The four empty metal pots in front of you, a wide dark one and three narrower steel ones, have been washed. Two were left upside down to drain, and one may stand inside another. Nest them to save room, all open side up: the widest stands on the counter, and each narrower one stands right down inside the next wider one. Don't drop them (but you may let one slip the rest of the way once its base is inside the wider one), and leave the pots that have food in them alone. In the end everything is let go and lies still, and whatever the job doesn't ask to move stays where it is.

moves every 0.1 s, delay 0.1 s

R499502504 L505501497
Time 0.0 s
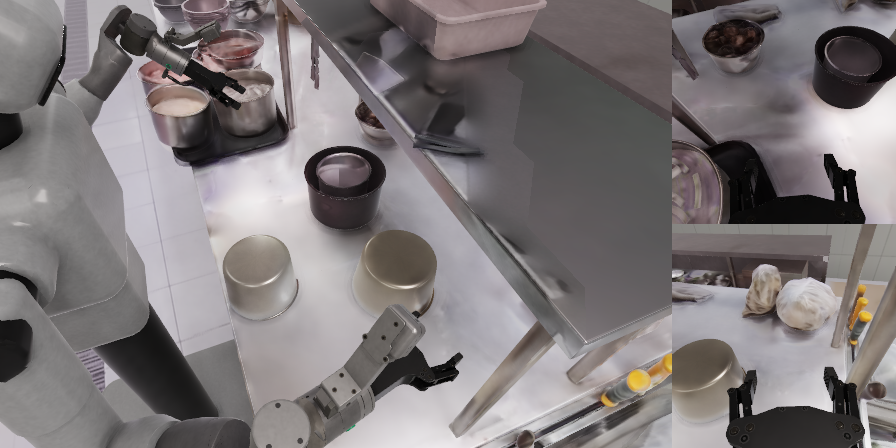C548 R531634320577525559561500421072e415662288 L434642486580559499501496400073e330642443

R499503508499499501500 L510501493
R498504511499498502500 L513501491500499500500
R499503511498498501500 L513501491e499498502
R499503511 L513501490e498497502
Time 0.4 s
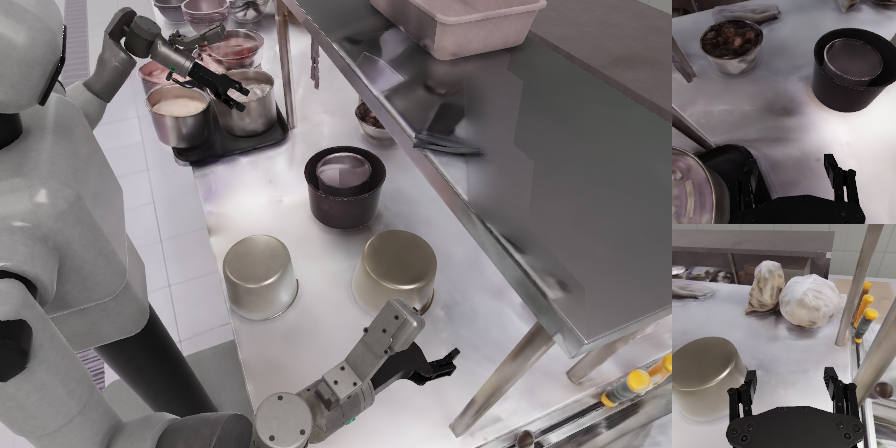C548 R531635322575527560562500422072e415662288 L438642484581559499503495400073e332643443

R499503511499498501500 L511503491501499500500
R498503510e501499495 L512502491
R499503510499498501500 L512501491
R498505510498498502500 L512501492e504501503
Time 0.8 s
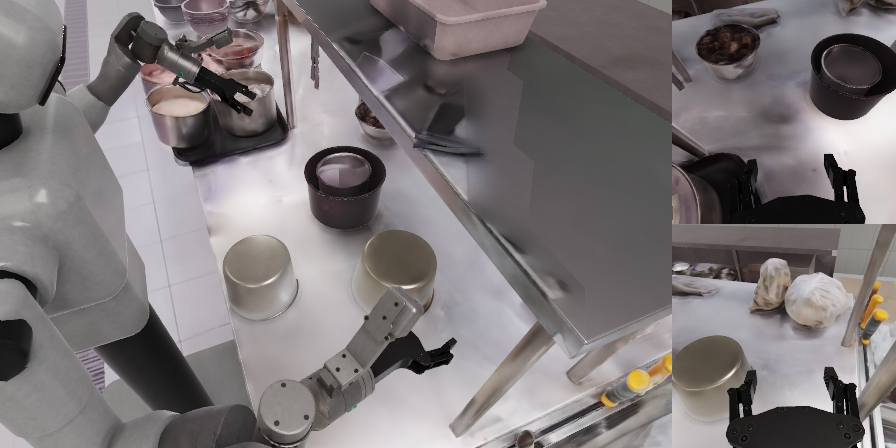C548 R530636326574529561564499423072e416662287 L443643481581559501504496400073e333643444

R498505510498498502500 L513501491501499500500e504501503
R499504510 L513501491
R499503510499499501500 L513500489
R499504511499498501500 L513501490500499499500
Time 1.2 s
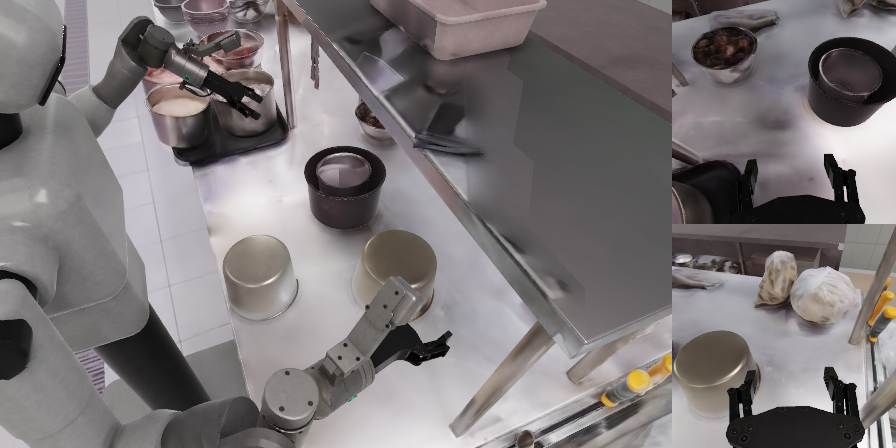C548 R530638330572532562565499424072e416662286 L447643478581559502505497400073e335644445

R499503510 L512501491
R499503510498499501500 L512500491e501496506
R499504511498498501500 L512501492
R499502511 L512503492501499501500
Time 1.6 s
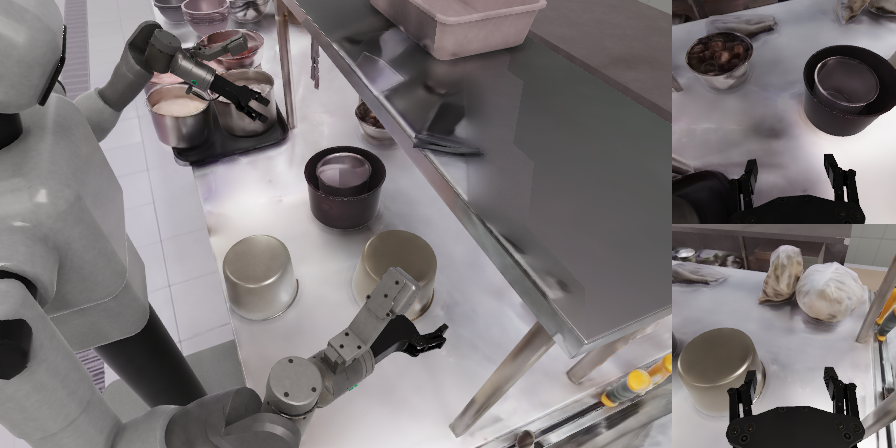C548 R529640334570534562567499425072e417662287 L452644475581558503506496400073e338645445

R499504510499498501500 L513501490
R499504511 L512502491
R499504511499499502500 L512502491
R499504510499499502500 L511501492501500499500
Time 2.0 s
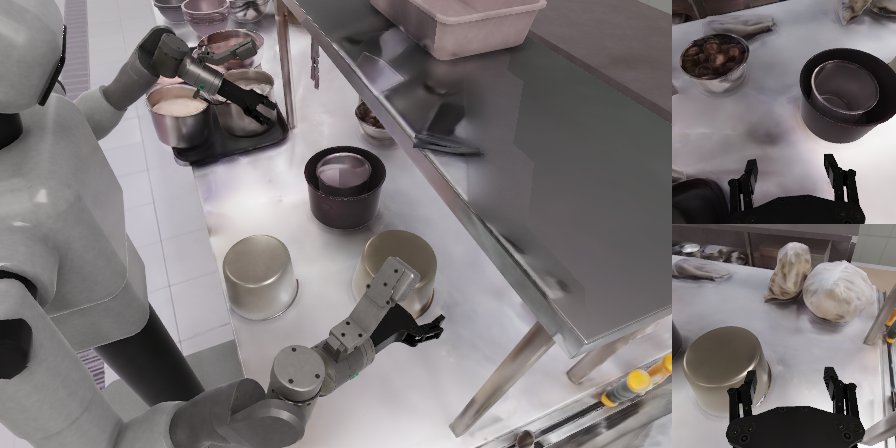C548 R529641338569536563568498427072e418662287 L457645471581559504508497400073e339643448

R499503510498498501500 L512500492
R499504509 L513501491500499500500e506498506
R499504510499498501500 L513501490e506497507
R499505511499498502500 L512501491501499500500
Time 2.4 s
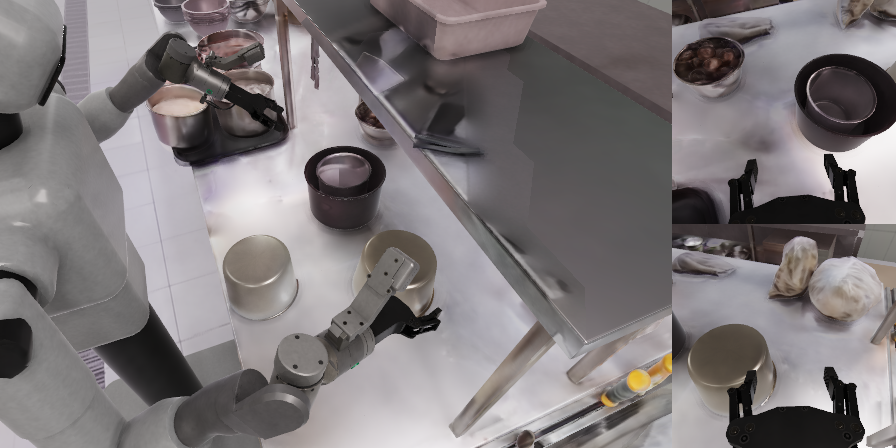C548 R528642341567538564570498428072e419661287 L462645468581559505509497400073e342644450

R499504511 L513500490
R499504511499498501500 L513501489
R499504510 L512501491
R499504510499498501500 L512501492500499499500
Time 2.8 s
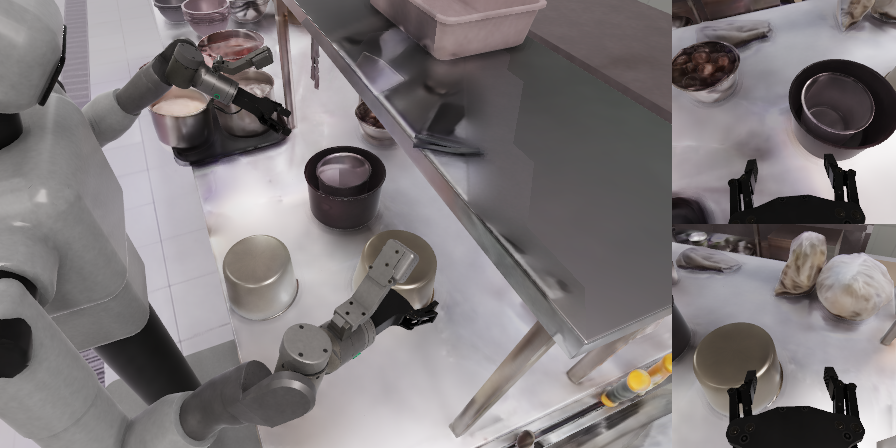C548 R528643345565540565571498430072e420661287 L466646465581558507510498401073e345644451

R498504510498498502500 L512501492e507498506
R499504510 L513501490e507495508
R499503511499498501500 L512501492502499500500
R499505511 L513502492
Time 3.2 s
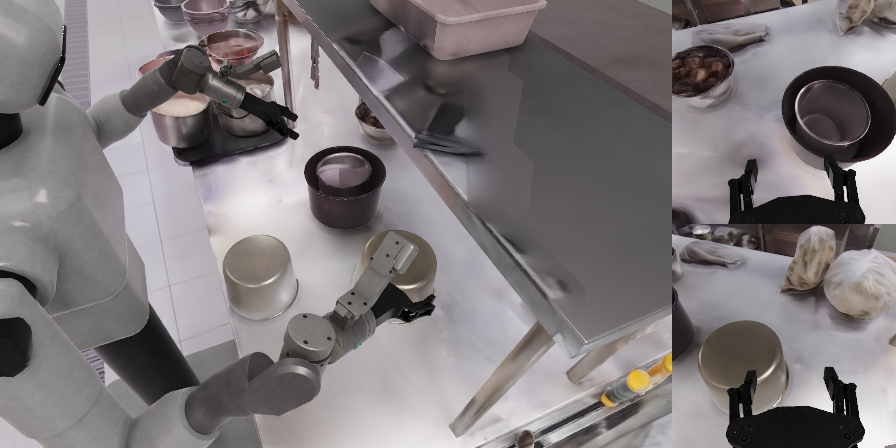C548 R527645349563542566573498432072e422661288 L471646462581558508511498401073e349644453

R499505511499498501500 L513501489e510497507
R498504510 L512501492e507492511
R499503510498499501500 L511501494501499500500
R499504510498499502500 L512502493
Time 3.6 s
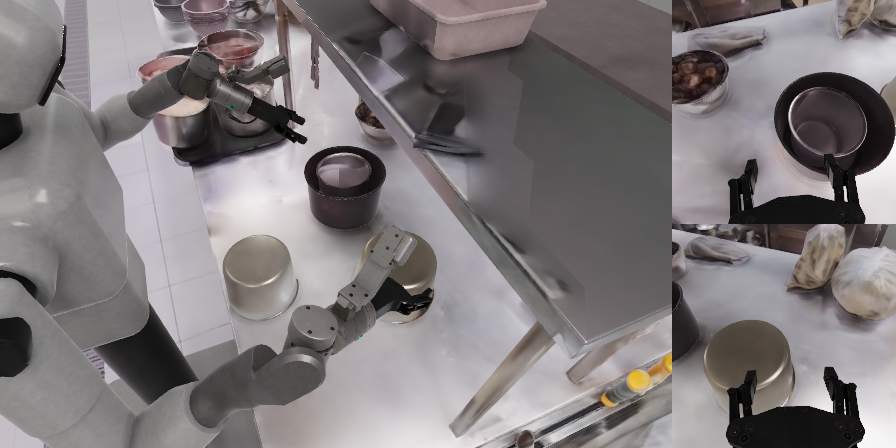C548 R527647353561544566574498433072e423661289 L476647459581557509512499401073e353644454

R499503511499498501500 L513501490e511495508
R499504510499498501500e503501508 L513501491500499500500e509490512
R499505510499498501500e503501509 L512502493
R498503513500498502500 L513502492
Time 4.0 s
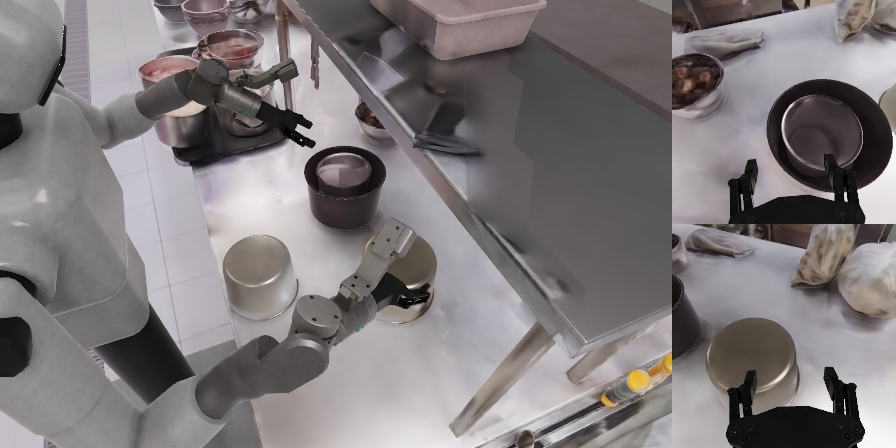C548 R526648356559546566575498434072e425661290 L481647455581557510514499401073e357643456

R498503511499498501500 L512501492500499500500
R498503511499498501500 L512501492e510491510
R498504510 L513501490e508486514
R499504510499498501500 L512502495502499500500
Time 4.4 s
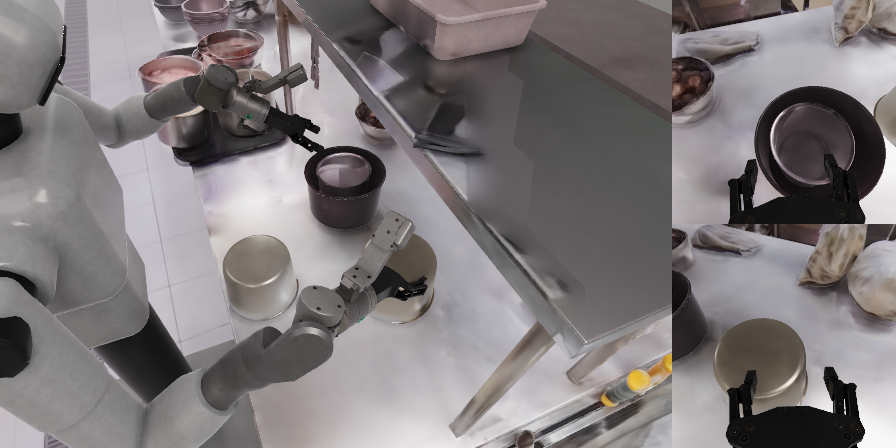C548 R526649360557548567577499436072e426661292 L486648452582557510514498401073e362643457

R498504511499498502500 L512502492
R499504511498498502500 L512501491e513495505
R499504510 L512501492500499500500e512492508
R499503509499498501500e502500507 L511501495
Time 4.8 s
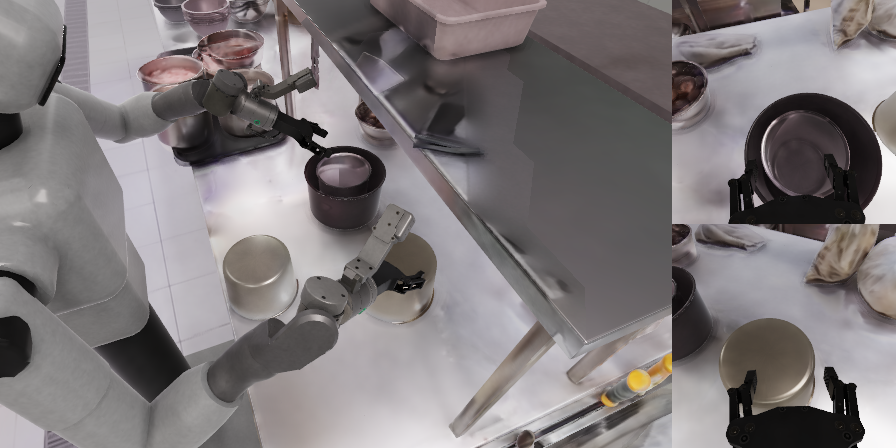C548 R525651364554550568578499438072e428661293 L491649449581557512516499401073e367641459

R499503506 L507501495
R499501507 L507500496
R499502507 L507501496500499500500e507494505
R499502508499499501500 L508501495e507492506
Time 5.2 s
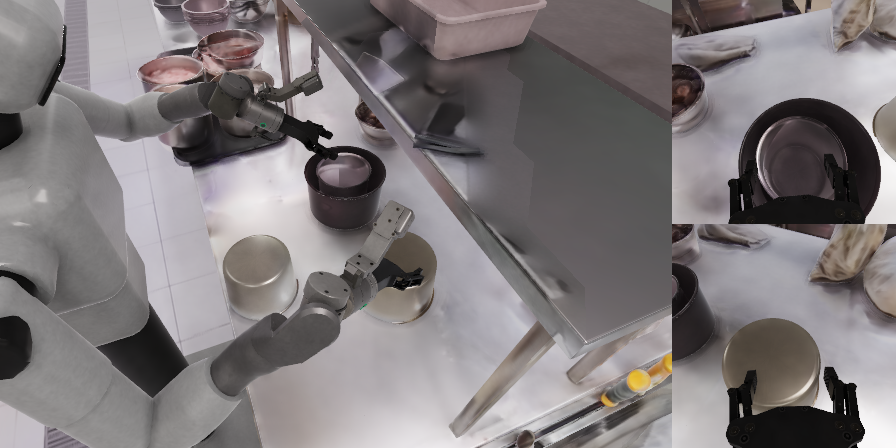C548 R525652366553551568579499439072e429661295 L494649447581557513516499401073e370640460

R499502507 L507501497
R499502506 L506500497501499500500
R499503505499499500500 L506500497
R499502505 L505501496e505497502
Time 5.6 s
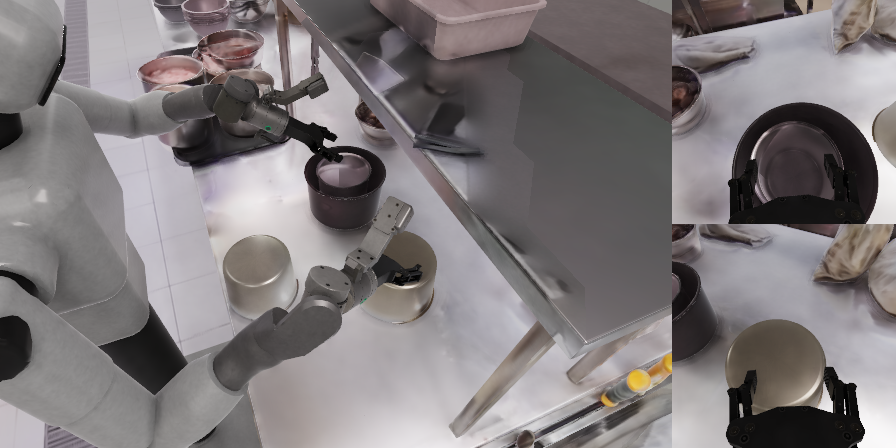C548 R524653369552552568580499440072e429660296 L496649445581557514518500402073e373639461

R500501504500499501500 L504501498e503495504
R500502504 L504500499
R499502504499499500500 L504500499
R499501504 L504501497
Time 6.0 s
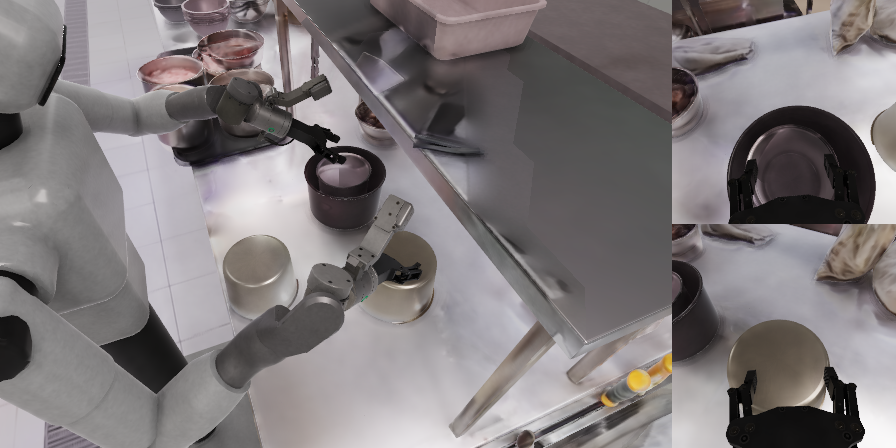C548 R524653370551553568580500440072e430660296 L498650444581557514518500402073e375638461

R500501503 L504501498
R500502503500499501500 L504500498500499499500
R500502504 L504500498
R499501504 L504501497e504495503
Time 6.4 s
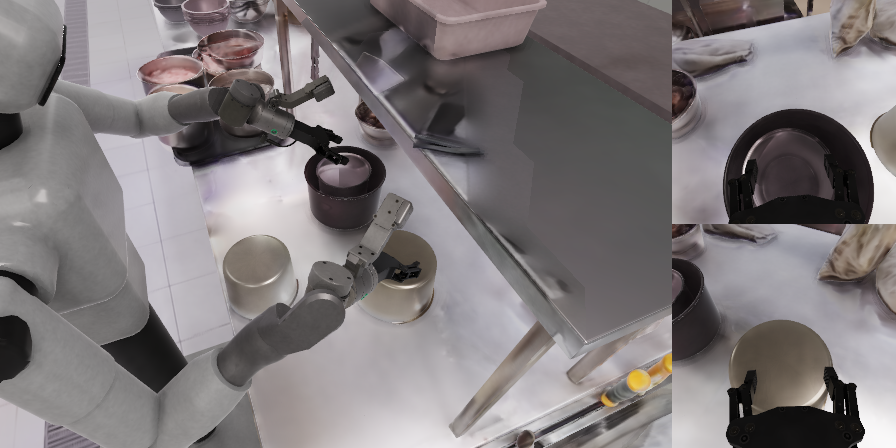C548 R524654371550553568581500441072e430660296 L500650443581556515518500402073e377639460

R499501504 L504501498e505494504
R499502504 L503500500
R499502504499499501500 L503501499
R500501503 L503500498
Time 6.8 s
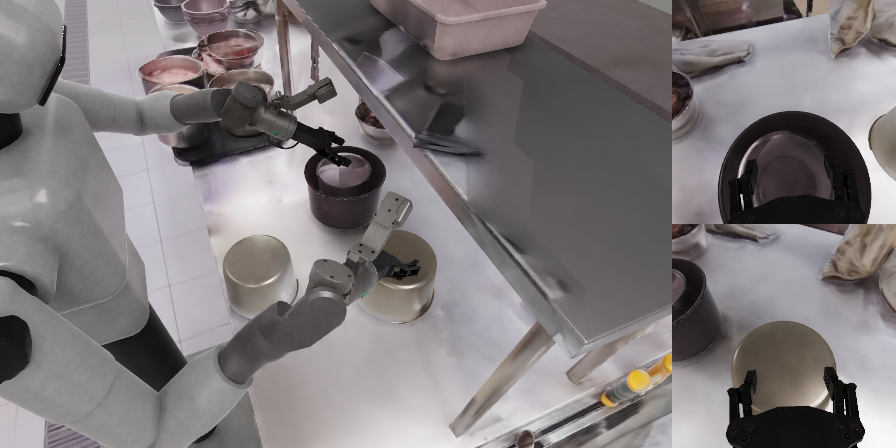C548 R524654372549554568581500442072e431660297 L501650442582556515518500402073e378638461

Re499500506
Re497501507
hold
hold
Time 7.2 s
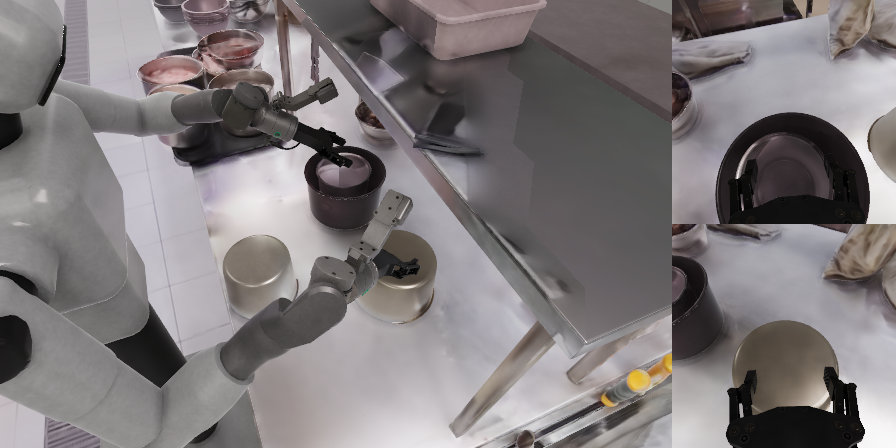C548 R524654373549555568582500442072e431660298 L501650442582556515518500402073e379638461

hold
hold
hold
hold
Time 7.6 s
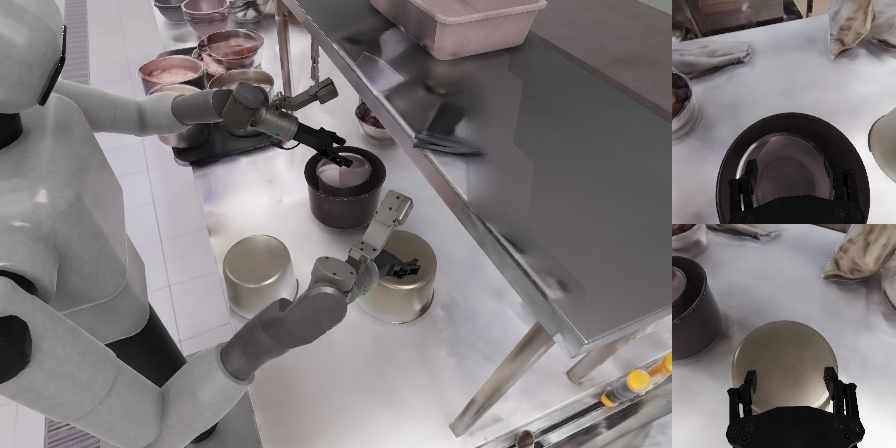C548 R524654373549555568582500442072e431660298 L502650442582556515518500402073e379638461

hold
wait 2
R503500505 L505501501
R506501510 L511501502
R507500513 L514500502
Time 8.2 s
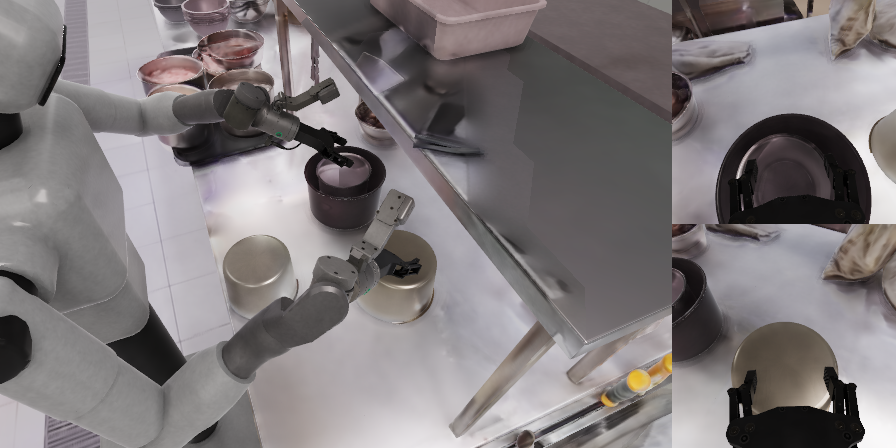C548 R525654374549554568581500442072e432660299 L503650442581556515519500402073e380638460

R507500514500499500500 L514500502
R507500514 L514500502500500501500
R507500513499498500500 L513500502
R506501514 L513499502
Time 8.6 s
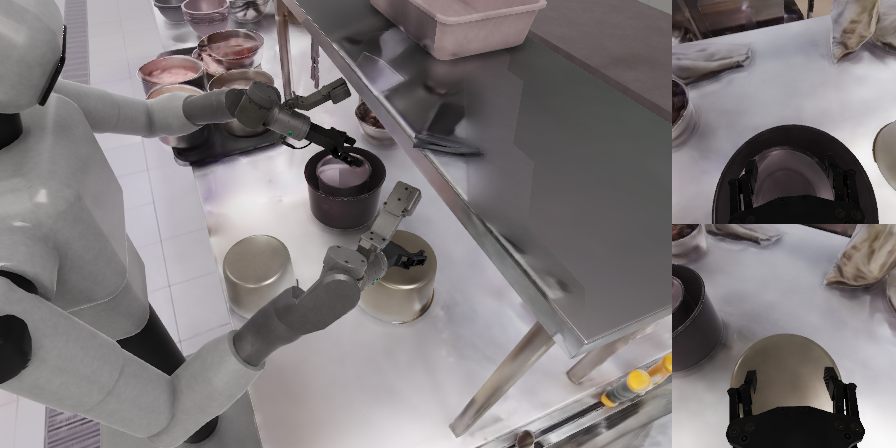C548 R528655379548555569582500443072e435659303 L508650443581557515519500402073e385638459

R507501513 L513501502500500501500
R507501514 L514501502
R507501514499499500500 L514500502e513492502
R507501514 L514501503500500501500e512491502
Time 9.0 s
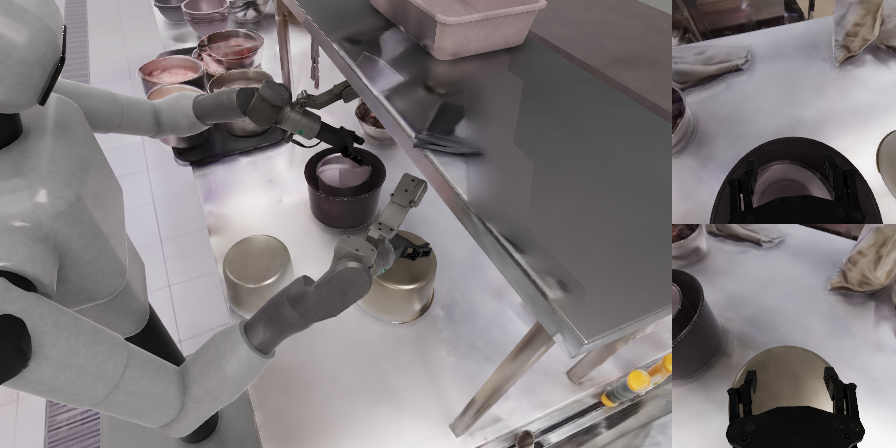C548 R531655384547555569583500444072e438657306 L514651444580558515519500402073e390637458

R506500510499499500500 L510500503
R506501511498499501500e511494503 L511501502500500502500
R507503512 L513503501499501503500
R508503512498500501500 L515502502
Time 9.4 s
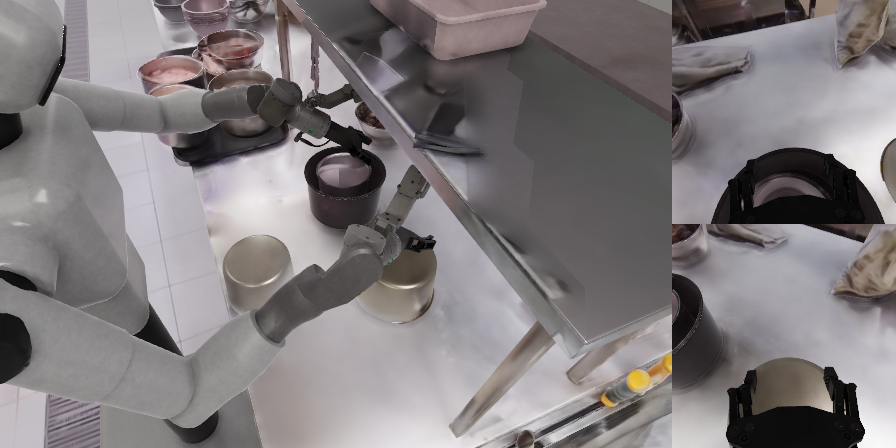C548 R534655388546557569583500445072e442655309 L518652445579560515519500402073e394635458

R507504513498500501500 L514502503500500502500
R506502511 L511503502500500503500
R505504510498500502500 L512504502499500503500e513489500
R506506511496500502500 L513505502499500504500e515487500
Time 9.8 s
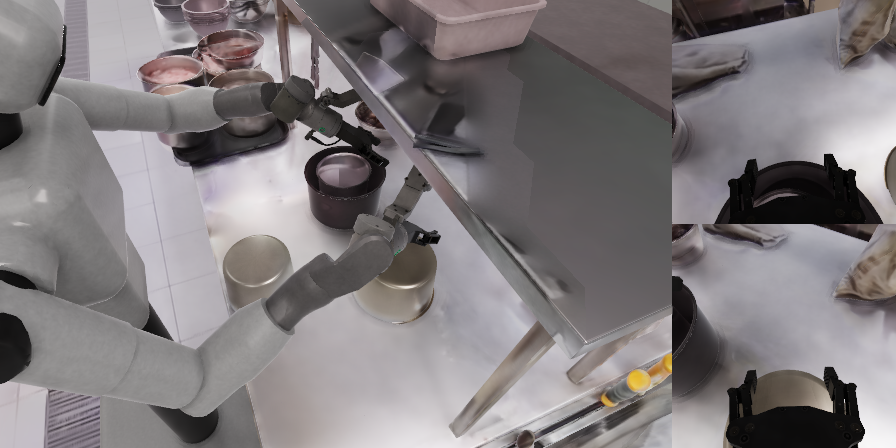C548 R536657392545559567583500445072e445653312 L523653446576563514518500402073e400632456

R507506512496500502500 L513505504500500505500
R507506513497499502500 L513505502499500505500
R504504508e510493500 L508503501
R503506506497500502500e510493499 L507506501499500504500
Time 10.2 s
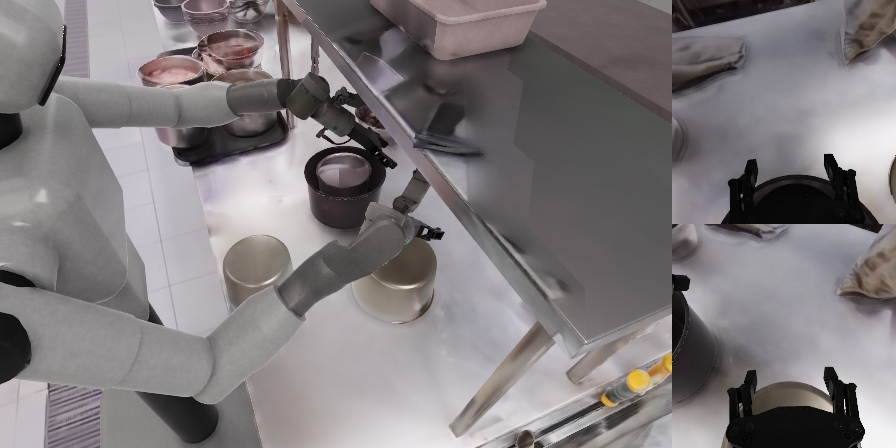C548 R539659397543563565583501445072e449650316 L528655447572568514519501402073e406628455

R505511504494501502500 L508510501499500506500e513486499
R505512507494500503500 L509511501499500507500e516482498
R503509507496500503500 L507507503500500505500
R502511504496500503500 L505509502499500506500
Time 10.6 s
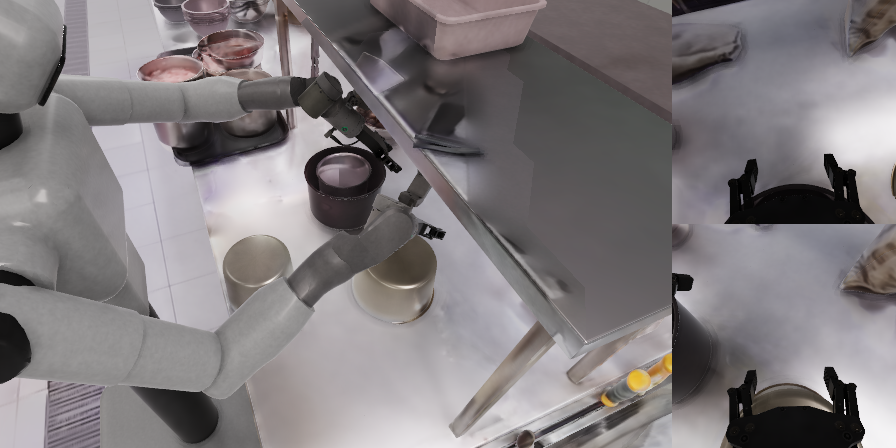C548 R541663399541568561583500444072e453647317 L531659447567573513519501402073e411624454

R502514503495500503500 L504513501498500507500
R502515503494500503500 L504514500498500508500
R498508499496499502500 L498508499499500505500e505489502
R495502494 L492501498e495492509
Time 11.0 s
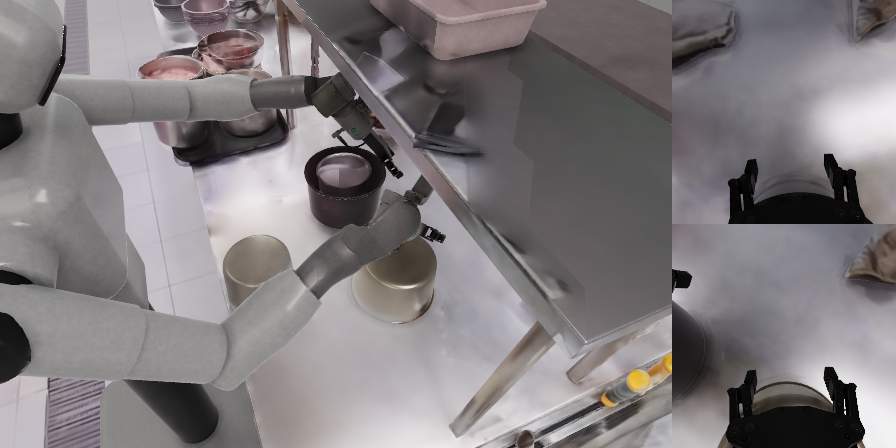C548 R541668400537573557583500445072e455644318 L532664447559580511518500402073e416621452

R494501490 L489499503
R493502490 L489500500
R491502489 L488501497
R490501488 L487500497
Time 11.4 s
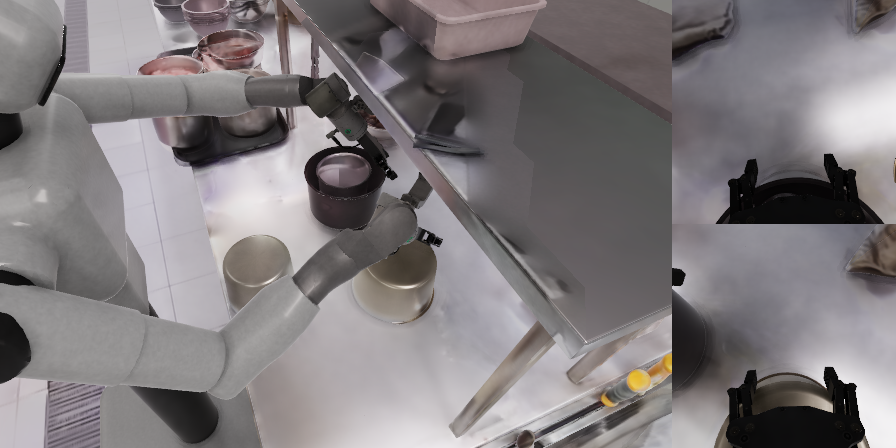C548 R539668397537574556584500445072e454646315 L528664446558580511518501402073e413620455

R488502488 L487500496e488497512
R488502489 L487500496e488494512
R488503489 L486499498
R489502488 L486500497
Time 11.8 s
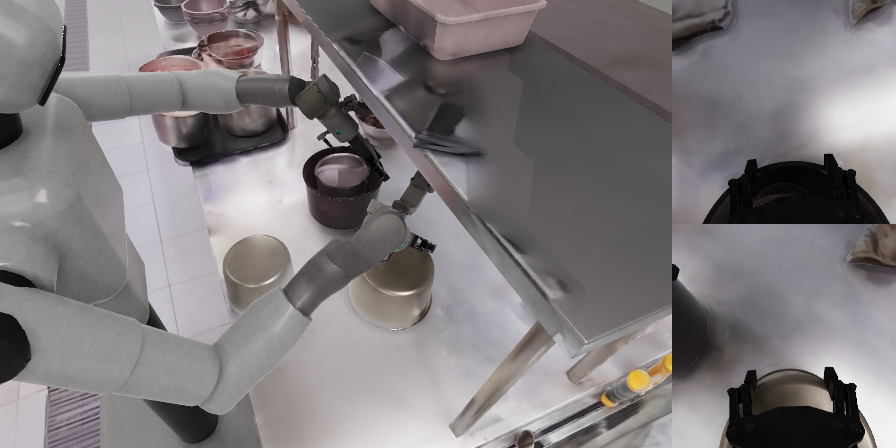C548 R535668393537574556584500445072e452649311 L523664445559580511519500402073e409620458

R489502489 L486502496
R488502490 L486502495
R488502490 L486502495
R488502490 L486502495e489496509
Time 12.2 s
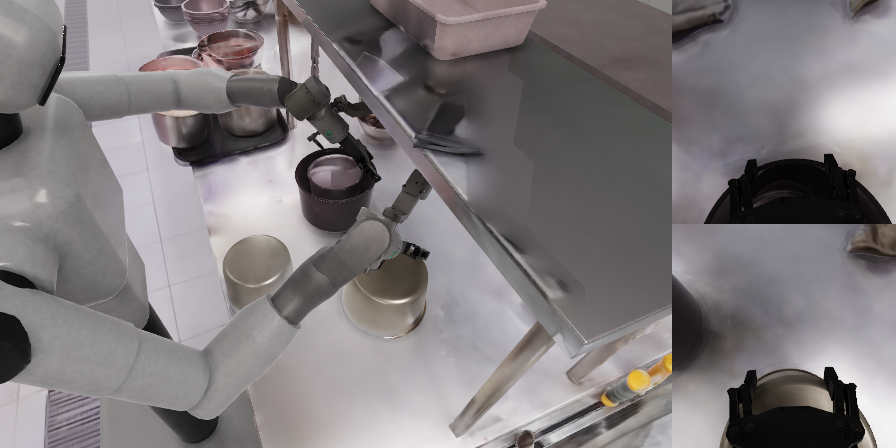C548 R531668388537574556584499445072e447652311 L518664443559580512519501402073e405620460

R488501489 L485502496e489495509
R489501489 L485502497
R489501490 L485502496
R489502489 L485503495
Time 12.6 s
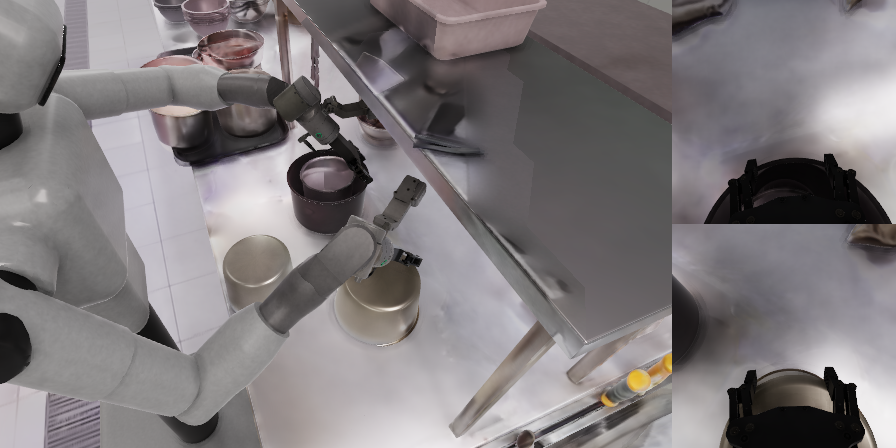C548 R527668384537574556584500445072e443654309 L513663442559580512519500402073e401620463

R488502489 L485503495
R489502489 L486503495
R489502488 L485503495
R489502488 L485503495
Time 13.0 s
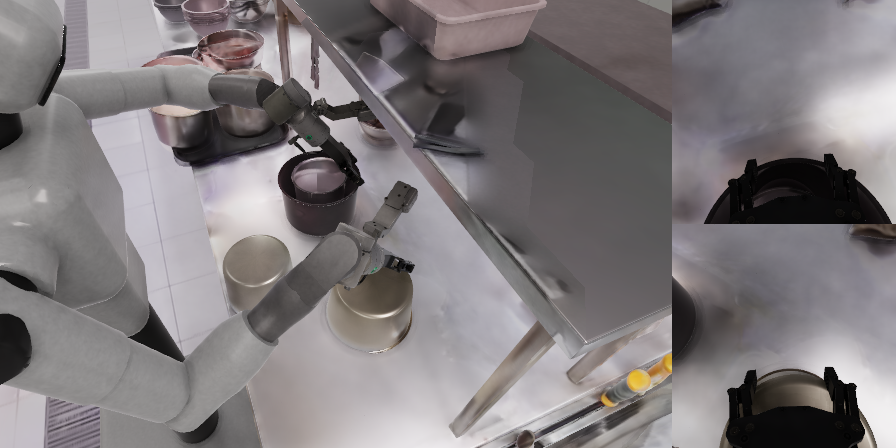C548 R523668381537574556584500445072e439656308 L508663440559580512519501402073e398620465

R489502487 L485503495
R490502488 L485502495
R496487495506501496500 L493488497501500493500
R501472501513501491500 L502473500503500485500
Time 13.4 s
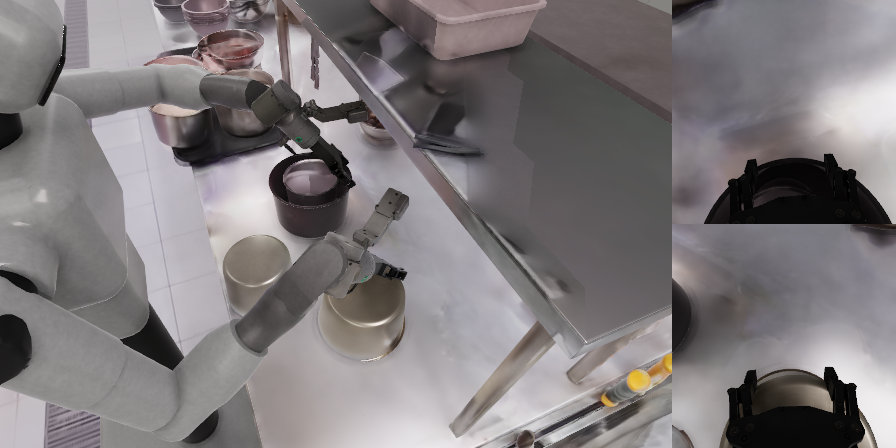C548 R519667376538573557584500445072e434659305 L503663439561579512519501402073e393620467

R498465498516501489500 L498465499503501481500
R494467491517501490500e470508496 L490466497503501481500
R496482492510501495500e484505490 L490482497502501489500
R499499493 L495496497
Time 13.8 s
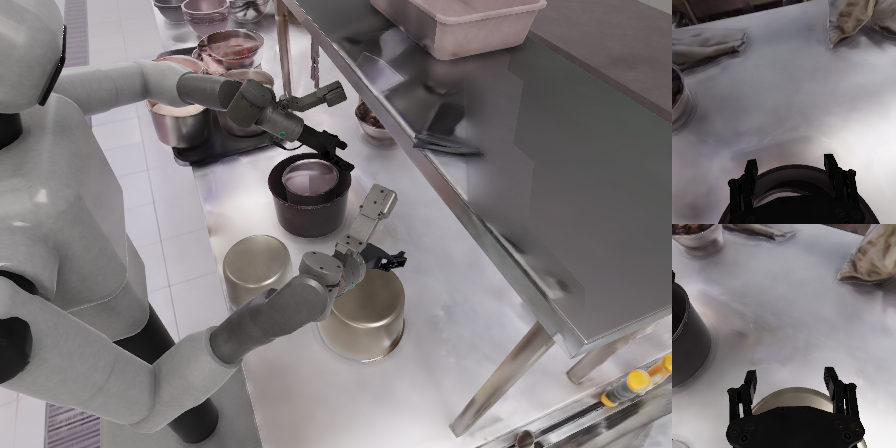C548 R518654377546554571584500446072e425661308 L502651439577562515519501402073e385620470

hold
hold
hold
hold
L494500497500507503460
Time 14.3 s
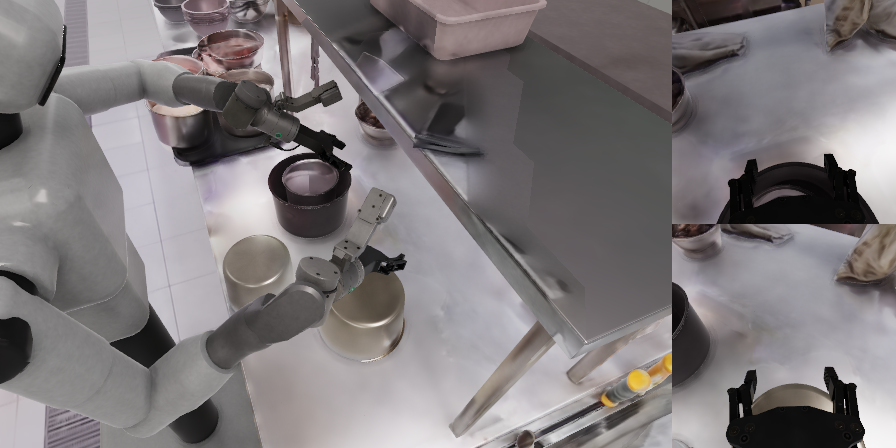C548 R518654375547553571583500445072e423662307 L501650438578560515518501402073e382619470

L488501495501514505460
L492499500502509503460
L492499500502509503477
L489501496502514505489
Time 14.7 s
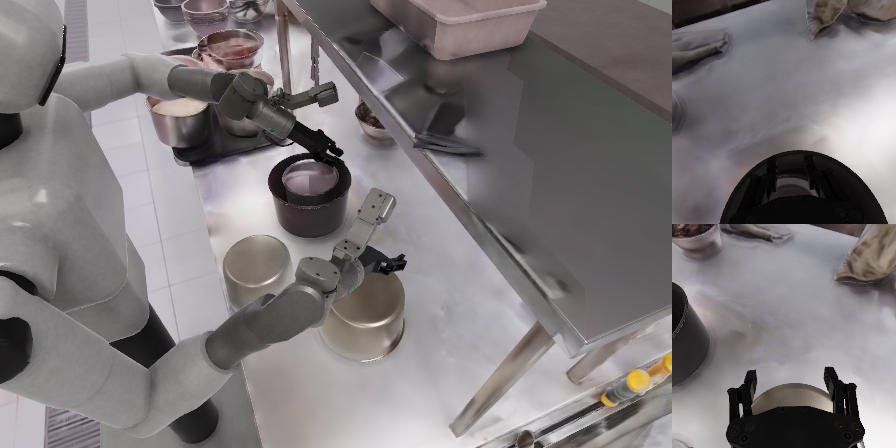C548 R518654375547553571583500445072e423662307 L498651436577564504504502400026e379616472

L491500500502509504500
L491501500502509503500
L488502496503513505500
L490502500503509504500
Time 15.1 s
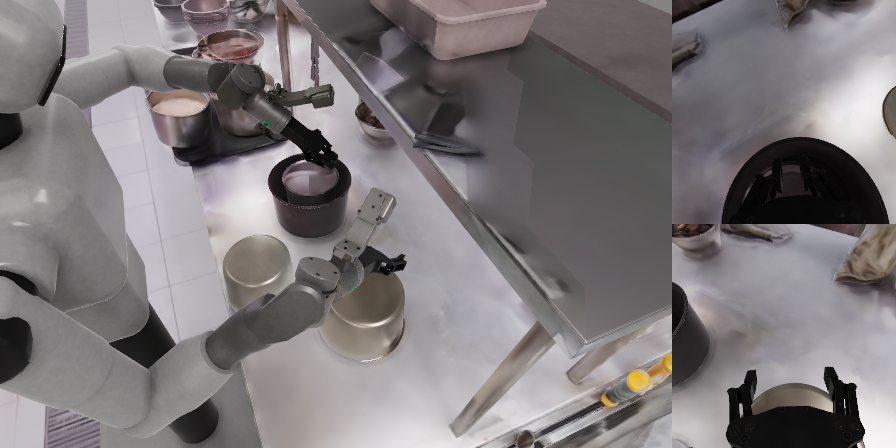C548 R518654375547553571583500445072e423662307 L493651434572569493486505401020e376613474

L491500499502509503500
L487502497503513505500
L490501500503510504500
L491501500503509504500
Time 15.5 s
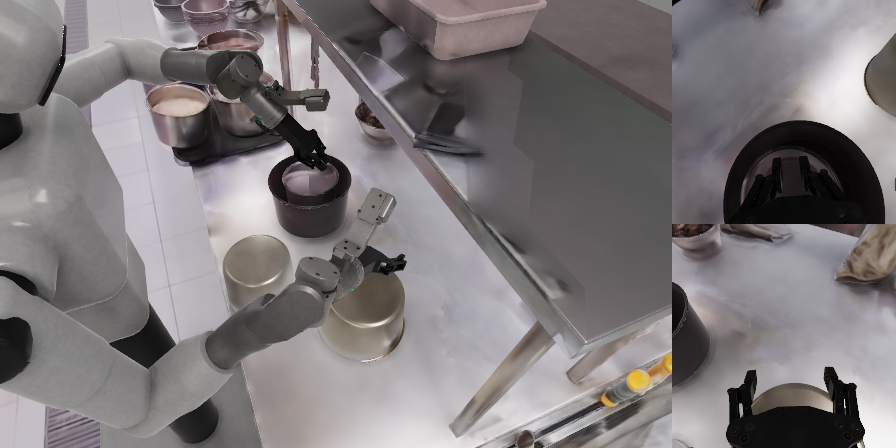C548 R518654375547553571583500445072e423662307 L489652433567573484470507405020e373609475

L488502498503512505500
L489501499503510504500
L489501500503509504500
L487502497503512505500e499484503
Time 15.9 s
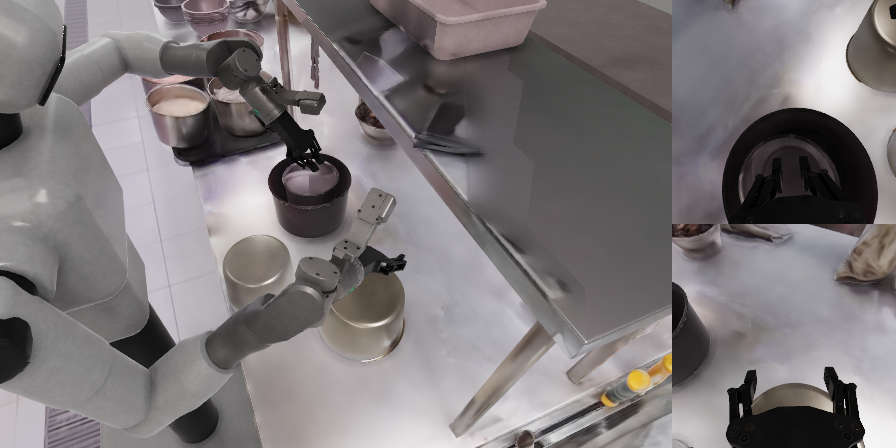C548 R518654375547553571583500445072e423662307 L484652431559577478455509411020e373606476

L489501499503510504500e500484502
L491500500504508503500
L490501499504509504500
L489502498503509504500
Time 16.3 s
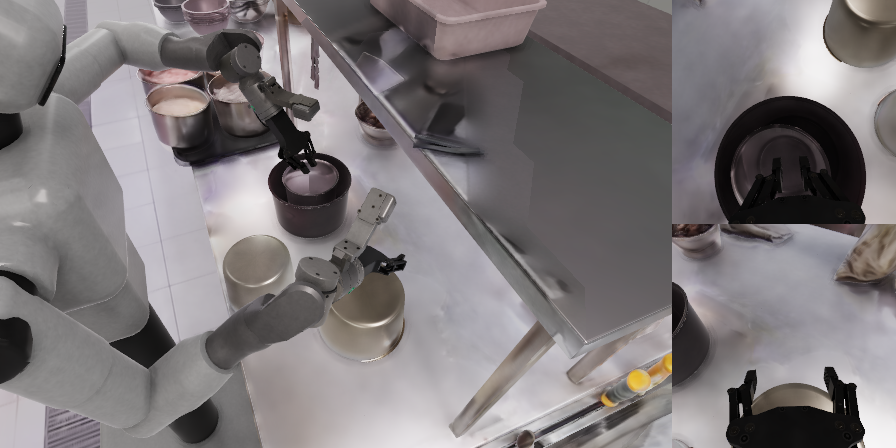C548 R518654375547553571583500445072e423662307 L480653430551582473442510419020e373601476

L493501499502506503500
L493501498502505503500
L493502499502506503500
L493502498502506503500
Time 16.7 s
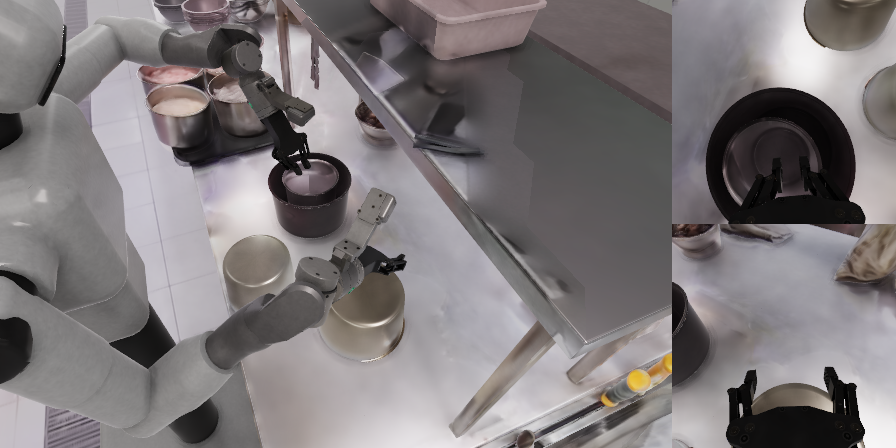C548 R518654375547553571583500445072e423662307 L476654430545585472435509425020e373599476

L495501498502505503500
L495501498502505502500e504490500
L495501499502504502500e502489500
L497500501
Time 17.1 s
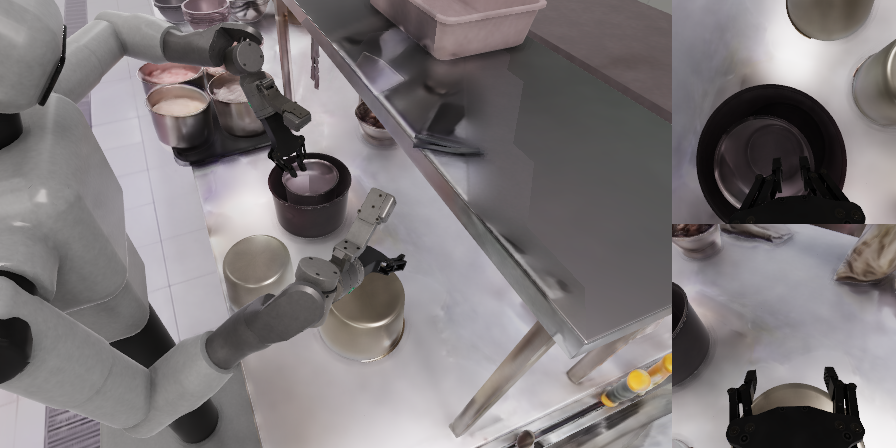C548 R518654375547553571583500445072e423662307 L473654428538587470428509432020e375597477

L498500500501502501500
L497501499501503502500
L497502498501503502500
L497501499501502502500
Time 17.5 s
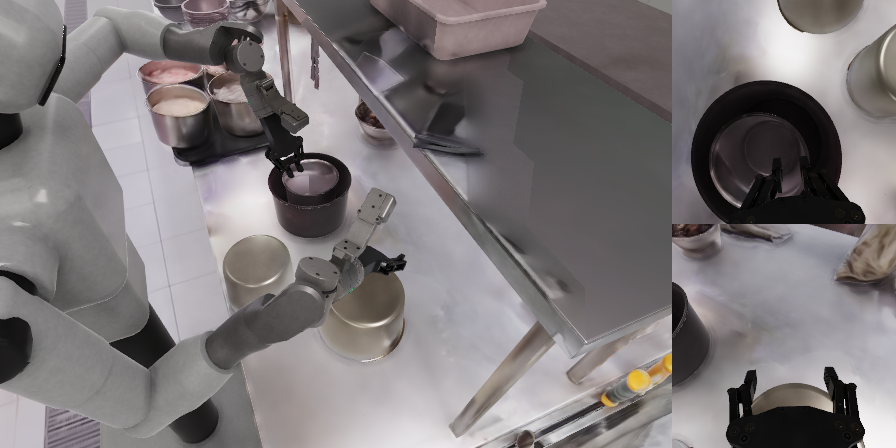C548 R518654375547553571583500445072e423662307 L472655428535589470425508434020e375595477

L496501499501502502500
L497501499502503501500
L497502499502503502500
L496502497501503502500
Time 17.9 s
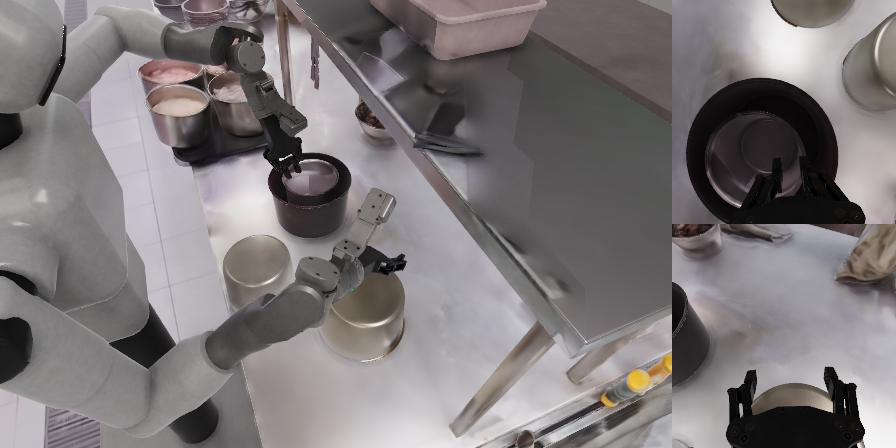C548 R518654375547553571583500445072e423662307 L470655428532590471423507437020e376594476

L497501498501503502500
L496501499501503502500e502491500
L497501499e502491500
hold
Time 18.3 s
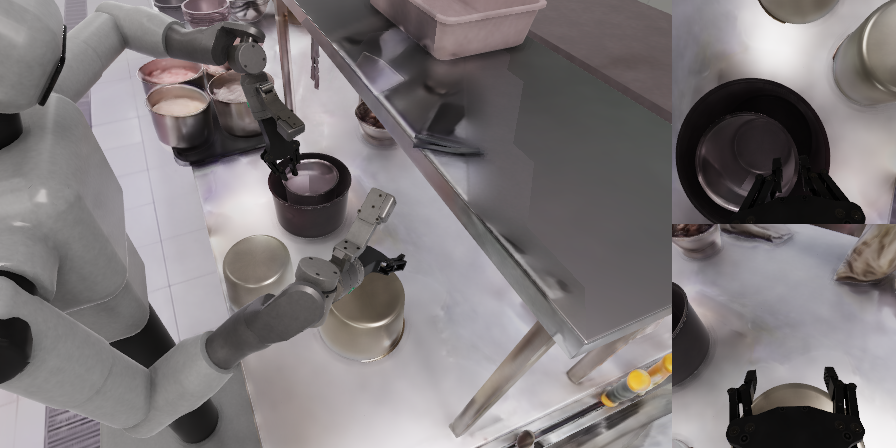C548 R518654375547553571583500445072e423662307 L468656427528591470420506440020e377592476

hold
hold
hold
L499501500501501500500
L497502500502501501500
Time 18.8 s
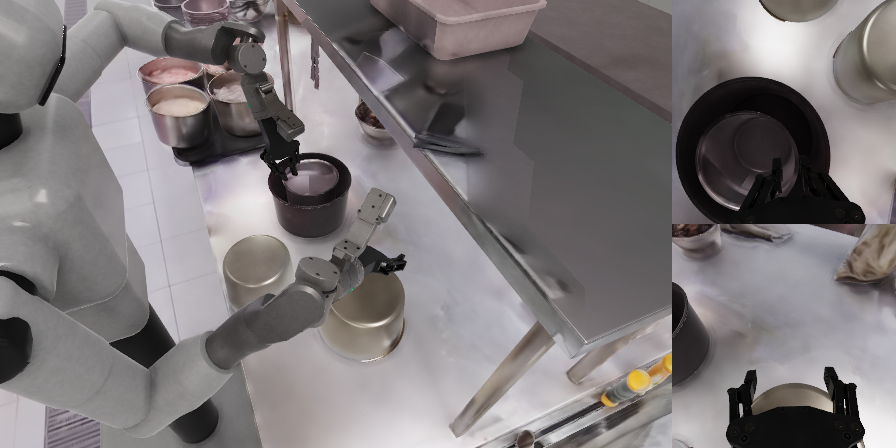C548 R518654375547553571583500445072e423662307 L468656427528591471420506441020e377591476

L496503499502501502500
L497502499
L498503499
L499504500
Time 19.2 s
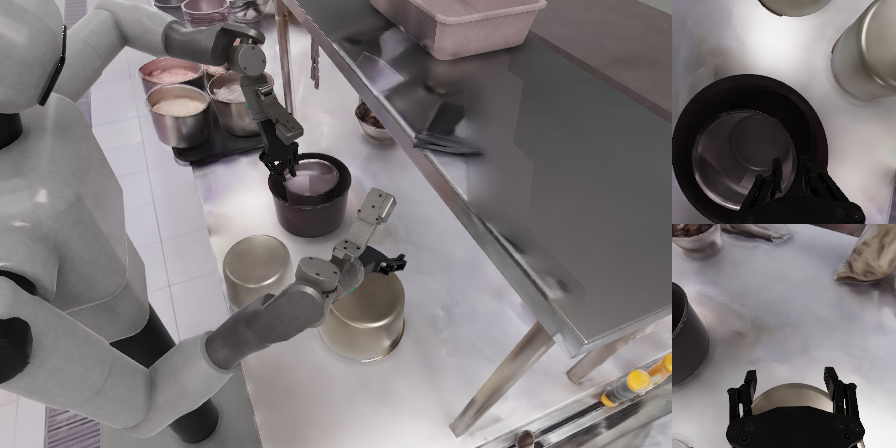C548 R518654375547553571583500445072e423662307 L467657427527592473419506442020e378591476

L499505500
L500505500
L500504500
L500505500
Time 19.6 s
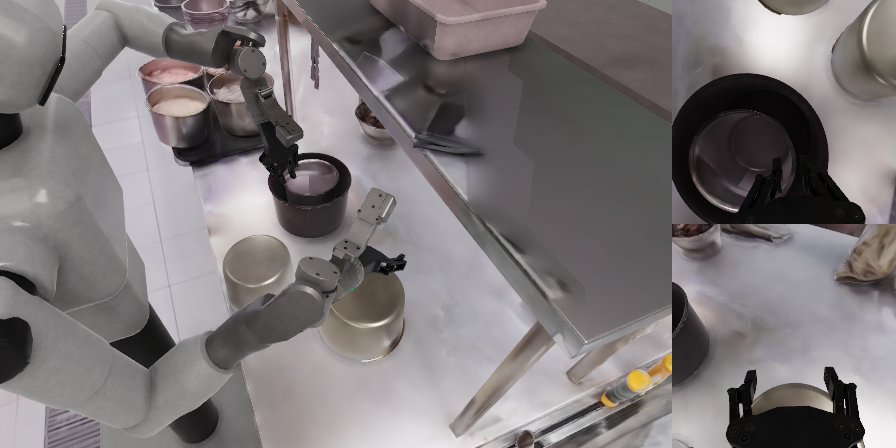C548 R518654375547553571583500445072e423662307 L467658427527592473419506442020e378591476

L500505500e501495500
L499506500e501495500
L500504501
L500503500
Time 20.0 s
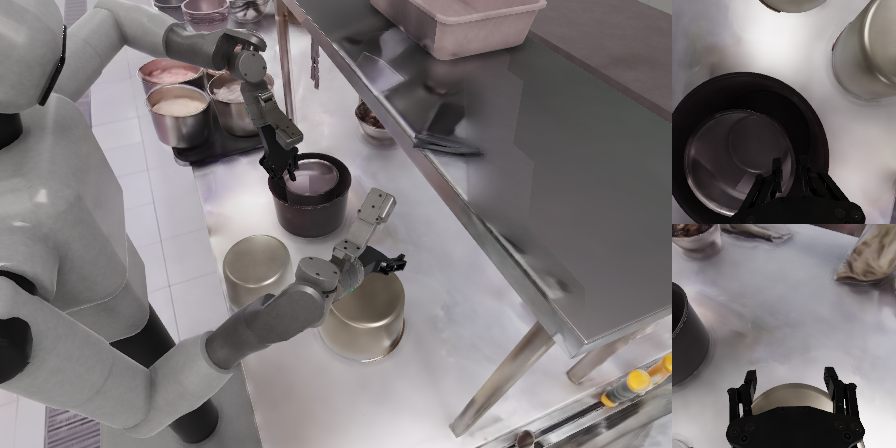C548 R518654375547553571583500445072e423662307 L467660427527592473419506442020e378590476

L500504500
L500505500
L500505500
L500505500
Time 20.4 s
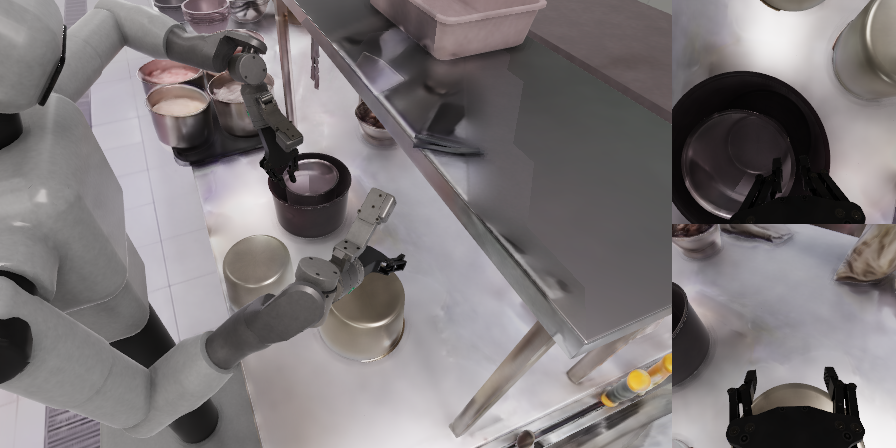C548 R518654375547553571583500445072e423662307 L467661427527592473419506442020e378591476

L500505500
L500505500
L500505500
L500505500
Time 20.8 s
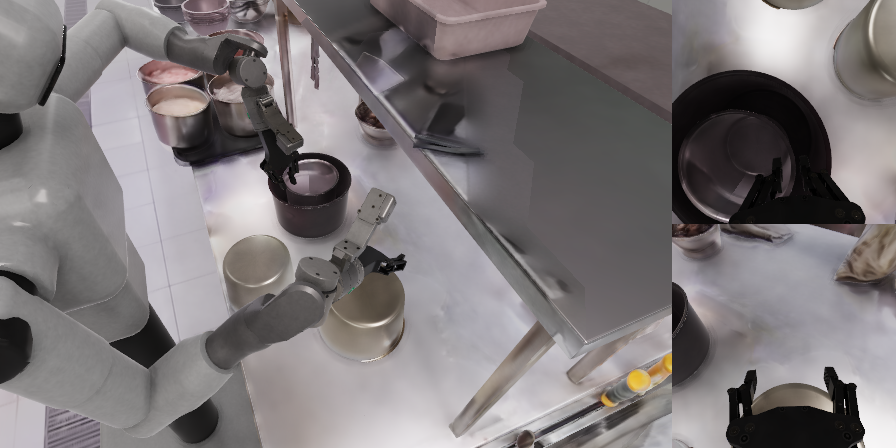C548 R518654375547553571583500445072e423662307 L467663427527592473419506442020e378591476

L500505500
L500505500
L500505501
L500505501e502496500
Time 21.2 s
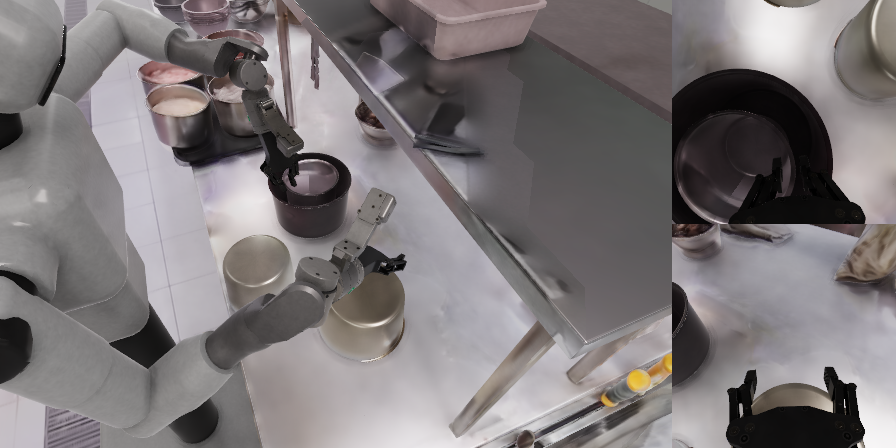C548 R518654375547553571583500445072e423662307 L467665427527592473419506442020e378592476

L500505501e502496500
L501504501
L501503500
L500504500
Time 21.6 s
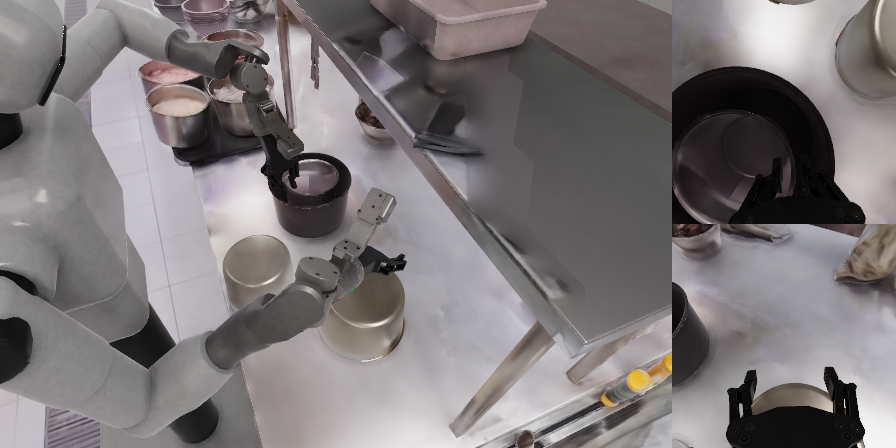C548 R518654375547553571583500445072e423662307 L467666427527592473419506442020e378591476

L500505500
L500506500
L500506500
L499505500
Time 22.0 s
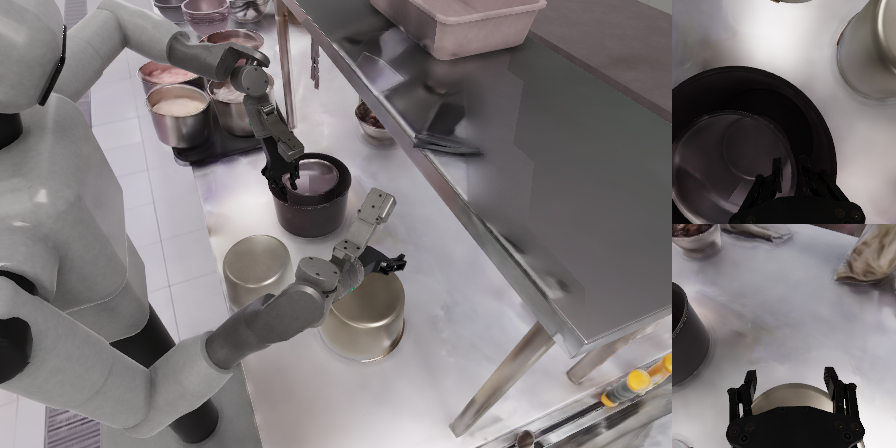C548 R518654375547553571583500445072e423662307 L467667427527592473419506442020e378591476

L499504500
L499503500
L498502500
L498502500
L498502500
L498501499
L499501499
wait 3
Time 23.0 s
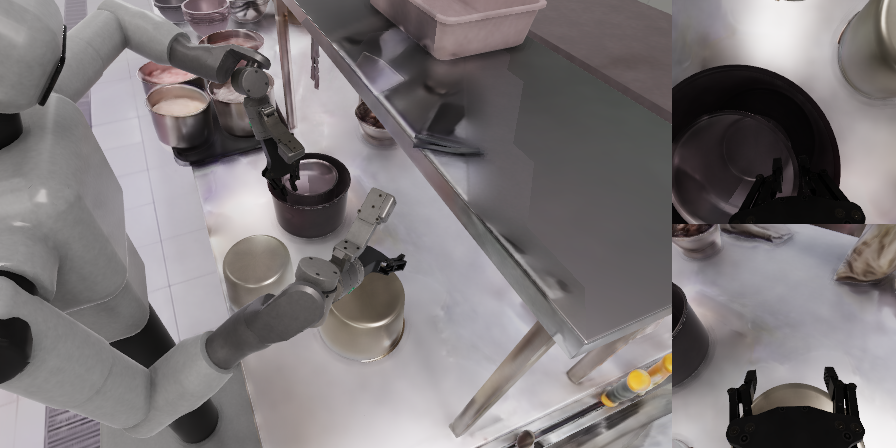C548 R518654375547553571583500445072e423662307 L467668427527592473419506442019e379592476

L500500500501500500481
L500501500501500500481
L502499501500501500491
L503499501
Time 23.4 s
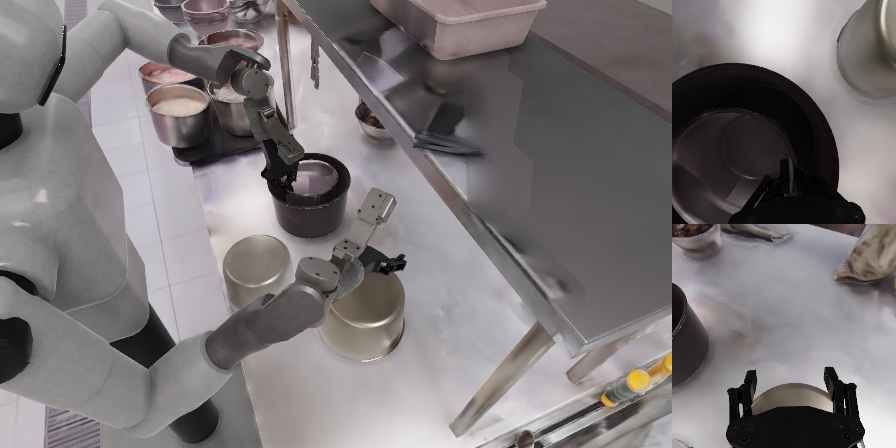C548 R518654375547553571583500445072e423662307 L467669427526593473419506442005e379592476

L503499502
L502499501
L502488501
L502477501
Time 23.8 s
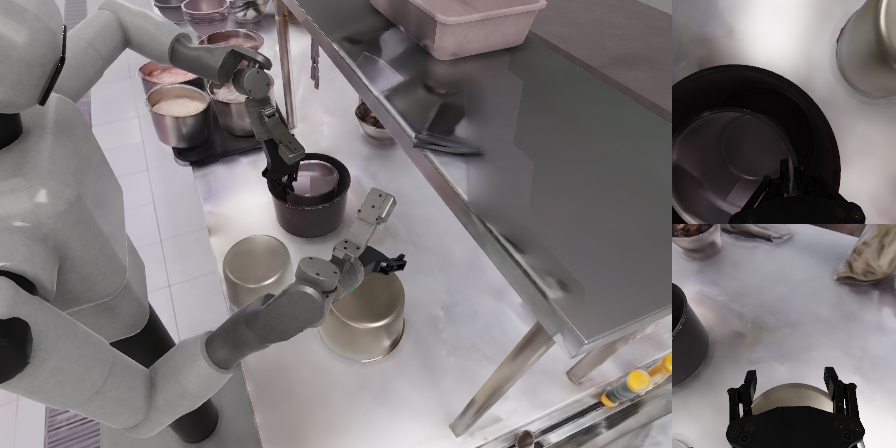C548 R518654375547553571583500445072e423662307 L467669427525593472419505442005e379591476

L504469502
L504467502
L504468502
L504468501
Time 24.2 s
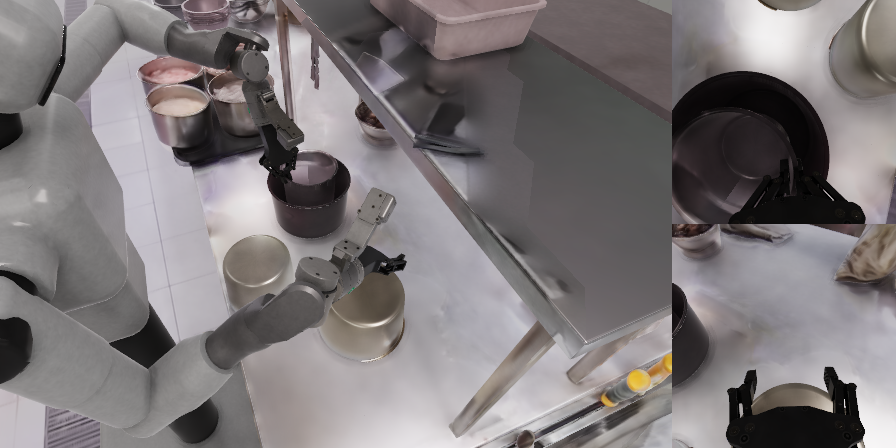C548 R518654375547553571583500445072e423662307 L467659427524593472418504442005e379588476

L504468502
L504468502
L504468502
L504468502
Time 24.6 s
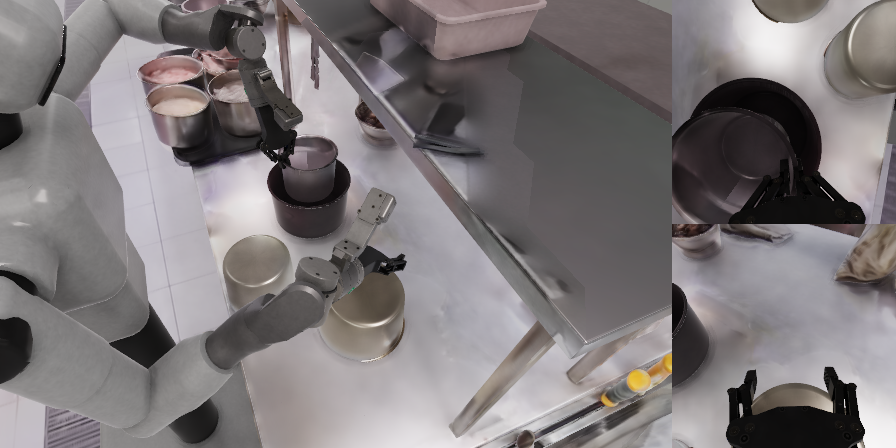C548 R518654375547553571583500445072e423662307 L467648427524593472418504442005e378584476

L504468502
L504468502
L504479502
L504490502
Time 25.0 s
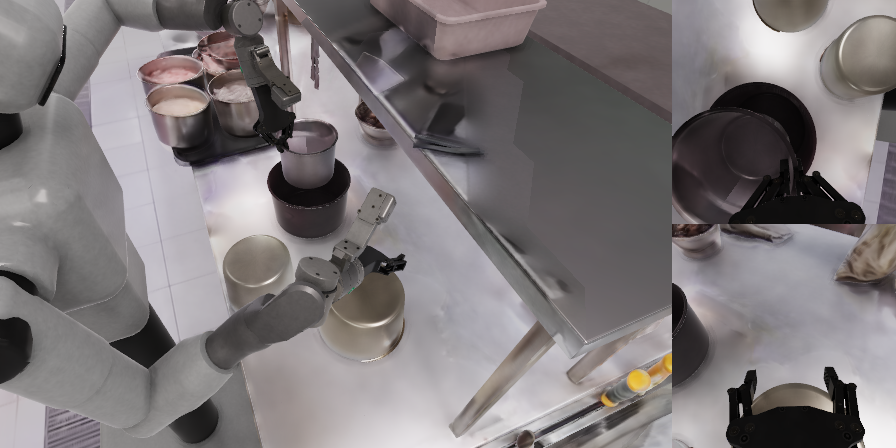C548 R518654375547553571583500445072e423662307 L467638427524593472418504442005e378581475

L502496501
L502497501
L502497501
L501498501
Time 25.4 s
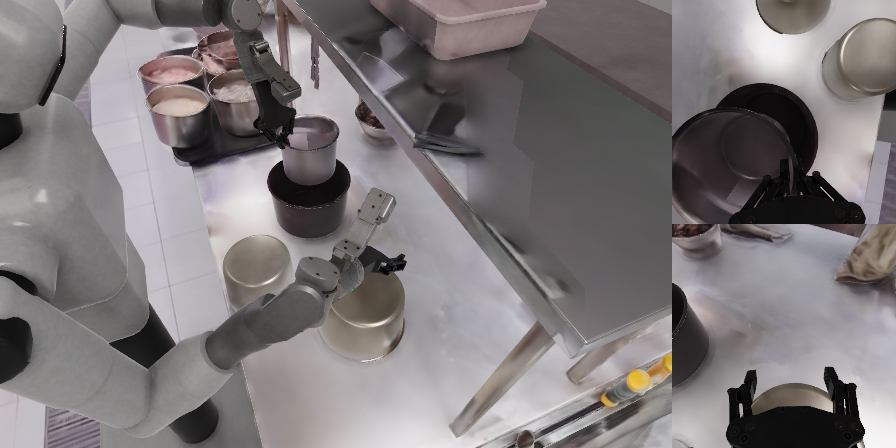C548 R518654375547553571583500445072e423662307 L467636427525593473419505442005e378580475

hold
hold
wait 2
L499498505500498500496
L497496510500496500496
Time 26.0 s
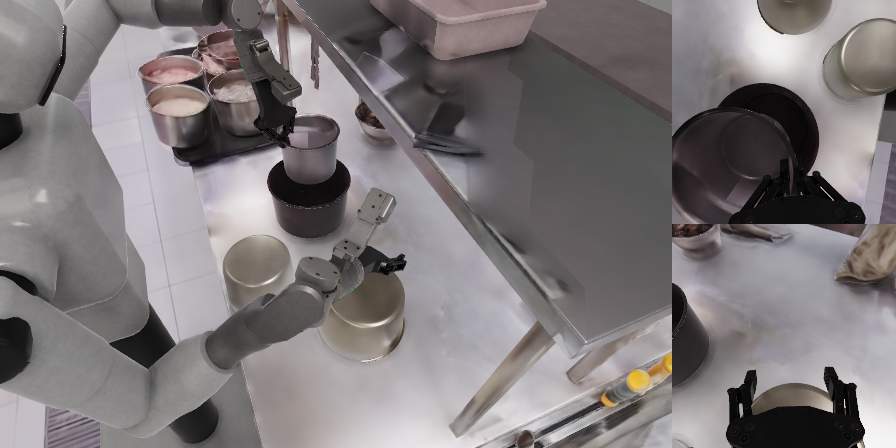C548 R518654375547553571583500445072e423662307 L467635427526593473419506442005e378580475

L496494514500495499496
L495494514500496500496
L495495513500496500496e489492499
L495495514500495500496e489491499
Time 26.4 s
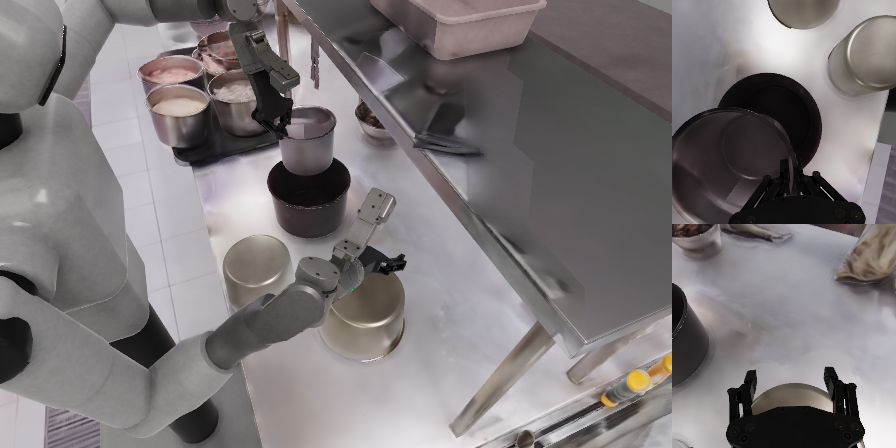C548 R518654375547553571583500445072e423662307 L466633432528593474422506438005e375580475

L496494516501495500496
L497496510500496500496
L496499511500497500496
L495500513500497500496
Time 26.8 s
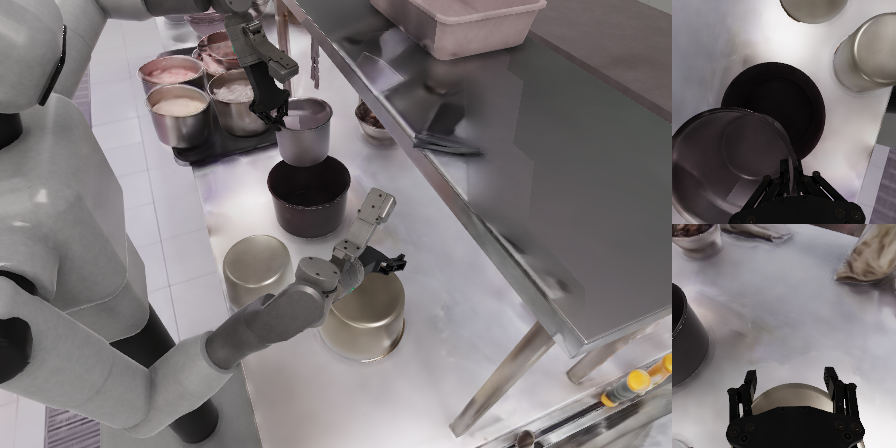C548 R518654375547553571583500445072e423662307 L465631437529593476426506433005e371578475

L494500514500496500496
L495500514500496500496e489495499
L494500515500496500496e489494499
L495499516500496500496
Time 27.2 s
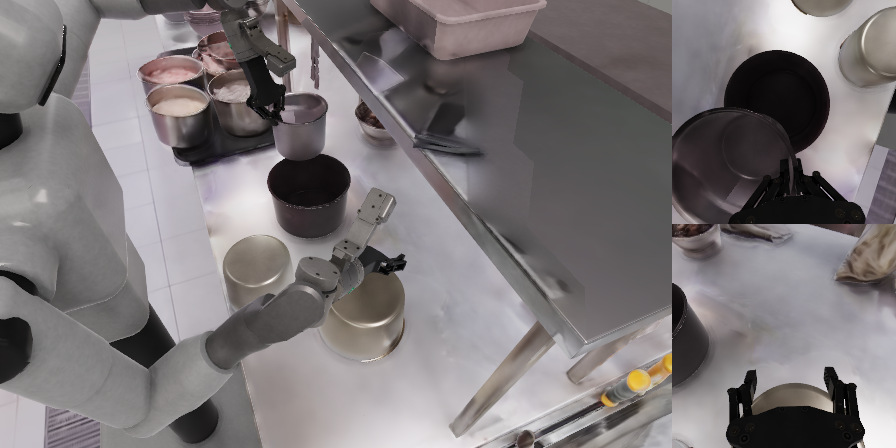C548 R518654375547553571583500445072e423662307 L462631442530593477429506430005e367578475

L495500516500496500496
L496501511
L495502511500497500496
L494503512500496500496
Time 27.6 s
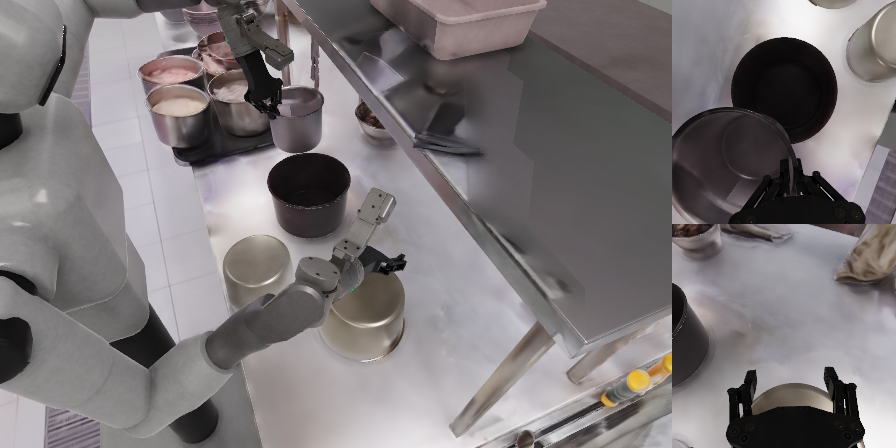C548 R518654375547553571583500445072e423662307 L461631448532593479432507427005e363578475

L493504514500496501496e490499499
L493505513500497501496e491498499
L495504515500496500496
L495504515500496500496
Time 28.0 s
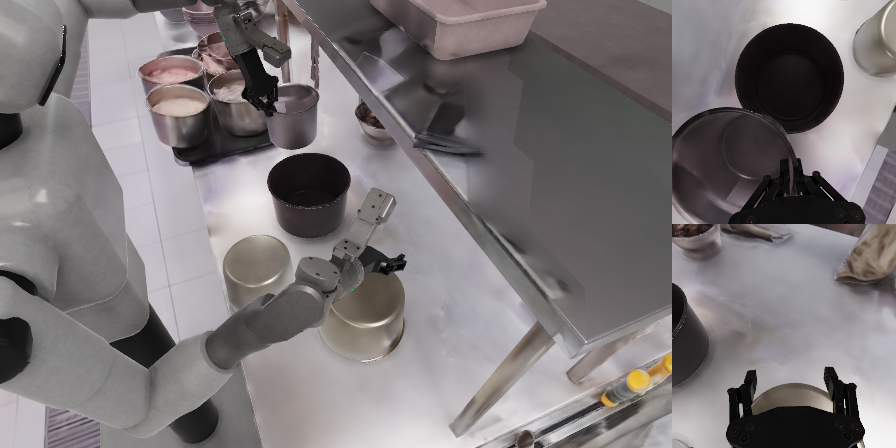C548 R518654375547553571583500445072e423662307 L458632453532593481435506424005e360578475

L494504514500496500496
L495503510499497500496
L495506508499497500496
L495510509500497500496
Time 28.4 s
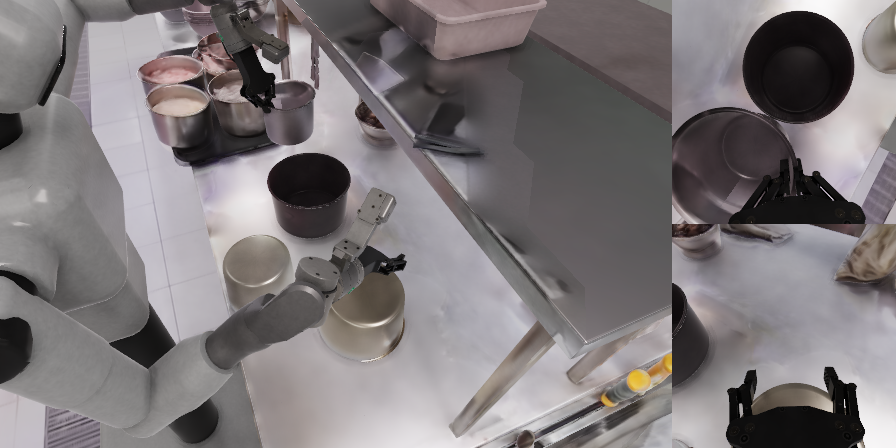C548 R518654375547553571583500445072e423662307 L456633457533593482439506421005e357580475

L495513510500496500496
L495514509500497501496e493503499
L494513508500497501496e493502499
L494512509500497500496
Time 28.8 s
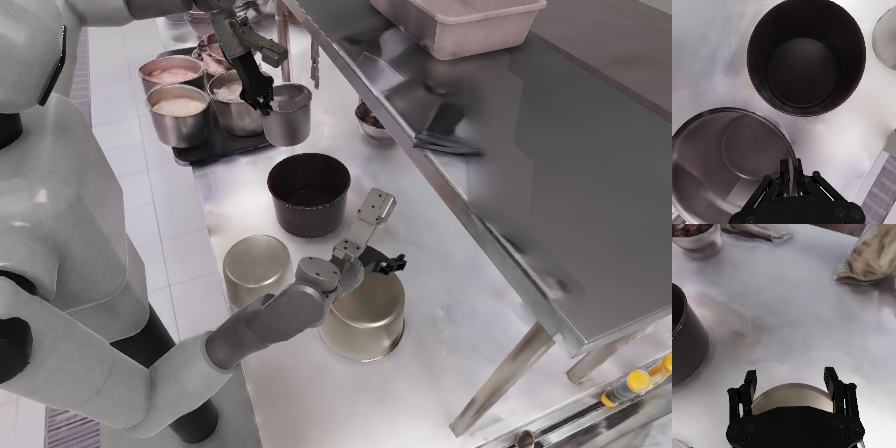C548 R518654375547553571583500445072e423662307 L455637461534593484443506418005e354582475

L495512509500497500496
L496509506
L497511503500498500496
L498514502499498500496
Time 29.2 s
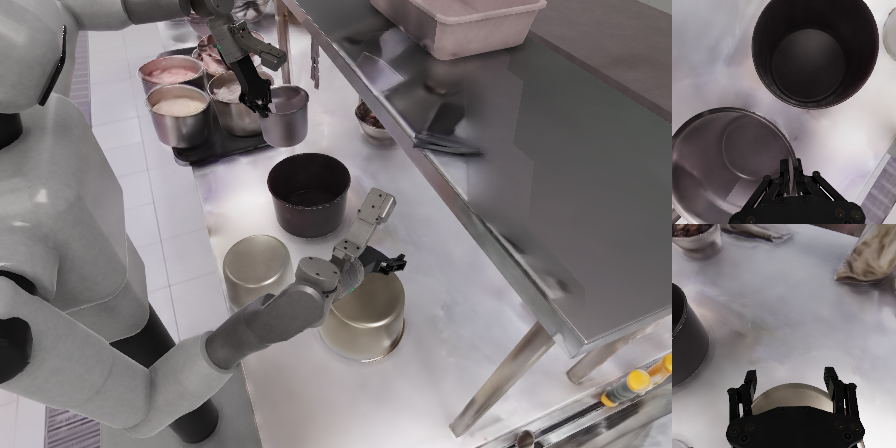C548 R518654375547553571583500445072e423662307 L453641464535593485446507416005e352584475

L497517502499498501496
L497517503500498501496
L497517503500497500496
L497517502
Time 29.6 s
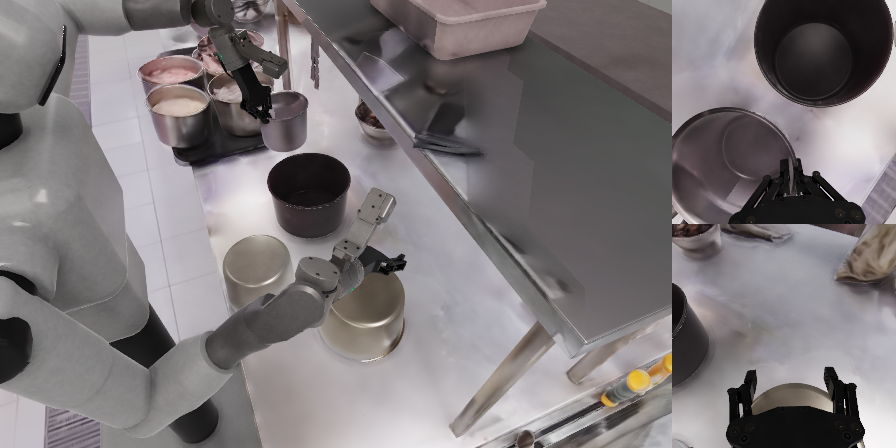C548 R518654375547553571583500445072e423662307 L453646466535593486449507415005e351586475

L497517502499498501496
L497513501
L498514501
L499516501500499500496
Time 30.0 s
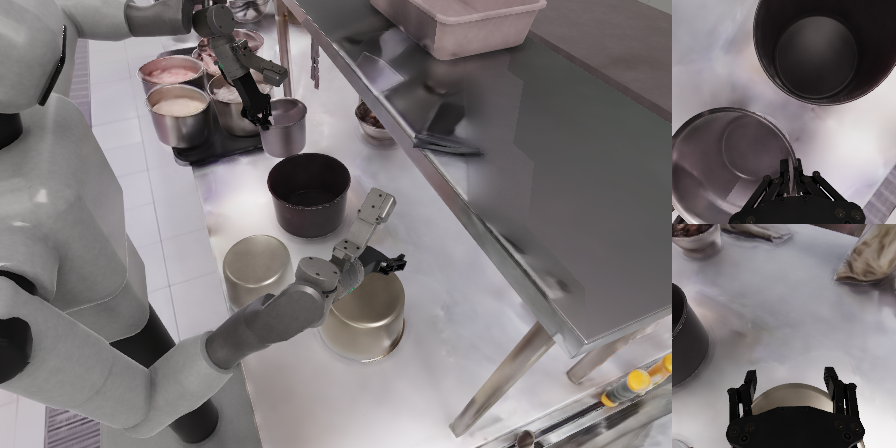C548 R518654375547553571583500445072e423662307 L452652467536592486450506413005e350587474

L498517500500498501496
L498516499
L498515499
L499514499500499500496
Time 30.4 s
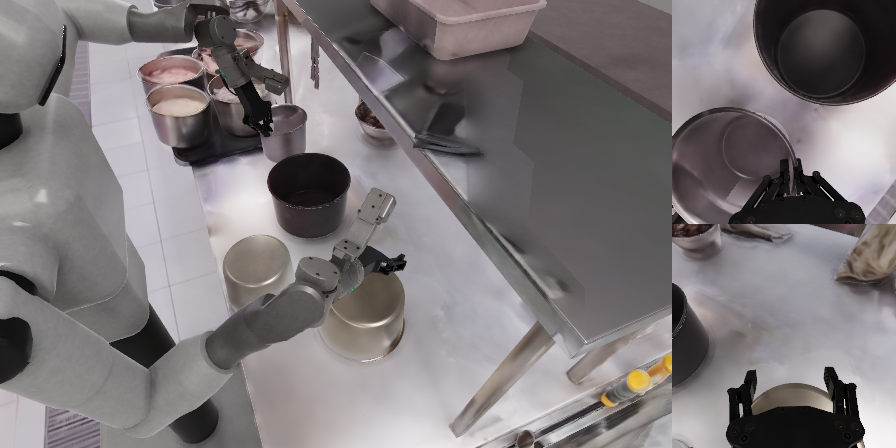C548 R518654375547553571583500445072e423662307 L452657467536593487452506412005e350588475

L499512499
L498511499
L498510499
L498510499500499501496
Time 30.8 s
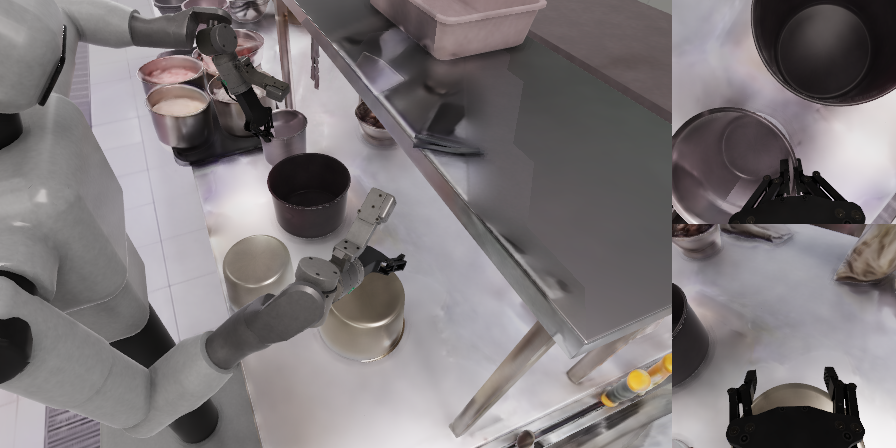C548 R518654375547553571583500445072e423662307 L452661467536592488453507412005e350588475

L499507500
L499506499
L499507499
L499507500
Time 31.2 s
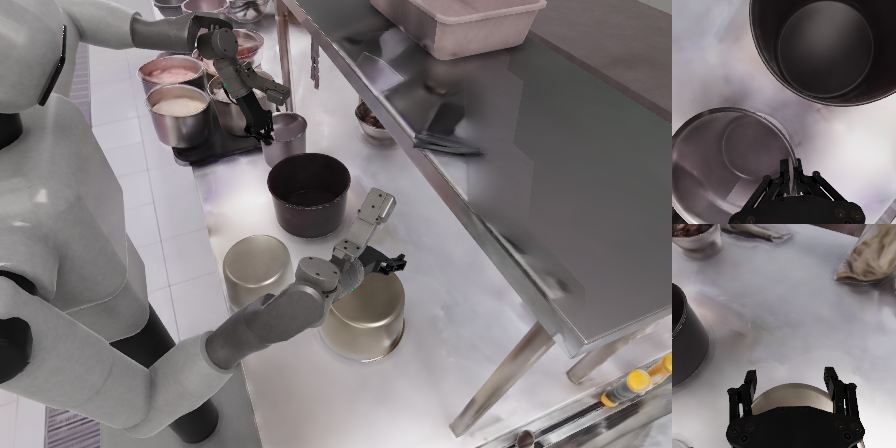C548 R518654375547553571583500445072e423662307 L452663467536593488454507412005e351588475

L499507500
L499506500
L499506499e500505500
L499506499
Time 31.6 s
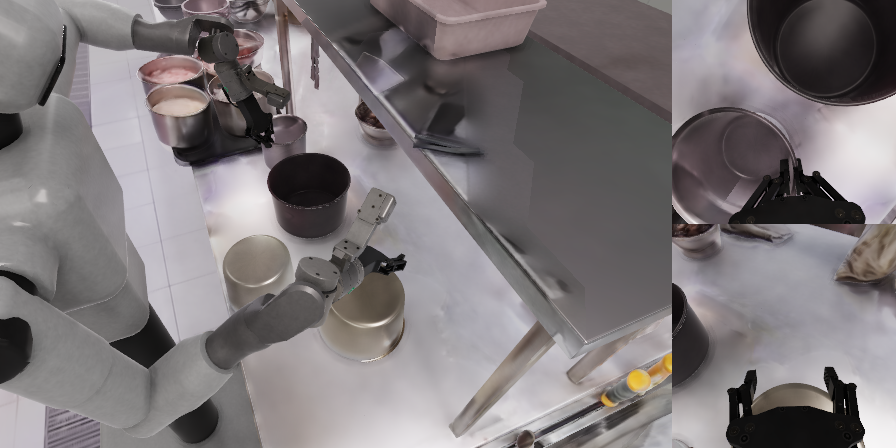C548 R518654375547553571583500445072e423662307 L452665467536593488454507412005e351589475

L498507499
L498507500
L500505500
L499506500
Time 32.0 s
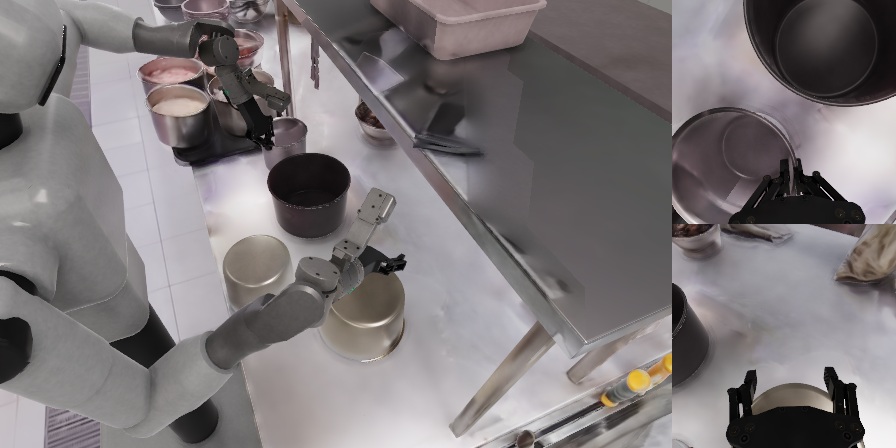C548 R518654375547553571583500445072e423662307 L452667467536593488454507412005e351590475

L499506500
L499506500
L499505500
L499503499
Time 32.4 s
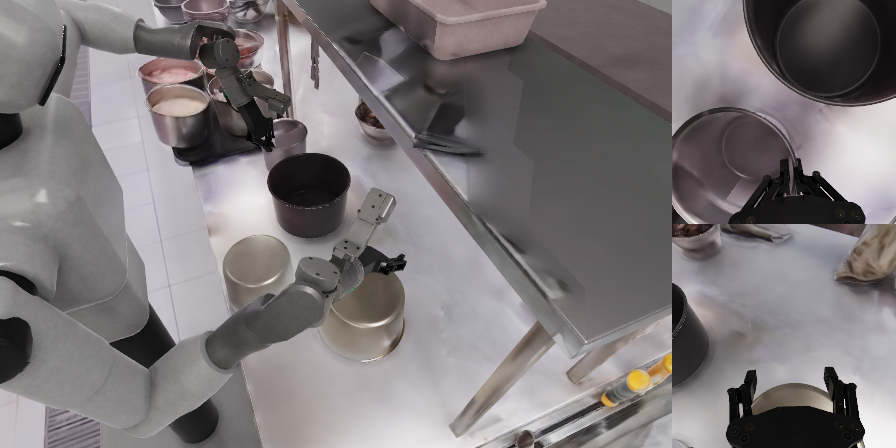C548 R518654375547553571583500445072e423662307 L452668467536593488454507412005e351590475

L499502499
hold
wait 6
R500501494500496500500 L500500500500500500540
R500502489499491500500 L500499500500500500540
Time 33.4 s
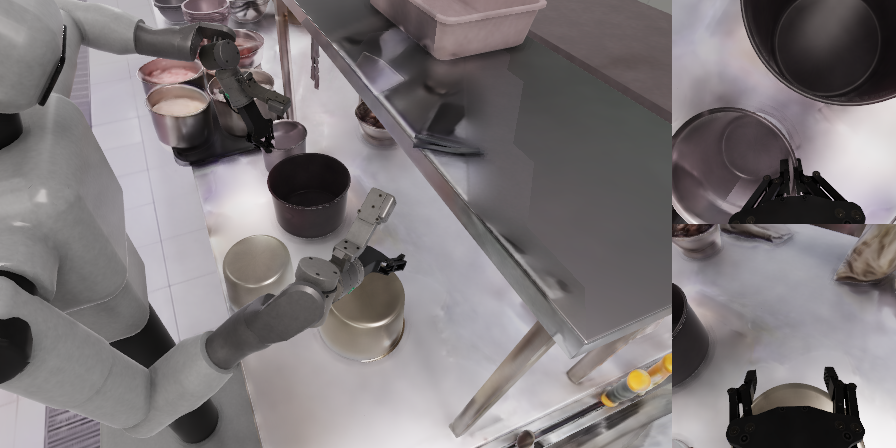C548 R517654375546552572584500446072e424662305 L452669467536593488454507412009e351590475

R503503484499491500500e519496467 L500493500499500500540
R504502486499493500500e518495466 L500487500499500500540
R504504487498495500500 L500487501500499500528
R501502492499495500500 L500487501500499500515
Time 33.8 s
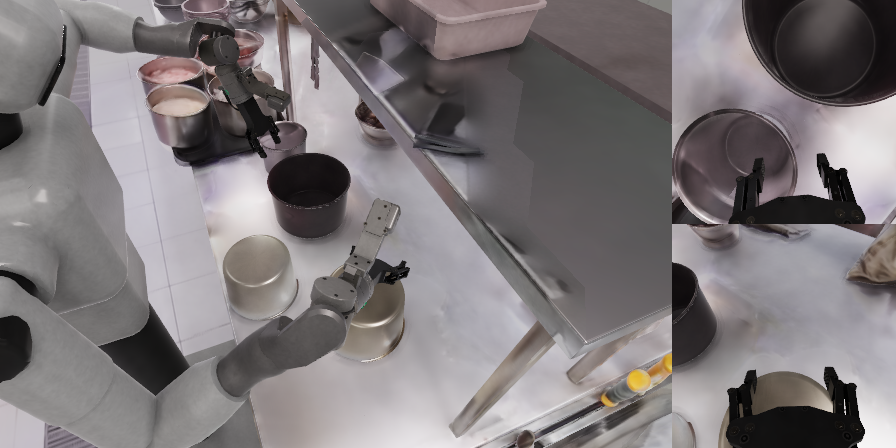C548 R517655370537553576590500456072e430660295 L452666467535593488454506412064e351590475

R501501493499496500500e510494479 L499486500
R502500493499497500500e511493476 L500484501
R502502492498496500500 L500484500
R501502494499496500500 L500484500
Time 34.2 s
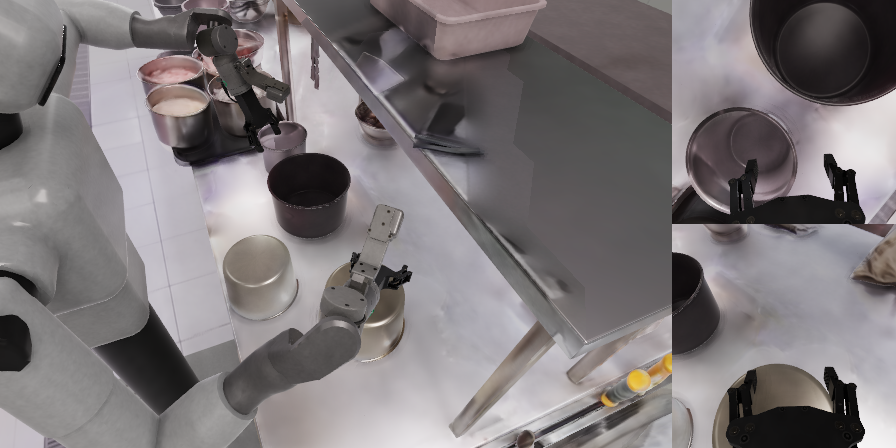C548 R517655367532554578592500462072e433658287 L452660467535593488454506412072e351589475

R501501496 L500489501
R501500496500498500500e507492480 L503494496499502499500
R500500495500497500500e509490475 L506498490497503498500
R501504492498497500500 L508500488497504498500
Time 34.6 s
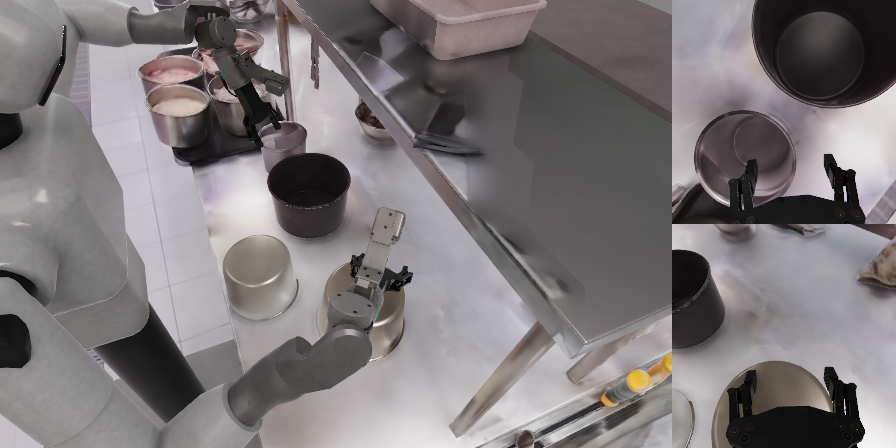C548 R517655366529554579594500466072e435656282 L453657465536592486452506412072e351589475

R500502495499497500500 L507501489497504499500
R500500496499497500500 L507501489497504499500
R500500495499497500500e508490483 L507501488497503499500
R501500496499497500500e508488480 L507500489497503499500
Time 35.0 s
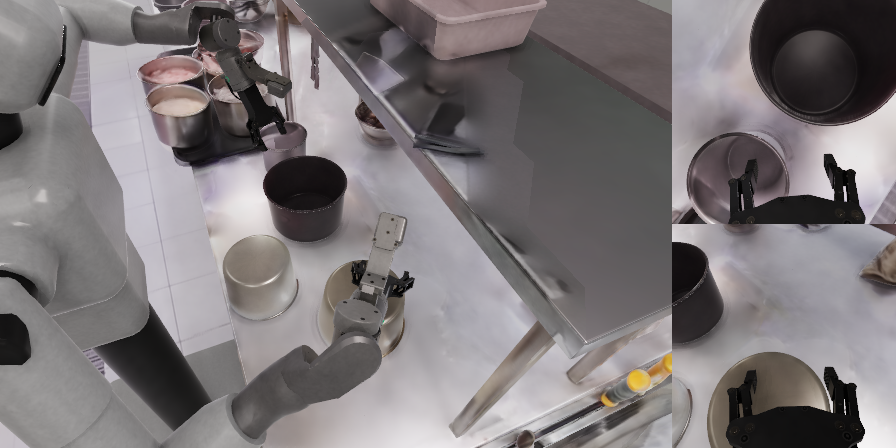C548 R517655364525555580595500470072e438654277 L456656460538590480447503415072e353588475

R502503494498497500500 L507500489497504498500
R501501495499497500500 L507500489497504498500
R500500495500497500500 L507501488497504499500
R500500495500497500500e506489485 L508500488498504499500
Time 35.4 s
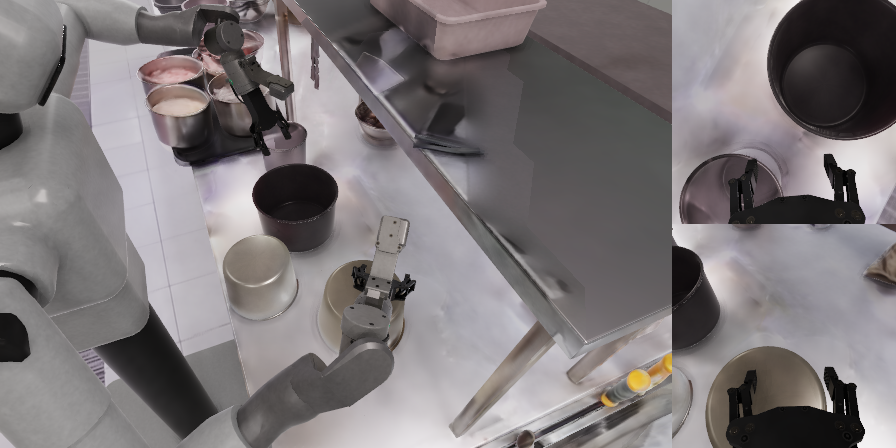C548 R517656362522556580597500474072e440650271 L459656455539588474442501418072e355587476

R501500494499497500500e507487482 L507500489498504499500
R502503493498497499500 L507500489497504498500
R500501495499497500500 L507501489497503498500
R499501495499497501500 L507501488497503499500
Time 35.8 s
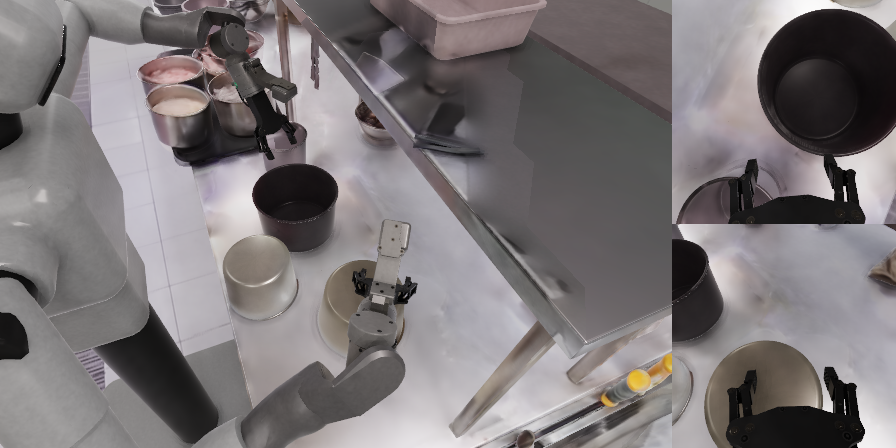C548 R517656360519556581597499478072e442647267 L462656451539587469438500421072e358586476

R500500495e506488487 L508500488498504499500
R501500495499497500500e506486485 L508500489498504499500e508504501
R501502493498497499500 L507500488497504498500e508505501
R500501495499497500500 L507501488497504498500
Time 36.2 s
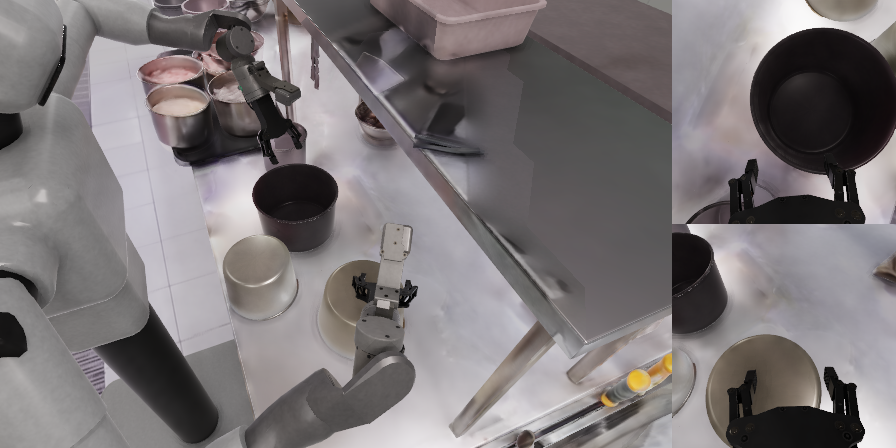C548 R517656358515557581598499482072e444642263 L466655445540584464433499425072e362586476

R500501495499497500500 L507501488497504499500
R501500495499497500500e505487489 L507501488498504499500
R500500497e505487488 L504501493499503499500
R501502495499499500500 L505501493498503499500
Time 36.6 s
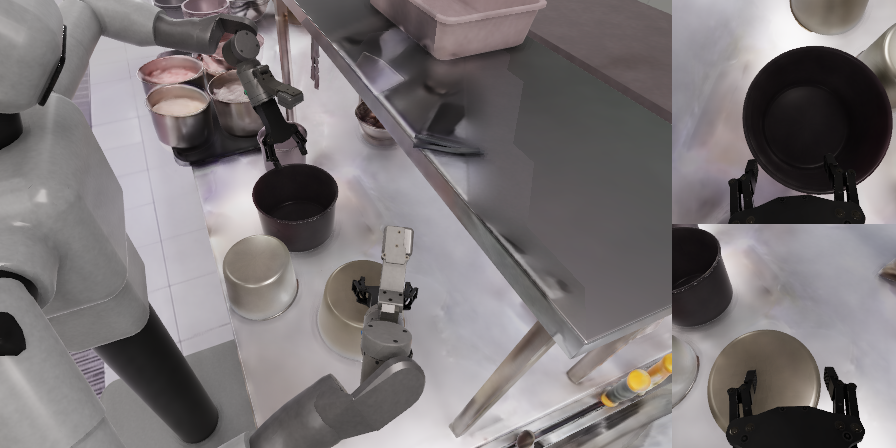C548 R517656356512558581599499486072e445639260 L469655440539582458429498430072e365586476

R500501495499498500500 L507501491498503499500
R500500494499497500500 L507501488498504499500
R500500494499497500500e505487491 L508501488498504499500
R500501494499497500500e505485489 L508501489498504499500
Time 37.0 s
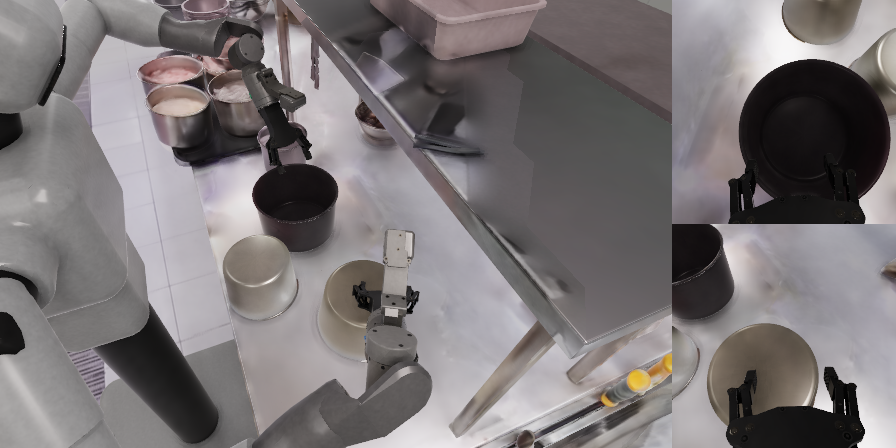C548 R517656354509559581599499489072e446636258 L472655436539580454425498433072e369585476

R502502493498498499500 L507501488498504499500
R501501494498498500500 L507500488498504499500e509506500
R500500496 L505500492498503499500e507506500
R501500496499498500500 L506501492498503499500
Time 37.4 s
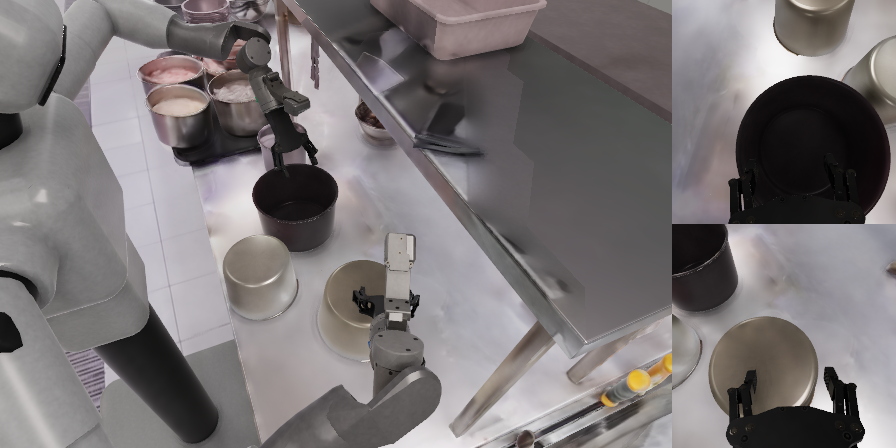C548 R517656352507560580600499492072e448633255 L475655431538578451422498438072e373586476

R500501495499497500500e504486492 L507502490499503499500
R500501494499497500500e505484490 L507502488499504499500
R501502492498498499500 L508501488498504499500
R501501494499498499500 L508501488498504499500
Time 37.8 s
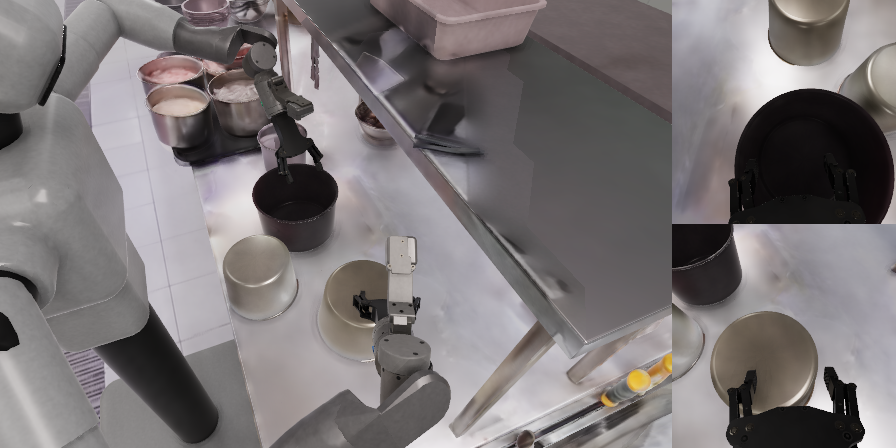C548 R517656350504561579600499496072e449629253 L477655427537577447419499441072e376586476

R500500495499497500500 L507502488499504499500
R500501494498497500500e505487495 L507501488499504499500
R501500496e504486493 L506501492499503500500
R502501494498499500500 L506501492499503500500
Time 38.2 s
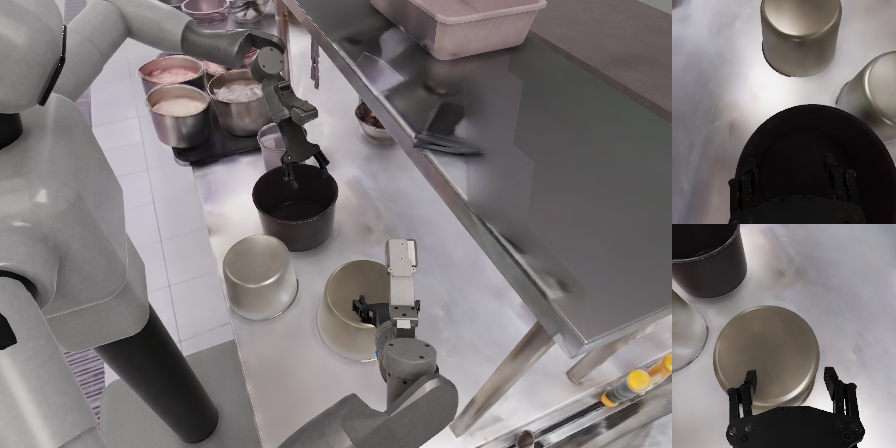C548 R516656348501562579600498500072e450626251 L481655422535575444416499446072e381586475

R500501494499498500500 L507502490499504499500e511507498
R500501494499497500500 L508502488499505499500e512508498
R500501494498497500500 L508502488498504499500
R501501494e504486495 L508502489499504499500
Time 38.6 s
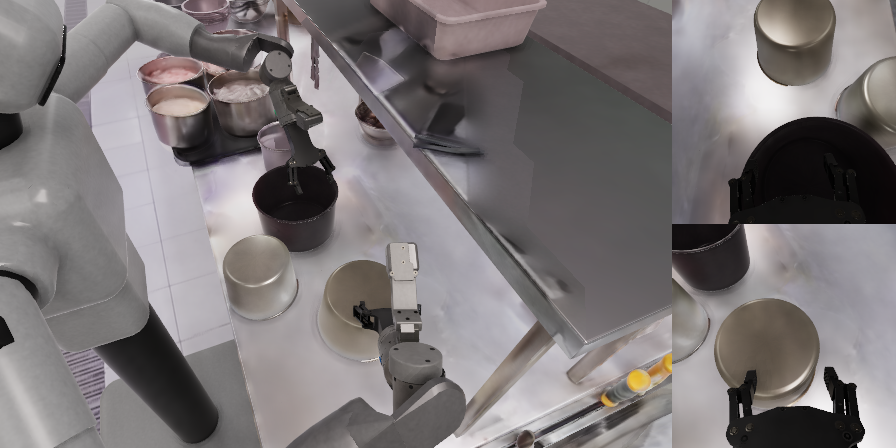C548 R516657346499564577600498503072e451623250 L484656417533573440412500452072e386588474

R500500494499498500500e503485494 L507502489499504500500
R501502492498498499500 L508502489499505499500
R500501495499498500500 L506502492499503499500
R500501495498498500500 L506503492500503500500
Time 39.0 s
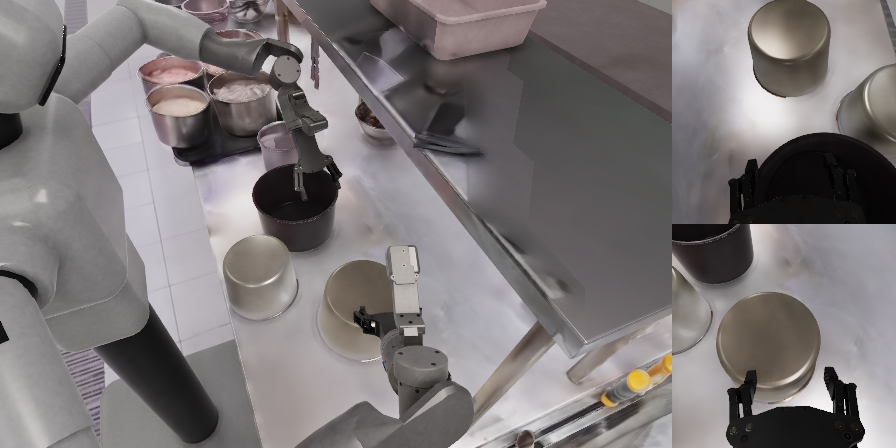C548 R516657343497565576600498506072e452619249 L487656412530572437410501457072e392588473

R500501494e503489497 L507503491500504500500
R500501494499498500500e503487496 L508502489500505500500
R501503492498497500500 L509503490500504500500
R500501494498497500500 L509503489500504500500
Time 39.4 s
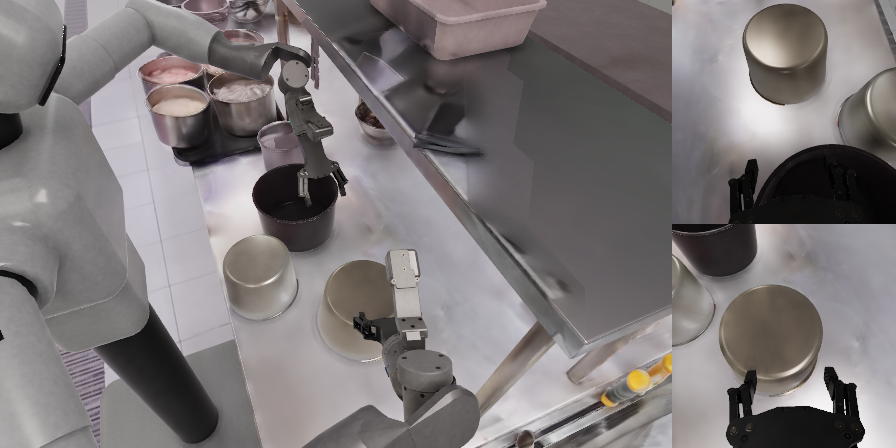C548 R516658342495566575600498508072e453616248 L489657409527572436408501462072e396589471

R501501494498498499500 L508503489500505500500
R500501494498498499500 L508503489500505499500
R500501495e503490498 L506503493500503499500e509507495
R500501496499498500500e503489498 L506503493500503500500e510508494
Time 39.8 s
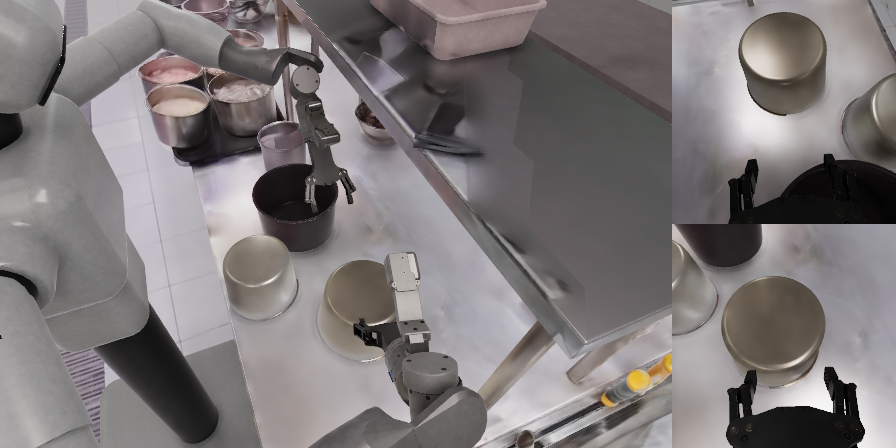C548 R515658339492568573599498512072e454614248 L493657404524571434405503469072e403590468

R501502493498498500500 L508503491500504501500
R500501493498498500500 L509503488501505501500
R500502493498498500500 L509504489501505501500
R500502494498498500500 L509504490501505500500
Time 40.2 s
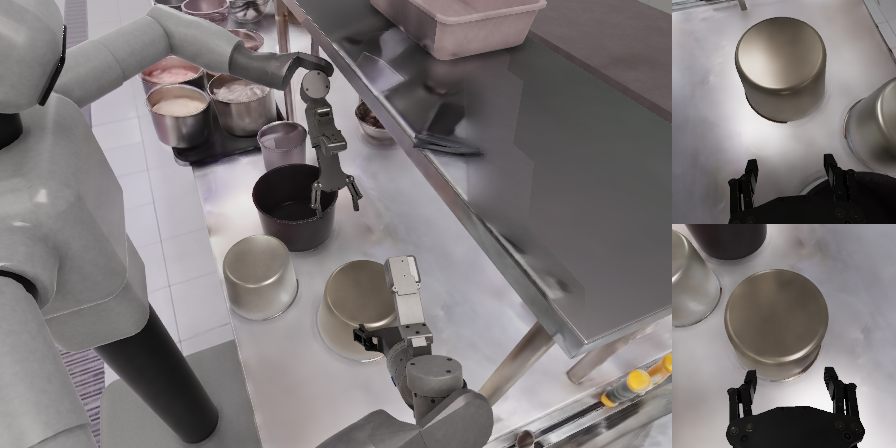C548 R515659337490570571599498515072e454612247 L496658399519572433403502475072e408591465

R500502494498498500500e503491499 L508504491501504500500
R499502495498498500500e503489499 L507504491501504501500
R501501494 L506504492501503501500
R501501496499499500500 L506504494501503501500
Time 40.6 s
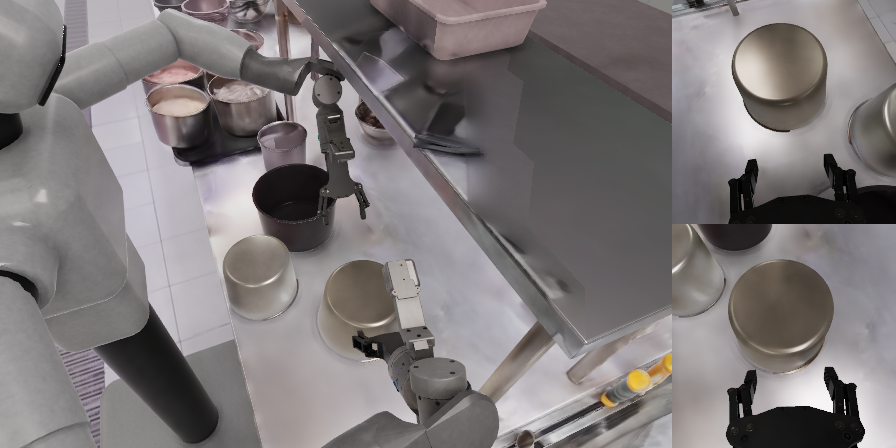C548 R515660334488572569598499518072e455609247 L499659395515573433402502481072e414592460

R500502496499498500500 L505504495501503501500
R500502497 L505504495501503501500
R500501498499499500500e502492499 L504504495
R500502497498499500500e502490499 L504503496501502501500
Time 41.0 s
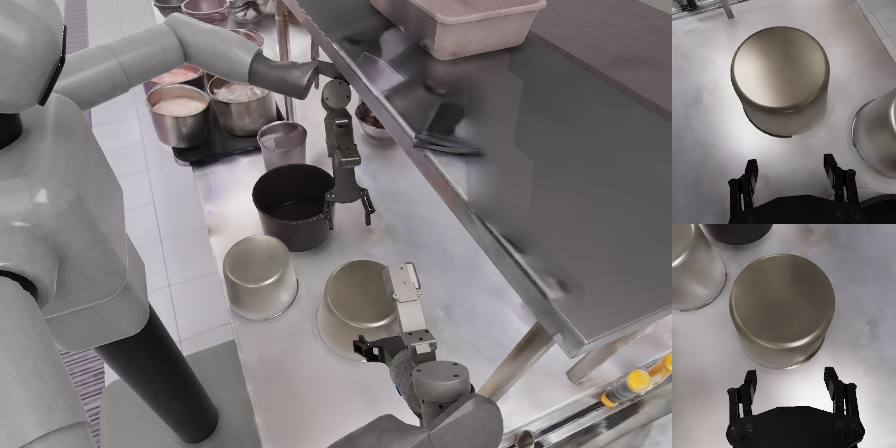C548 R515660333487573568598499520072e455608247 L502660392511573433401502485072e419592456

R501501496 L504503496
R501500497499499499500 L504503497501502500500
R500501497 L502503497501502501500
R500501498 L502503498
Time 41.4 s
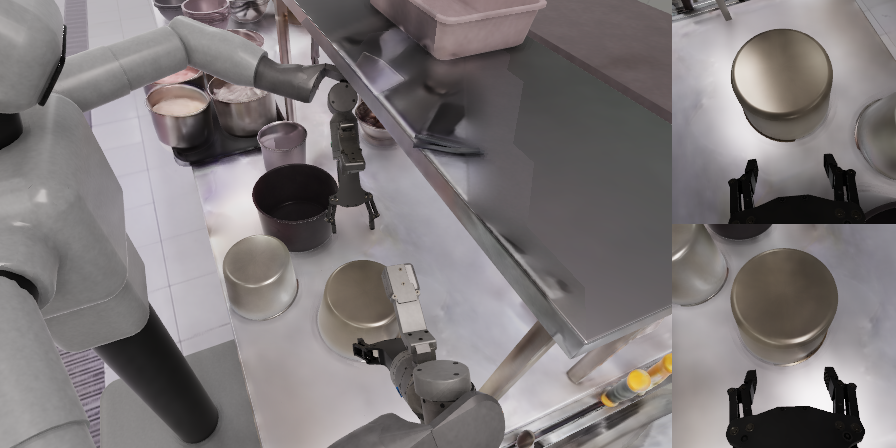C548 R515661332487574566598499521072e456606247 L503661390509574433401502488072e421593454

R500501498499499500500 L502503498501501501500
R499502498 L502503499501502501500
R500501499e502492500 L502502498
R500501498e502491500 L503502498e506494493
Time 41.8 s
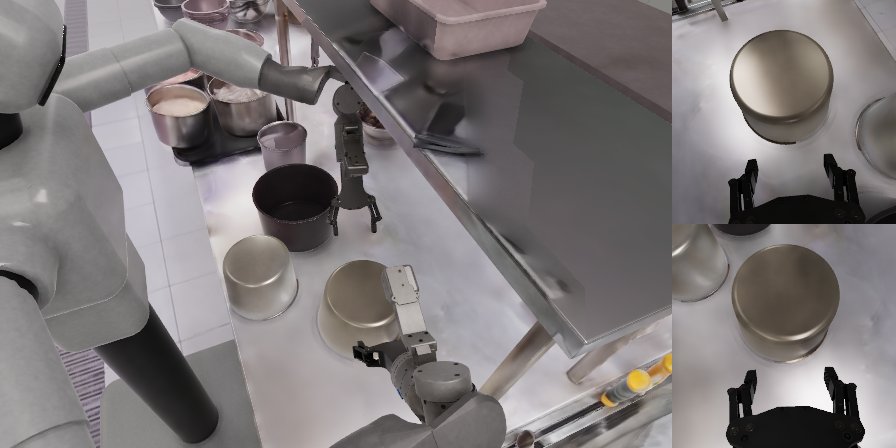C548 R514661331486574565598499522072e456606246 L504661389507575434400501490072e424592451

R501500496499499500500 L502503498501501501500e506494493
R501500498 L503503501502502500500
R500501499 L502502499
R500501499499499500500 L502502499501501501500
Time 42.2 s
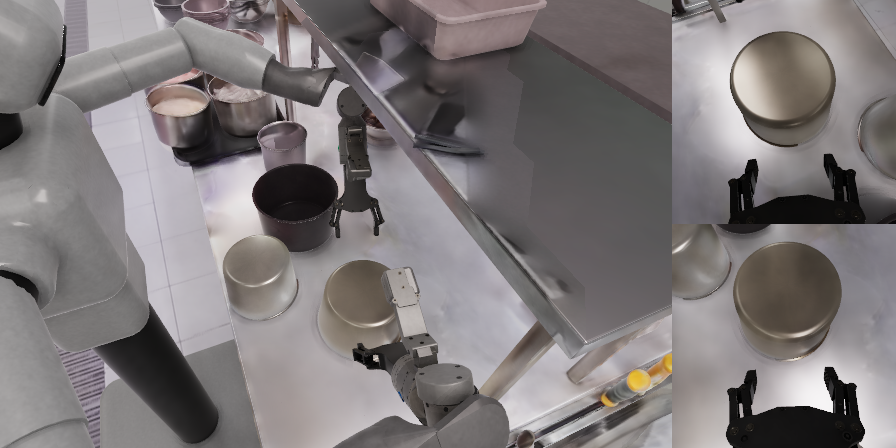C548 R514662330485575565597499523072e456604246 L505661387506575434400501492072e425591449

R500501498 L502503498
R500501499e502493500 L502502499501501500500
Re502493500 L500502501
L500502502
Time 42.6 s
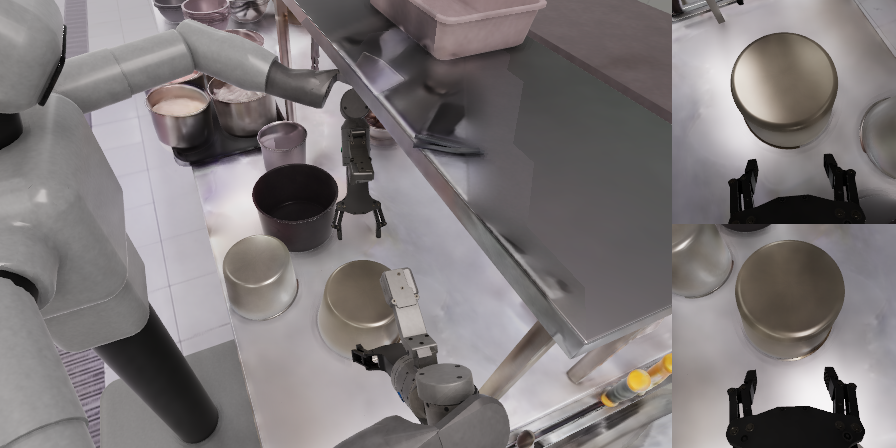C548 R514662330484575564597500524072e457603246 L506662386505576435400501494072e427592447

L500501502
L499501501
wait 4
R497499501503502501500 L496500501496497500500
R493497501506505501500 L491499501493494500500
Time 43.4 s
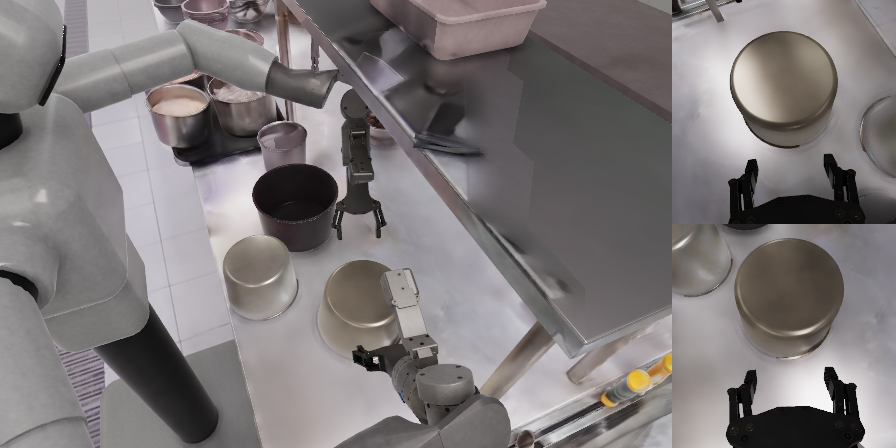C548 R514662330485575565597500523072e457602246 L506662386505575434400501493072e427592447

R493506500502503501500 L493505501496496500500
R496513501498500500500 L497510497501499500500
R498515504497499500500 L500514496503500500500
R497516503497500500500 L500515495503501501500
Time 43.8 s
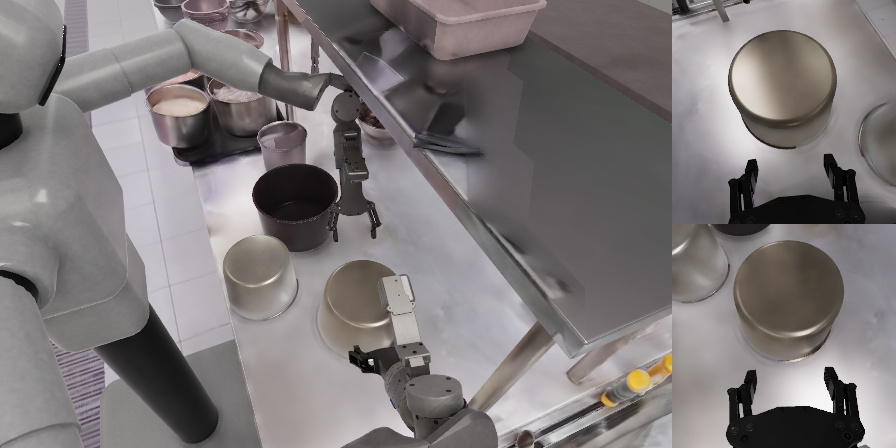C548 R513664330487573567598499520072e455602244 L504664387508574433401500488072e424593451

R498516503497500500500 L500516496503500501500
R497516504497499500500 L501514497503500500500
R497515505497499500500 L500514497503500500500
R498516503497500500500 L500515496503500500500
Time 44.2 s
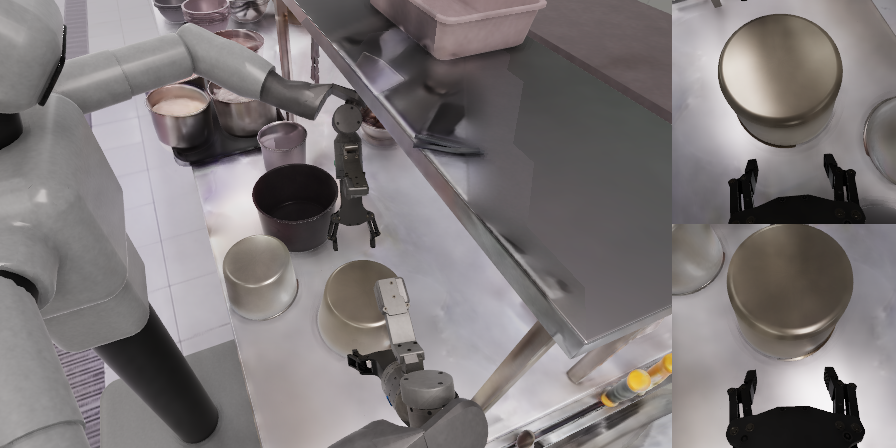C548 R513670331488576564598499520072e456603246 L504670386507576436401500489072e425595449

R498516504497500500500 L501515497
R498516504 L501515496502500500500
R498515504498500500500 L501515497503500500500
R497515505497500500500 L501514494
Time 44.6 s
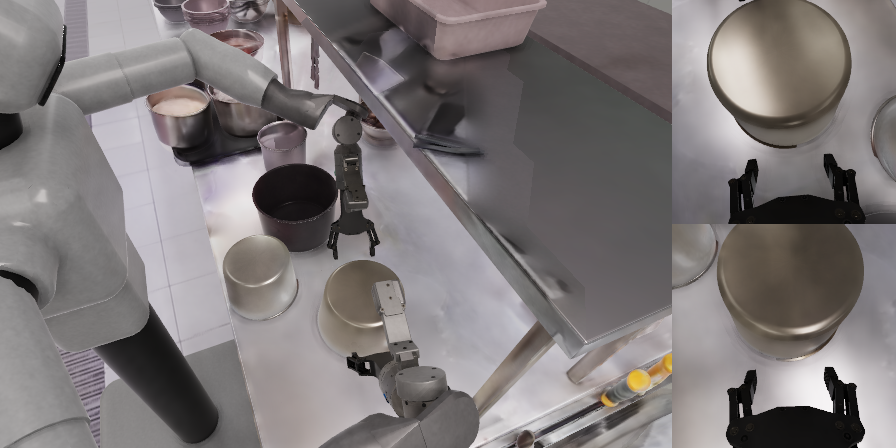C548 R513675332488578561598499520072e457605247 L504675385507578438401500489072e427596447

R496514508 L501513493502500500500
R495514510498499500500 L501513491
R496513508e506500505 L501511492502500501500
R496507510e505499505 L502506491
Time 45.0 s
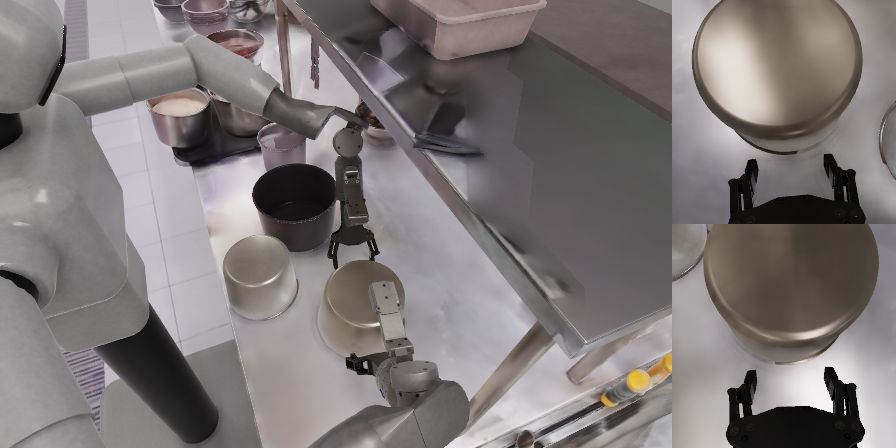C548 R512681334489580558598499519072e458607249 L504681382507580441401500489072e428598444

R497501511 L502502489
R497499511 L502500490
R497499510 L501499491499500499500
R497498509501499500500 L501497491
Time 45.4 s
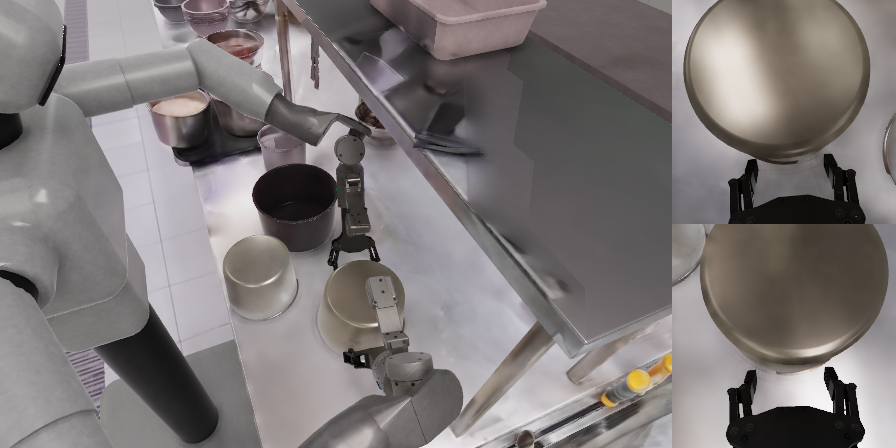C548 R511682338489581558598500519072e460606250 L504683379506581442401500489072e430599442

R497497508 L499497492498501500500
R497497508502498500500 L500497492
R497496509502498500500 L500496490
R496495511502498501500 L500496488497501499500
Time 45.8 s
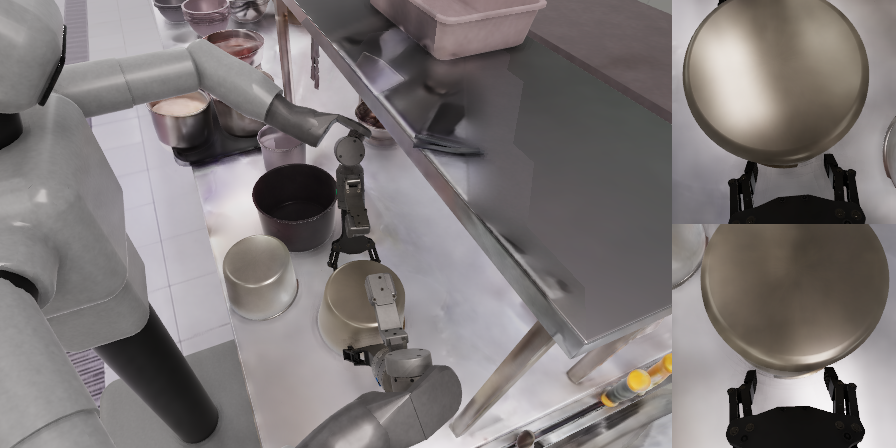C548 R511682338489581558598499520072e460606250 L504682378506581442401500489073e430599442

R496484510 L500485489497501499500
R496473510502498500500 L500473489
R497476510503498499500 L501476490
R497487510503498500500 L501486489497502499500
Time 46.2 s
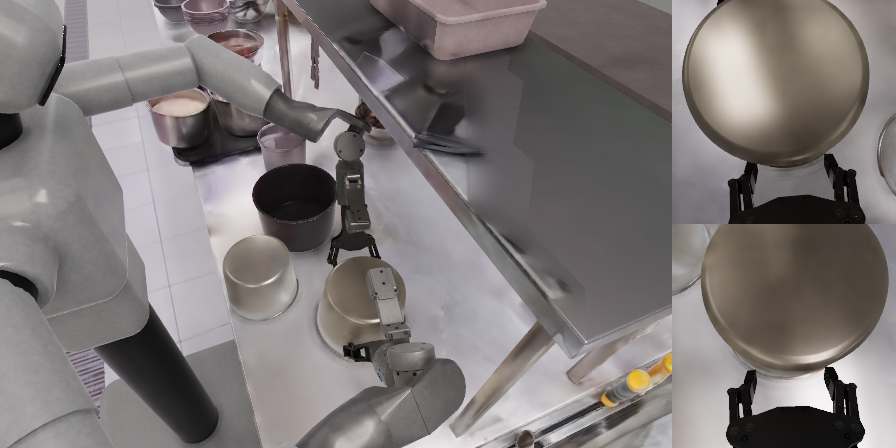C548 R511678338489581558598500520073e460606250 L504678378506581442401500489073e430597443

R494494510503498501500 L499494489
R495495510 L500494489
R496495509 L500495489
R496495509 L500495489
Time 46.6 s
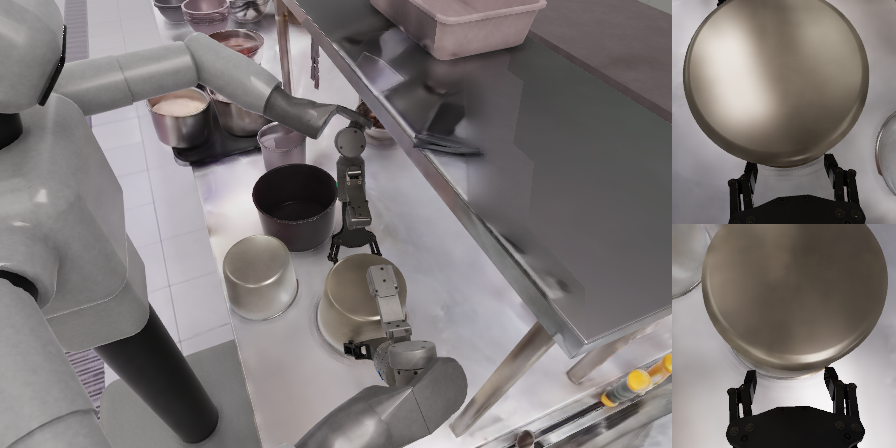C548 R511677339489580558598500520073e459605249 L505677378506581441401499489073e429596444

R495495509 L499494489
R495495509 L499494489
R492483521508497495500 L496482497494500492500
R489470533514496489500 L492469506490500485500
R486463538516494486500 L489462511490500482500
R485465535515493486500 L488461510491501481500
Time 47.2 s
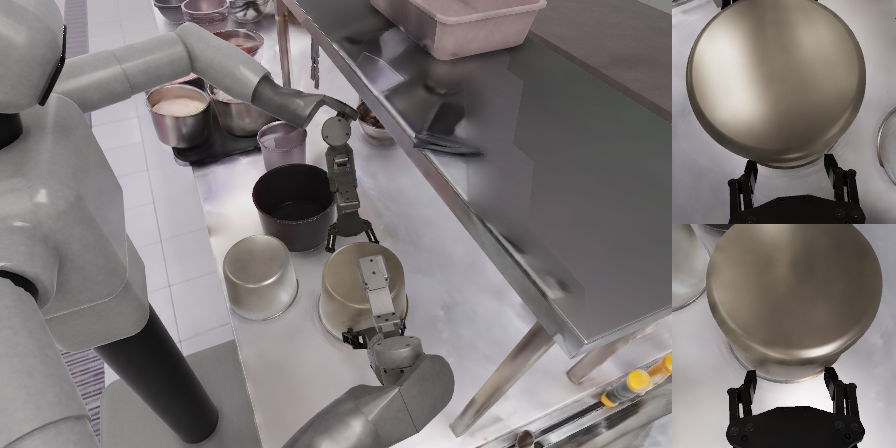C548 R511671344496575566597487521073e457604247 L503672383518576437402512487073e421595453

R485466533513493486500 L488461509492502480500
R485466532512493485500 L488462509493502480500e458503530
R485466530512492484500 L487464508495502481500e459505525
R485468529511492484500 L487466507496502481500
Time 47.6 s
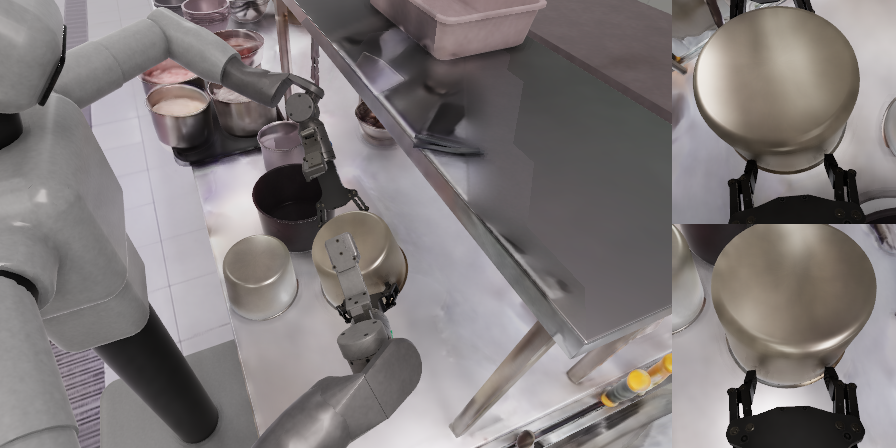C548 R509660353506565576591466523073e454602244 L501661391535566433407534485073e406593466

R485470527510492483500 L487467506497502480500
R485471527510492483500 L487469506498502480500
R485472526510492484500 L487470505499502481500
R485473525510492484500 L487471505500502481500
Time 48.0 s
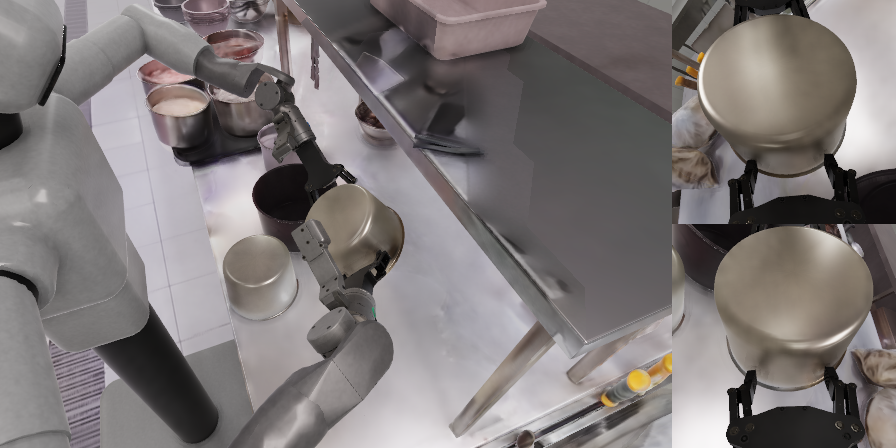C548 R507649362514551585576439524073e451601242 L497649400554552433422560484073e389594474

R485475523509492483500 L487473504500503480500
R484477522509492483500 L487475503500503481500
R483479522509492484500 L486479503501502482500
R484480522509492484500e501511503 L486480503502502481500e473509502
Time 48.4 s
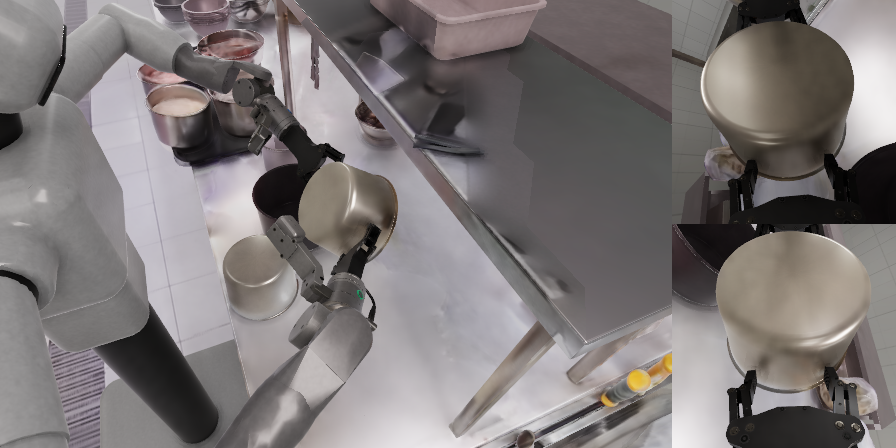C548 R505640369519537591556420522073e451601241 L493641406566538435441580487073e376595476

R484482521509491484500e502513504 L486482503502503482500e476510501
R483483521510491485500 L487483503501503482500
R485485520510491485500 L487485502502504482500
R485486519509491485500 L486486501502504483500
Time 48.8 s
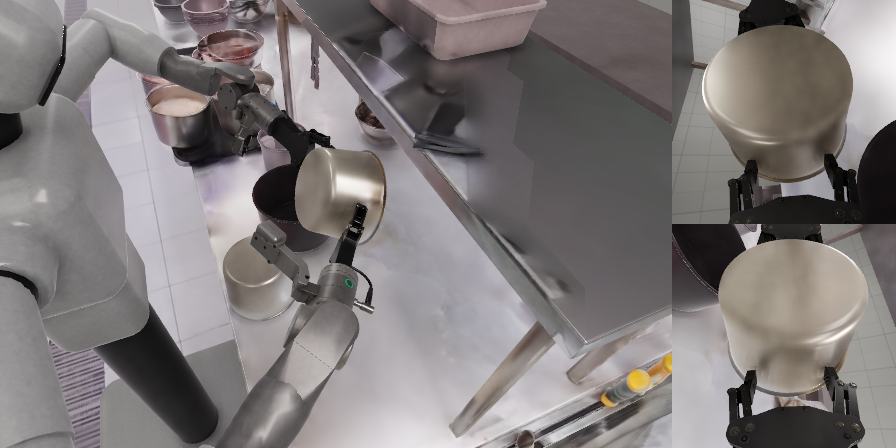C548 R502635375517523596532407517073e452605243 L489635411573523436464593493073e367597477

R486487517508491486500 L487487500503504484500
R486489517508491486500 L487489500503504485500
R488493513506493491500 L490493497501504490500
R486494513506492491500 L490495498502504490500
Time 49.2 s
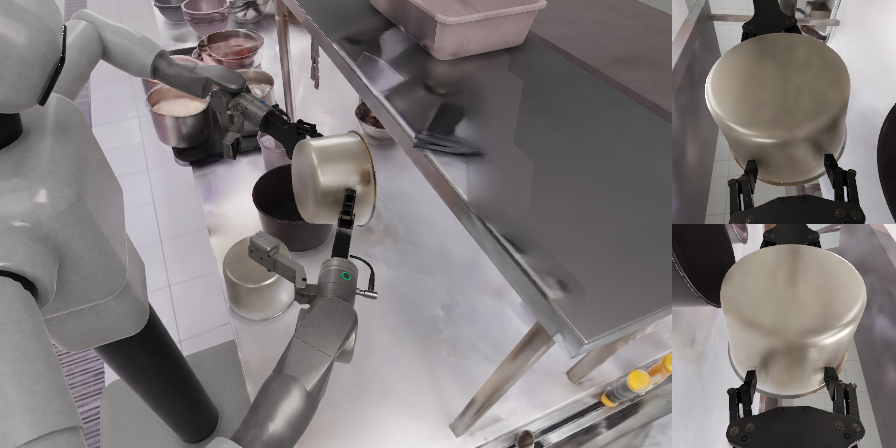C548 R500631380512511599510401510073e454608245 L486631415575511435486599499073e361598476

R486491515508491487500 L489492500504505485500
R487494513506493492500 L492495498502504490500
R487495513505492492500 L492496499502504491500
R485493514507490487500 L490494500505505487500
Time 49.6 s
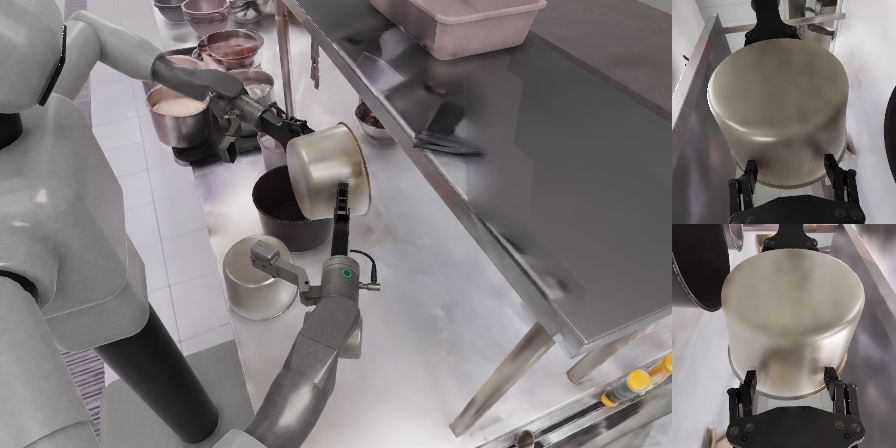C548 R498630383505503600495400503073e456612248 L483630418574503433502600506073e360598476

R485494516508489485500 L489495502506505485500
R485495516507489485500 L489495503506505485500
R485495517506489485500 L489496503507506485500
R485496516506488485500e510518522 L490496503508506486500
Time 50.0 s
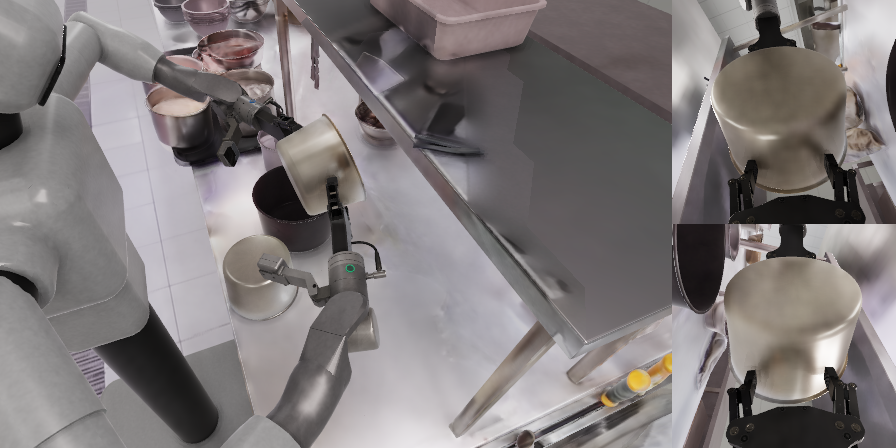C548 R495628387492495600472404493073e459616254 L479628421570495429523596515073e359599476

R486497515506488485500e510517523 L491498502508505486500
R488496515506489486500 L491498502509506486500e502507500
R488496515506489485500 L490499501509506487500e502507500
R487497516506489484500 L492498503509505487500
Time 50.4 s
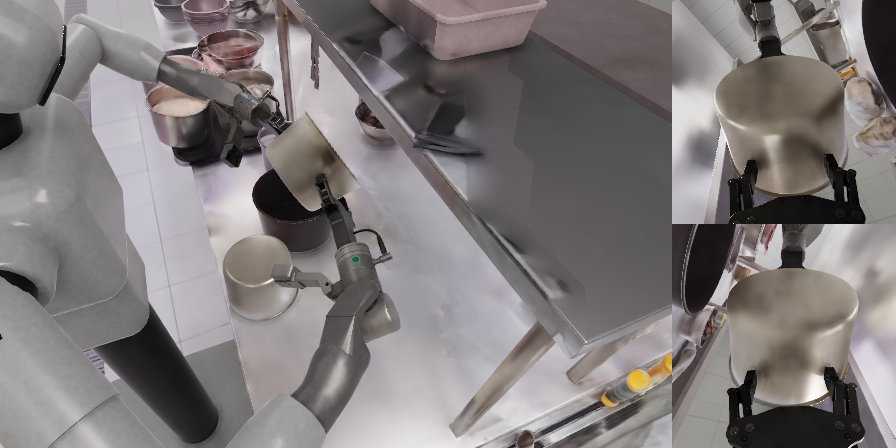C548 R492629391476493597453413482073e463621262 L475629424564492424542587527073e360600476

R487498516505489484500 L491500502510505488500
R487498515504489484500 L492499502511505488500
R487499515504489484500 L492499502512505488500
R486500515504489484500 L492499504513505488500
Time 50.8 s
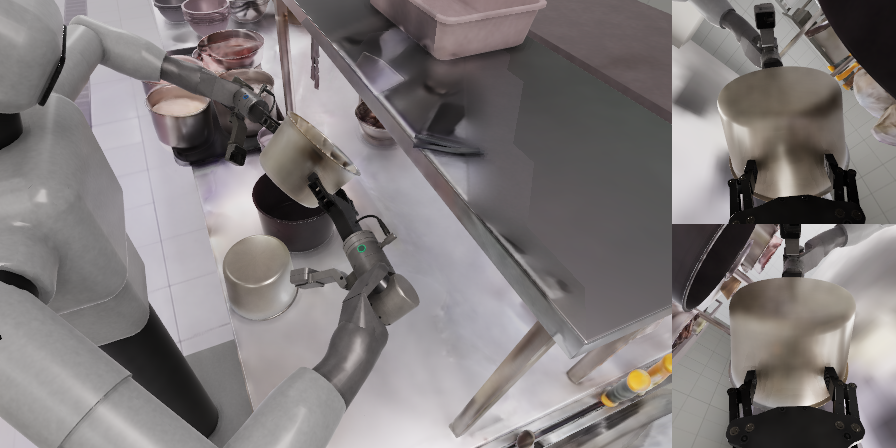C548 R490630395462496592437428471073e468621270 L471631427558495419558573537073e359600476

R485501515503489484500 L491499505513505489500
R485500514503489483500 L491500504513505489500
R486501514503489483500 L492500504514504489500
R486501514503490484500 L492500503514503490500
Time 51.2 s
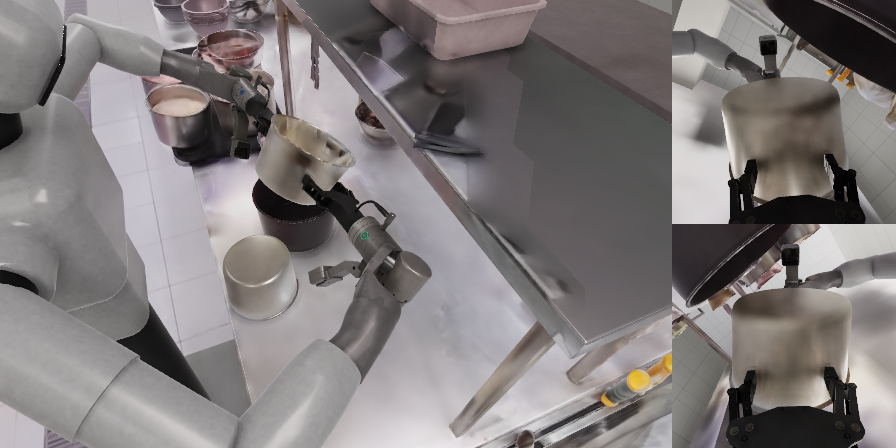C548 R487633399451505587426446461073e472619277 L467633430554505416569555547073e358599476

R488498511502493490500 L495497500508502494500
R488498510502494491500 L496497499507502495500
R487501510502493488500 L495500500510502493500
R487501510502493489500 L496498500509502493500
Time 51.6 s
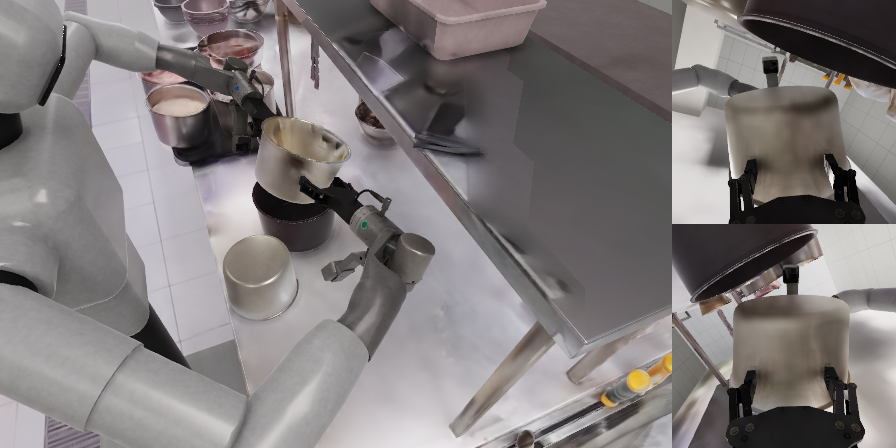C548 R486634402446513583420460455073e475617282 L464635433553513416574541553073e356598476

R488500510501494490500 L496498499508502494500
R487500509501494490500 L496498499509502495500
R487500509502494491500 L496498499508501495500
R488500508502495492500 L497496498506501495500
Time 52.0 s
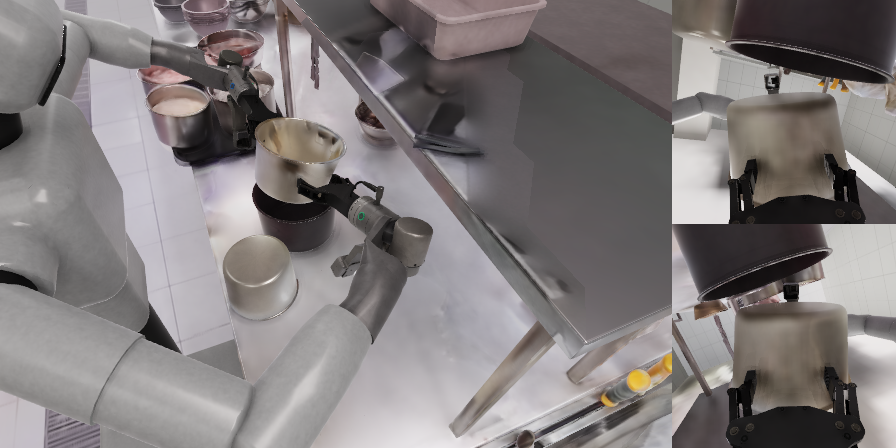C548 R485636404444522580418472450073e476615285 L462637435553522418577528558073e353597475

R488500508501495493500 L498498497506501496500
R489499508501496493500e504491506 L498497497506501496500
R489498508502496493500e504490505 L498497497506501496500
R488499507501496494500 L499496497505501496500
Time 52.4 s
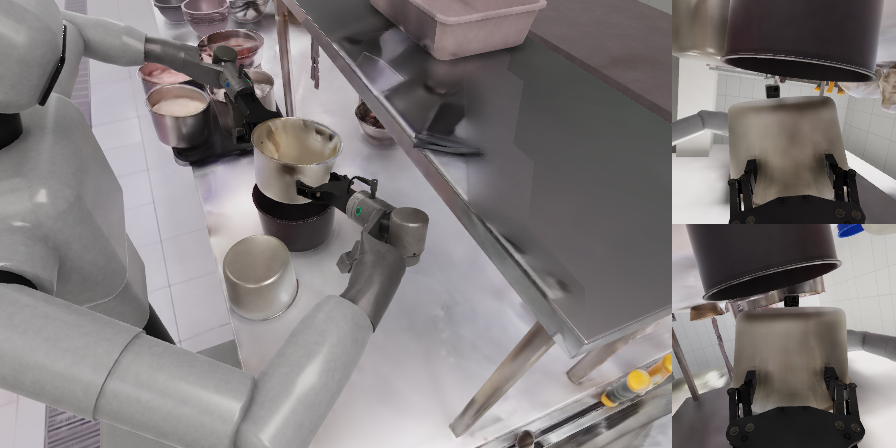C548 R484637406444527578417481448073e477612286 L461638437555528421577519560073e350596475

R488499507501496494500 L499496496505502496500
R488499507501496494500 L499496496505501497500
R488499508502496495500 L499496496504501497500
R489499508502496495500 L499496496504501497500
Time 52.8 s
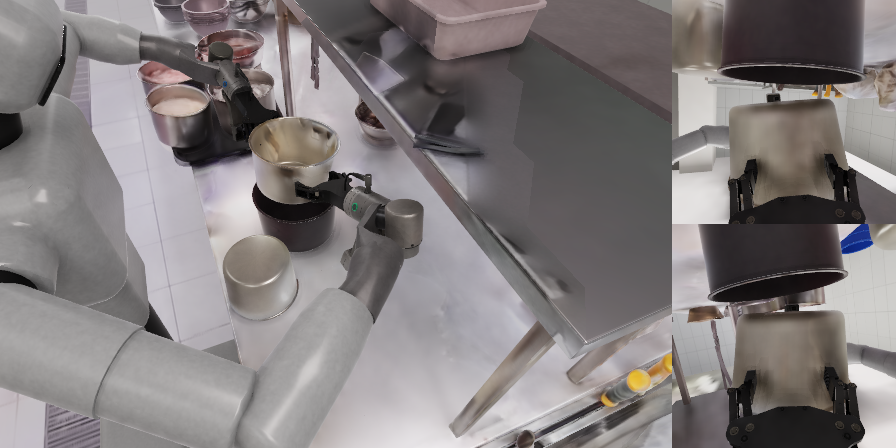C548 R483638407445533577417488446073e478610287 L460639438556532424578512562073e348595474

R488499508501496494500 L499497496505501496500
R488498508501496494500 L499496496505501496500
R488498508502496495500 L498496496505501497500
R488499508502496495500e503492503 L498496496505501497500
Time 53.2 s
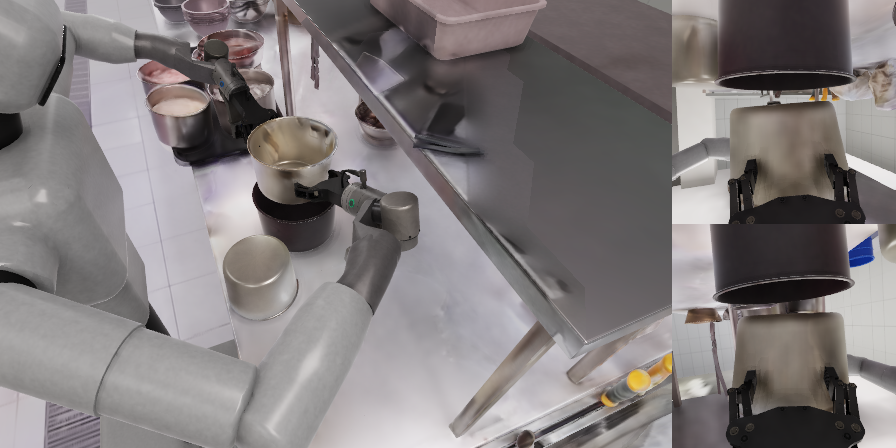C548 R483640408447537576417495444073e479609288 L459640439557537427577505563073e346595473

R488499507502497495500e503491502 L499496495503501497500
R489497505501497497500 L500495494
R489496504 L501494492
R489496504 L501495492
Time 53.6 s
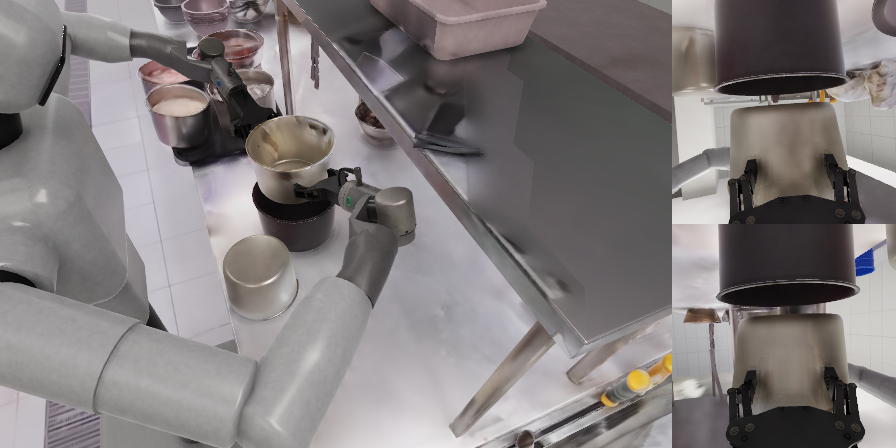C548 R483640409448540576417500444073e479607288 L459641440559539429577501564073e344594473

R489496504 L501495493
R489496504501497501500 L501495493
R489496504501497501500 L501495493
R489496504 L501495493
R489496504 L501495493
R489496504 L501495493
R489502503 L501501492
R489508503502498500500 L502507491
R489513503 L502511491
R490512503501497501500 L502511490
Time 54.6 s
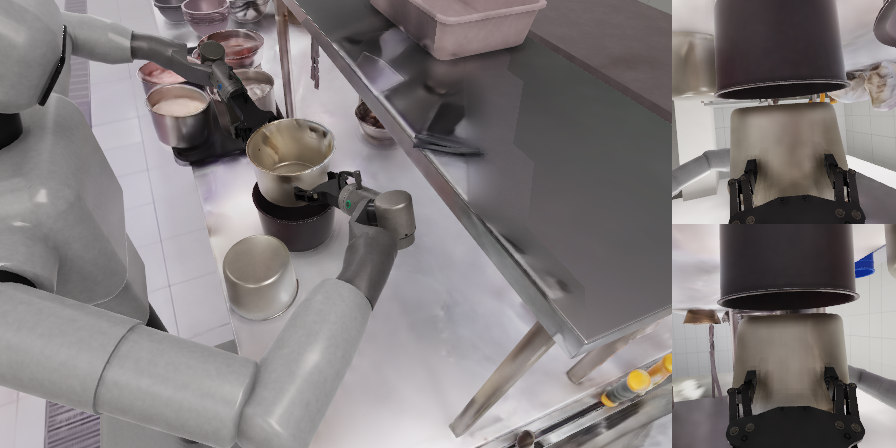C548 R483643409448540576417501444073e479608288 L459643440559539429577500564073e344594473

R490512503501497501500 L502510491
R489512505501498501500 L502511492
R489512505 L502511493
R489512505502497501500 L502511493
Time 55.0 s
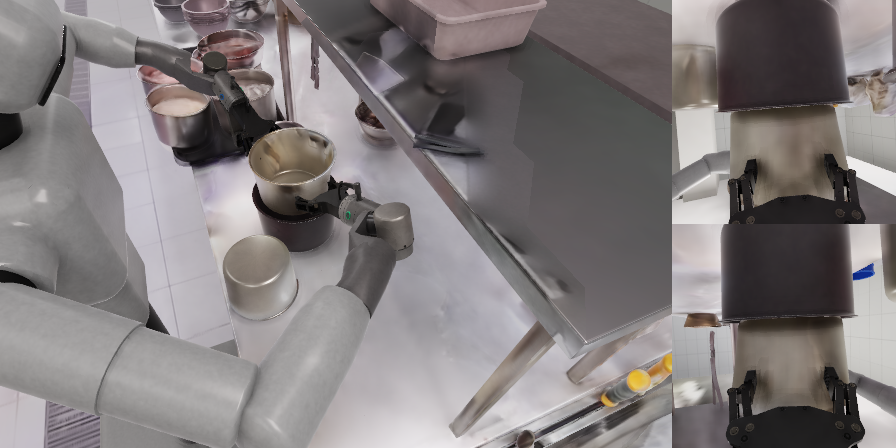C548 R483649408448540576417500444073e478610288 L459649439559539429577500564073e346595474

R489512506502497501500 L502511493
R489512505501498501500 L501511493
R489511505 L501511493
R489511506502498501500 L502511493
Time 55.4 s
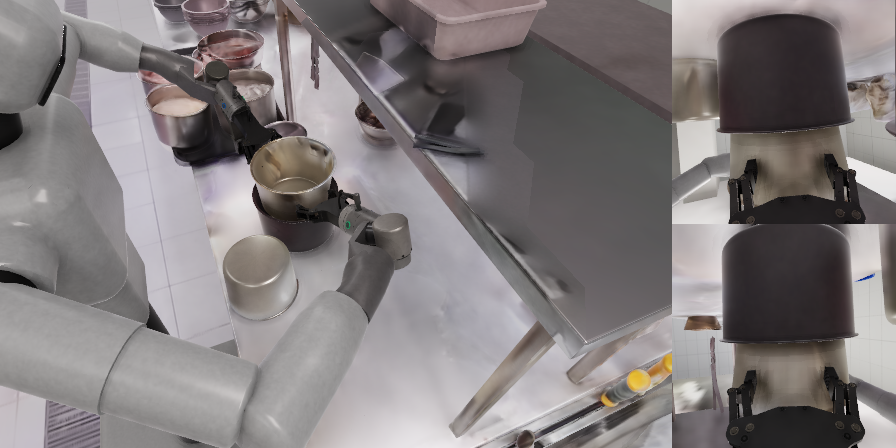C548 R483655408448540576417500444073e478612289 L459655439559539429577500564073e348596474

R492507504 L501507494
R494502502501498500500e502496503 L500503496500501500500
R495499502e503493502 L500500497
R497498501500499499500 L500499498
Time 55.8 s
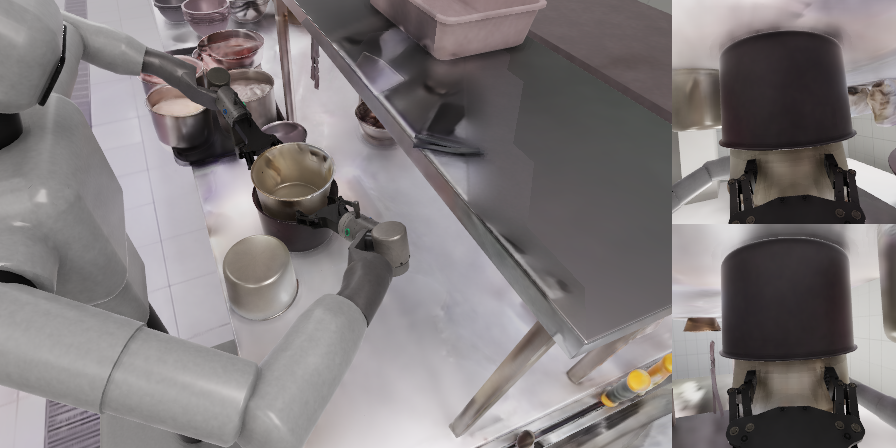C548 R482658408448540576418500443073e478613290 L459659439558540429577500563073e350597474

R498499501 L500498498
R498499501 L500499499500500500500
R501499498 L497499502
R503499495 L495499505
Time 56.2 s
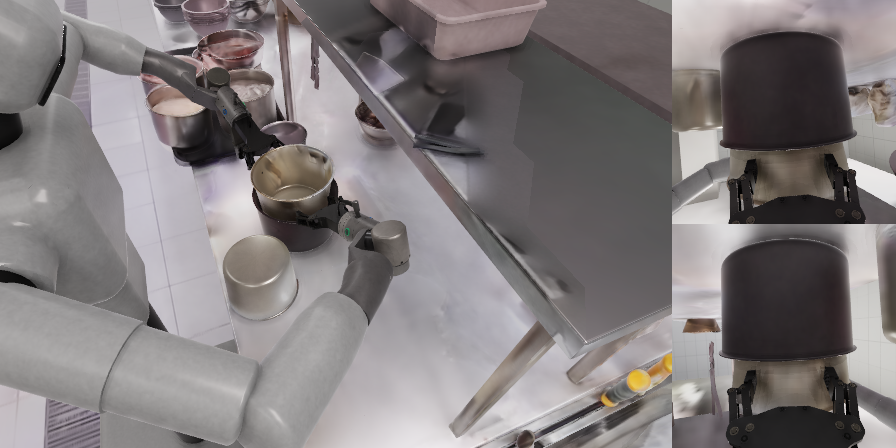C548 R482659408448540575418500443073e478612289 L458659439558540429577500563073e349597474

R508491488 L491491511
R512483483 L487484517
R514476483 L488478520
R512474485 L489476518
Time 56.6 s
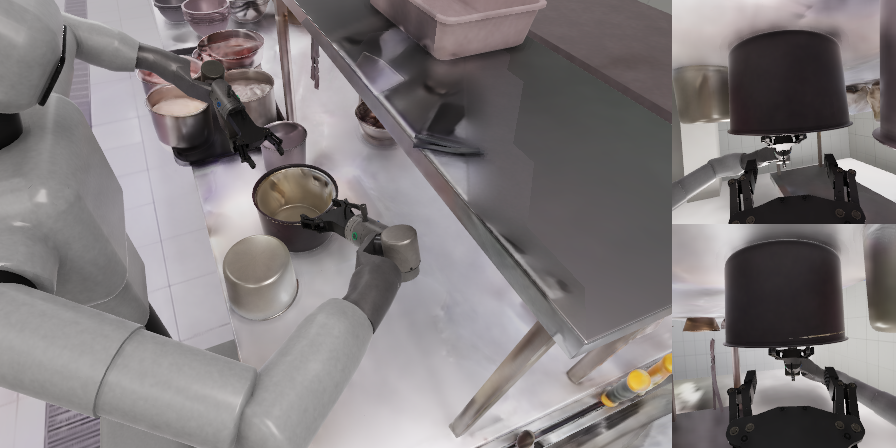C548 R486655402447540575418500443073e478610287 L454655443558540428578501563073e346595473

R506483492 L494484511
R502493498 L499493505
R498498501
R499498501
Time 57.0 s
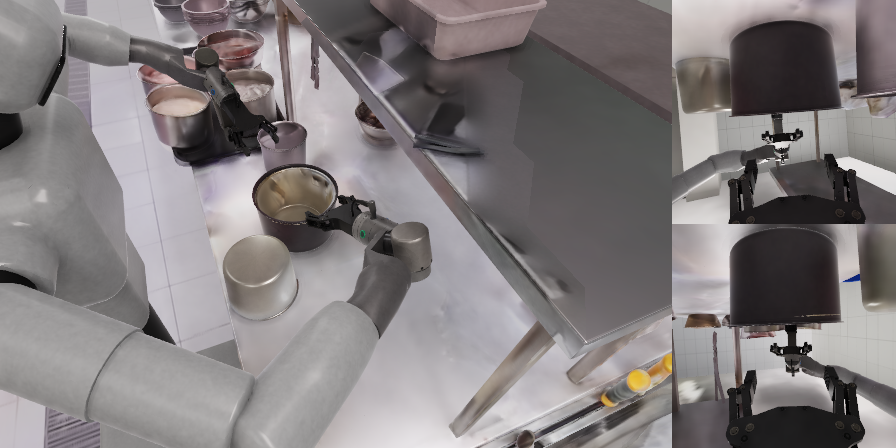C548 R488650399448540575418501443073e478607284 L452650447558540429577500563073e342594472

hold
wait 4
R498501496 L498500494499501500500
R497502491499500500500 L496501488498503500500
R496504488 L495502484497504500500
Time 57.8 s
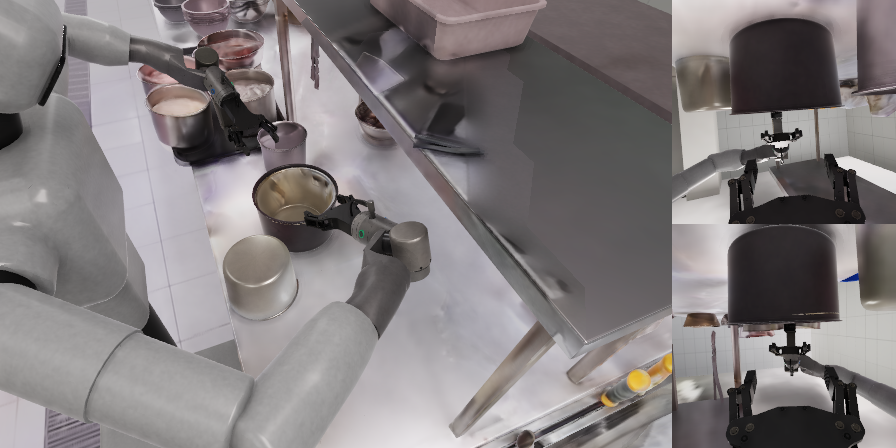C548 R488649398447540575418501442073e478607283 L451649446558539428578501563073e342594472

R495505487499500499500 L495503483497504500500
R494506487498499499500 L494502483497504500500
R495505487 L494502483497505500500
R495505487 L495503483497505500500
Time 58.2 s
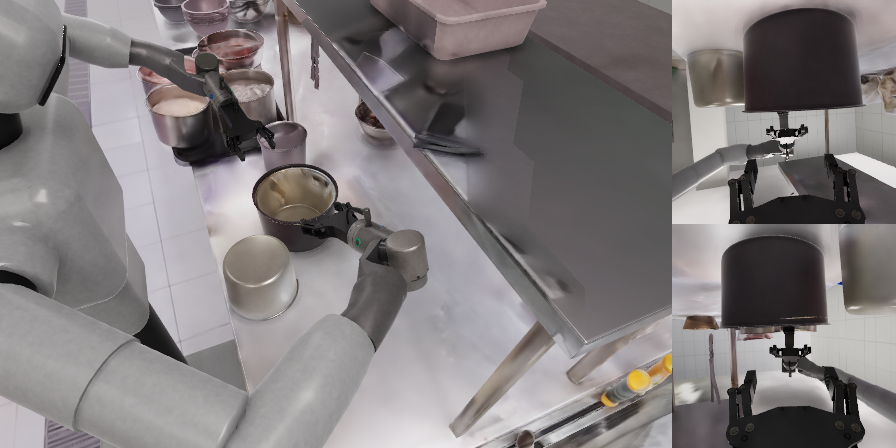C548 R486650394448541574418501442073e477606278 L449650440554536424581502559073e343594472

R496504491e499493493 L496502487498503500500
R495505491499499499500e500492494 L496502487498502500500
R496504489 L495502486498502500500
R496504487 L495503484498503500500
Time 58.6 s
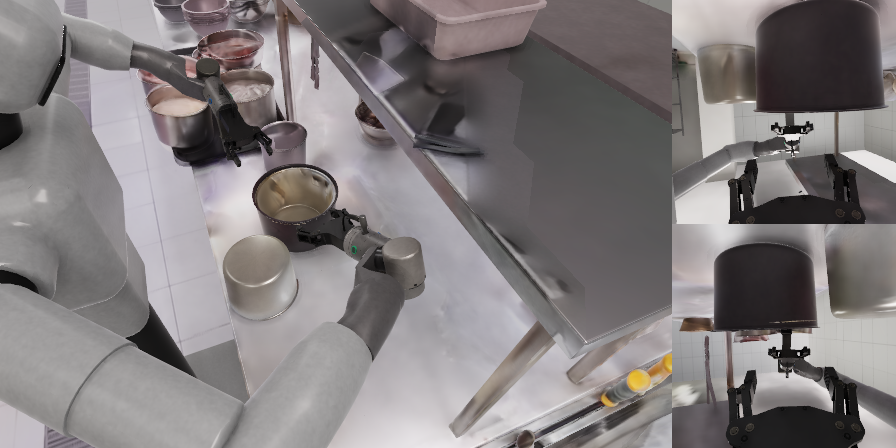C548 R484651390447542574419501441073e476605275 L448650435551534421583504555073e344594473

R495505487499499500500 L495503484499503500500
R494506487 L495503484499503500500
R494505487499498500500 L495502483498502500500
R494505487 L495502483498502500500
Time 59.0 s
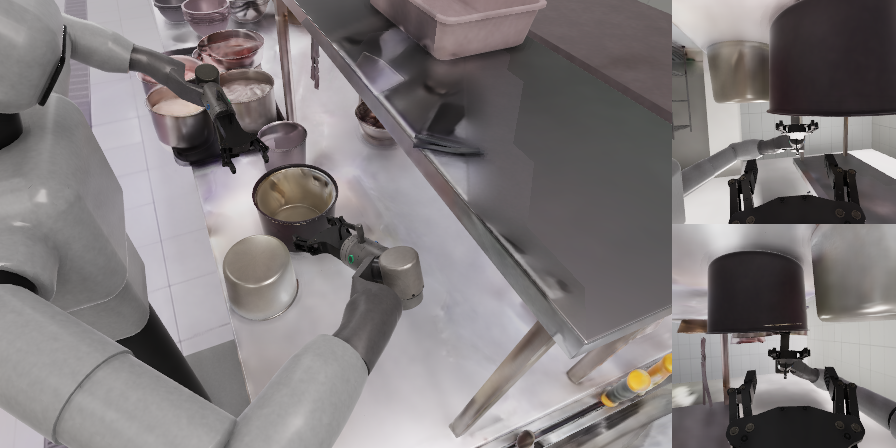C548 R483652385447543573420501441073e475604271 L446651430548532419585505552073e344595473

R496504491 L495502488
R495505491 L496502489
R494505489499499500500e498493493 L495503487
R494506487e498492492 L494502484500501501500
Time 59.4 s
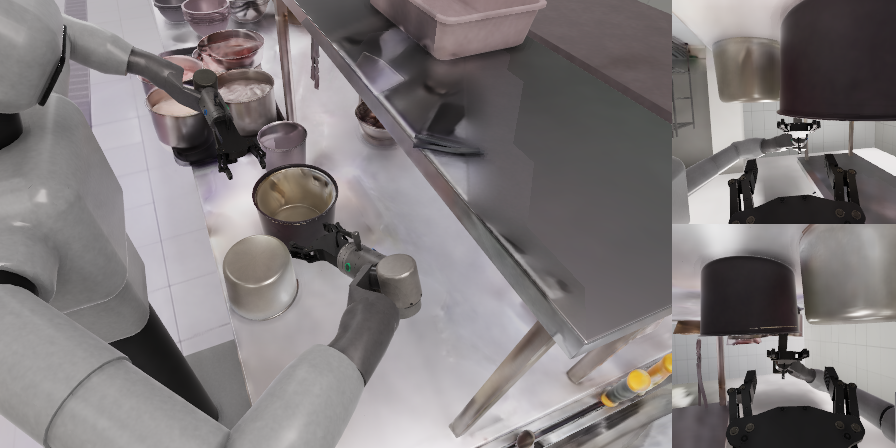C548 R481653381446543572420501440073e474603269 L445651425547531418586505551073e343594472

R496505487499499499500 L494502484
R495504487 L495502484
R495504487 L494503484
R494505487500498500500 L494502484
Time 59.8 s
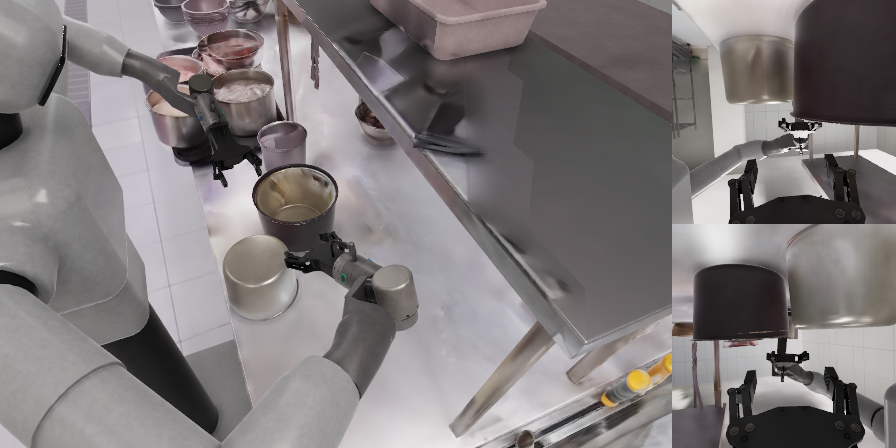C548 R479654377446544571421501439073e472601265 L443652419547531417586505551073e342594472

R495505491 L495502488500501500500
R495505491 L495503488501500501500
R494505489 L496503487
R494506487499499500500e497494494 L494503484501499501500
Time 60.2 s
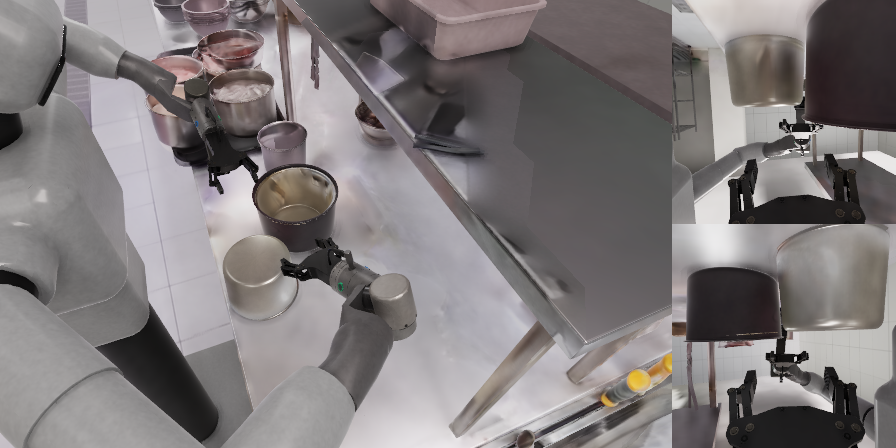C548 R478655374445544571422502438073e471601263 L442652415547532418586505551073e341593472

R494505487e498493495 L495504484502499500500
R495504487499498500500 L494504484502499500500
R495504488 L495503484501499501500
R495504489 L495503485501499501500
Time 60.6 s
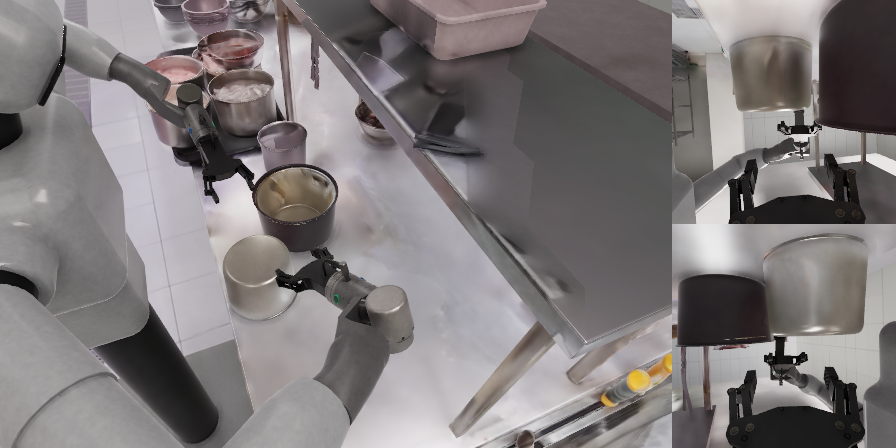C548 R476656369443544570423501437073e470599260 L440654410548535420585504552073e339593471

R496504491 L495502488
R495504491500499501500 L496504490501499501500
R495504491 L498505490502498501500
R495505491 L498505490
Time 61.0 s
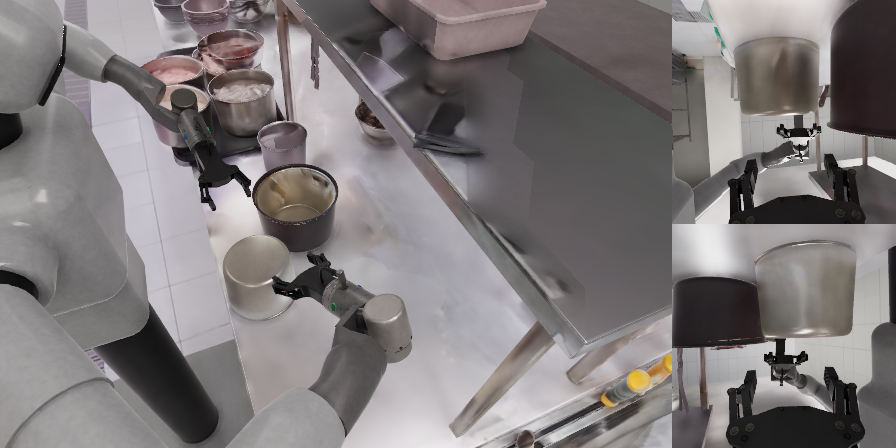C548 R474657365443544569423501436073e468599258 L439655405550537421584503554073e337592470

R495504492500499500500 L497504491501499500500
R496504493e500495499 L498505491502498501500
R496504493e501494500 L498504491
R498503494499499500500 L498503492
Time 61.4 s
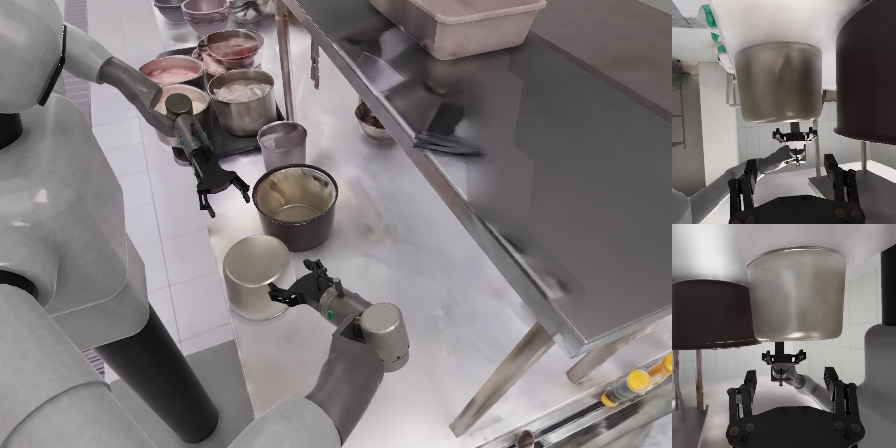C548 R473658362442544569424501435073e467598257 L439657402551539424582502557073e337592470

R498502495 L498503494501499500500
R498502496 L498503493
R498503495 L498503494
R497503495 L498503495501499501500
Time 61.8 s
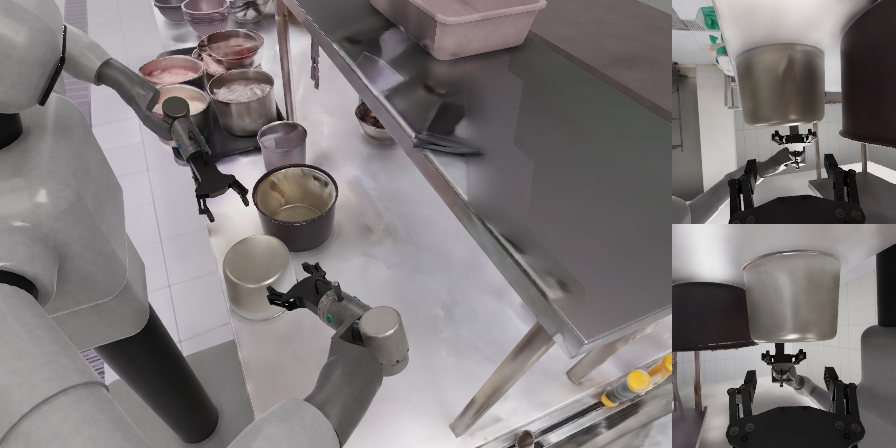C548 R472658361442544568424501435073e467597256 L439658401552540425582501558073e337592470

R497503495500499501500 L498502494
R497503495 L498502494
R498503495 L499503494
R498503495 L499503494501499500500
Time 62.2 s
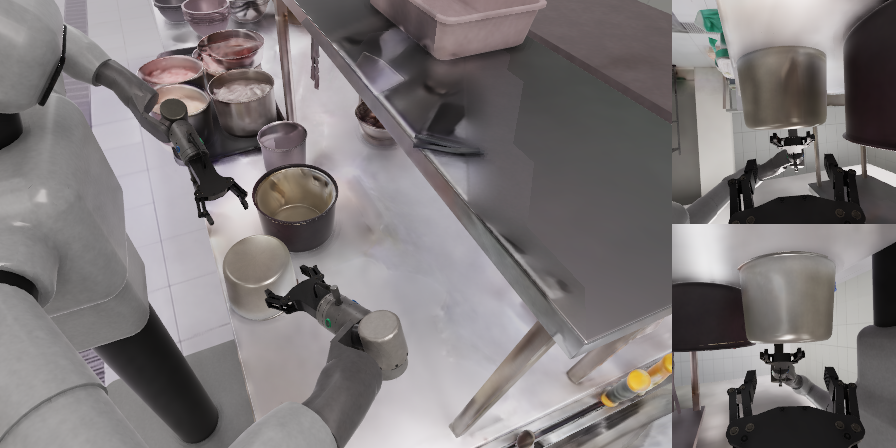C548 R471659359441544568425501434073e466597255 L438659399553542426581501559073e337592470

R497503495e501494501 L498502494
R497503495e502493501 L498502494
R498503496 L498503495
R498502497 L498503494501499501500
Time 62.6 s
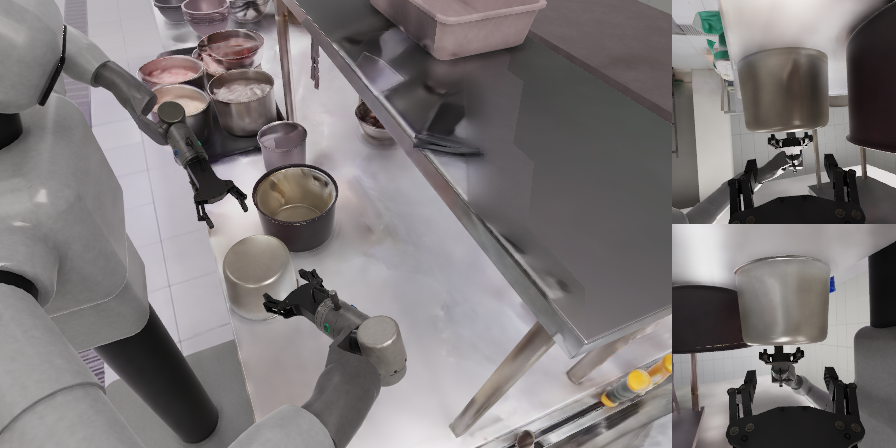C548 R471659358441543568425500434073e466595255 L438659398554542427580500560073e337592470

R499502498 L499501495
R500501499 L499500497
hold
hold
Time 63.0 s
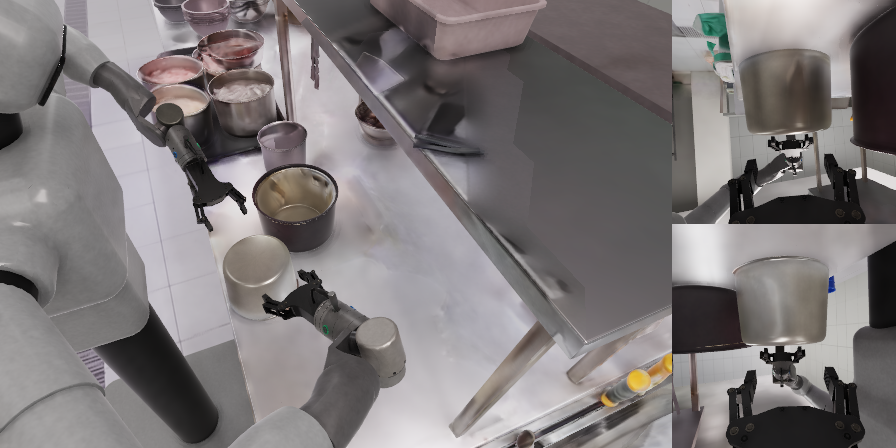C548 R470660357441543568425500434073e466595255 L438660397554543428580501560073e337592470

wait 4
R501507500500497500500 L499505499500499499500
R502512501500495500500 L498510498500498499500
R501510502500497500500 L497508498
R499510501498499499500 L499509498501500502500
R498513501496500497500 L501513498503500503500
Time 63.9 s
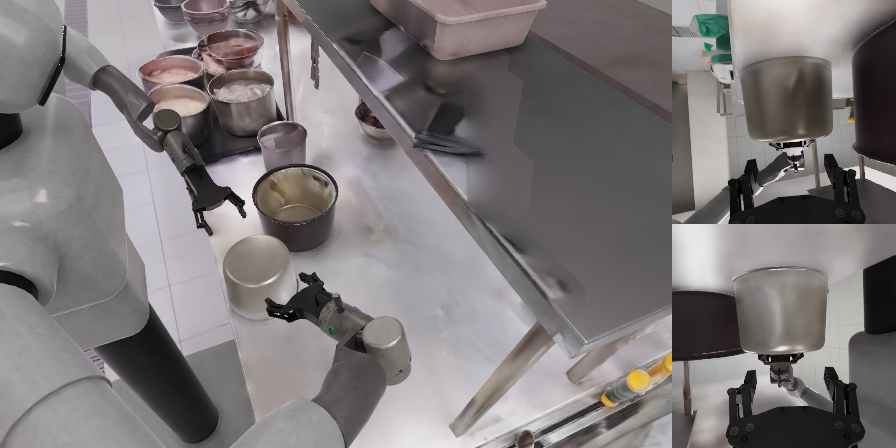C548 R471663358438544565428501431073e468596258 L437663396556543429579500562073e338592470

R497515502496500497500 L502516498504500504500
R496514503496499497500 L501515498505500504500
R497515503496500497500e505495506 L501515498505500504500
R497512503497500497500e504494505 L501511497503500503500
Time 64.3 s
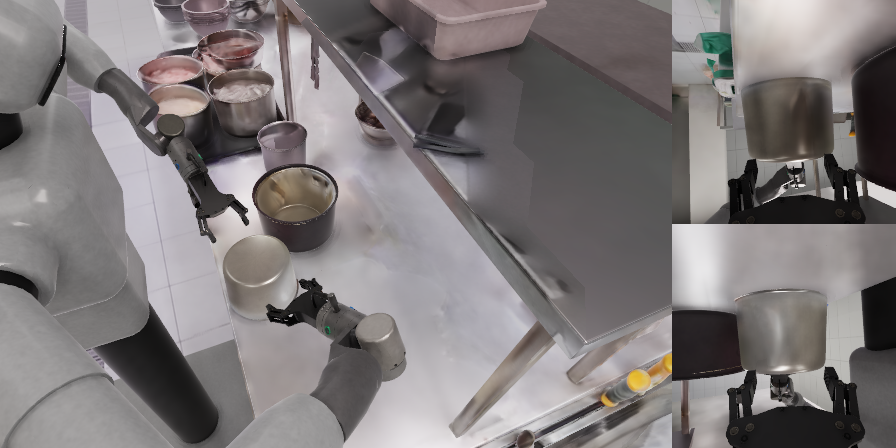C548 R471669358441551562428500431073e469596259 L438669396553551432578500562073e341594472

R497512501497499497500 L501511497503501502500
R497512502497499497500 L502514497503501502500
R496514503496500497500 L502515497503500503500
R495514503497500497500 L501515497504500503500
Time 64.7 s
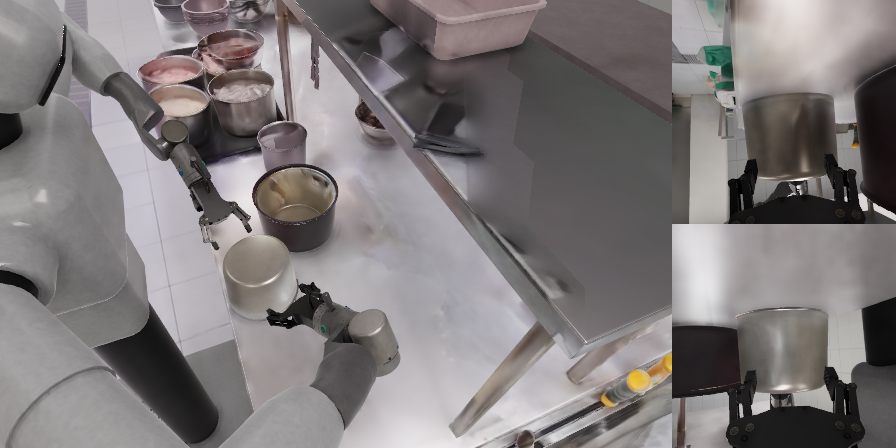C548 R470674359443556560428501431073e470595261 L439673395552555434579500562073e344596473

R495512503497500498500 L501513498503500503500
R494512504497500499500 L503512496502500502500
R493513506498500499500 L504513495502500502500
R492513506498499498500 L504513493502500502500
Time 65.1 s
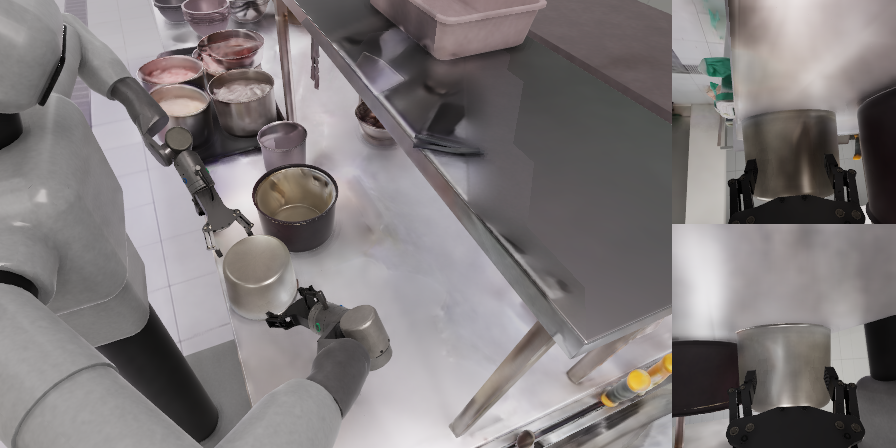C548 R469679360445561558428500431073e471596262 L440679393550560437578500562073e349598474

R493510504 L504510495502500502500
R493504505 L504505494
R493502506e504494506 L505502494
R492501507e505493507 L506500493
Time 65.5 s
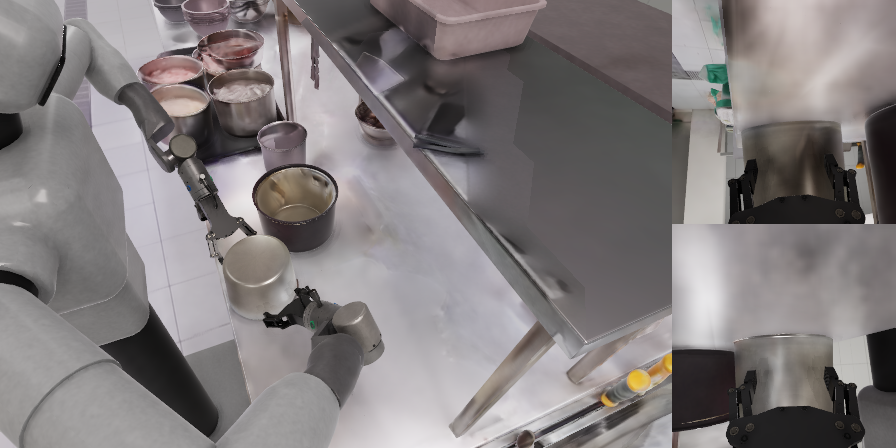C548 R467683362446562556428501431073e472596264 L441682391548562438578501562073e354601475

R492500507 L506500494
R493499506 L505498495
R493498505501500501500 L504496496500501499500
R493498504 L504494497499501498500
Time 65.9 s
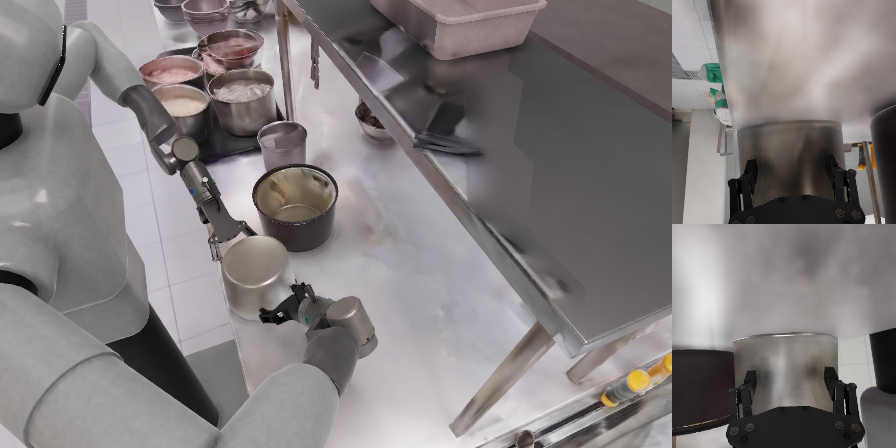C548 R465683364446563556428501431073e473595266 L443683389548562438578501562073e356603475

R491497504501499502500 L505493496499501497500
R491497504 L505493495
R491497505501498502500e503496506 L505492495
R491485505501498502500e501491502 L504482496
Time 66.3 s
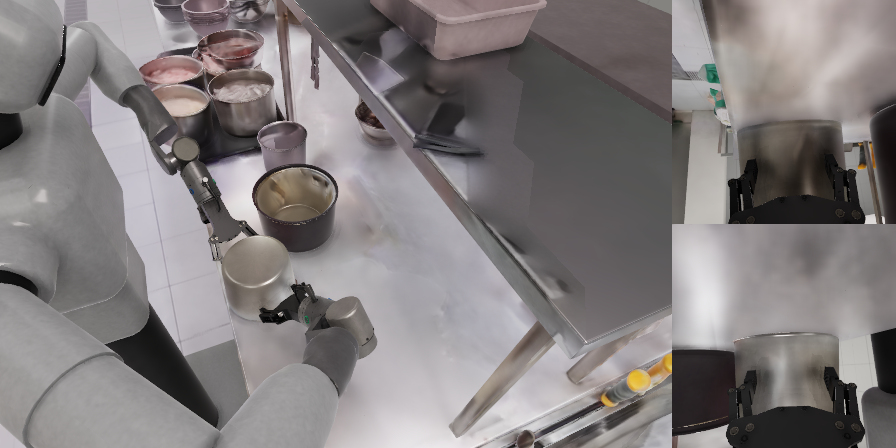C548 R465683364447563557427500431073e473594266 L443683389548562438579500562073e356602475

R492474504 L504471496
R492478504502499502500 L505475496499501497500
R492489505502499501500 L505486496499501497500
R491495505 L503492496
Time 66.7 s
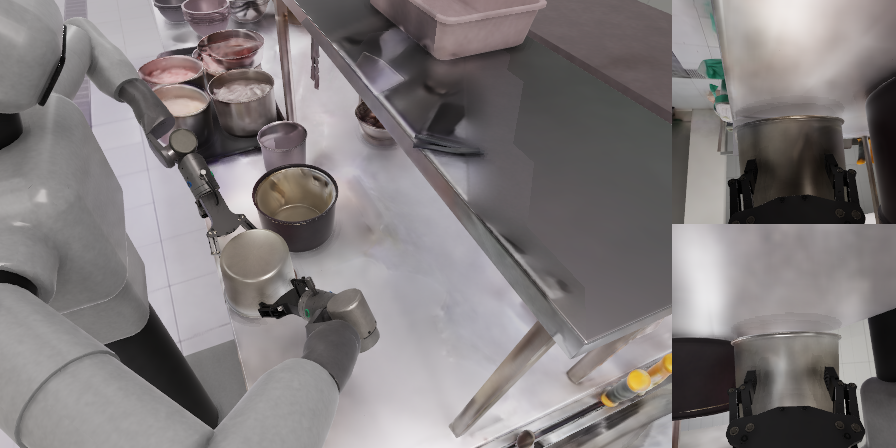C548 R465678364446563556427500431073e473592265 L443677389548562438579500562073e354601475

R491495505502498502500 L503492496
R491495505502498502500 L504492496
R491495505502498502500 L504493496
R491495505 L504493496
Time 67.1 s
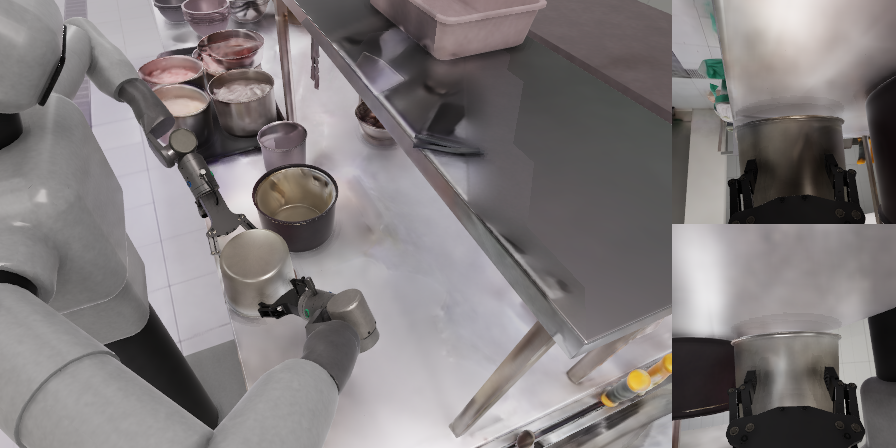C548 R465678364446563556428500431073e473592265 L443677389548562438579500562073e354600475

R491495505 L504493496
R485485506501500509500 L497483497491502501500
R479475506500502517500 L491473498484504503500
R480472509500504519500 L493470502481503503500
R483474510501504519500 L495471504481502502500
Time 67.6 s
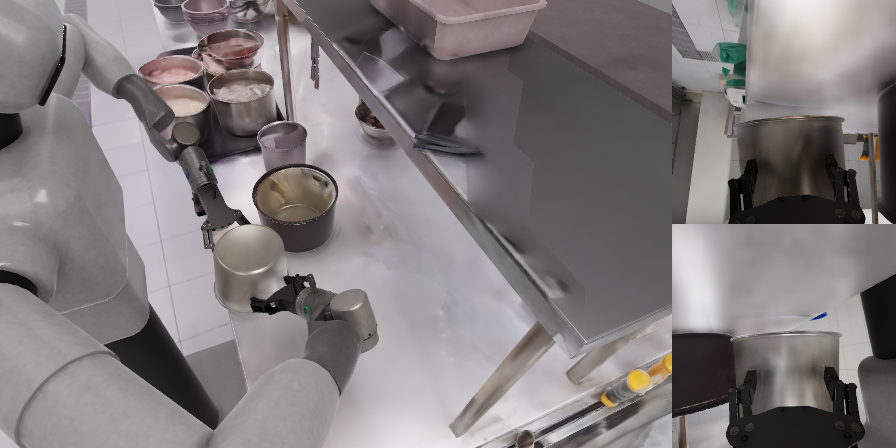C548 R461673364439555557427488433073e473592265 L440672389543555429580513559073e351599475

R485475511502505520500 L497473505481501502500
R487477511501505519500 L498475505482500503500
R489478512501505519500 L499478506482499503500
R490478513502506519500 L500479506482499504500
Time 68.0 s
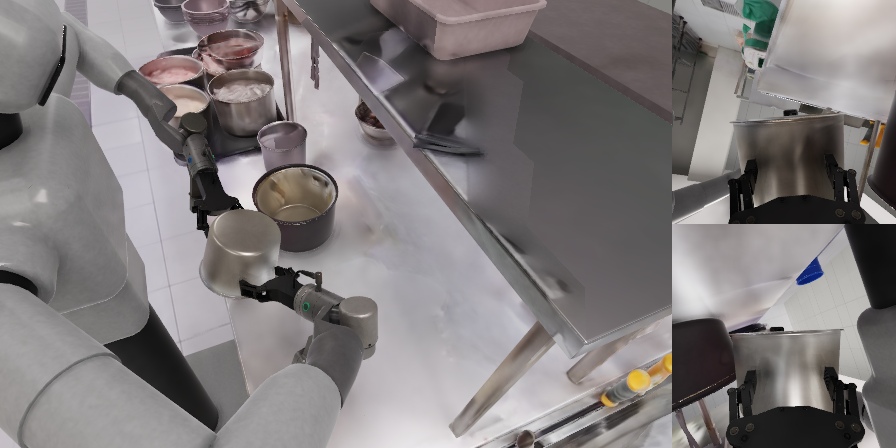C548 R457664367432538562427468440073e473594265 L438663392541537416579532552073e347597474

R491480513502506519500 L500481507482498505500
R492481512501506518500 L501481506483498505500
R493481512501506518500 L501482506483497505500
R494481513501507518500 L502482506483497505500
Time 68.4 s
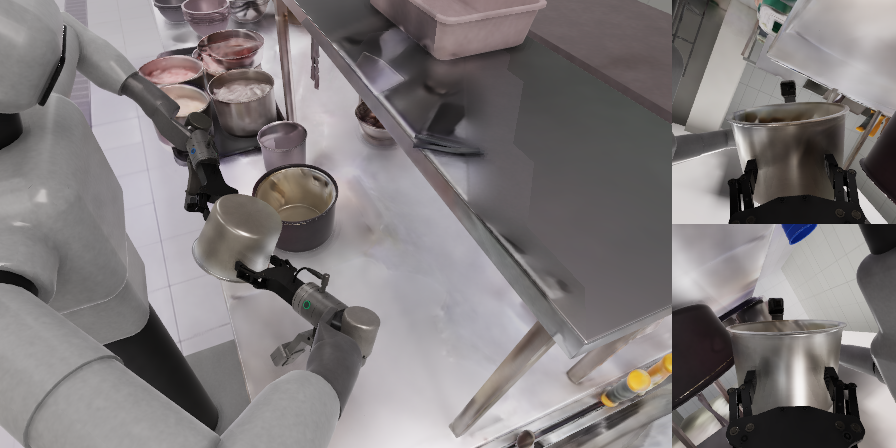C548 R456657371431520570432450447073e473597265 L438656396542518411574550545073e347597474

R495482513500507518500 L502484506484497507500
R496482512499507518500 L503484506484496507500
R497482512499508518500 L503484506484496508500
R497484511498508517500 L504484507485496509500
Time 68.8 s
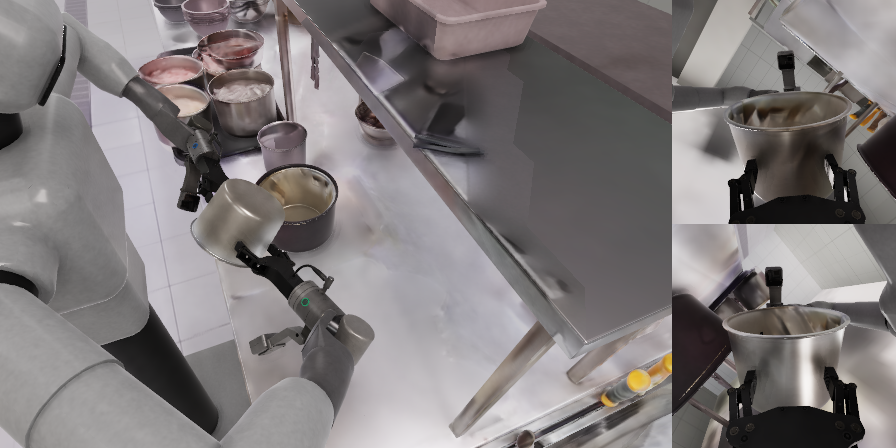C548 R456650375437504578441433455073e472599264 L439650400547503412565567537073e347598474

R498486511497507517500 L505484508485495509500
R499485512497507517500e494509493 L505484508486495510500
R500485512496507517500e493508491 L504485507487496511500
R500484511496507518500 L505484506487496511500
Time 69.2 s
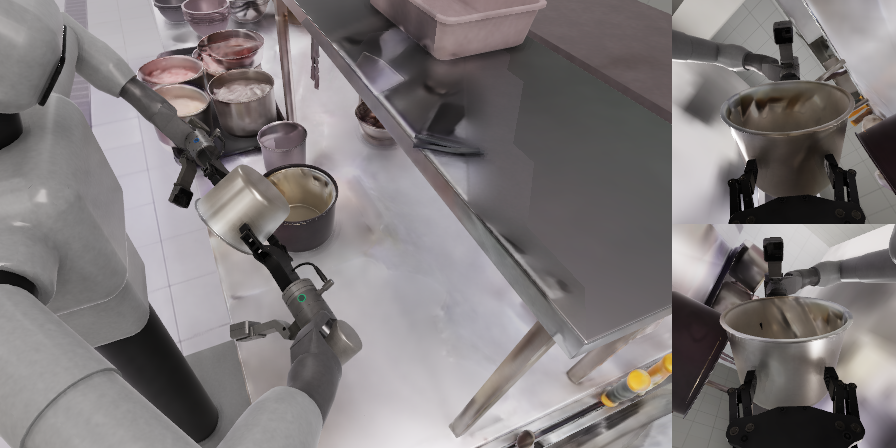C548 R458646379448494585454418466073e470601262 L441645405555493417550582526073e346597473

R501485511495507517500 L506484506487495511500
R501486510494506517500 L507485505487495512500
R502486511493505516500 L507486505488496513500
R502486511493505516500 L507486505489497513500
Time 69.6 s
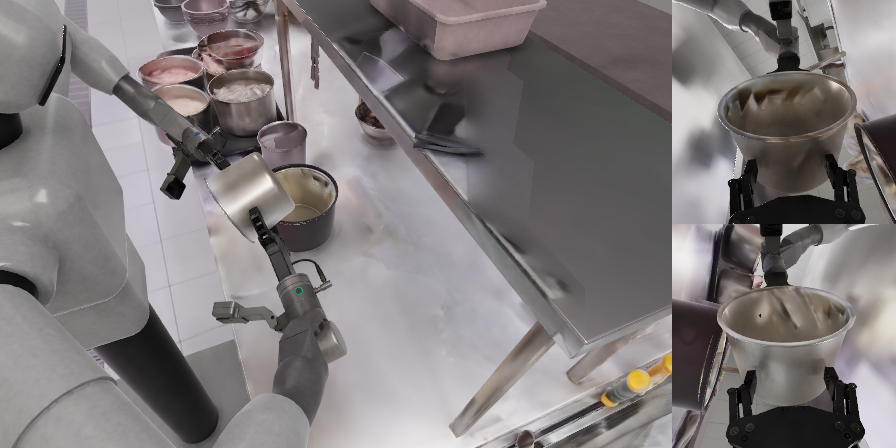C548 R461641383460491591473406479073e468601259 L444641410564490424532594514073e343595472

R502486511493504516500 L508485505489497514500
R501487510492503516500 L508486504489497514500
R502487510492502515500 L508486503490498514500
R502488510492501515500 L508487503490499515500
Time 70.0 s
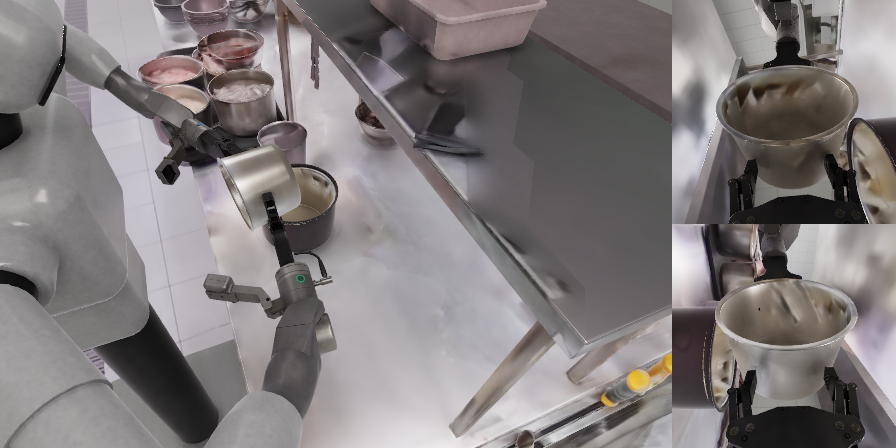C548 R465638387470494595495400492073e468599257 L448638414571494430509600500073e339592471

R502489511491501516500 L508488503490499515500
R502490511491500516500 L508488503491499514500
R501490510491499515500e502498502 L508489502491500514500e498492499
R501492511491499515500e502499503 L508490502490500515500e500492500
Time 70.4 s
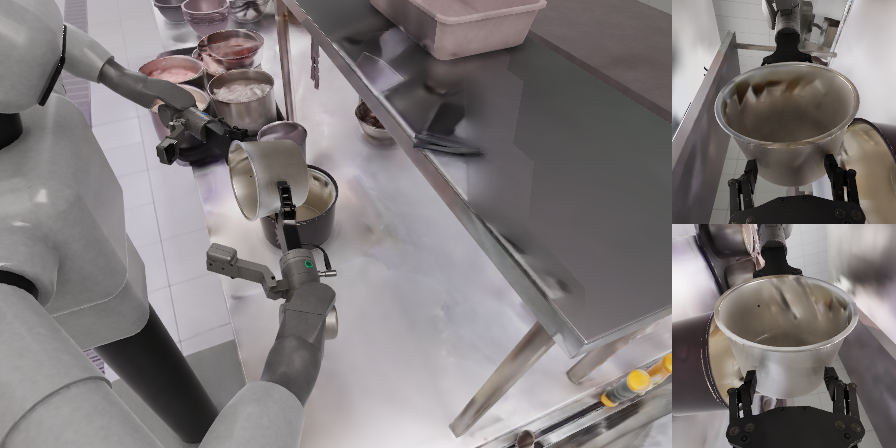C548 R469635390475501597519402506073e468597258 L452635418575501433486598486073e336590469

R501494510490499515500 L507492501490500515500
R501495511490498515500 L506493501490501515500
R501495511491498515500 L506492501490501515500
R500497511491498515500 L506493501491501514500
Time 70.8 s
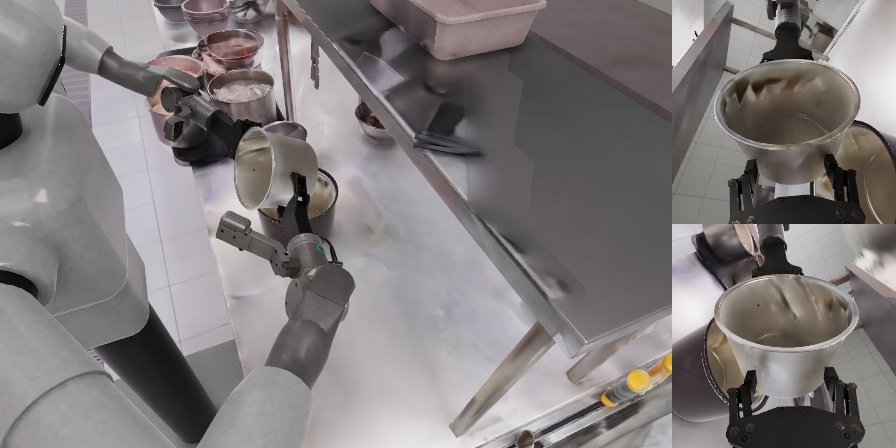C548 R472634394475510596541411520073e470595260 L455634421575510435463588472073e335588469

R500497511490497515500 L506494501491501514500
R500498512490497515500 L507495502490500514500
R499499512490497515500 L507496502490500515500
R498500512490498515500e508500515 L506497503491500515500
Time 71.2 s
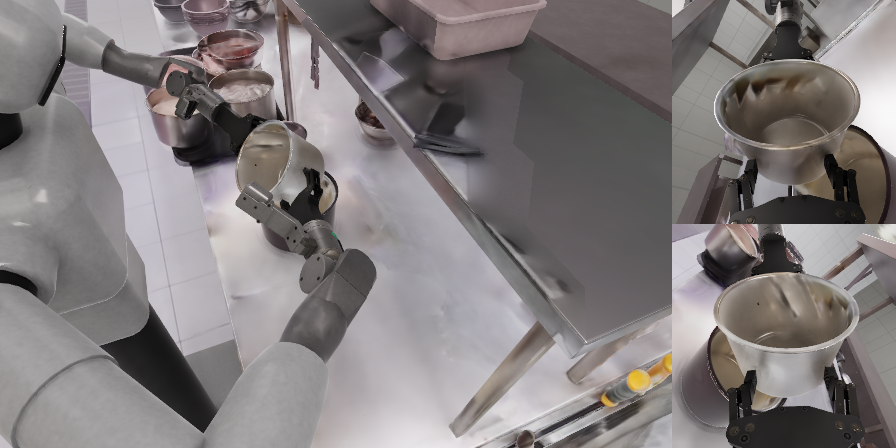C548 R475634397471518594560427533073e473592265 L458635424573519434444572459073e336589469

R498501513489498515500e508502515 L506497503491500514500
R497501513489497515500 L506498503491500514500
R497501513490497514500 L506498503491500514500
R496500512491497512500 L505498503492500512500
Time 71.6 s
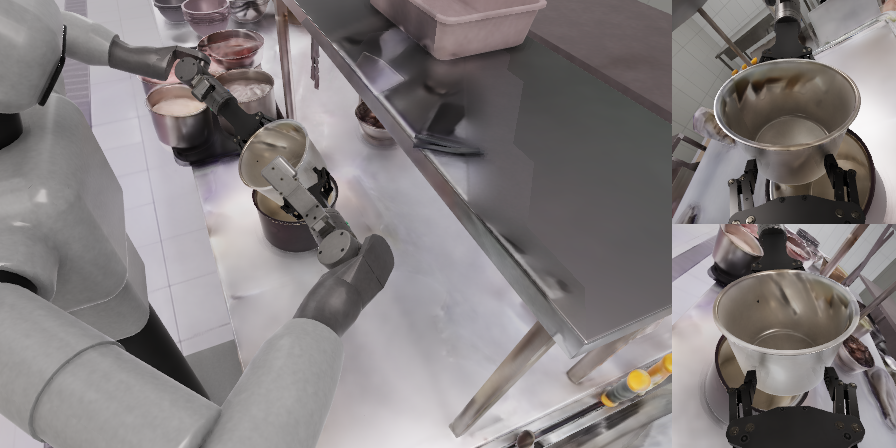C548 R478636401466527590574449543073e476591270 L459636428569527433430551449073e338590470

R494499510494497509500 L504497501494500508500
R493499510495497507500 L504498500495500507500
R493500510494497508500 L503498500495500508500
R493499510494497508500 L503498500495500508500
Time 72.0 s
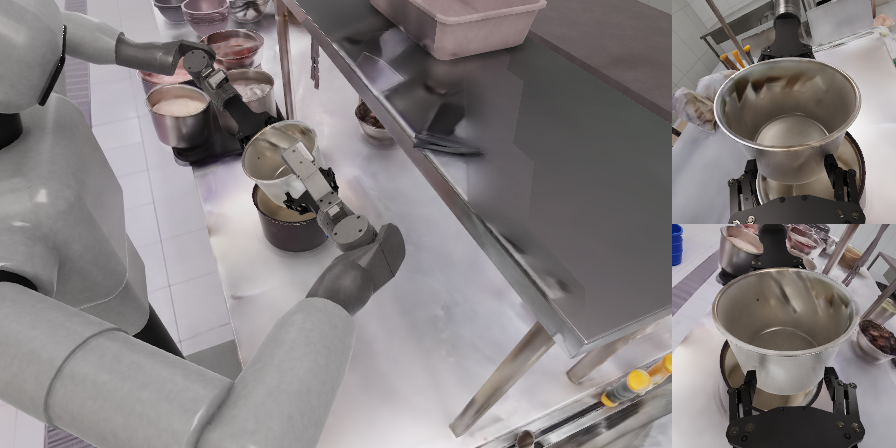C548 R479638404461532587580465549073e478591276 L460638430565532431424535444073e340591471

R492498508496498506500 L503496499496501505500
R492498508497498505500e503505509 L503496498496501504500
R492498508496497506500e503505510 L503497498496501504500
R491499509496497506500 L503497499496500505500
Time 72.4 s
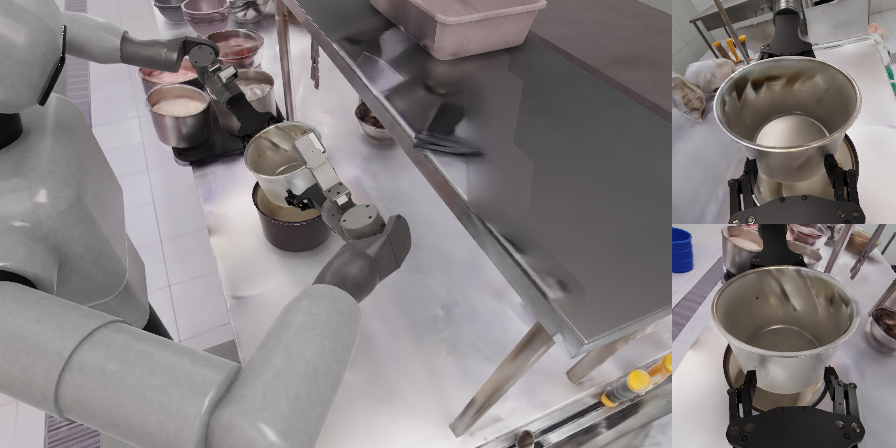C548 R479639406458536584582476551073e479591279 L460639432562536430422524442073e342593472

R491498508497497505500 L503497498497500504500
R491498508498497505500 L503496498497501503500
R491497508498498505500 L503496498497501503500
R490498507497498504500 L502496497497501503500
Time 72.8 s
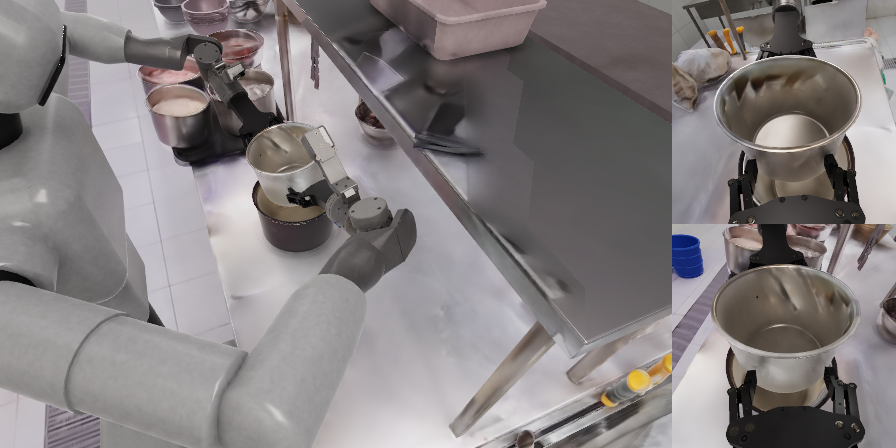C548 R480641407456538581584485553073e480591283 L461640434560538430421515441073e343594473

R490497507497497504500 L502496497497501503500
R491497508498497504500 L503496497497501503500
R491498508498497504500 L503496497497501503500
R490498507498497504500 L502496497497501503500
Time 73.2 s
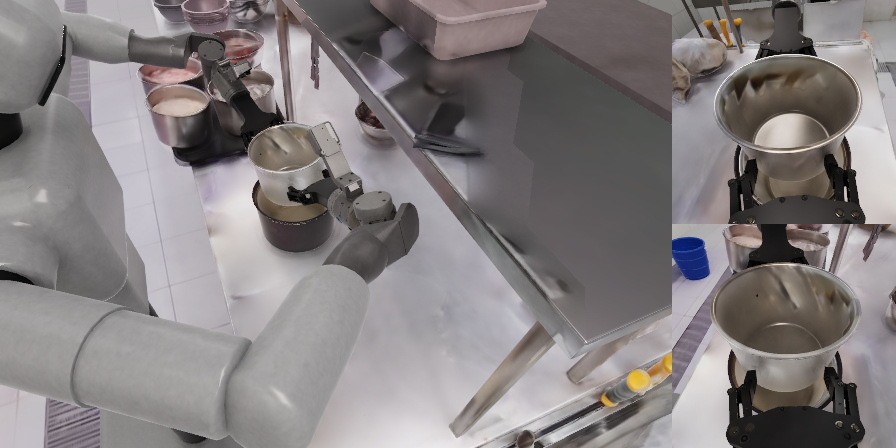C548 R480642409454540579584491553073e481591286 L460641435558540429420509440073e344594473

R490498507498497504500 L502497497497501503500
R490498507497497505500 L502497497497501503500
R490497507498497504500 L503496496497501502500
R490496506500498502500 L503494495
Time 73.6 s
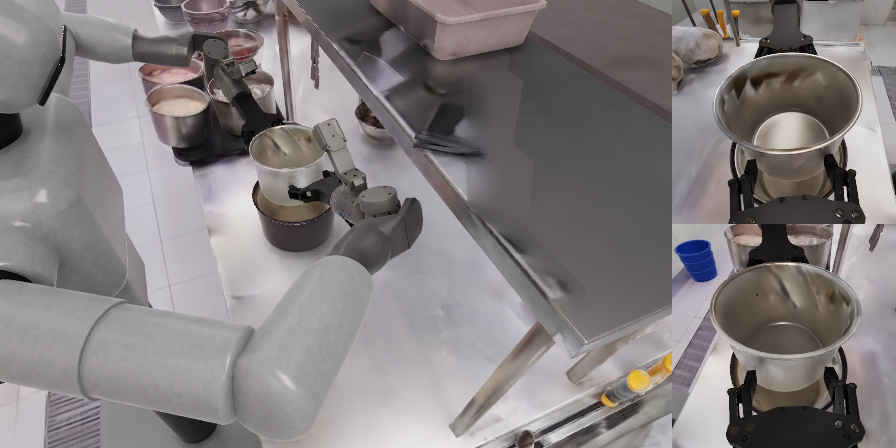C548 R480643410451542576584499554073e481591289 L460642436555542428420501439073e346595473

R490496504 L503494494
R489495504 L502494494
R490495504501497501500 L502494493
R490495504501497501500 L503493493
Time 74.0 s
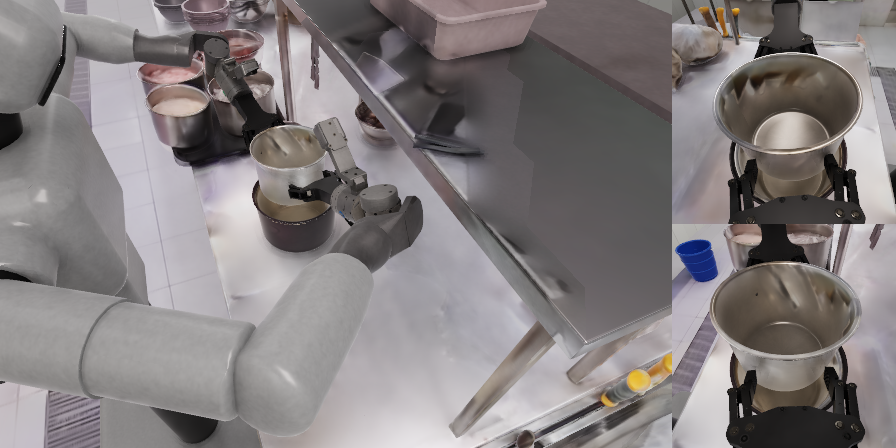C548 R480643410451542576584500554073e481591290 L460643436555542428420500439073e346596474

R490496504501498501500 L503494493
R489496503 L502494493
R489496503502498501500 L502494493
R489495503502497501500 L502494493
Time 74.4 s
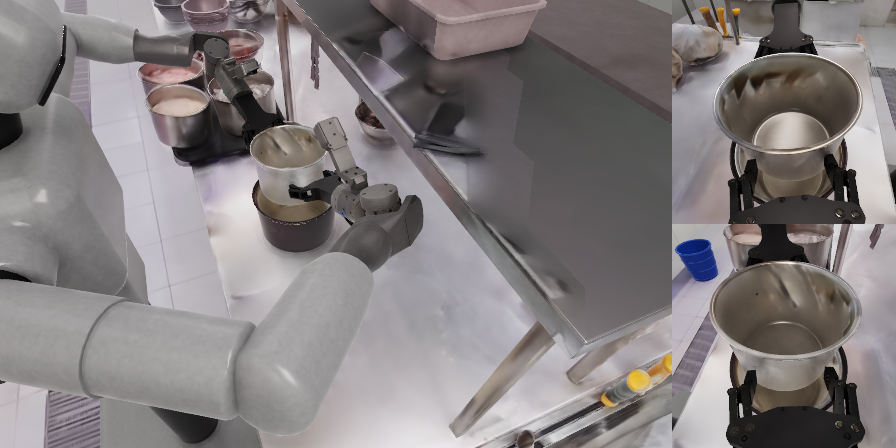C548 R480643410451543576584500554073e481591290 L460642437555542428421500439073e346596474

R490495504502497501500 L502494493
R490496504501497501500 L502494493
R489496504 L502494493
R489496503 L502494493
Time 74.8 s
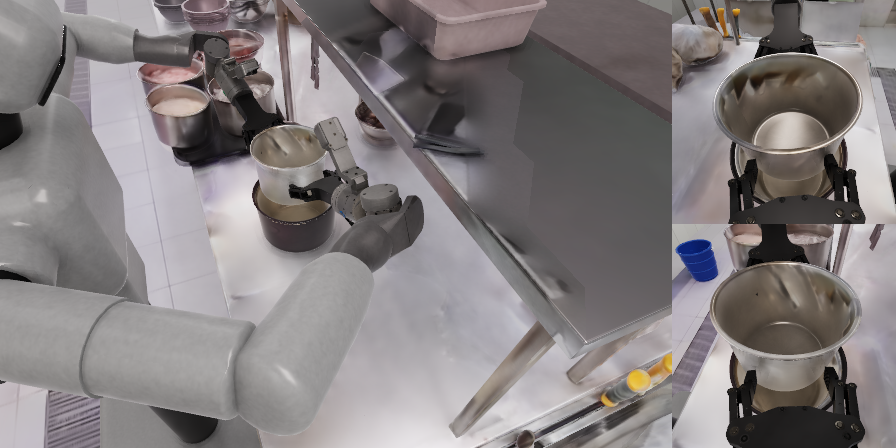C548 R480643410451542576584500554073e481591290 L460642436555542428421500439073e346596474

R489496503 L502494493
R490501505 L503500494
R490507506502498501500 L504506495
R490512506501498502500 L504510495
R490511506501497502500 L504509495
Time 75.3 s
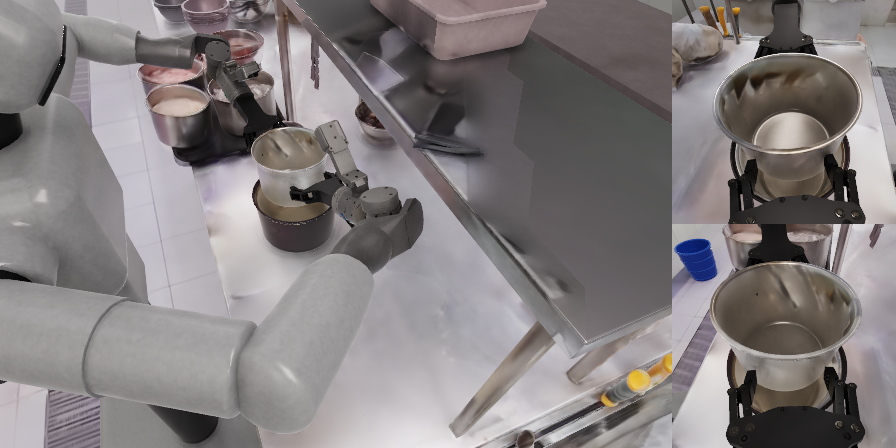C548 R480645411451542576584500554073e481592291 L461645437555542428420500439073e347596474

R490510506501497501500 L504509494
R489511504501498501500 L503510493
R488512504502498501500 L502511493
R488510505502497501500 L502509493
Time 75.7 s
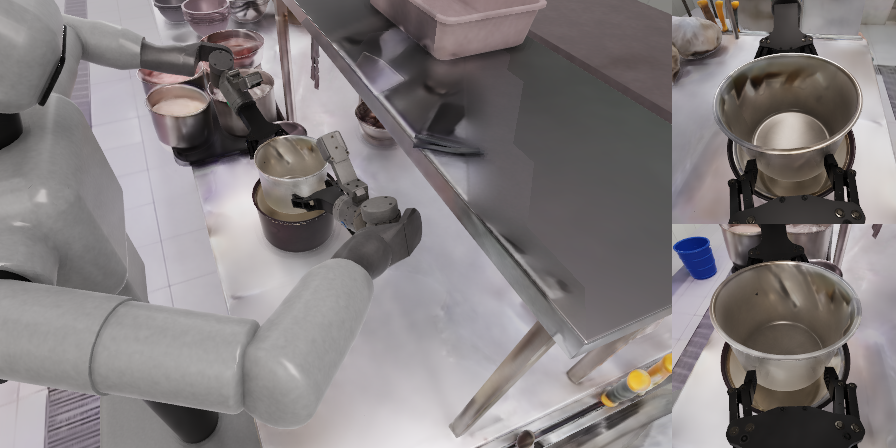C548 R481651411451542576584500554073e482595293 L461651437555542428420500439073e349598474

R488510505501497501500 L503509493
R489511504501497502500 L503509492
R488512504502498502500e499515504 L503510492
R488510505502498501500e499514504 L503509492
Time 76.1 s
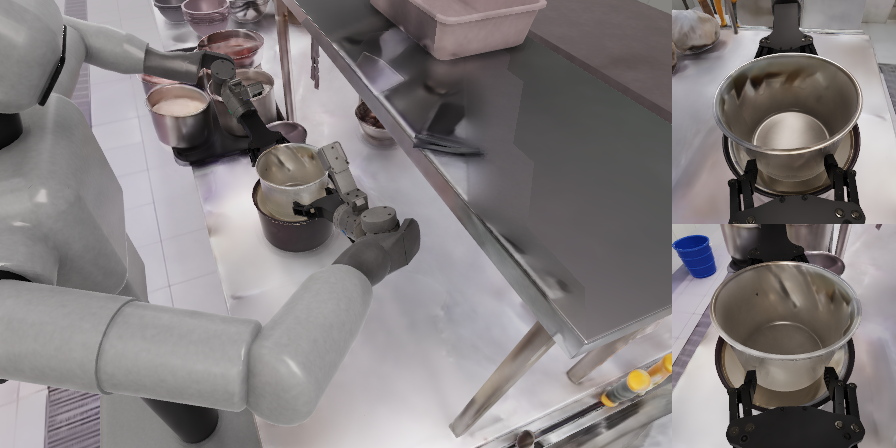C548 R481657411451542576584500554073e481598294 L461656437555542428421500439073e350599474

R491504503 L502504495499500499500
R494499502501498501500 L502499497
R495497502 L501498499
R495497501500499500500 L501498500500500499500
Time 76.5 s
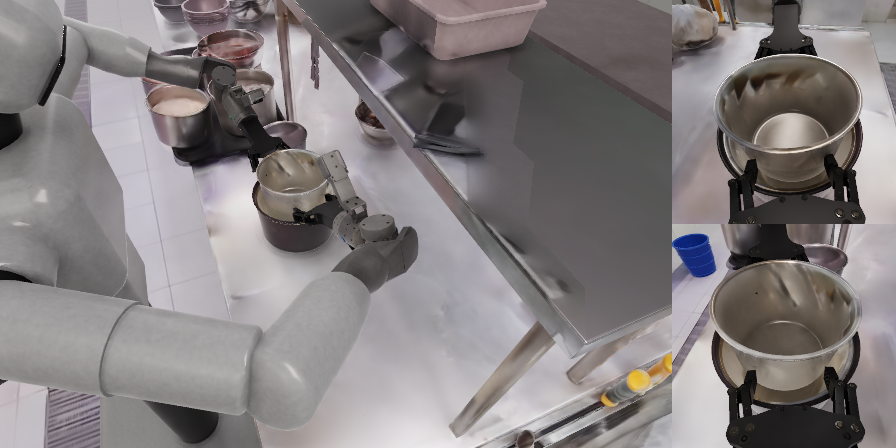C548 R480660411451542576584500554073e481601294 L461659437555542428420499439073e351600475

R496497501 L501499500
R497497501 L501499501
R500499497 L498498504501499500500
R502499494 L496499507
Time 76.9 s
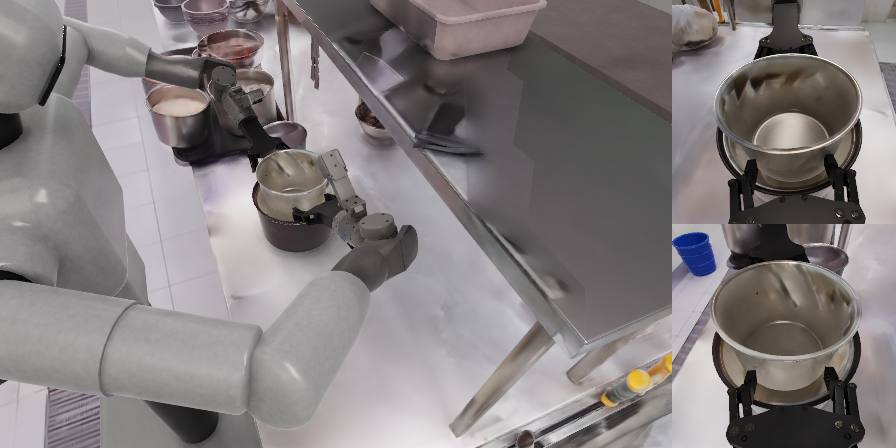C548 R480660411451543576584500555073e481600294 L461659437555542428421500439073e350599474

R511486483 L489486517
R518474473 L482473526
R520469475 L485469529
R515472481e497493481 L488473524
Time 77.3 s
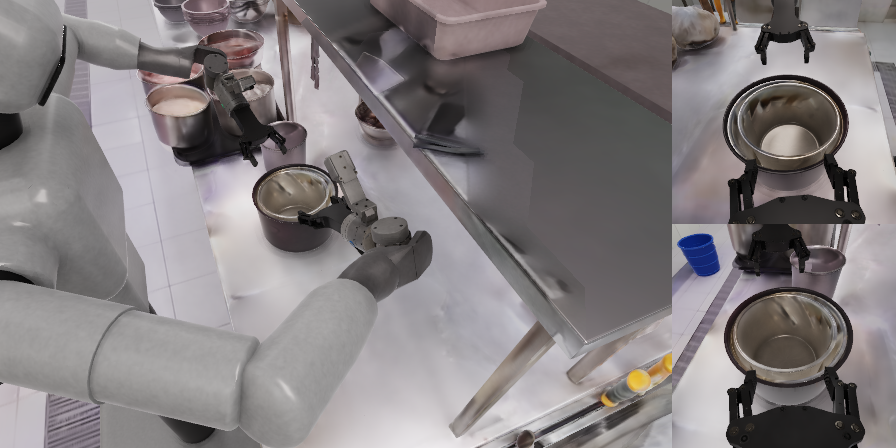C548 R485654403450542575583500555073e481598289 L455653444555543428420499439073e346596473

R512474483e497495483 L489475520
R512474483 L489475521
R507484490 L494484513
R502493497 L499494506
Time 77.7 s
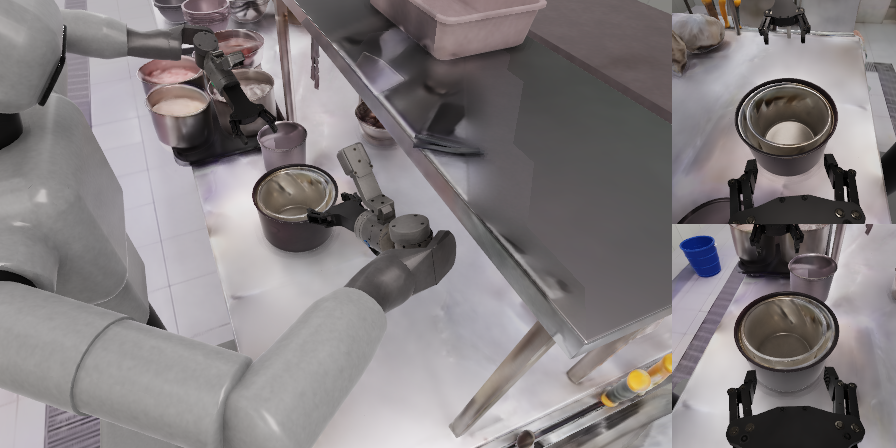C548 R490645396450542576583500555073e480595283 L450644451555543428421499439073e342593472

R499498500
hold
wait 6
L501504505504496503500
L502509509508493506500
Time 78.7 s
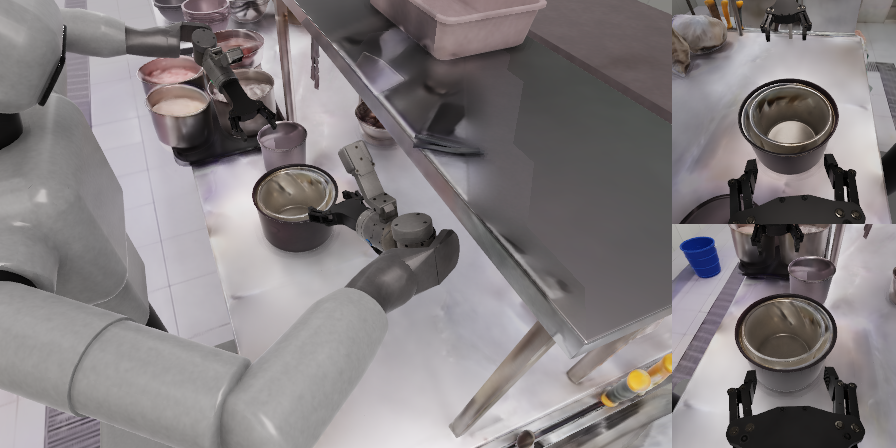C548 R490644396450542576583500555073e480594282 L450644452556544430422500438073e341592472

L501506505506495505500
L501506505505495504500
L500509508507494506500
L500508506506495505500
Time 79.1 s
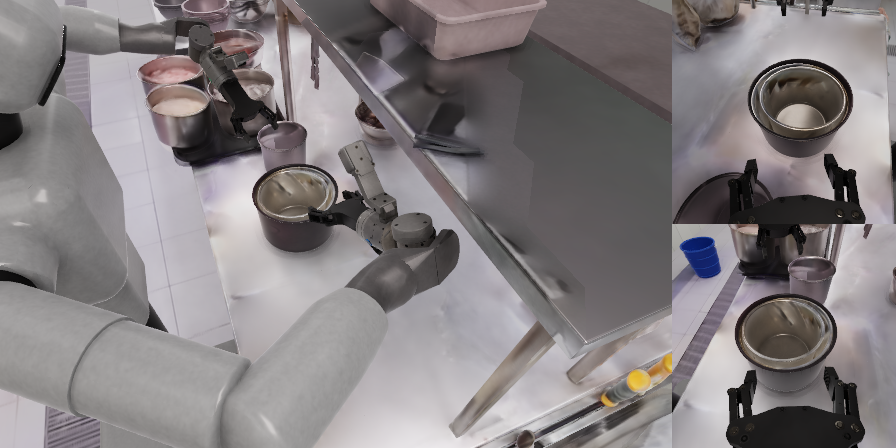C548 R490644396450542576583500555073e480594282 L451648456558555439428500431073e339591471

L501507506506495504500
L500509508507494506500
L500508507507494506500
L501506506505495504500
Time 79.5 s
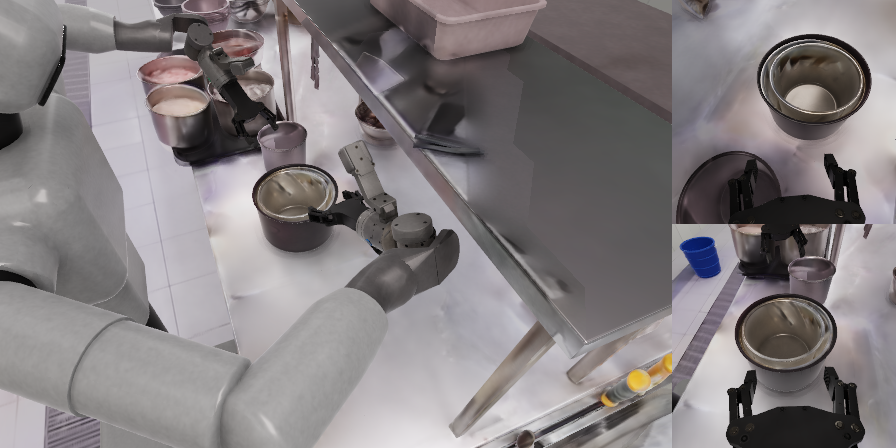C548 R490644396450542576583500555073e480594282 L451651460558565450434501425073e338590470

L501506505504496503500
L501507506504496504500
L501506505504497504500
L501505503504498503500
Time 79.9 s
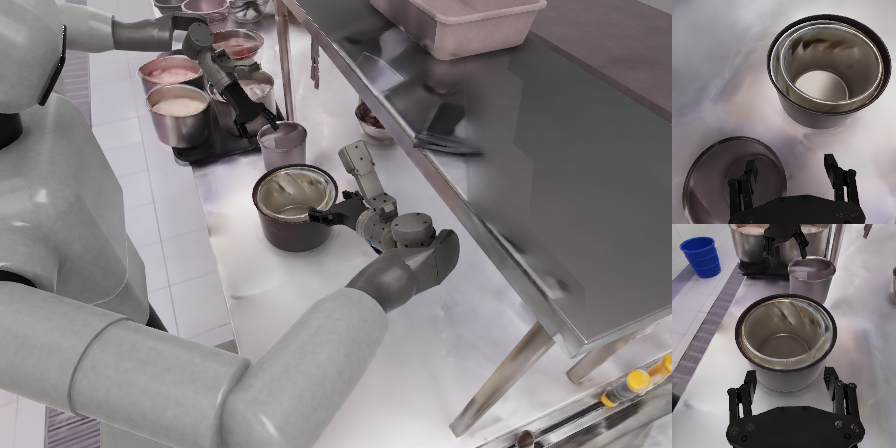C548 R490644396450542576583500555073e480594282 L451654463557571458439503421073e337590470

L501503501
L501503500501499501500
L501504502502498501500
L501505502
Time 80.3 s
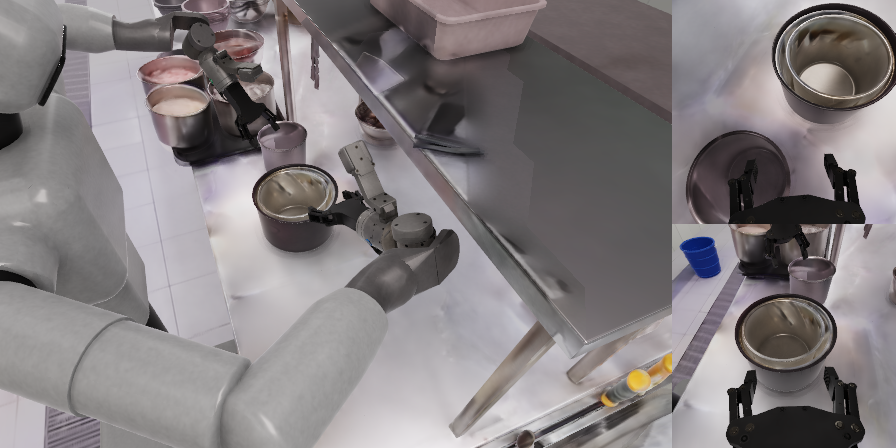C548 R490644396450542576583500555073e480594282 L451655464556573462441504419073e338590470

L500505501501499502500
L500505502501499502500
L501505502502499501500
L501504502502498501500
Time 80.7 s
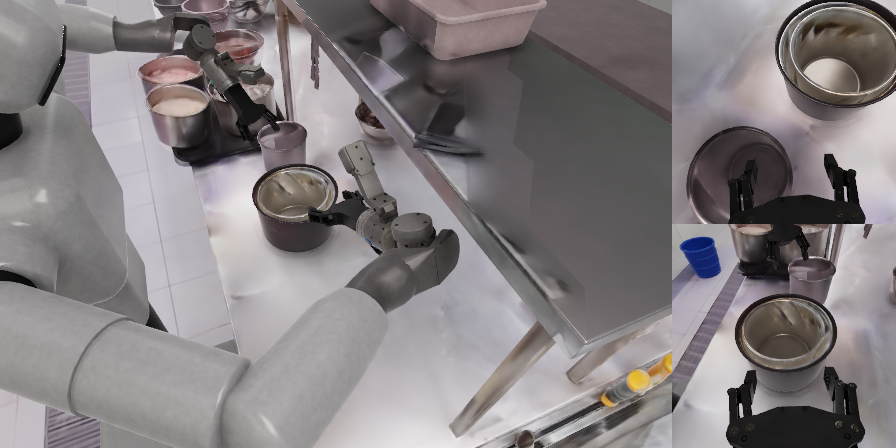C548 R490644396450542576583500555073e480594282 L451657465556575465442505418073e338590470

L500505501
L500505501501499502500
L500505502
L500504501501499502500
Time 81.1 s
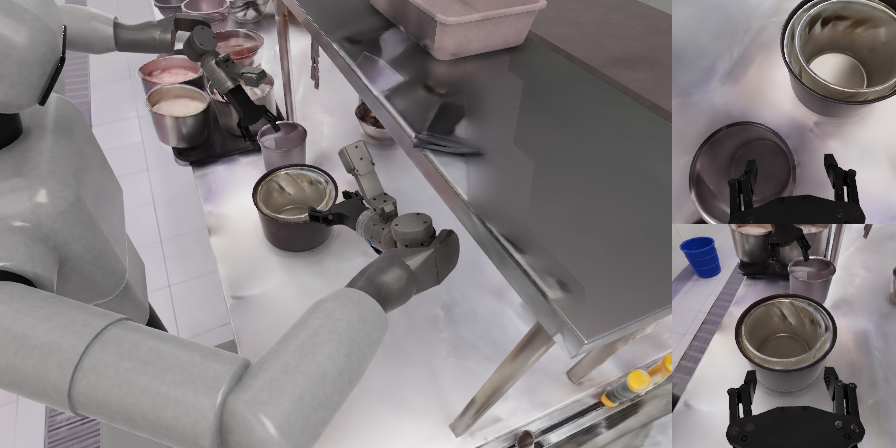C548 R490644396450542576583500555073e480594282 L451658466555577467444505417073e338590471

L500504502502499502500
L501504502
L501503500501499501500
L501503500
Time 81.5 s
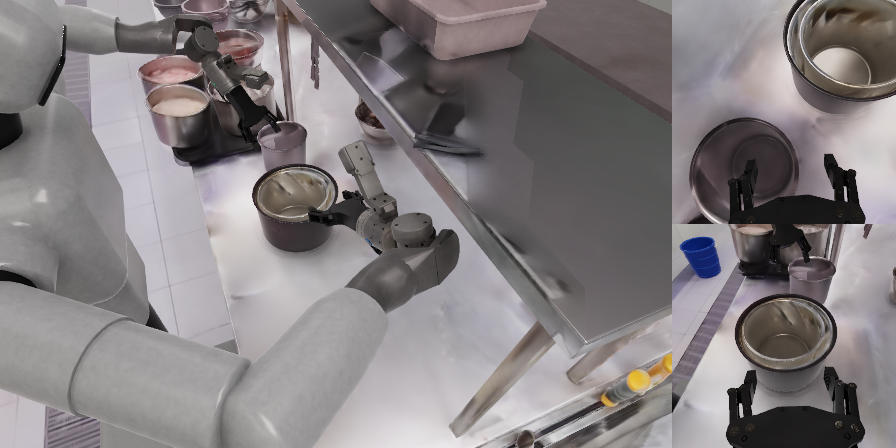C548 R490644396450542576583500555073e480594282 L451659467554578470445506417073e339591471

L500502498
L500501498
hold
hold
L500505499500500500462
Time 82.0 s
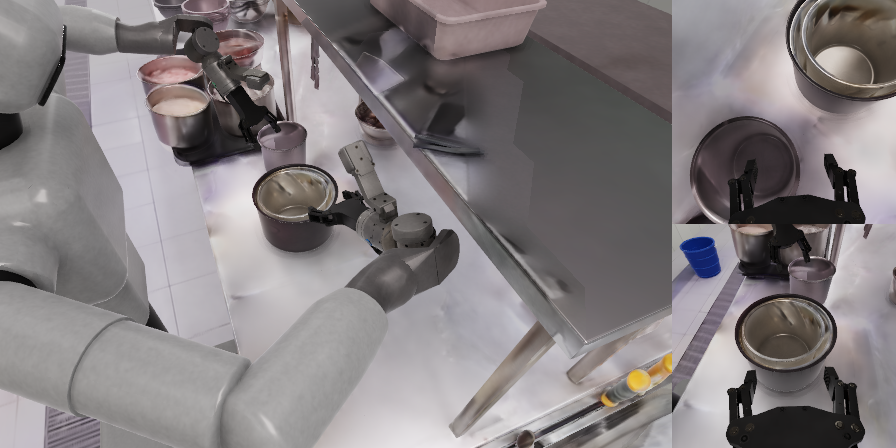C548 R490644396450542576583500555073e480594282 L452660467554579471446506416073e339591471

L500508499500500500462
L500509498500501500473
L500508499500501500492
L500508501
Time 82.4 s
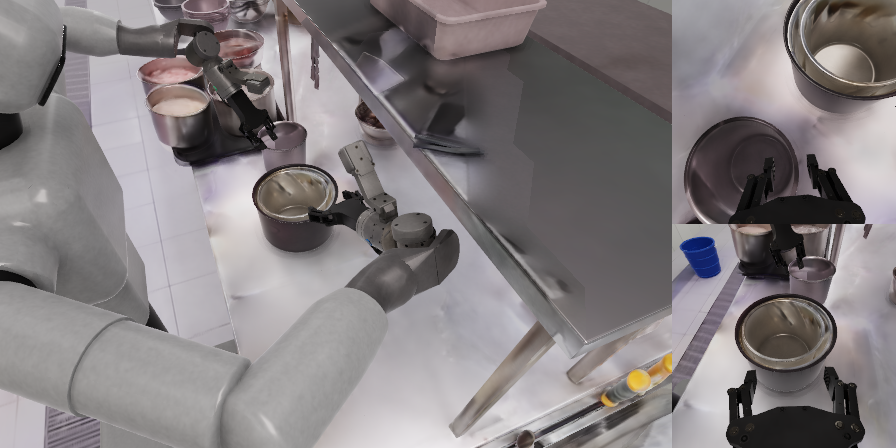C548 R490644396450542576583500555073e480594282 L452662467554579470445506417036e340591471

L499508501
L499507500
L500505500
L500505500
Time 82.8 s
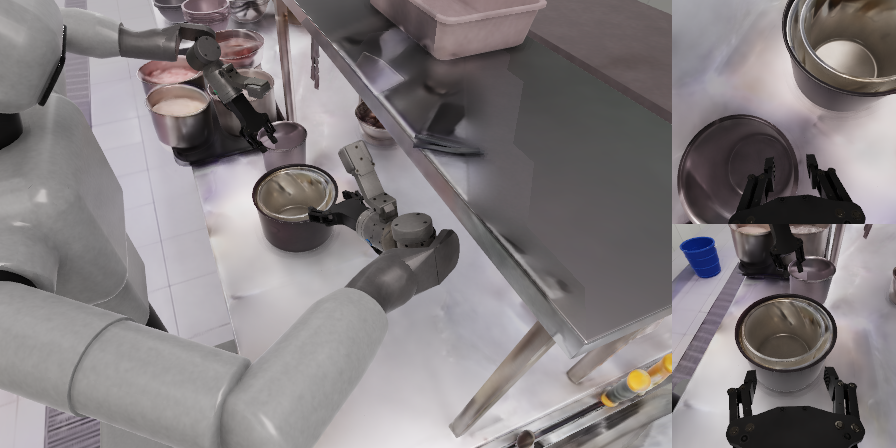C548 R490644396450542576583500555073e480594282 L452665467554579470445506417035e340591471

L500505501
L499505501
L500505501
L500505501
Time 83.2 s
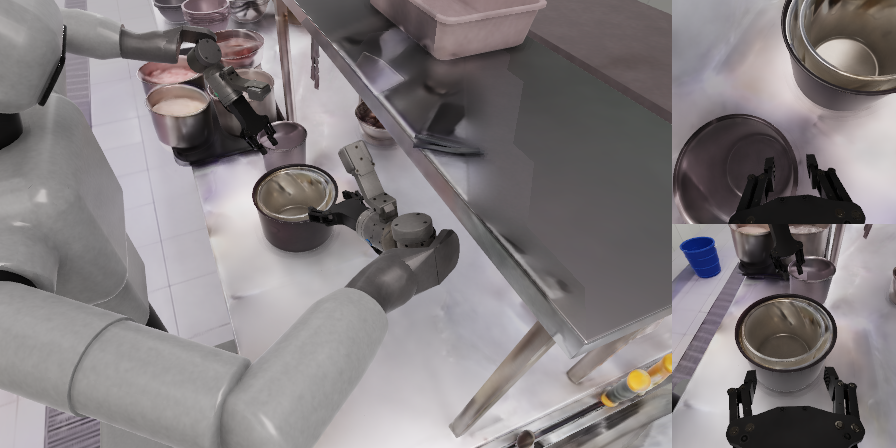C548 R490644396450542576583500555073e480594282 L452666467554579470445506417035e340592471

L500506500
L500506500
L499505500
L499505501
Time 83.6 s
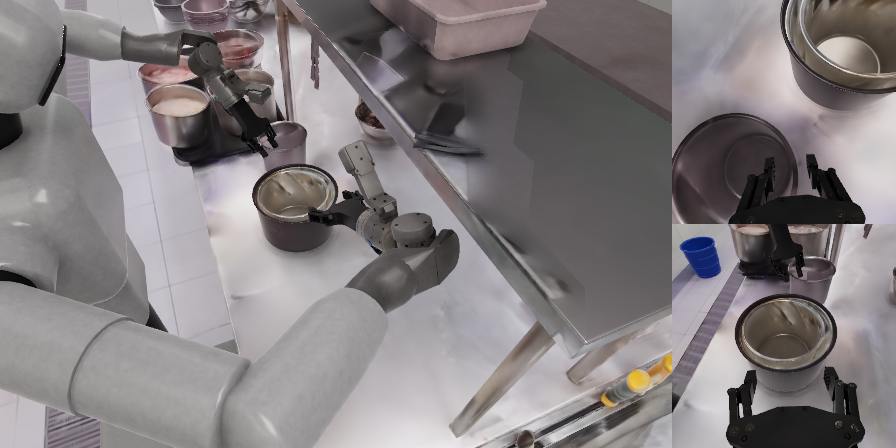C548 R490644396450542576583500555073e480594282 L452668467554579470445506417035e341592472

L500505501
L500504501
hold
hold
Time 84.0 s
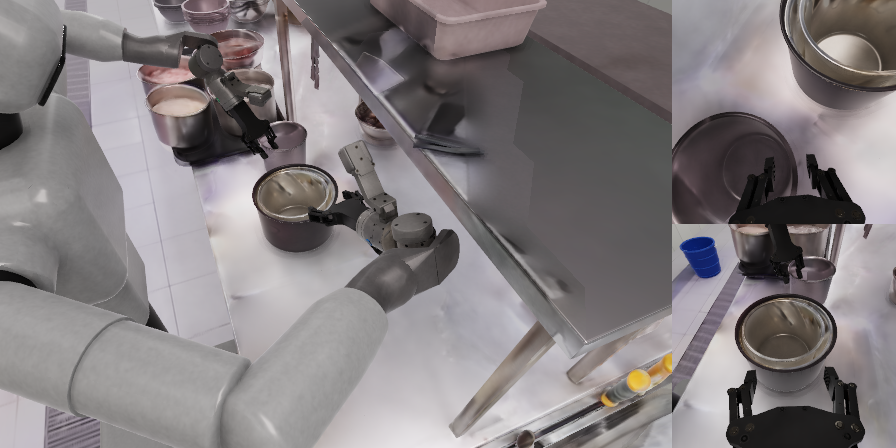C548 R490644396450542576583500555073e480594282 L452669467554579470445506417035e341592472

hold
L500501501500500500465
L500500501500500500465
L500500500500500500478
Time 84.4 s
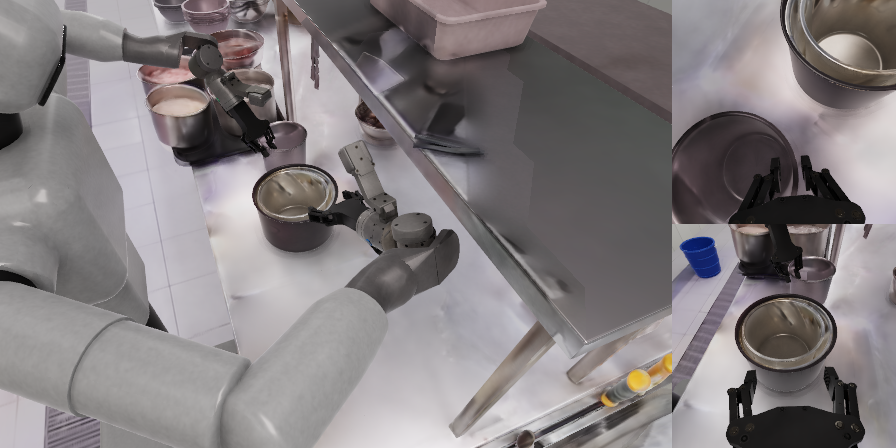C548 R490644396450542576583500555073e480594282 L452670467554579470445506417015e341592472

L500500500500500500495
L500500500500500500495
L500500500500500500495
L499487500
L499475501
L503458493500501499495
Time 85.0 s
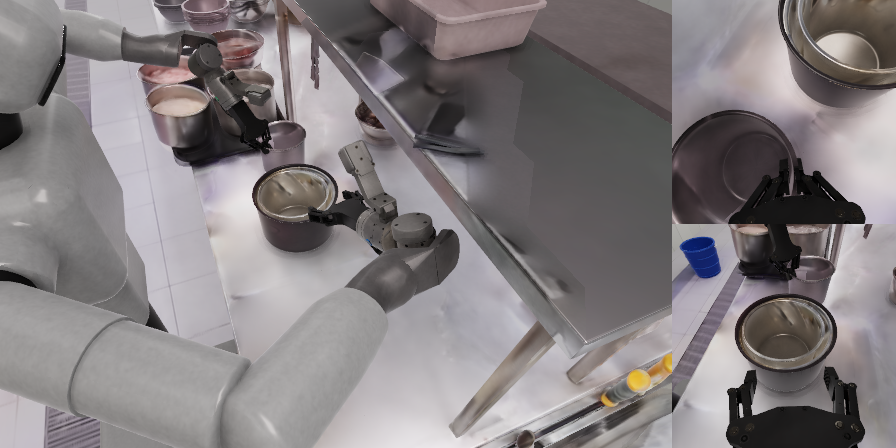C548 R490644396450542576583500555073e480594282 L451668467553579470445505417006e340592471

L504450484500503498495
L504446477500505498495
L504447478501506498495
L505449474501507498495
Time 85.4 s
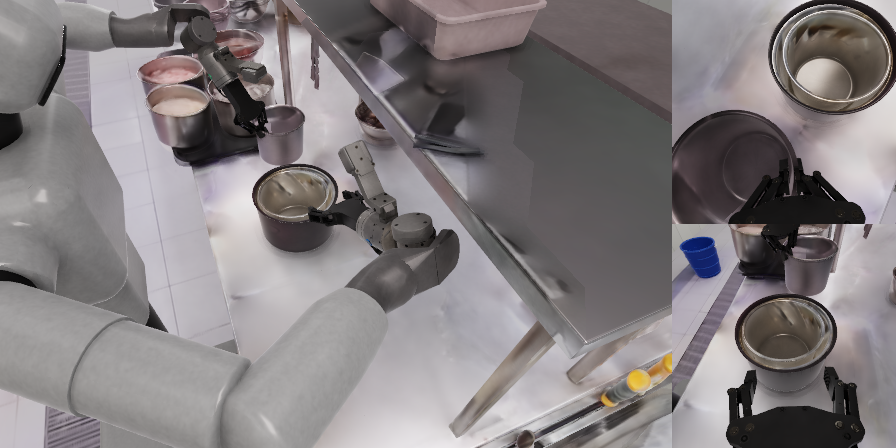C548 R490644396450542576583500555073e480594282 L451650460551579467442504419006e339591471

L505451470501508498495
L504469480501506498495
L503486494500502498495
L501498501
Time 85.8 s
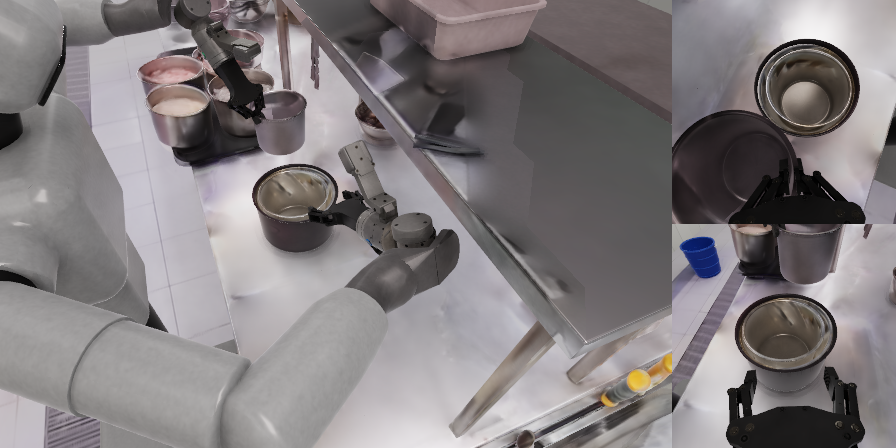C548 R490644396450542576583500555073e480594282 L452636451549579464435506424006e340591471

L500498500
hold
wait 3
L502487482501505499495
L504476463501510499495
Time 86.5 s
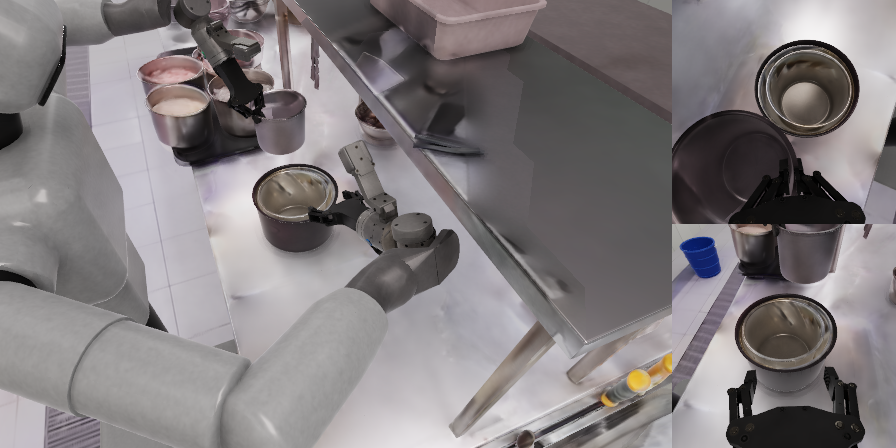C548 R490644396450542576583500555073e480594282 L452635451549579463435505424006e341592472

L506481464500510499495
L505492478500506499495
L503498485500504500495
L503498484500504500495
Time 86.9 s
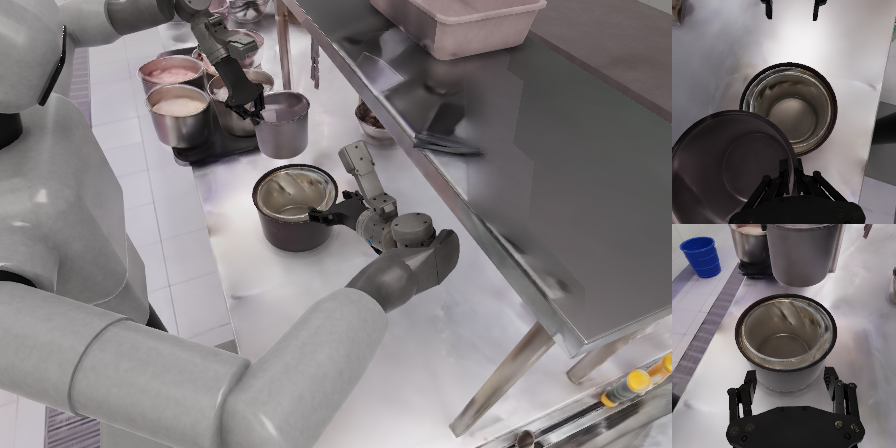C548 R490644396450542576583500555073e480594282 L453630440546579458427506432006e346594474

L503498484500504500495
L503498484500504499495
L502498484500504499495
L502499490
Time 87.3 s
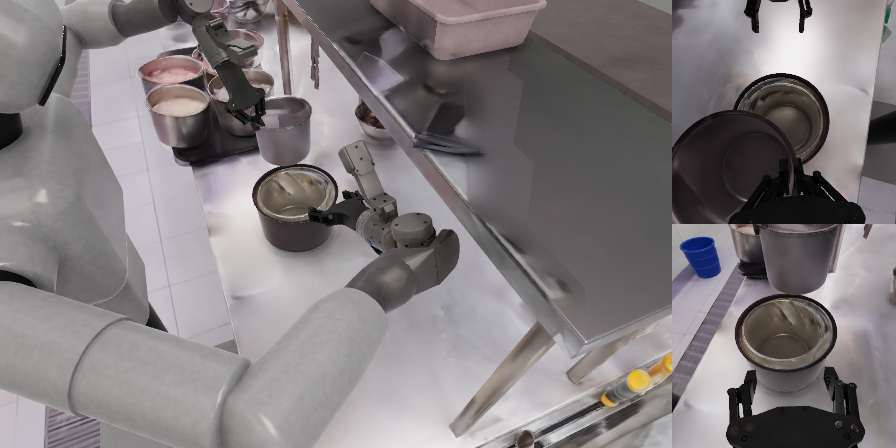C548 R490644396450542576583500555073e480594282 L454629433544579456424506435006e350595475

L502500490500503500495
L503501488501504500495
L503502484500504500495
L503502483500504500495
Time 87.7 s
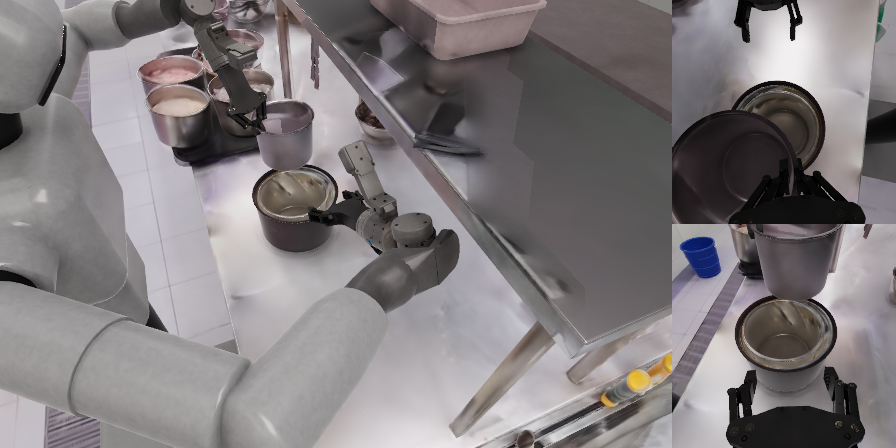C548 R490644396450542576583500555073e480594282 L455629429542579455421507439006e353596475

L503502484500504500495
L503502484500504500495
L503502485500504500495
L502502490
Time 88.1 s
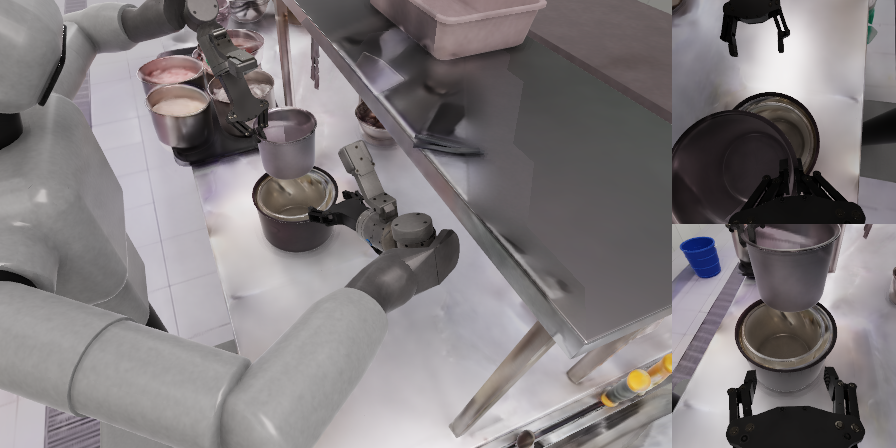C548 R490644396450542576583500555073e480594282 L456630423539579452418506443006e357597476

L502504491500504500495
L502507489500506500495
L502509486500507501495
L502510487500507501495
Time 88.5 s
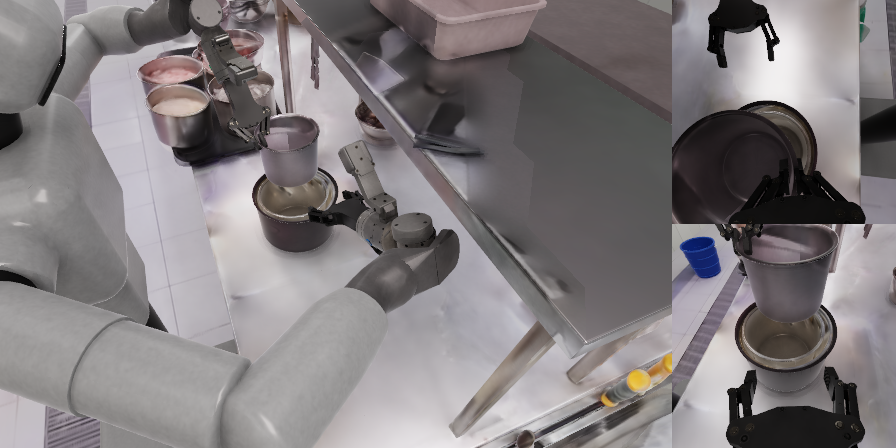C548 R490644396450542576583500555073e480594282 L457631419536579450415507448006e361598476

L502509487500507500495
L501506491500505500495
L500510495
L501514499
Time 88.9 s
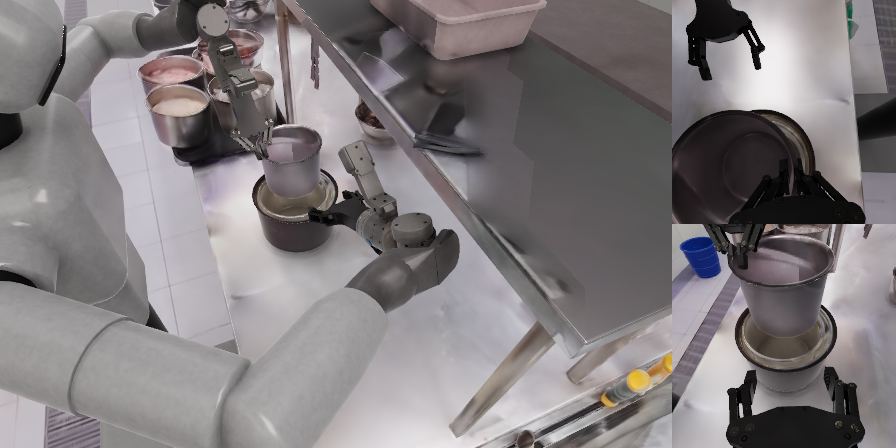C548 R490644396450542576583500555073e480594282 L458634415532579448411507455006e364600477

L500517500
L499516500
L499512499
L499512499
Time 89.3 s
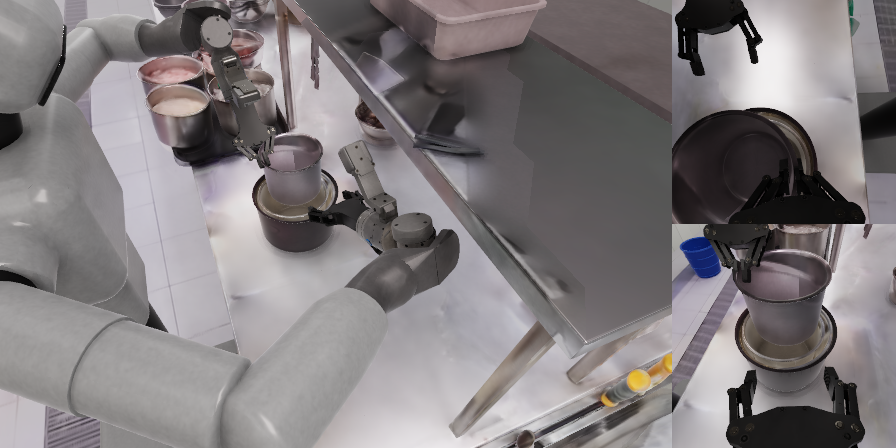C548 R490644396450542576583500555073e480594282 L458639415532579448411507455006e363600476

L500515500e497497500
L499517500e496498500
L499516500
L499512500
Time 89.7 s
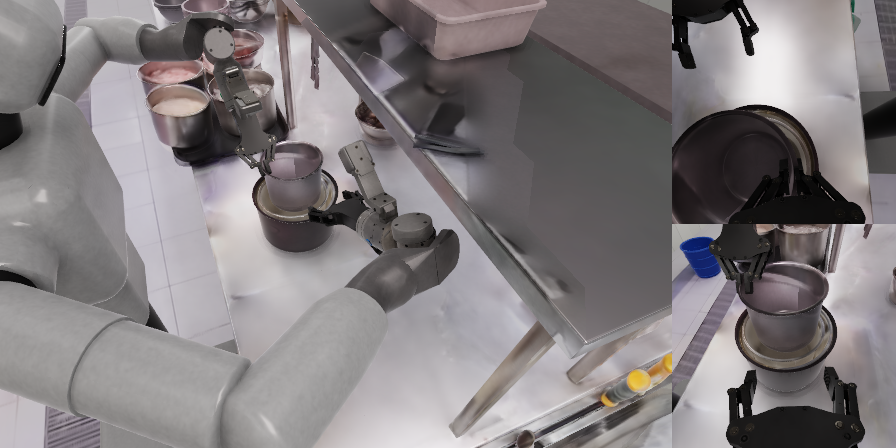C548 R490644396450542576583500555073e480594282 L458645415532579448411507455006e363600476

L499512500
L500512500
L499513500
L499512500
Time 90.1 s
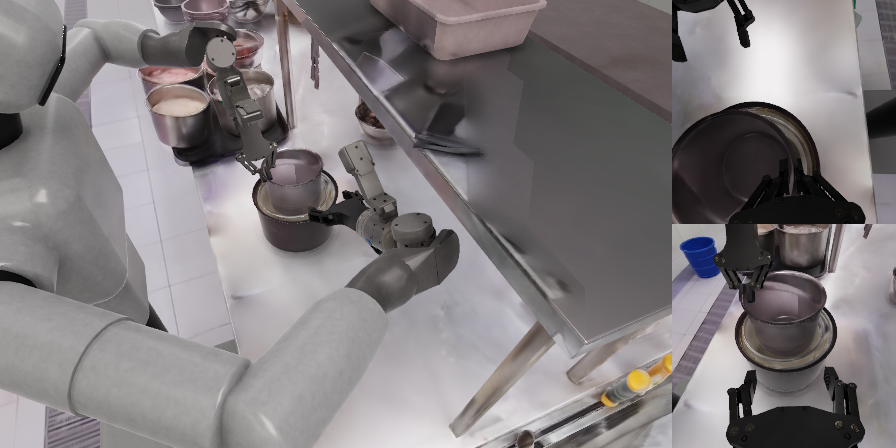C548 R490644396450542576583500555073e480594282 L458649414532579448411507456006e362601476

L499511500
L500510500
L500508500
L500507500
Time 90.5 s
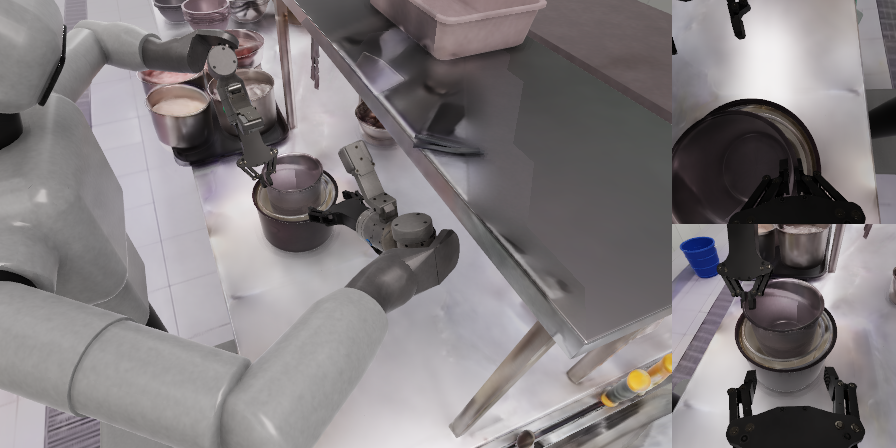C548 R490644396450542576583500555073e480594282 L458653414532579448411507455006e362602476

L500507500
L500507500
L500506500
L500506500
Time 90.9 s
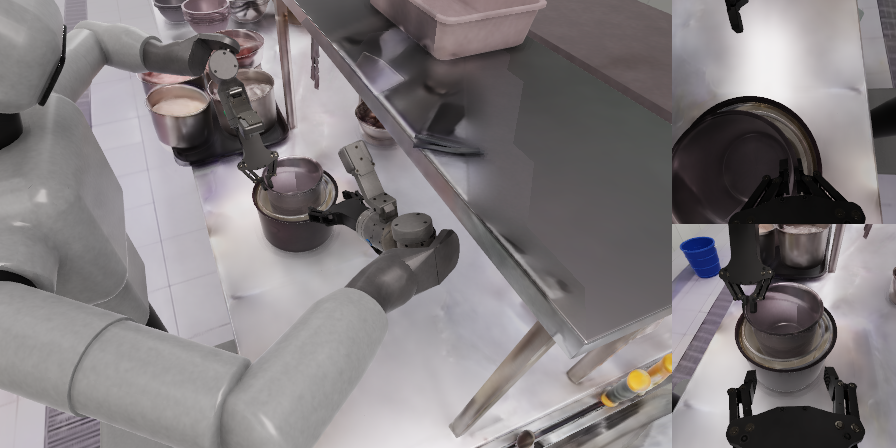C548 R490644396450542576583500555073e480594282 L458655415532579448411507455006e362602476

L500506500
L500506500
L500506499
L500506499
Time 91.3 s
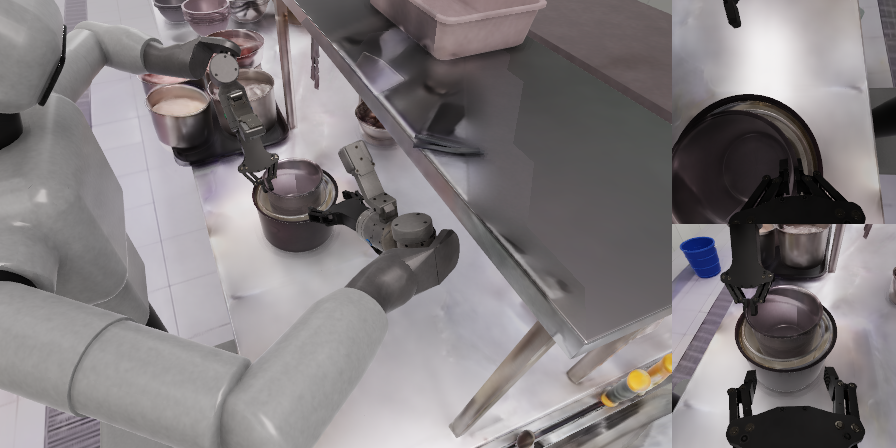C548 R490644396450542576583500555073e480594282 L458657415532579448411507455006e362602476

L500506499
L500505499
L500505500
L500506500
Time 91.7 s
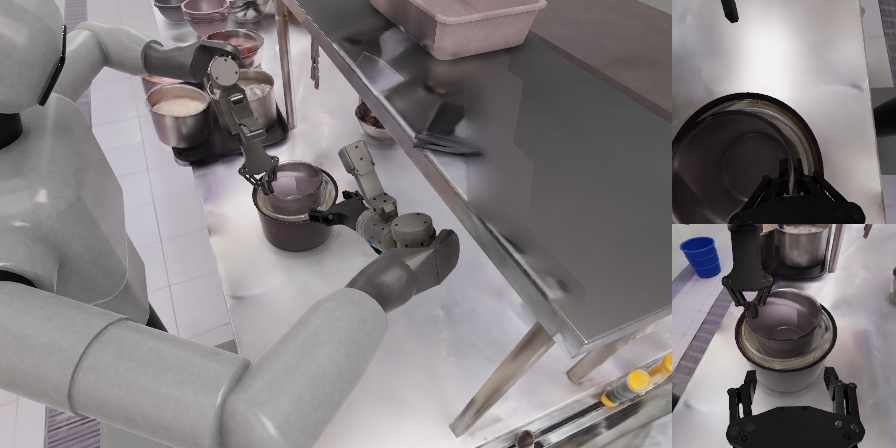C548 R490644396450542576583500555073e480594282 L458658415532579448411507455006e361603476

L500506500
L500504499
L500502499
hold
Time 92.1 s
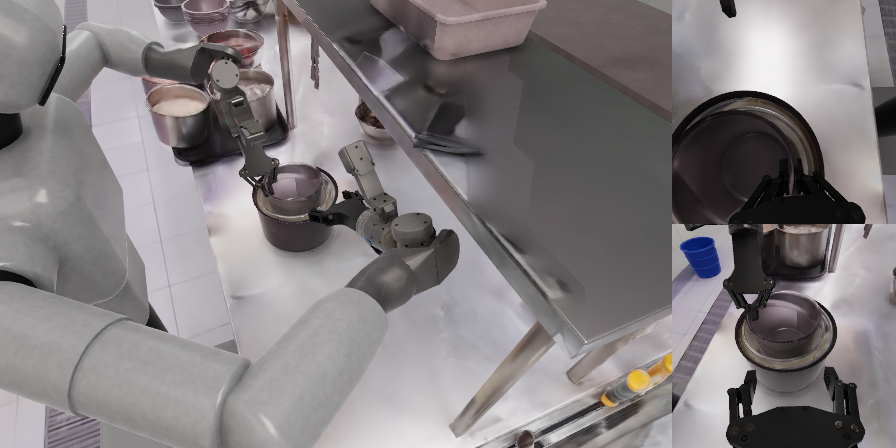C548 R490644396450542576583500555073e480594282 L458660415532579448411507455006e361603476

hold
L500501499499500500540
L501500499499500500540
L500492500500500501540
L499484500500500501540
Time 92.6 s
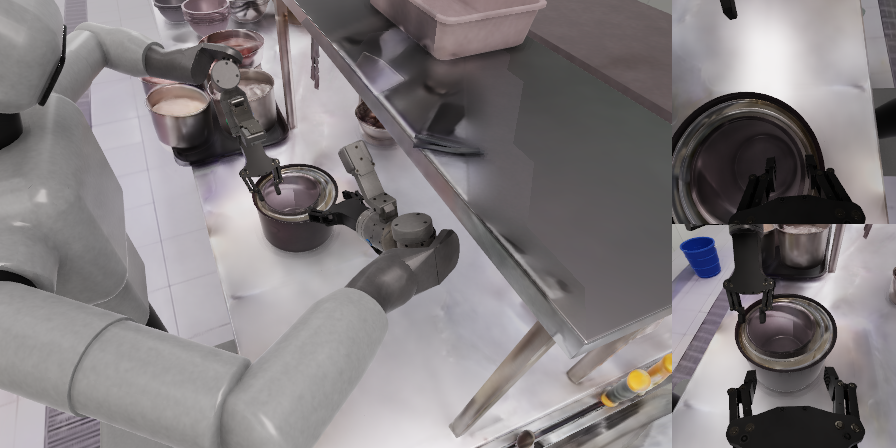C548 R490644396450542576583500555073e480594282 L458659415532579447411506455039e362603476

L501471499500500500527
L500463499500500500514
L486461508
L470464516
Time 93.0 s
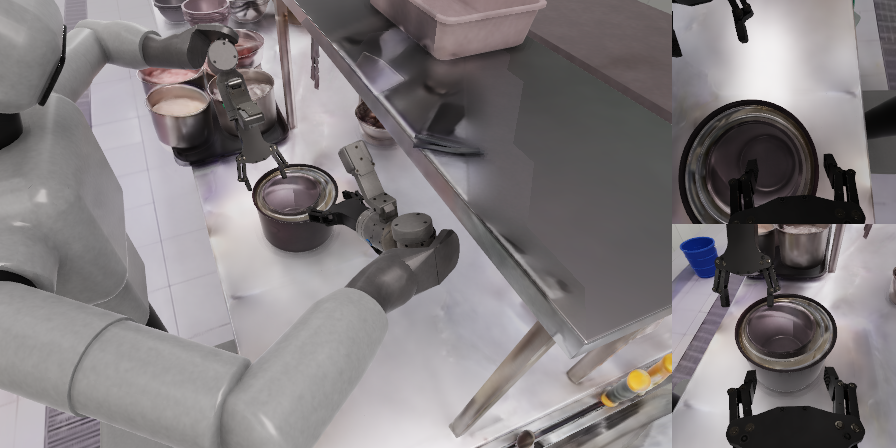C548 R490644396450542576583500555073e480594282 L457648415531579447411505455072e360600476

L463467522
L463467522
L478480513
L494493505
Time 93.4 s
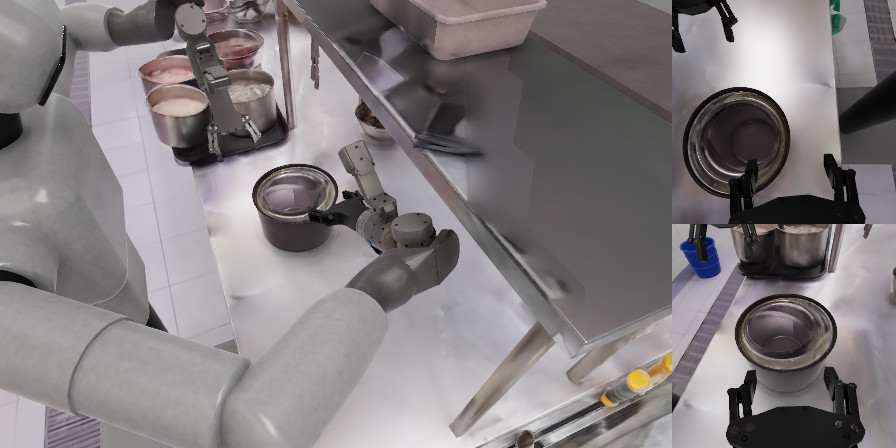C548 R490644396450542576583500555073e480594282 L443635422531579447411505455072e346594474

hold
hold
hold
hold
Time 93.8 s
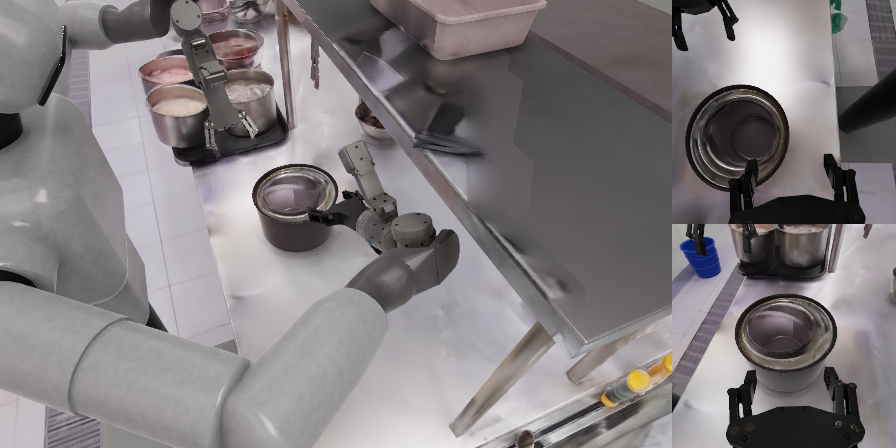C548 R490644396450542576583500555073e480594282 L443634423532579447411506455072e345593473

hold
hold
hold
hold
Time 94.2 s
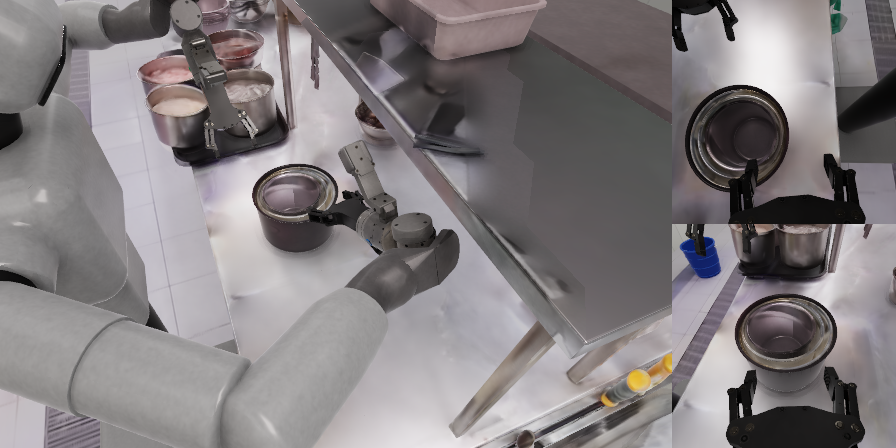C548 R490644396450542576583500555073e480594282 L442634423532579447411506455072e345593473

hold
hold
hold
hold
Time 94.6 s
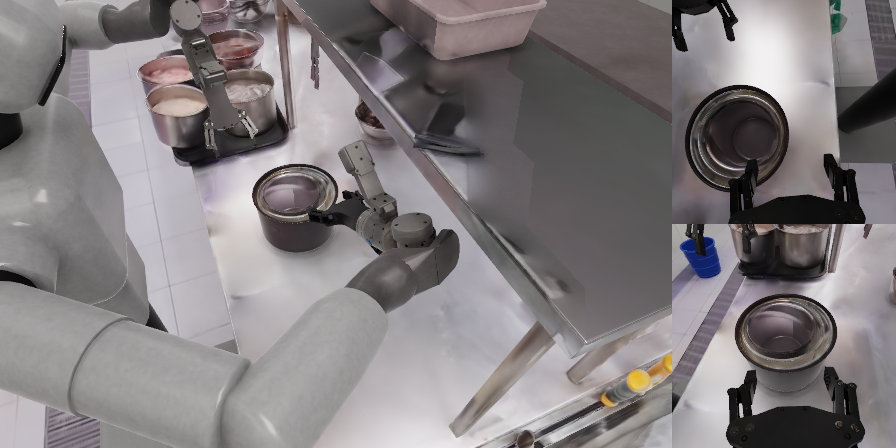C548 R490644396450542576583500555073e480594282 L442634423532579447411506455072e344593473

done
